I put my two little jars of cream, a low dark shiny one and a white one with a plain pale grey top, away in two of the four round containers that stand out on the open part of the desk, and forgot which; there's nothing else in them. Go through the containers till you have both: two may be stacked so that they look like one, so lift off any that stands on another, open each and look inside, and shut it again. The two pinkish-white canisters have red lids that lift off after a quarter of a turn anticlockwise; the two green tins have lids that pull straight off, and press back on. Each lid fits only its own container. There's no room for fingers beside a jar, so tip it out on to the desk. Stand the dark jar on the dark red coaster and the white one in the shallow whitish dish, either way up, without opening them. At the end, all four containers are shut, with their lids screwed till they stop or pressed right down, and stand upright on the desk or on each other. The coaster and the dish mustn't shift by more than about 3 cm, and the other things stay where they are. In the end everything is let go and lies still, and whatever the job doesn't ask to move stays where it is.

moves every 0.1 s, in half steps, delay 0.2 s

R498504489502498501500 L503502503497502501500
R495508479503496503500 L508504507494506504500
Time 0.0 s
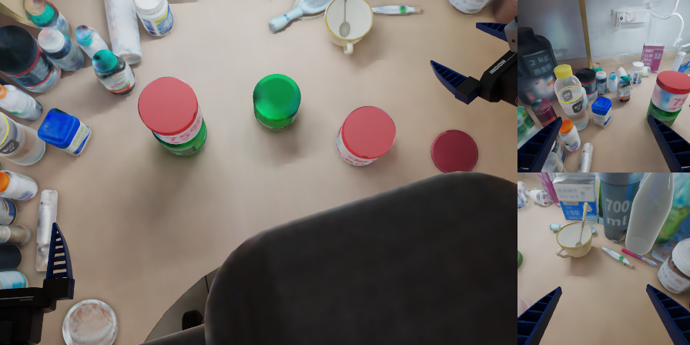C581 R582694335446556563577502564102e620635227 L418666258494525597600500506102e468633146

R493512472501494504500 L511504510492508506500e461478484
R497512473501496504500 L509506510492508504500e457474483
R497512473502496505500 L512508508492508504500
R497512471502496505500 L510506508494506506500
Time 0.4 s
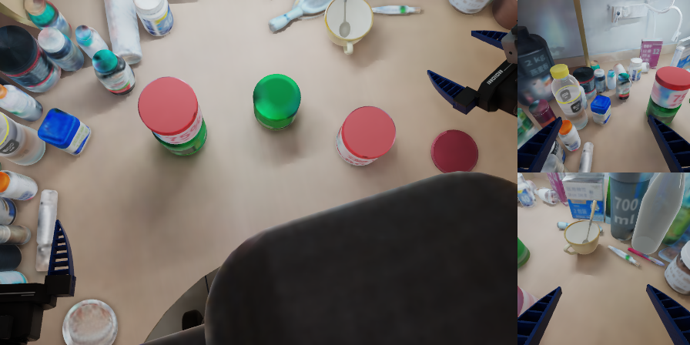C581 R581696331443554562574501567102e619636225 L418666259497529596600502503102e464631144

R497512471501496504500 L511506510494506506500
R497510478501496503500 L510506508494506504500e470486494
R497510478501496503500 L510504508494508504500e468484495
R496510475502496505500 L510506508492508504500
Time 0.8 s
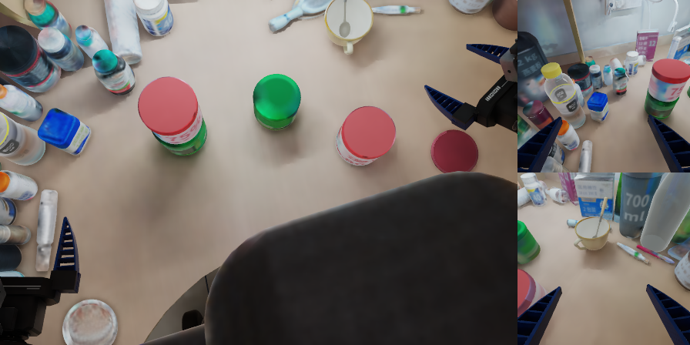C581 R580698326439552560571502570102e616638222 L420668261499533594600506499102e458629143

R497512471502496505500 L511504510492506504500
R497512473501496504500 L511504510492508504500
R497512473501496503500 L512506508494508506500
R495512473503494503500 L509506510494508506500
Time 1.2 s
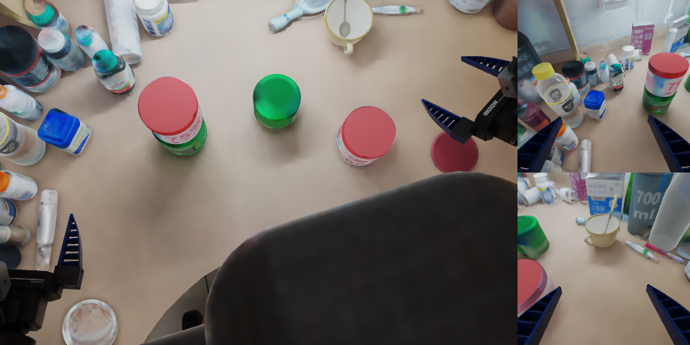C581 R579700321435549558568502573102e614639219 L422669262503538592599508494102e451626142

R495512473502494505500 L513504511494508504500
R499508478 L509502510494506504500
R497508480502496505500 L509502510494506504500
R492512476502494505500 L510502512494508506500
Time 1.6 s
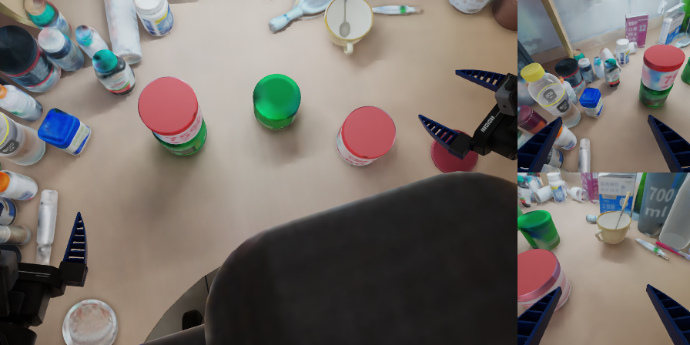C581 R577702315432547556565502576102e612641217 L423671264506543590599511489102e445624142

R491516478502496505500 L512504513494508506500
R488512479502494505500 L513504511494508506500
R489512477502494505500 L513504511492508506500
R491512478502494505500 L512504513492510506500
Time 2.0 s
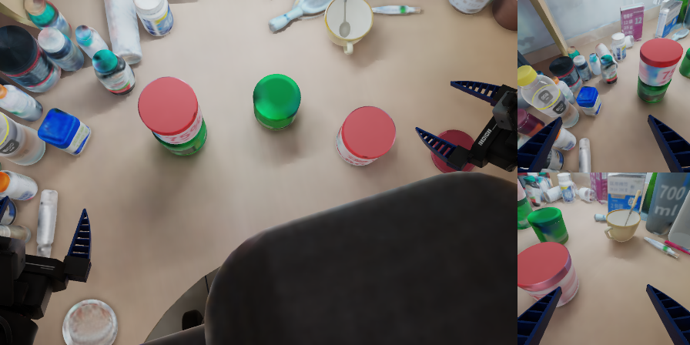C581 R576705311428544554561502579102e610642216 L425672266508548588598514484102e440623144

R491512478502494505500 L510502512494510504500
R488514481504492506500 L509504512494508506500
R483516483504492506500 L510504512494508506500
R482516485504492506500 L512502515494508506500
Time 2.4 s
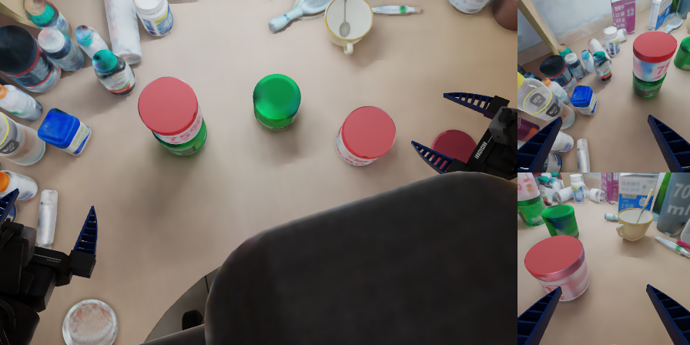C581 R574707306424540551557502582102e609643217 L427673267511553584596515478102e436625146

R483514483504492508500 L512504513492508506500
R485514484502494507500 L512504513492508506500
R486514486502494505500 L510504512494508506500
R485512488502494505500 L509502510496508505500
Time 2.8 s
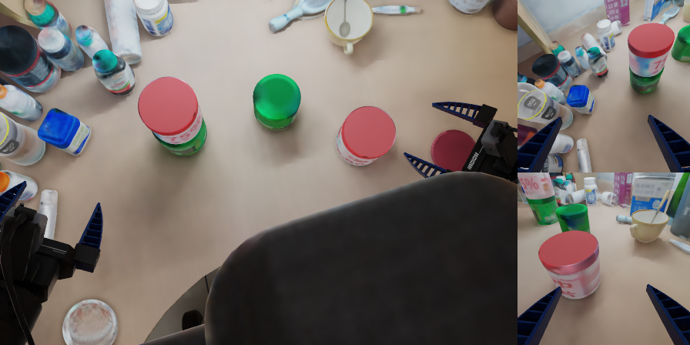C581 R571711302419536547551502586102e607646219 L429674269513559580594517472102e433627149

R491506495 L506500506497506501500
R491506495501496503500e509496512 L504502506497504503500
R489506494503496503500e510496514 L506504506495504502500
R491512490501494503500 L508502507495504502500
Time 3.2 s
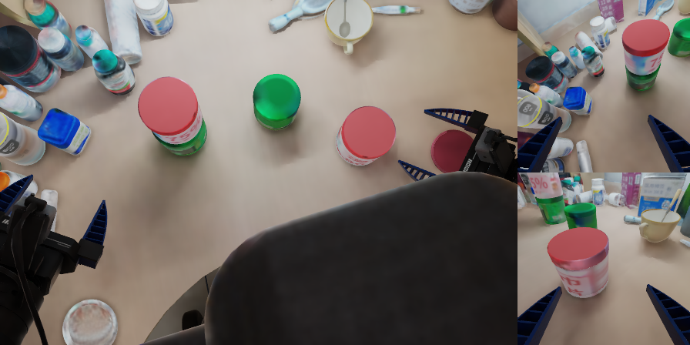C581 R568713300417533545548502588102e606647222 L430675271514562577593519468102e429629152

R492510493501496503500 L506500506497506503500
R492506497503496503500 L506500506497506503500
R491506495 L506502506
R491506497501498503500 L504502506497502503500
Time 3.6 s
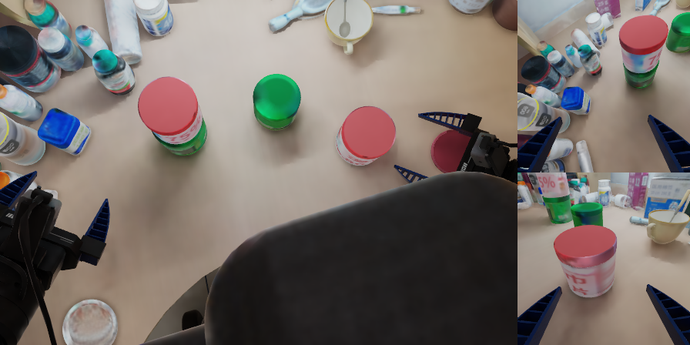C581 R567715298415531542544501590102e607647224 L431676272516564575591519464102e427630154

R493504495501496503500e508496513 L505502504497504503500
R494504498e512494515 L505500504
R496508494499498502500 L503502503497502501500
R493506495501498503500 L503502503497502503500
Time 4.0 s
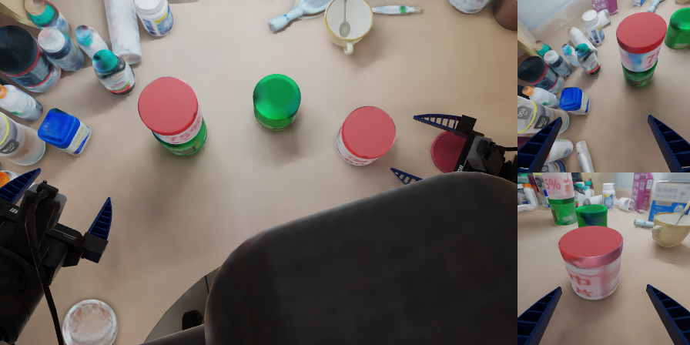C581 R565715297413529541542500591102e607648226 L432676273516566573591520463102e425630156

R494504498 L502500505
R494502498501498503500 L505500504499504502500
R495504496501496503500e507498515 L505502504497504501500
R494504498e507496515 L505502504
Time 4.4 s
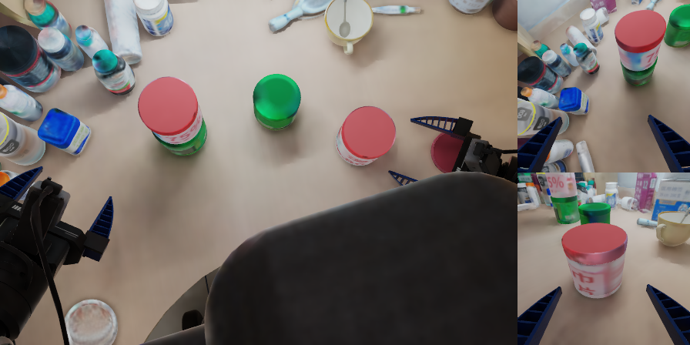C581 R564717296412528539541500591102e607648228 L432677273516567572590521461102e424631157

R495506496500496500500 L503502503497502501500
R495506496 L501502503497504503500
R494504498501498503500 L502502505
R496502499
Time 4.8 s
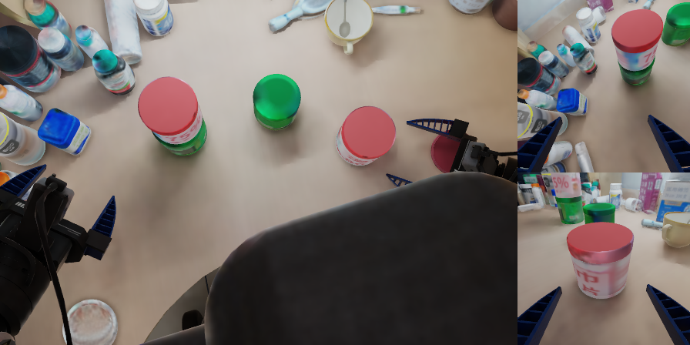C581 R563718295411527537539500592102e608648230 L433677274517569571589520459102e422631159

hold
hold
hold
hold
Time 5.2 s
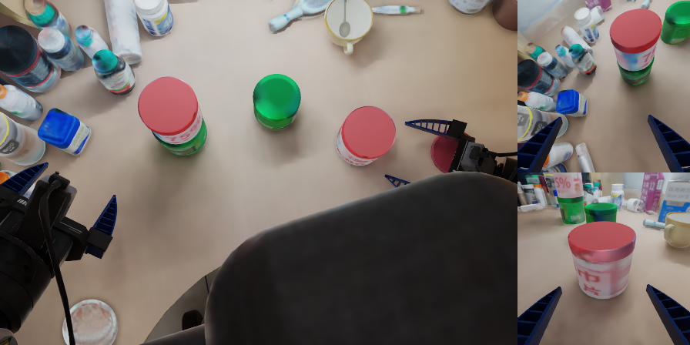C581 R563718295411526537538500593102e607648231 L434677274517569570588521458102e421632161

R488500504 L506504502495504502500
R478502509 L511508506489508507500
R471504509 L515506512488512509500
R471504509 L517504512491512507500
R474504508 L514504509492510506500
R476504506 L514506507492508506500
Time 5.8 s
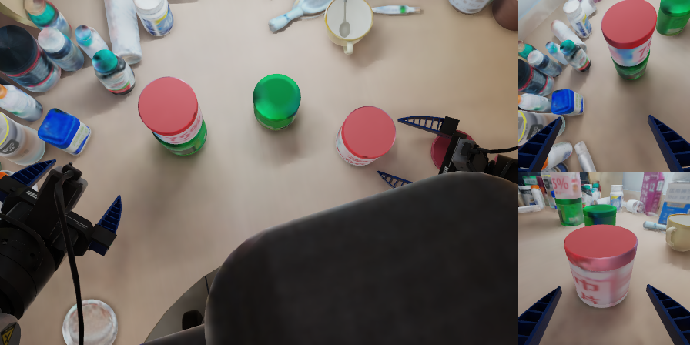C581 R559718297411526537539500592102e606649231 L436679275518575564585521452102e416632166

R479504505 L515506505491508507500
R479504505e502498505 L516506504491510507500
R481504506e504498506 L514502503494510506500
R483504505 L512502502494508504500
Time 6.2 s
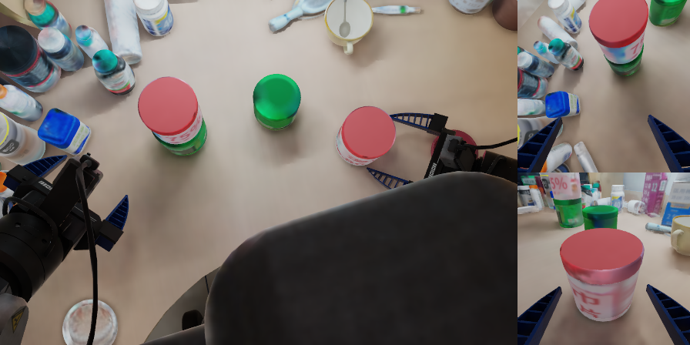C581 R554719298411526537539500592102e605650231 L438681276518580557581521446102e411633173

R485502505 L510504501494506504500
R487502506 L509504503494506504500
R488502504 L508504503495506502500e476480525
R488502504 L508502501495504502500e473474522
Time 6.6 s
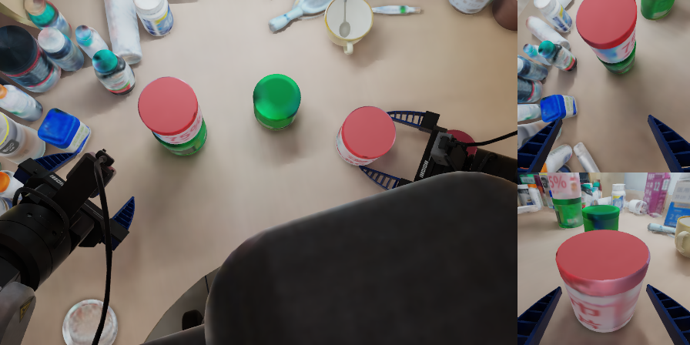C581 R551720299411526537538500592102e605650232 L441682276518583553577521440102e408633179

R489502502 L507504498494504504500
R490502503 L509502499497506503500
R491504501 L508502501497506503500
R491504501 L507502498495504502500e483478519
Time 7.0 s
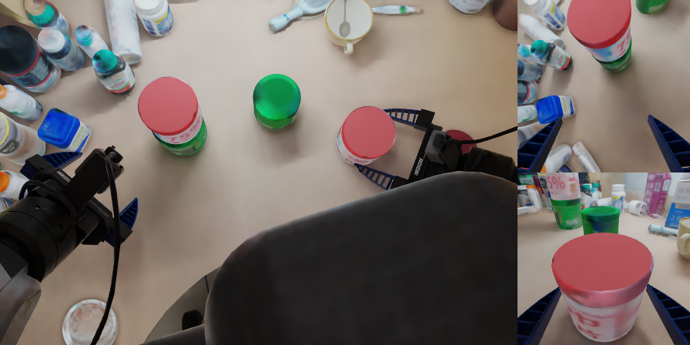C581 R549720300411525537538500592102e604650232 L442682276517585549575520437102e404630183

R491504501 L506502500497504503500e478474520
R492502504 L506502500497504503500
R492502504 L507502498497504501500
R491502501 L506502500497504501500
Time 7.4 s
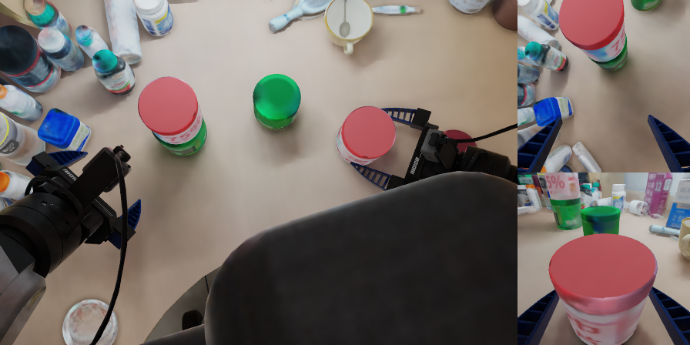C581 R548720301411525537538500592102e604651232 L443683276517587546573520435102e402627187

R491504501 L507504498495504502500e486480522
R491504501 L509502499495504502500e482474526
R492504504 L506502500497504503500
R494502500 L504502499
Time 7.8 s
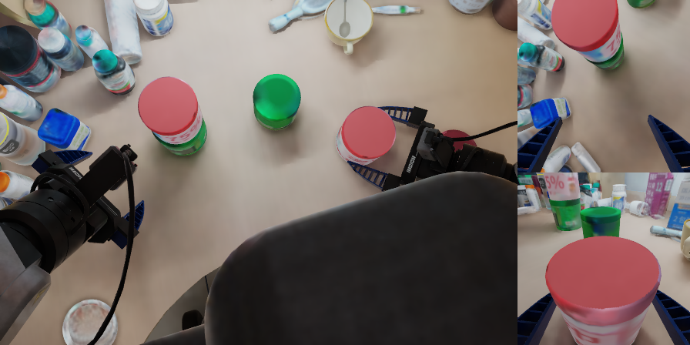C581 R546720302411525537538500592102e603651233 L445684276517589543571519433102e400625190

hold
Le494488506
R501504498 Le494488506
R501504498
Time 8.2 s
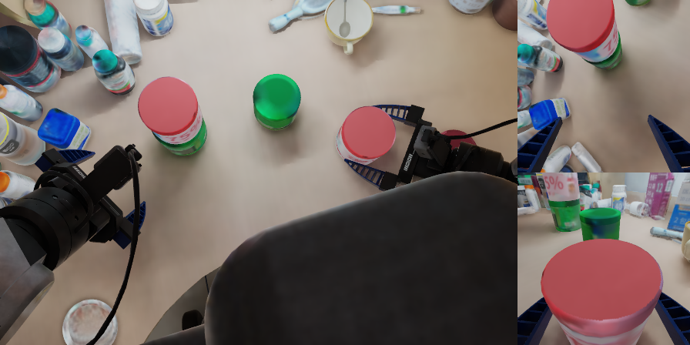C581 R545720302411525537538500592102e603651233 L445684276517589542570519432102e399624192

hold
hold
hold
R501502498500500500460 L513500500495504502500
R503502499500500500460 L525502501492506504500
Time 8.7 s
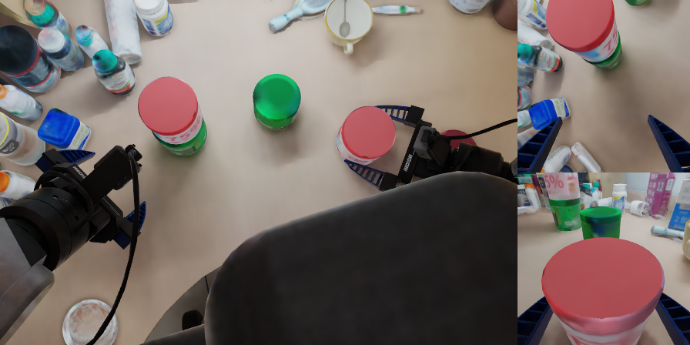C581 R545720302411526537538500592102e603651233 L445684276516589542570519431102e399623193

R503500499500500500460 L532500505494508504500
R503502499500500500460 L531500503494508504500e493492555
R503502497500500500460 L533500503494508504500e490482558
R505502498 L529500502494508506500
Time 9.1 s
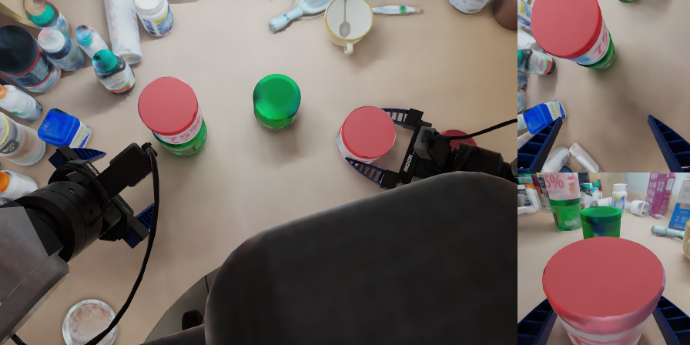C581 R545721302411525537538500593091e603651233 L450685276515592537567518428102e399625200

R505502498 L525500501494506504500
R505502498 L528498499495506502500e500490542
R503502499 L527500495495506502500e497482544
R503502499 L526500492497506503500
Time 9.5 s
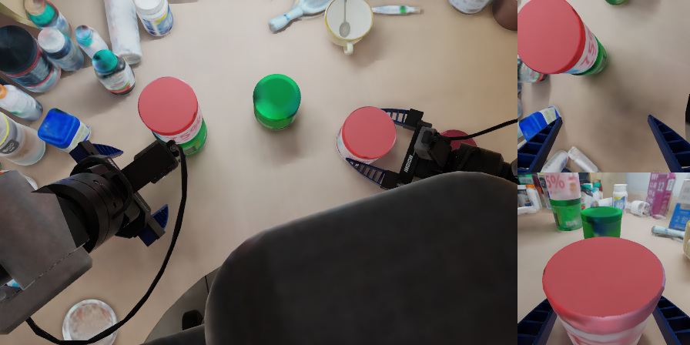C581 R545721302410525537538500593092e603651233 L455685276514594532563516424102e399625209

R503502499 L529500491495504502500
L532498492495504502500e507492545
L532498492497506503500e504482548
L529498491496508505500
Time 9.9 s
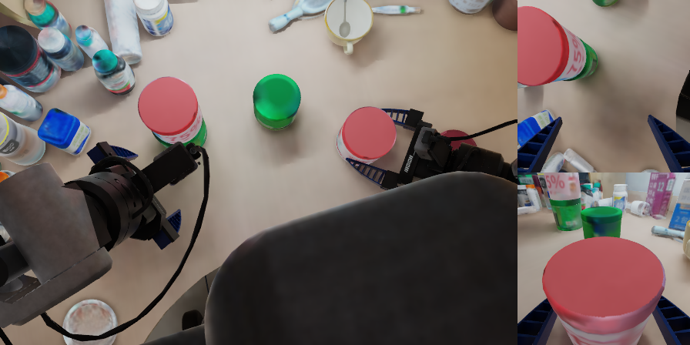C581 R545721302410525537538500593092e603651233 L461685274513595528561515422102e400624217

L529500491495506502500
L520500497
R499496497 L517500500497502501500e504476537
R495490496 L523500502494504504500e509470552
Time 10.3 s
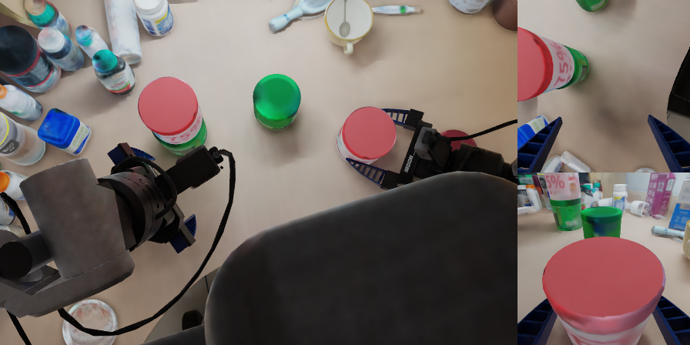C581 R545721302410525537538500593092e603651233 L466685272512596525558514419102e402623226

R492484497 L525498507496506505500
R488480498 L530500506494506504500
R485476501 L530500504494506504500e523476555
R485476501 L529498508496506505500
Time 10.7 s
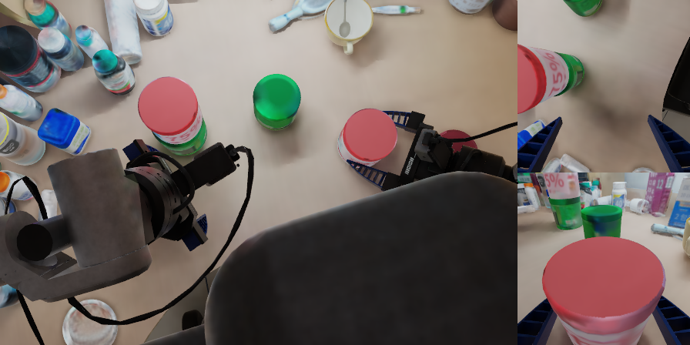C581 R545720301411527537539501592092e604651230 L471685273511597521555512418102e404620234

R485476501 L530500506495506502500
R487480502 L518500504
R479486499504496501490 L514500509497502503500e514470533
R472488496504494501490 L519502513494504504500e522462544
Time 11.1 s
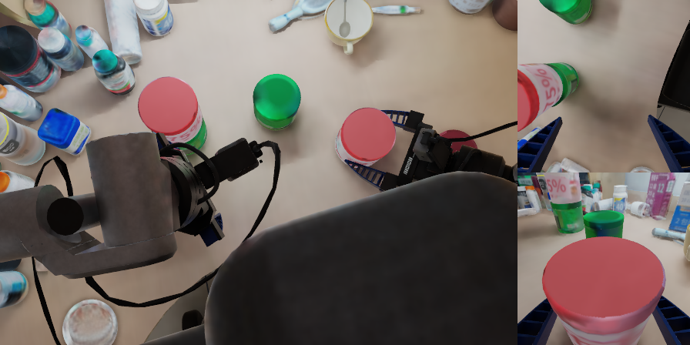C581 R544717300411527537539501592092e605650228 L477685274509598517552510415102e409617244

R465486496503494503490 L522500521496506505500
R465486496 L522502521497504503500
R466488494 L524502517495504502500
R466486494501496503490 L522502516494506504500e531464539
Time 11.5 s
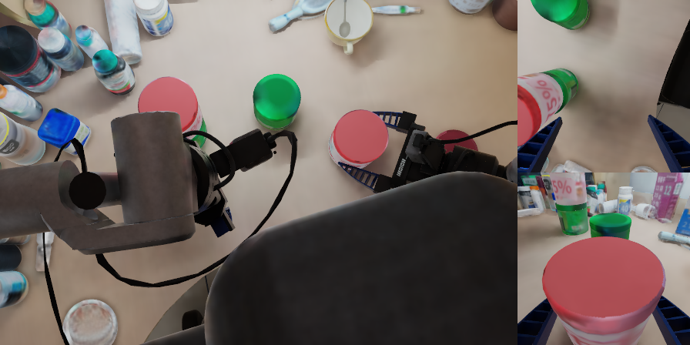C581 R540717299410527536537500593092e604650227 L481685277507599514550508414102e413612251

R466486494 L523502519494506504500e532452541
R467486497501496503490 L518500521496504505500
R466488494501494503490 L519508513494504504500
R465486496503494503490 L521516507494506504500
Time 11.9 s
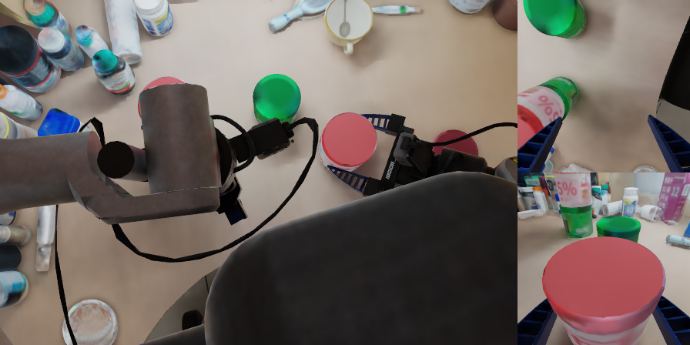C581 R535716297410527534536500593092e604650225 L485685280506599510546506411102e420608258

R463486495 L521520506494506504500e535474527
R463484495 L520520503494504504500e537464528
R464484494501496503490 L516516510496504505500
R464486494 L519520507494506504500
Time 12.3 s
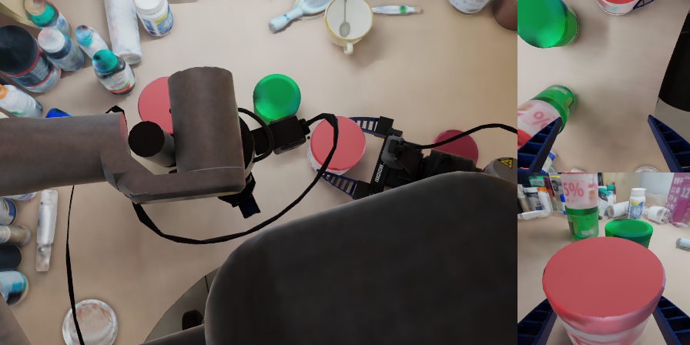C581 R530716296409527533534500594092e603650225 L490689281503600505543503410102e426606263

R463486495503496503490 L521520506494506504500
R468486495503496503490 L518516504494504504500e538474520
R468486495 L509508503497512501500e524462515
R465484496501496503490 L498500506501524503500
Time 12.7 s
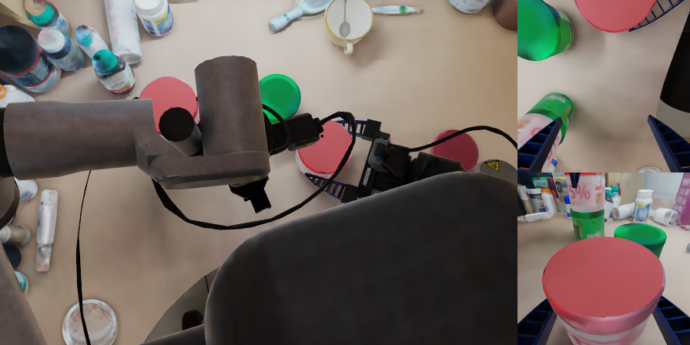C581 R524715294409527531533500595092e602651224 L494692282501600501539500408102e433605266

R462484493501494503490 L497500501499526502500
R464486494503494503490 L500500500500524500500
R462484495503496503490 L500500500500524500500e505480504
R461484497 L500500500500526500500e505476504
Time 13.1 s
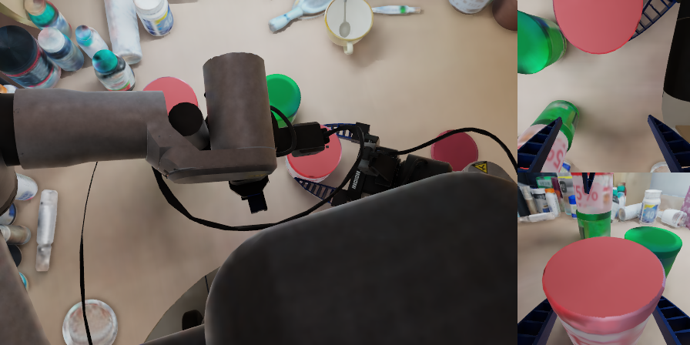C581 R519715292408527529531501595092e601651223 L494693283500600500524500403102e436600268

R462484495501496503490 L497500501500526500500
R472486496 L498500499500518500500
R472484496503496503490 L498500499500518500500
R465484496503496503490 L499500502500524500500
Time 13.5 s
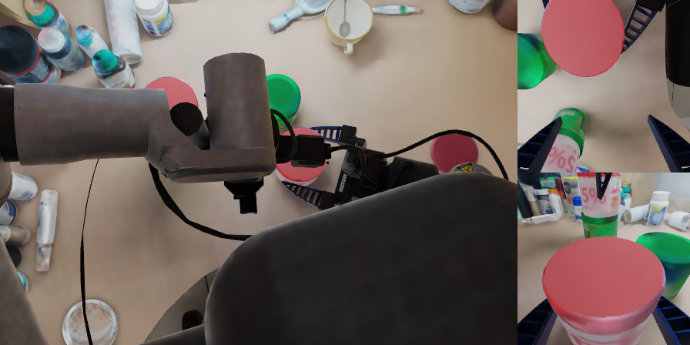C581 R514715290408527528529501596092e599652223 L494693283500600500506500400102e437598269

R460484494503494503490 L499500502500526500500
R461482497503494503490 L500500500500524500500
R463482497 L498500499500524500500
R462482495 L498500499500526500500e502486501
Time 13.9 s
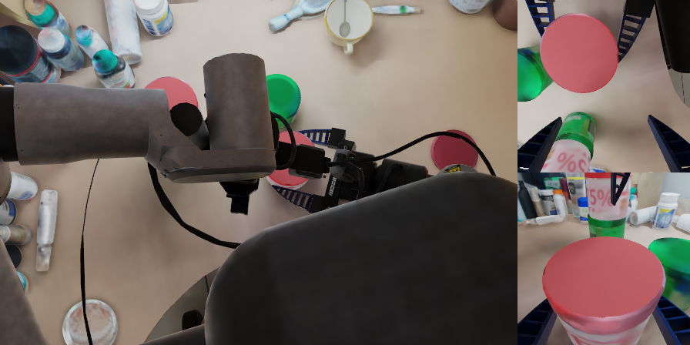C581 R509714288407527526527500596092e598652223 L494693283500600500488500401102e437597269

R464484494501496504490 L500500500500524500500e504486501
R470484496501496504490 L497500501500518500500
R473486499 L498500499500516500500
R473486499503496503490 L500500500500516500500
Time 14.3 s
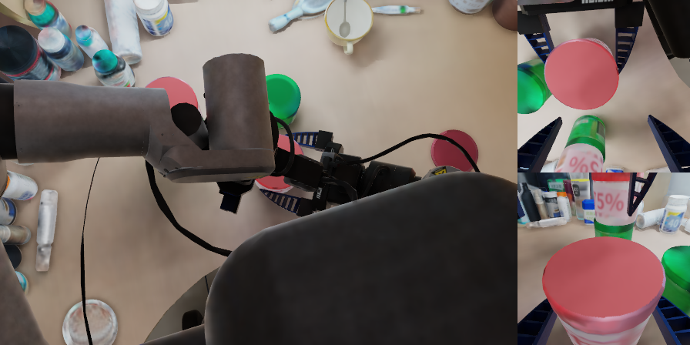C581 R504714287407527525526501597092e597653223 L494693283500600500470500405102e437596269

R471484498503496503490 L500500500500516500500
R473484499 L500500500500514500500
R475484498 L498500499500512500500
R477484500 L500500500500512500500
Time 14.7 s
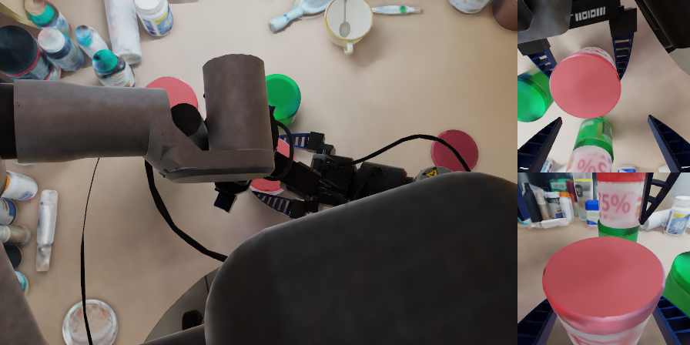C581 R500714286407527524525500597092e596654224 L494693283500600500459500409102e437595269

R478486501501496503490 L500500500500512500500
R480484501 L500498500500510500500
R482484502 L498500499500508500500
R483486500 L500500500500508500500
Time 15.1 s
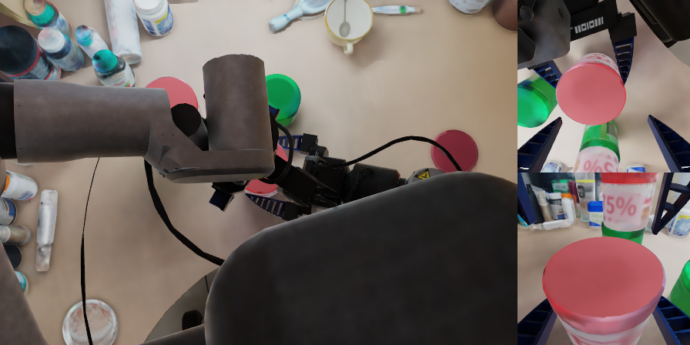C581 R497713285407527523524501597092e595654224 L494693283500600500451500413102e437595269

R483486500 L500500500500506500500
R483486500 L500500500500506500500
R482484502 L500500500500508500500
R482484502503496503490 L500500500500508500500
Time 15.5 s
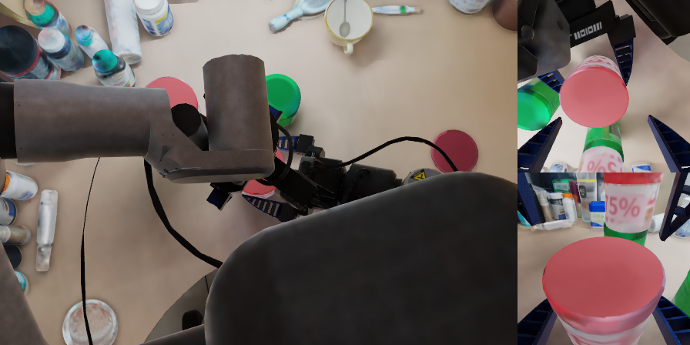C581 R496713284407527523524501597092e595654224 L494693283500600500446500416102e437595269

R482484502503496503490 L500500500500506500500
R483486500 L500500500500506500500
R483488500 L500500500500508500500
R483486500 L500500500500508500500
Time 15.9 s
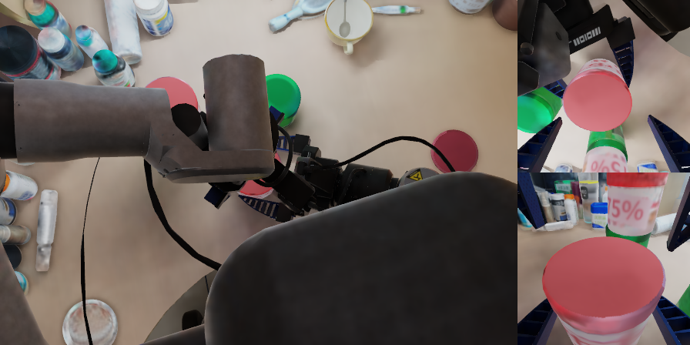C581 R494713284406527522523500597092e594655224 L494693283500600500442500419102e437595269

R483486500 L500500500500506500500
R485486501
R488486504 L500500500500542500500
R490486505 L500500500500584500500
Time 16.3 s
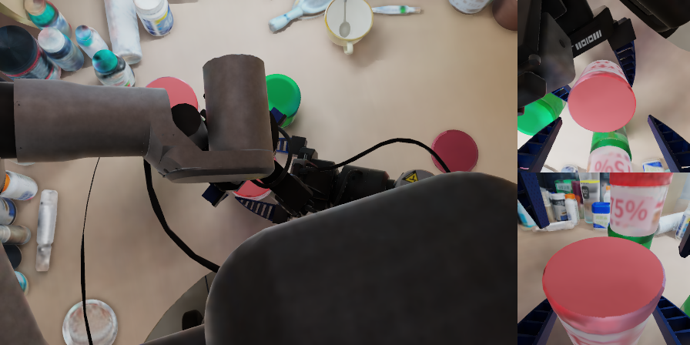C581 R493713283406527522523500597092e594655224 L494693283500600500438500422102e437595269

R492486506 L498500499500552500500
R492486504e505500510 L498500499498510499500e492508497
R492486504 Le492510497
R493490502
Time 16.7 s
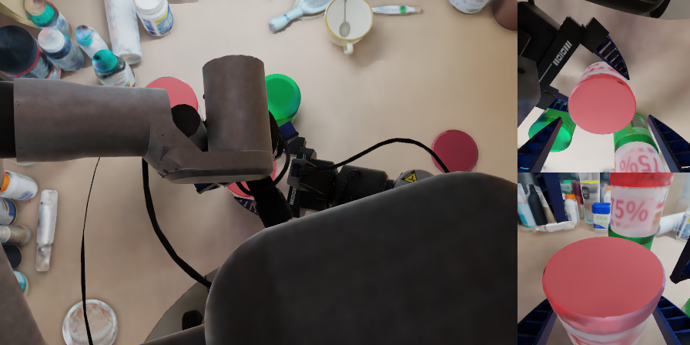C581 R492712283406527522523500597092e594655224 L494693283500600500414500449102e437594269

R496494501
R497496501
hold
hold
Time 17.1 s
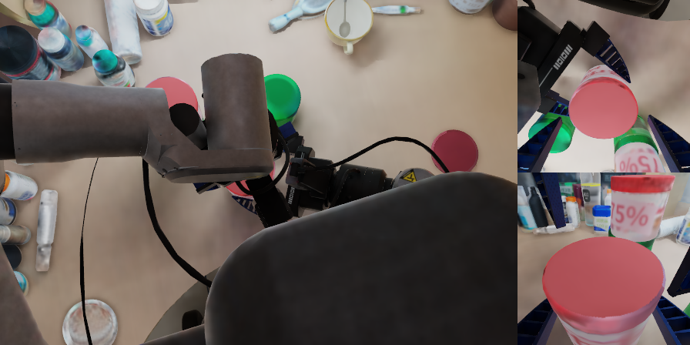C581 R491711284406526521522500598092e594655225 L494693283500600500414500449102e437595269

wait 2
L500504500
L502508501
L502510501
L503512499
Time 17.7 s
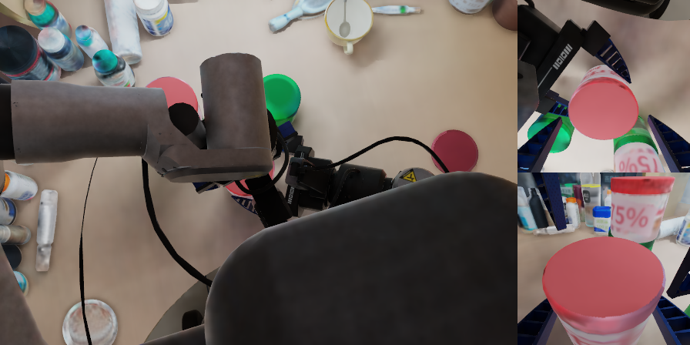C581 R491711284406526521522500598092e594655225 L494693283500600500414500449102e437596269

L503510499
L503510499
L502508501
L503508499
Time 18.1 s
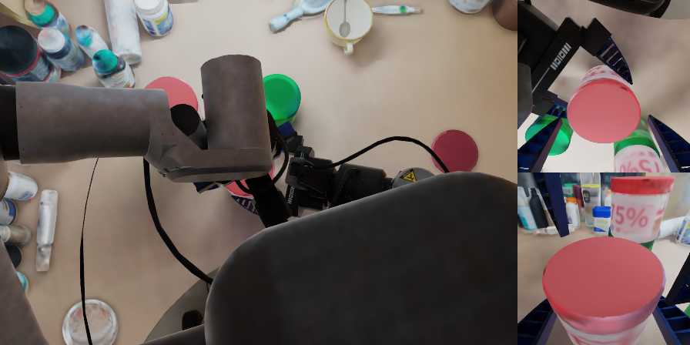C581 R491711284406526521522500598092e594655226 L494695284500600500414500449102e437597269

L503508499
L503510499
L501510498
L501510496
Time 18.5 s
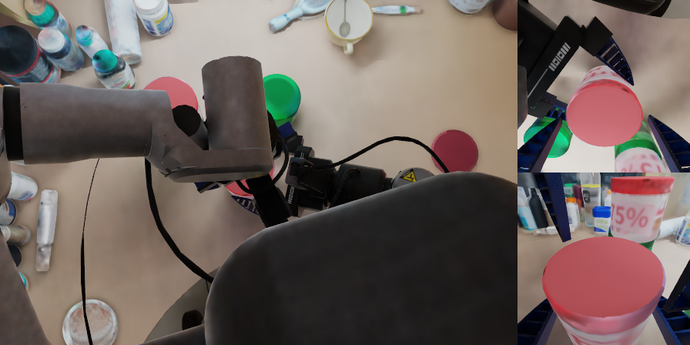C581 R491711284406526521522500598092e594655226 L494697284500600500414500449102e437598269

L503510499
L503510499
L503506499
L501504496
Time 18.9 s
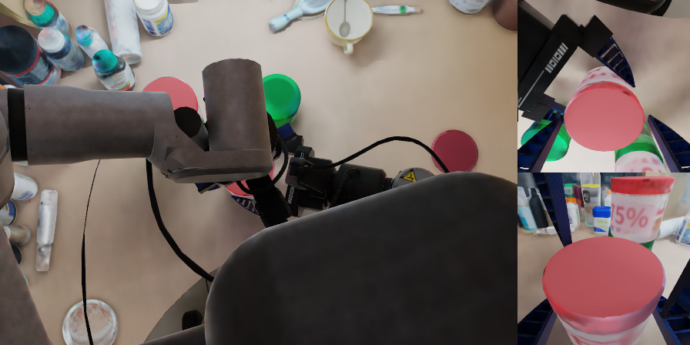C581 R491711284406526521522500598092e594655226 L494698284500600500414500449102e438599269

L503502499
hold
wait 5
L501500498500500500460
L501500498500500500460
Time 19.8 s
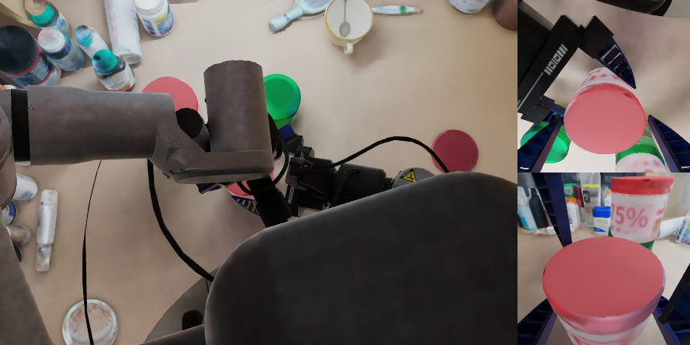C581 R491711284406526521522500598092e594655226 L494699284500600500414500449102e438599269

L501500498500500500460
L501500498500500500460
L501500498500492500460
L501500498500484500490
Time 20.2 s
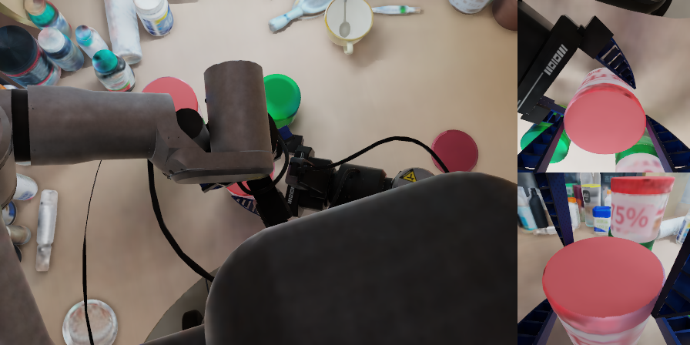C581 R491711284406526521522500598092e594655226 L494699284500600500414500449093e438599269

L501500498500476500490
L500500500500470500490
L500500500500460500490
L501500498500450500490
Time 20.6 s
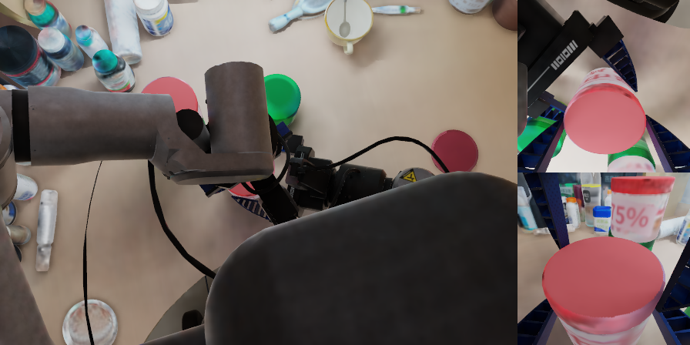C581 R491711283406526521522500598092e594655226 L494699283500600500422500437093e438600269

L501500498500436500490
L500500500500426500490
L500500500500414500490e493522495
L500500500500404500490e495524496
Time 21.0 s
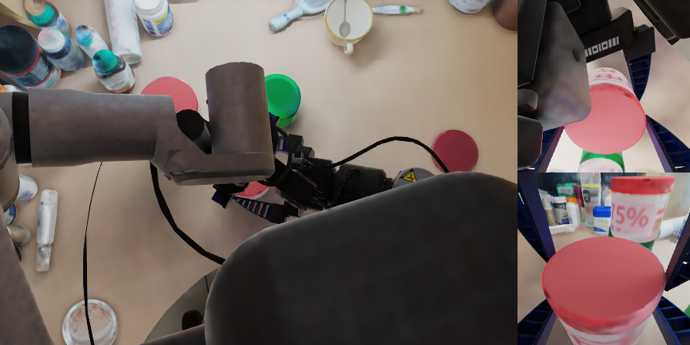C581 R491711283406526521522500598092e594655226 L494699283500600500455500411093e438601269

L503500499500402500490
L502500501500402500490
L502500501500402500490
L502500501500402500490
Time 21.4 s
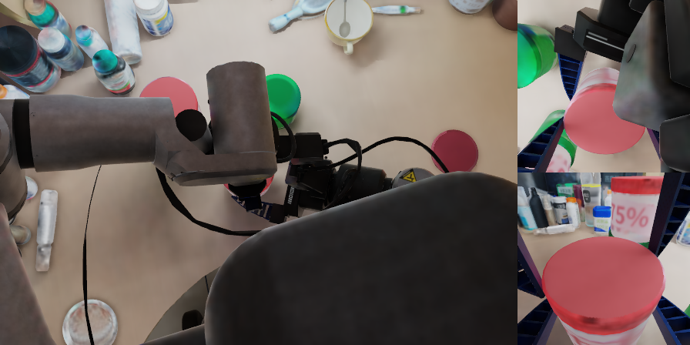C581 R491711283406526521522500598092e594655226 L494699283500600500525500403093e437604268

L502494501500444500490
L500488500500488500490
L499480502e502464505
L499472502e502454507
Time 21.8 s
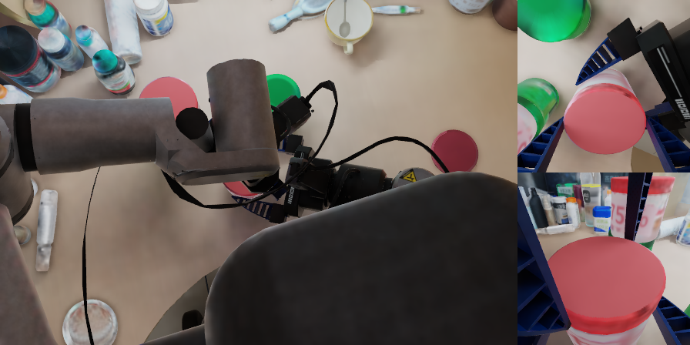C581 R491711284406526521522500598092e594655226 L495699283499600500570500429093e437606268

L499470504
L499474502
L497478503
L494480504
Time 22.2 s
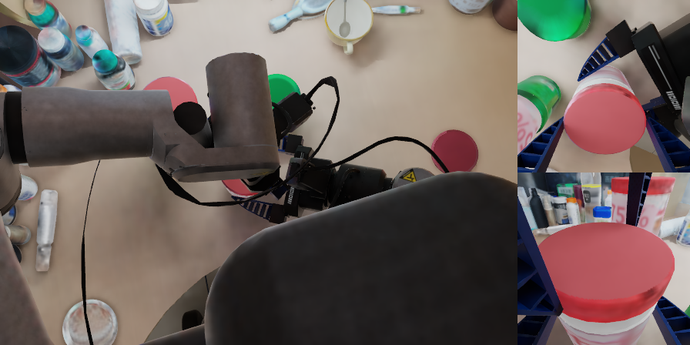C581 R491711283406526521522500598092e594655226 L495694283499600500570500429093e437600269

L494480504e498466499
L494482504e500462500
L492484506
L492486504
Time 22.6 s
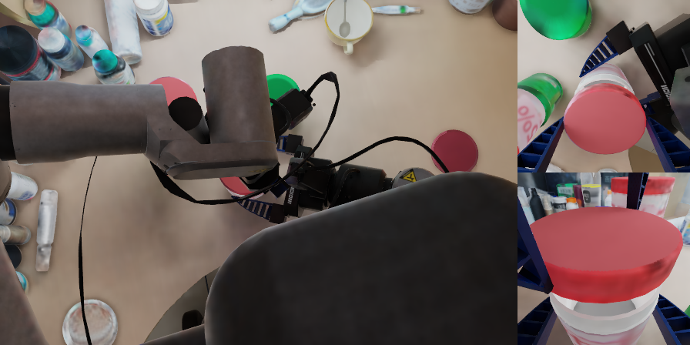C581 R491711283406526521522500598092e594655226 L494691283500600499570500429093e436597268

L495488502
L497488503
L497488503e501478498
L497488503e501476498
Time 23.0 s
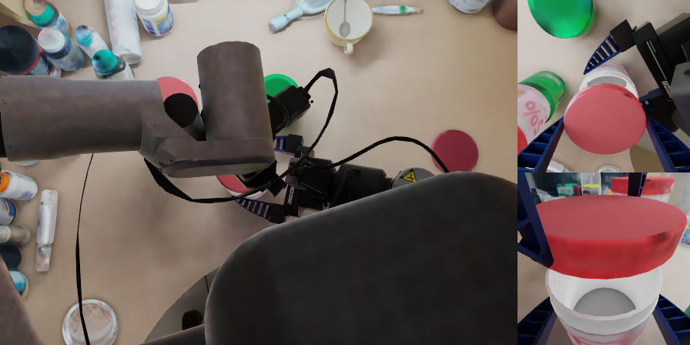C581 R491711283406526521522500598092e594655226 L493689283499600500570500429093e436593268

L494488504
L495490502
L495490502
L497490501
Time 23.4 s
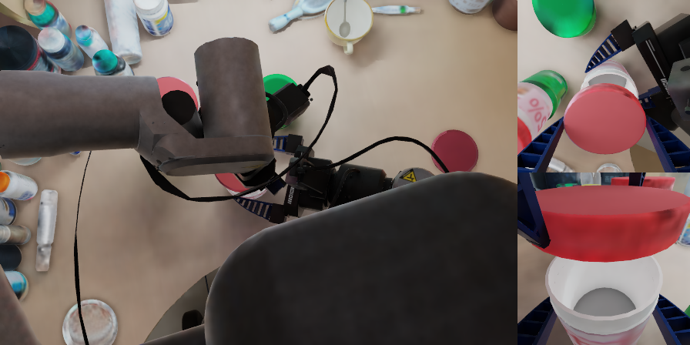C581 R491711283406526521522500598092e594655226 L493687284499600500570500429093e436591268

L497488503
L497488503
L497488503e499480497
L497490501e501478498
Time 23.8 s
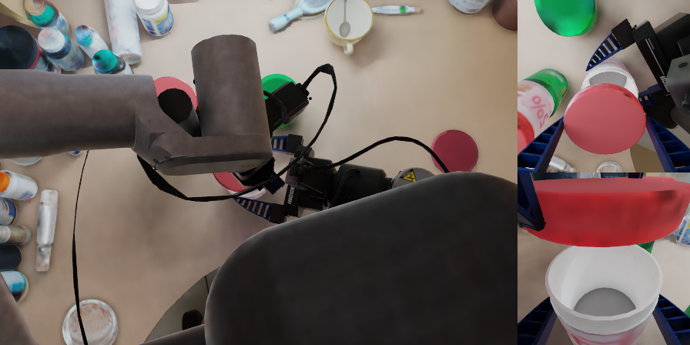C581 R491711283406526521522500598092e594655226 L492685284499600500570500429093e436589268

L495492502
L497496503
hold
hold
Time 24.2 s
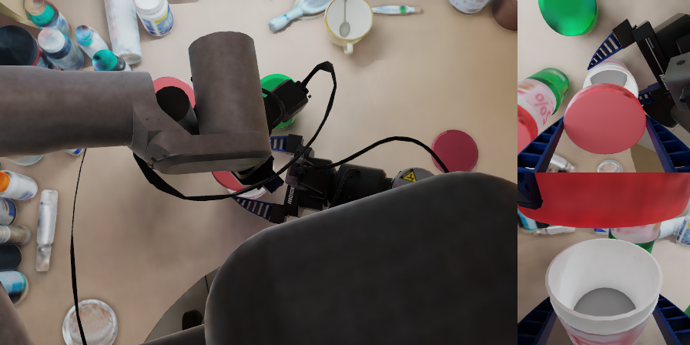C581 R491711283406526521522500598091e594655226 L492684284499600500570500429093e436587268

L504510501500512500490
L508520501500524500490
L508520496500520500490
L508520496500520500490
L509522499500524500490
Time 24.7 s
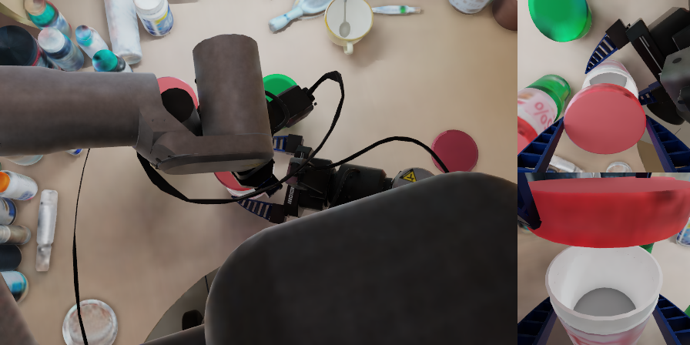C581 R491711283406526521522500598091e594655226 L493686284499600500563500422093e437588268

L509522499500522500490
L504512499500512500490
L503512499
L503516499500504500490
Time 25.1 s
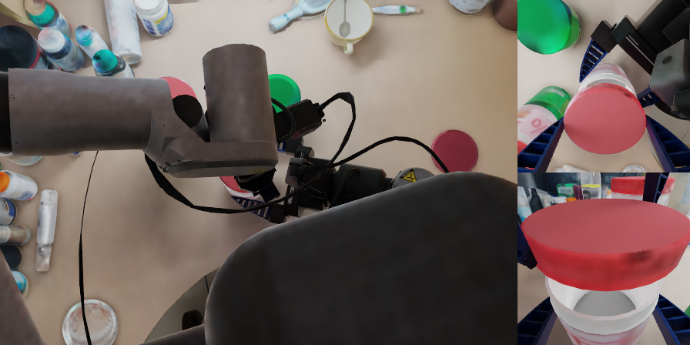C581 R491711283406526521522500598091e594655226 L494690283499600500550501413093e439590269

L501518498
L503516499500504500490
L502514501
L503512499498504499490
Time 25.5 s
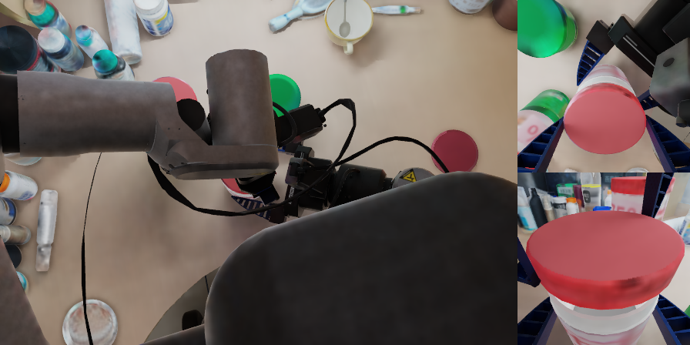C581 R491711283406526521522500598091e594655226 L495692283499600500548501412093e439592269

L500512500
L503512499500502500490
L501508498
L501506498e496514499
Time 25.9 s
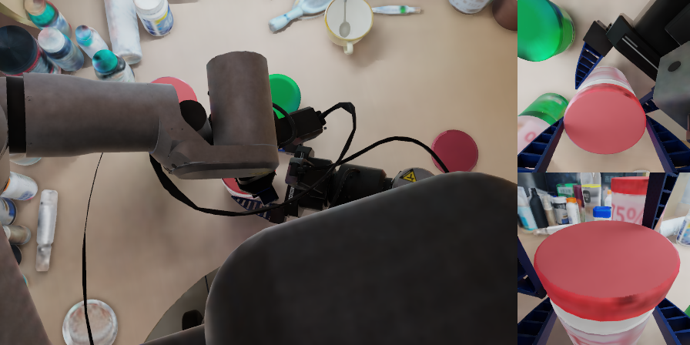C581 R491711283406526521522500598091e594655226 L495695283500600500546500411093e440594270

L500508500e494516498
L503510499
L502508501
L502508501
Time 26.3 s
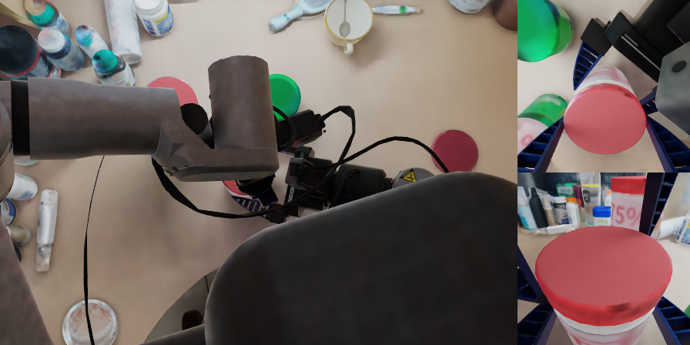C581 R491711284406526521522500598091e594655226 L495696283499600500545500411093e440596270

L502508501
L504508501
L502508501
L502510501
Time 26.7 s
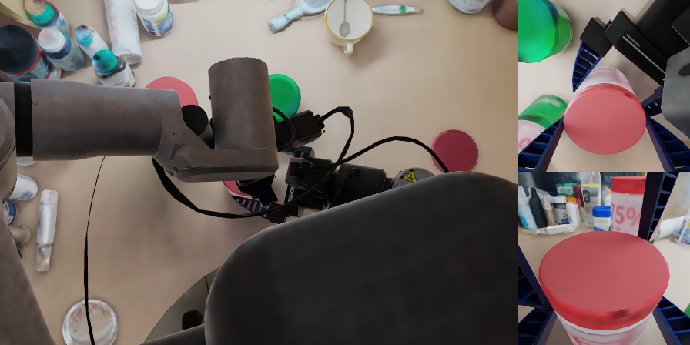C581 R491711284406526521522500598091e594655226 L495697283499600500545500411093e440597270

L502508501
L502504501501536498490
L502502501501570498490
L502500501500578500490e494512498
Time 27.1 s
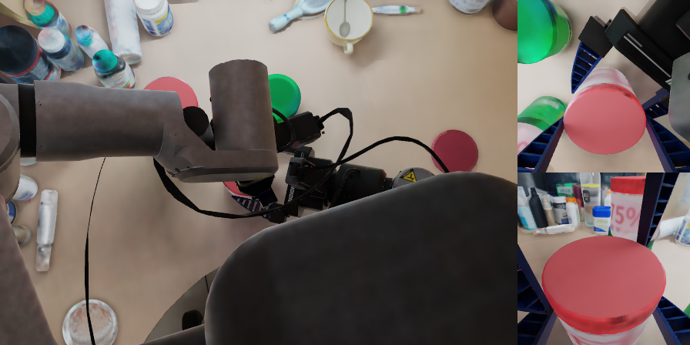C581 R491711284406526521522500598091e594655226 L495699283499600500540500409093e440598270

L503500499500580500490e494514498
L504500499499578497490
L503500499501578498490
L503500499500578500490
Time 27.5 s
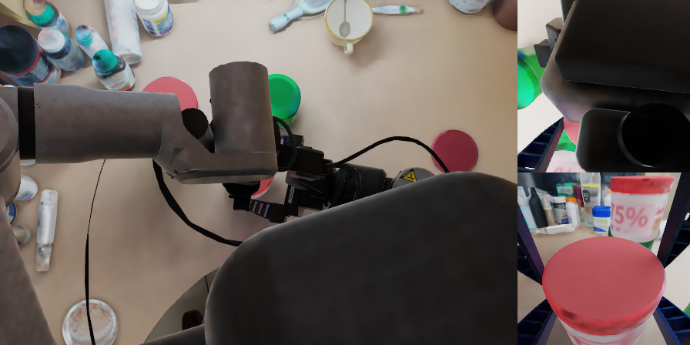C581 R491711284406526521522500598092e594655226 L495699283500600500483500402093e439599269

L503500499500578500490
L502500501500566500490e494510498
L502500501500554500490e492514497
L503500499499542497490
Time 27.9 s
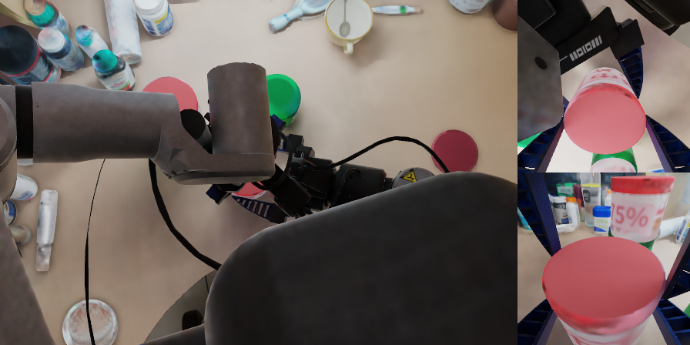C581 R491711284406526521522500598092e594655226 L494699283500600500432500427093e439598269

L503500499499534497490
L503502499500528500490
L503502499500524500490
L501500496500524500490
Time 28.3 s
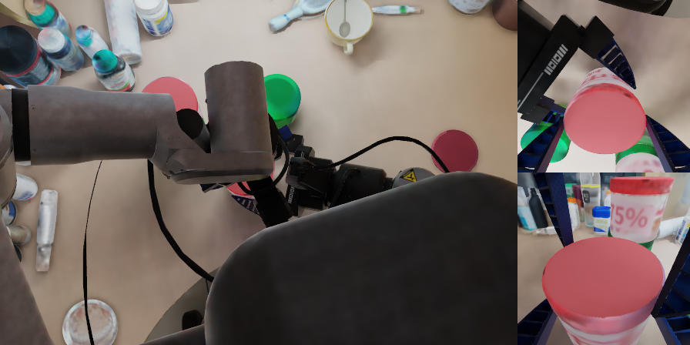C581 R491711284406526522522500597092e594655226 L494699284500600500413500450093e438599269

L501500498500522500490
L501500498500514500490
hold
hold
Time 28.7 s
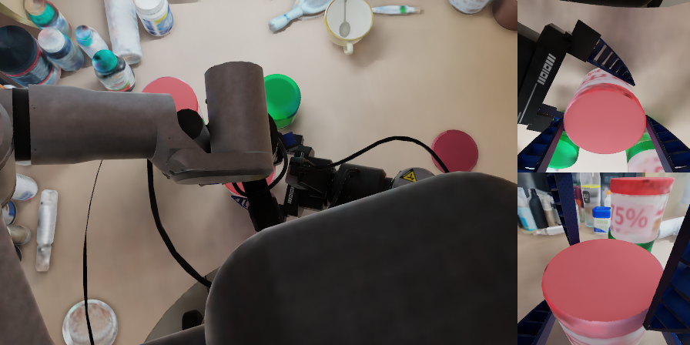C581 R491711284406526521522500598092e594655226 L495699284500600500407500463093e438599269

hold
L501500498500502500514
L501500498500500500509
L500500500500500500508
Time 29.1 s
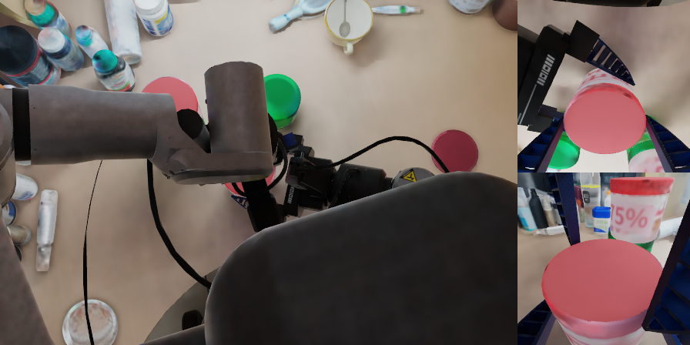C581 R491711284406526521522500598092e594655226 L495699284501600500407500464093e438599269

hold
hold
hold
hold
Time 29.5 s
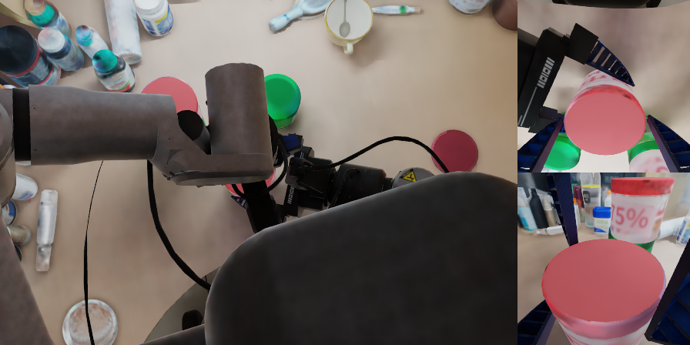C581 R491711284406526521522500598092e594655226 L495699283501600500406500465101e438598269

L500488500
L500476500
L500468500
L500468500
L500470500
R511500504 L502482501500488500500
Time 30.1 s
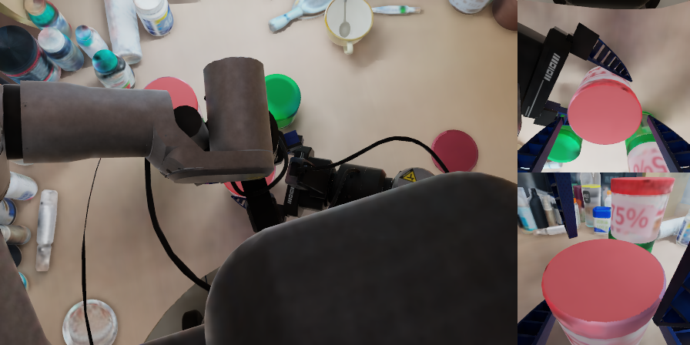C581 R491711284406526521522500598092e594655225 L495695283500600500407500464101e438596269

R523502508500504500490 L500492500500476500500
R530502511500506500490 L500498500500474500500
R531502509500506500490 L501500498500474500500
R530500511500506500490 L501500498500474500500
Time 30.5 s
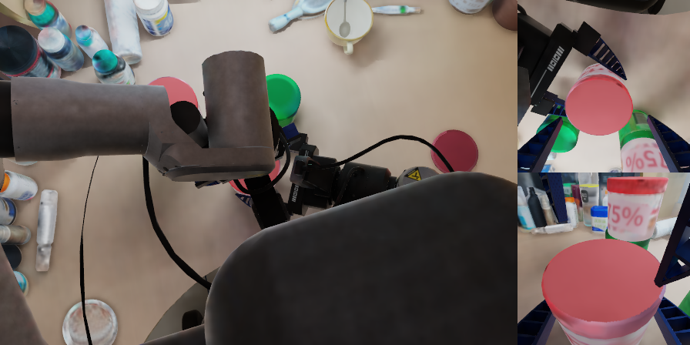C581 R494711285406526523523499597092e595654225 L495692284500600500411500454101e437594269

R528500510497506501490 L501500498500474500500
R528500510499506502490 L501500498500474500500
R528502510500506500490 L503500497498474499500
R531502509498508499490 L503500497498474499500
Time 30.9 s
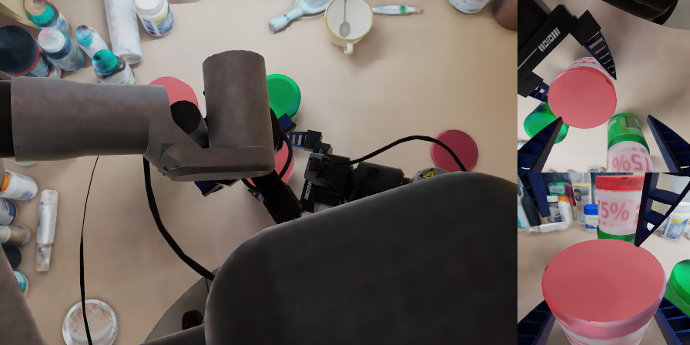C581 R500711287407526526527499596092e597653223 L494692284500600500423500437101e437594269

R529500508499506502490 L501500498500472500500
R528500510499506502490 L501502498500472500500
R530502511500506500490 L501502498500474500500
R529500508500506500490 L501500496500474500500
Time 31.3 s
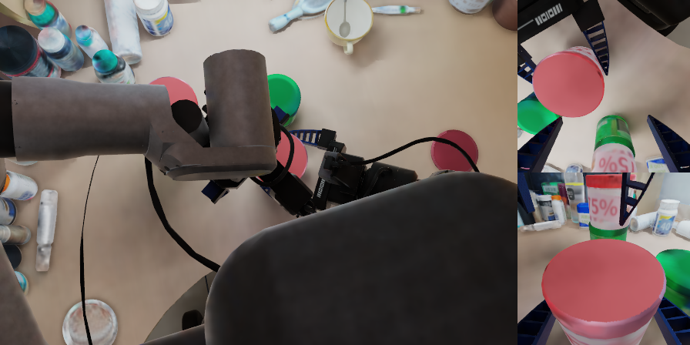C581 R505712288408526530531500595092e598652221 L494691284500600500437500422101e437594269

R531502509500506500490 L503500497500474500500
R530502511500506500490 L503500497499474497500
R530502511499508502490 L501502498499474497500
R528500510499506502490 L501502498500472500500
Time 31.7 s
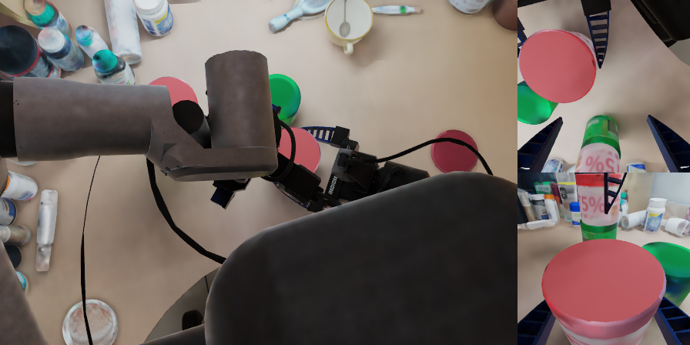C581 R511712291409526533534499594092e598651220 L495691284500600500454500411101e438595269

R528502510498506499490 L501500498500472500500
R528500512500506500490 L501500498500474500500
R529500513499506502490 L501500498500474500500
R529502513499506502490 L501500498498472499500
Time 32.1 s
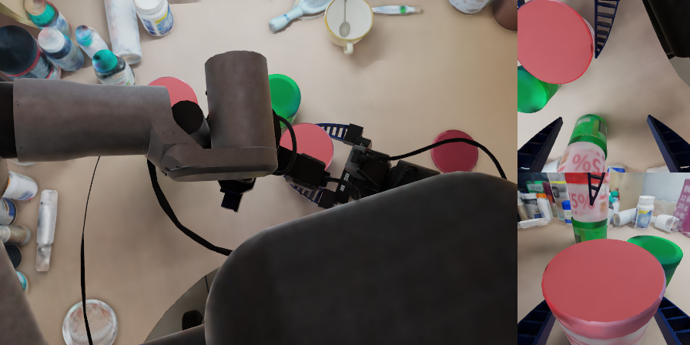C581 R517713293411526537538499592092e599651219 L495692283500600501473501404101e437595269

R529502513500508500490 L503500499498472499500
R528500512500508500490 L501502498500472500500
R526500511 L501502496500476500500
R524500515499506502490 L501500496500476500500
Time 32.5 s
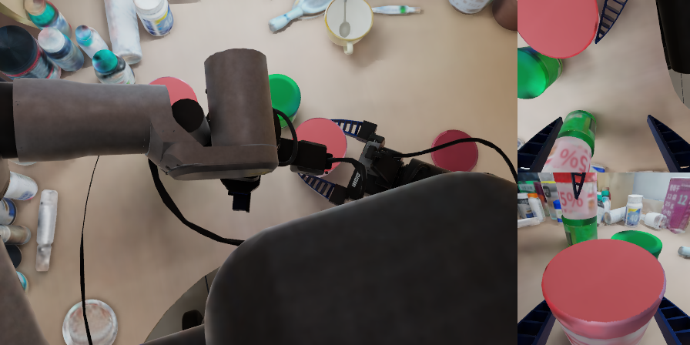C581 R522713295412526541542499591092e600650218 L495691284500600500494500400101e437596269

R526500518500506500490 L503500497498474499500
R525500520500506500490 L503500497498472499500
R526500518 L501502498500472500500e504490501
R526500518500506500490 L501502498500472500500e504488501
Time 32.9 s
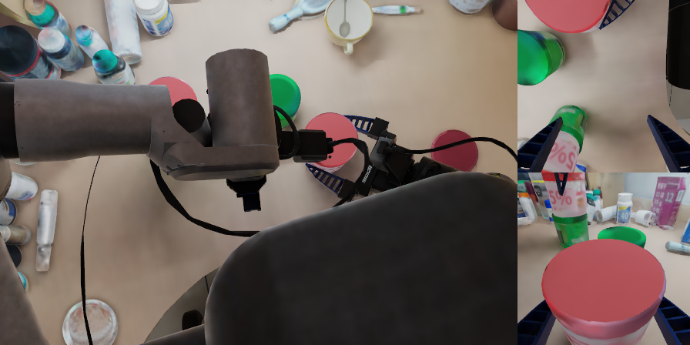C581 R527714298414526544546500589092e600650218 L495691284500600500514501401101e437596269

R527498520500506500490 L501500498500474500500
R525498520499506502490 L501500498500474500500
R524500517499506502490 L501500498500474500500
R521500518502506501490 L489500494498486499500
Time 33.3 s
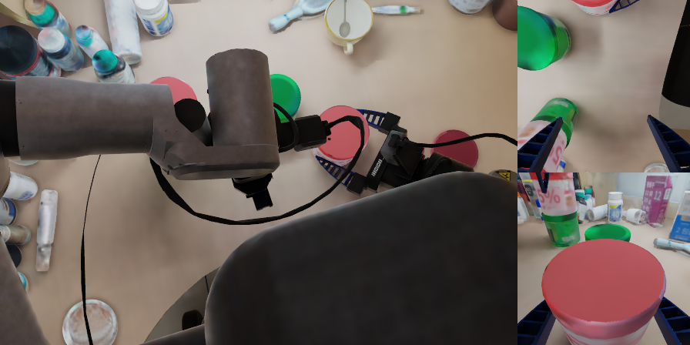C581 R532714301416526547549500587092e601650219 L495692284500600501534501406101e438595269

R522500521502506501490 L481500489
R521498524 L473502486
R521498524500506500490 L473502486
R523498525500506500490 L472502488
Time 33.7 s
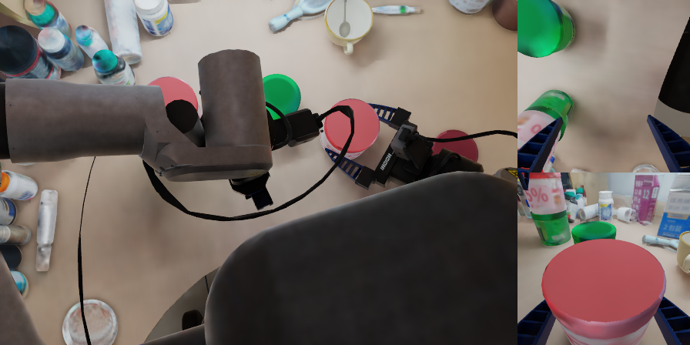C581 R537715305417526550552500586092e601650220 L492691283500600500542500409101e436594268

R522498523499506502490 L472502488
R524498523 L473502486
R522498523502506501490 L473502486
R523498525502506501490 L472502488
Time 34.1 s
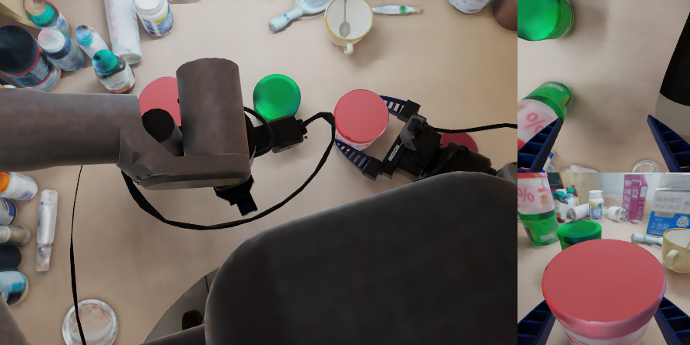C581 R541715309419526553555500584092e601650222 L487692280500600500542500409101e431594266

R521498524499506502490 L472502488
R521498524499506502490 L473502486
R521498524500506500490 L473502486
R522498523502506501490 L473502486
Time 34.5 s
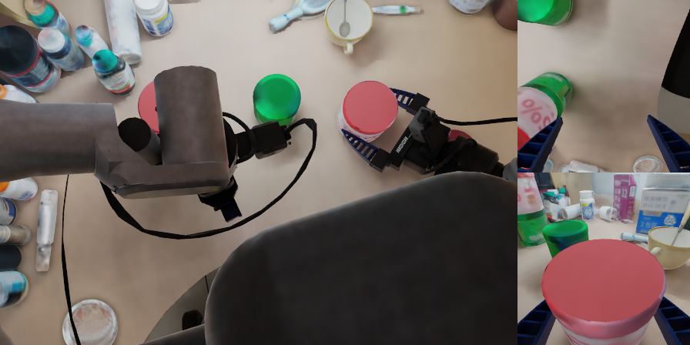C581 R545715313421526556558500582092e602651224 L481692278500600500542500409101e426593263

R523498525 L475502487
R523498525500506500490 L473502486
R523498525500506500490 L472502488
R514496515 L484502492
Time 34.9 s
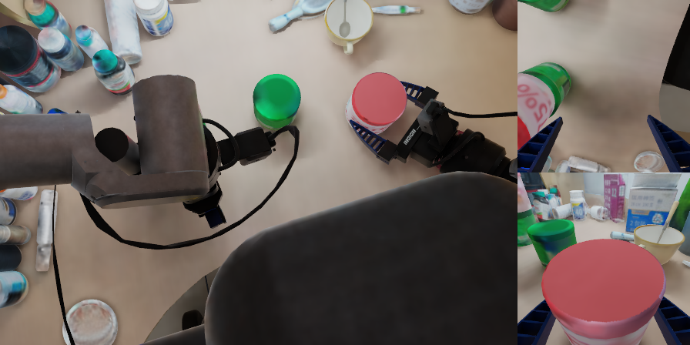C581 R550716317423526558560500580092e602651227 L476692276500600500542500409101e421592260

R514498515501504503490 L496500494
R517498519
R520500522500506500490
R516498521
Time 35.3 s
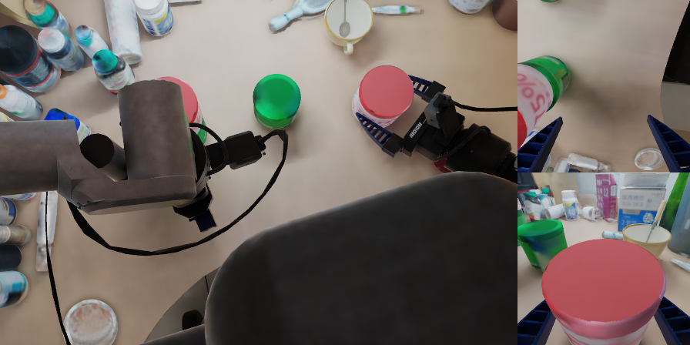C581 R553716321425526560562500578092e602651229 L473692275500600500542500409101e419591258

R515498518
R515498518501504503490
R514498515
R512498513502504501490
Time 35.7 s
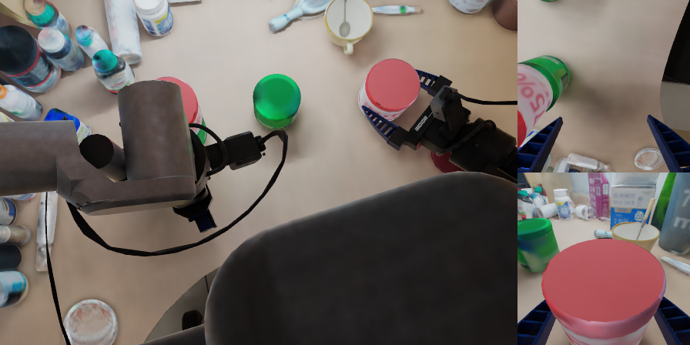C581 R556716324426526562564500577092e602652231 L473692275500600500542500409101e419591258

R510498514
R510498514
R509496512499502502490
R507496509
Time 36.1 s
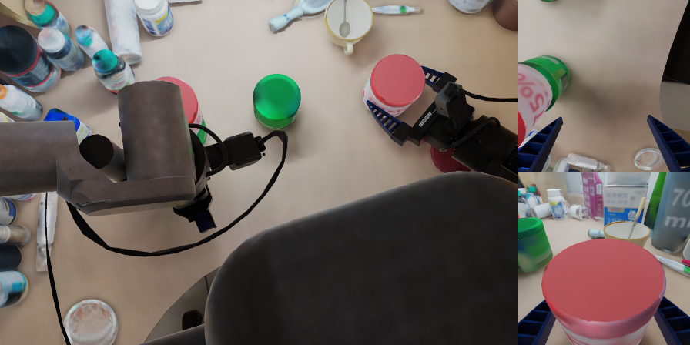C581 R558717326427526564566500575092e602652233 L473692275500600500542500409101e419591258

R504500506
R502504505
R502504505
R502504505
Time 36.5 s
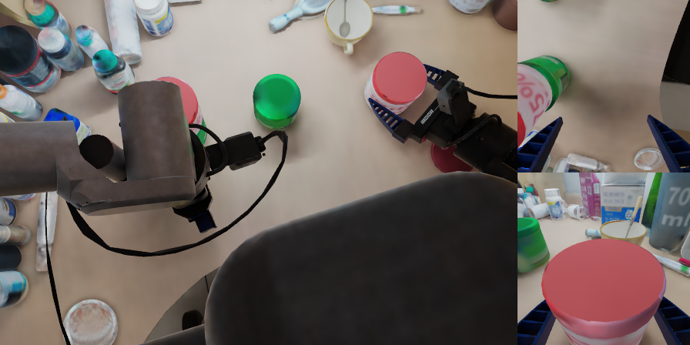C581 R559717327428527564566500575092e602652234 L473692275500600500542500409101e419591258

R502504505502502501490
R502504505
R502502505
R502502505
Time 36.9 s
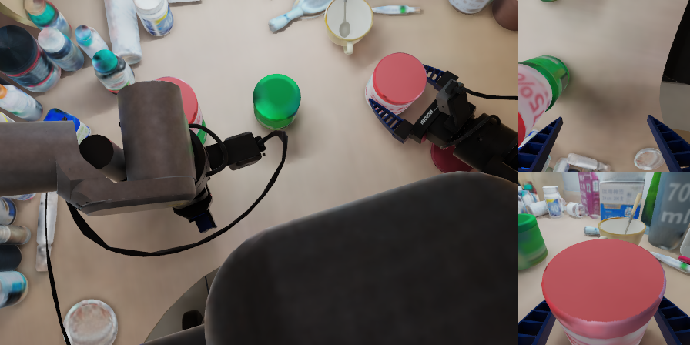C581 R560719328428527564566500575092e601653236 L473692275500600500542500409101e419591258

R502504505
R501504504
R502506505
R503504503
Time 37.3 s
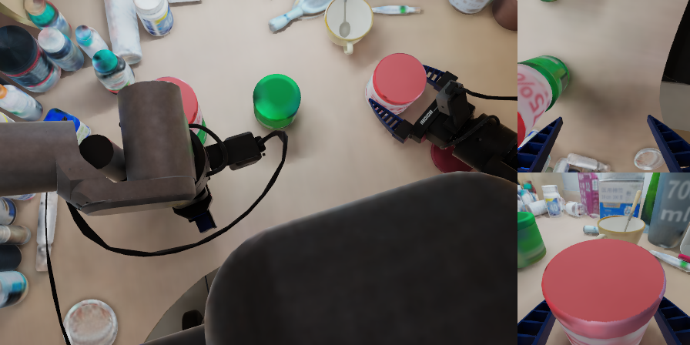C581 R560720328428526564566499575092e600653237 L473692275500600500542500409101e419591258

R501504503
R502504501
R502504501
R502504501
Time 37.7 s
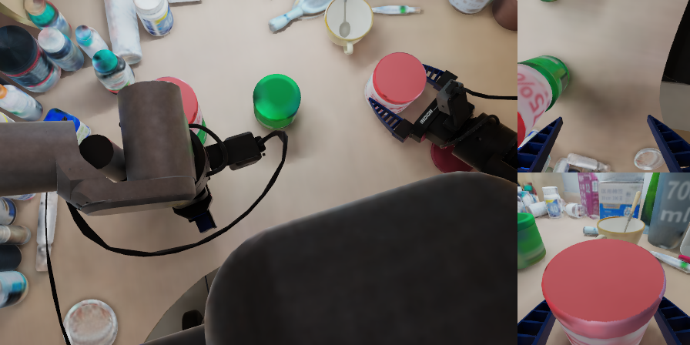C581 R560720328428525564566500575092e599653238 L473692275500600500542500409101e419591258

R502504501
R502504501
R502504501
R504504501
R504502501
R502504501
R502504501
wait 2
R502502501500502500514
R502502501500502500511 L499500502503502499500
R512500491498502499510
R519494483
R523494478
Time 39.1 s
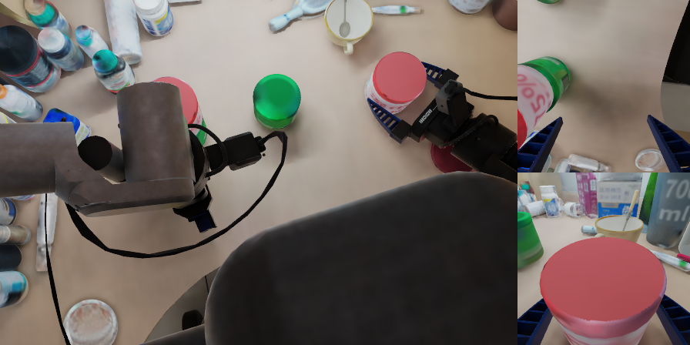C581 R560721329428525565567500574101e599653238 L473692275500600501542501409101e419591258

R523492478
R523492478
R524490481
R522490480
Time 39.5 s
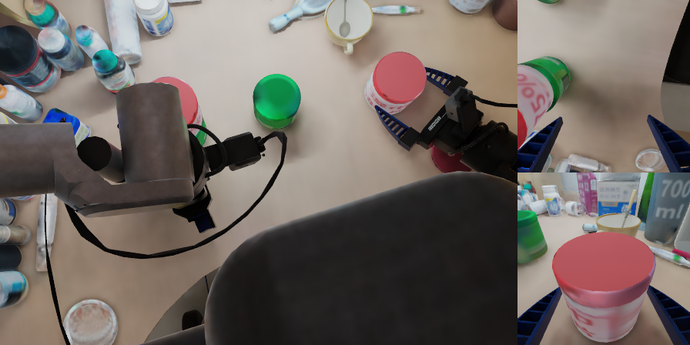C581 R564720325429526565567500574101e601652235 L473692275500600501542501409101e418591258

R519492483
R515486486
R515476488
R515474488
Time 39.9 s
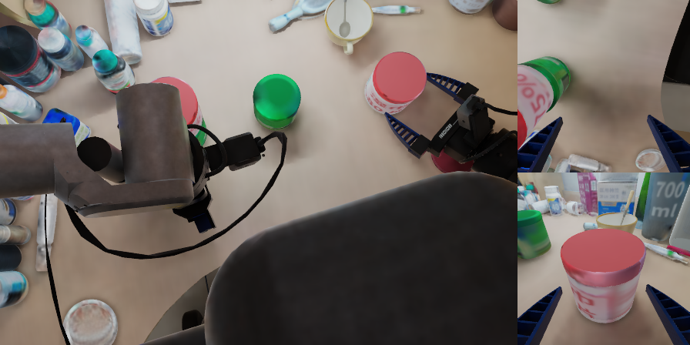C581 R568718321429526565567500574101e603651232 L473692275500600501542501409101e418591258

R514474486
R513474488
R515474488
R509472493502498501500
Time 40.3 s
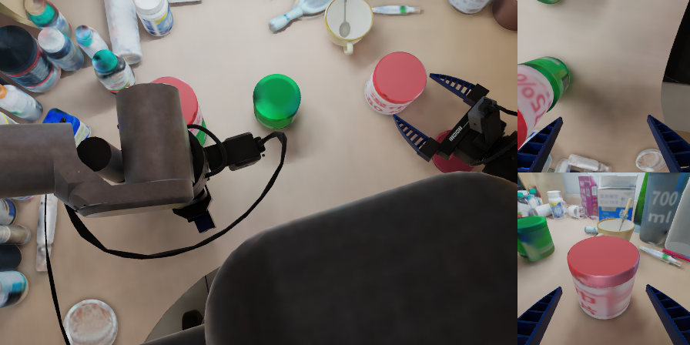C581 R570714319428526565567500574101e606648228 L473692275500600501542501409101e418591258

R501468496
R499466497
R497468497
R499468497500498500500
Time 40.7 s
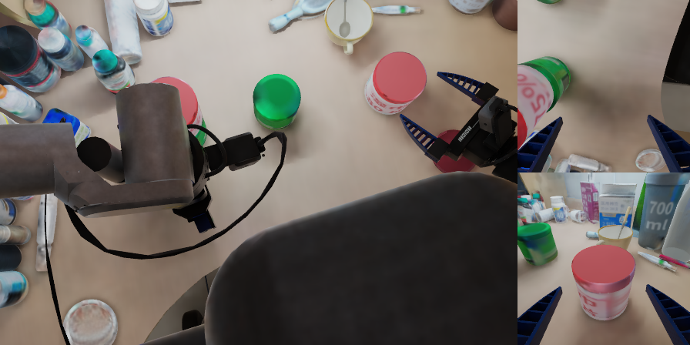C581 R571708318428526565567499575101e609646224 L473692275500600501542501409101e418591258

R497468497
R499468497
R499480497
R491484497
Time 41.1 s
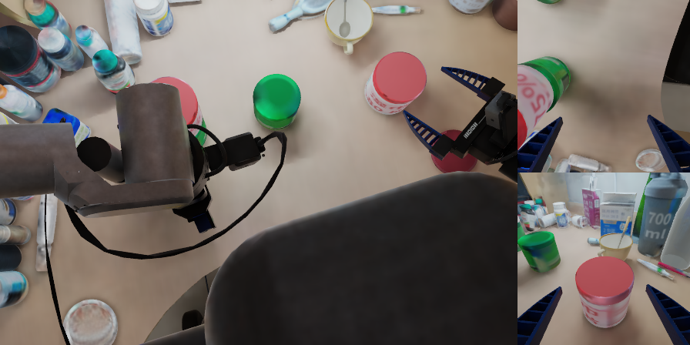C581 R571702318428526564566499575101e611643221 L473692275500600501542501409101e418591258

R483484494500498500500
R477480492
R476482491498496499500
R476480491
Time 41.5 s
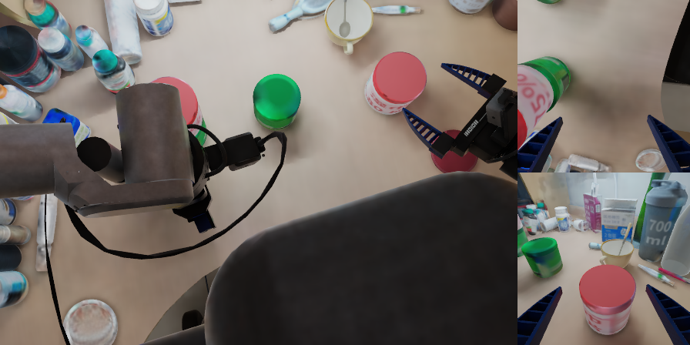C581 R569698318428525564566499575101e612641219 L473692275500600501542501409101e418591258

R482484491
R478492490
R472498490500498500500
R467498490
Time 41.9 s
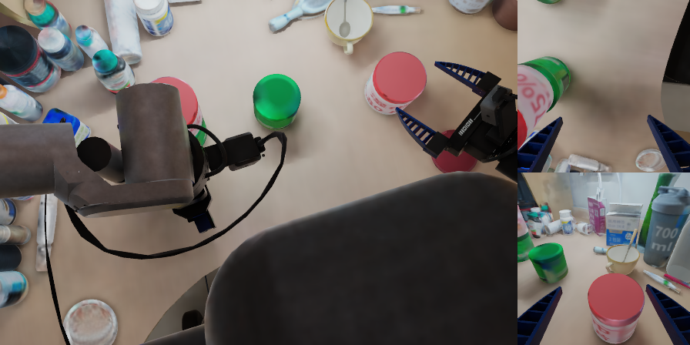C581 R565695317427526563565499576101e613639216 L473692275500600501542501409101e418591258

R469500491499496502500
R469500491
R469498491
R467496492
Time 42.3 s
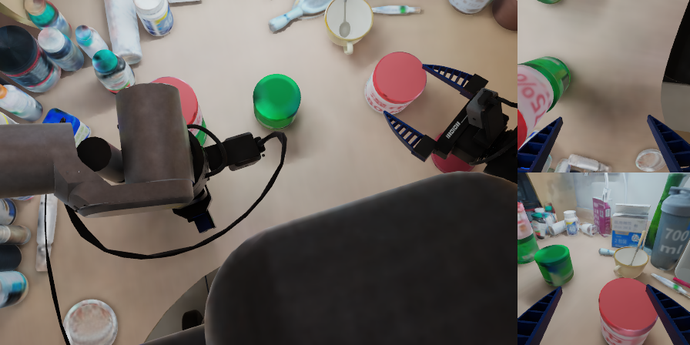C581 R560695315426526562564500577101e612640215 L473692275500600501542501409101e418591258

R476498491
R476500491
R471500492500498500500
R467500490
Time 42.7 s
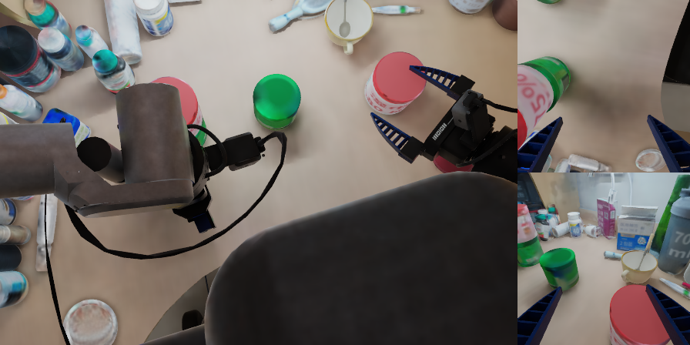C581 R554694315426525562564500577101e611640214 L473692275500600501542501409101e418591258

R469498491
R469498491500496500500
R467500490
R467500490e487508493
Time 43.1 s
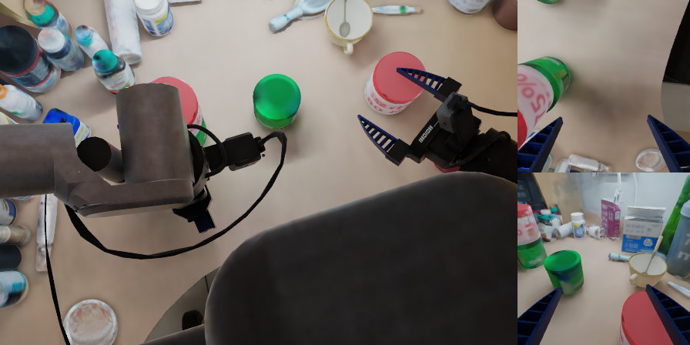C581 R549695314425525561563499577101e610641213 L473692275500600501542501409101e418591258

R470498494
R472496494
R470498494499498502500
R467498492
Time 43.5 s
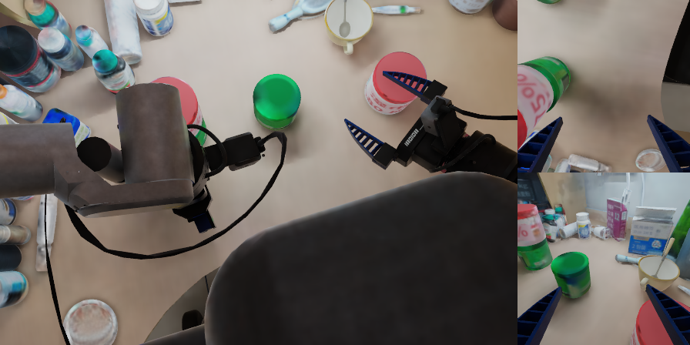C581 R543695312425526561563499578101e609642213 L473692275500600501542501409101e418591258

R467498492
R467498492500496500500
R467498492
R467496492
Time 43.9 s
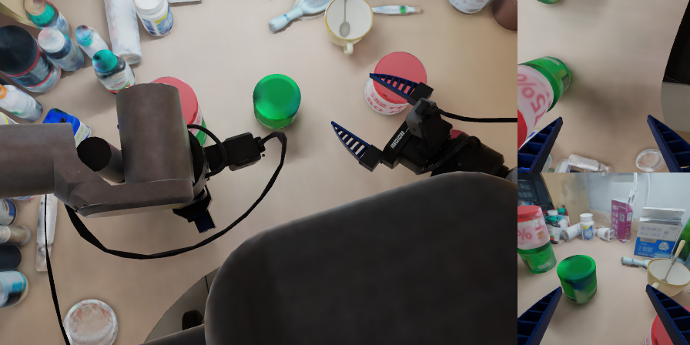C581 R537695311424526560562500578101e608643213 L473692275500600501542501409101e418591258

R471496492
R471502492
R470508494500496500500
R469510493
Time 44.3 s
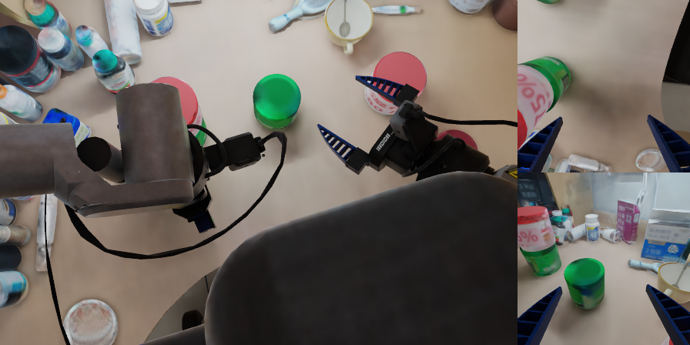C581 R532695310424526559561500579101e607643213 L473692275500600501542501409101e418591258

R472510494
R471510492
R472510494
R479518494499496502500
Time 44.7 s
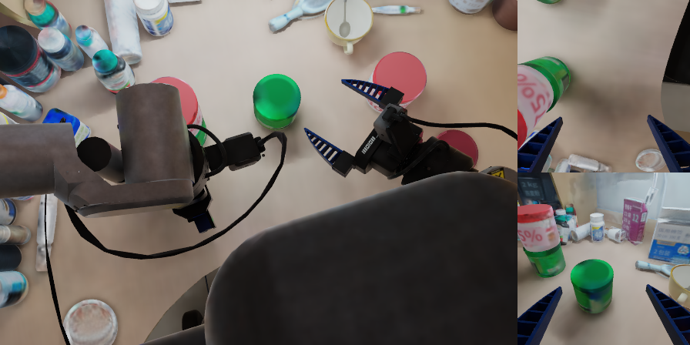C581 R526697309423526558560500580101e605645214 L473692275500600501542501409101e418591258

R486524497
R492526499
R492526499
R490526499
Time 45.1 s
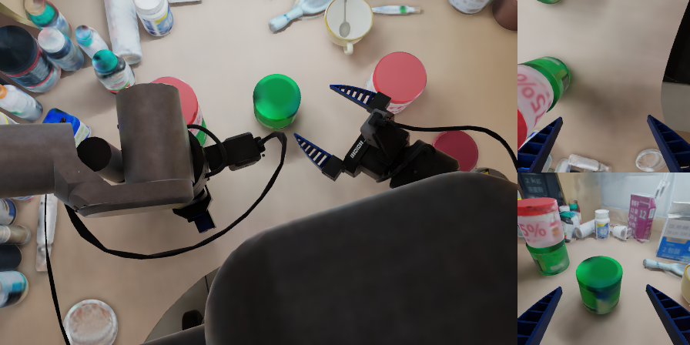C581 R523701308422526557559500581101e602648215 L473692275500600501542501409101e418591258

R492524499
R494516500500498500500
R497516501
R497518501
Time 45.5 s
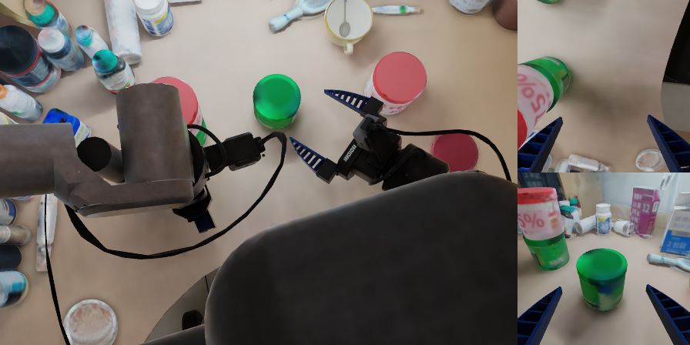C581 R521707308422526557558500581101e598650215 L473692275500600501542501409101e418591258

R500518500
R500514500
R499514502
R497512501
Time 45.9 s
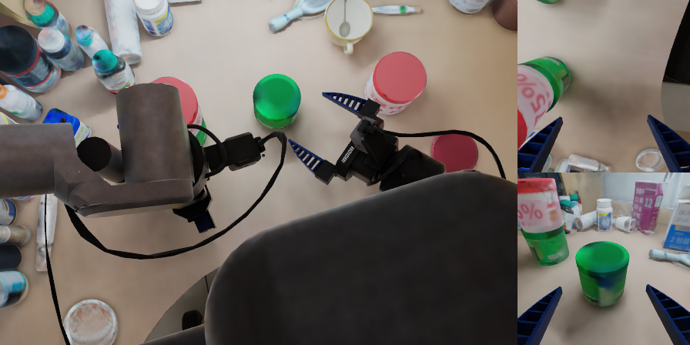C581 R521710308421527556558499582101e596652216 L473692275500600501542501409101e418591258

R499510502
R500508500
R500508500
R498508499e506502513
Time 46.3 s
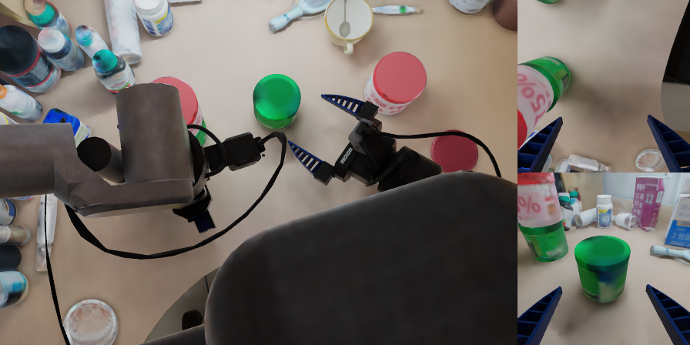C581 R521713308421527556558499582101e594653217 L473692275500600501542501409101e418591258

R499506502e508500513
R499508497
R498506499499498502500
R498506499
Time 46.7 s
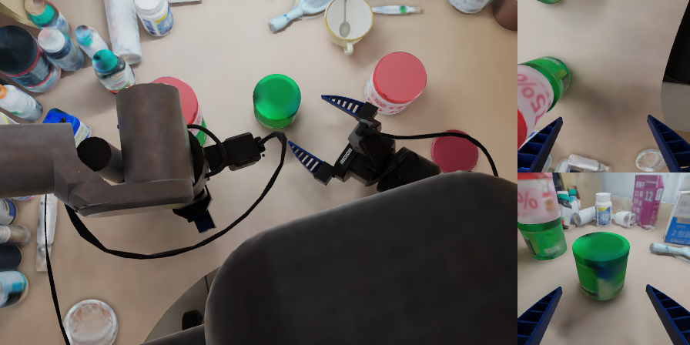C581 R521715308422526556558499581101e594653219 L473692275500600501542501409101e418591258

R499506502
R499506502
R499504502
R498504499
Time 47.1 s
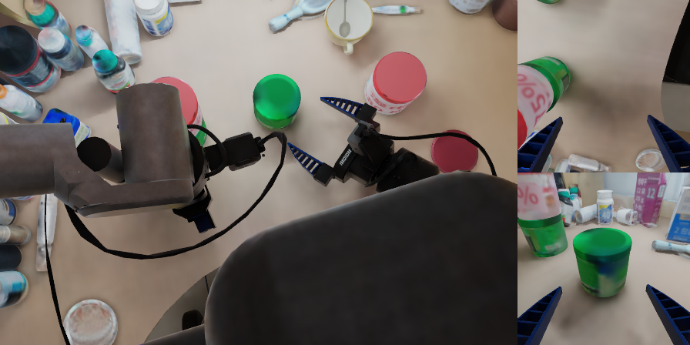C581 R521717308421526555557500582101e593654220 L473692275500600501542501409101e418591258

R498506499
R499504502e507500511
R499500502e509498510
hold
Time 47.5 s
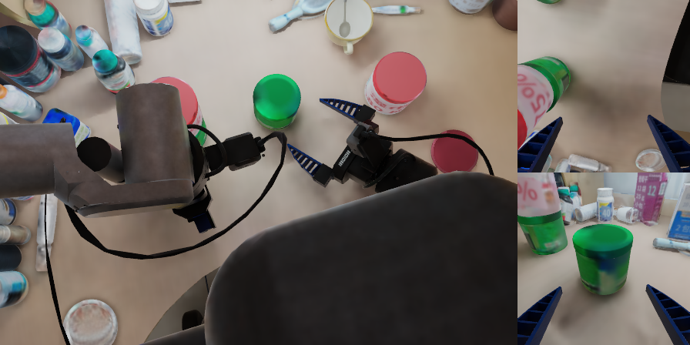C581 R521718308421526556558500582101e593654220 L473692275500600501542501409101e418591258

hold
hold
hold
R478504515
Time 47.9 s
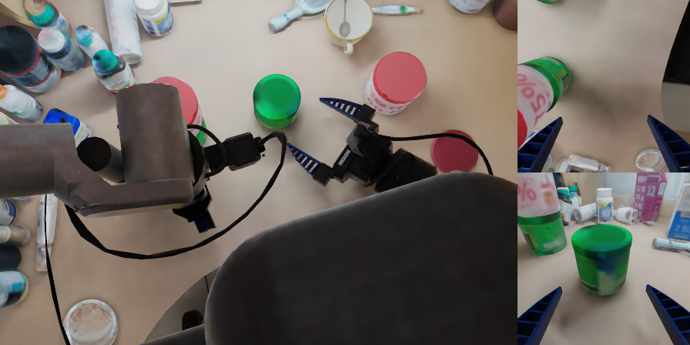C581 R521719308421526556558500582101e593655222 L473692275500600501542501409101e418591258

R458506529
R462502523
R468502518
R470508519
R467504520
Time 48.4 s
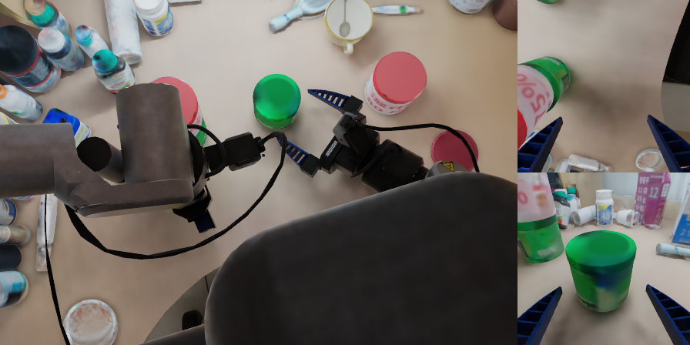C581 R515719312421526556558500582101e590656225 L473692275500600501542501409101e418591258

R479504512
R482502508
R484504509e500502519
R484502509e501502522
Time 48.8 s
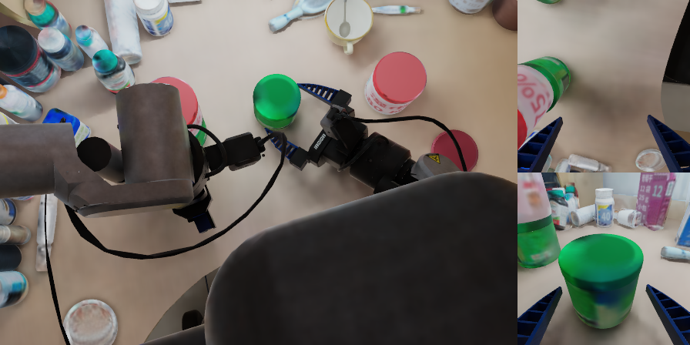C581 R510720315421526556558500582101e588658229 L473692275500600501542501409101e418591258

R487502506
R488502504
R489502507
R489502507
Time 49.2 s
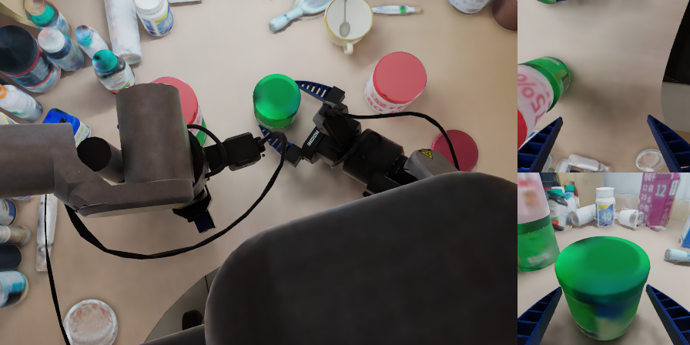C581 R508721317421526556557500582101e587658232 L473692275500600501542501409101e418591258

R489500507
R492500504
R496500501
hold
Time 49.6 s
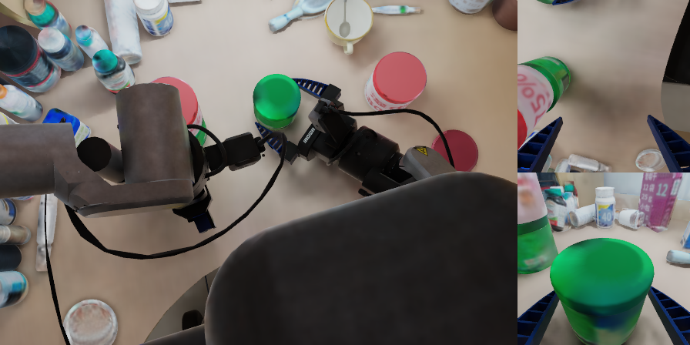C581 R506721318421526556558500582101e586659233 L473692275500600501542501409101e418591258

Re506498508
Re506498508
hold
hold
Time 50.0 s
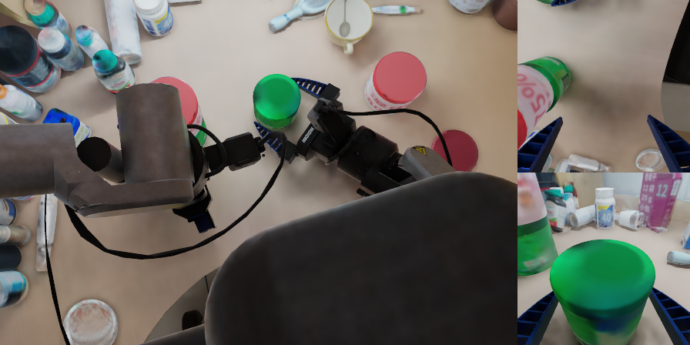C581 R506721318421526556558500582101e586659233 L473692275500600501542501409101e418591258

hold
hold
R500500500502498501460
R502500501502498501460
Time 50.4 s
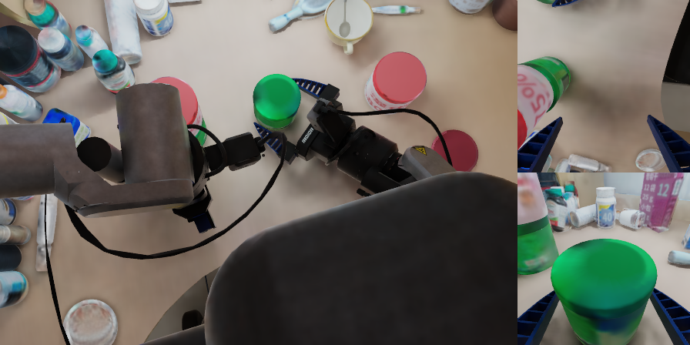C581 R505721318421526555557500582101e587659234 L473692275500600501542501409101e418591258

R501500503500500500460
R501500503500500500460
R502500501500500500460
R500500500500500500460
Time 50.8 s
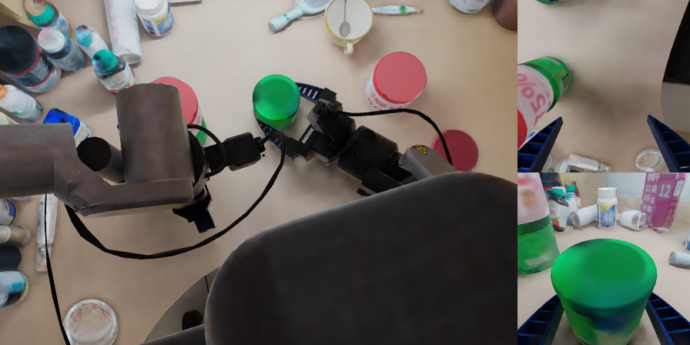C581 R505721318420525555557500582082e587659234 L473692275500600501542501409101e418591258

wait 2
R501494498 L512504502
R499488497 L524508504
R496484494 L530508506
R491482490502496501490 L528508506
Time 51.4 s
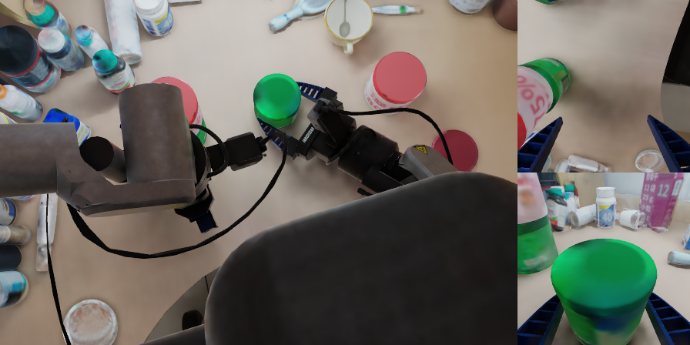C581 R506721318421526555557500582082e587659234 L475692275500600501542501409101e419592259

R493482491 L528508506
R494484494500496500490 L530508506
R492484493 L529508508
R491486495 L520506505
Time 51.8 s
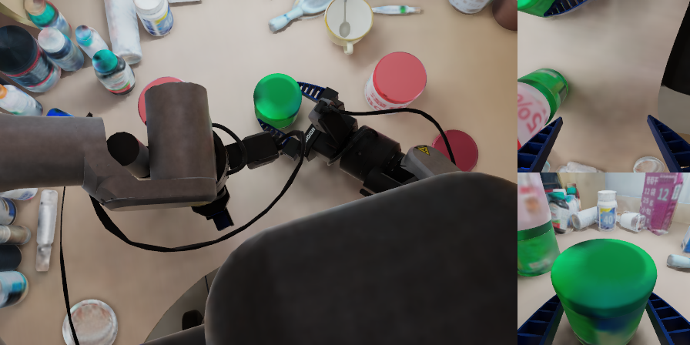C581 R506719317421526555557500582082e590658233 L480694276500600501542500409101e424594262

R488490485501492503490 L518506509
R485494476501490503490 L521508514
R484496473502490501490 L526508518
R482496472502488501490 L524508515
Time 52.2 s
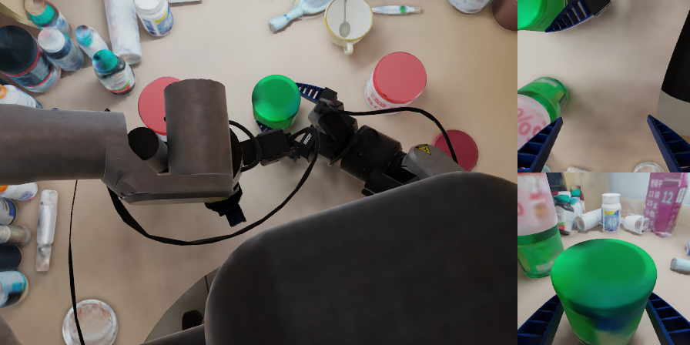C581 R505717316419526552554500584082e592657233 L484695278500600501542501409101e428596265

R483496471502488501490 L524508515
R483496471500488500490 L524510515
R485494478500490500490 L521508512
R486494480502492501490 L516506514
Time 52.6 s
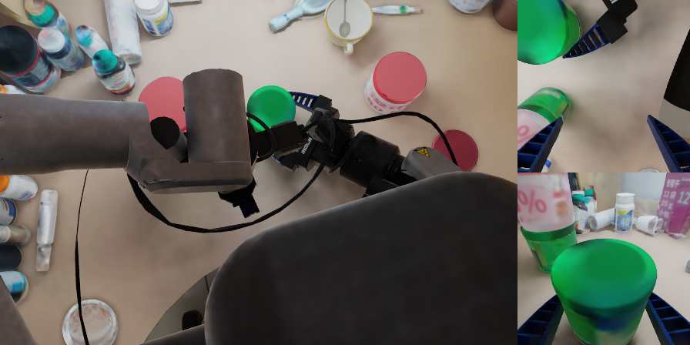C581 R502717310416526547549500587082e593657234 L489697281500600501542501409101e433598267

R485496482502492501490 L514508520
R486498480502492501490 L515508524
R486498480502492501490 L517508525
R488500481502492501490 L517508525
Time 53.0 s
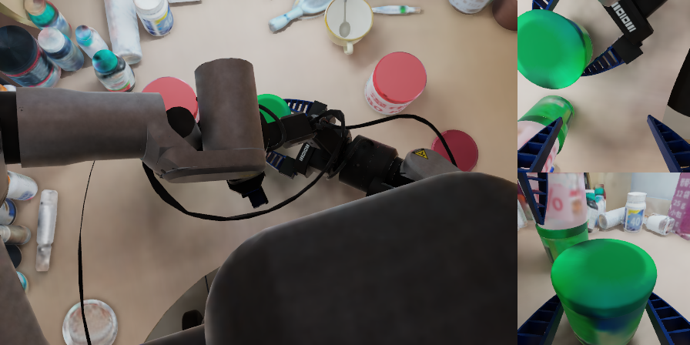C581 R501717307413526543544500590082e594656234 L492699285500600501541501409101e437599268

R486500480501492503490 L515508522
R487500483500492500490 L514508520
R490496488500494500490 L512504515
R492496493 L510504514
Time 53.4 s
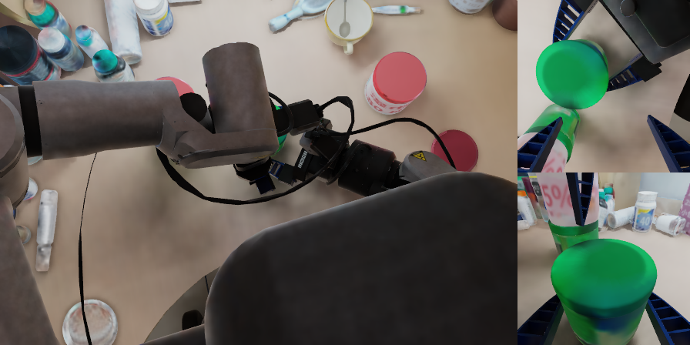C581 R499718303412526539540500592082e594656234 L495700290500600501541501409101e440601270

R492500497 L511504517
R494502498 L512506515
R494500500 L510504512
R494500500 L509504512
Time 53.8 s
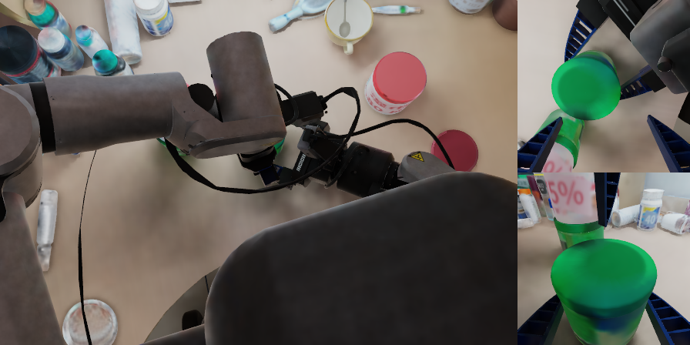C581 R499719302411527537539500592082e594656234 L496701293500600501542501409101e443602270

R494500500 L509504512
R496498501 L507504509
R496498501 L507502509
R494498500 L507502509
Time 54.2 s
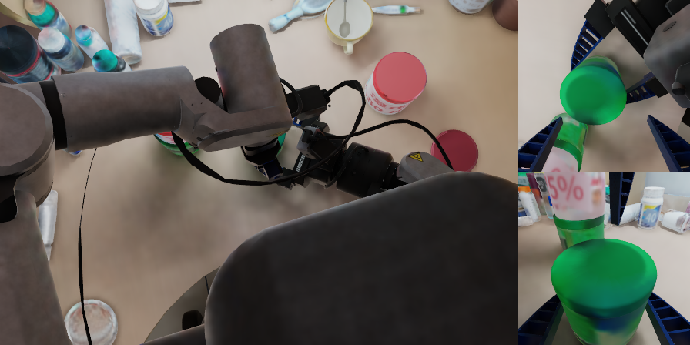C581 R499720302411527537539500592082e593657235 L498702296500600501542501409101e445603271

R494496500 L506502506
R494496500 L507502505
R494496500 L506502506
R496496501 L506502506
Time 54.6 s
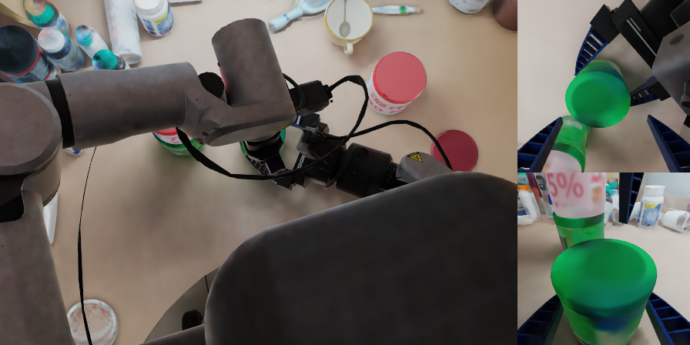C581 R499721302411527537538500592082e592657235 L498703298500600501542501409101e446604271

R496496501 L504502506
R496498501 L507502505
R496498501 L507504505
R496500499 L506504506
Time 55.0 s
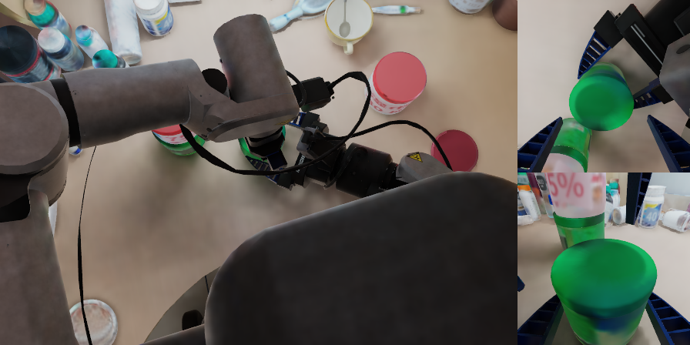C581 R498721302411527537538500592082e592657235 L499703299500600501542501409101e447605271

R496500499 L504502506
R496500499 L506502506
L506502502
hold
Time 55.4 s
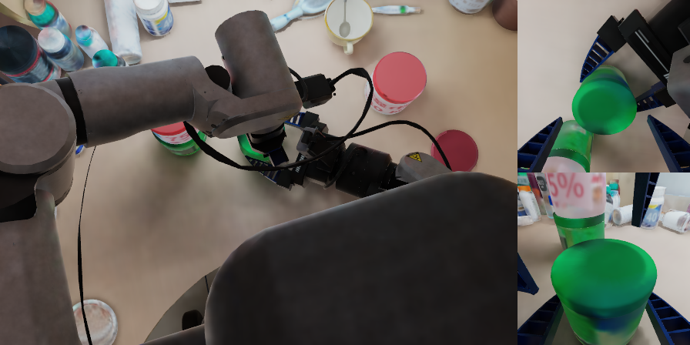C581 R498721302411526537538500592082e591657235 L500704301500600501542501409101e449605271

hold
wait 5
L500504500
L499508502
L499510502
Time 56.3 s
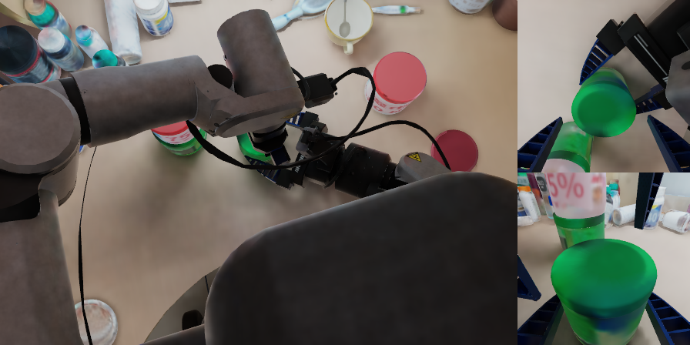C581 R498721302411526537538500592082e591657235 L500704301500600501542501409101e449606271

L500510500
L500510500
L499510502
L499508502
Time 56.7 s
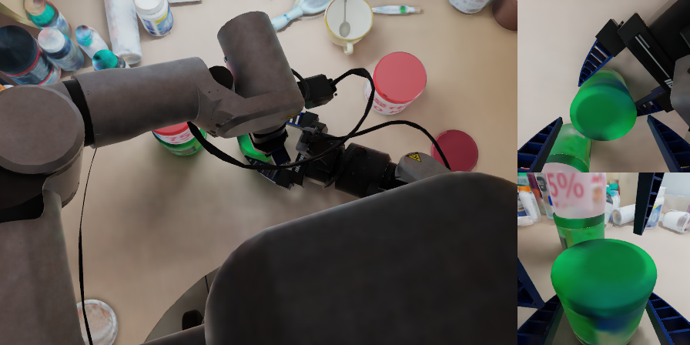C581 R498721302411526537538500592082e591657235 L501706301500600501542500409101e450607271

L499508502
L499508502
L497510501
L497510501
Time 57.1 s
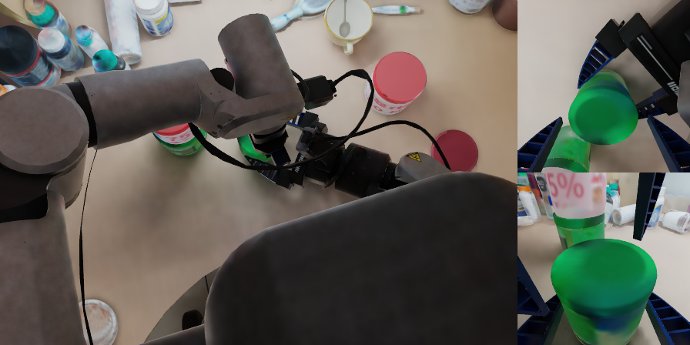C581 R498721302411526537538500592082e591657235 L501707301500600501542500409101e450608271

L500510500
L500508500
L499508502
L499506502
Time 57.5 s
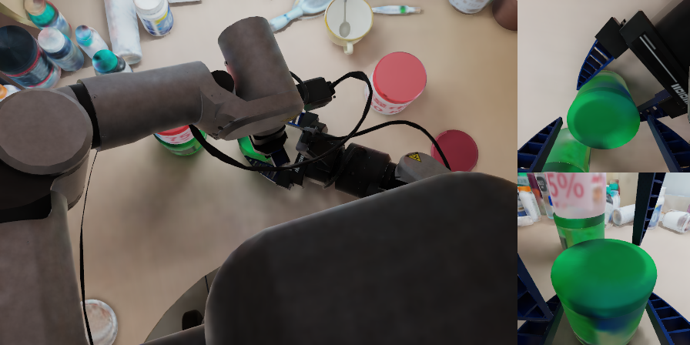C581 R498721302411526537538500592082e591657235 L501709301500600501542500409101e451609271

hold
hold
hold
hold
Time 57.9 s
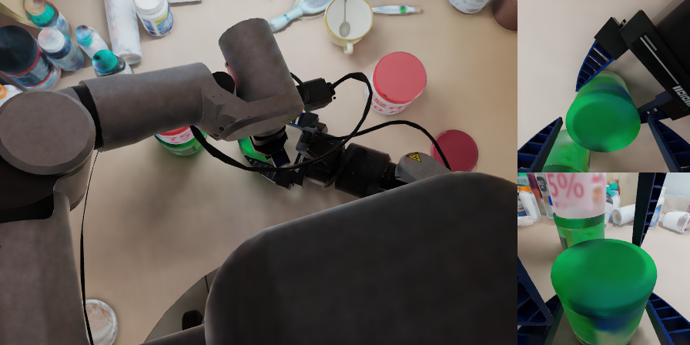C581 R498721302411526537538500592082e591657235 L501710301500600501542500409101e451609271

L497500501499500502460
L497500503497500501460
L497500503500500500460
L497500501500498500460
L497488501500500500460
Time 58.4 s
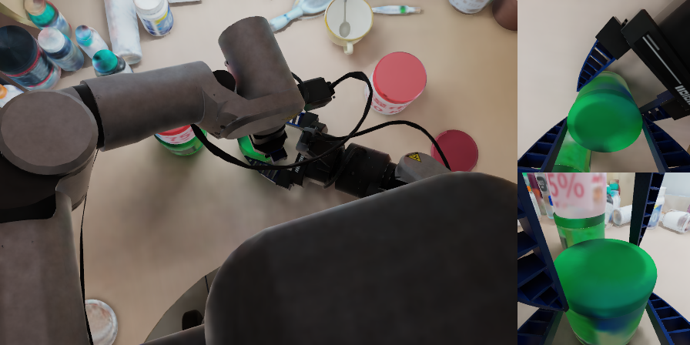C581 R498721302411526537538500592082e591657235 L500710301500600500542500409084e451609271

L499476502500500500460
L499476502
L501476504
L499476502
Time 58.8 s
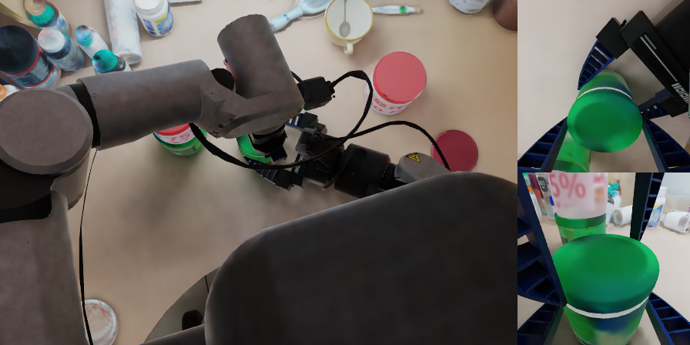C581 R498721301411526537538500593082e591657235 L500708301500600500542500409084e451608271

L499476502
L497478503
L494478504
L494480504
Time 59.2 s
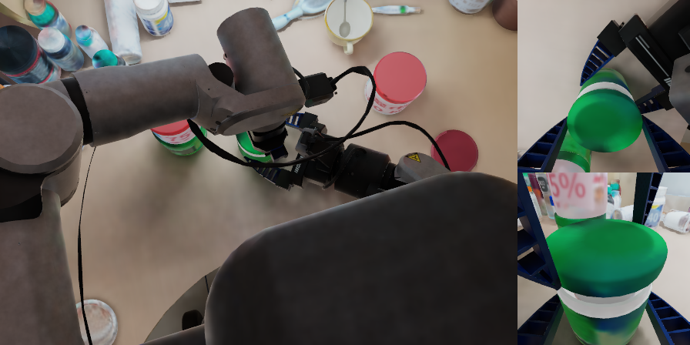C581 R498721301411526537538500592082e591657235 L500704301500600500542500409084e450606271

L496484505
L497484503
L495484502
L495486502
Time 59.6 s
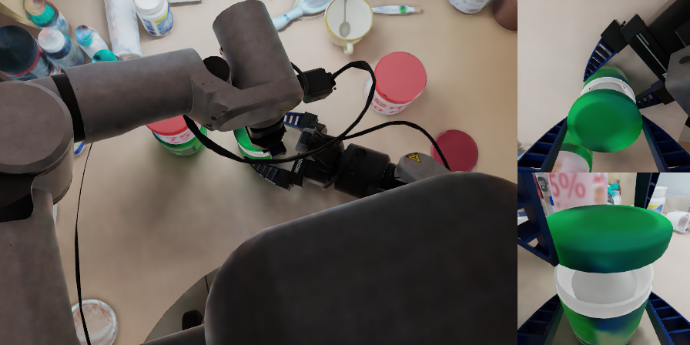C581 R498721301411526537538500592082e591657235 L499701301500600500542500409084e449604271

L497488503
L497488503
L497488503
L497490503
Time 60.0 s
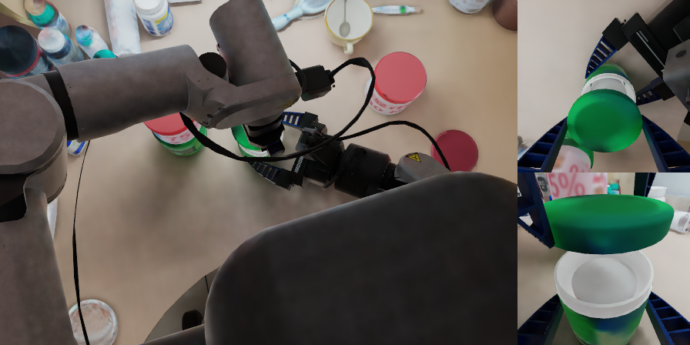C581 R498721301411526537538500592082e591657235 L499699302500600500542500409084e448603271

L497490501
L497488501
L497488503
L497488503e501482503
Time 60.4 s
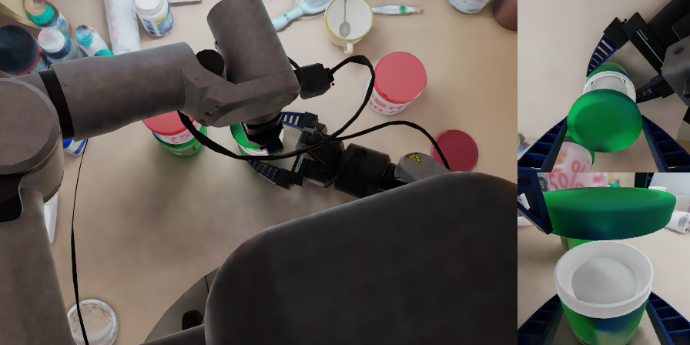C581 R498721301411526537538500592082e591657235 L498697302500600500542500409084e447601271

L497488503e502480501
L494488504
L495492502
L497494501
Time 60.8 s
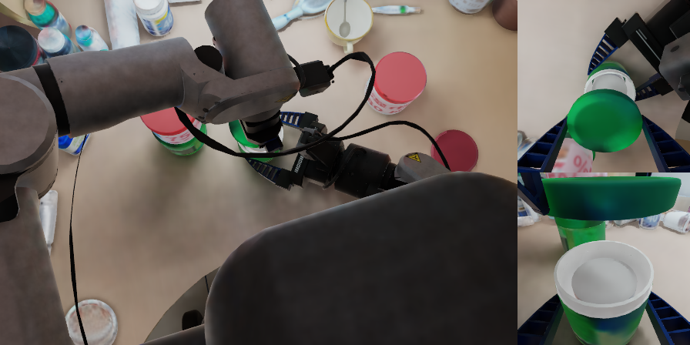C581 R498721301411526537538500592082e591657235 L498695302500600500542500409084e447599272

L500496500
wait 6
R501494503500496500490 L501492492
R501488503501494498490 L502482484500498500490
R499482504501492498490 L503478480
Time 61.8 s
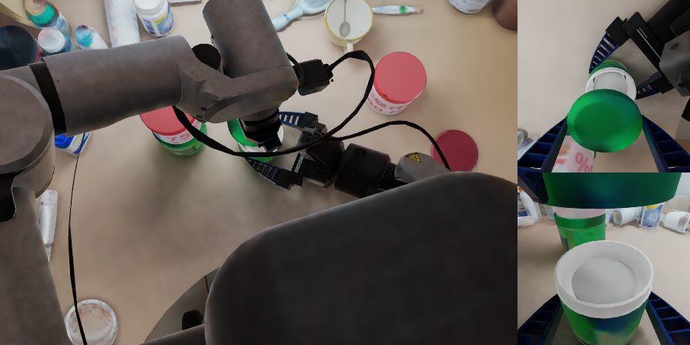C581 R498721301411526537538500593082e591657235 L497694302500600500542500409084e447598272

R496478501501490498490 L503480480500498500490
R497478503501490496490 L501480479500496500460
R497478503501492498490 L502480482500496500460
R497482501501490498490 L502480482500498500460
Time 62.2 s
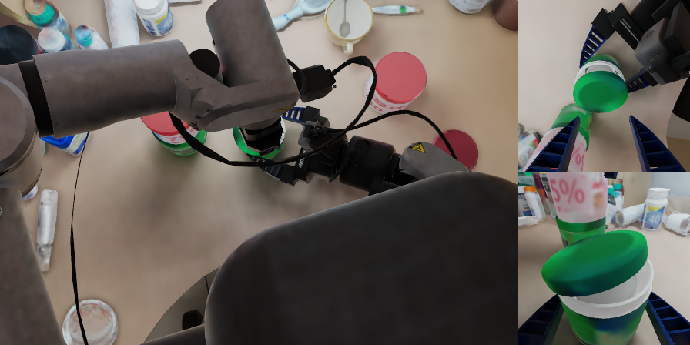C581 R499719303410528532534500594082e595655239 L498690298500600500544500410051e445595271

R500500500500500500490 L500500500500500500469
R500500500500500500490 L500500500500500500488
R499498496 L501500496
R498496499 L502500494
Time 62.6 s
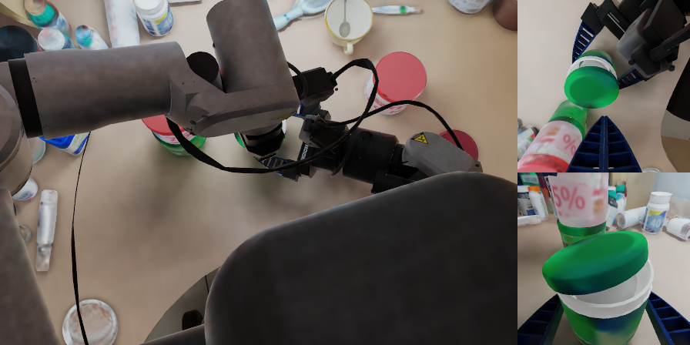C581 R499717303409529530531499595082e598654242 L498688296500600500545500411000e444593271

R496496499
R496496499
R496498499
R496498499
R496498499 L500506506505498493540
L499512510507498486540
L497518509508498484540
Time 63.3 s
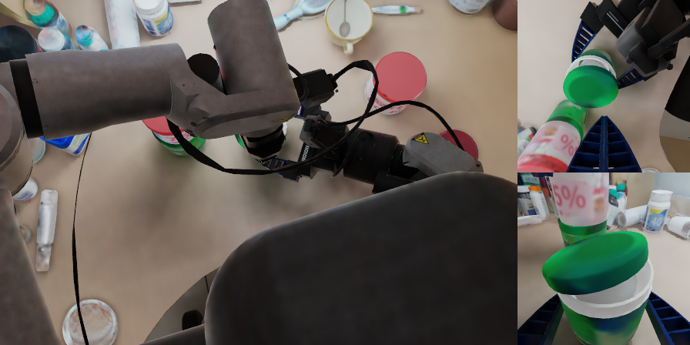C581 R499717303409530529531499595082e598654242 L498688295501600501545500411005e443593271

L495520507508496484540
L498520506508496484540
L495520507508498484540
L497518508509498482528
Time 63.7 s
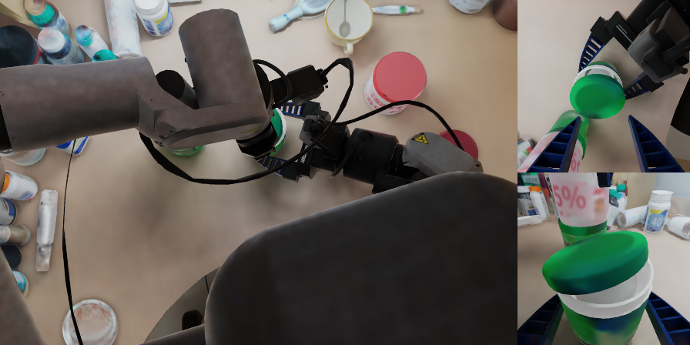C581 R499717303409529529530499595082e598654242 L498691298512599508547501412065e436595268

L495518507508496484514
L497520503505496487500
L499520502503498491500
L499518502503500492500
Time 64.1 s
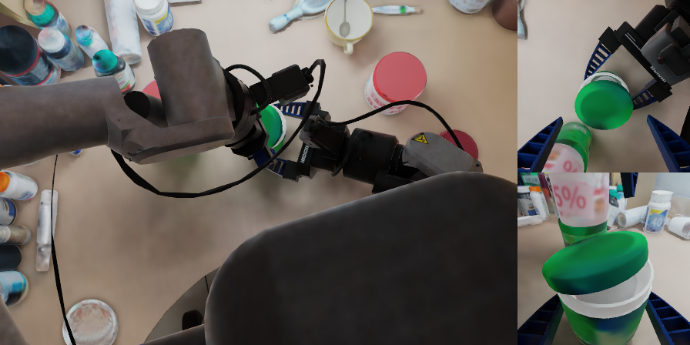C581 R499717303409529529530499595082e598654242 L498694300524596514549501413100e428598265

L500512500
L501510498
L502512501
L504514501
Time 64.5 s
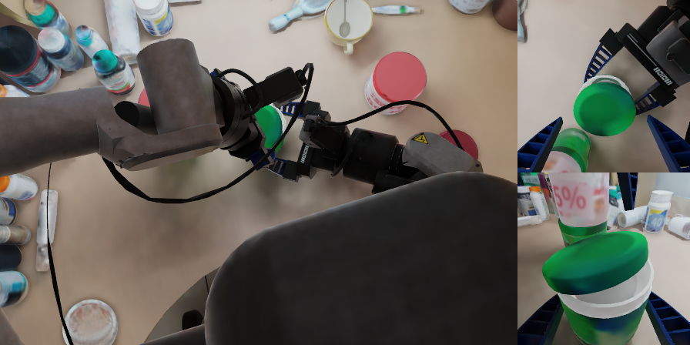C581 R499717303409529529530499595082e598654242 L498696301528595516549500413100e426601263

L504514499
L504512499
L503512499
L503510499
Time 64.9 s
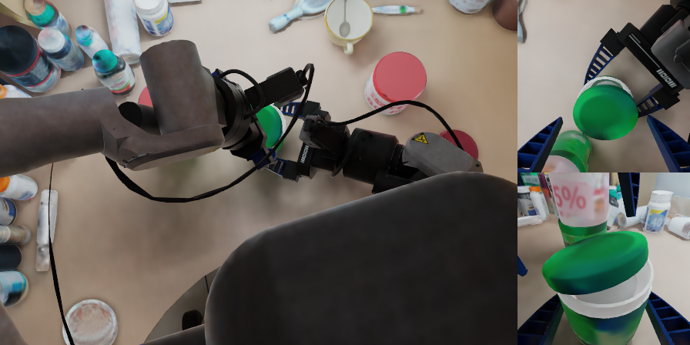C581 R499717303409529529530499595082e598654242 L499698301528595516549500413100e427602264

L503510499
L504512499e501518498
L504512499e501518498
L504510499
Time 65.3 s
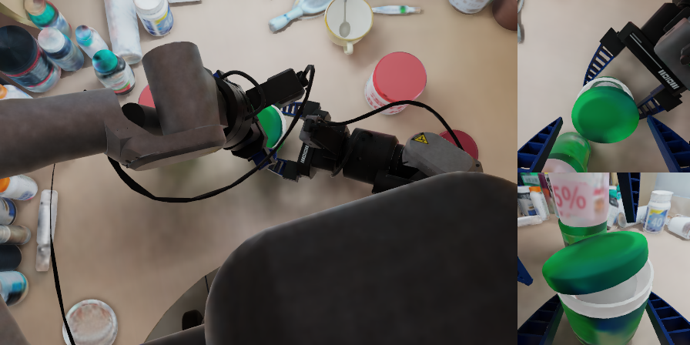C581 R499717303409529529530499595082e598654242 L499699302528595516549500413100e427603264

L504510501
L504510501
L504510499
L503510499
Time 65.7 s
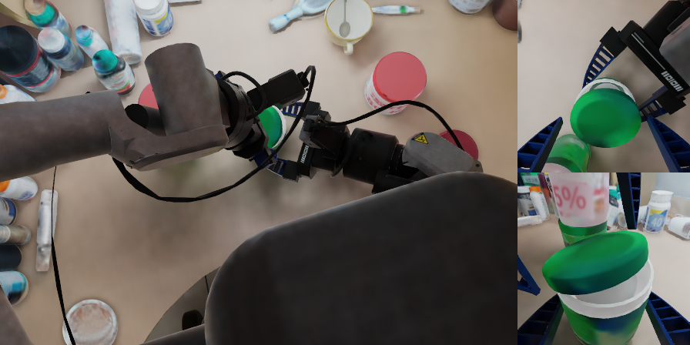C581 R499717303409529529530499595082e598654242 L499701302528595516549500413100e428605264

L501508498
L501504498
hold
hold
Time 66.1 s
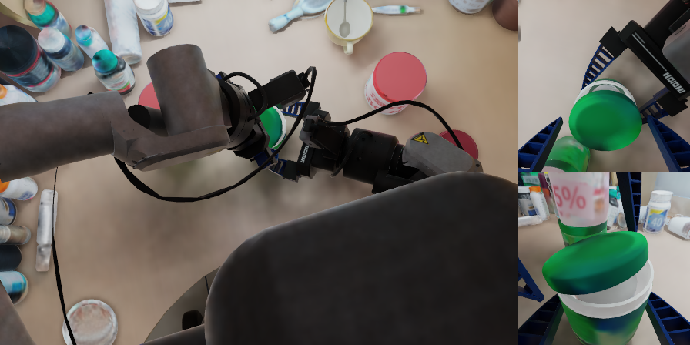C581 R499717303409529529530499595082e598654242 L500702302528595516549500413100e428606264

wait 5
L500502500500500500460
L500502500500500500460
L498502499500500500460
L500502500500500500460
L497490497500500500460
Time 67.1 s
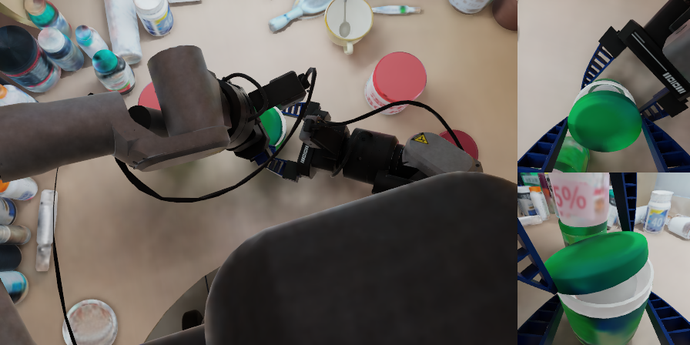C581 R499717303409529529530499595082e598654242 L500702302528595516549500413083e428606264

L493478495499500502460
L492476497
L496474499497502509490
L498472495492504516490
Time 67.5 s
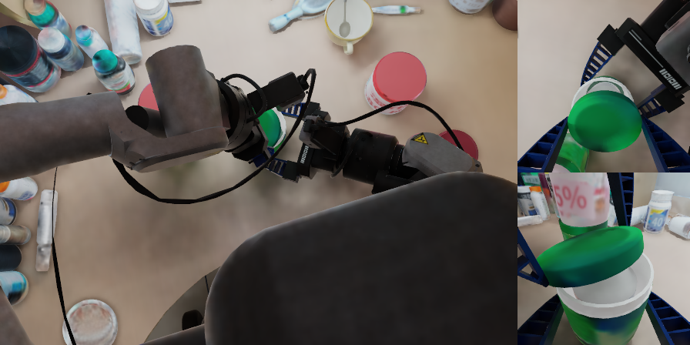C581 R499717303409529529530500595082e598654242 L499700301527595515549500413083e428605264

L504474501493504513490
L501474503493504514490
L499472497491506520490
L506474500494506517490
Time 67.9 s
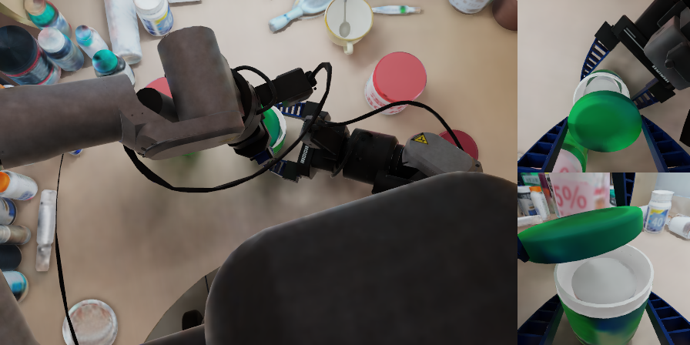C581 R499717303409529529530500595082e598654242 L498696300518598510547500412083e432601266

L504474499494506517490
L499472496491506520490
L502476501493504514490
L503488503497502508490
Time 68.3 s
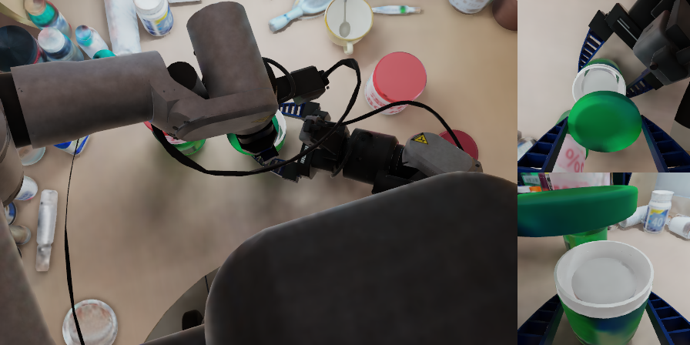C581 R499717303409529529530500595082e598654242 L498692298505600503543500410083e440597270

L501496503
hold
hold
hold
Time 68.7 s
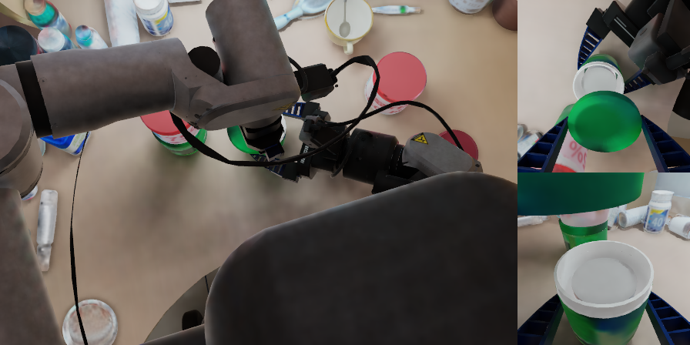C581 R499717303409529529530500595082e598654242 L498690299500600500542500409083e445596271

R499494502501496498490 L501490492
R501488503499494497490 L500482481500496500490
R501488503501492496490 L502478477
R502490501501492496490 L501480479501498498490
R502490501499492496490 L501480479501496498490
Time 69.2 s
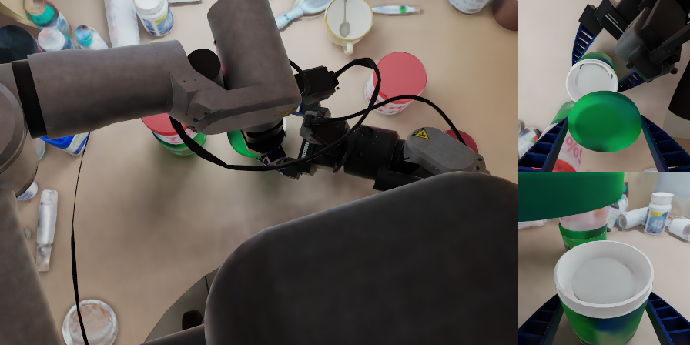C581 R499715304409530527528500596082e600653244 L498687296500600500543500410083e444594271

R501488503501490496490 L501480479e497468497
R501490503501490496490 L503480480500498500490e503466497
R501494503499490496490 L499480480
R504498501500488494490 L499480478502496501490
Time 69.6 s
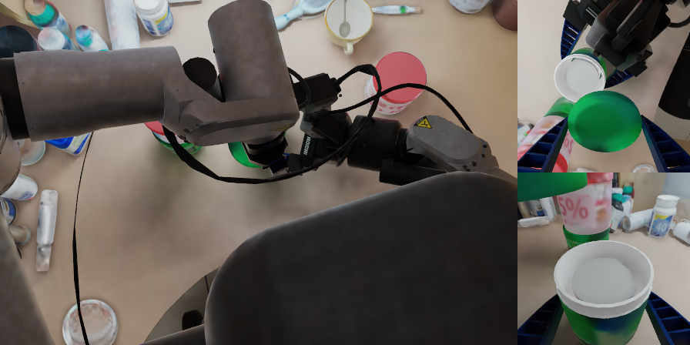C581 R499712304408532522523500597082e603650249 L499683292501600500545500411083e442590270

R503498503502488494490 L501480479
R504500506502488494490 L501478479500498500490
R505502504500488494490 L501480479
R504500506500488494490 L501480479500496500490
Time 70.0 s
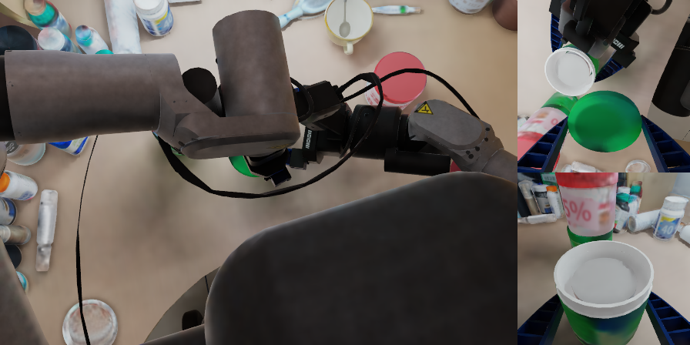C581 R499711305407534515516500599082e604648255 L499680287500600501547500412083e442585269

R505500504500490494490 L501480479e502470494
R507498511499480491490 L501488490e504474495
R508496513498466487490 L498496499
R506496519459498490490
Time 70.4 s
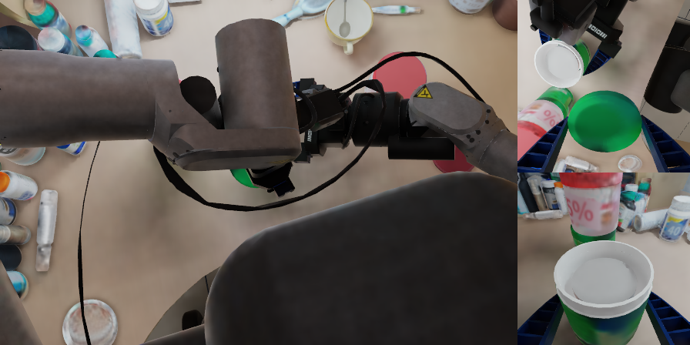C581 R500710305408538506507501600082e604645261 L499676283500600500549500413083e441582269

R503498514418534492490
R504506499402546495490
R506506500402546495490
R506506502403546493490
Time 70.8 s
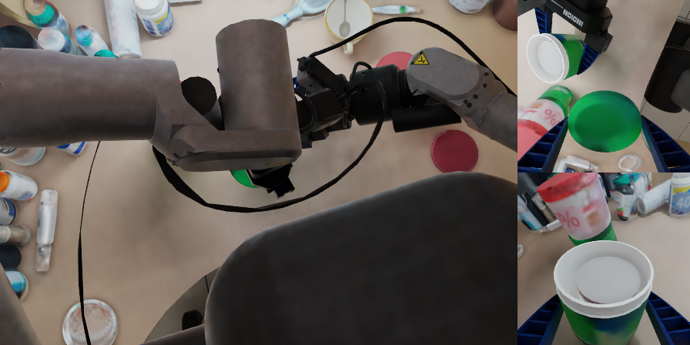C581 R500709308409542496514541590082e602641272 L499676283500600500549500413083e441581268

R504506501403546493490
R504504501402546495490e497496508
R506506500402546495490e498498506 Le504488499
R504504501402546495490 Le504488499
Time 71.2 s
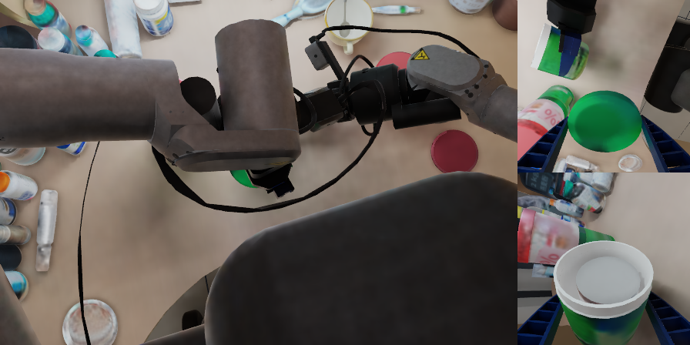C581 R500709308409542497539587529082e602638275 L499676283500600500549500413083e441580268

R504504501402546495490
R506504502403546493490
R506506500401546492490
R504504499402546495490
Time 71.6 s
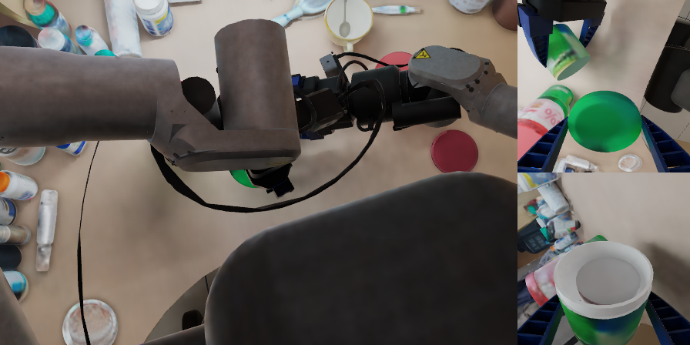C581 R500710308409542497538577448082e601637277 L499676283500600500549500413083e442579268

R503504499402546495490
R505504498444524495490
R506506496488504498490
R504492501e511498493
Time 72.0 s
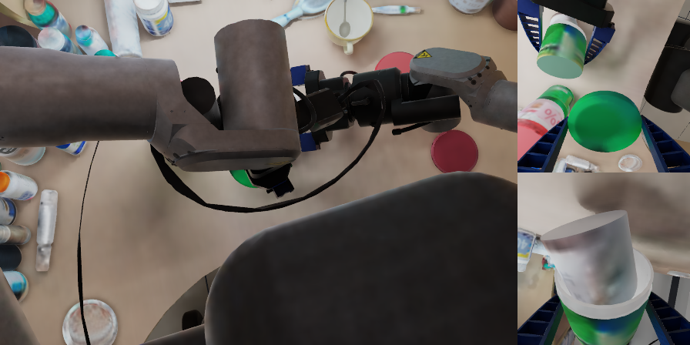C581 R500710309410543497514522404082e601634280 L499676283500600501549500413083e442579268

R504480501
R504474501
R506474500
R506474500
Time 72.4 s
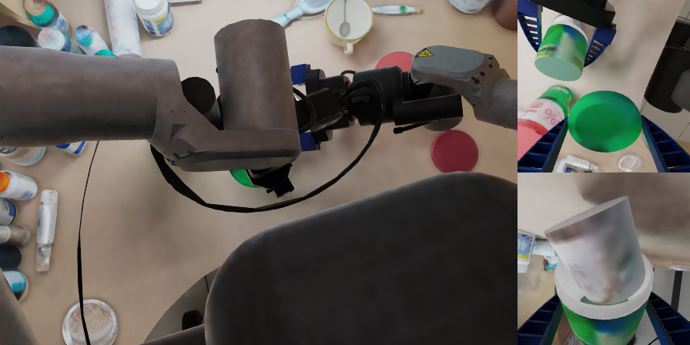C581 R500707308410543497513520403082e603632280 L499676283500600501549500413083e442579268

R504474499
R504474499
R504474501
R504484501
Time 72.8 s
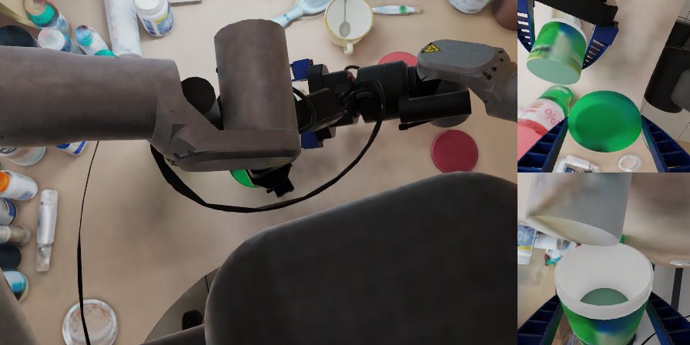C581 R500701308410543497513520403082e606629281 L499676283500600501549500413083e442579268

R504496501544480501490
R504502501587460501490
R504502501599454503490
R502502501598454505490
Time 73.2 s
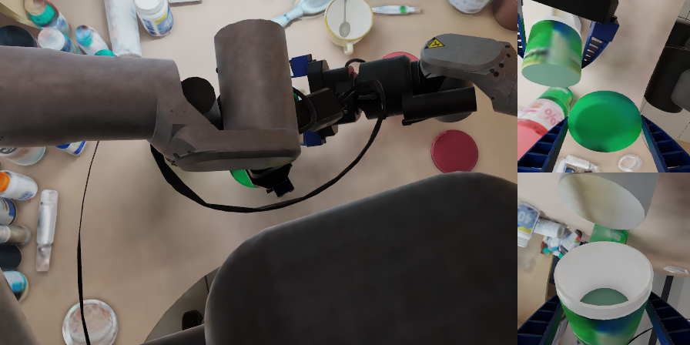C581 R500698308410543497523542412082e608627281 L499676283500600501549500413083e442579268

R504504501599454503490
R505504504599454503490
R504502501599454503490
R504504501598454505490
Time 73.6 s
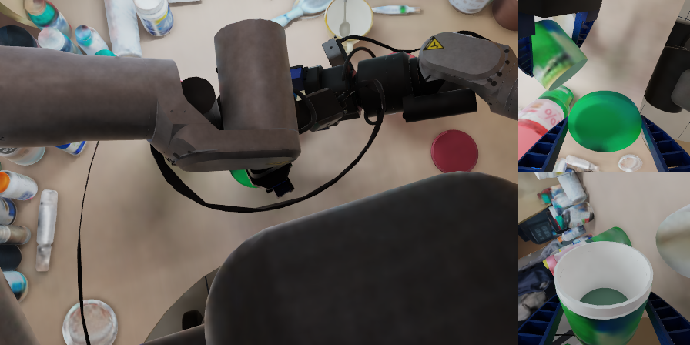C581 R500697308410543497542587476082e608630277 L499676283500600501549500413083e442579268

R502504501596454505490
R503504503597456503490
R504502501599454503490e500526470
R503502499598454505490e497528467
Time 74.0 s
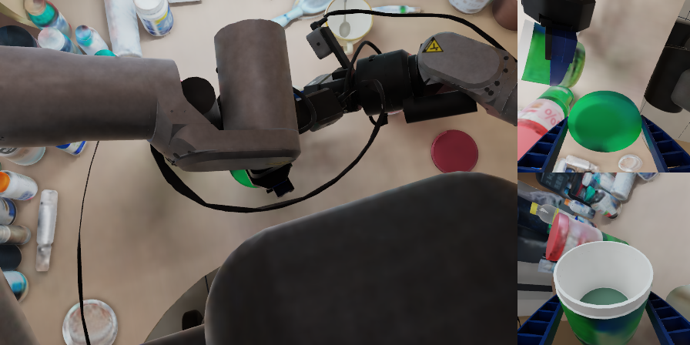C581 R500697308409542496533576556082e608634274 L499676283500600501549500413083e442579268

R501502503598456505490
R504504501599454503490
R502504488554478504490
R502508477511504504490
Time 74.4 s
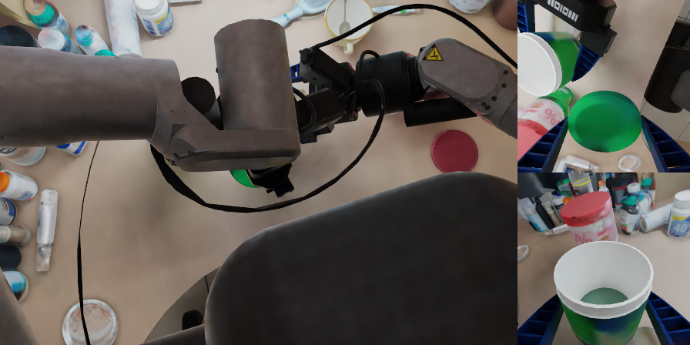C581 R500697308409542495502514599082e607638269 L499676283500600501549500413083e442579268

R503512469501512504490
R503512469501512504490
R504512470501510504490
R504512470501510504490
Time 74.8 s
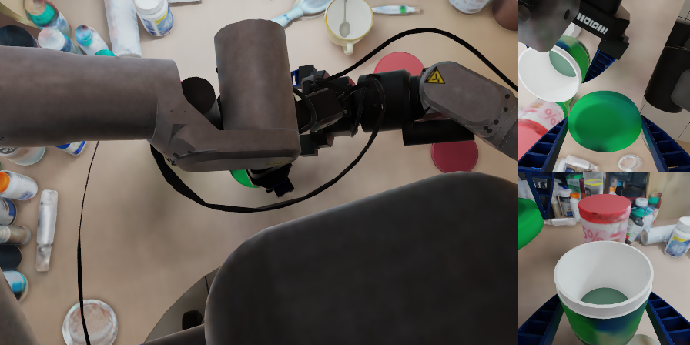C581 R500697304408539501501500600082e609641262 L499676283500600501549500413083e442579268

R504512470501512504490
R503512469501512504490
R503512469501510504490
R502510471499510504490
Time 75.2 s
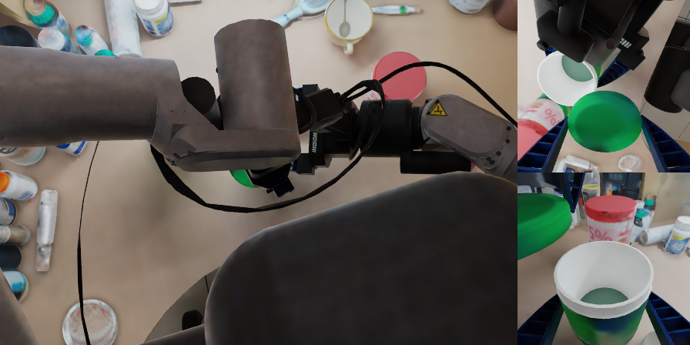C581 R499699298407535509509499600082e611643253 L499676283500600501549500413083e442579268

R503510473499510504490
R502510475501508503490
R503510480499508502490
R502508482499508502490
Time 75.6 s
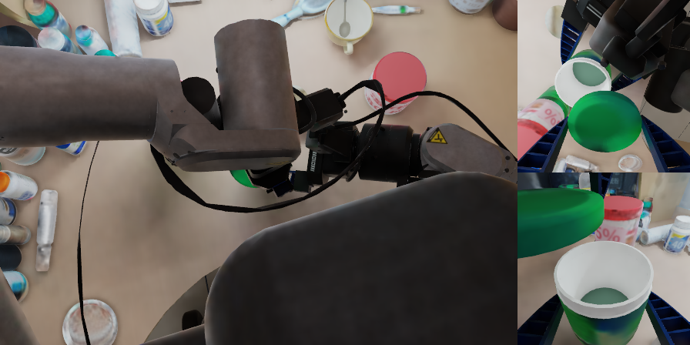C581 R499700293406532515515499599082e611645244 L499676283500600501549500413083e442579268

R502508482499508502490e491508459
R502506482499506502490
R502506484501504503490
R503508486501504503490
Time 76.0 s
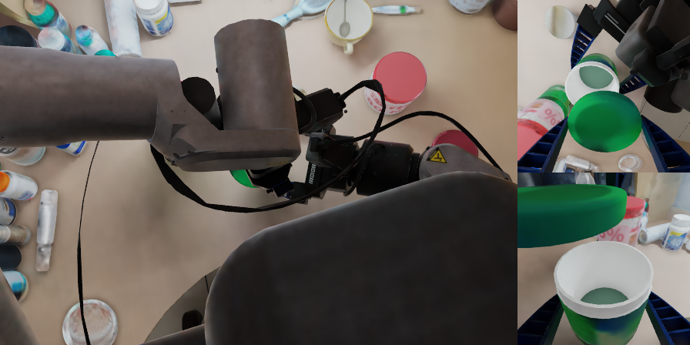C581 R499701289407530520520500598082e610646237 L499676283500600501549500413083e442579268

R503508486497506501490
R504508489
R502506488500504500490
R502506488
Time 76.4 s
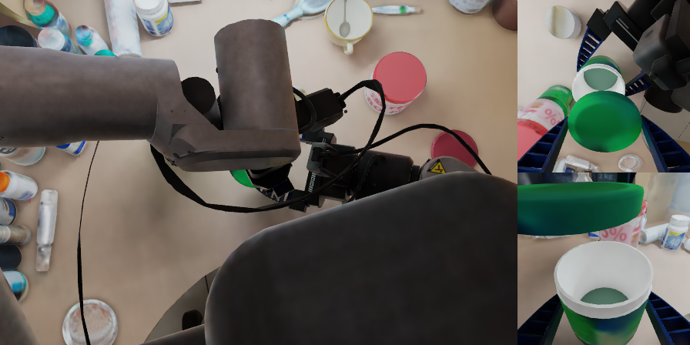C581 R499701287407528523523499597082e608647231 L499676283500600501549500413083e442579268

R502506488499504502490
R501506490
R502508488
R503508491500504500490
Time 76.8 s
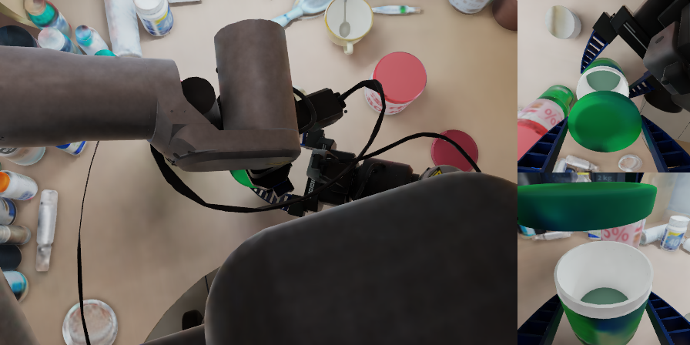C581 R499701285407526525525499597082e607648228 L499676283500600501549500413083e442579268

R503506491
R502506488497504501490
R501506490
R502506488499504502490
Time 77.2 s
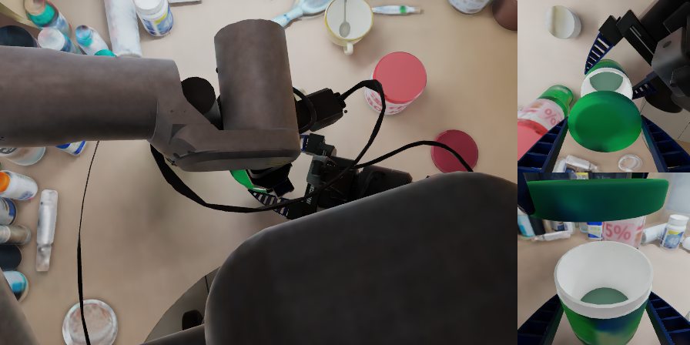C581 R499702284407526527528499596082e606648224 L499676283500600501549500413083e442579268

R503506491
R503508492
R503506497
R503504499
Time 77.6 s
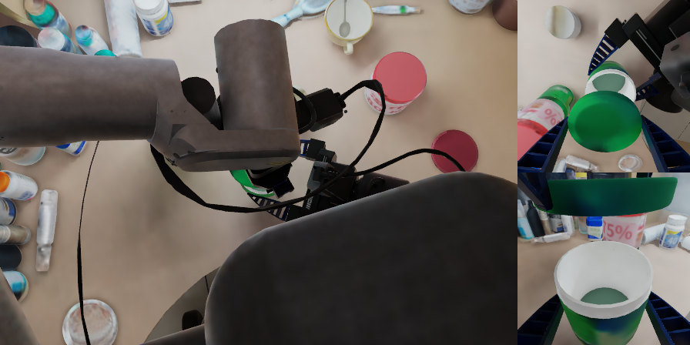C581 R499702282407524529530499596082e604648221 L499676283500600501549500413083e442579268

R503504499
R501504496
R501504496
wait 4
R500514500 L500512500
R500524500 L500524500
R499528502 L501532498
R499526504 L500532500
R499528504 L500530500
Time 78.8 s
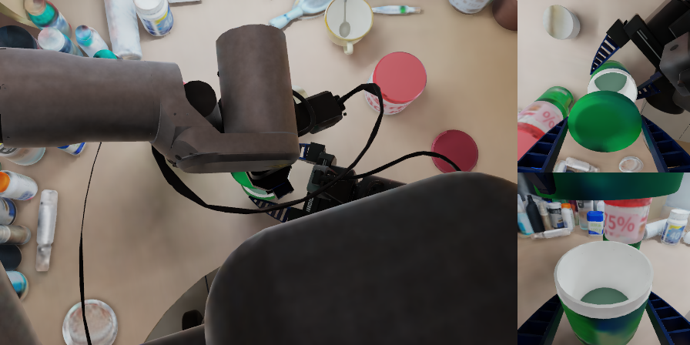C581 R499706281408525528529500596082e603649220 L499679283500600501549500413083e442580269

R499526504 L498530499
R499520504 L501530498
R499514504 L503530499
R499512504 L504530499
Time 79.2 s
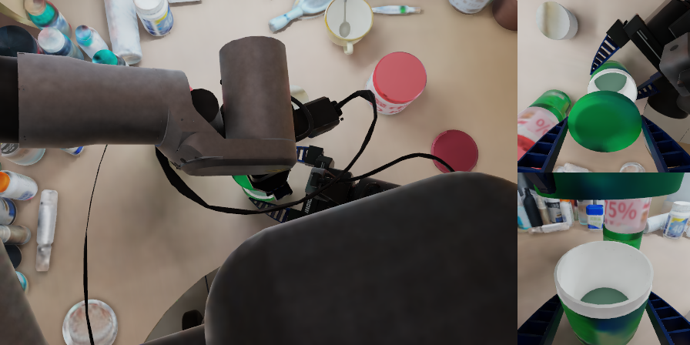C581 R499712281408525528529500596082e599651220 L499684283500600501549500413083e443584270

R499514504 L503532499
R499514504 L503532497e502534505
R499512504 L503532497e501538504
R499512504 L506530496
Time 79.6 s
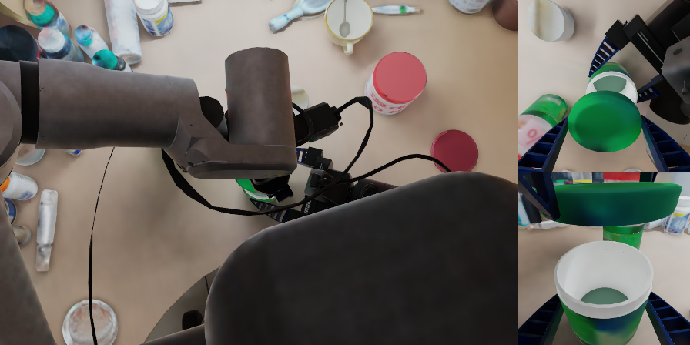C581 R499715282408525529529500596082e596653220 L500690283500600501549501413083e445588271

R499514504 L505530498500498500490
R499508504 L503522499
R497506503 L501522498
R497506503 L502524501
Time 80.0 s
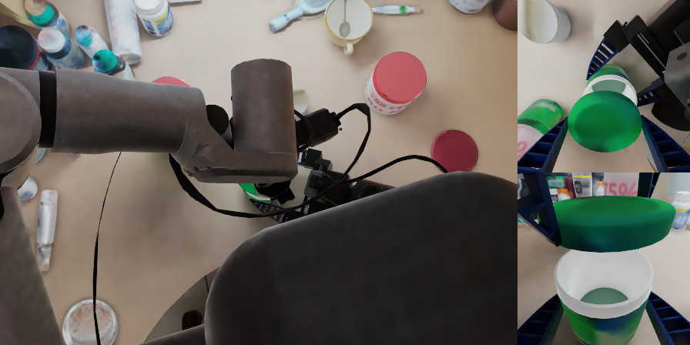C581 R500718282408526529529500596082e594654221 L501696282500600501549501413083e446593271

R499506504 L501528498e500536500
R499506504 L501526498e498538499
R499504504 L503522497
R497504503 L504518499
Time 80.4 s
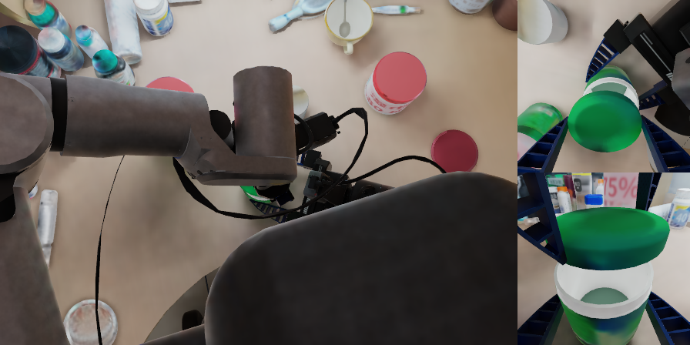C581 R500720282408526529529500596082e593655221 L501701282500600501549501413083e446597271

R499504504 L503518499
R497502503e505500510 L501518498
R499502504e505500510 L501516498
R498504499 L500514500501500503490e499526497
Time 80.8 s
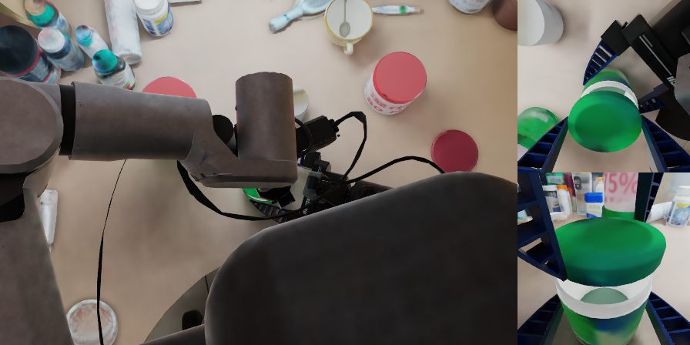C581 R499721282408525529530500595082e592655222 L501704282500600501549501413083e446601271

L500510500e497526497
L501510498
L500510500
L498510499
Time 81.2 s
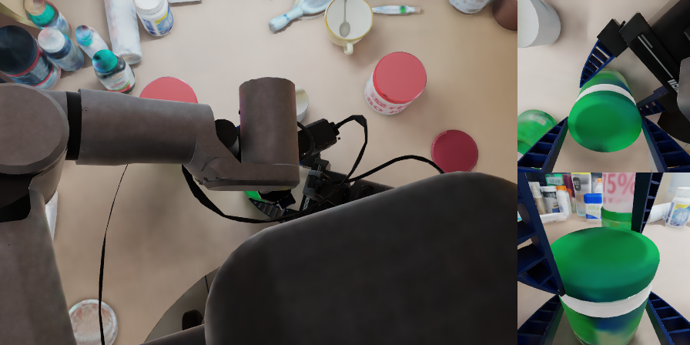C581 R499721282407525529530500596082e593655223 L502706282499600501549501413083e447605271

L498510499
L498510499
L498510499e495518496
L496510499e493520495
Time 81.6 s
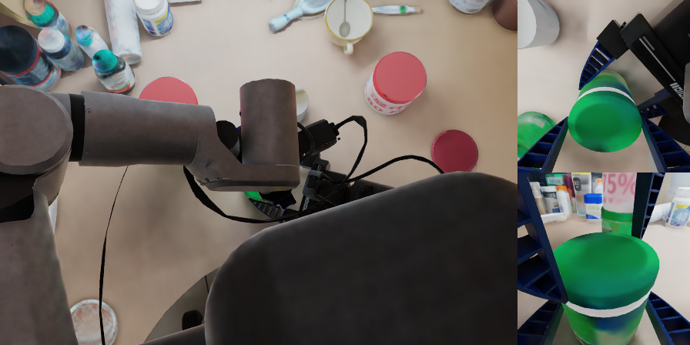C581 R499721282407525529529500596082e592655223 L502708282499600501549501413083e447606271

L496510499
L498512499
Re510498508 L498512499
Re509498510 L496512499
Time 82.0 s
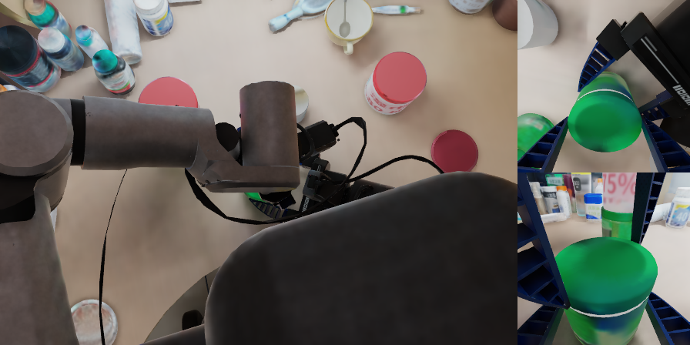C581 R499721282407525529529500596082e593655223 L502709282499600501549502413083e446608270

L496512499
L496512499
L496512499
L496512499e495516496
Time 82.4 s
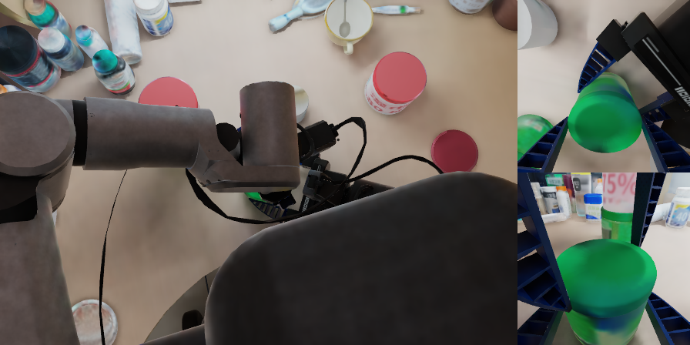C581 R499721282407525529530500596082e593655224 L502710282499600501549502413083e446609270

L496510499
L496510499
L496512499
L496510499
L496510499
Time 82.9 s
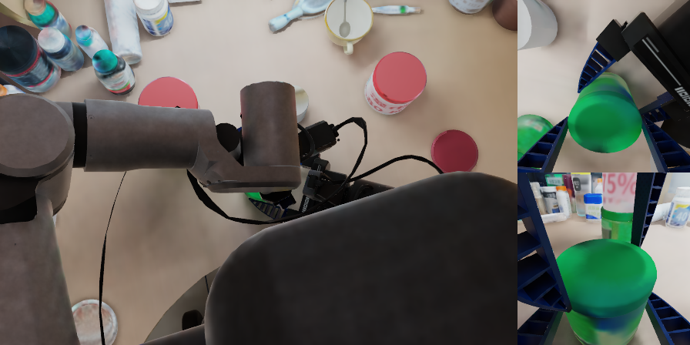C581 R499721282407525529530500596082e594655224 L502710282499600501549502413083e446610270

L496510499
L496510499
L496510499
L496510499
L496510499
L496510499
L496510499500498500520
L496510499500498500520
L496510499498498499516
L501504498
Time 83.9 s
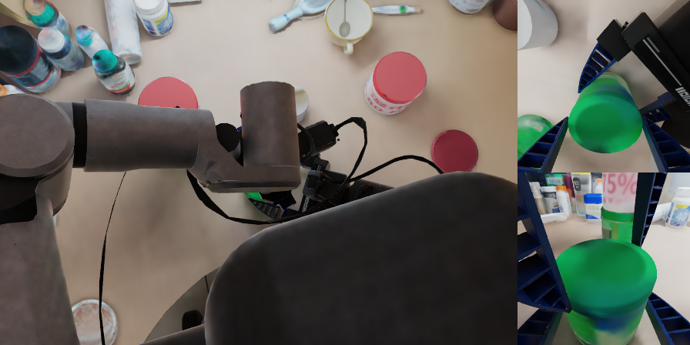C581 R499721282407525529530500596082e594655224 L502710282499600502549502413091e446610270

hold
hold
hold
L500488500
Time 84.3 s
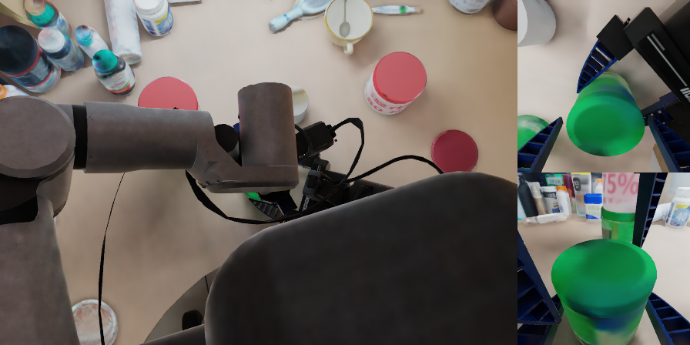C581 R499721282407525529530500596082e594655224 L501711282499600501550501413100e446611270

L500476500
L497470501
L499468504
L499468504
L499468504
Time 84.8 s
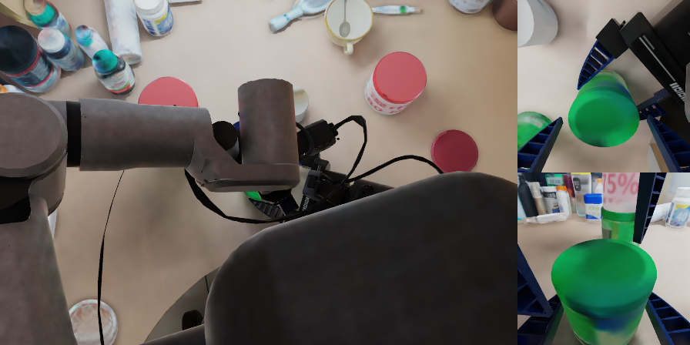C581 R499721282407525529530500596082e594655224 L502707282500600500550501413100e445609270

R504490501 L497482501
R509478503 L497492501
R512470502 L496498501
R504470499 L497498501e505484504
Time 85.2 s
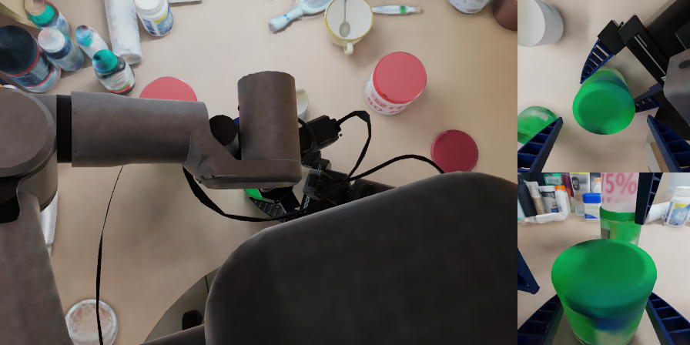C581 R500721283408526529530500595082e595655224 L502703282500600501550501413100e444606270

R510482501499500502490 Le505482504
R518488504 L497498503
R525492507500502500490
R524490511
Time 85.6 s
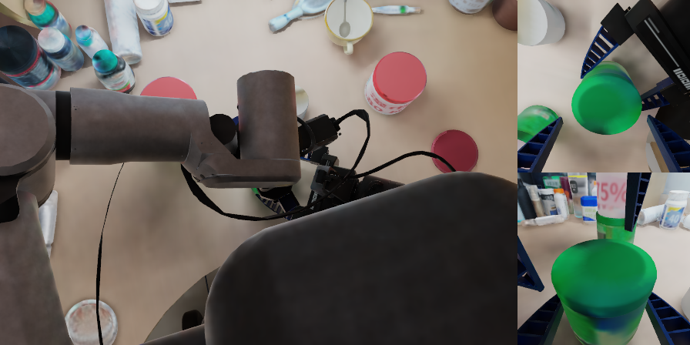C581 R503718284408526530531500595082e599653224 L502702282499600501550501414100e445604271

R523490508
R524490511501502504490
R521494507
R521494507
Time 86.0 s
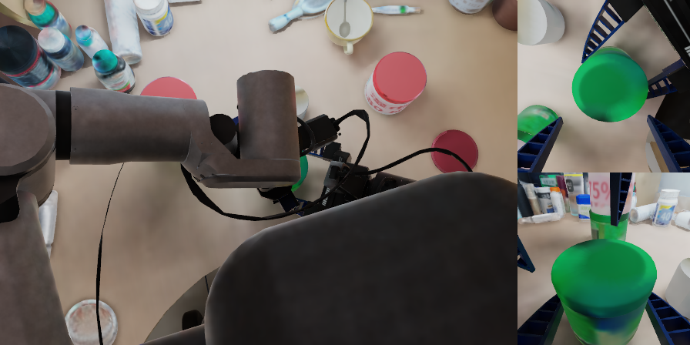C581 R509717286409527531532500595082e601651224 L502702282499600501550501414100e445604271

R523492508499502502490
R526494511
R524492509
R524492509501502503490
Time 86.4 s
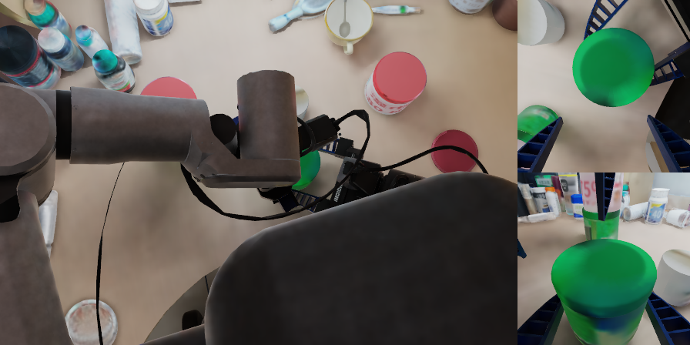C581 R514718288409527533534500594082e602650224 L502702282499600501550501413100e445604271

R524492511
R523494508
R520494509501502503490
R516496508
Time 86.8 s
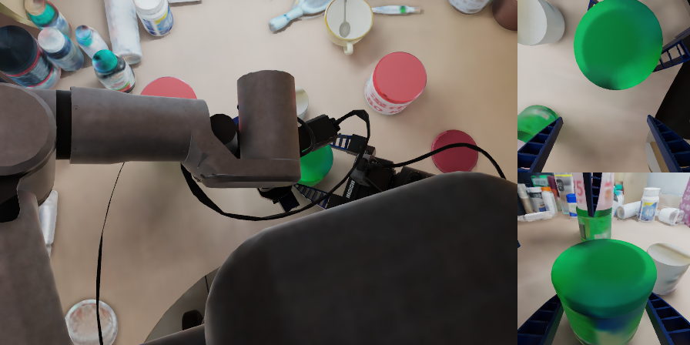C581 R519718289410527534535500594082e604649224 L502702282499600501550501413100e445603271

R513494505
R513494505499500502490
R513494507
R511494506
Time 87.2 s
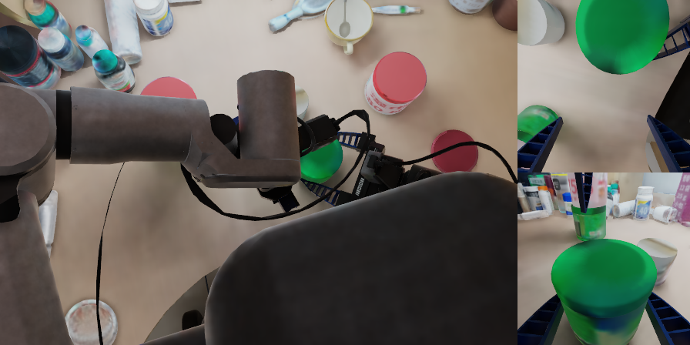C581 R523718291410527535536500593082e604649224 L502702282499600501550501413100e445603271

R507494505501502503490
R506492506
R505494504
R506494502
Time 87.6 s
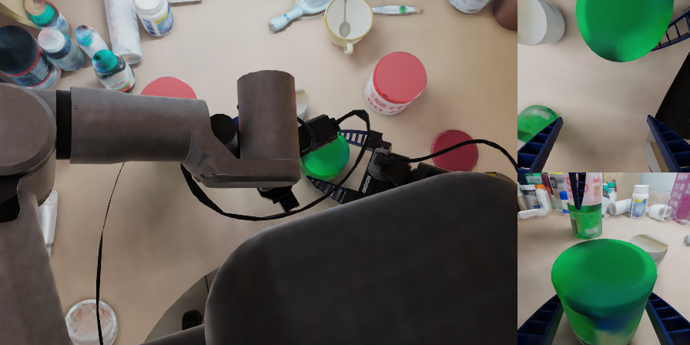C581 R526719292411527536537500593082e605649225 L502702282499600501550501413100e445603271

R501492503
R497494503
R497498501
R497498501
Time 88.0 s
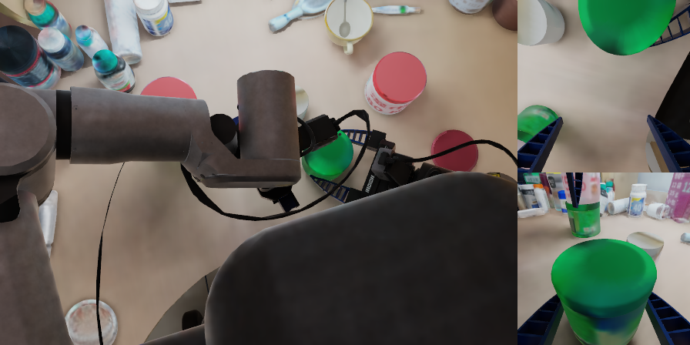C581 R528719292411527536538500593082e605649225 L502702282499600501550501413100e445603271

R495498502
R495498502
R495498502
R495498502
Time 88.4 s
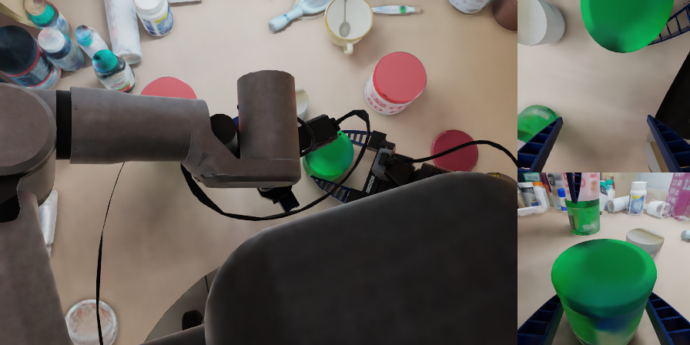C581 R528721292411527536538500593082e604649225 L502702282499600501550501413100e445603271

R495500502
R497502501
R497504501
hold
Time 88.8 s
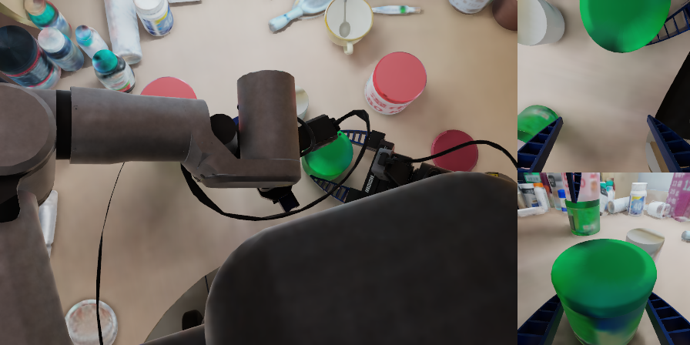C581 R528721293410526536537500593082e603650226 L502702282499600501550501413100e445603271

hold
hold
hold
R500502500500500500521 L502502511501504496500
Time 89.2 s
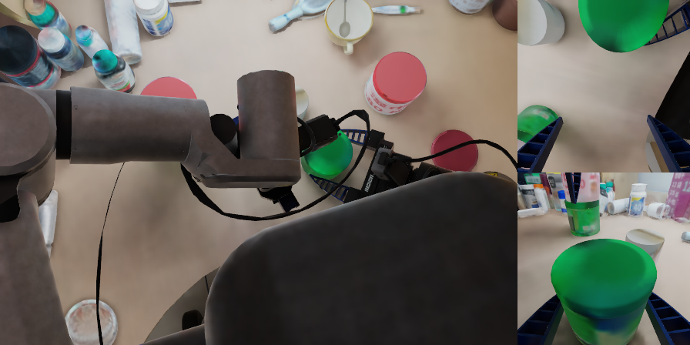C581 R528721293410525536537500593082e603651227 L502702282499600501550501413100e445604271

R500502500500500500521 L505504523503508492500
R501500498500500500518 L504504531503506491500
R496494499 L504502531504504489500
R496496499 L504502531506506489500
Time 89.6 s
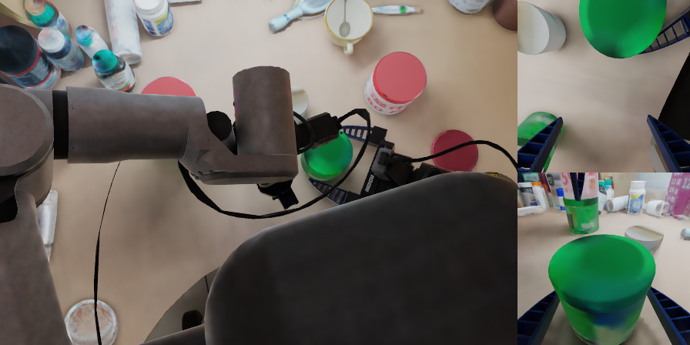C581 R528722293411526537538500593100e603651227 L503703285503600502546500411100e444604270

L503504529505506491500
R510496495 L504504525503504492500
R522494491 L502502524503502492500
R529494489 L503502522503504492500
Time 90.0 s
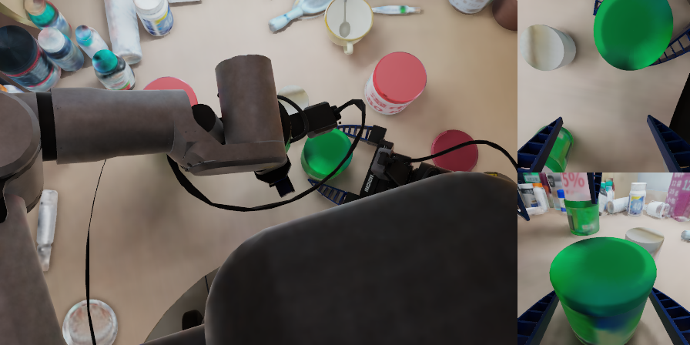C581 R528722293410526536537500593101e603650226 L504703290510599505541500409100e441605270

R529494489 L502502524503504492500
R529494491 L502502524501504492500
R529494491 L502502524501504492500
R529494489 L502504524503502492500
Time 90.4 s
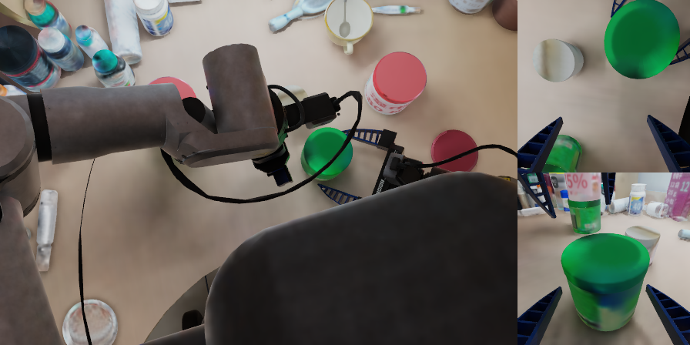C581 R533721290410526536537500593101e605649225 L505704295516599506538499407100e440606269

R524496492 L502502518502502494500
R518492496499498497500 L501502520503504492500
R515488499499496496500 L503502527503504491500
R515486499499496496500 L502504530503504491500
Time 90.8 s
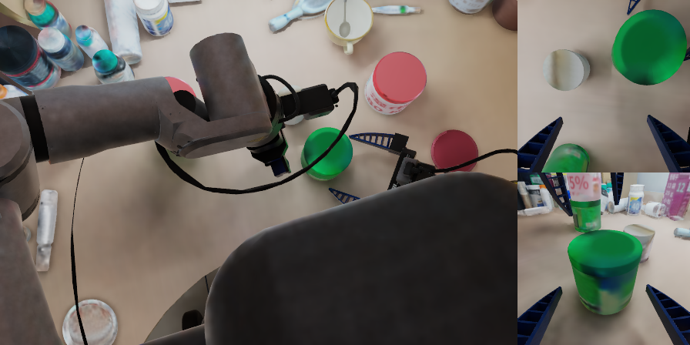C581 R538719289410526536537500593101e607647224 L506704299521598507534499406100e439607268

R515488495499494496500 L504504529503506491500e492524493
R517488495499494496500 L504504529501506490500e493526491
R514490497499494496500 L504504525501504490500
R506488502498492493500 L506504525503504491500
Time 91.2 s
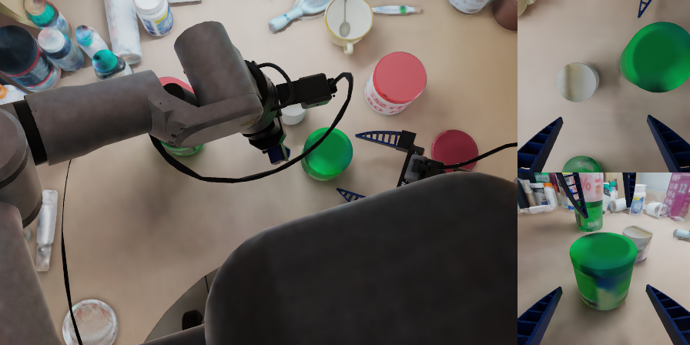C581 R540717288410528532534499594101e611644224 L507704305528596508529499404100e438610267

R500484506498490493500 L506504525503506491500
R495480507500490494500 L505504527501504490500
R494482506499490491500 L506504530502504488500
R494482506499488491500 L506504530504506489500
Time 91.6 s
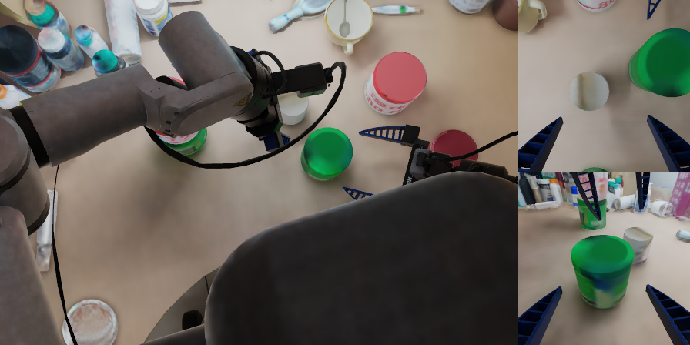C581 R542714289410533527529499596101e615640226 L508705310535593509524500403100e438614266

R494482506500488494500 L504504525503504491500
R493480508501488492500 L504502512
R492476510499486491500
R492472512500484489500
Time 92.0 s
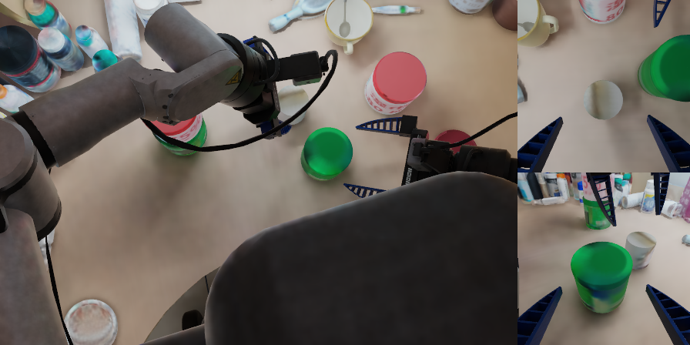C581 R541711290410538520521499598101e620636231 L510705315541591509520501402100e438617266

R492474512500484489500
R494482506500488494500
R495484507501490492500
R493480508500488489500
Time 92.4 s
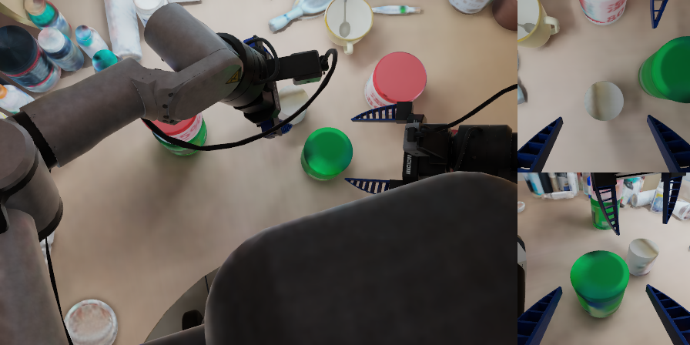C581 R539706292411544511512498599101e624630239 L510705315542590509520501402100e438617266

R490472511500484489500
R492472512500484489500
R492474510499484485500
R491474507499486480500
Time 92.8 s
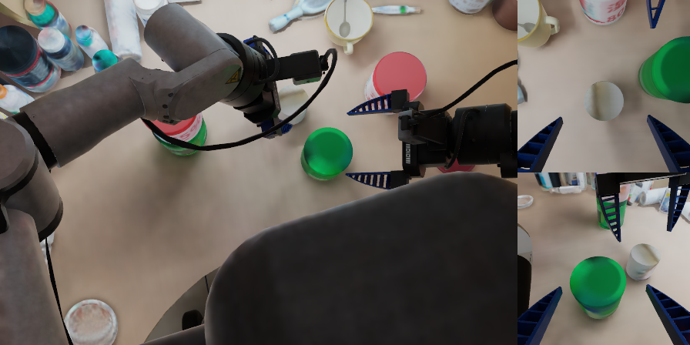C581 R538702294414550503503499600101e627625246 L510705315542590509520501402100e438617266

R490474505500488483500e506464543
R490478499501490479500e504454542
R491480495500494470500
R491482488501498467500
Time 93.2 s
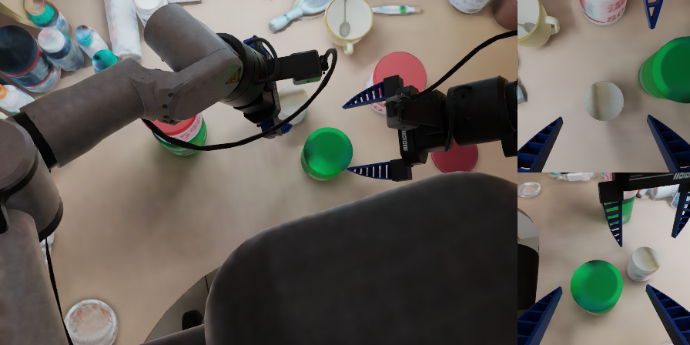C581 R537697295421562495495501600101e628616256 L510705315542590509520501402100e438617266

R492486482504500465500
R490490475501500467500
R488488479501502467500
R490490488502500482500
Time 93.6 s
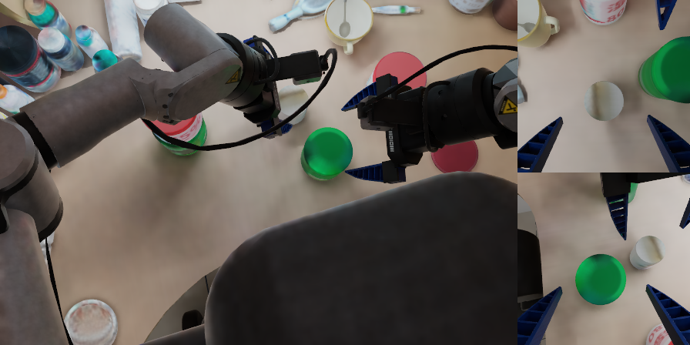C581 R536695293439579496497503600101e628605266 L510705315542590509520501402100e438617266

R487490489502498484500
R497496486501504475500
R487490489503502480500
R489492490502500484500
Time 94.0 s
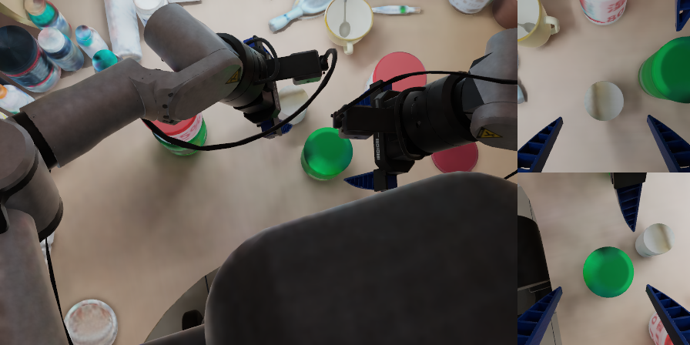C581 R536695290456590497500503600101e624607272 L510705315542590509520501402100e438617266

R491494490500502481500
R491494490500502483500
R490494492501500485500
R494496494501500485500
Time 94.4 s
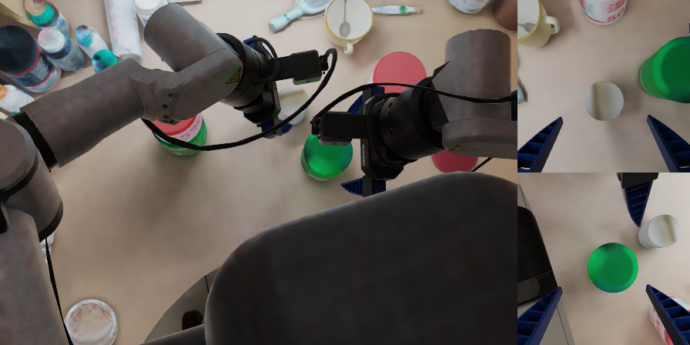C581 R535694288469595498503503600101e618613278 L510705315542590509520501402100e438617266

R492494493500500487500
R494494494502502488500e465490538
R494496494502502488500e464482542
R497496497501500485500
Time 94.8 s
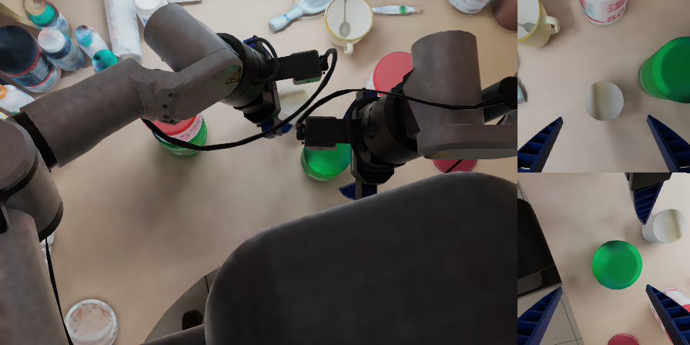C581 R534693286479598499505502600101e611617283 L510705315542590509520501402100e438617266

R497498497499500491500
R496498494499500491500
R499498491500502487500e462480535
R494496492500502487500e455472541
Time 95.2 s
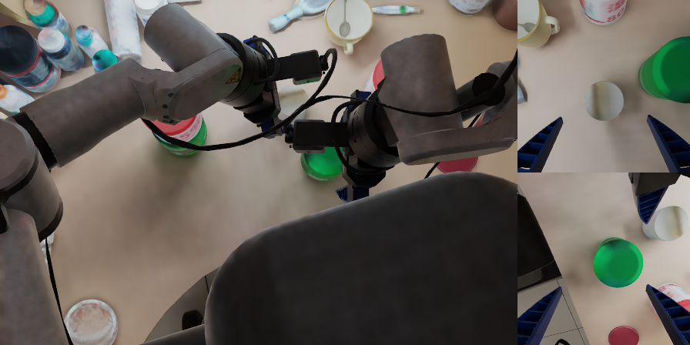C581 R533693286487599500506501600101e605616290 L510705315542590509520501402100e438617266

R499496496501500485500
R498496495501500485500
R496498494499500491500
hold
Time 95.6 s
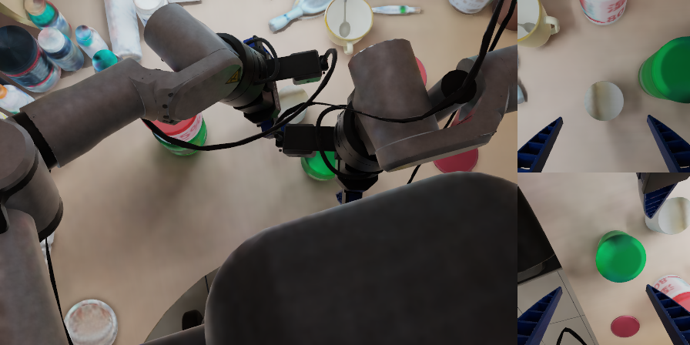C581 R533692284497600500508500600101e597613295 L510705315542590509520501402100e438617266

Re495482509
Re495484507
R504500501
hold
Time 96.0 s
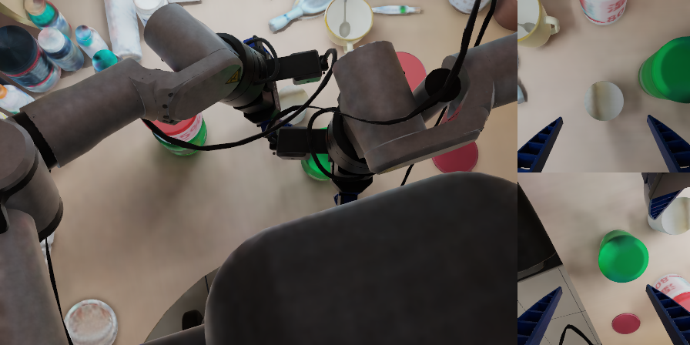C581 R532692284499600500507500600101e593611298 L510705315542590509520501402100e438617266

hold
hold
hold
hold
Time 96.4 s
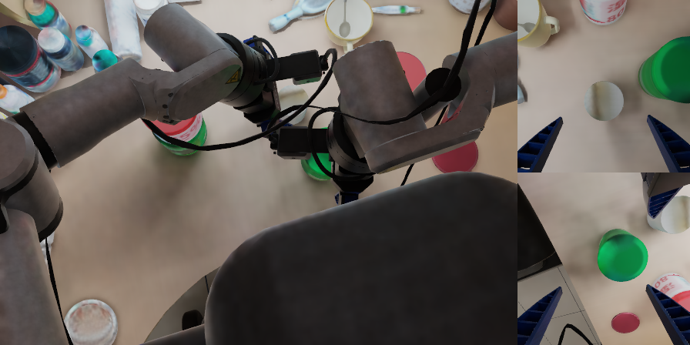C581 R533692284500600500507500600101e593611298 L510705315542590509520501402100e438617266

hold
hold
L504512501500500500484
L508522503499500502484
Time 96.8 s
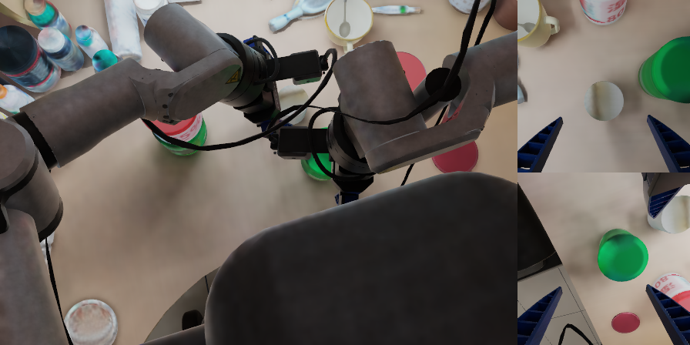C581 R533692284500600500508500600101e593610298 L510705315542590509520501402100e439617266

L510528501497500501491
L510528501
L508522501
L508520501
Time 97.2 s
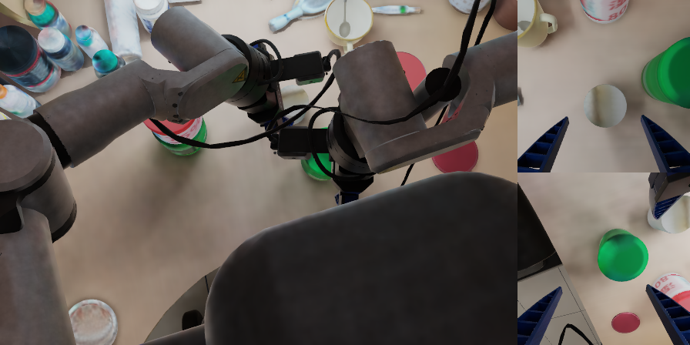C581 R533692284500600500508500600101e593610298 L511709316541591509521500402086e442620266

L508520501
L507520498
L507518498
L506516500
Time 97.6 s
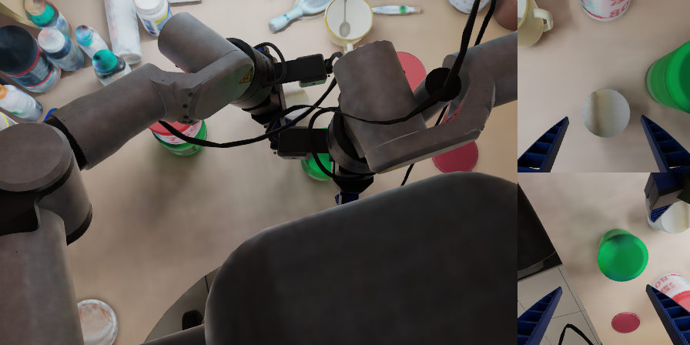C581 R533692284500600500508500600101e593610298 L513713317541591509521500402086e445622266

L506514500
L504510499
L504510499
L504510499
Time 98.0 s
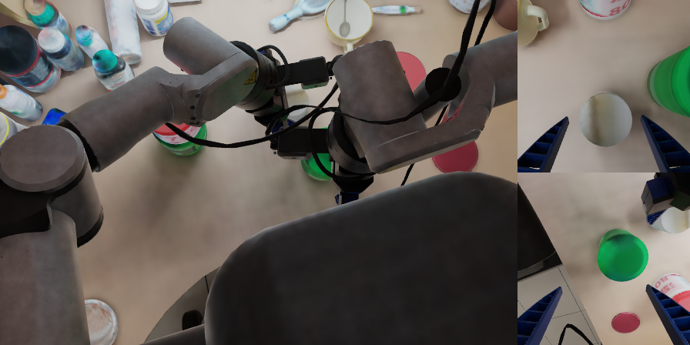C581 R533692284500600500508500600101e593610298 L514716317541591509521500402086e447624266

L505510498
L504508499
L504508499
L503508499
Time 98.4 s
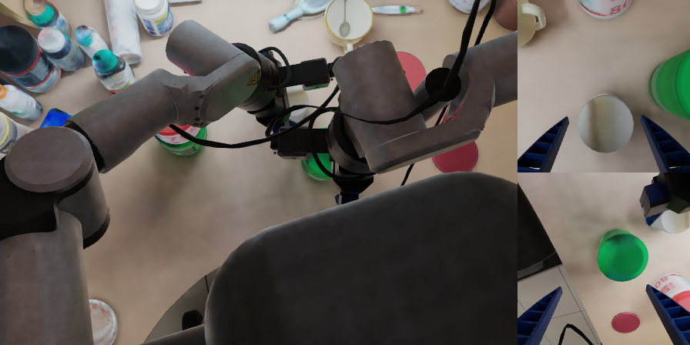C581 R533692284500600500508500600101e593610298 L514718317541591509521500402086e449625265

L503508499
L504510499
L504508499
L504508499
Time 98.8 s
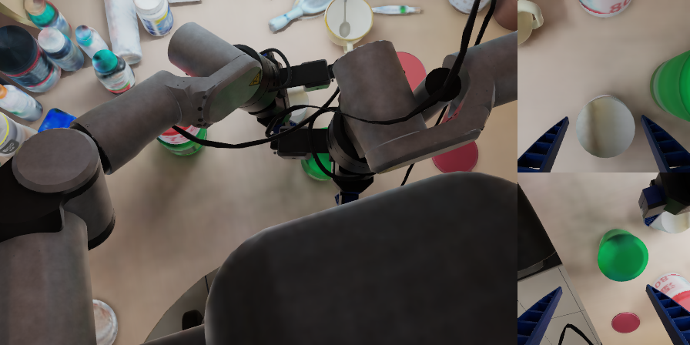C581 R533692284500600500508500600101e593610298 L515720317541591509521500402086e450626265

L504508499
L504508499
L504506499
L503504499
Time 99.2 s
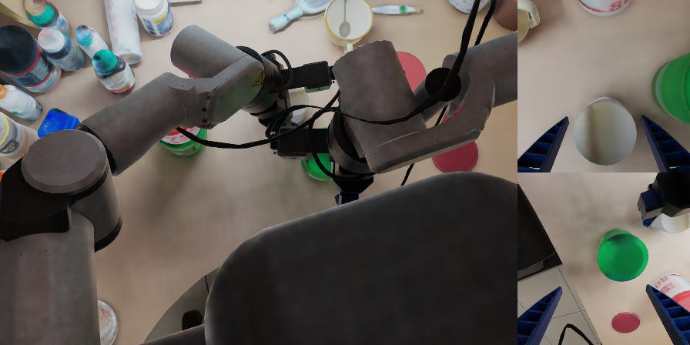C581 R533692284500600500508500600101e593610298 L515721317541591509521500402086e452627265

hold
hold
hold
R500498500 L502500501500502500460
L502500501500502500460
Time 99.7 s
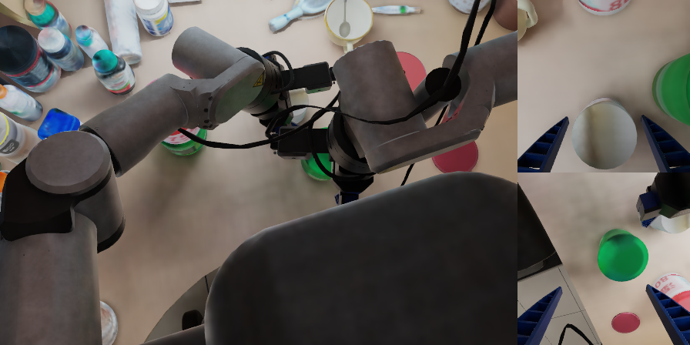C581 R533692284500600500508500600101e593610298 L516722317541591508521500402086e453628265

L500500500500500500460
Re495482507 L500500500500500500460
Re495482507 L500500500500500500460
L500500500500500500460
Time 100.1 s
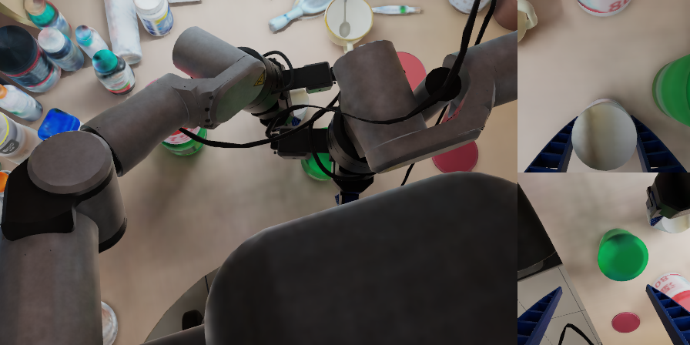C581 R533692283500600499508501600101e593610298 L516722317541591508520500402060e453628265

L496488499
L494476498
L492470499
Re489462513 L492468497
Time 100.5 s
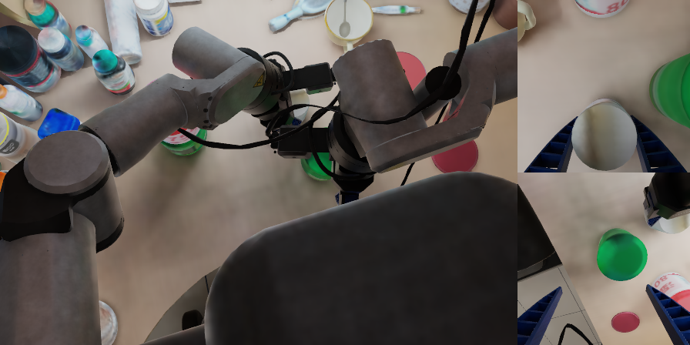C581 R533692284500600500508500600101e593608299 L516721316542591508521499402060e451627265

Re486454516 L492470497
R504498506 L496480501
L491484497
L484482490
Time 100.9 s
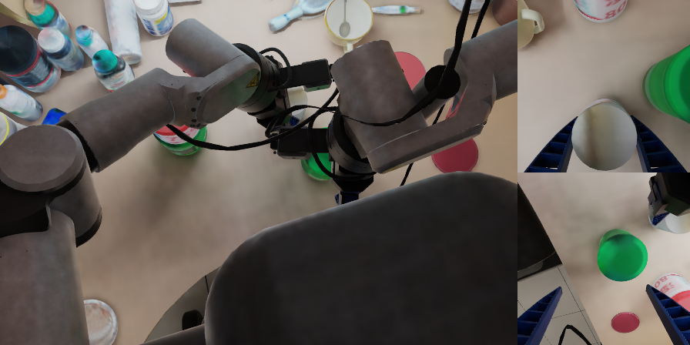C581 R533692284500600500507500600101e592603300 L515715316542591508521499402060e446624266

Re483458511 L479480488
Re481452512 L481480489
R502498505 L481480489
L481480489
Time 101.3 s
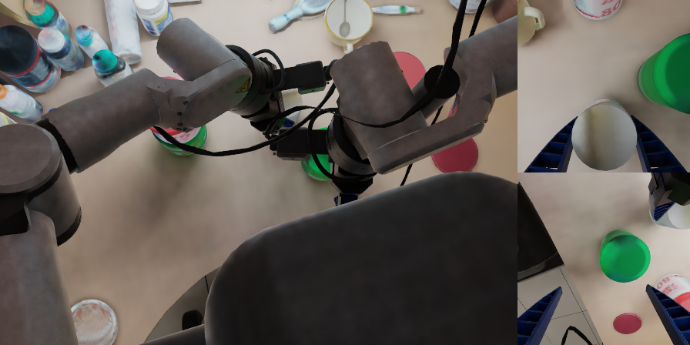C581 R533692283500600499508501600101e591601301 L512712313541591508521499402060e441621265

L481480487
Re487470508 L483480489
Re485466507 L483480489
R502500505 L481480489
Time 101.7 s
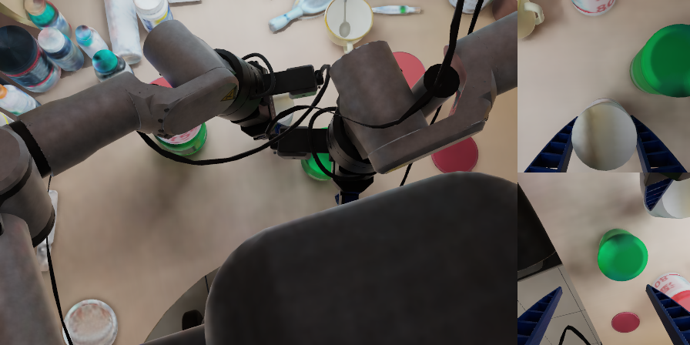C581 R533692283500600499508501600101e590598302 L508709310542591508521499402060e435618264

L481480487
L481480487
L481480487
Re488478504 L481482489
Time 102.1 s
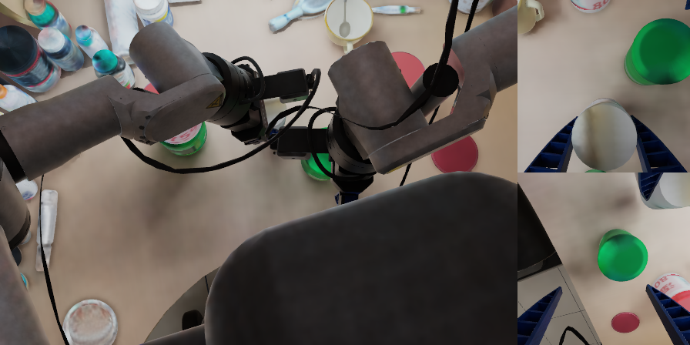C581 R533692284500600500507500600101e588595303 L505705307542591508521499402060e430615263

Re488478504 L481482489
L481480489
L487486493
L487486493e483498489
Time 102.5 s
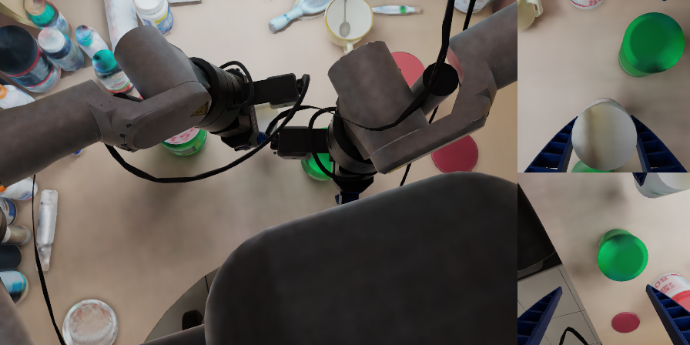C581 R533692284500600500507500600101e587592303 L501702304541591508520499402060e425613261

L484482490e478496486
L481480487
L481480487
Re491486501 L481480487
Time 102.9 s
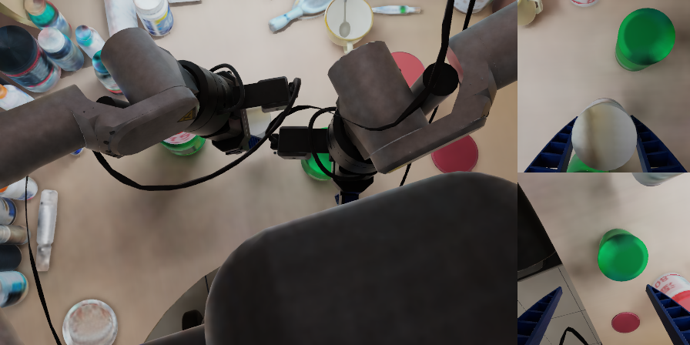C581 R533692284500600500508500600101e587592303 L498699302541591508520499402060e422611258

Re490486503 L481480487
L483480488
L483478489
L489484494
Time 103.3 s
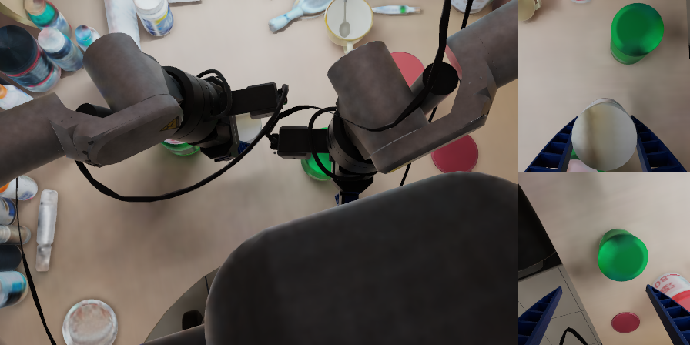C581 R533692284500600500508500600101e586590303 L494695299541591508520499402060e417609256

L489486494
L487482489
L481478487
L481478487
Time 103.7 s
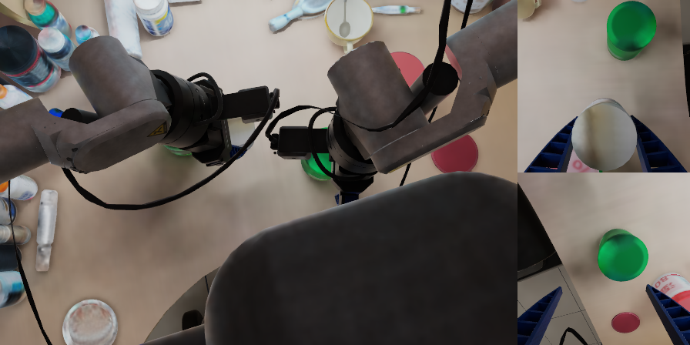C581 R533692284500600500508500600101e586590303 L491693297541591508520499402060e414607253

L481480489
L483480489
L483478488
L483478488
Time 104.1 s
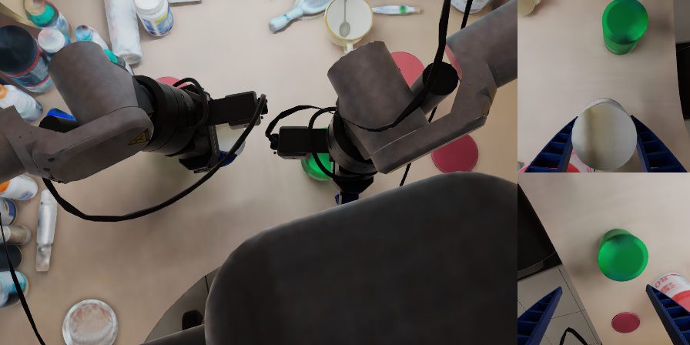C581 R533692284500600500508500600101e586590303 L487689294541591508521499402060e410604250

L489486494
L487486493e486500485
L485482488e484496479
L481480487
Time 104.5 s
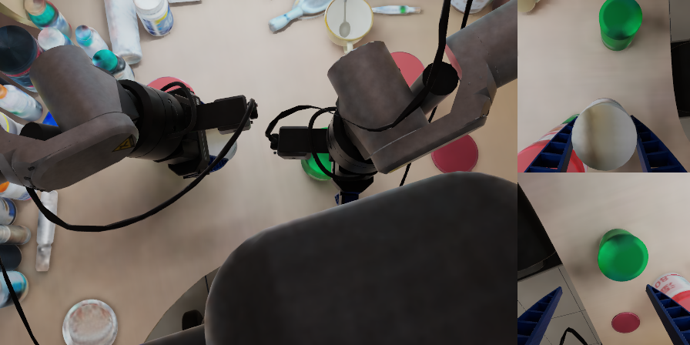C581 R533692284500600500508500600101e586590303 L484686292541591508520499402060e407601247

L482480485
L481480487
L481482487
L481480487
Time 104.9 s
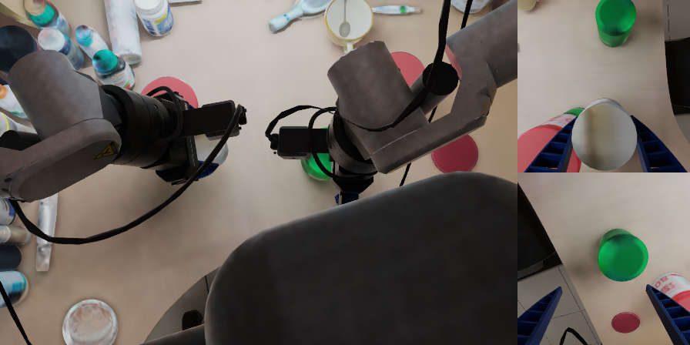C581 R533692284500600500508500600101e586590303 L480683289541591508520499402060e404599243

L482480485
L490488492
L488490492
L484486486
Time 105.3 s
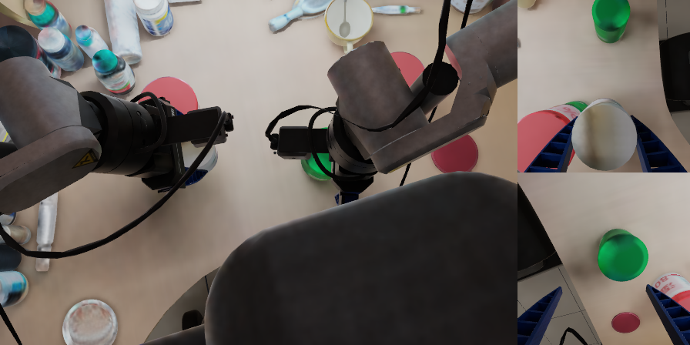C581 R533692284500600500508500600101e586590303 L477679286541591508520499402060e401597238

L481484483
L481486483
L481486483
L481486483
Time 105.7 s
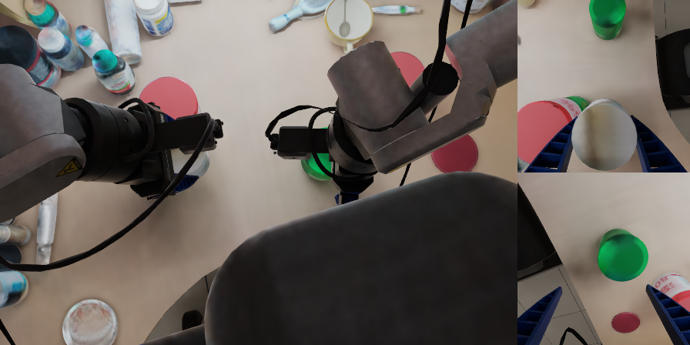C581 R533692284500600500508500600101e586590303 L474677283541591508520500402060e399594235

L481486483
L485490488
L486494486
L483498481
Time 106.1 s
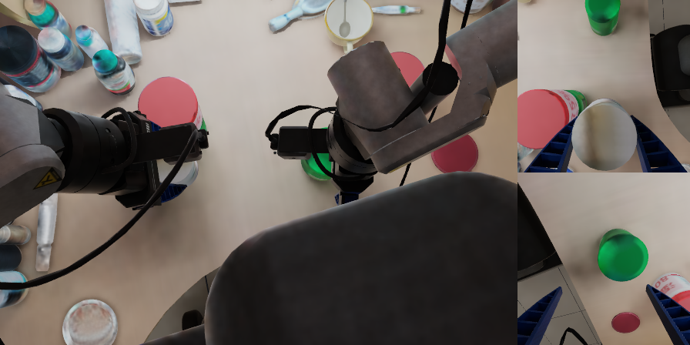C581 R533692284500600500508500600101e586590303 L470674280541591508520500402060e397592229

L482500479
L482500479
L483500477
L481500476
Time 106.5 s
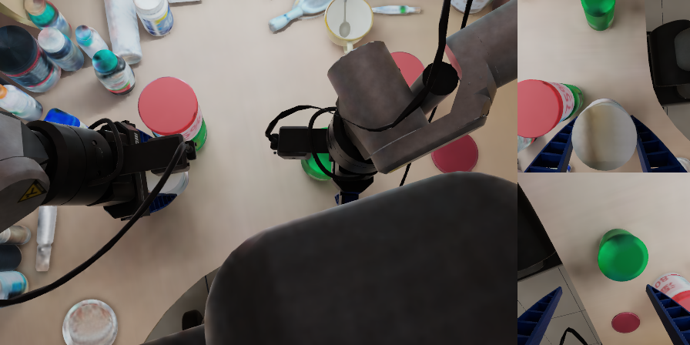C581 R533692284500600500508500600101e586590303 L466674276541591508520500402060e396590225

L484500479e492500469
L484506479e493502472
L486510480
L484512479
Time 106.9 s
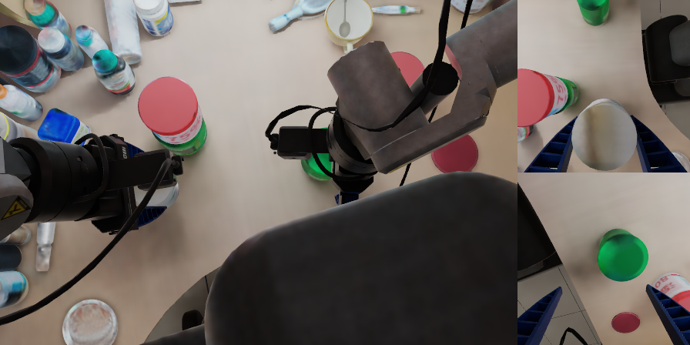C581 R533692284500600500508500600101e586590303 L463674272541591508520499402060e394589219

L485514478
L485514478
L485514478
L485514478
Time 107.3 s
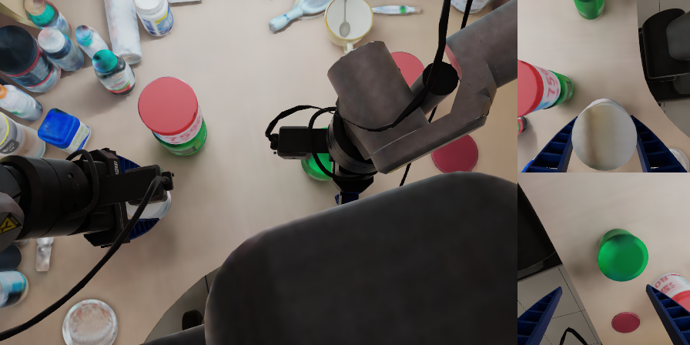C581 R533692284500600500508500600101e586590303 L460677268541591508520500402060e393588214

L487512478
L488512479
L486514480
L485516478
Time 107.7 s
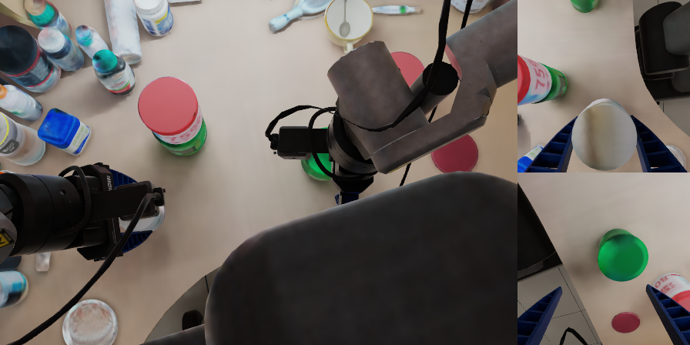C581 R533692284500600500508500600101e586590303 L457679263541591508520500402060e393587210

L485516478
L487514476
L487514478
L487516478
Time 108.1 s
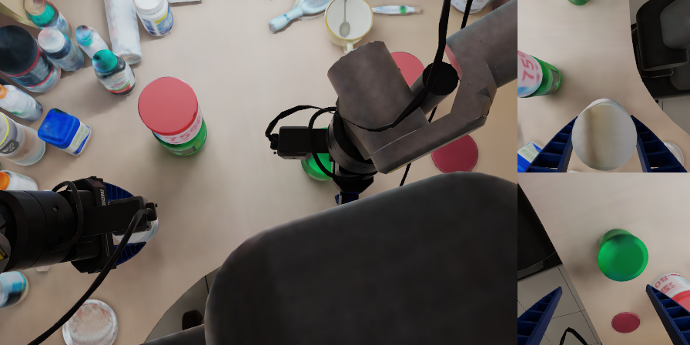C581 R533692284500600500508500600101e586590303 L454682259541591508520500402060e393586206

L485516478
L491510484
L491508484
L489512483
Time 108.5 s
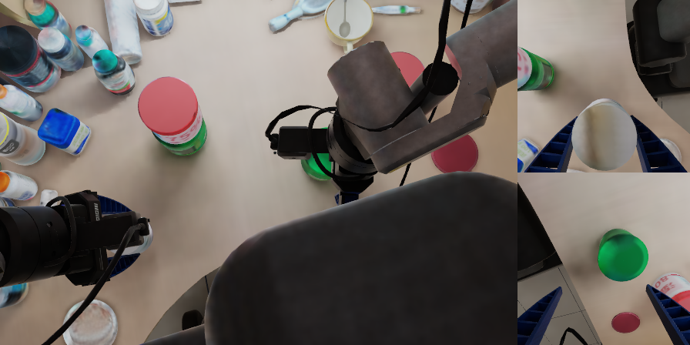C581 R533692284500600500508500600101e586590303 L451685255541591508520500402060e393585203

L485516478
L485516478
L485516478
L485516478
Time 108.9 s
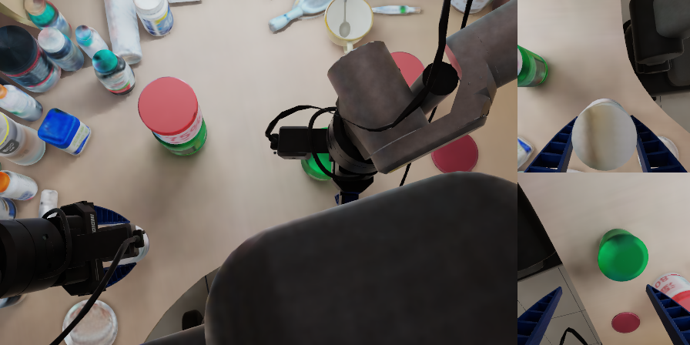C581 R533692284500600500508500600101e586590303 L449688251542591508520500402060e393584201

L484514479
L482514479
L490510486
L490510486
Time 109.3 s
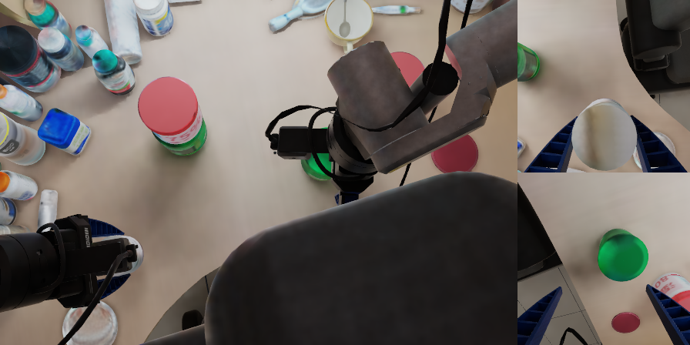C581 R533692284500600500508500600101e586590303 L446691247541591508520500402060e393583198

L487512483
L483516477
L485516478
L485516478
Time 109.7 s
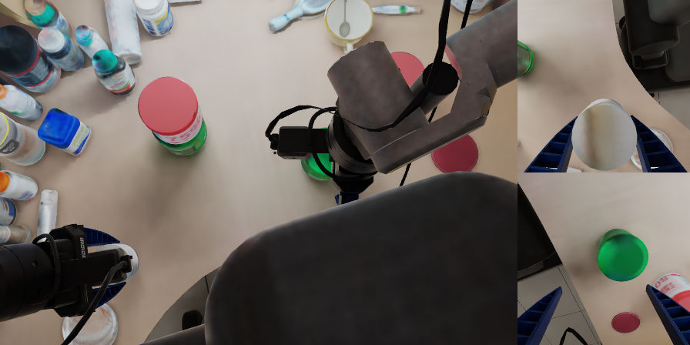C581 R533692284500600500508500600101e586590303 L444693244541591508520500402060e394583197

L483516477
L483516477
L484514479
L490508486
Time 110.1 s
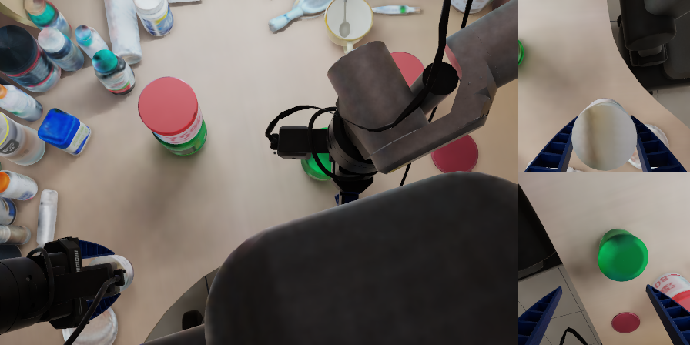C581 R533692284500600500508500600101e586590303 L441696240542591508520500402060e394582195

L488510485
L487514483
L483516477
L485514478
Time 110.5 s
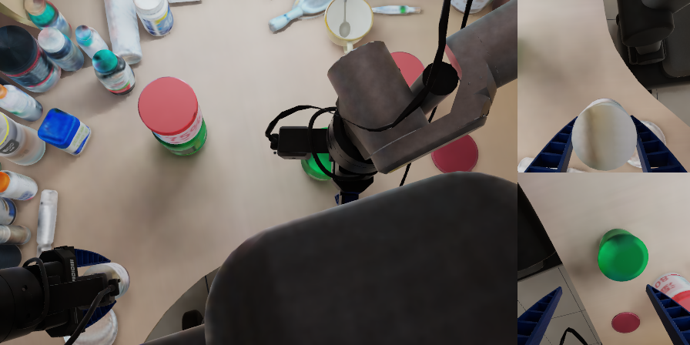C581 R533692284500600500508500600101e586590303 L439698236542591508520500402060e394582194

L483516477
L485516478
L483516477
L483514477
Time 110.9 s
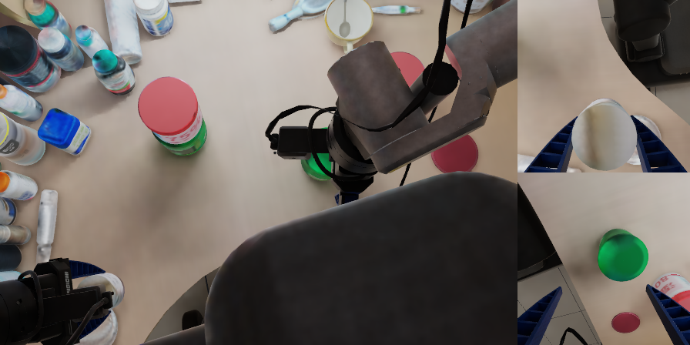C581 R533692284500600500508500600101e586590303 L436701232542591508520500402060e394582193

L488510485
L490510486
L487512483
L485516476
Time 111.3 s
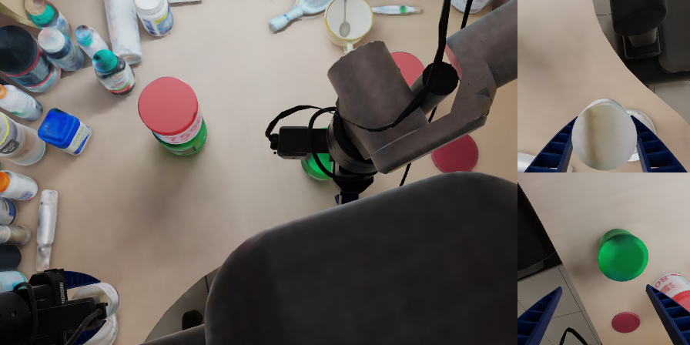C581 R533692284500600500508500600101e586590303 L434704228541591508520500402060e394582193

L485516478
L487516478
L488514479
L488514481
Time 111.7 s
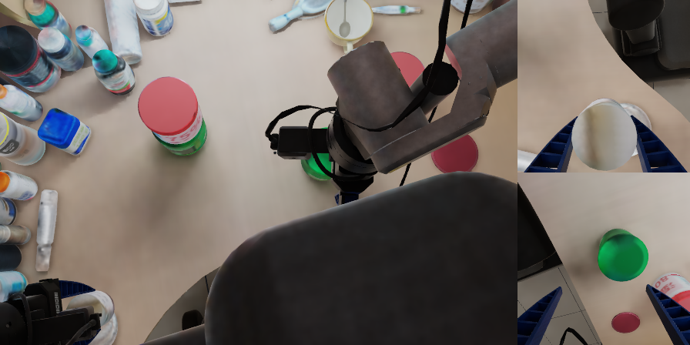C581 R533692284500600500508500600101e586590303 L431707224541591508520500402060e394583192

L489512483
L491512484
L496508488
L495508490
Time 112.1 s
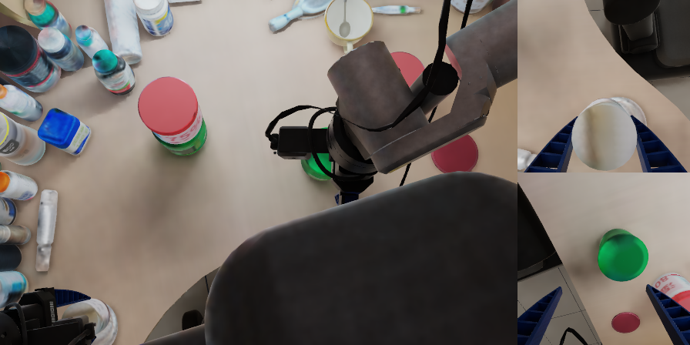C581 R533692284500600500508500600101e586590303 L428709221541591508520500402060e394584192

L494510492
L494510492
L494510492
L494508492
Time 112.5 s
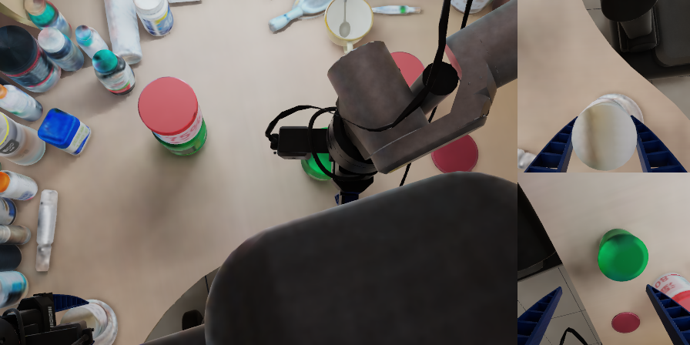C581 R533692284500600500508500600101e586590303 L427711219541591508520500402060e394585192

L496508492
L498508495
L498506495
L496506494
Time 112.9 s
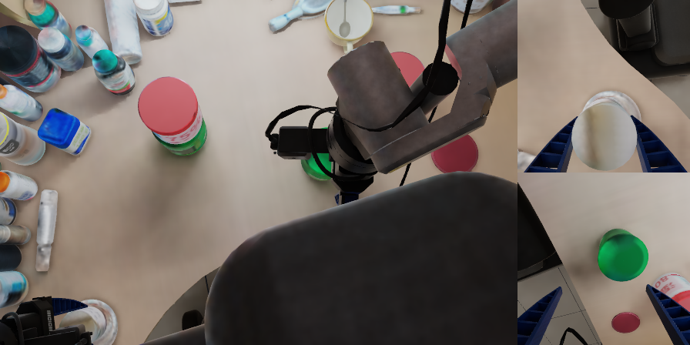C581 R533692284500600500508500600101e586590303 L426712218541591508520500402060e394586192

L496506494
L497506497
L497506497
L497506497
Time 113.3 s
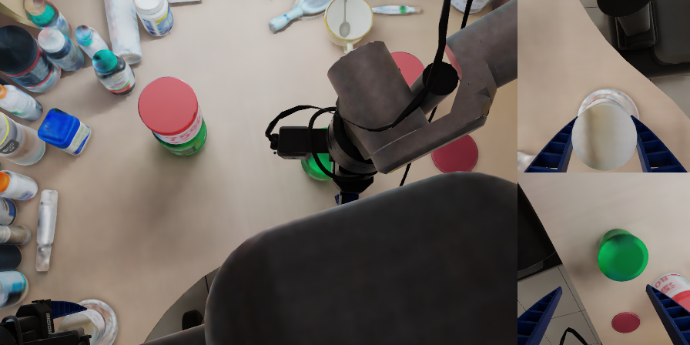C581 R533692284500600500508500600101e586590303 L426713216541591508520500402060e394586192

L498506495
L498506495
L497506497
L496504499
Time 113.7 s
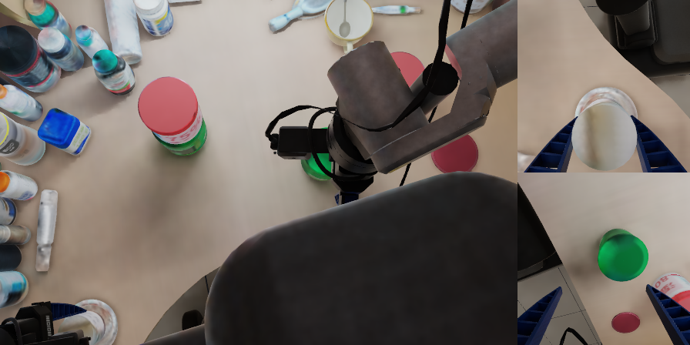C581 R533692284500600500508500600101e586590303 L425714215541591508520500402060e394587192

hold
hold
hold
hold
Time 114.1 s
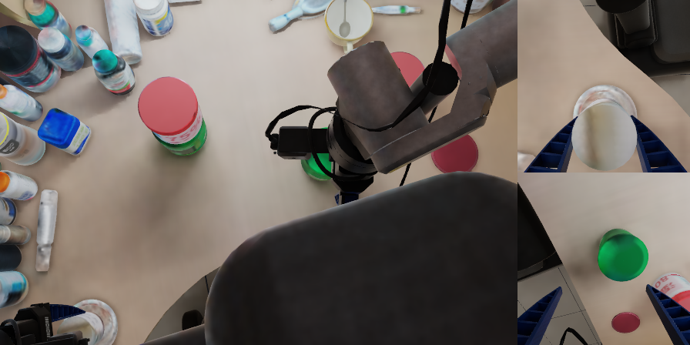C581 R533692284500600500508500600101e586590303 L424715215541591508520500402060e394588192

L500504500
L500508500
L500510500
L498508499
L498508499
L498508499
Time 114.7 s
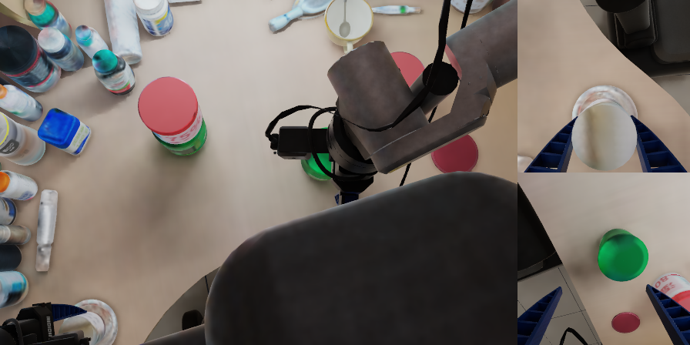C581 R533692284500600500508500600101e586590303 L425717215541591508520500402060e393589192

L500506500
L499506502
L499508502
L498508499
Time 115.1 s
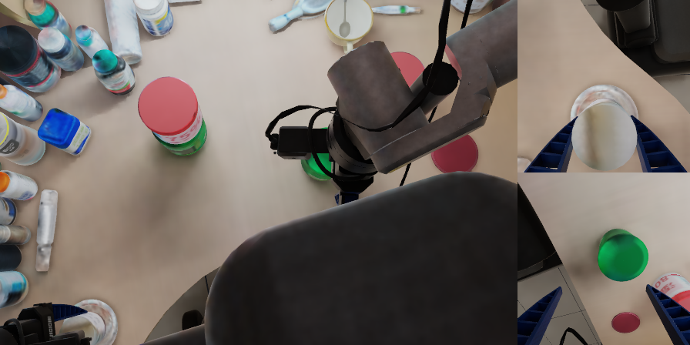C581 R533692284500600500508500600101e586590303 L424718215541591508520500402060e393590192

L498508499
L500508500
L499504502
hold
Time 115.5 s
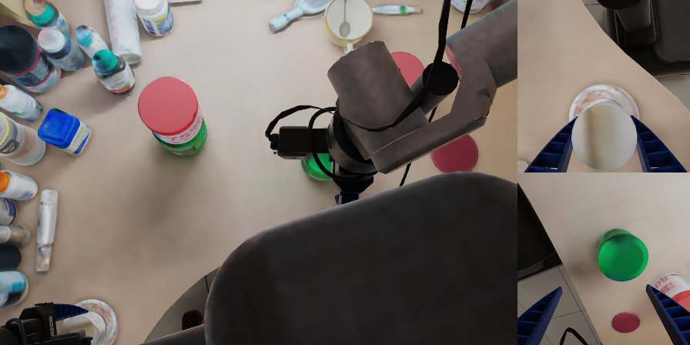C581 R533692284500600500508500600101e586590303 L424719215541591508520499402060e393591193

hold
hold
R493500508500496500500 L500502500502500501540
R483500517500494500500 L500502500502500501540
R479498522502492501500 L500502500500500500537
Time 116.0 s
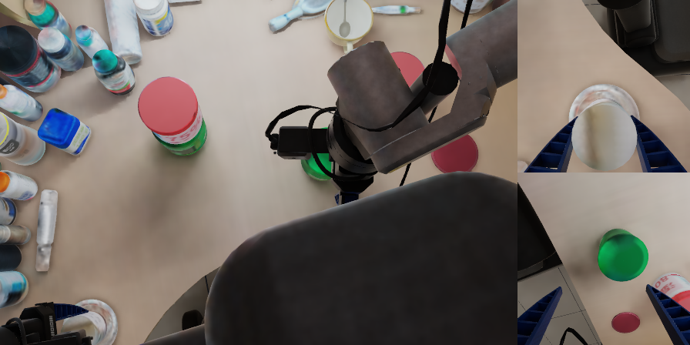C581 R533692284500600499507501600101e586590303 L424720215541591508520500402062e393592193

R477498524502492501500 L499500502500500500517
R477498522500492500500
R481500519500494500500
R483500517500494500500 L496488499
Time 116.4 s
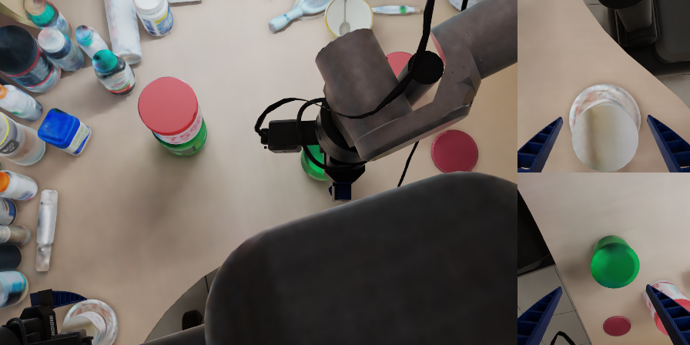C581 R529692288500600500501500600101e583590304 L424720215541591509521500402100e393592193

R484500515500494500500 L492478497
R483498517502494501500 L490472499
R484498515500494500500 L491470501
R484498515500494500500 L491470501
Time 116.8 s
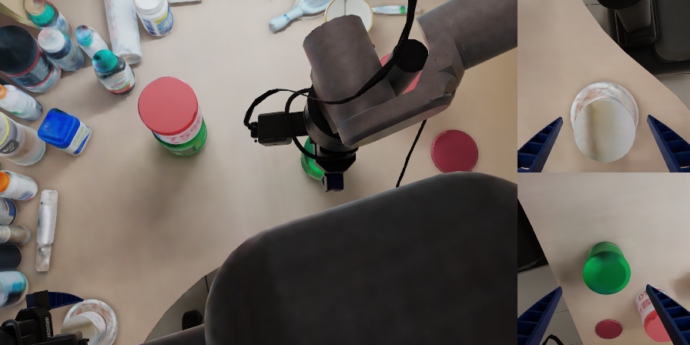C581 R526692291500600500497500600101e580590305 L423717215541591509520500402101e393589192

R483500517500494500500 L490472503
R484500515500494500500 L489472500
R486498516 L491472501
R493498508 L497474509501496496500
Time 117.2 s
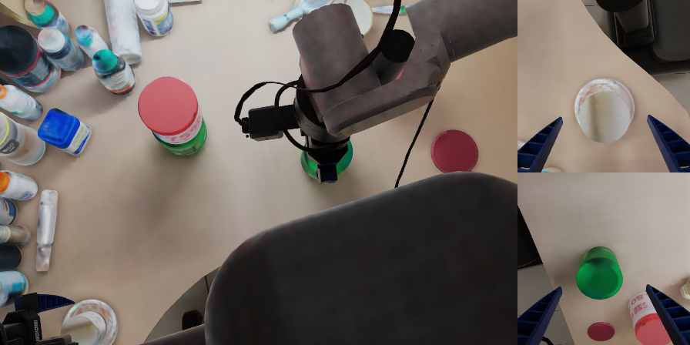C581 R523692294501600500492500600101e578590305 L421712214541591508520500402101e394584191

R497500503 L503474516505494493500
L502474518505492493500
L500474517502492494500
L501480515503494497500
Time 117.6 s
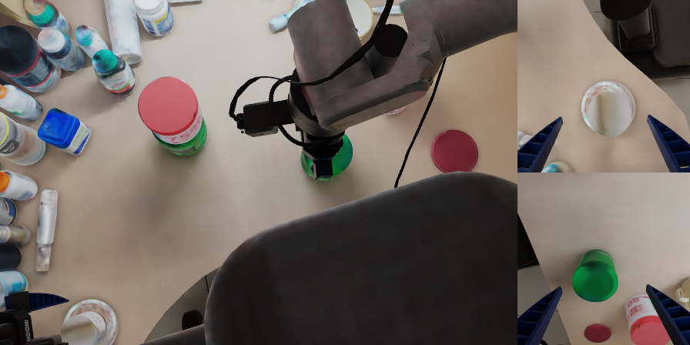C581 R521692295500600500491500600101e576590305 L422706216544589511523501403101e395581190

L506490519504494495500
L513494522505492493500
L517496525505490491500
L517498525503490491500
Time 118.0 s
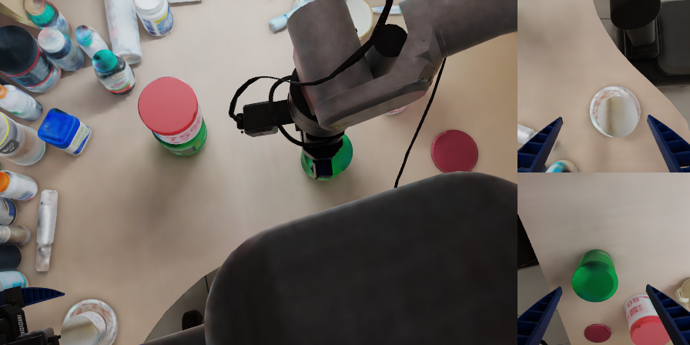C581 R521692295500600500491500600101e576590305 L422703219547587515528502404101e396579189

L517498525503490491500
L515498522505492493500
L515498522505492491500
L517498523503490491500
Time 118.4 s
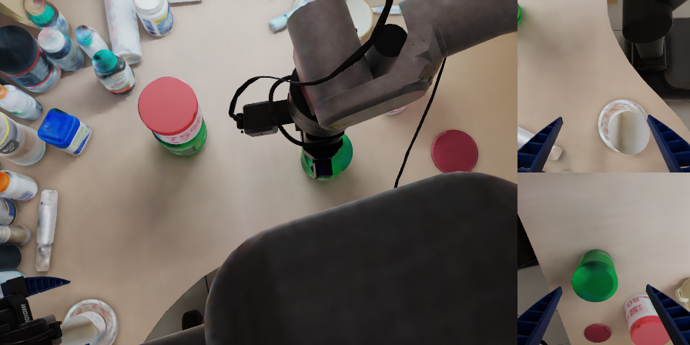C581 R521692295500600500491500600101e576590305 L426702224551583522535503406101e395581190

L515498522503490491500
L517496523503490491500
L517498523503490491500
L516498521505492493500
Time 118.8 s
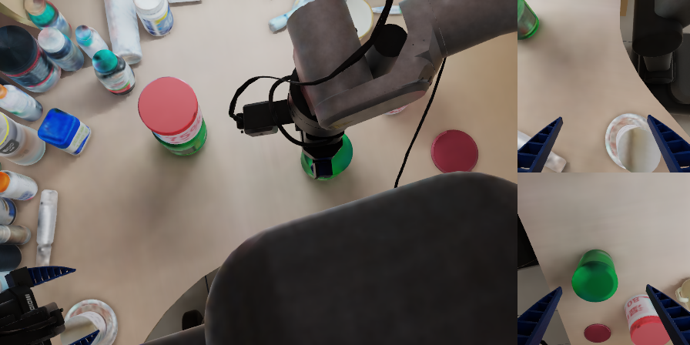C581 R521692295500600500491500600101e576590305 L429702230554579528541504409101e395583191

L516498521505490493500
L517496523503490491500
L519496524504490489500
L517498523505490491500
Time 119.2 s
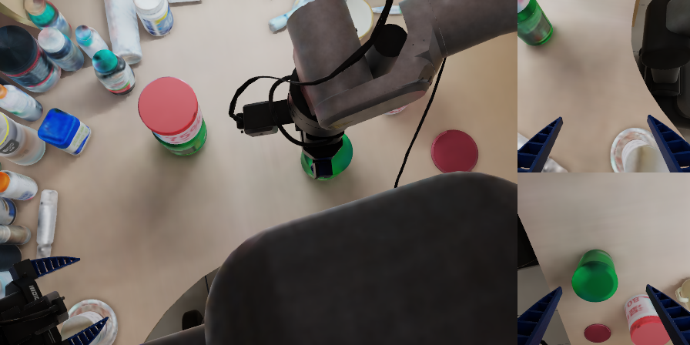C581 R521692295500600500491500600101e576590305 L432701234556575534548504412101e394585191

L515498522503490491500
L516498521503492492500
L515498522505492493500
L517498523503490491500
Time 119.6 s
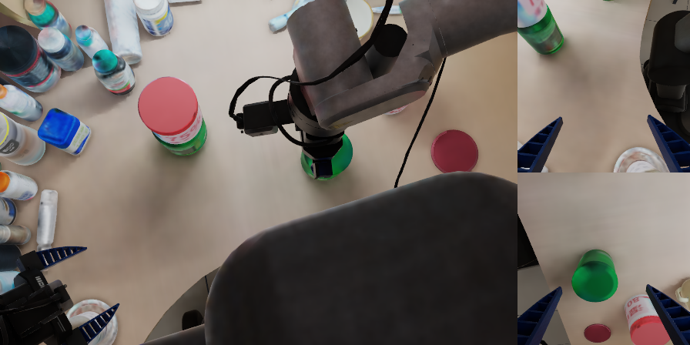C581 R521692295500600500491500600101e576590305 L435700239559570540554503416101e394588192

L519496524503490491500
L517496525505492491500
L517498525505492491500
L515498524503490491500
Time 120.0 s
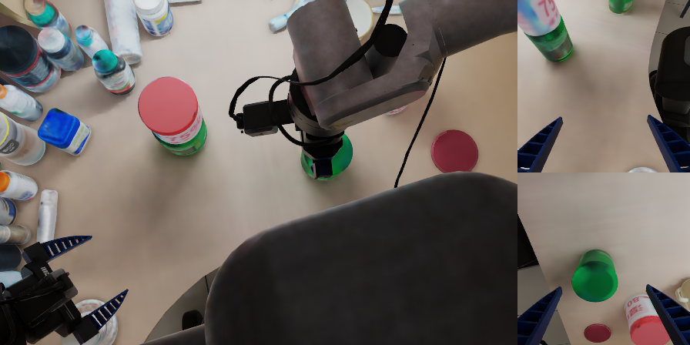C581 R521692295500600500491500600101e576590305 L439700244560566546559503420101e393591192

L513498524503490492500
L512498526505492493500
L514498526505494493500
L514496526506494494500e501522492
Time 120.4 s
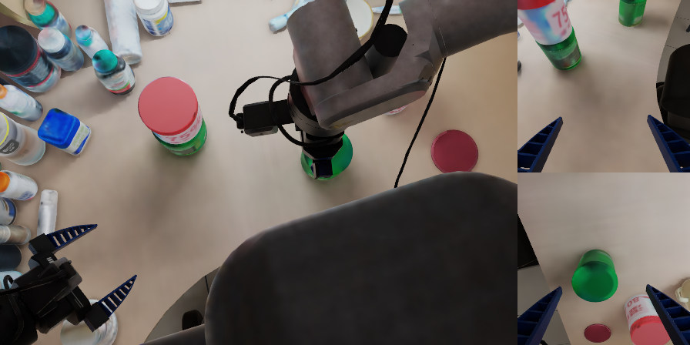C581 R521692295500600500491500600101e576590305 L441699249560561552565502424101e393594192

L511496527506492494500e501522490
L510500525505492493500
L511500523505492493500
L510498525504494495500
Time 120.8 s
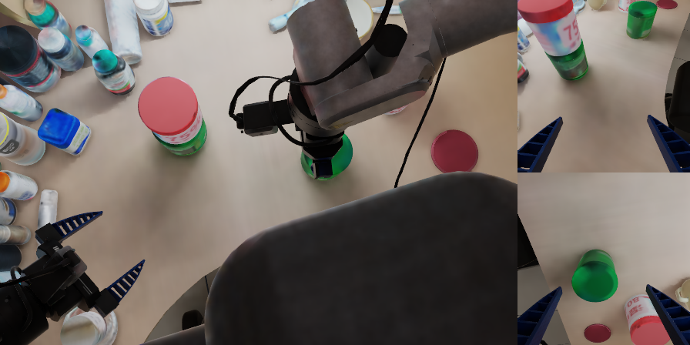C581 R521692295500600500491500600101e576590305 L444698255560555557568502427101e393598192

L510498527504494495500
L509498529504494495500
L509498529506494494500
L507498528506494496500
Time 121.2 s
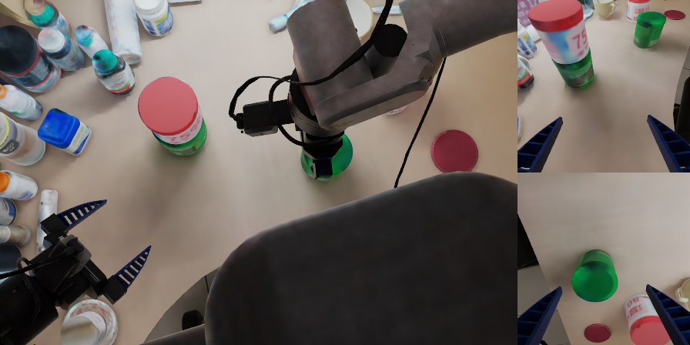C581 R521692295500600500491500600101e576590305 L446698260560551562572501430101e393602192

L507498528504494495500
L509498529504494495500
L508498526506496496500
L508498526506496496500
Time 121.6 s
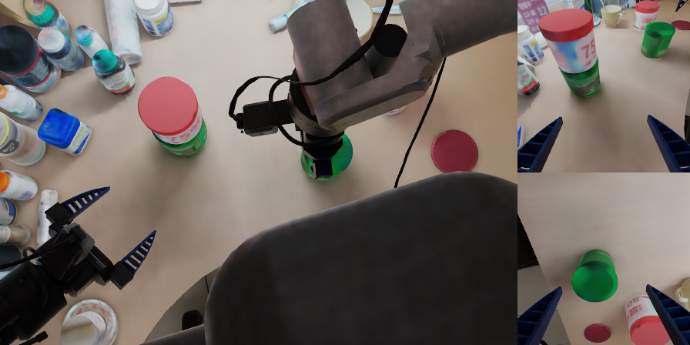C581 R521692295500600500491500600101e576590305 L448697266559547566574501433101e394606192

L507498528506494496500
L507498528506494496500
L507500528504494495500
L507498528504494495500
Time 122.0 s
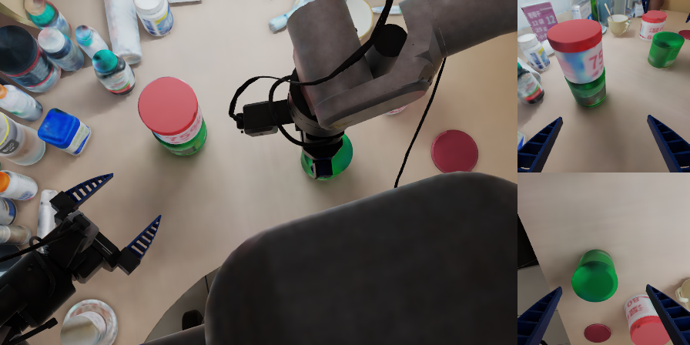C581 R521692295500600500491500600101e576590305 L450697272558542570577502436101e394610193

L507498528506494496500
L506498530506494496500
L507500528504496495500
L504500518
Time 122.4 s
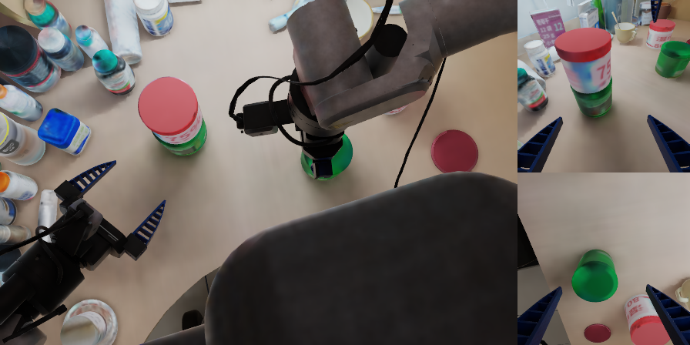C581 R521692295500600500491500600101e576590305 L451696278556538574579501439101e395614193

L504498518503496497500e507520492
L505498521505496498500e510524491
L506498519503496497500
L502500518503496497500
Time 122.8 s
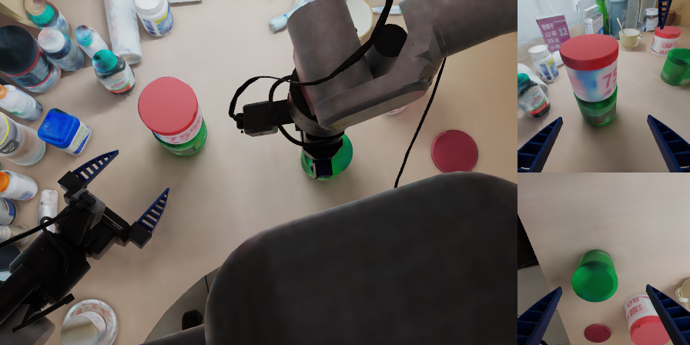C581 R521692295500600500491500600101e576590305 L452696282555534576581501441101e397618194

L503500516503496497500
L503500514
L503498514503498497500
L502498513
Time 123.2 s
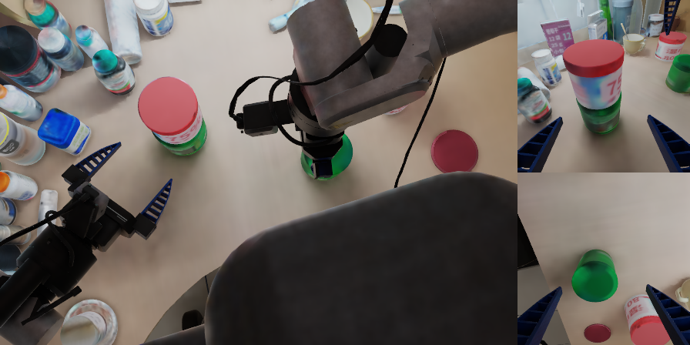C581 R521692295500600500491500600101e576590305 L453696285554532578582501443101e398622193

L502498513503496499500
L502498513
L503500510501498496500
L504498508
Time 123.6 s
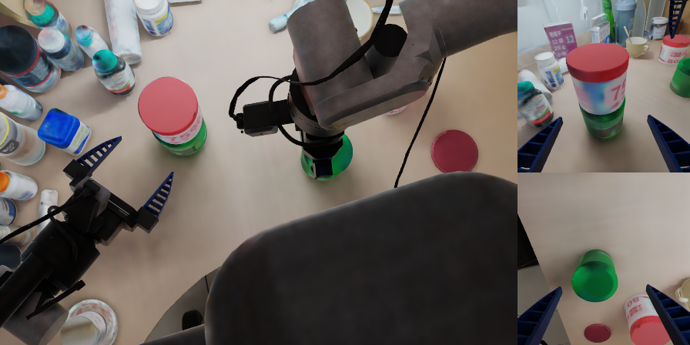C581 R521692295500600500491500600101e576590305 L454696288553530579583501444101e399624194

L504498508
L504498508503498499500
L503498510
L501500509
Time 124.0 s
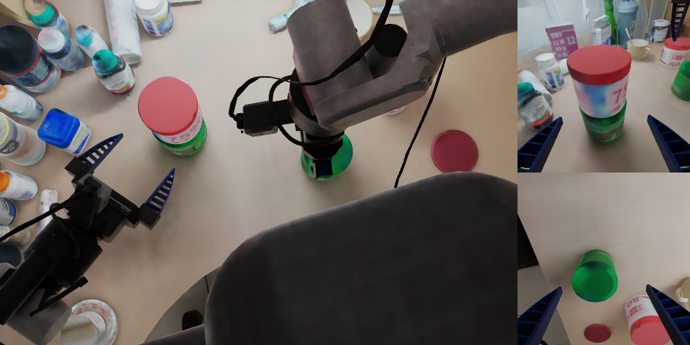C581 R521692295500600500491500600101e576590305 L454695289553528580583500445101e399625194

L501500509501498498500
L500498511
L501498509503498499500
L500500511
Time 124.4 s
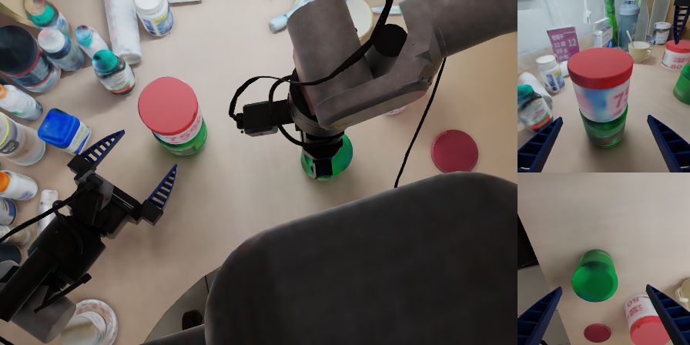C581 R521692295500600500491500600101e576590305 L455695291552527581584500446101e400627195

L502500507
hold
hold
hold
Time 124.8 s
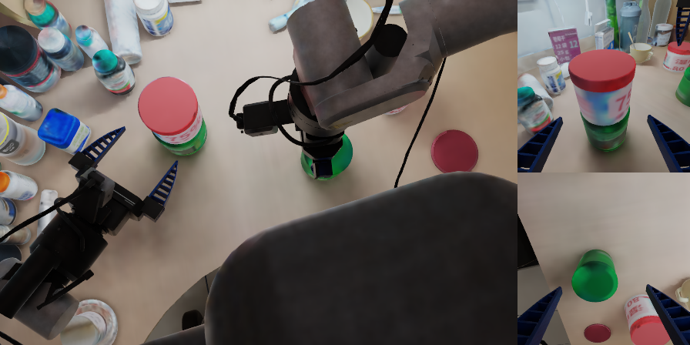C581 R521692295500600500491500600101e576590305 L455695292552526581584500446101e400628195

hold
L506500513
L512502521
L514502526
L515504524
L513502524
L512502521
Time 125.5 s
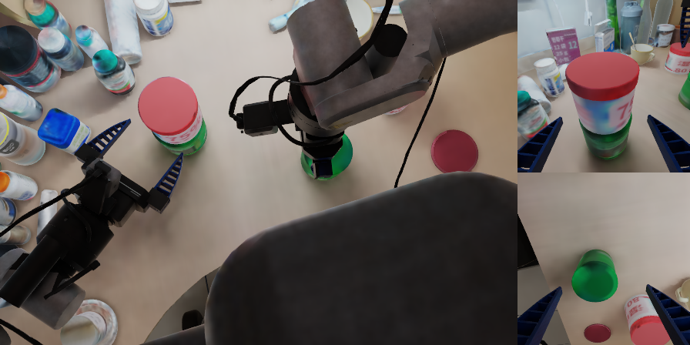C581 R521692295500600500491500600101e576590305 L458696296552526581584500446101e401630197

L510502520
L510502519
L509502516
L507502515
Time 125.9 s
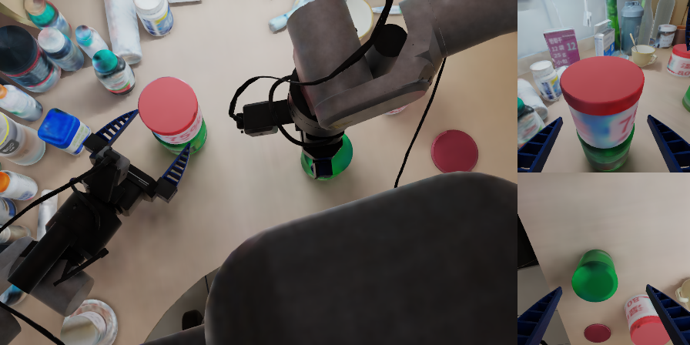C581 R521692295500600500491500600101e576590305 L460697300552526581584500446101e403633200

L506504513
L506502513
L507502511
L505502510
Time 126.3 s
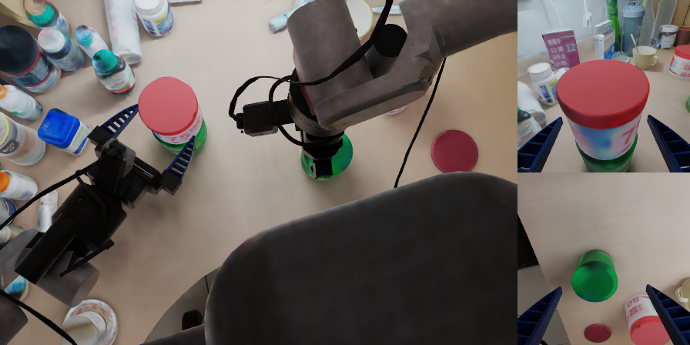C581 R521692295500600500491500600101e576590305 L462697303552526581584500446101e404635201

L504502508
L504502508
L504502508
L504502508
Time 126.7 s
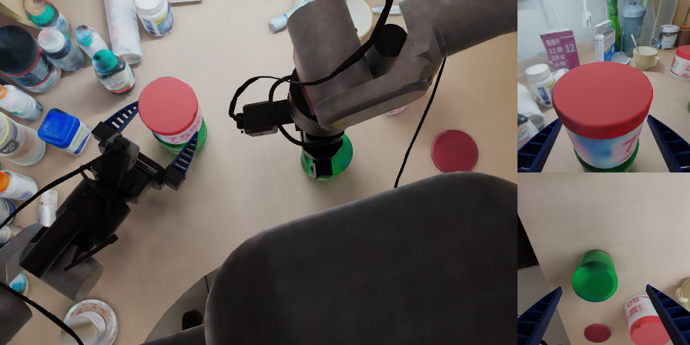C581 R521692295500600500491500600101e576590305 L463697305552526581584500446101e405636203

L504502508
L504502508
L504502508
L504502508
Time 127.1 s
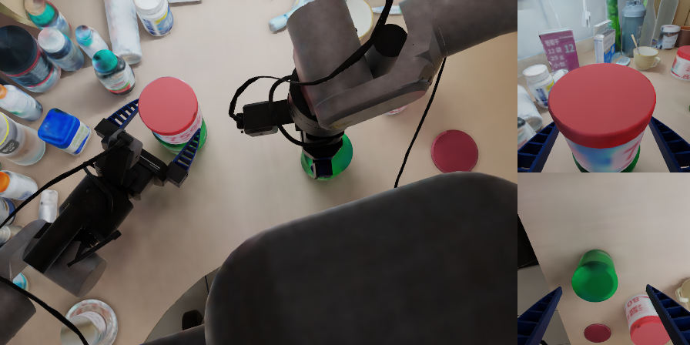C581 R521692295500600500491500600101e576590305 L464698306552526581584500446101e405637204

L504502508
L504502508
L502502505
L501502504
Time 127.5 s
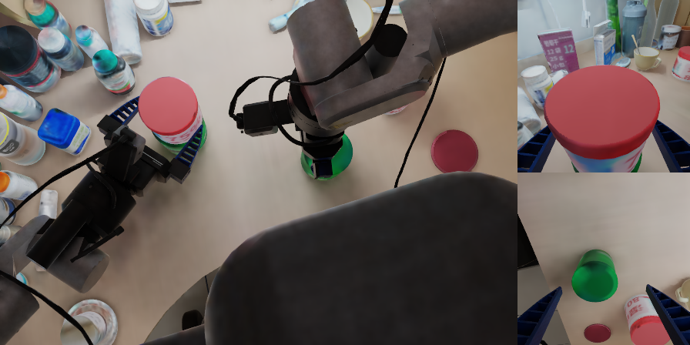C581 R521692295500600500491500600101e576590305 L465698308552526581584500446101e406637205

L499502502
Le505506493
hold
hold
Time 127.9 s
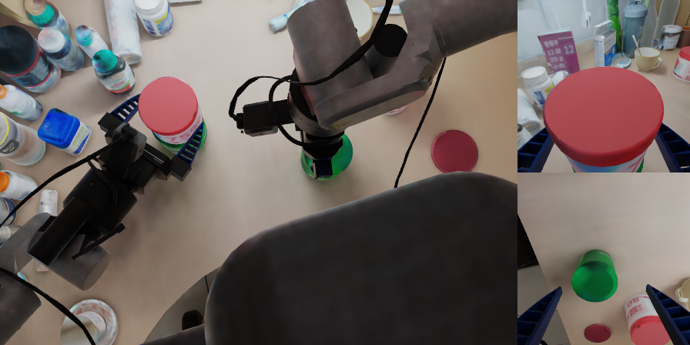C581 R521692295500600500491500600101e576590305 L465698309552526581584500446101e406638205

hold
hold
hold
L500500500501498498460
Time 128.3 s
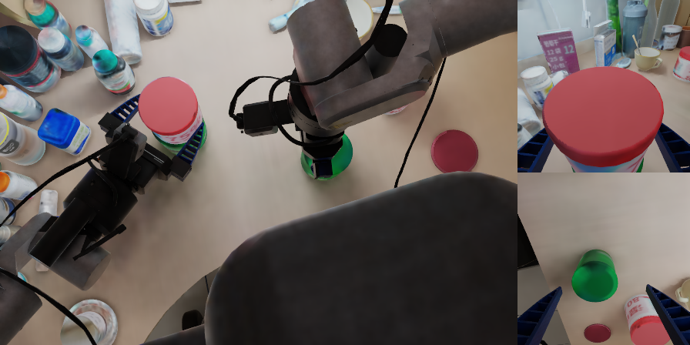C581 R521692295500600500491500600101e576590305 L465698309552526581584500446101e407639205

L500500500501498498460
L500500500500500500460
L500500500500500500460
L500500500500500500460
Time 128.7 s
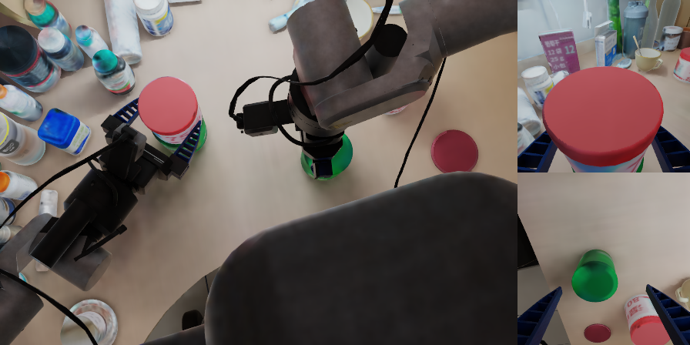C581 R521692295500600500491500600101e576590305 L465698309552525582585500447090e407639204

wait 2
L503488499
L505476498
L505468498
L504462499
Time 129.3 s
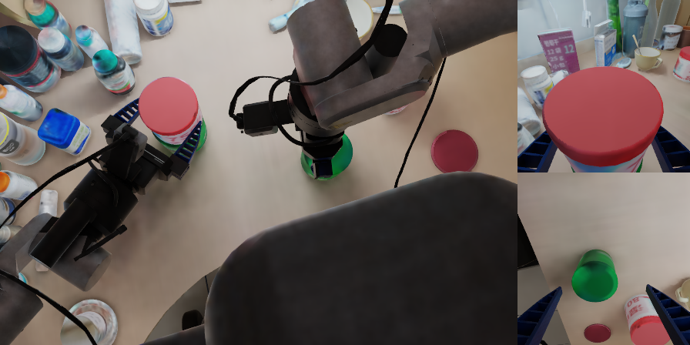C581 R521692295500600500491500600101e576590305 L465697308552526582585500447090e407639203

L504462499
L503466499
L508470494
L513472492503502499490
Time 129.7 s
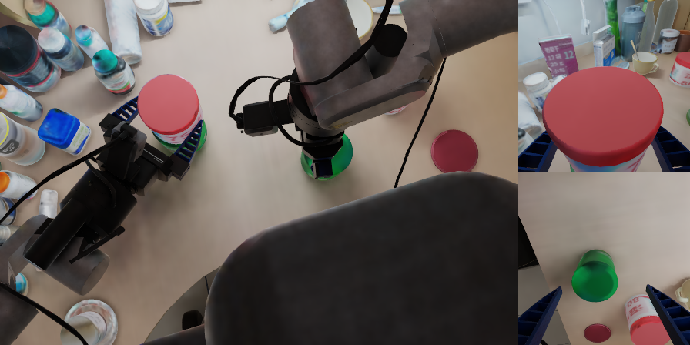C581 R521692295500600500491500600101e576590305 L466692307552527581585500447090e406637200

L519472490
L517472489501502498490
L517472489
L517472489502502501490
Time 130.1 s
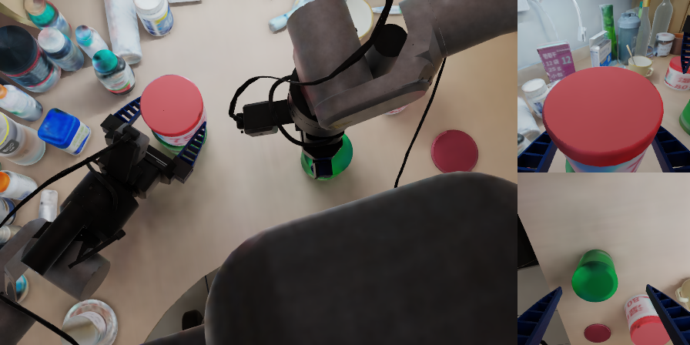C581 R521692295500600500491500600101e576590305 L469688305552526581584500446090e406636197

L516474491
L519480488503502499490
L524488485
L527492484
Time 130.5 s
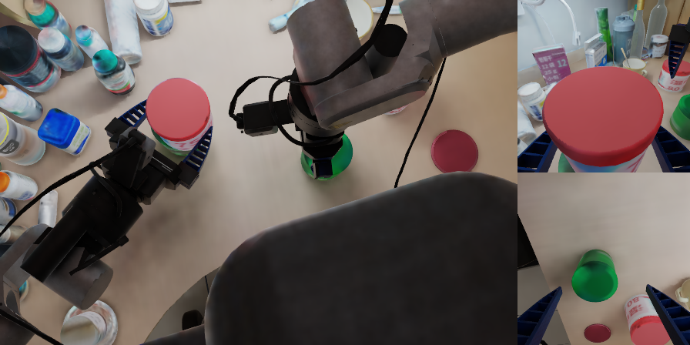C581 R521692295500600500491500600101e576590305 L472684303553527580583500445090e406637194

L527490484501502496490
L524490485e508506488
L525492483503504499490
L527492484
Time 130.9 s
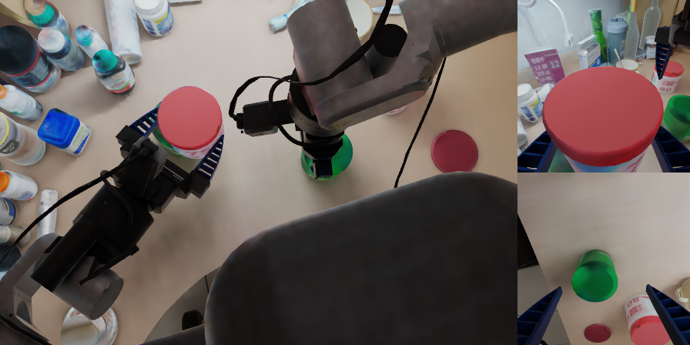C581 R521692295500600500491500600101e576590305 L477684299554527580583499444090e409639190

L524492485
L522498485
L522504487503502499490
L524508487
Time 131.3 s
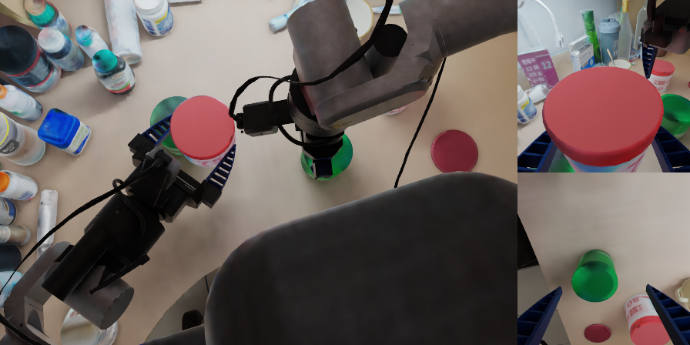C581 R521692295500600500491500600101e576590305 L481684295556527579582500442090e411640187

L522508487
L522508485501502498490
L522510485
L515504493
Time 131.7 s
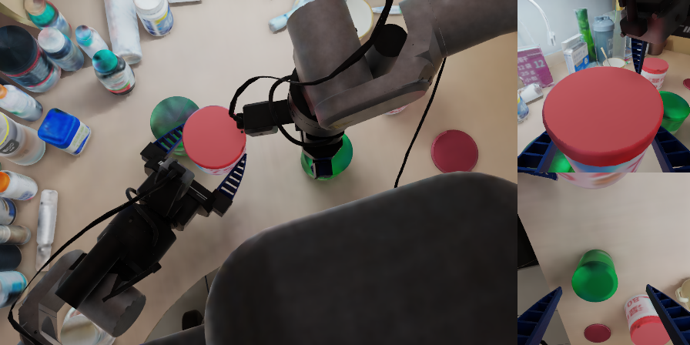C581 R521692295500600500491500600101e576590305 L485686292557526578581500441090e413643186

R491500497 L508508496
R479500493 L504516499
R473500492 L506522500
R471500492499498502500 L508520501
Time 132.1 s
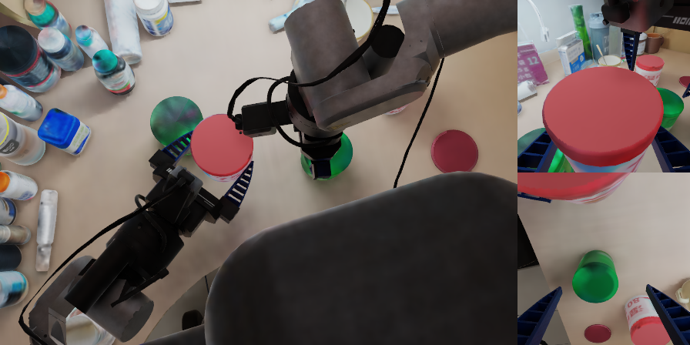C581 R520692295501600500491500600101e575590306 L488690290557527578581499441090e415644185

R473500492 L506522500
R474500491 L506522500
R472500490e468496501 L506522500503502499490
R474500491e468494501 L506520500
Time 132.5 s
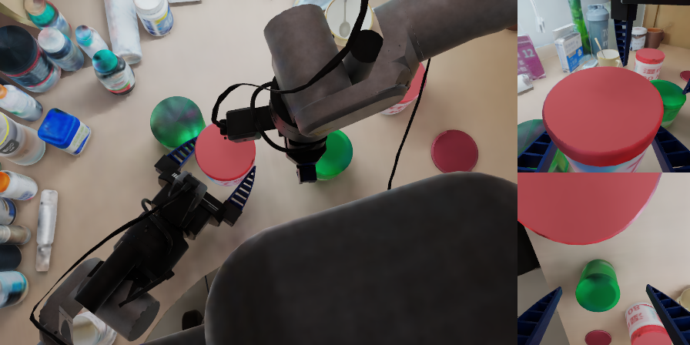C581 R515692293500600500490500599101e570591306 L488696289557527578581499441090e416645186

R475500493 L506520500
R475500493 L508520503
R474500491 L508520503
R473500492 L508520501
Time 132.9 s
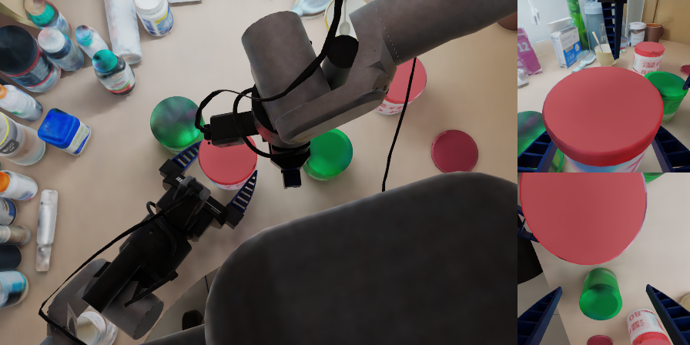C581 R509692292500600500490500599101e564591306 L489702289558527577580499440090e417647189

R474500491 L506522500
R473498492 L506522500
R474498491 L506520502503502499490
R475500493 L508518503
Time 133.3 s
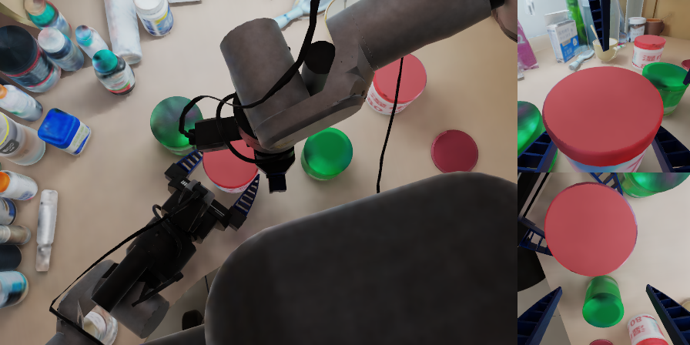C581 R504692290500600500490500599101e559592306 L490707288558527577580499440090e419649191

R485500495 L505508504e513510498
R485500495 L505498504e512508491
R483500494 L501494504
R481500493e476492496 L501496503
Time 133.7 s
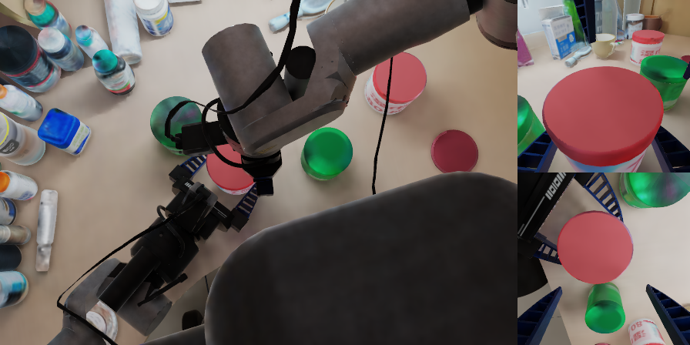C581 R500693289500600500490500599101e555593305 L491711288559526577580499439090e420651192

R483498494e476490496 L501494503
R486500497 L501494503
R486500497 L501494503
R489500496 L501496503
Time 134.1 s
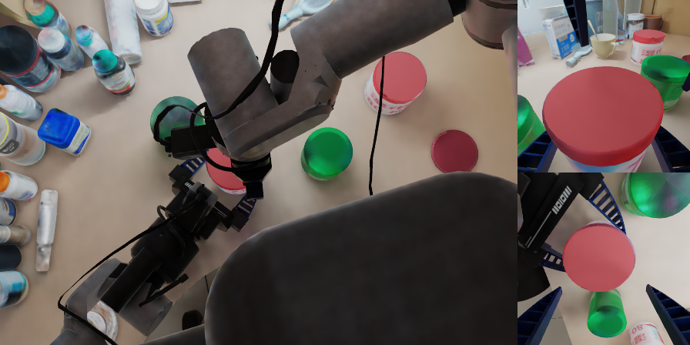C581 R496692287500600500490500599101e551592305 L491711288558526577580500440090e421651192

R489500496
R491500497
R491500497
R491498497
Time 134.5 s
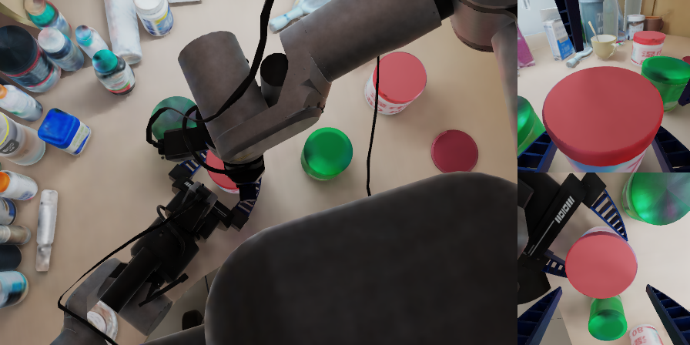C581 R494693287500600500490500599101e549593304 L491711288558526577580500440090e421651192

R491498497
R492500497
R492500497
R492500497e487490495
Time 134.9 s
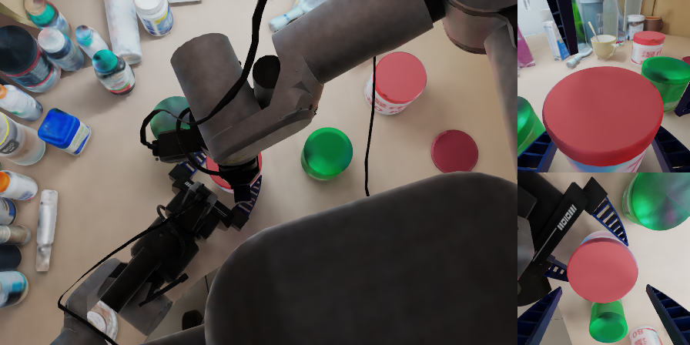C581 R492693286500600500490500599101e547593304 L491711288558526577580500440090e421651192

R492498497e487490495
R494500500
R492500497
R493500495
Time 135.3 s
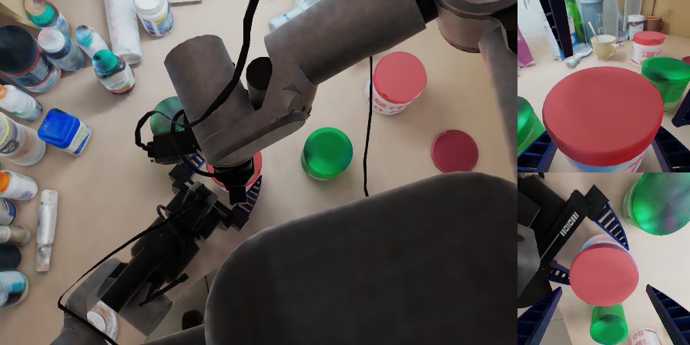C581 R491693286499600500490500599101e545592303 L491711288558526577580500440090e421651192

R494500498
hold
hold
hold
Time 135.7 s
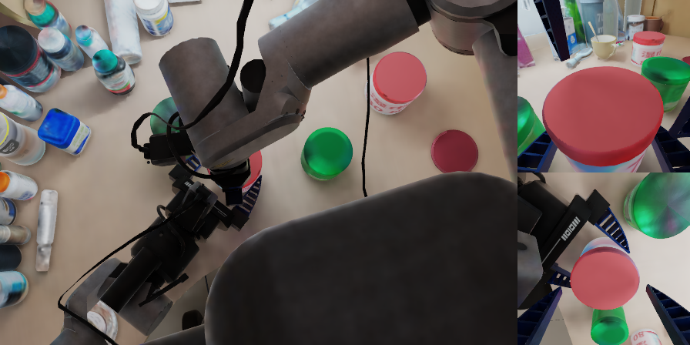C581 R489693285500600500490500599101e544592303 L491711288558526577580500440090e421651192

hold
R500510500
R502518501
R504520501
R501514503
R499512502
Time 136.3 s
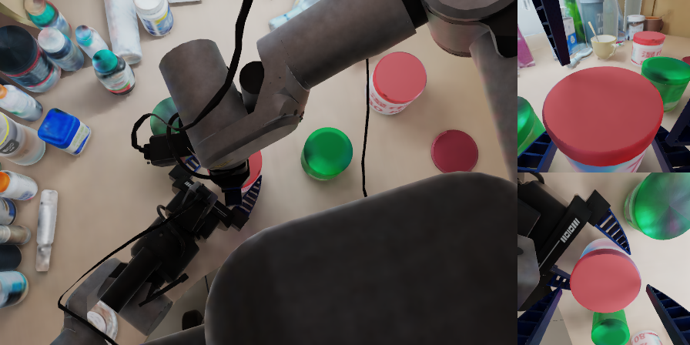C581 R489695285500600499490501600101e543593302 L491711288558526577580500440090e421651192

R499514502
R501514503
R501514503
R501512503
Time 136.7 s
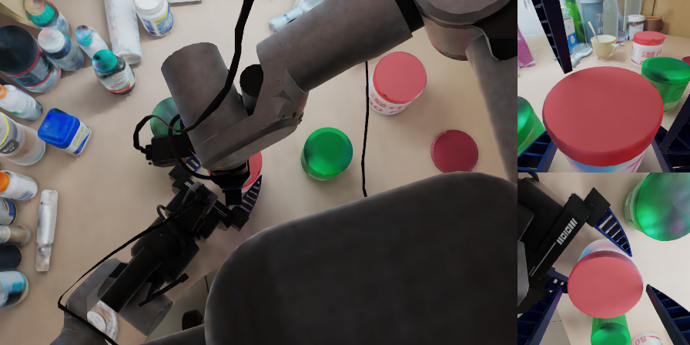C581 R489697285500600499490501600101e543594302 L491711288558526577580500440090e421651192

R502512501
R500508500
hold
hold
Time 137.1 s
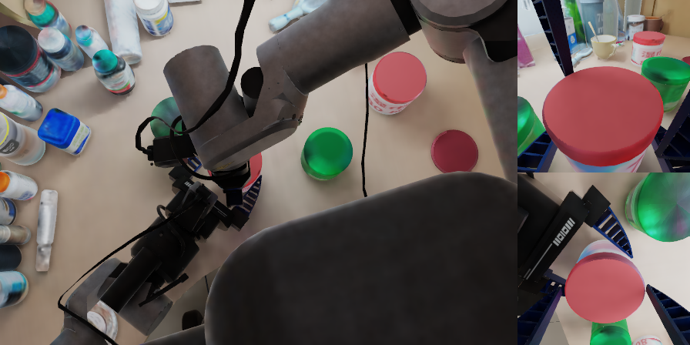C581 R489699285500600499490501600101e543596302 L491711288558526577580500440090e421651192

hold
hold
hold
hold
hold
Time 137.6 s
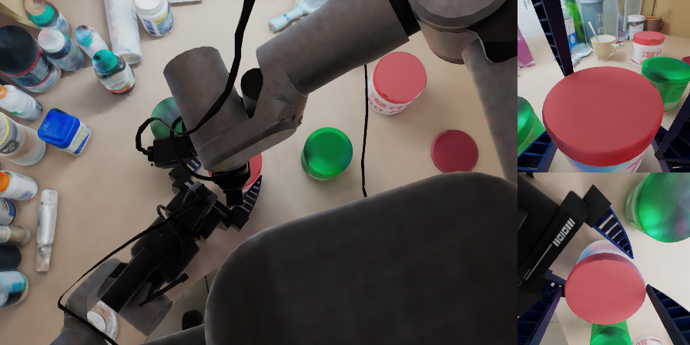C581 R489699285500600500490500600101e543596302 L491711288558526577580500440090e421651192

R499500502500500500460
R499502504500500500460
R499502502500500500460
R502500501500500500460
R502500501500492500460
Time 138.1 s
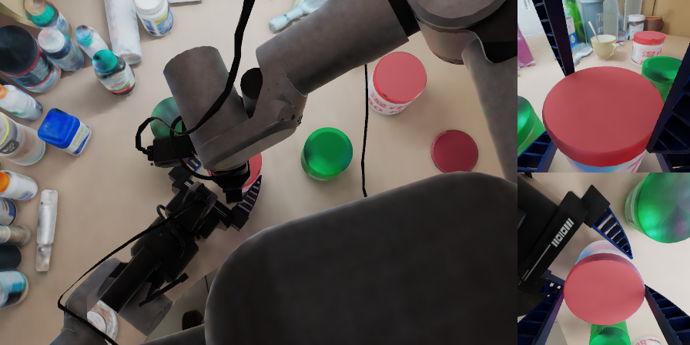C581 R489699286500600500490500600093e543596302 L491711288558526577580500440090e421651192

R501500503500484500490
R501500503500474500490
R502500501502468501490
R502500501503460499490
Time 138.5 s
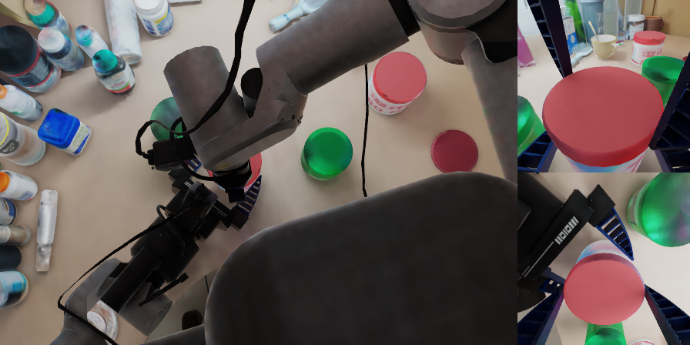C581 R489699286499600499482501598093e543596302 L491711288558526577580500440090e421651192

R502500501501450498490
R501500503500436500490
R501500503500426500490
R502500501500414500490e508510503
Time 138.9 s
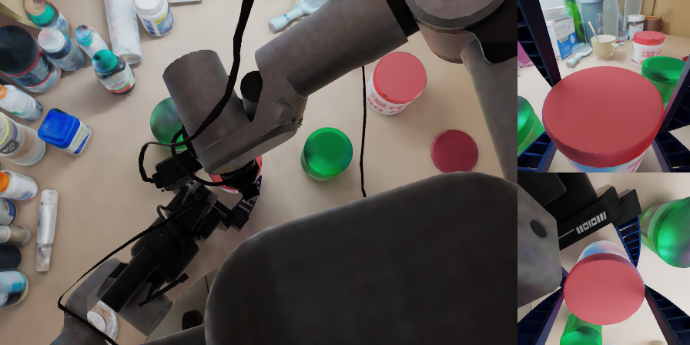C581 R489699285500600500450500587093e542596302 L491711288558526577580499440090e421651192

R502500501502404501490e509512503
R500502500500402500490
R502500501500402500490
R502500501500402500490
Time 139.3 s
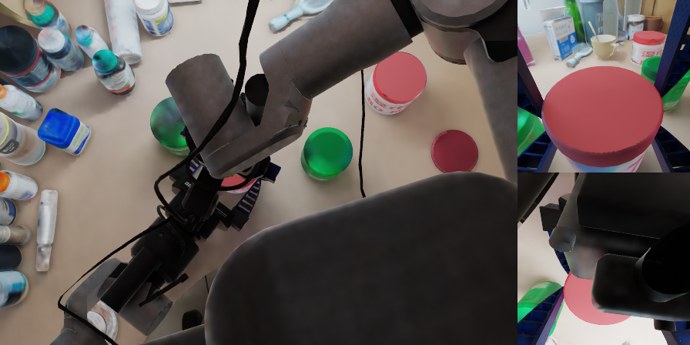C581 R490699286500600500407500536093e544596302 L491711288558526577580499440090e421651192

R502500501500402500490
R502496501500446500490e509504503
R502490501500488500490e509504503
R502480501
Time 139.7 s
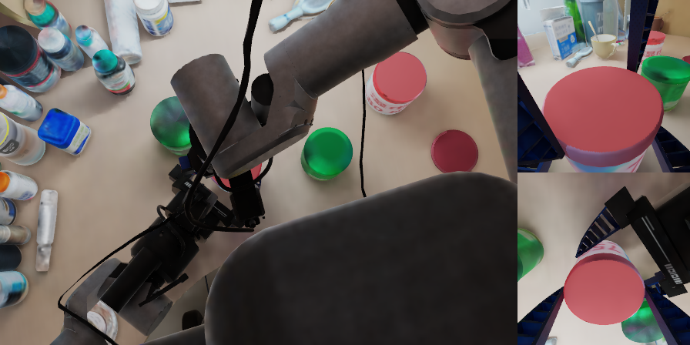C581 R490699286500600500405500469093e544595303 L491711288558526577580500440090e421651192

R502474501 L498504499
R502472501 L496506499
R502474501 L496506499
R501476503 L498504499
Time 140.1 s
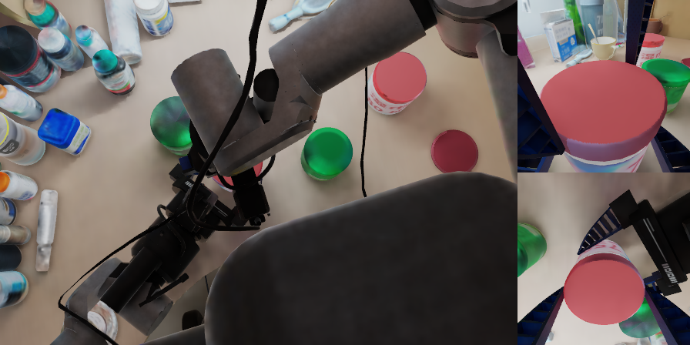C581 R490696286500600500406500466093e546594303 L491710288559525577580499440090e421651192

R501480503
R503482503
R503482503
R501484503
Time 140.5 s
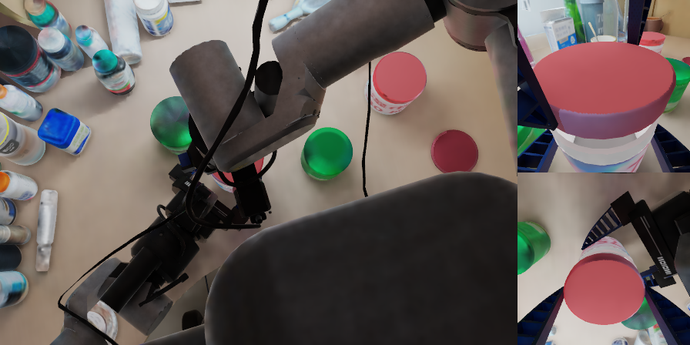C581 R491692287500600500406500466093e547591304 L491711288558525577580499440090e421651192

R501484503
R502486501
R501488503
R502488501
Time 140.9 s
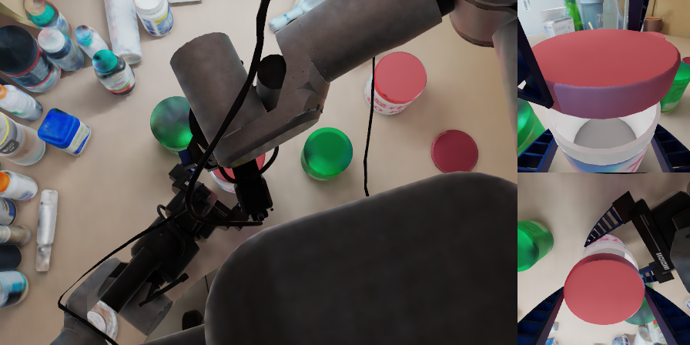C581 R491689287500600500406500466093e548590304 L491711288558525577580499440090e421651192

R502488501
R502488501
R502490501
R502490501
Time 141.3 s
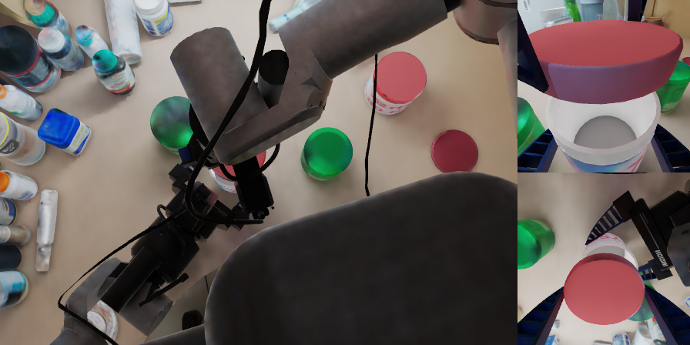C581 R491687288500600500406500466093e549589304 L491710288558525577580499440090e421651192

R502490501
R502488501
R502488501
R502488501
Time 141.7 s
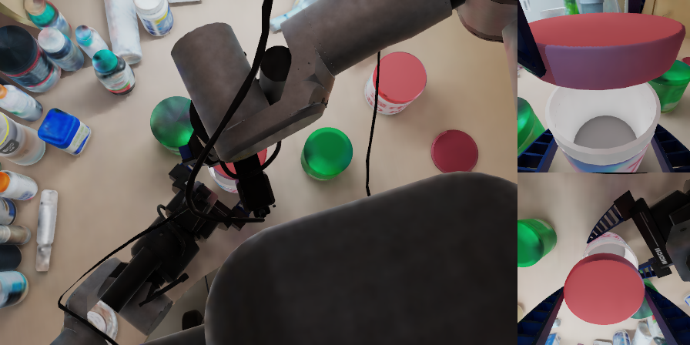C581 R492686288500600500406500466093e549588304 L491710288558525577580499440090e421651192

R502490501
R500492500
R500496500e496486499
Re496488499
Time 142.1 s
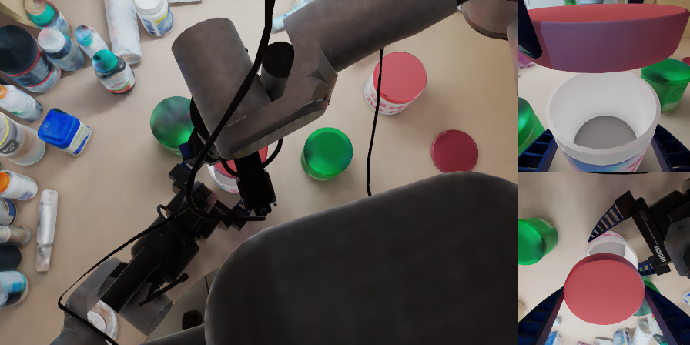C581 R492685289500600500406500466093e550587304 L491710288558525577580499440090e421651192

hold
hold
hold
hold
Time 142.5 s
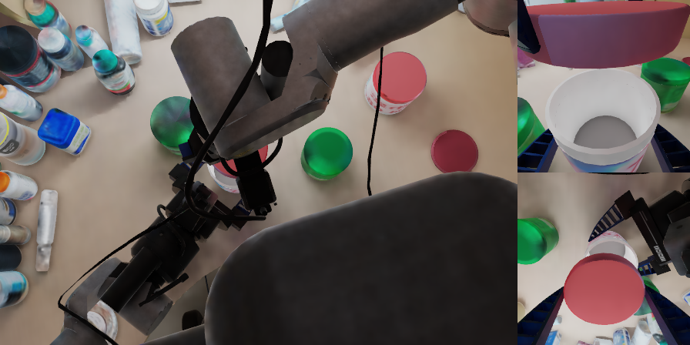C581 R492684289500600500406500466093e549586304 L491710288558525577580499440090e421651192

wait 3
R498510495500512500490
R496522492500526500490
R496522494500520500490
R495522496500518500490
R493522495502522501490
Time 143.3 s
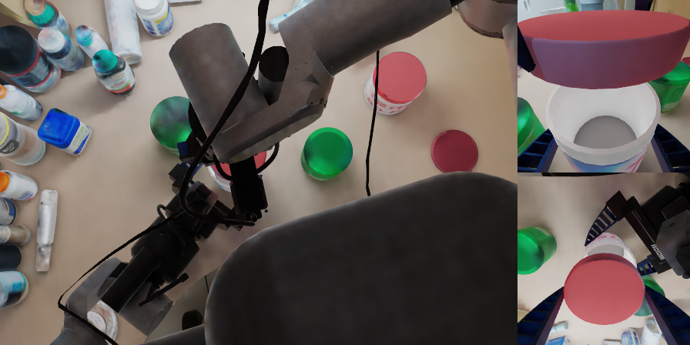C581 R491686287500600499403500477093e548586304 L491710288558525577580499440090e421651192

R496522494500522500490
R497514497500512500490
R498514499500506500490
R498516499500504500490
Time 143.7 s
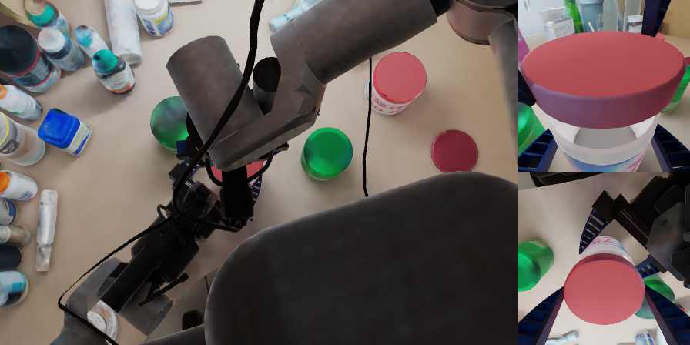C581 R491690286500600499400500491093e546589303 L491710288558525577580499440090e421651192

R498518499501504498490
R498516499502504501490
R498514499
R500512500500502500490
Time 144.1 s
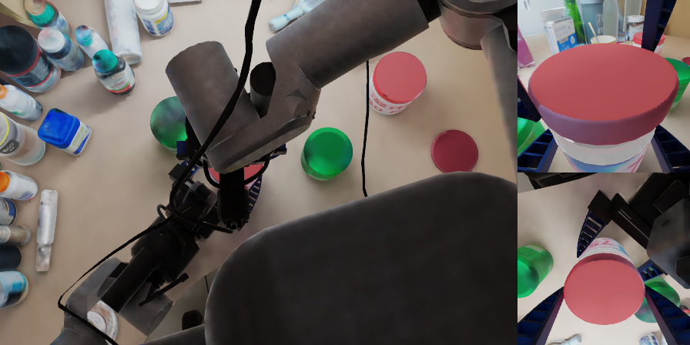C581 R490693286500600499400500494093e545591303 L491710288558525577580499440090e421651192

R500512500
R498512499500504500490
R500508500
R499508502
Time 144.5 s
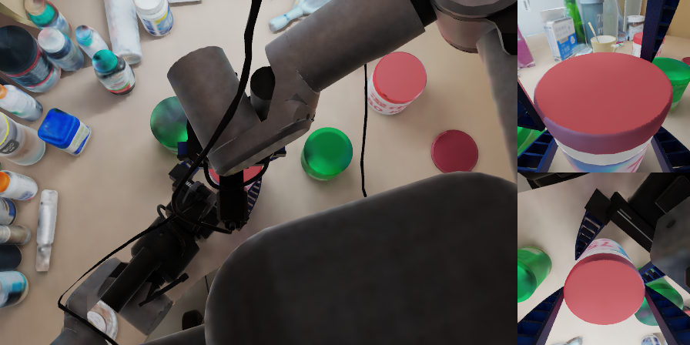C581 R490695286500600499400500496093e545592303 L491710288558525577580499440090e421651192

R500510500
R500510500
R500510500
R500510500
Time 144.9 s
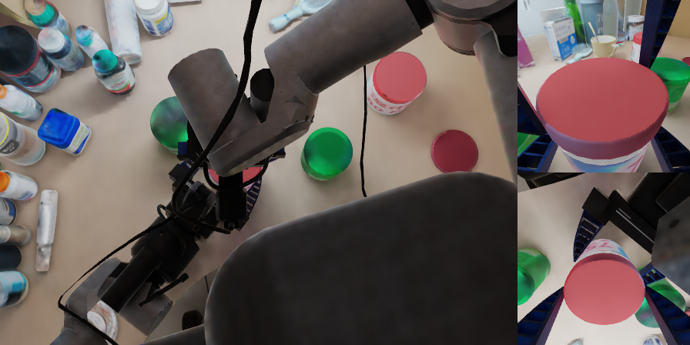C581 R490696286500600500400500497093e545593303 L491711288558525577580499440090e421651192

R500510500
R500510500
R500510500
R500510500
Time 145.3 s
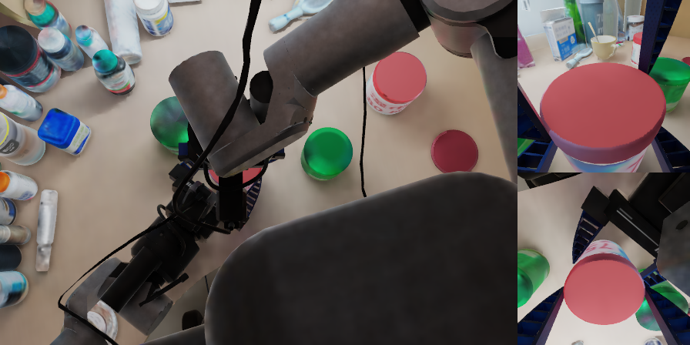C581 R490698286500600499400500497093e544594303 L491710288558525577580499440090e421651192

R500508500
R500506500500534500490
R500504500500570500490
R500504500500578500490e504528499
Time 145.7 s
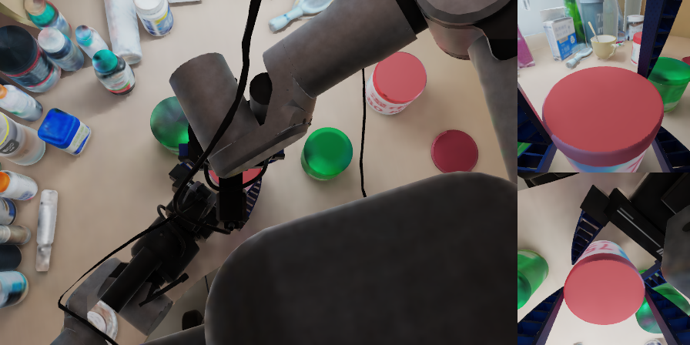C581 R490699286500600499400500503093e544595303 L491711288558526577580499440090e421651192

R500502500501578498490e506528500
R500502500500580500490
R500502500500578500490
R500504500500578500490
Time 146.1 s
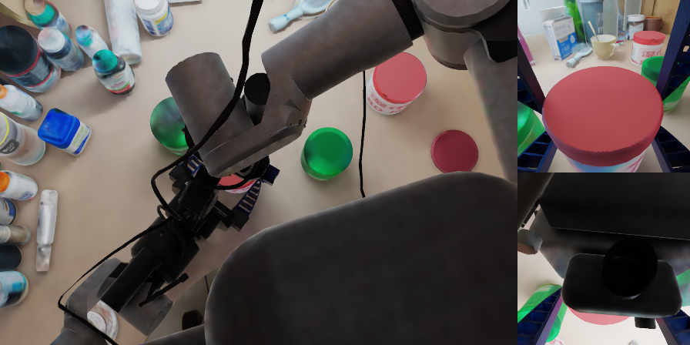C581 R490699286500600500418500557093e544599302 L491711288558526577580500440090e421651192

R500504500500578500490
R500502500500566500490
R501502503500554500490
R501502503500544500490
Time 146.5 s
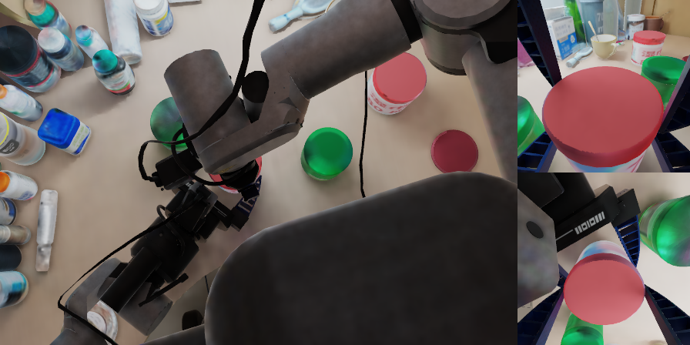C581 R489699286499600500462500593093e545601302 L491711288558526577580500440090e421651192

R501502503500536500490
R501502503500530500490e494492500
R499502502500526500490e494490500
R499502502501524498490
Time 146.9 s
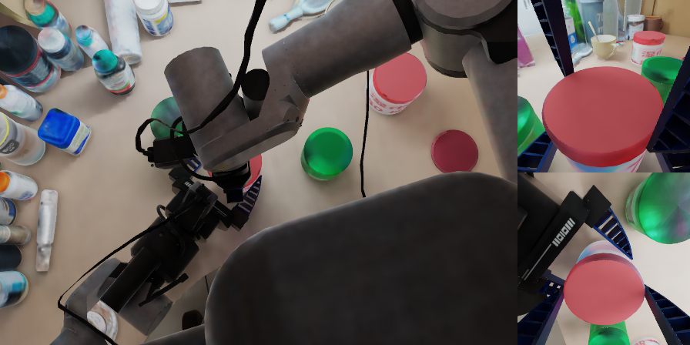C581 R489699286499600500491500600093e545601302 L491711288558526577580500440090e421651192

R499502504500522500490
R497502503502514501490
R496500505502506501490
R496500505
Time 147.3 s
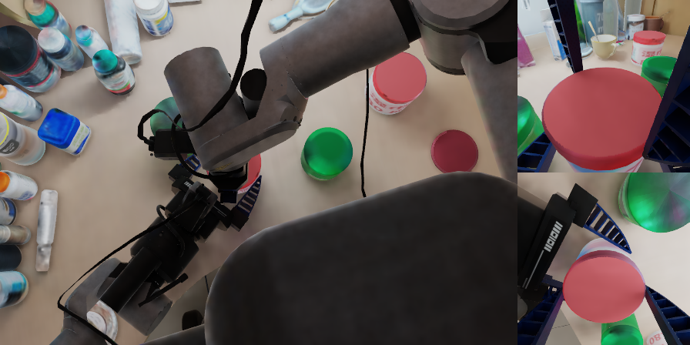C581 R490700285501600500505500600093e545600302 L491711288558526577580500440090e421651192

R497500503
R497500503
R497500503
R497500503
R497502503
R497502503
R497500503
R497500503
R497500503
R497500503
R499500502499502502514
R500498500499502502511
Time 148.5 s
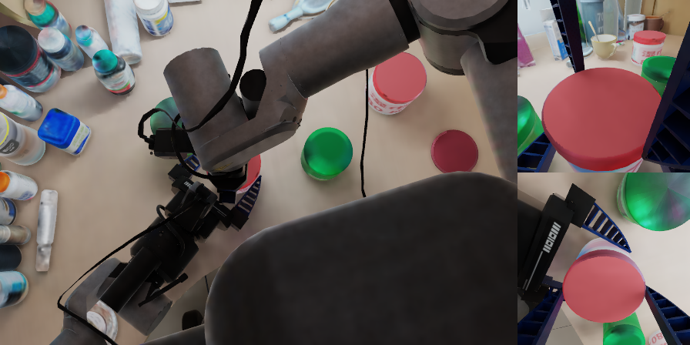C581 R490700285501600500507500600092e545600302 L491711288558526577580500440090e421651192

R507464509499500502509
R518430515 L495510496
R510446512500492500500 L493510495
R503482503502486501500e497472501 L494508498
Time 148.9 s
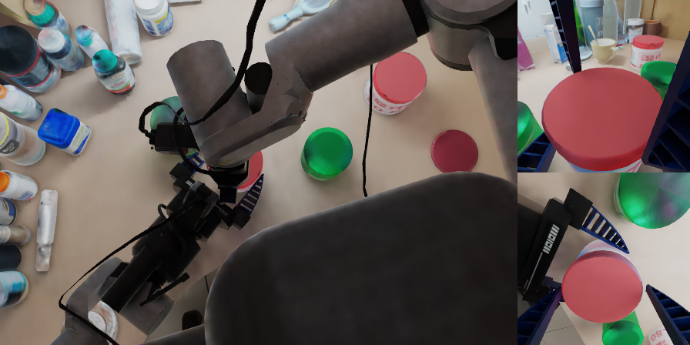C581 R491695287500600500508500600101e546598303 L492709289559524577580499440090e421651192

R504500495501478498500e490480499 L496506499
R505500498501472498500
R504500495499464497500
R504500495499458497500
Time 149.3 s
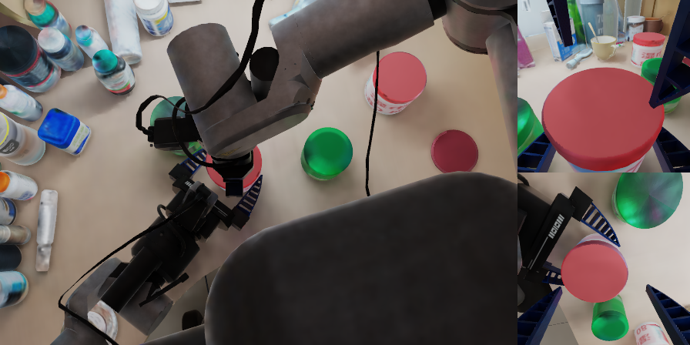C581 R491691288499600501496499600101e547593304 L491710288558525577580499440090e421651192

R504500495498446499500
R506500496498434499500
R500514489501462498500
R495524485501492498500
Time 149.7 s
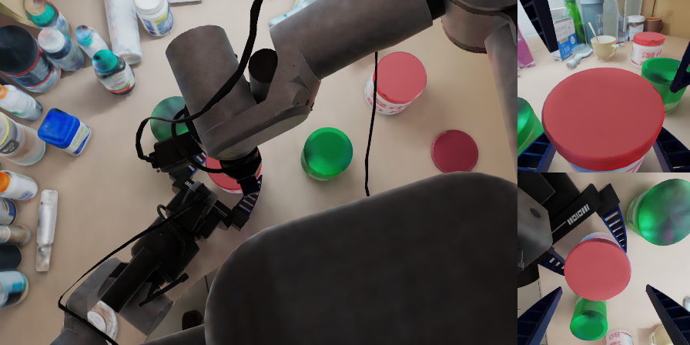C581 R491691288499600500461500592101e547592303 L491710288558525577580499440090e421651192

R493526483
R498520489
R501518492
R504516495
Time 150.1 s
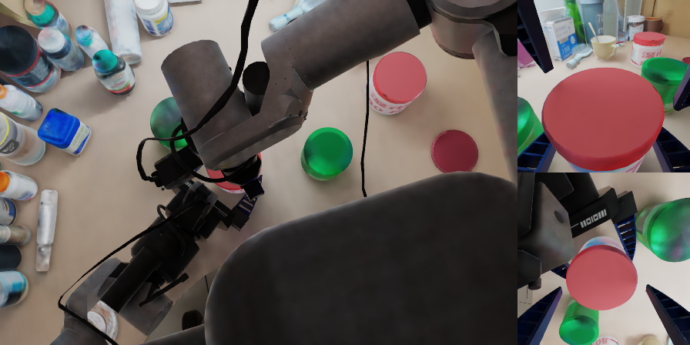C581 R490694286500600500453500588101e545594303 L491710288558525577580499440090e421651192

R504514495
R503514497
R503514497
R503512497
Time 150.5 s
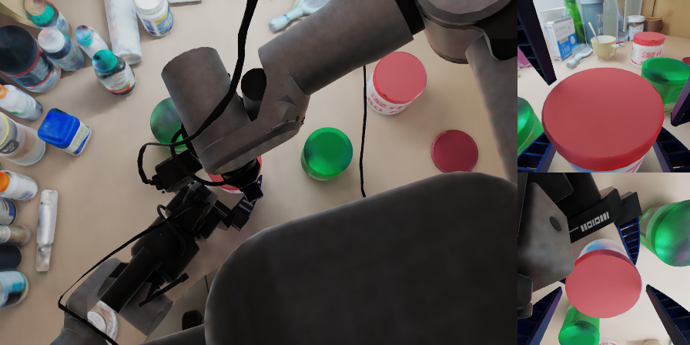C581 R489697286500600500453500588101e544596302 L491711288558525577580499440090e421651192

R504510495
R503506497
R503504497
R503502497
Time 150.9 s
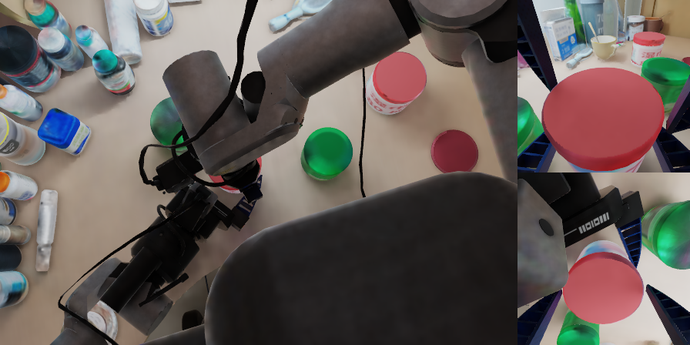C581 R489699286500600500453500588101e543597302 L491711288558525577580499440090e421651192

R504502495
R503502497
R503502497
hold
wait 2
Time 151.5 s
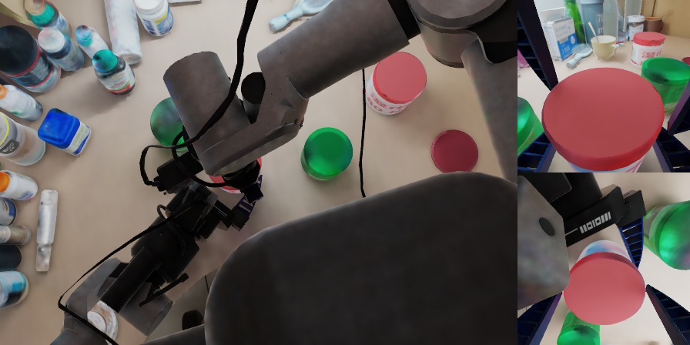C581 R490699285500600500453500588101e543597302 L491711288558525577580499440090e421651192

hold
R500500500500500500460
R500500500500500500460
R500500500500500500460
R500500500500500500460
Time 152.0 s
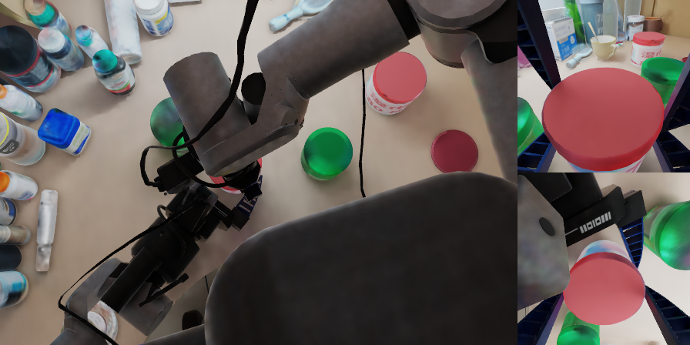C581 R490699285500600500452500588092e543597302 L491711288558525577580500440090e421651192

R500500500500500500460
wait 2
R500500500500524500490
R500500500500550500490
R500500500499552502490
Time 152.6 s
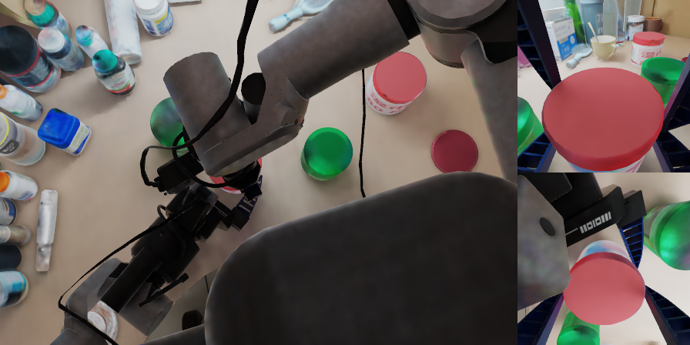C581 R490699285500600500455500589092e543598302 L491711288559525577580500440091e421651192

R498498499499544502490
R497498501500536500490
R497498501498528499490
R496498501499524502490
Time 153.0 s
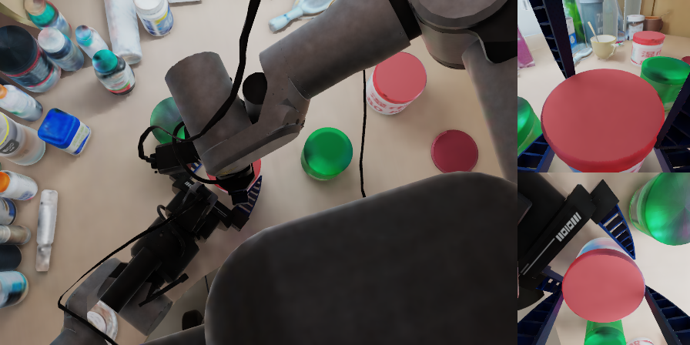C581 R490700285500600501486499599092e544598302 L491711288558525577580500440090e421651192

R496498501499522502490
R497498501499518502490
R497498503499518502490
R497498503500510500490
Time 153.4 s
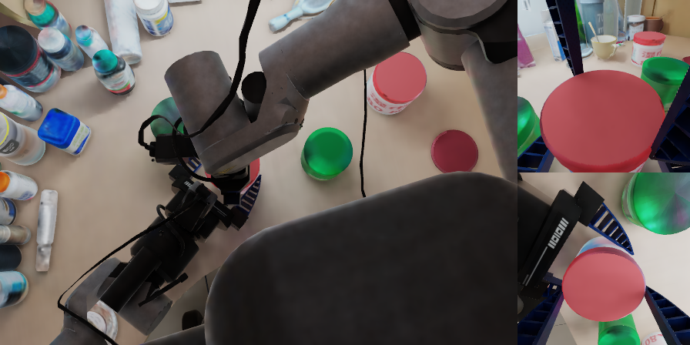C581 R490700285500600500501500600092e544599302 L491711288558525577580500440088e421651192

R496498505
R496498505
R497498503
R499498504
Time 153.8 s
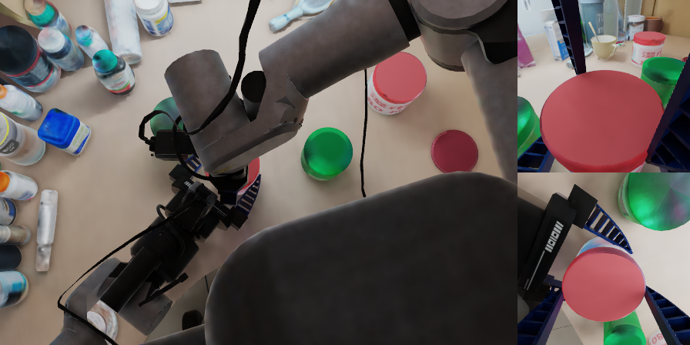C581 R490700285501600500506500600092e544599302 L491711288558525577580500440087e421651192

R499498504
R499498504
hold
R499500502500502500514
R500500500500502500512
R507464509502500501510
R516430514
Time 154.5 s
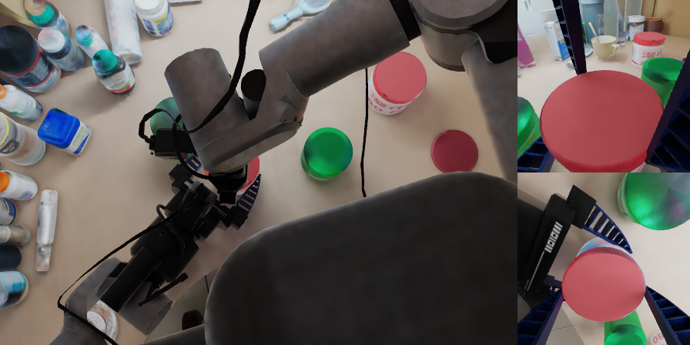C581 R490699285500600500508500600096e545598302 L491711288558525577580499440087e421651192

R510448512499492502500
R504484501499484502500
R503502492498476499500
R502502494499470497500e491488497
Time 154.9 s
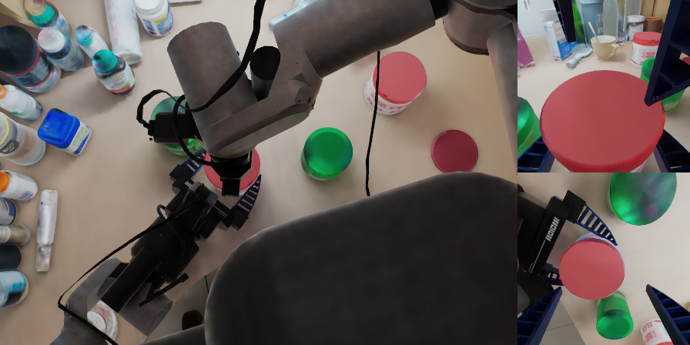C581 R491690288499600501505499600101e548593304 L491711288558525577580499440087e421651192

R504502495499462497500e491486497
R503502497501456498500
R504502495500444500500
R502502494500432500500
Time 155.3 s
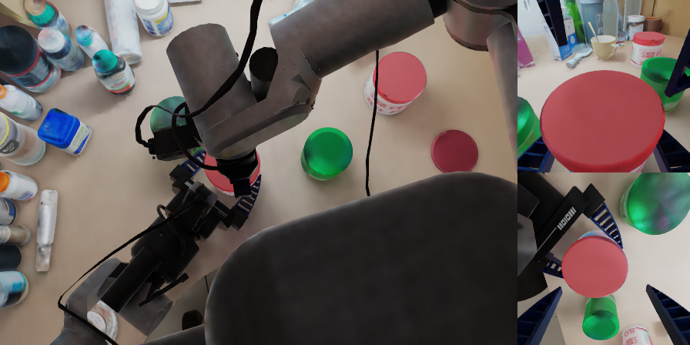C581 R491690288499600500480500598101e547591304 L491711288558525577580499440087e421651192

R497514490501460498500
R495526485501490498500
R493528483
R497524486
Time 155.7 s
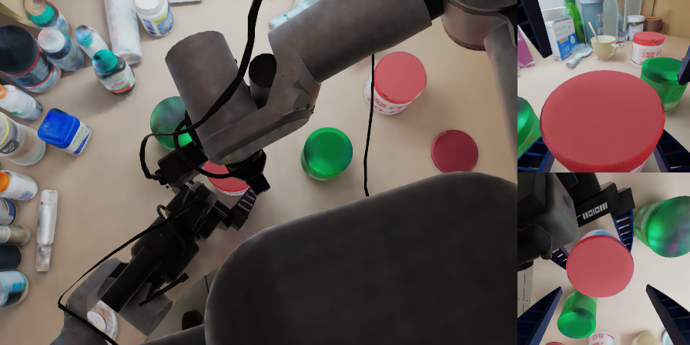C581 R491692287499600501450499586101e546591303 L491711288558525577580499440087e421651192

R499520491
R502518494
R504516495
R504514495
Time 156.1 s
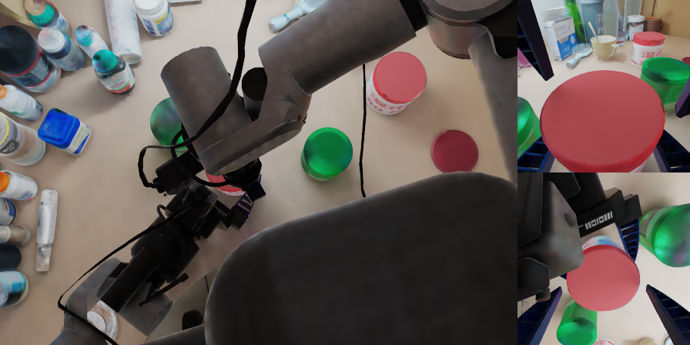C581 R490696286500600501449499586101e544594302 L491711288558525577580499440087e421651192

R504514495
R501514496
R501514496
R503508497
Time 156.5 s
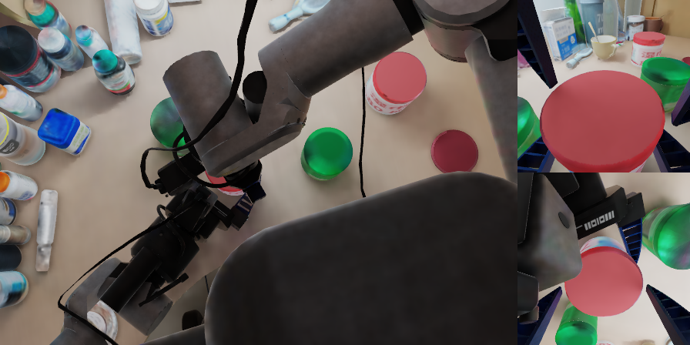C581 R490698285500600501449499586101e543595302 L491711288558525577580499440087e421651192

R504504495
R502504494
R502504494
R503504497
R503502497
hold
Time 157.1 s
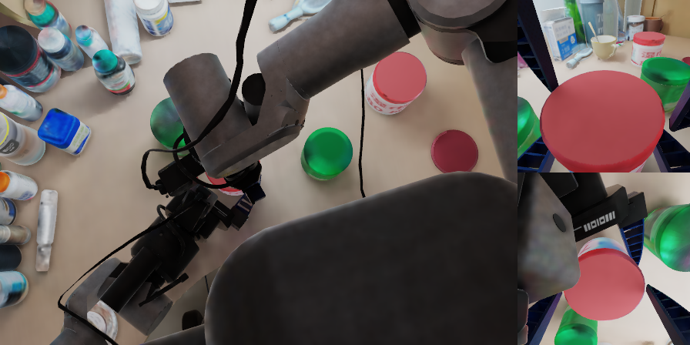C581 R490699285500600501449499586101e543596302 L491711288558525577580499440087e421651192

hold
hold
hold
R500500500500500500460
R500500500500500500460
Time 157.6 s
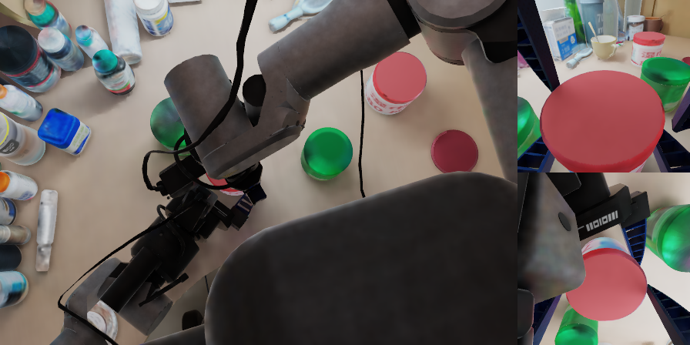C581 R490699285500600500449500586101e543596302 L491711288558525577580499440087e421651192

R501500498498500499460
R501500498498500499460
R501500498498500499460
hold
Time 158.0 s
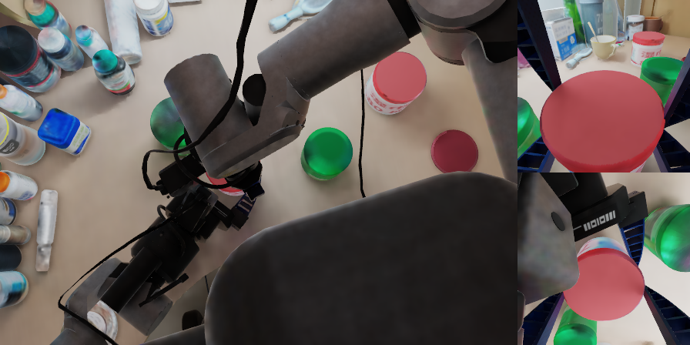C581 R490699285500600501449499586091e543596302 L491711288558525577580500440087e421651192

hold
R501500498500528500490
R501500498500554500490
R500500500500554500490
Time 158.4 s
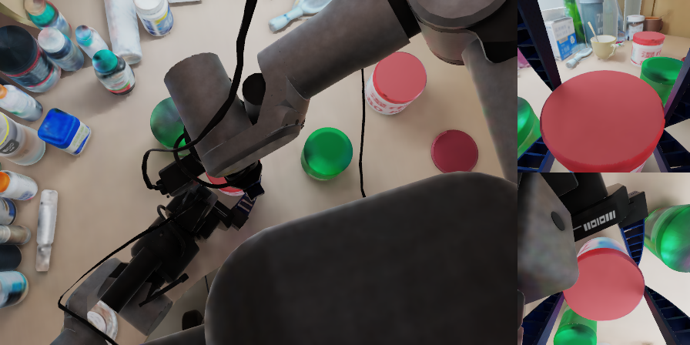C581 R490699285500600500452500588092e543596302 L491711288559525577580500440087e421651192

R497500501499546502490
R501500504500538500490
R501500504500532500490
R501500504500526500490
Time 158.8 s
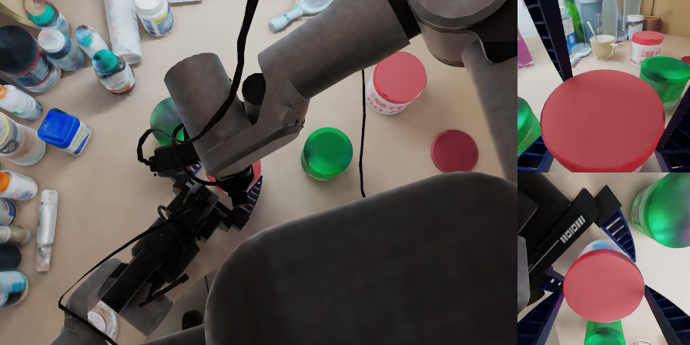C581 R490699285500600500484500599093e543597302 L491711288559526577580500439089e421651192

R499500504500522500490
R499500504500520500490
R499498504500518500490
R497498503500510500490
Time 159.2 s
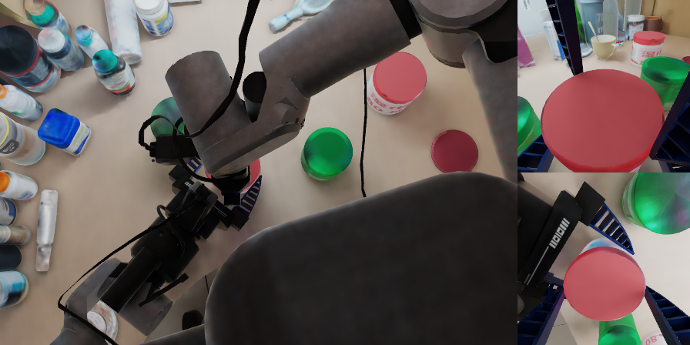C581 R490700285500600500501500600092e544598302 L491711288558526577580500440090e421651192

R494498504
R494498504
R494498504
R494498504
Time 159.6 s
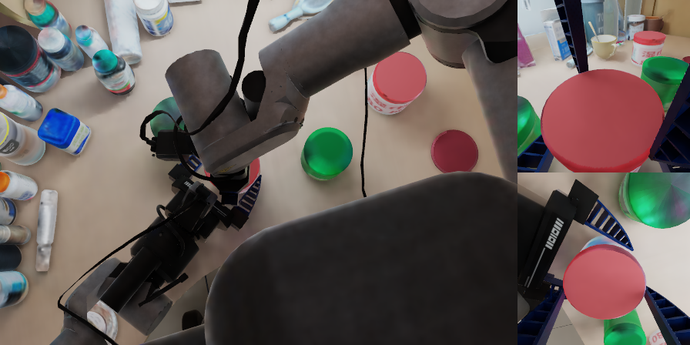C581 R491700285501600500506500600091e544598302 L491711288558526577580500440090e421651192

R494498504
R494498504
R497500503
hold
R497500503
R497498503
R497498503
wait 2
R497500501501502503514
R497500501501502503512
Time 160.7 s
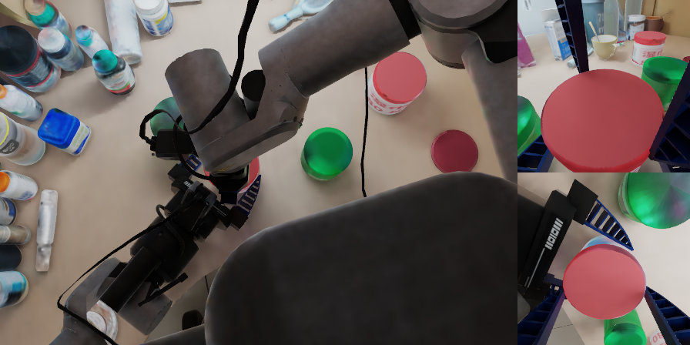C581 R491700285501600499507500600091e544598302 L491711288558526577580500440090e421651192

R497500501502498501510
R503500497
R505502498
R504502499
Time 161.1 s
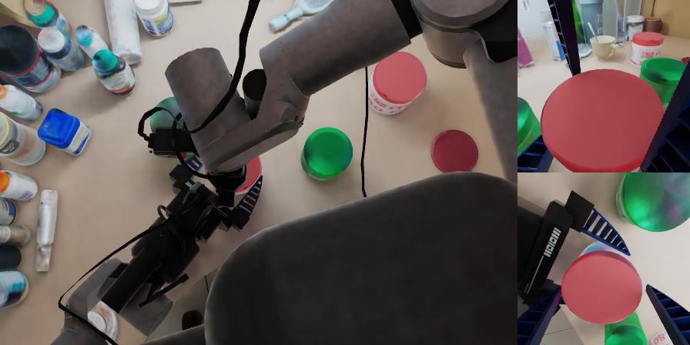C581 R489699285499600500508500600101e544598302 L491711288559525577580499440090e421651192

R504500499
R503488499
R500476500
R500470500
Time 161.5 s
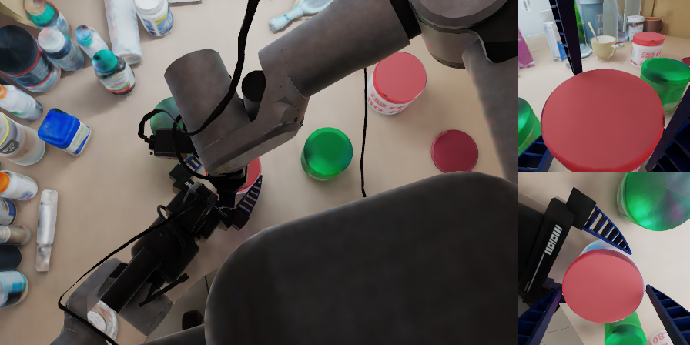C581 R490699285500600500507500600101e544597302 L491710288559525577580499440090e421651192

R500470500
R500470500
R498480499
R509492503497496501500 L508502494499506502490
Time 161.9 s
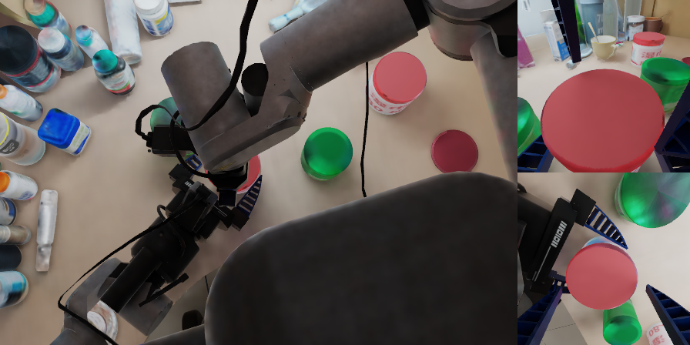C581 R490694285500600501507499600101e545594303 L491710288558525577580499440090e421651192

R523498506498492499500 L517504489499510502490
R528500510500492500500e523486506 L520504486500512500490
R529500508500492500500 L522504487500514500490
R529498513500492500500 L522506487500514500490
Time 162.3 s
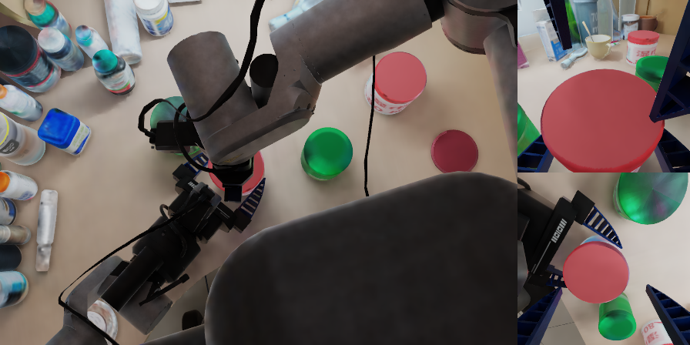C581 R492692286500600500503500600101e548592304 L493711287562526574577500436090e420651194

R528500512500490500500 L521504488500512500490
R522500510500492500500 L517504489500510500490
R523502508498494499500 L515504488500512500490
R526502509500492500500 L517504487500512500490
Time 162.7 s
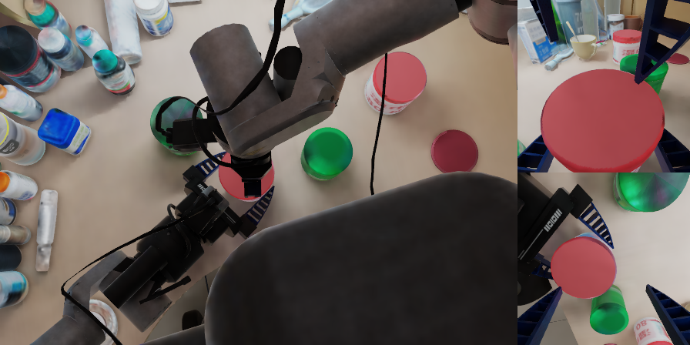C581 R498691289500600501497499600101e552590305 L498712284568526569571499430090e418650198

R530502511500490500500 L519504488502512501490
R528500510500490500500 L522504487502512501490
R528500512500492500500 L522504487500514500490
R528502510498492499500 L524502487500514500490
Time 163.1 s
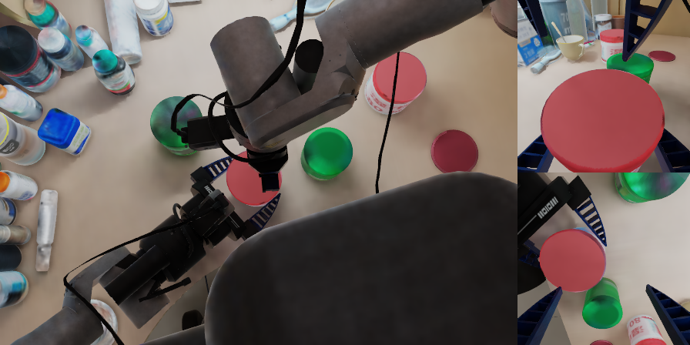C581 R503691291500600500490500599101e557589306 L501713282573526563565500424090e417649203

R524502509498492499500 L519504490500510500490
R523502508500492500500 L517504489500510500490
R523502508500492500500 L519504490500510500490
R524502509500494500500 L518502492500510500490
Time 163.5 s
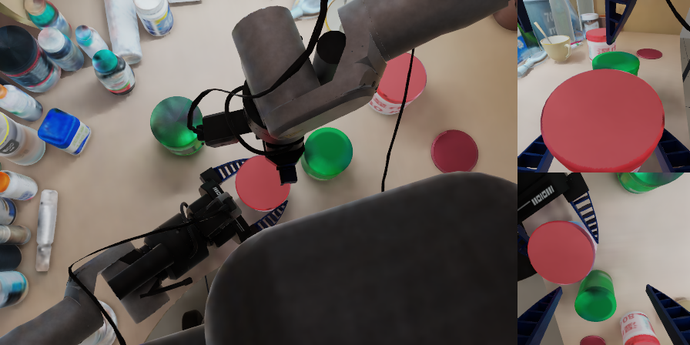C581 R508691293500600500484500599101e562588306 L505714279578526557559500419090e417649207

R523500508500494500500 L516502491501508498490
R521500507500494500500 L513504492501508498490
R519502507500494500500 L513504492500508500490
R517502506500494500500 L511502493500506500490
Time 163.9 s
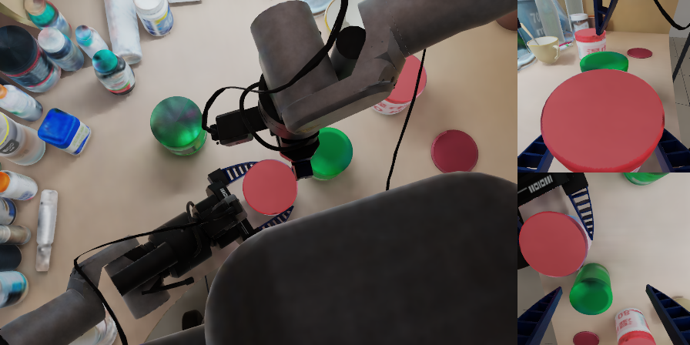C581 R512691295500600500479500598101e567588306 L508715278581526552554500416090e417649211

R515502505 L510502495500506500490
R513502505500496500500e517510500 L510502495
R511502504e515510499 L510500495500504500490
R508500501498498499500 L508500494500504500490
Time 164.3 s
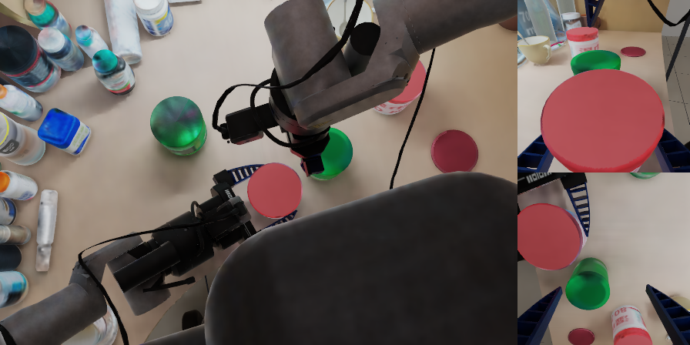C581 R516691296500600501475499597101e570587306 L510716276583526548550500414090e417649213

R504500501 L506504496
L503508499
L503508497501502498490
L503506497
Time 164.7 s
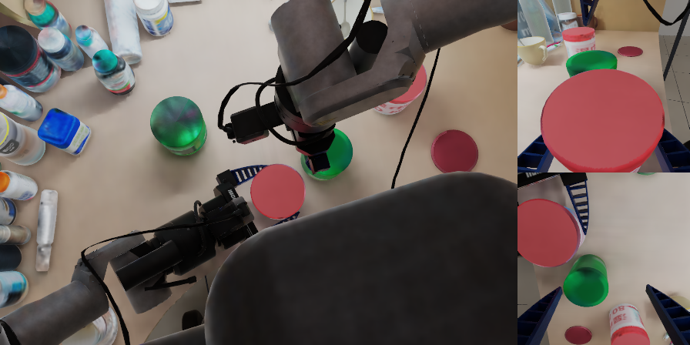C581 R517692297500600500473500596101e571588306 L511716276584527547549500413090e418649214

L503506499
L503506499
L503508499
L503508497500502500490
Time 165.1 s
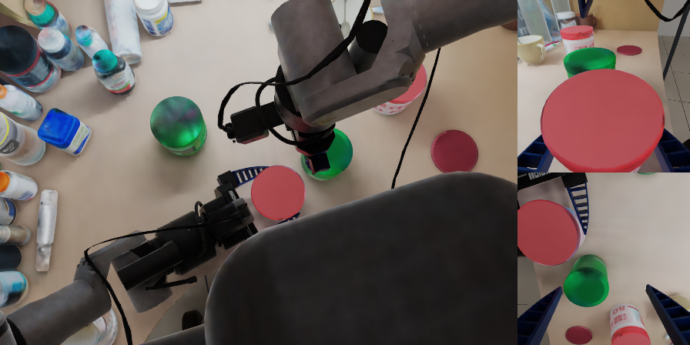C581 R517692297500600500473500596101e571588306 L511718276585526546548500412090e419650215

L503506497
L504506499
L503508499
L503506497
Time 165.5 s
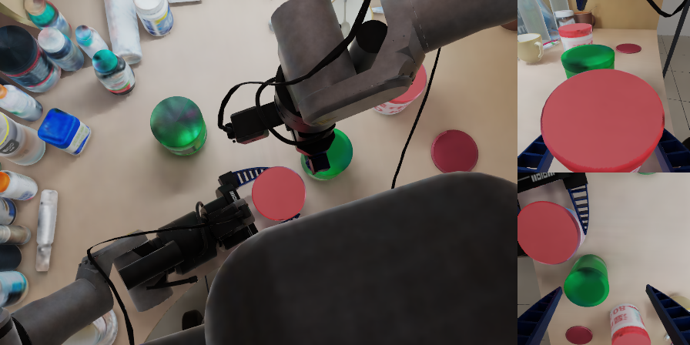C581 R517692297500600500473500596101e571588306 L512719276585526546547500412090e420650215

L501506496
L499506496
L499504496
L499504496
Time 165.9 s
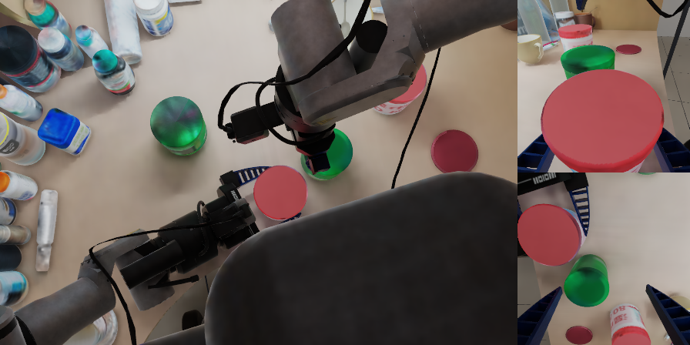C581 R517692297500600500473500596101e571588306 L512720276585525546547500412090e421651216

L499506496
L499504497
L499504497
L499504497
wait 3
L501502498498502499514
L501502498498502499513
L493492495500500500511
L487476500
L480474495
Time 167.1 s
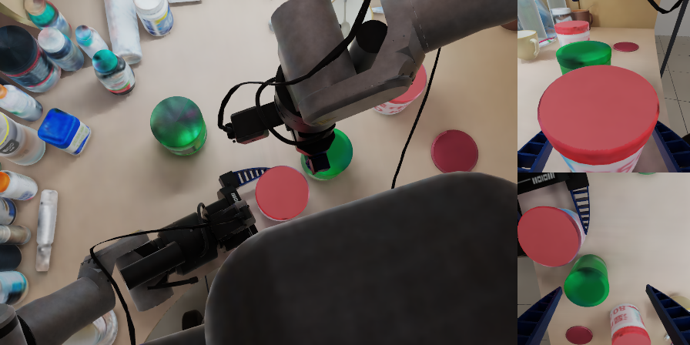C581 R517692297500600500473500596101e571588306 L512720274586526545546499411100e420651216

L480474495
L482472496
L482472496
L482474496
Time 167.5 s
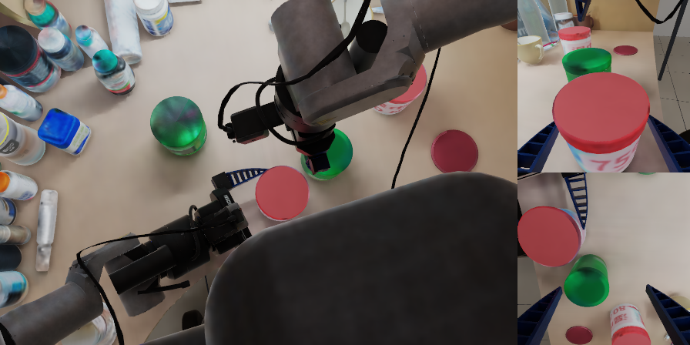C581 R517692297500600500473500596101e571588306 L509716273586526545546499411101e416648214

L484478496
L482478496
L478476496500496500500
L475476498500494500500
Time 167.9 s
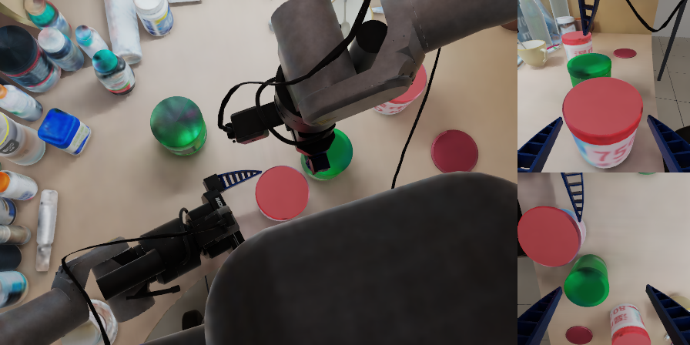C581 R517692297500600500473500596101e571588306 L506712271586526545546500411101e412644212

L478476496501494498500
L478478496501494498500
L482482498500494500500
L478486503500488500500
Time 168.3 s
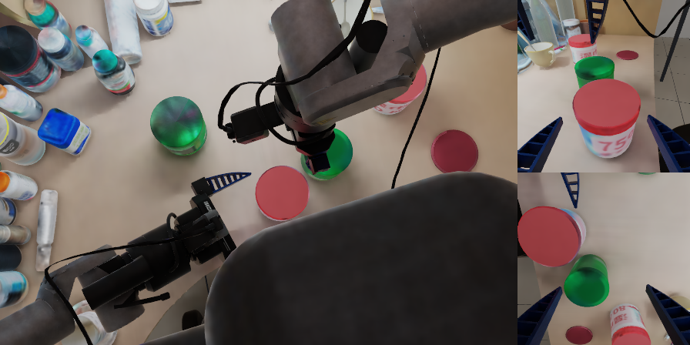C581 R517692297500600500473500596101e571588306 L502708270584526548549500413101e409641208

L473490505501482498500
L469494504501480498500
L473494503501484498500
L475494506500482500500
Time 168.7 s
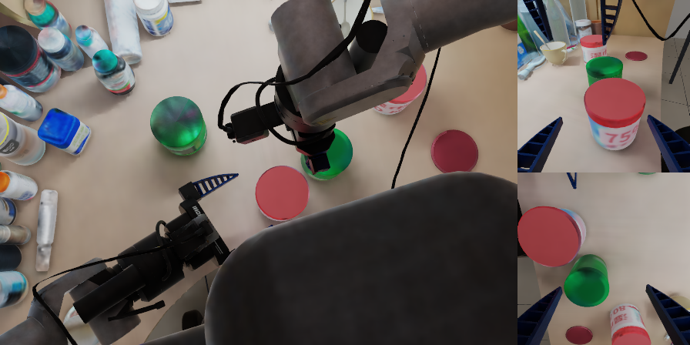C581 R517692297500600500473500596101e571588306 L497706270579526555557500418101e408640201

L471494509500480500500e515506446
L470496506499478497500
L474496508501480498500
L475496510501482498500
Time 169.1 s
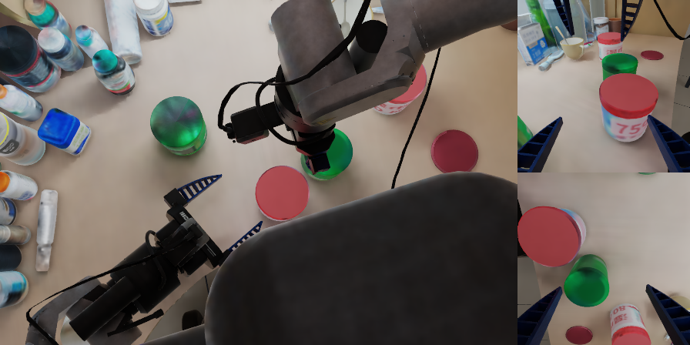C581 R517692297500600500473500596101e571588306 L491706271571527565567500426101e410640191

L473494516501482498500
L473496516501482498500
L473496516501482498500
L480496514501486498500
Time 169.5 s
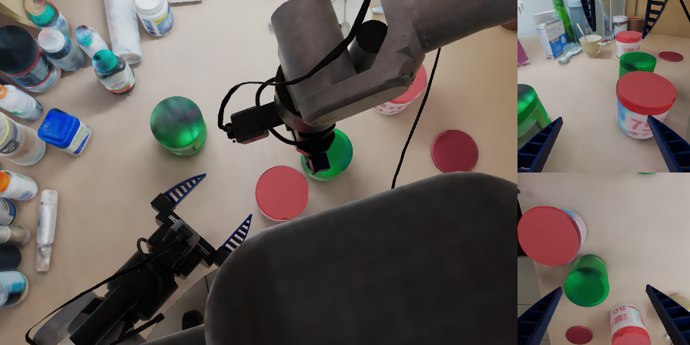C581 R517692297500600500473500596101e571588306 L486706273562527573576500435101e413641184

L481494517503488499500
L478494520503486499500
L476496521501486498500
L476496521501486498500
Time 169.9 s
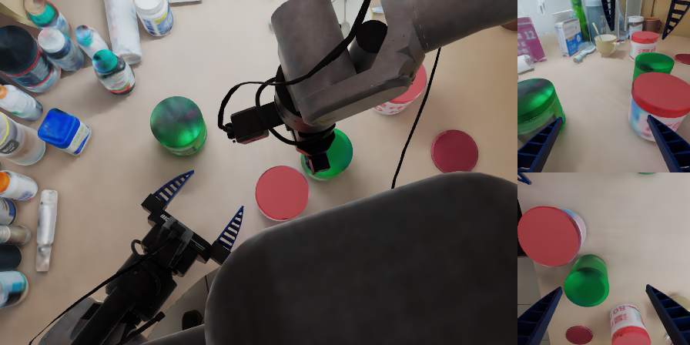C581 R517692297500600500473500596101e571588306 L481706275555526579582500443101e416643179

L475494523500486500500
L478496520500488500500
L480494520503488499500
L477496522503486499500
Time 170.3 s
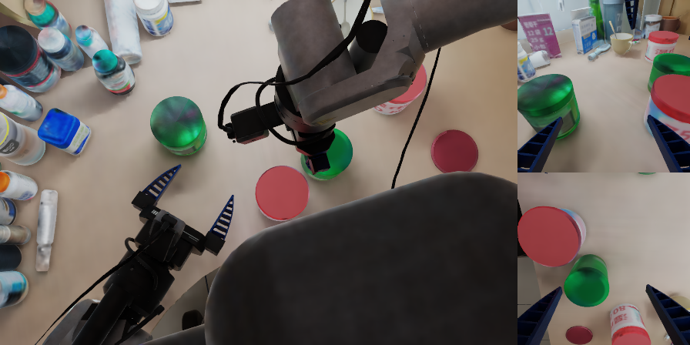C581 R517692297500600500473500596101e571588306 L477706279547527584587500451101e420644176

L475498523501486498500
L475498523501488498500
L475496523500488500500
L477496522500488500500
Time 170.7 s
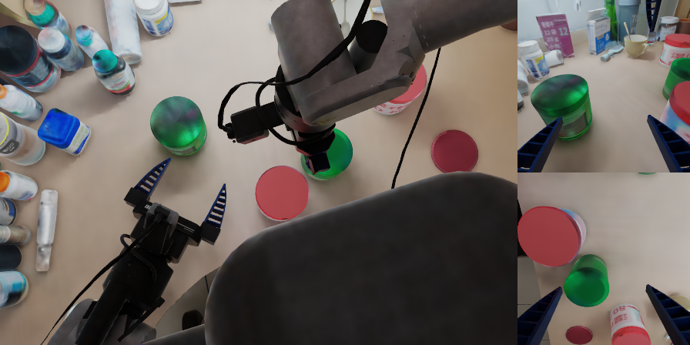C581 R517692297500600500473500596101e571588306 L473706283540526588591500458101e423646174

L480494520503490499500
L489494513503494499500
L488496510502494501500
L486496514501492498500
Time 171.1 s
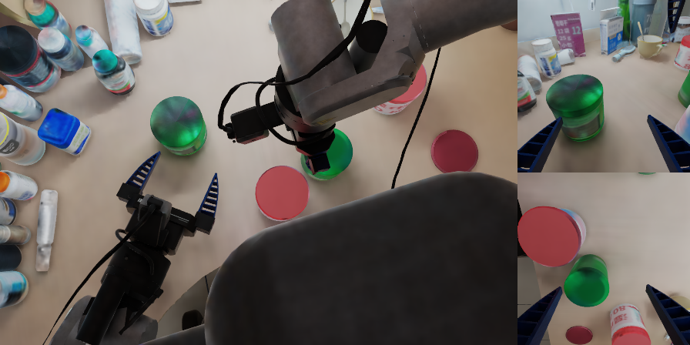C581 R517692297500600500473500596101e571588306 L469706286534526590594500465101e426648173

L484496515501492498500
L486496514503494499500
L487496512502494501500
L487496512500494500500
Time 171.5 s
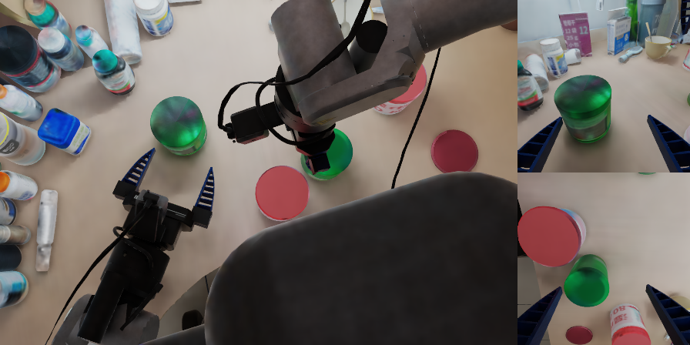C581 R517692297500600500473500596101e571588306 L467706288530526592595500469101e429649173

L490494511501494498500
L490494509
L490496509503496499500
L490496509502494501500e514506497
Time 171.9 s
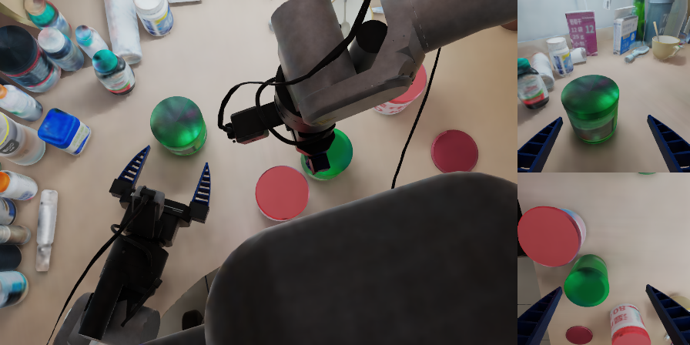C581 R517692297500600500473500596101e571588306 L465706290527527592596500472101e431650173

L492494512
L492494510
L490494509503496499500
L490494509e513506498
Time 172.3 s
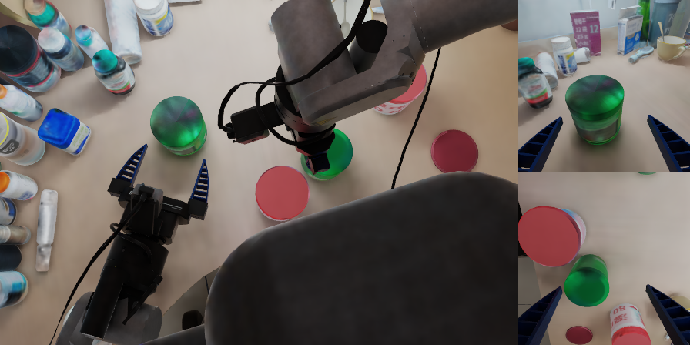C581 R517692297500600500473500596101e571588306 L464706291525527593597500474101e432651173

L492496510500496500500
L490498509499494502500
L490494509
L491494507503496499500e501502503
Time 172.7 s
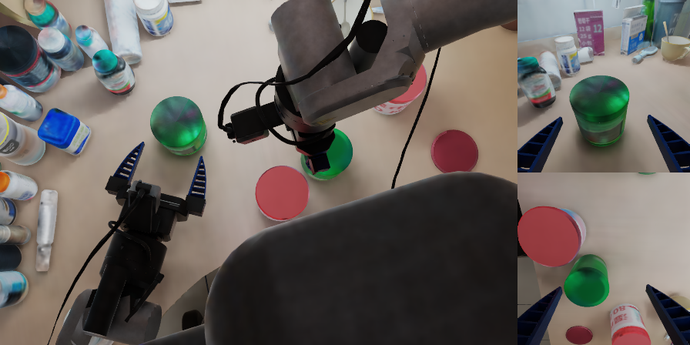C581 R517692297500600500473500596101e571588306 L462707292523527594597500477101e434651172

L494494506
L498494506
L498494506
L498494506
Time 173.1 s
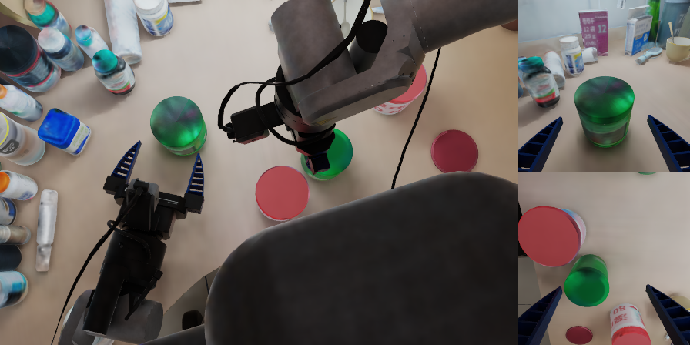C581 R517692297500600500473500596101e571588306 L461706293521527594598500479101e435652172

L498494506
L499496504
hold
hold
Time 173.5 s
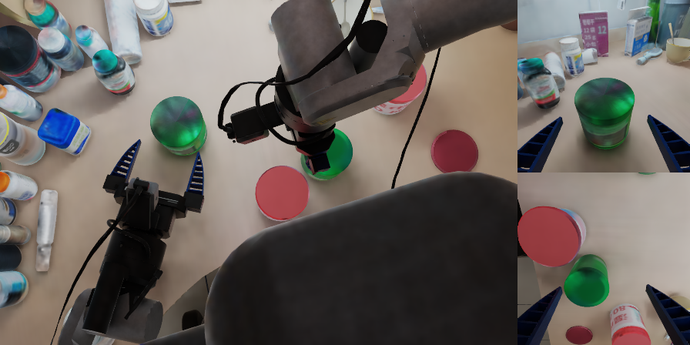C581 R517692297500600500473500596101e571588306 L461706293521526594598500479101e435652173

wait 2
L501508509
L503516516
L506522519
L508522520
L507522522
L505514515
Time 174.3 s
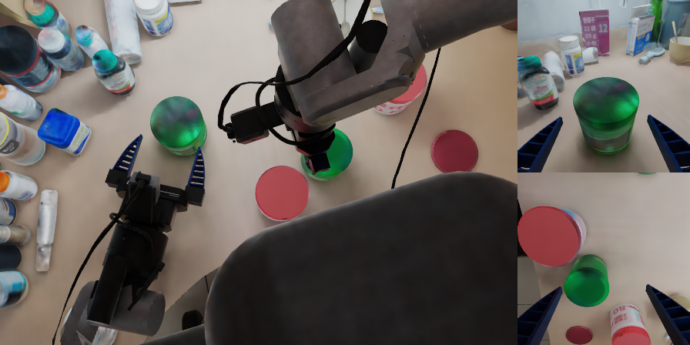C581 R517692297500600500473500596101e571588306 L461709297520526594598500479101e436654176

L506514513
L506516513
L505516515
L505514515
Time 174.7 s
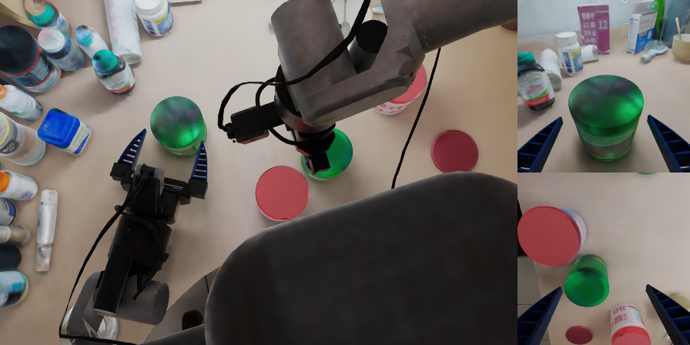C581 R517692297500600500473500596101e571588306 L462712300520526594598500479101e437656180

L506514513
L506514513
L505512510
L506510508
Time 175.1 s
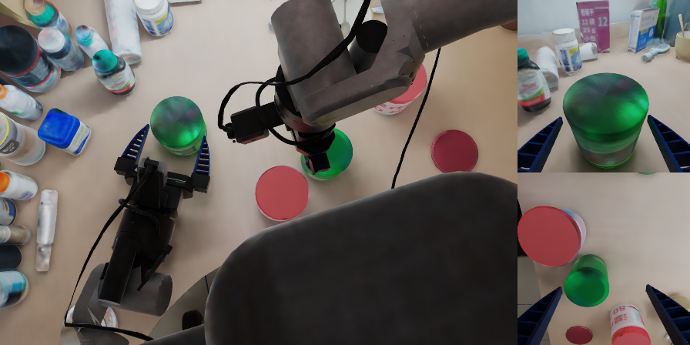C581 R517692297500600500473500596101e571588306 L462715303520526594598499479101e437658184

L504510508
L504508508
L504508506
L504508506
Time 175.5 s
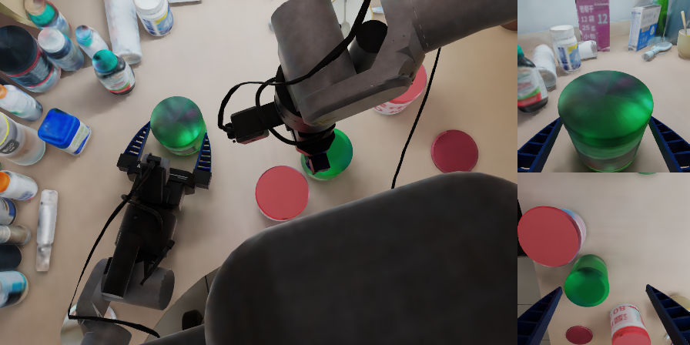C581 R517692297500600500473500596101e571588306 L463717305520526594598499479101e438659187

L504508506
L504506506
L505506504
L503506503
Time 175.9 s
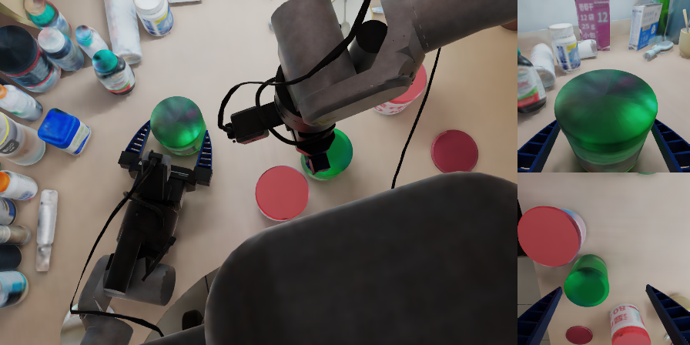C581 R517692297500600500473500596101e571588306 L463718306520526594598499479101e438660188

L502506505
L504508506
L504508506
L505506504
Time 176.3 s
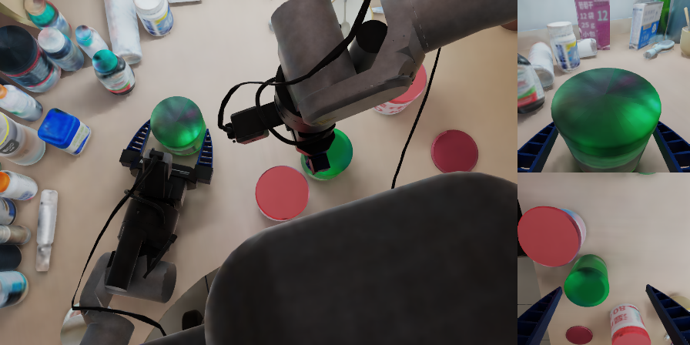C581 R517692297500600500473500596101e571588306 L463719307520526594598500479101e438660190

L503506503
L503504503
L504504501
hold
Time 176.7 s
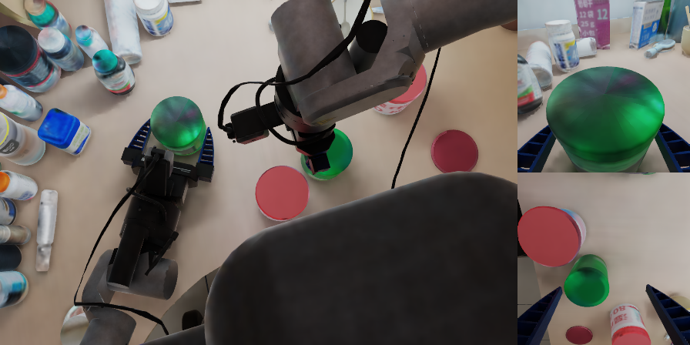C581 R517692297500600500473500596101e571588306 L464720308520526594598499479101e439660191

hold
hold
hold
L500500500500500500460
L500500500500500500460
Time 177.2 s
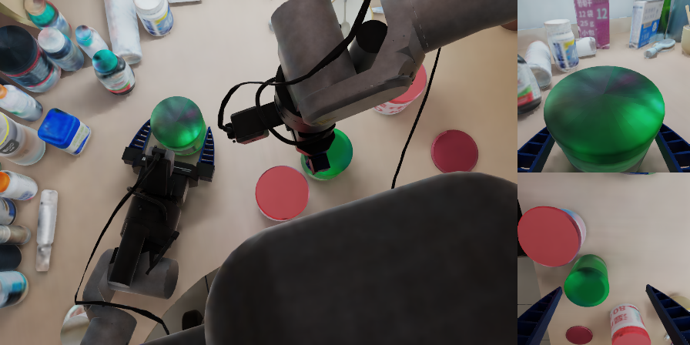C581 R517692297500600500473500596101e571588306 L464721308520526594598500479101e439661192

L500500500500500500460
L500500500500500500460
L500500500500500500460
hold
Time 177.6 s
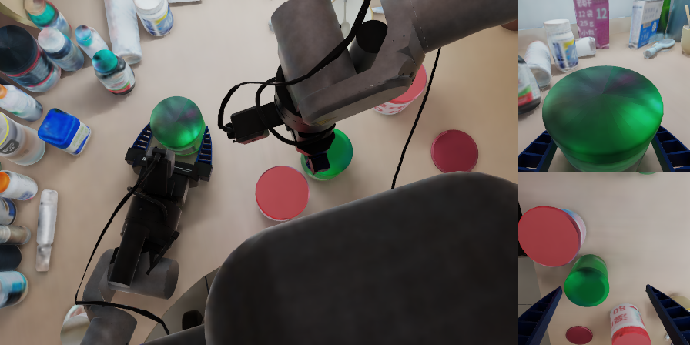C581 R517692297500600500473500596101e571588306 L464721308520526594598500479091e439660192

hold
L505490498500502500490
L510478495500504500490
L511470493502504501490
L508470496502504501490
R490504499 L513482494502506501490
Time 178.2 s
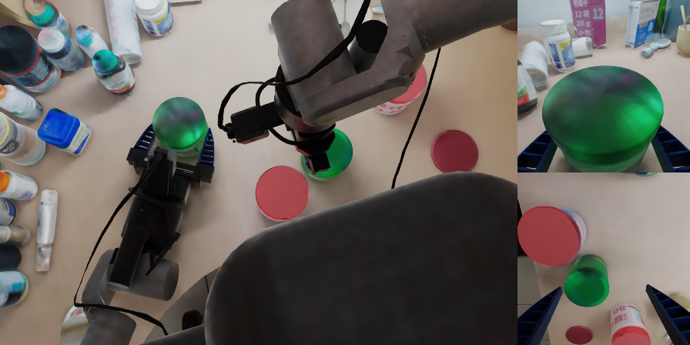C581 R517692297500600500473500596101e571588306 L466719307522527594597499477091e438660190

R477508498 L516490491503508499490
R471508498 L523494489503508499490
R471508498 L522490493502508501490
R472508496 L524490494502510501490
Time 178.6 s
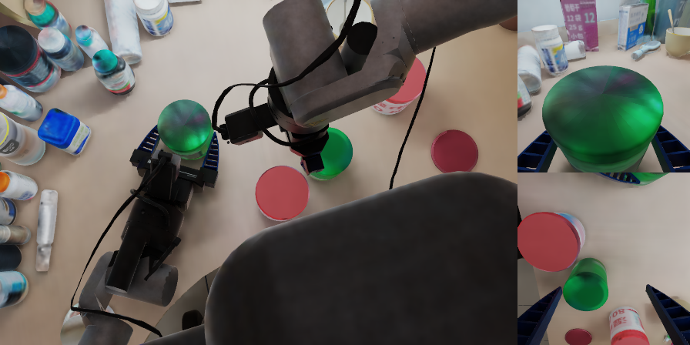C581 R514693297500600500473500596101e569589306 L469717305526527593596499473091e436659189

R472510496 L522492493503510499490
R471510498 L522490493504508499490
R473510499 L522492491502508501490
R484506498 L515494495502506501490
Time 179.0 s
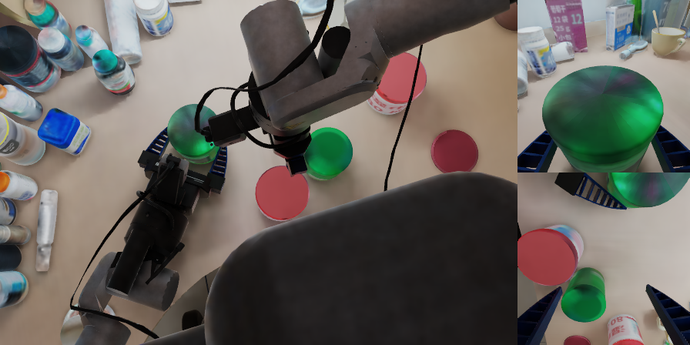C581 R508694296500600500473500596101e563591306 L473717303532527591594499467091e434658189

R484506496 L512494496502506501490
R475506498 L514494497503506499490
R472508496 L517494495503506499490
R471508498e480518497 L518494496502508501490
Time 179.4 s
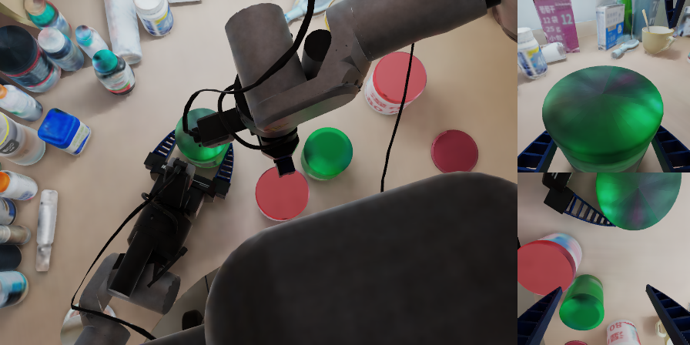C581 R504696296500600500473500596101e559593306 L477717301536527589593499463091e433658189

R472510496 L517496493502508501490
R469510497 L517494493503508499490
R470510500 L517494493503506499490
R472508501 L517496495502506501490
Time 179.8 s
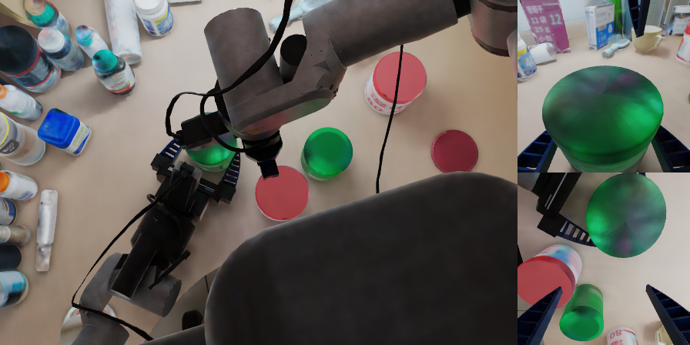C581 R499698295500600500474501596101e554596305 L480718299540527587591499458091e432657190

R484506498 L511494498
R484504498 L504496501
R482506498 L501500503
R480506497 L501500503
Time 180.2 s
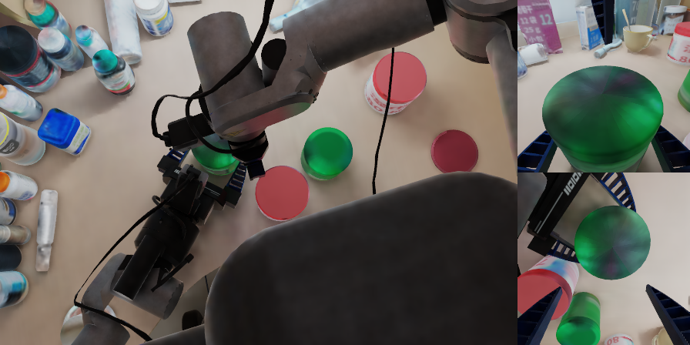C581 R494699296500600500473500596101e550598304 L483718298543527586589499455091e431657191

R482506498 L503498503
R484506498 L503498503
R486506497 L503498503
R486504497500498500500 L503496503
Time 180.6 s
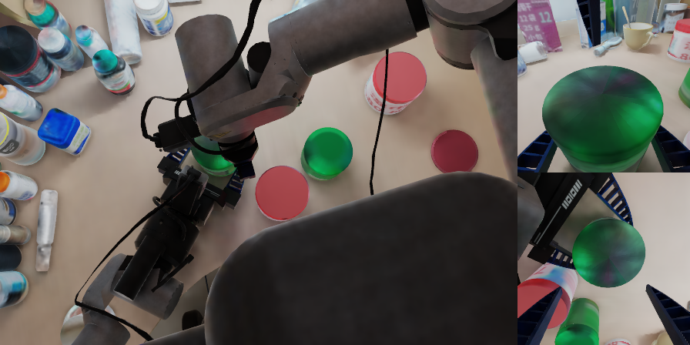C581 R490700295500600500473500596101e546599303 L483719298543527586589500455091e431657192

R488504498 L502494505
R488502498 L502496505
R490502499 L502496505
R490502499 L503496503
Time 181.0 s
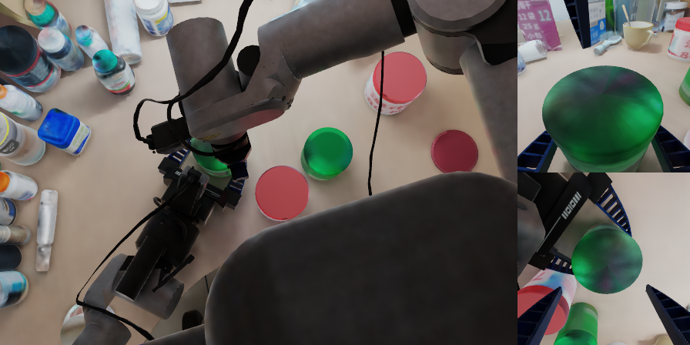C581 R488701295500600500473500596101e544600302 L483720298543527586589500455091e432657192

R492502499 L503494503503502499490
R492502499 L503494503
R492502499 L501496503
R492504497 L499496502
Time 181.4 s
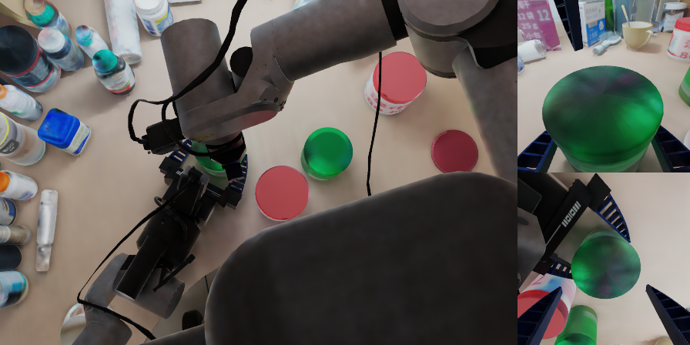C581 R486702295500600500473500596101e542601301 L483721298544527586589499455091e432658193

R492504497 L499500502
R492502497
R492502499
R492502499 L502502501
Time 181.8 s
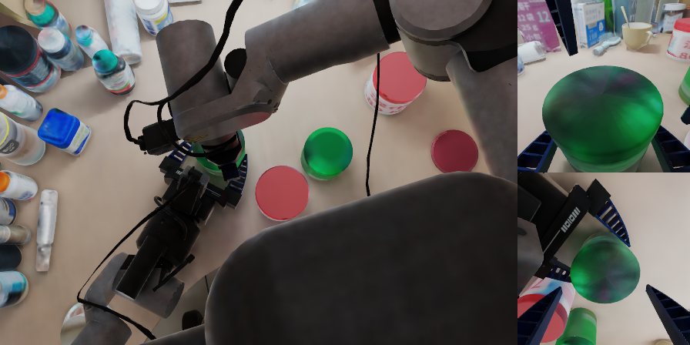C581 R484702295500600500473500596101e541602301 L483721298544526586589500455091e432658193

R492502497
R494502498
hold
hold
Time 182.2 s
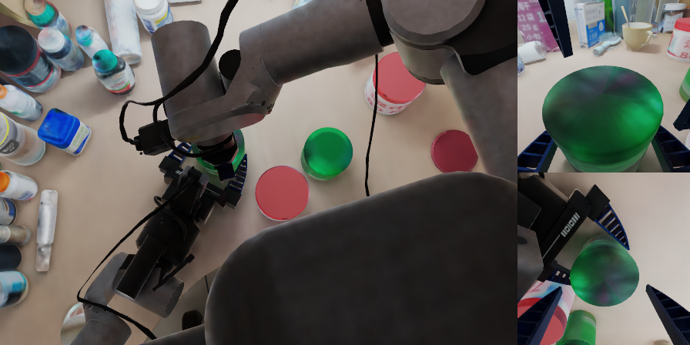C581 R483703295500600500472500596101e539602300 L483721298544526586589500455091e432658194

hold
hold
R498510499
R496520499
R496522501
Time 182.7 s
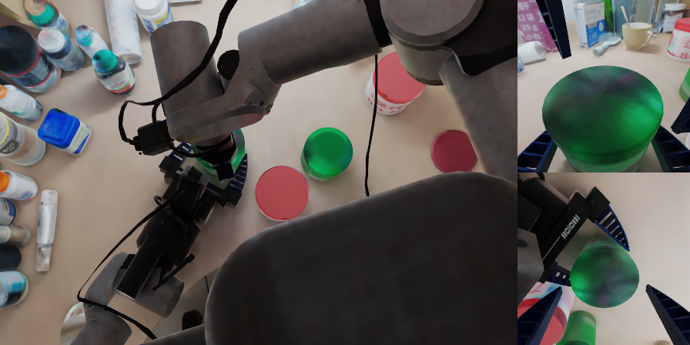C581 R483703295500600500473500596101e539603300 L483721298544526586589500455091e432658194

R499514504
R501510504
R501512504
R499512502
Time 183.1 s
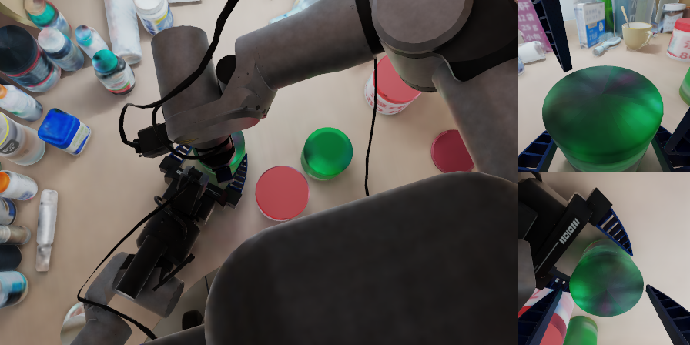C581 R482706294500600499473501596101e538605299 L483721298544526586589500455091e432658194

R499512504
R499512504
R501512504
R501506503
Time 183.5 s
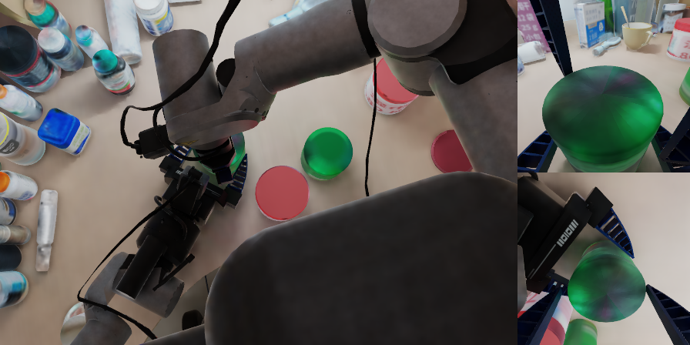C581 R482708294500600499473501596101e538606299 L483721298544526586589500455091e432658194

R501502503
R501500504
R501500504
R499500504
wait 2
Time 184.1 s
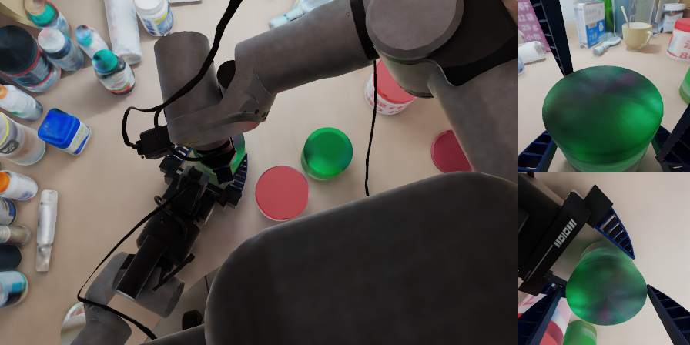C581 R482709295500600500473500596101e538607298 L483721298544526586589500455091e432658194

hold
R499502502500500500460
R501502504500500500460
R499502502499500502460
R499502502499502502460
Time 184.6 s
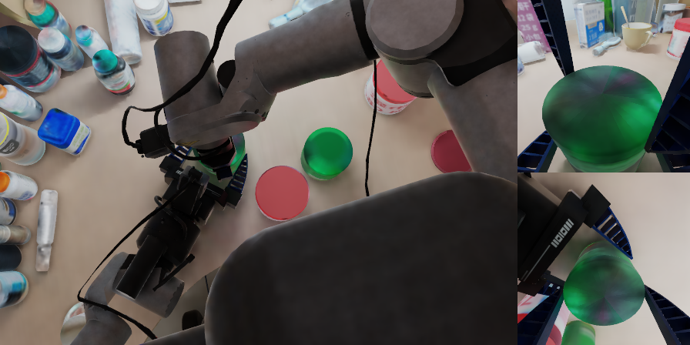C581 R482709295500600500472500596092e538607298 L483721298544526586589500454091e432658194

R499490502500502500460
R499478502
R501478503
R499476502
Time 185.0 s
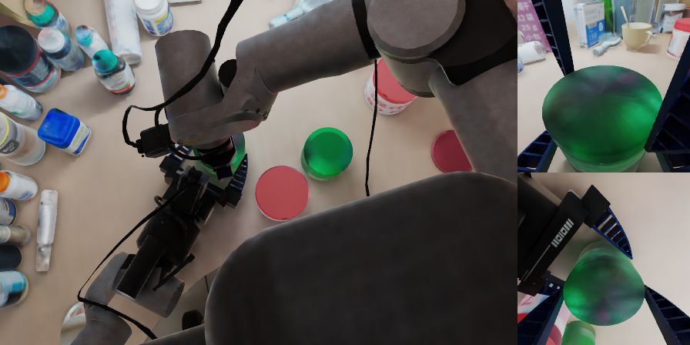C581 R482709295500600500473500596092e538606299 L483721298544526586589500454091e432658194

R500476500
R499476502
R499478502
R501480503
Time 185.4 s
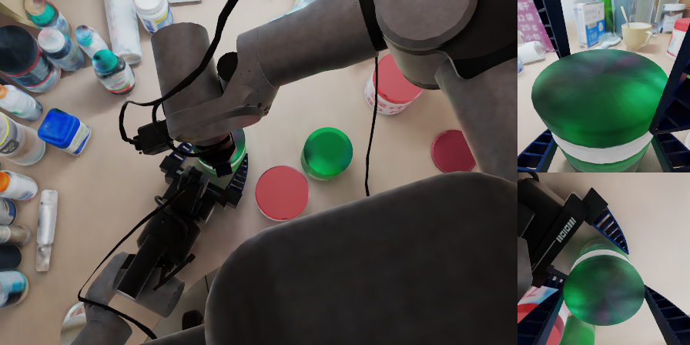C581 R482704296500600500473500596092e539603300 L483721298544526586589500454091e432658194

R501482503
R501484503
R501486503
R501486503
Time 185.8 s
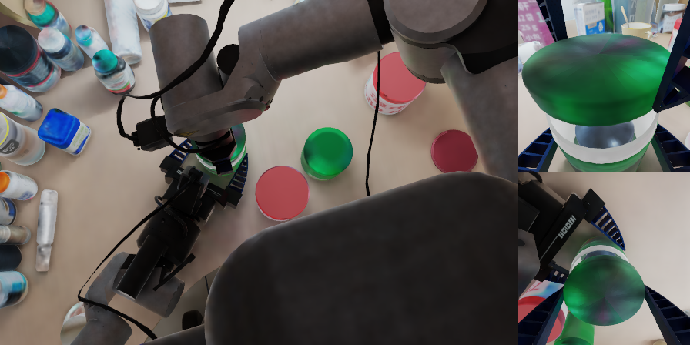C581 R482701296500600500473499596092e540601300 L483721298544526586589500454091e432658194

R502488501
R502488501
R502490501
R500490500
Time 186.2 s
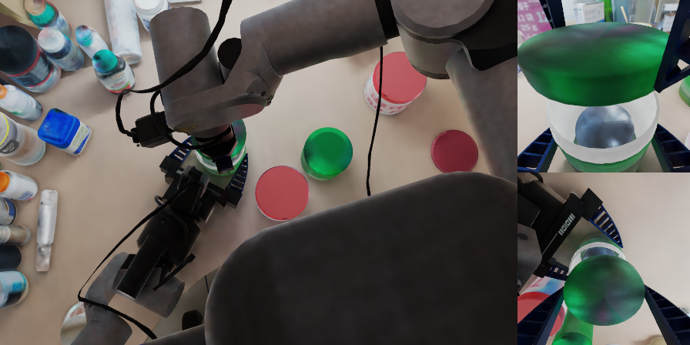C581 R483699297500600501473499596092e540600301 L483721298544526586589500454091e432658194

R500490500e497482501
R500490500e497480501
R502490505
R501490503
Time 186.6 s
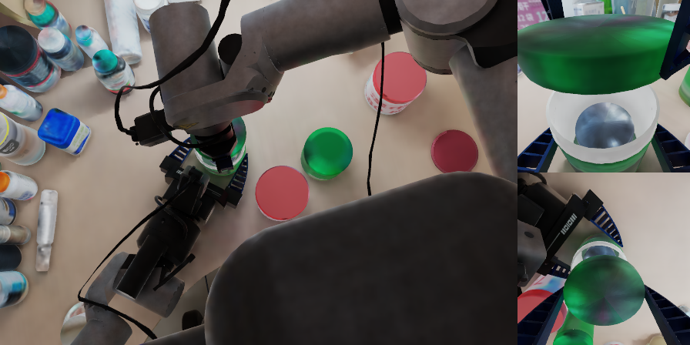C581 R483697297500600500473500596091e540598301 L483721298544526586589500454091e432658194

R502490501
R502490501
R502490501
R500492500
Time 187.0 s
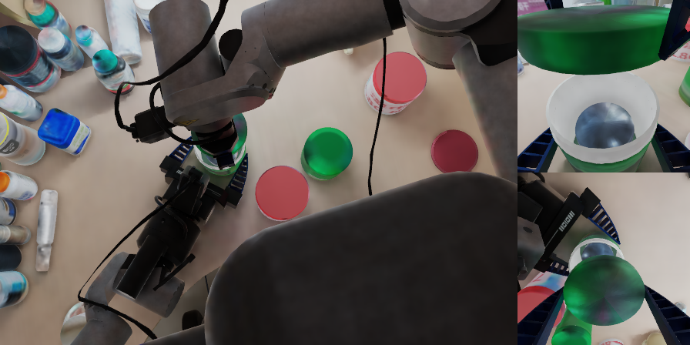C581 R483696298500600501473499596091e541596301 L483721298544526586589500454091e432658194

R500494500
R499496497
hold
hold
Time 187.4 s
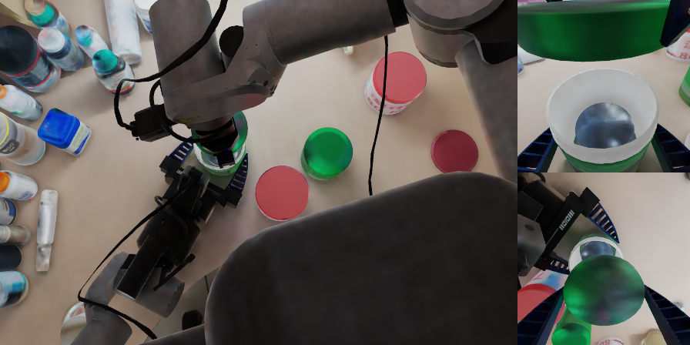C581 R483695298500600500473500596091e541596301 L483721298544526586589500454091e432658194

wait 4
R510492501500502500490 L503496503500504500490
R520486503500506500490 L504490506
R524482504500508500490 L506486506500506500490
R522480504500508500490 L507482509500508500490
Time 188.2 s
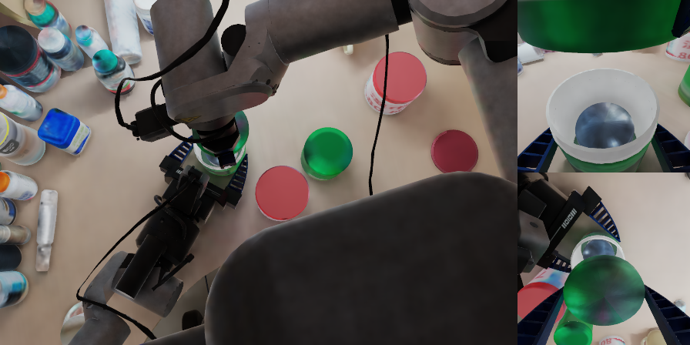C581 R485693298500600500474500597091e542595302 L483721298545526585589500453091e431657194

R522480504500508500490 L507482511502508501490
R522482504500510500490 L509480512502506501490
R522482504500510500490 L509482510500506500490
R518484502500506500490 L507482511501506498490
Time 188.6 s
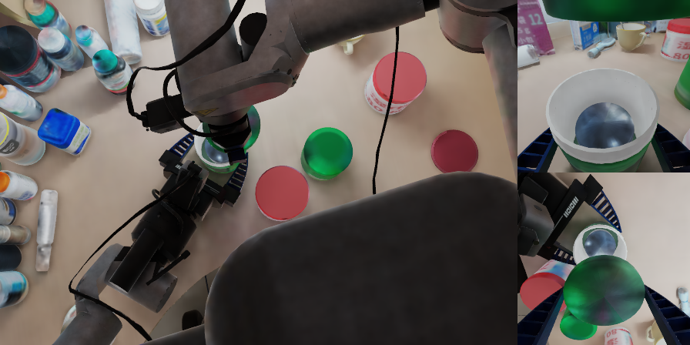C581 R489690299500600500480500598091e547591303 L484719299549528583586500449091e427656196

R518484502500506500490e518474502 L507486511503508499490
R520484503500508500490e518472502 L510490512502510501490
R525482507502508501490 L510492514502510501490
R526482505502508501490 L510492514500510500490
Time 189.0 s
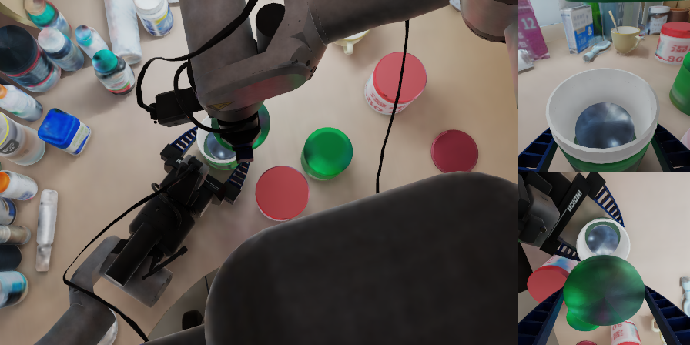C581 R493686299500600500486500599091e551588304 L486717300553528580584499445091e425654200

R524482504500508500490 L510490514500510500490
R522482504500508500490 L508490513501510503490
R522482504500510500490 L508492513501510503490
R518484502500508500490 L507492511502508501490
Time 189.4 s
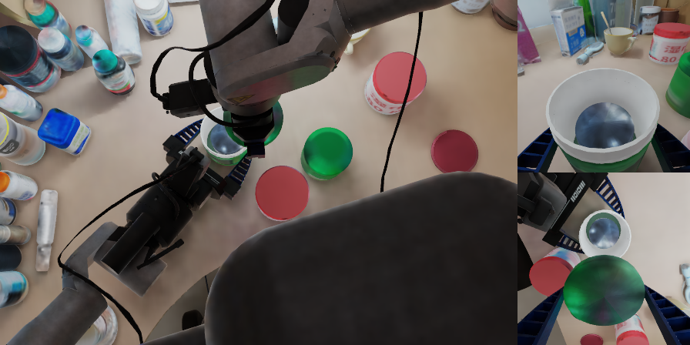C581 R498683300500600500492500600091e556584305 L487716302558528576580499440091e422653205

R520484503500506500490 L508492513502508501490
R520482503500508500490 L509492512500510500490
R522482504500510500490 L510490514500510500490
R522482504500508500490 L510490514502510501490
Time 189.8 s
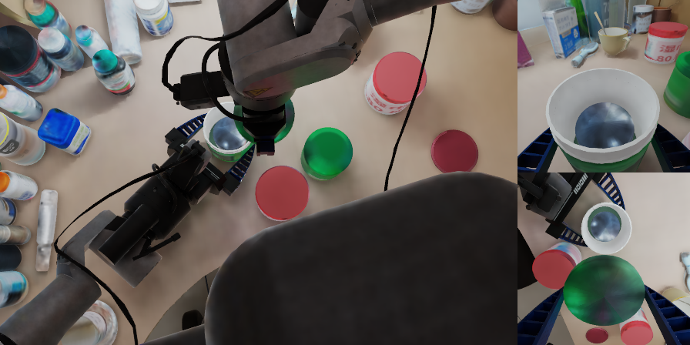C581 R502679300500600500497500600091e560581305 L489716304562529573576499435091e420651211

R524482504500508500490e523474495 L510492514502510501490
R522480504500508500490e521472495 L508492513501510503490
R523482506502508501490 L508490513501512503490
R520486503502508501490 L509492512502510501490
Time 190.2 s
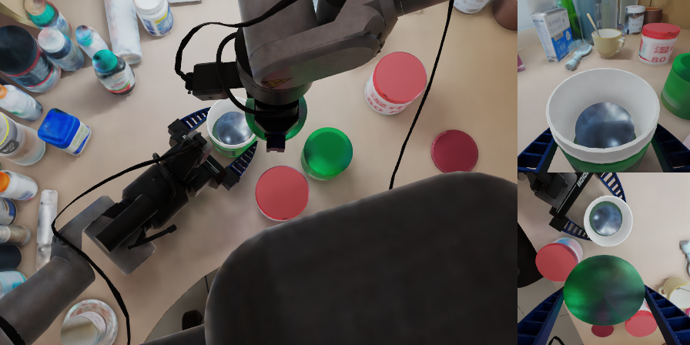C581 R506675301500600500503500600091e564578305 L490715306567530568572500430091e418648217

R510494501 L511490517502514501490
L518488521499520502490
L522482529499524502490
L518486521502516501490
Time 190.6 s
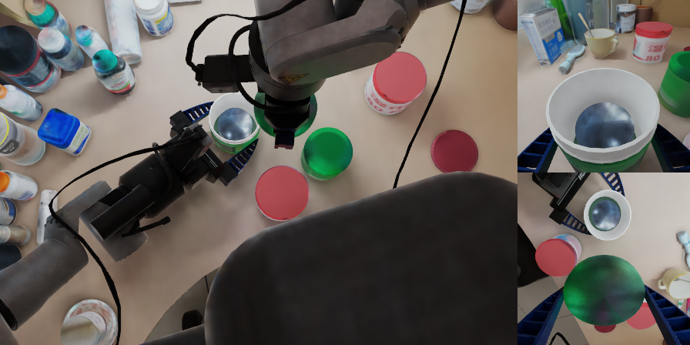C581 R509673301499600501507499600091e568575304 L491714308572531562565499424091e417645225

L517490519501516503490
L521490518499520502490
L522484529501524503490
Re497488497 L518488521502516501490
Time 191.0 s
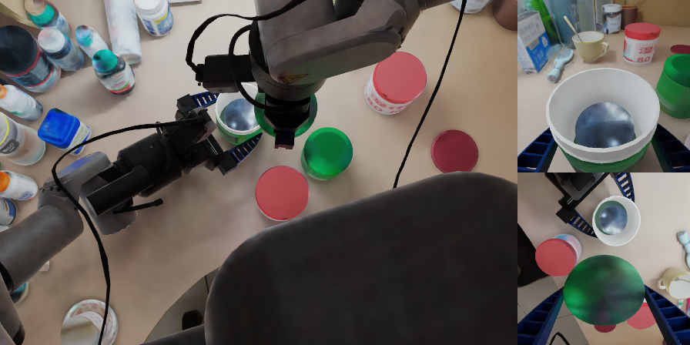C581 R509673301499600501507499600091e568575304 L494713311579533551555499416091e419641235

Re497488497 L509494512462492480490
L506498502420470457490
L505496504409464452490
L506496502411466453490
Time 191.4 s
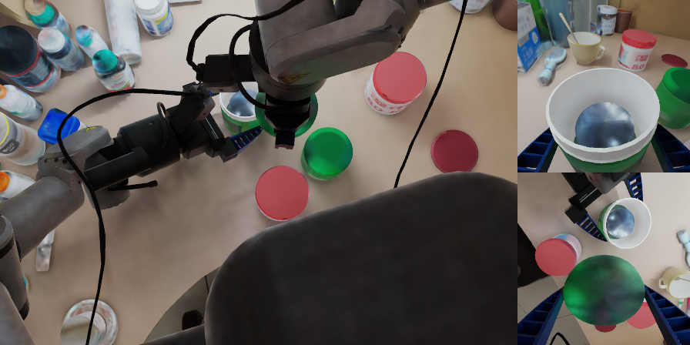C581 R509673301500600501508499600091e567574304 L496712314583534544553476419091e423637244

L506494502411466451490e502498505
L506496500411466451490e504502501
L503494503407462450490
L504496501409464452490
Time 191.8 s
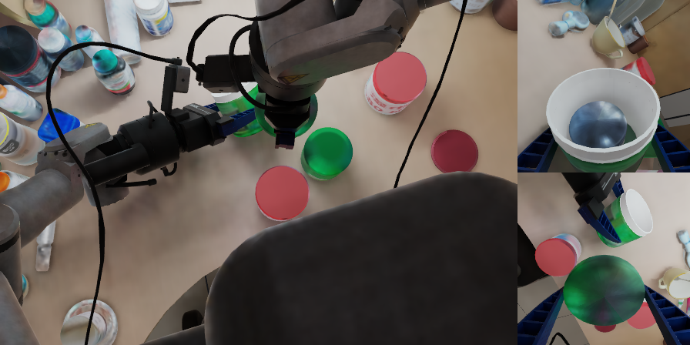C581 R509673301500600501508499600091e567574304 L496711314583534544548417473091e424635246

L505494504411464453490
L508496503411464453490e504502501
L506496502411464451490e503506497
L503496503407462450490
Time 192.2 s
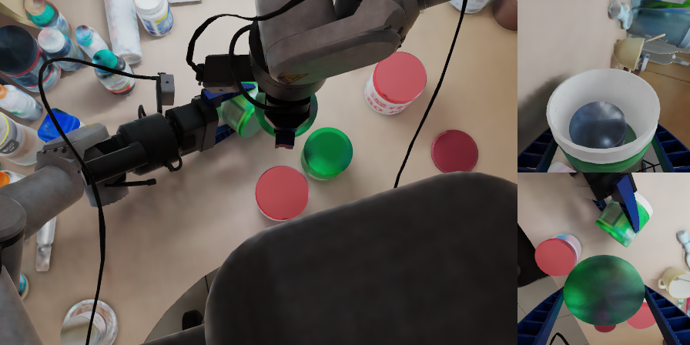C581 R509673301500600501508499600091e567574304 L496711315583535544513412546091e424634248

L501498503431472462490
L506494502456482476490e501504496
L505494504479492488490e498508493
L502494505
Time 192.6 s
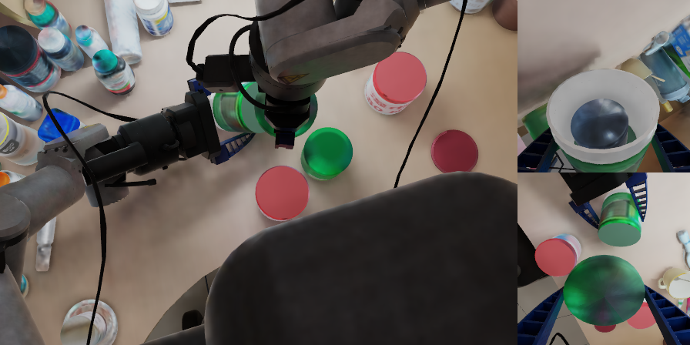C581 R509673301500600501508499600091e567574304 L496712315583535543475453585091e425634248

L512498502
L524500498
L532498494
L527496497
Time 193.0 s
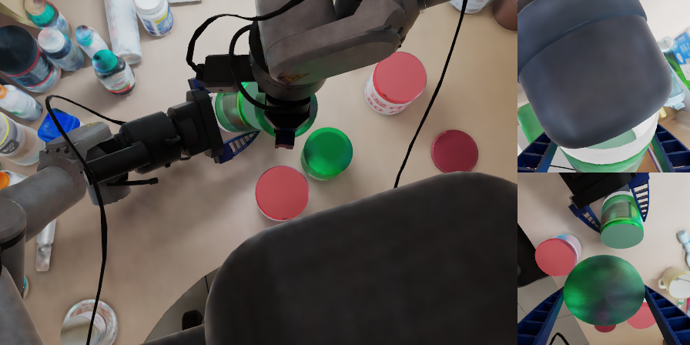C581 R509673301500600501508499600091e567574304 L498711315583535543472459587091e425635248

L515484499
L506474500
L501466503e476488489
L500464506e476488489
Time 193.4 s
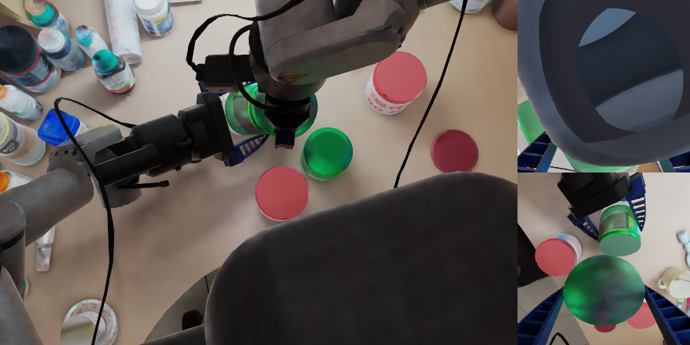C581 R509673301500600501508499600091e567574304 L502710314583535543472459587091e424635247

L501466504
L501468503
L503466503
L502464505
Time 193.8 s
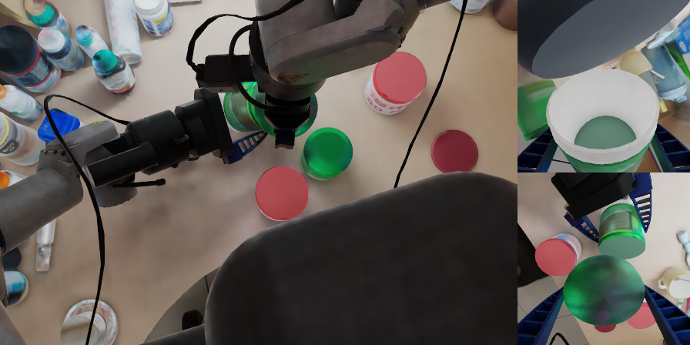C581 R509673301500600501508499600091e567574304 L501704314583535543472459587091e419632246

L501476504
L501488504538514518490
L501496503574528537490
L502498501583532542490
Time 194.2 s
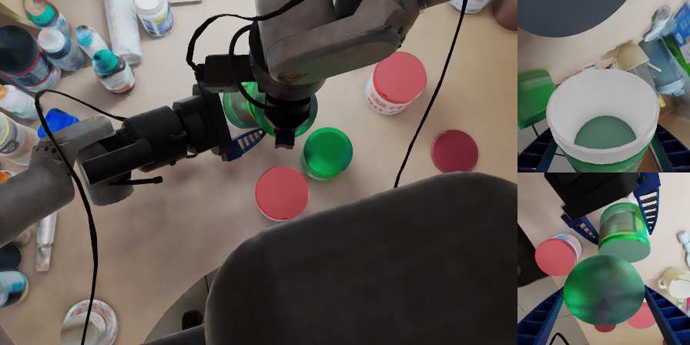C581 R509673301500600501508499600091e567574304 L501699314583534543476453585091e417629245

L501498503583532542490
L501496503584534543490
L501496503584534543490
L501496503583532540490
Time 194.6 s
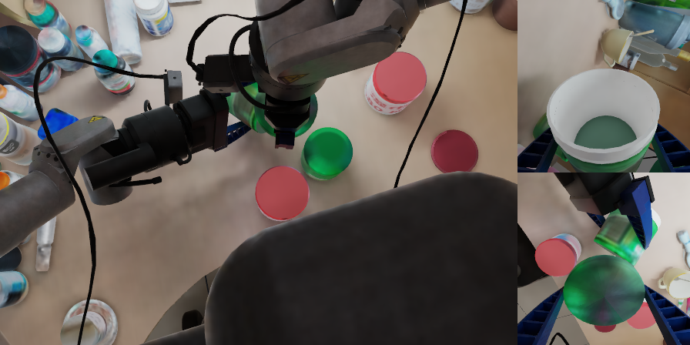C581 R509673301500600501508499600091e567574304 L502699314583534543515411542091e416632242

L501496503585532541490
L501498503584532543490
L504496501583532542490
L506496502583534542490e508530473
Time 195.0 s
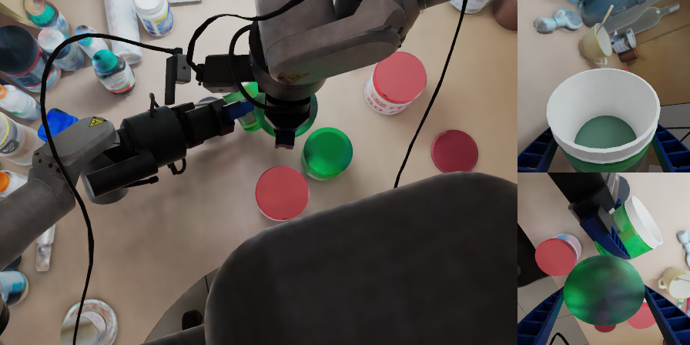C581 R509673301500600501508499600091e567574304 L501699314583534544548416475091e416635238

L506496502584534543490e512532472
L502494505585532541490
L503494503583532540490
R492500497 L501492490548516521490
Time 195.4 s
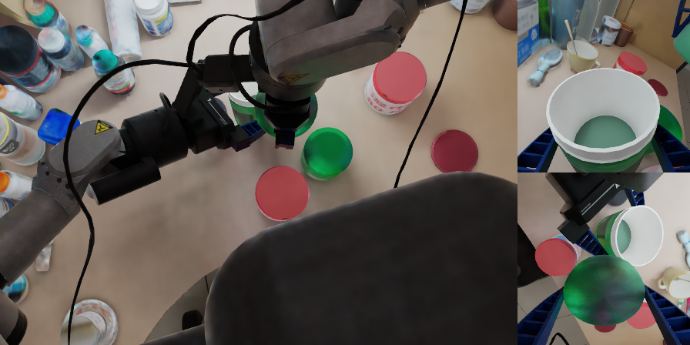C581 R509673301500600501508499600091e567574304 L501699313583535544554469422091e417640233

R485502495 L499492480512500502490
R479502493 L492494474501494498490
R479502494 L492494474501494498490
R477500494 L495492473501494498490
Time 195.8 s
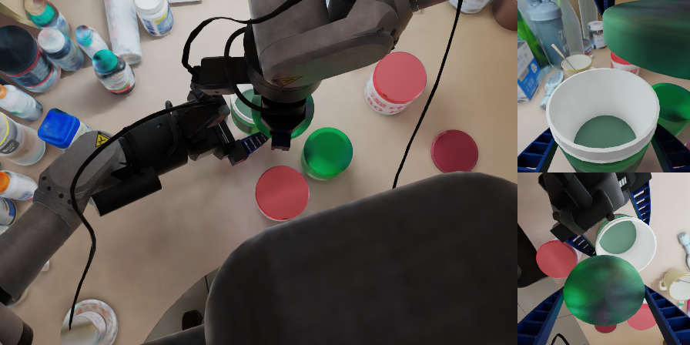C581 R508674301500600501507500600091e565574304 L501698311583533545548500412091e416643228

R479500494 L494494475501494498490
R479500493 L492492474503494499490
R483502494 L493494478
R481502493 L492496480501494498490
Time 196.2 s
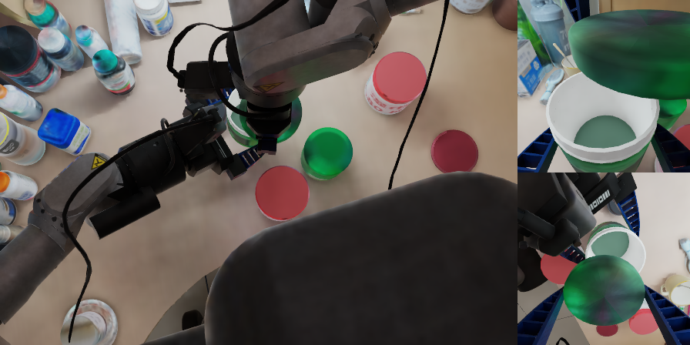C581 R503674299500600500507500600091e561575304 L500697305581532549552500414091e413643221

R477502494 L488498479501492496490
R473500492 L486500474501492496490
R475500493 L485498476501492498490
R475502493 L487498478501492498490
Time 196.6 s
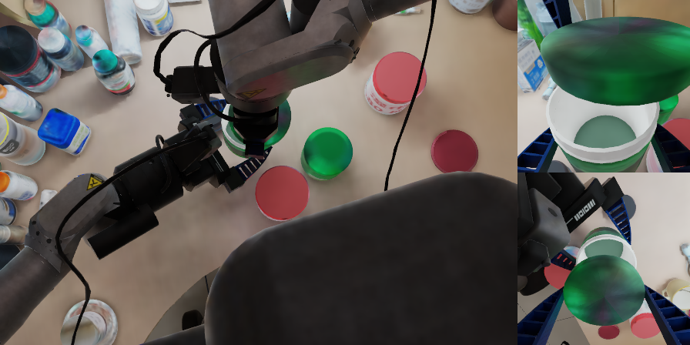C581 R499674298500600500507500600091e557576303 L498697300580530552555500416091e412643214

R477502492 L488498479501494498490
R481500493 L490498481501494498490
R485500495 L488502492501494498490
R484500496 L486506497501494498490
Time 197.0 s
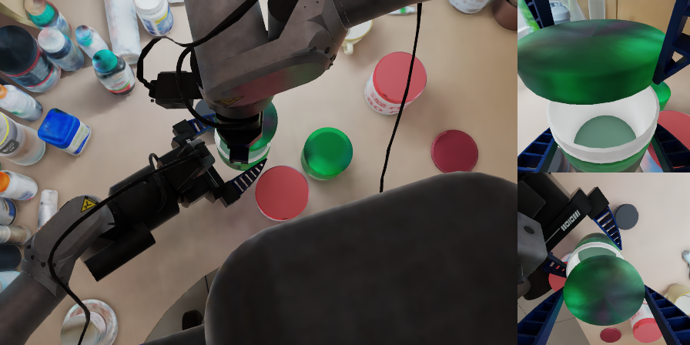C581 R494675296500600500507500600091e552577303 L495697295578529556558500419091e411644207

R487500495 L485508501501494498490
R487500495 L487508502501494496490
R489500496 L487506500501494496490
R488500498 L489506500501494498490
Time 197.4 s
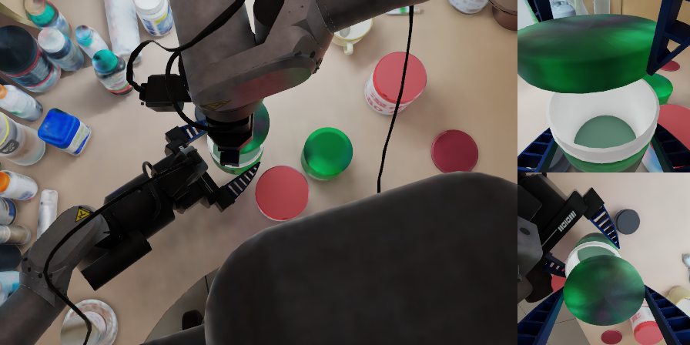C581 R492675296500600501507500600091e549577302 L492698294576528559561500421091e412645203

R490500499 L491504501
R492500497 L493504502501496498490
R492500497 L493504502
R492500497 L494504500
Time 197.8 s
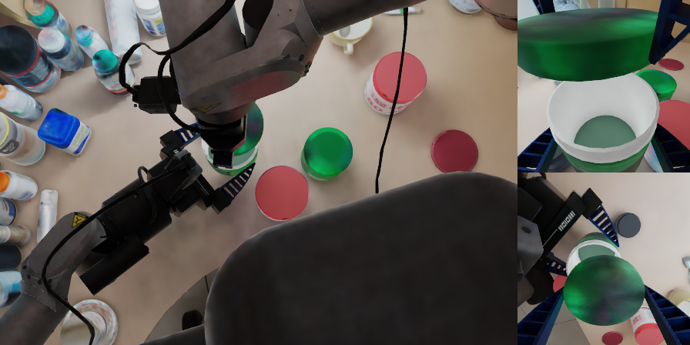C581 R490675295500600501507499600091e547578302 L490700294574528561564500423091e414646200

R492500497 L493502502501496498490
R494500498e491492495 L493502502
R494500498e491492495 L496502501
R496500501 L493502502501496498490
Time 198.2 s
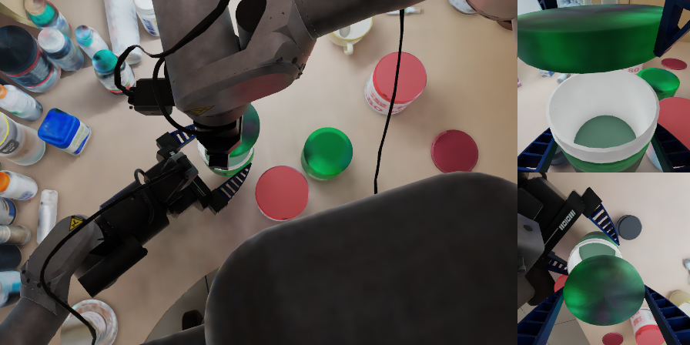C581 R488675294499600500507500600091e546578302 L488701294573527563565500424091e415647198

R494500498 L493502502
R494500498 L494504500
R494500498 L495502502501496498490
R494500498 L495502502
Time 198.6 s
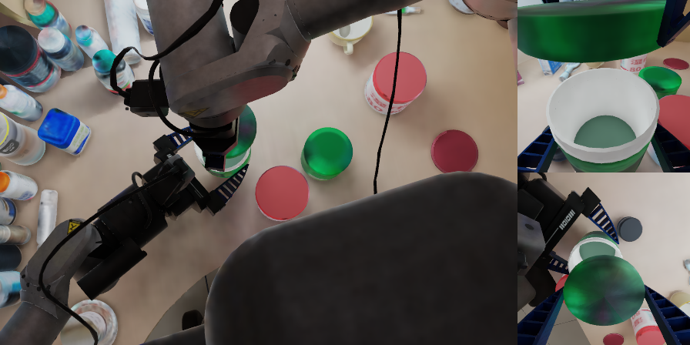C581 R487676294499600501507499600091e545577301 L487702293572526564566500425091e416648197

R492500497 L496502501
R496500499 L495502502
hold
hold
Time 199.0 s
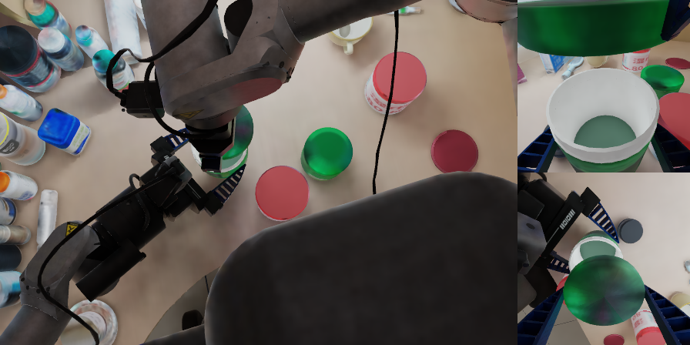C581 R486676294500600501507499600091e543577301 L486702293572526565567500426091e416648196

L501496503
L501496503
Le506504494
Le506504494
hold
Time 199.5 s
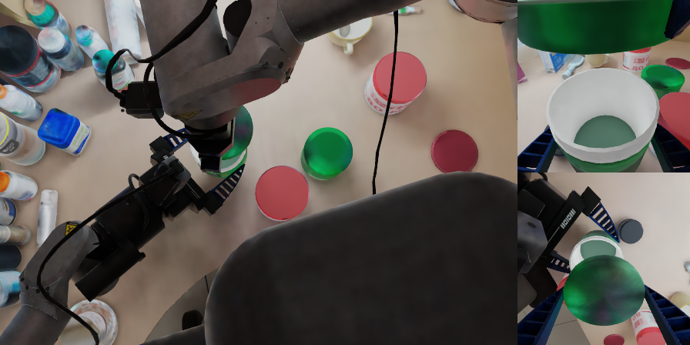C581 R486676294500600501507499600091e543577301 L485702294571526565567500426091e416648196

hold
hold
hold
R498512499 L501512498
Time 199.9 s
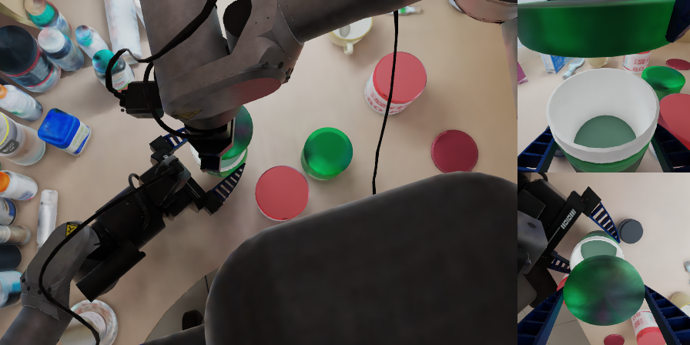C581 R486676294500600501507499600091e543577301 L485702294571526565568500426091e417649195

R499524497 L501524498
R499532497 L499534497
R501532498 L497532497
R500532500 L497530497
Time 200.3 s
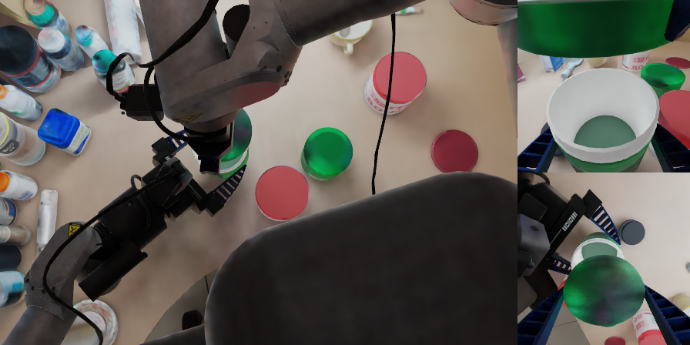C581 R485678293499600500508500600091e543579301 L486705293572525565567500426091e419650196

R500528500 L496528499
R499528497 L498526499
R497530497 L498524499
R497532497 L498524499
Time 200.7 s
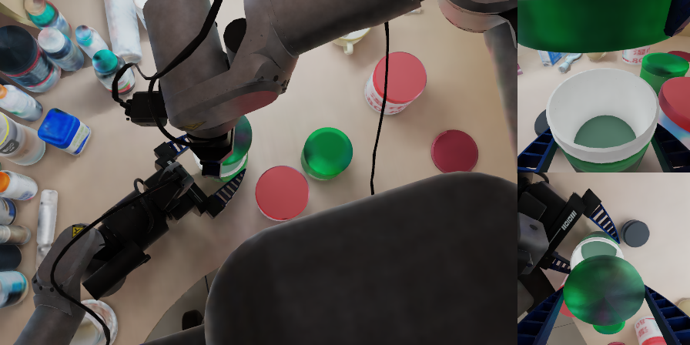C581 R485684293499600500508500600091e541582301 L485711293572526565567500426091e423653196

R496532499e495532502 L497524501
R497532497e497534503 L499522502
R498526495 L499516502
R497526497 L499514502
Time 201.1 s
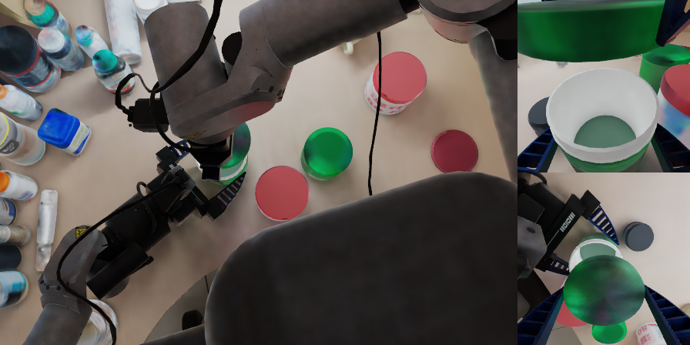C581 R485690292500600501508499600091e540586301 L485716292572526565567500426091e426655197

R496528499 L499512502
R498532495 L499512502
R497532497 L499512504
R497530497 L499512504
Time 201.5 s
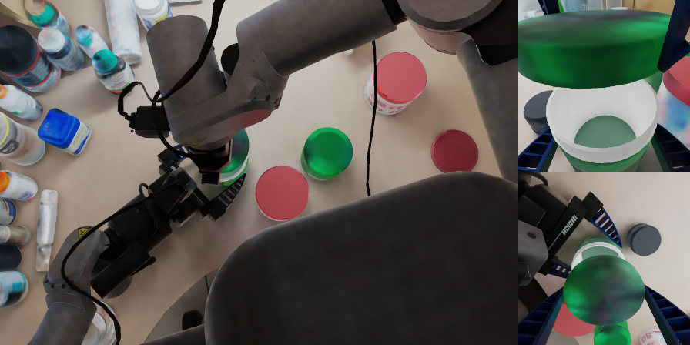C581 R484695291499600500508500600091e539591301 L485719292572526565567500426091e428656198

R498526499e500532500 L499510502
R498524499e502532501 L499506502
R498522495
R497520497
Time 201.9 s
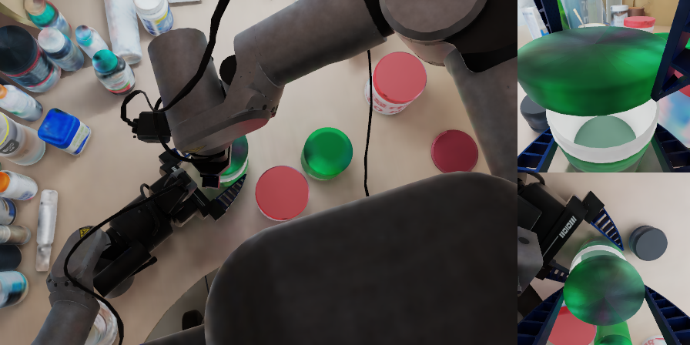C581 R483700291500600501508499600091e538595300 L485721292572526565567500426091e429657199

R498518499
R500518500
R499516502
R499516502
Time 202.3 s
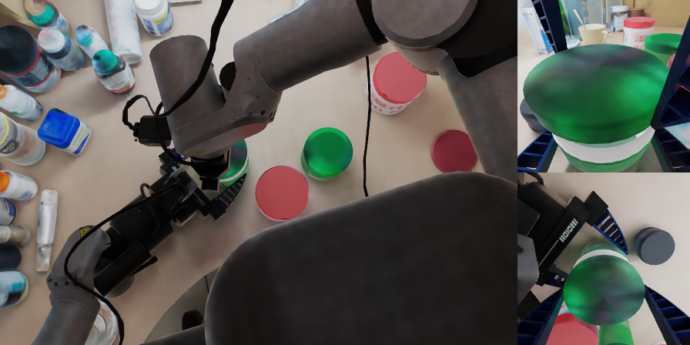C581 R483704290500600500508500600091e537598300 L485721292572525565567500426091e429657199

R499512502e504520499
R500510500e506520500
R500510500
R500510500
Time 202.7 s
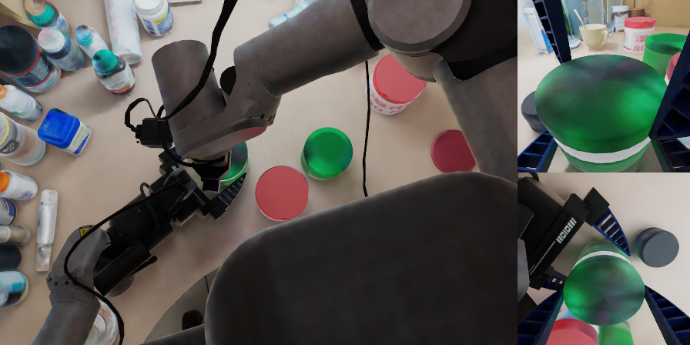C581 R483706290500600500508500600091e537601299 L485721293572525565567500426091e429657200

R499510502
R499510502
R499510502
R500510500
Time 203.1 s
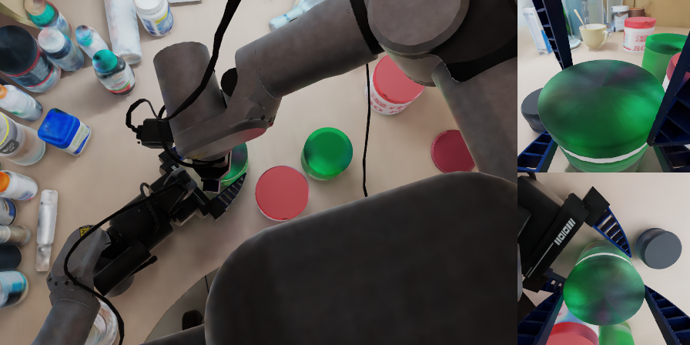C581 R483708290500600500508500600091e537603299 L485721293572525565567500426091e429657200

R500510500
R499512502
R499510502
R499510502e503518497
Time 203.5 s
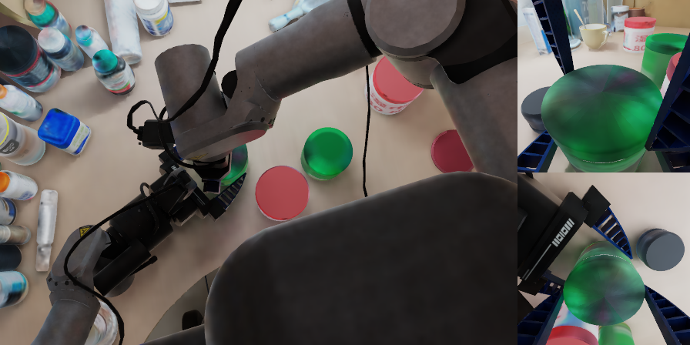C581 R483709290500600500508500600091e537604299 L485721293571525565567500426091e429657200

R499512502e505520498
R500512500
R500512500
R500512500
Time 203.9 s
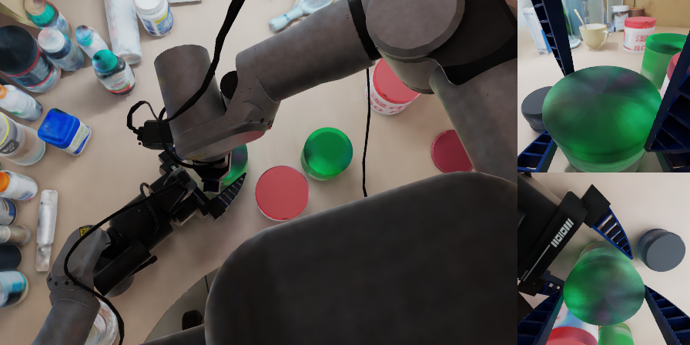C581 R483709290500600500508500600091e538605299 L485721293571525565567500426091e429657200

R499512502
R499512502
R500512500
R500512500
R500512500
R500512500
R500512500
R500510500
R500510500
R500510500
R500510500
R500510500500498500514 L500500500500498500514
R500510500500498500512 L500500500500498500512
R500510500500500500510 L500500500500500500510
R499504502
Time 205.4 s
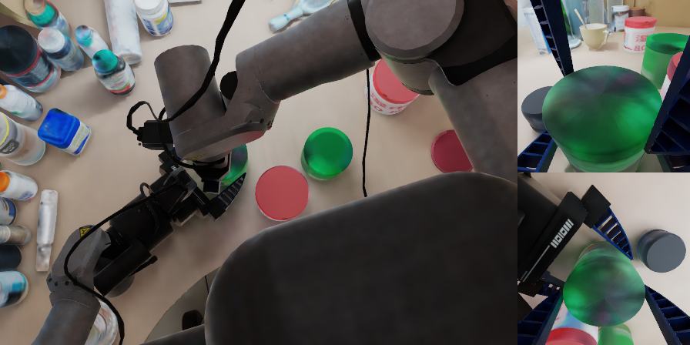C581 R483710290500600500508500600096e538606299 L485721292571526565568500426095e429657199

hold
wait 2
R500492500 L496490494
R500482500 L489480490
R500476500 L484480486
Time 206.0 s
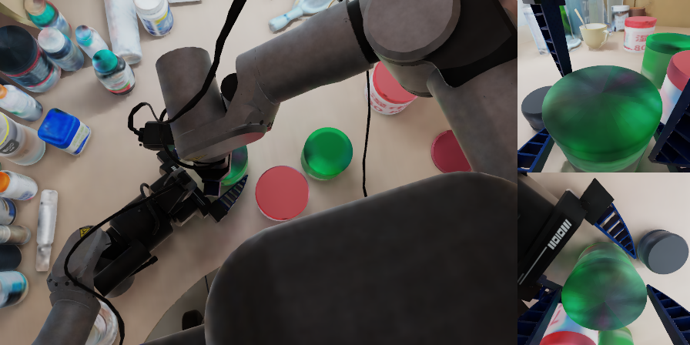C581 R483711290500600500508500600101e537606298 L485720293571525565568500426101e429657199

R498474499 L484480486
R498474499 L484478486
R498474499 L484478486
R500476500 L484478486
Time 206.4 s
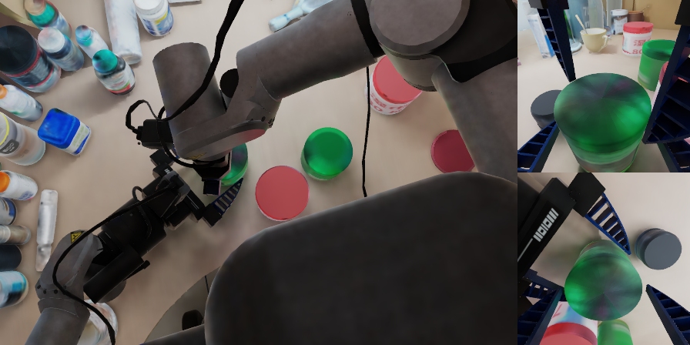C581 R483707291500600501507499600101e538604299 L483716290572525565567500426101e425655196

R501476498 L484480486
R499482502499506502500 L484480486500496500500
R496488505501510503500 L484478486500494500500
R497492508501510503500 L484478486498494499500
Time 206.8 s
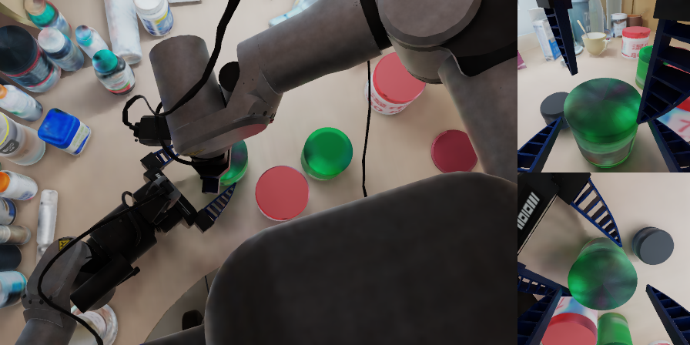C581 R483703291500600501508499600101e539602300 L480712288571525566568500426101e422651192

R497492509501510503500 L481478487498494499500
R496492511501512503500 L483478488500494500500
R496492511501512503500 L484478486500494500500
R497494508501508503500 L489486490
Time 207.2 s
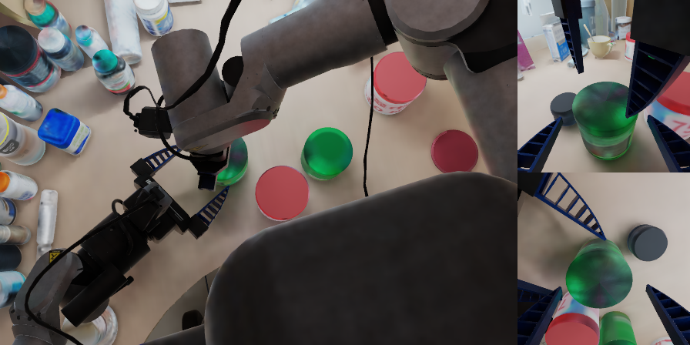C581 R483702292499600501515499599101e540601301 L477707285569525568571500429101e420648186

R497494509501510503500 L486486491500490500500
R494492511501514503500 L483482489500484500500
R495490515501516503500 L480480484498484499500
R494488517501516503500 L479480486498484499500
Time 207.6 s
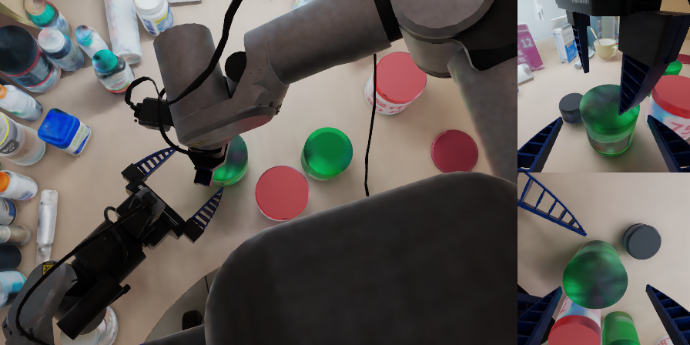C581 R483701294497600502523499597101e541600301 L474703284564525572575500433101e419646181

R496492511501512503500 L486486491500488500500
R497494509501510503500 L484492490500490500500
R497494509501510503500 L478490490500490500500
R496494511501512503500 L474488489498490499500
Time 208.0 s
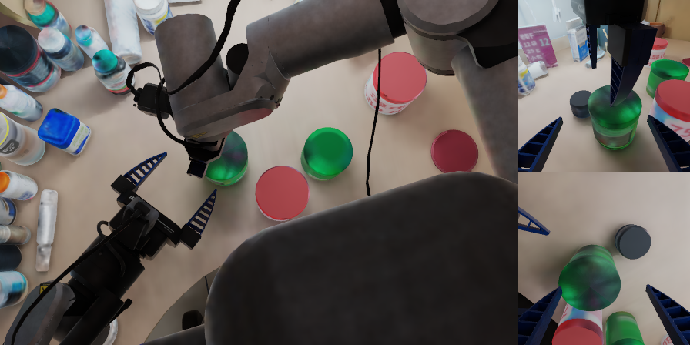C581 R482700296496600503532498595101e542599301 L471700281557526578581500441101e421643174

R496494511501512503500 L474488489498488499500
R496494511503512503500 L472490488500488500500e517490470
R496496511503510503500 L477492487500490500500
R497498509501508503500 L476492489500494500500
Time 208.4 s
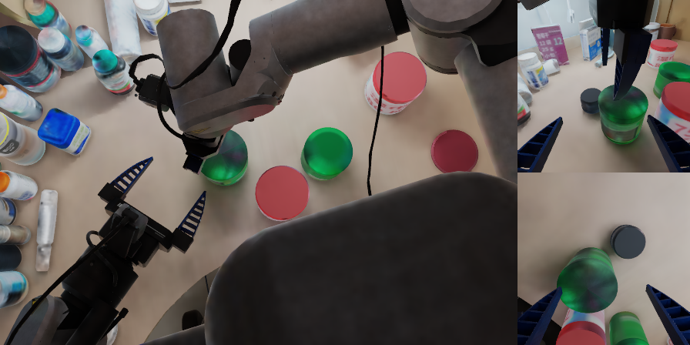C581 R481699298495600504540498592101e542599302 L466698279551526582585500447101e422641169

R497500509499510502500 L474494491500494500500
R499500510501510503500 L472494490500494500500
R499500508501510503500 L472494488500494500500
R498502506499508502500 L472494488500494500500
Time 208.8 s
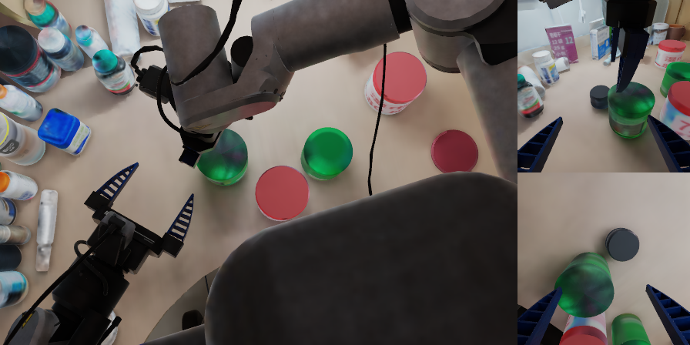C581 R481699300493600506546498589101e543599302 L461696278547526585588500452101e424640165

R498502506499508502500 L472494488498494499500
R499502508502510501500 L472494488501494498500
R499502508502508501500 L474494489
R497502508501508503500e504512499 L472496490498494499500
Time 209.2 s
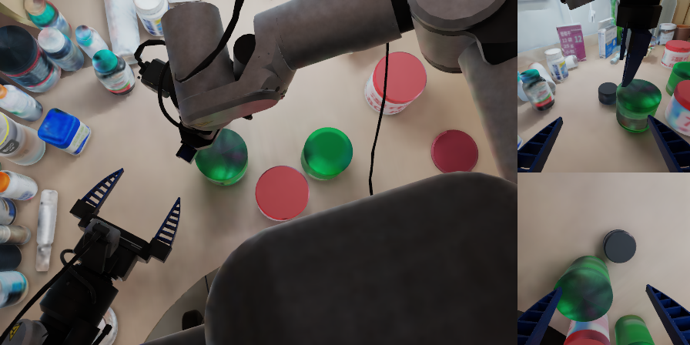C581 R480699302493599507552498586101e543599302 L455695275543526586589500455101e425637162

R497504508501510503500 L472496490497494501500
R499506504499510502500 L472496488500494500500
R500506506500508500500 L472494488
R497506508499508502500 L470496489500494500500
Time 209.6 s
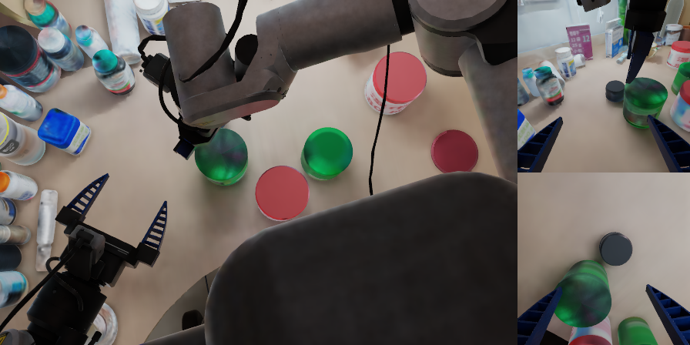C581 R480700303492599508557498582101e544601302 L450694274540526588591500458101e425636160

R497506508501510503500 L470496489497494501500
R499506508501510503500 L471496487498494499500
R500506506500508500500 L472494488e510496489
R499508508500510500500 L472496488500494500500
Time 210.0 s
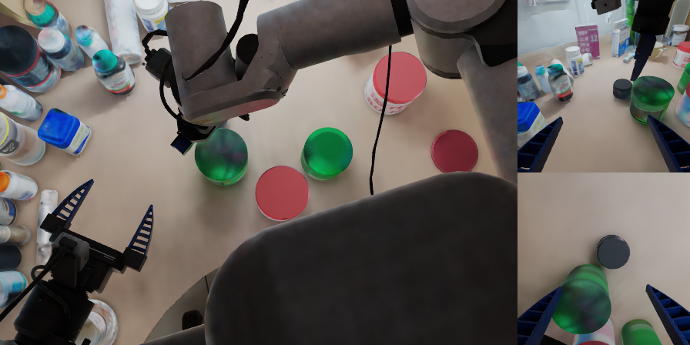C581 R479701305491599509562498579101e544602302 L444693272537526589592500462101e426634158

R498508506501510503500 L470496489499492502500
R500508506501508503500e507518498 L472496488
R501508504500506500500e507520498 L476496491500496500500
R499506504499508502500 L476498491
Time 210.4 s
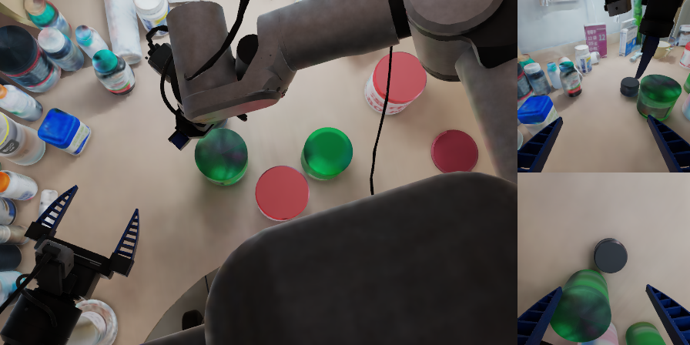C581 R479702306491599511567498575101e544603302 L439691270534526591594500465101e428633155

R497504503499508502500 L480498491500496500500
R499504504500506500500 L482498491
R499504504500506500500 L484498492500496500500
R499504504 L483498494
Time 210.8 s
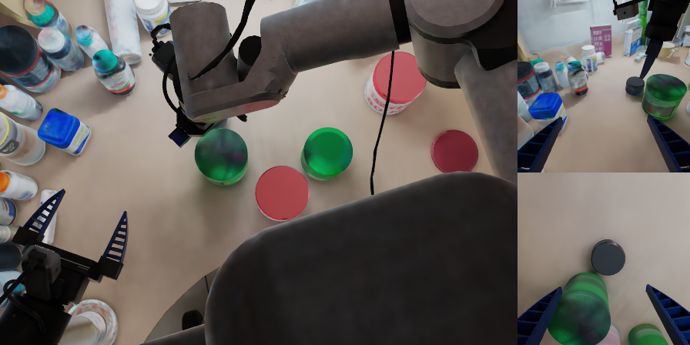C581 R479704307491599511570499571101e545606302 L435691268532526591594500467101e428632155

R499504504501504503500e507518498 L486498493498496499500
R499504502e507520498 L486498493
R499504496497504501500 L489498494
R499502502 L491498497501498498500
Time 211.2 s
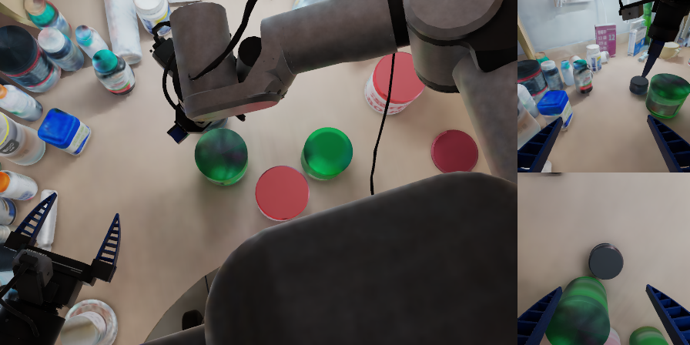C581 R479705308490599513572498569101e545607301 L432690267530526592595500469101e428631154

R499502504500506500500 L494500498
R499504504500508500500
R499506504500506500500
R500506506502506501500e506522496
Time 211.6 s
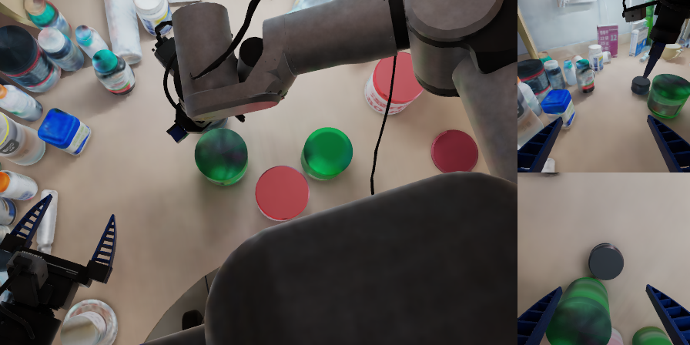C581 R479705309490599512574499567101e545609301 L431690267529526592595500470101e428631154

R498506506501508503500e508524496
R498506499497508503500
R497506503499506502500
R498506506502508501500
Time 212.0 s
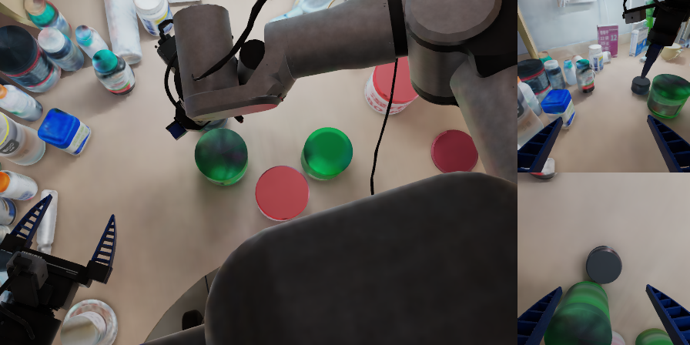C581 R479707310490599514577499564101e546612300 L430690267529526592595499470101e428631154

R499506504500508500500
R499506504499506502500e504520495
R499506504499506502500e506522494
R499504497
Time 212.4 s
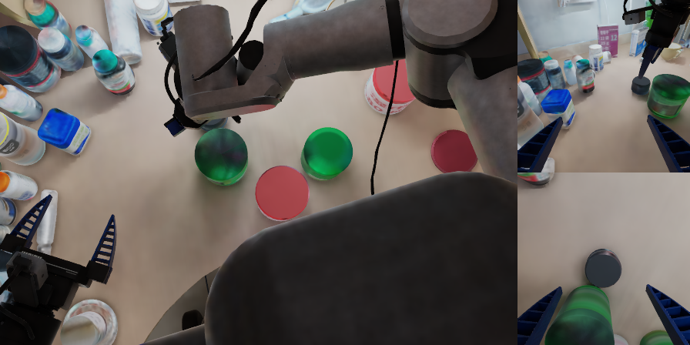C581 R478708311490598515580499560101e546613300 L430690267529526592595499470101e428631154

hold
hold
hold
R497526503500500500485
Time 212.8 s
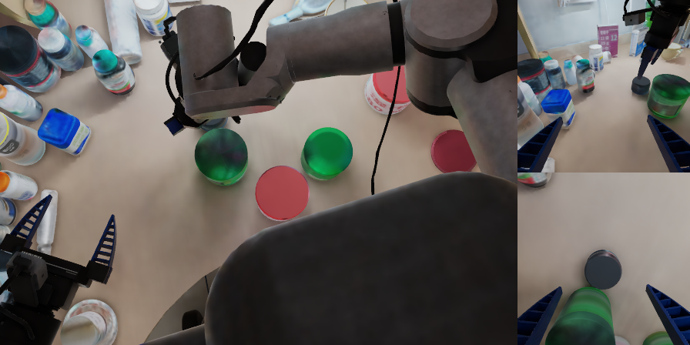C581 R478708311490598514581500558101e546616299 L430690267529526592596499470101e428631154

R494548504500500500485
R499540502501500498491
R499534502
R497534503e494536481
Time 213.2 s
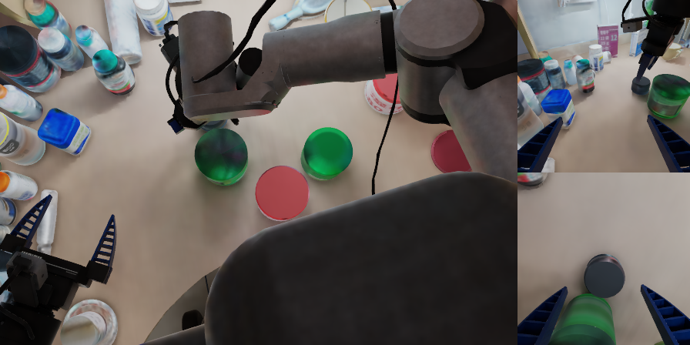C581 R477714312489598515581500558088e545619297 L430690267529526592596499470101e428631154

R501536503e497538480
R499522496
R498516499
R497514503
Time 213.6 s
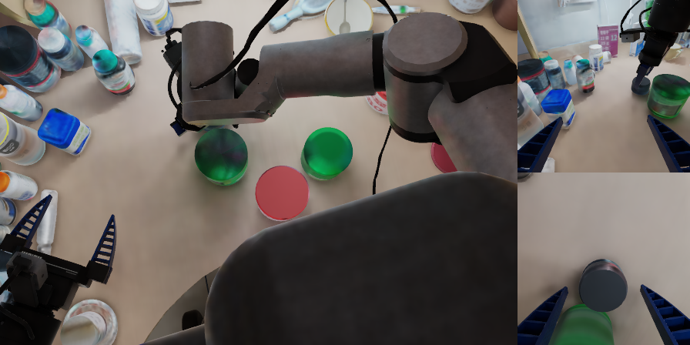C581 R477720313490598515581499559088e543624294 L430690267529526592596499470101e428631154

R499516502
R499514502
R500512500e500518489
R499512502e500518489
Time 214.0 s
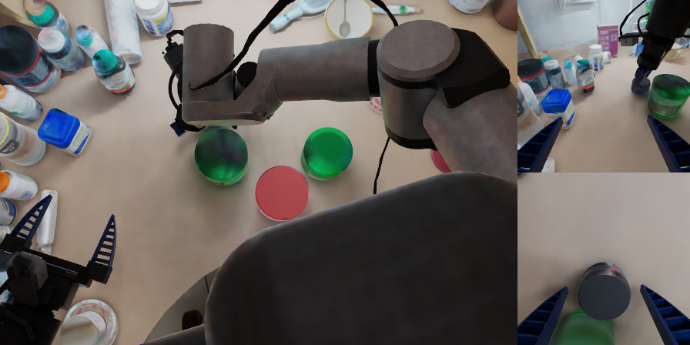C581 R477723313490598515581500558088e542626293 L430690267529526592596499470101e428631154

R497512497
R498510499
R500506500
R500504500
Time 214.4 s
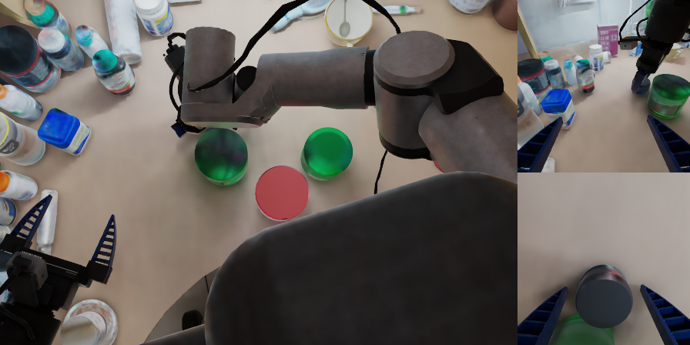C581 R477725313490598515581499558088e542628291 L430690267529526592596499470101e428631154

hold
hold
hold
hold
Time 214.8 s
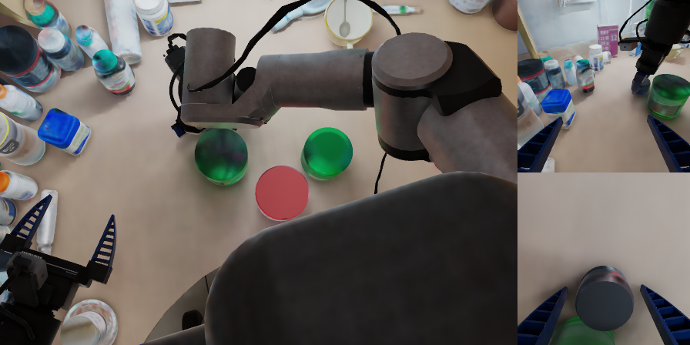C581 R477726313490598515581499558088e541628291 L430690267529526592596499470101e428631154

R500500500500500500460
R500500500500500500460
R500500500500500500460
R500500500500500500460
R500500500500500500460
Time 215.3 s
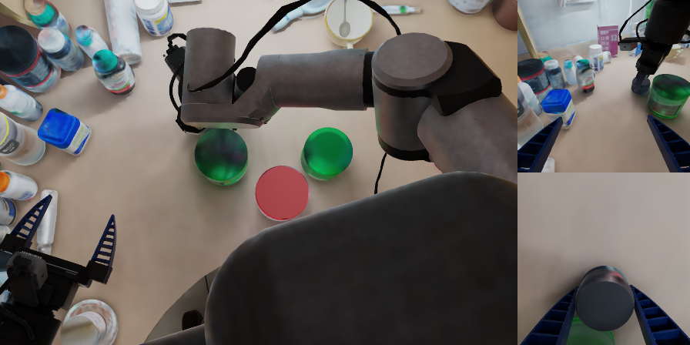C581 R476726313490598515581499558060e541628291 L430690267529526592596499470101e428631154

R500500500500500500460
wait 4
R506472500
R513444500
R540426506
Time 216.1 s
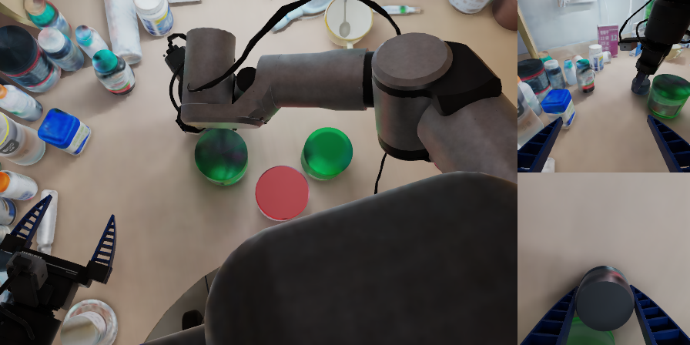C581 R477725313490598515581499558060e543628292 L430690267529526592596499470101e428631154

R564424504499496502490
R585428505
R585428501499496502490e602472524
R578444496e589478513
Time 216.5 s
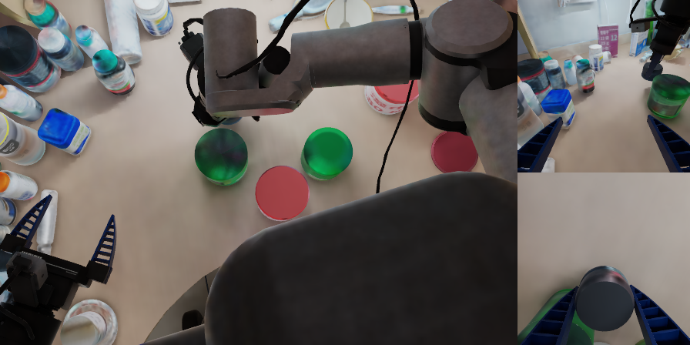C581 R487712314490598515580499560060e555622298 L430690267529526592596499470101e428631154

R568460495499498502490
R563468491
R567474490498498499490
R569482486
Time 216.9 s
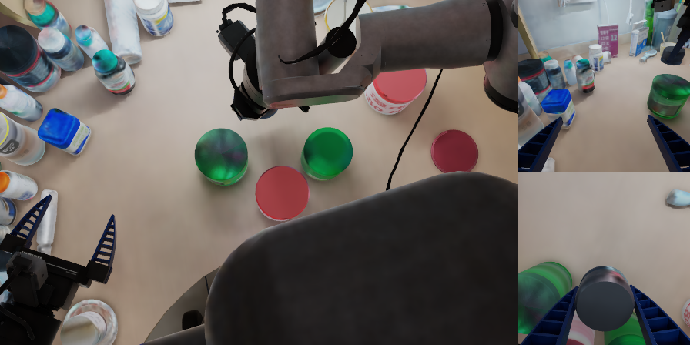C581 R502702314489598515579499561060e573617301 L430690267529526592596499470101e428631154

R571486487
R569488484500498500490
R570492483
R573494481
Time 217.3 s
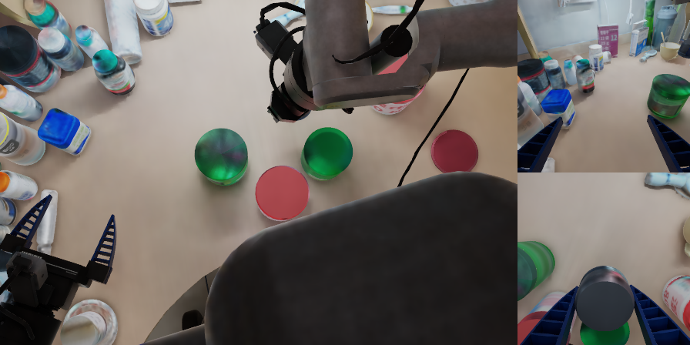C581 R516698311489598514578499562060e586613300 L430690267529526592596499470101e428631154

R546496491
R546496491500498500490
R555494488
R576496485
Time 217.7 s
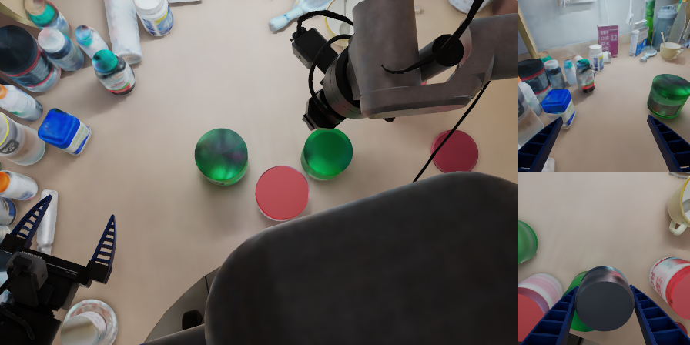C581 R528697308489598514578500563060e598609296 L430690267529526592596499470101e428631154

R546498491
R546502491500498500490
R557502489
R577506485
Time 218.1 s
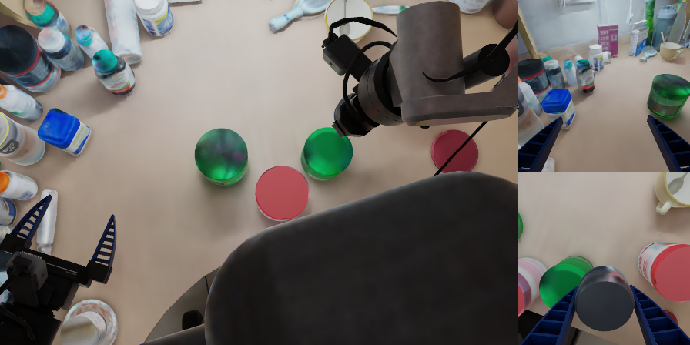C581 R539697306489598514577500564060e608604291 L430690267529526592596499470101e428631154

R574512484e554478451
R574518484501498498490e547482451
R572522483
R571526485
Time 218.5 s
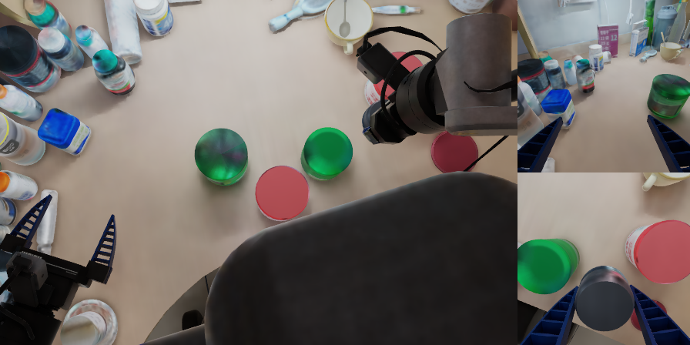C581 R553699303488598514576500565060e617598283 L430690267529526592596499470101e428631154

R571530485
R572532488
R548522492
R546522491
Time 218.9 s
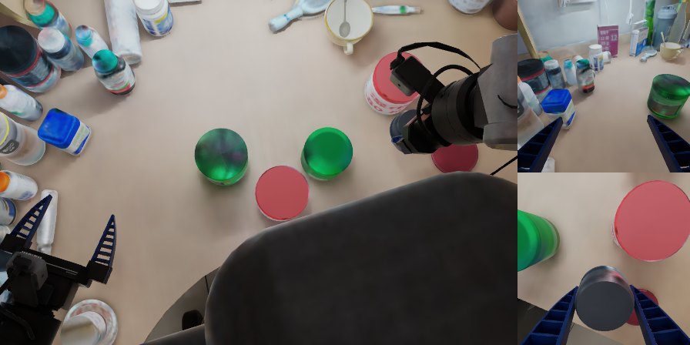C581 R566704301488598514575500566060e623594276 L430690267529526592596499470101e428631154

R552526491500498500490
R573534486
R548522492
R545522493
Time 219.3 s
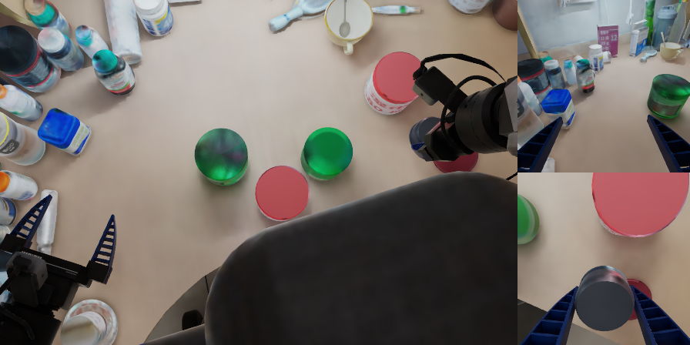C581 R576709299488598514575500566060e626591272 L430690267529526592596499470101e428631154

R544524495
R554526492
R541520491
R527512495
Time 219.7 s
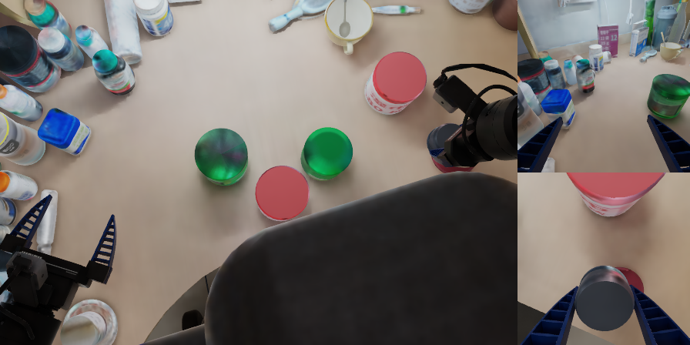C581 R585714297488598514575500566060e627590270 L430690267529526592596499470101e428631154

R520512497
R515514499
R515514499
R511512498
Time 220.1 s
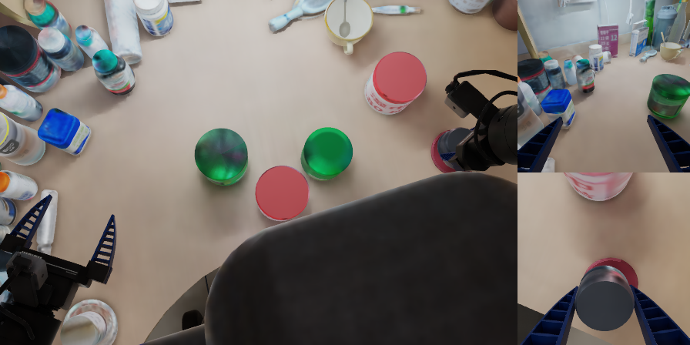C581 R590717296489598514575500566060e628590269 L430690267529526592596499470101e428631154

R509510499
R507508498
R507508498
R509508499500498500490
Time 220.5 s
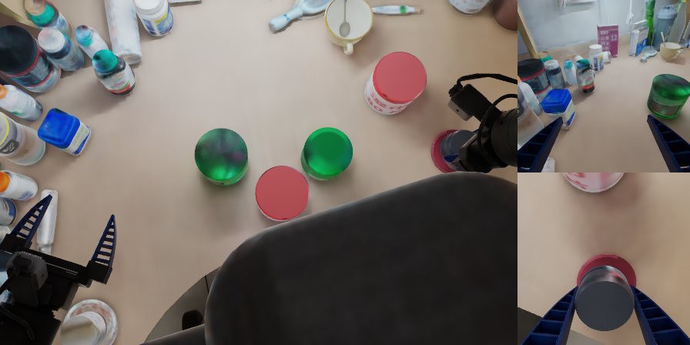C581 R592720296489598514575500566060e628591269 L430690267529526592596499470101e428631154

R507506498
R504504499
hold
hold
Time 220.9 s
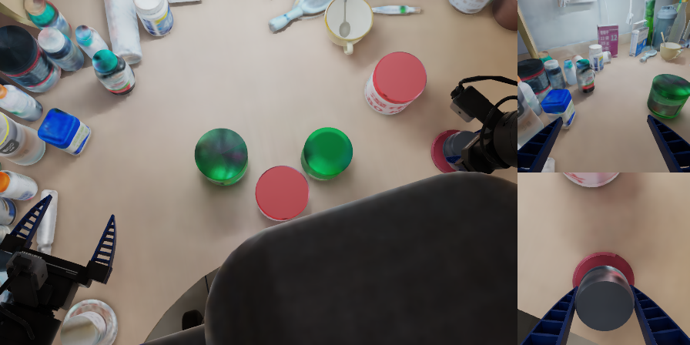C581 R594721296489598514574499567060e628592269 L430690267529526592596499470101e428631154

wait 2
R500506500
R500512500
R501512498
R501510498
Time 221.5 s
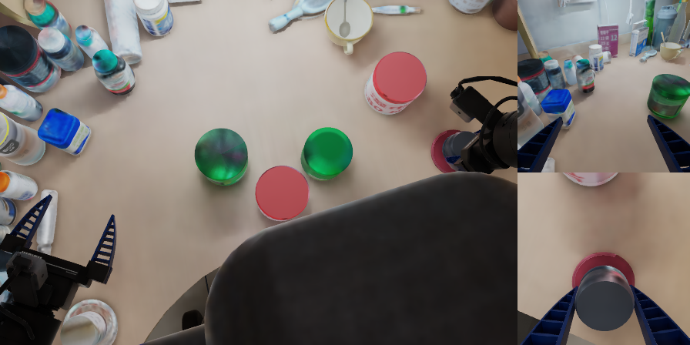C581 R594722296489598514575499566060e628593269 L430690267529526592596499470101e428631154

R502510501
R501510503
R501510503
R500508500
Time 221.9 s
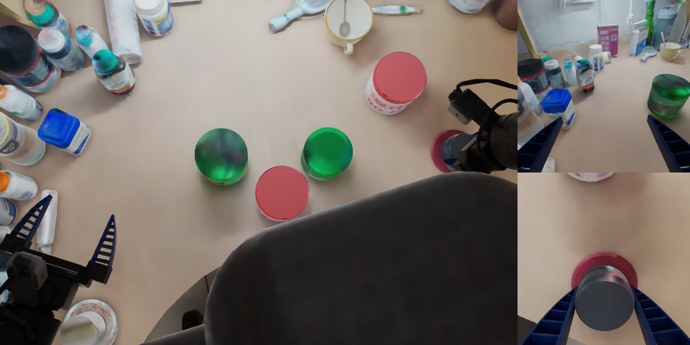C581 R594724296488598513575500566060e628594269 L430690267529526592596499470101e428631154

hold
hold
hold
hold
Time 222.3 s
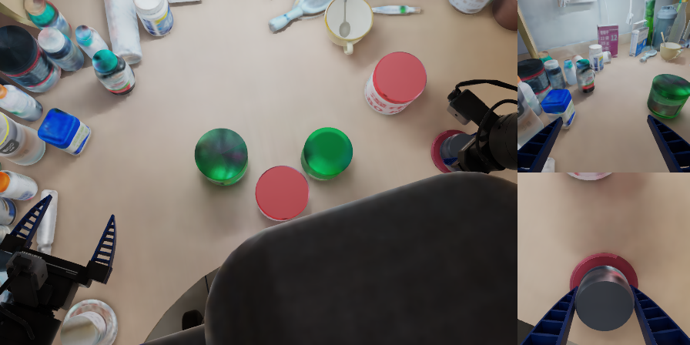C581 R594725296488598514575500566060e627595269 L430690267529526592596499470101e428631154

R500502500500500500540
R500502500500500500540
R500502500500500500537
R500500500500500500517
hold
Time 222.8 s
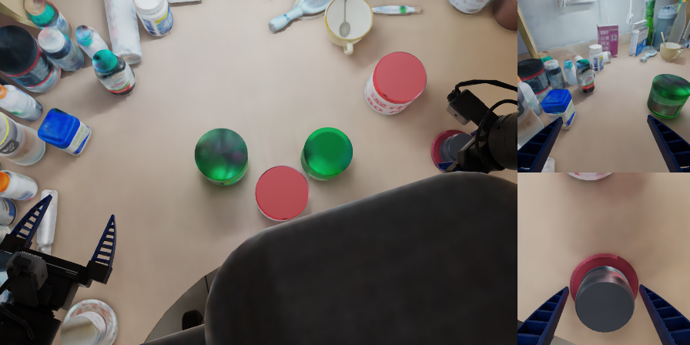C581 R594725296488598514575500566092e627596269 L430690267529526592596499470101e428631154

hold
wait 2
R503468497
R506434494
R508418494
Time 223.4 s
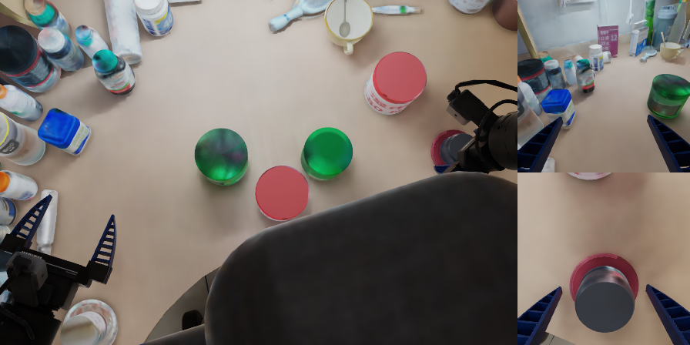C581 R594724295488598513575500566101e627594269 L430690267529526592596499470101e428631154

R504416495
R503416499
R499416502
R499450504
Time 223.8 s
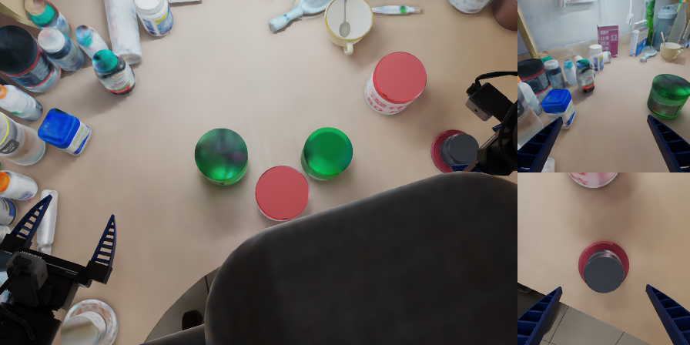C581 R596709293489599513575500566101e628580266 L430690267529526592596499470101e428631154

R499484504
hold
hold
hold
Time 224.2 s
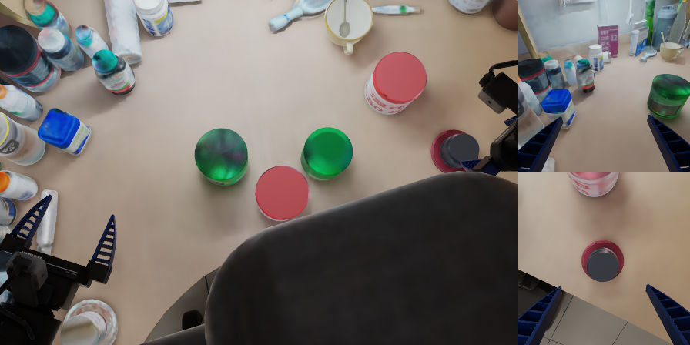C581 R596701294489598514575500566101e627572263 L430690267529526592596499470101e428631154

hold
hold
hold
hold
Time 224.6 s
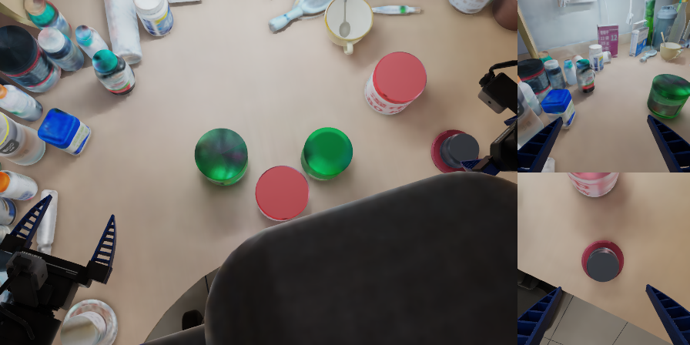C581 R596701294489598514575500566101e627572263 L430690267529526592596499470101e428631154

hold
hold
hold
hold
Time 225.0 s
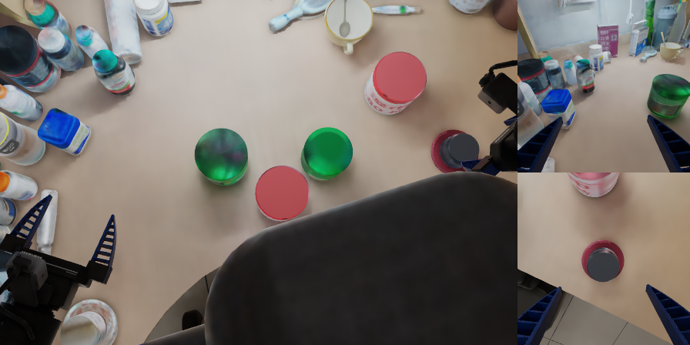C581 R596701294488598513575500566101e627572263 L430690267529526592596499470101e428631154

hold
hold
hold
hold
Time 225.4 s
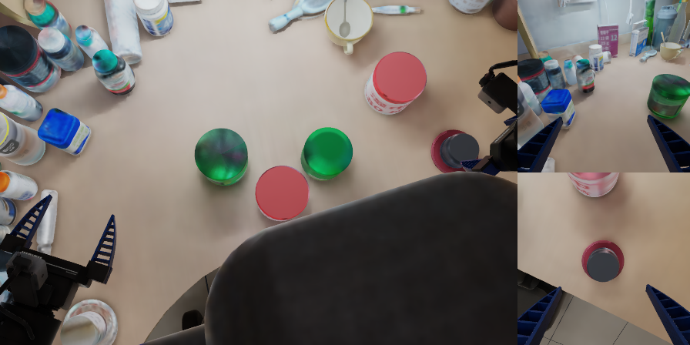C581 R596701294488598513575500566101e627572263 L430690267529526592596499470101e428631154

done
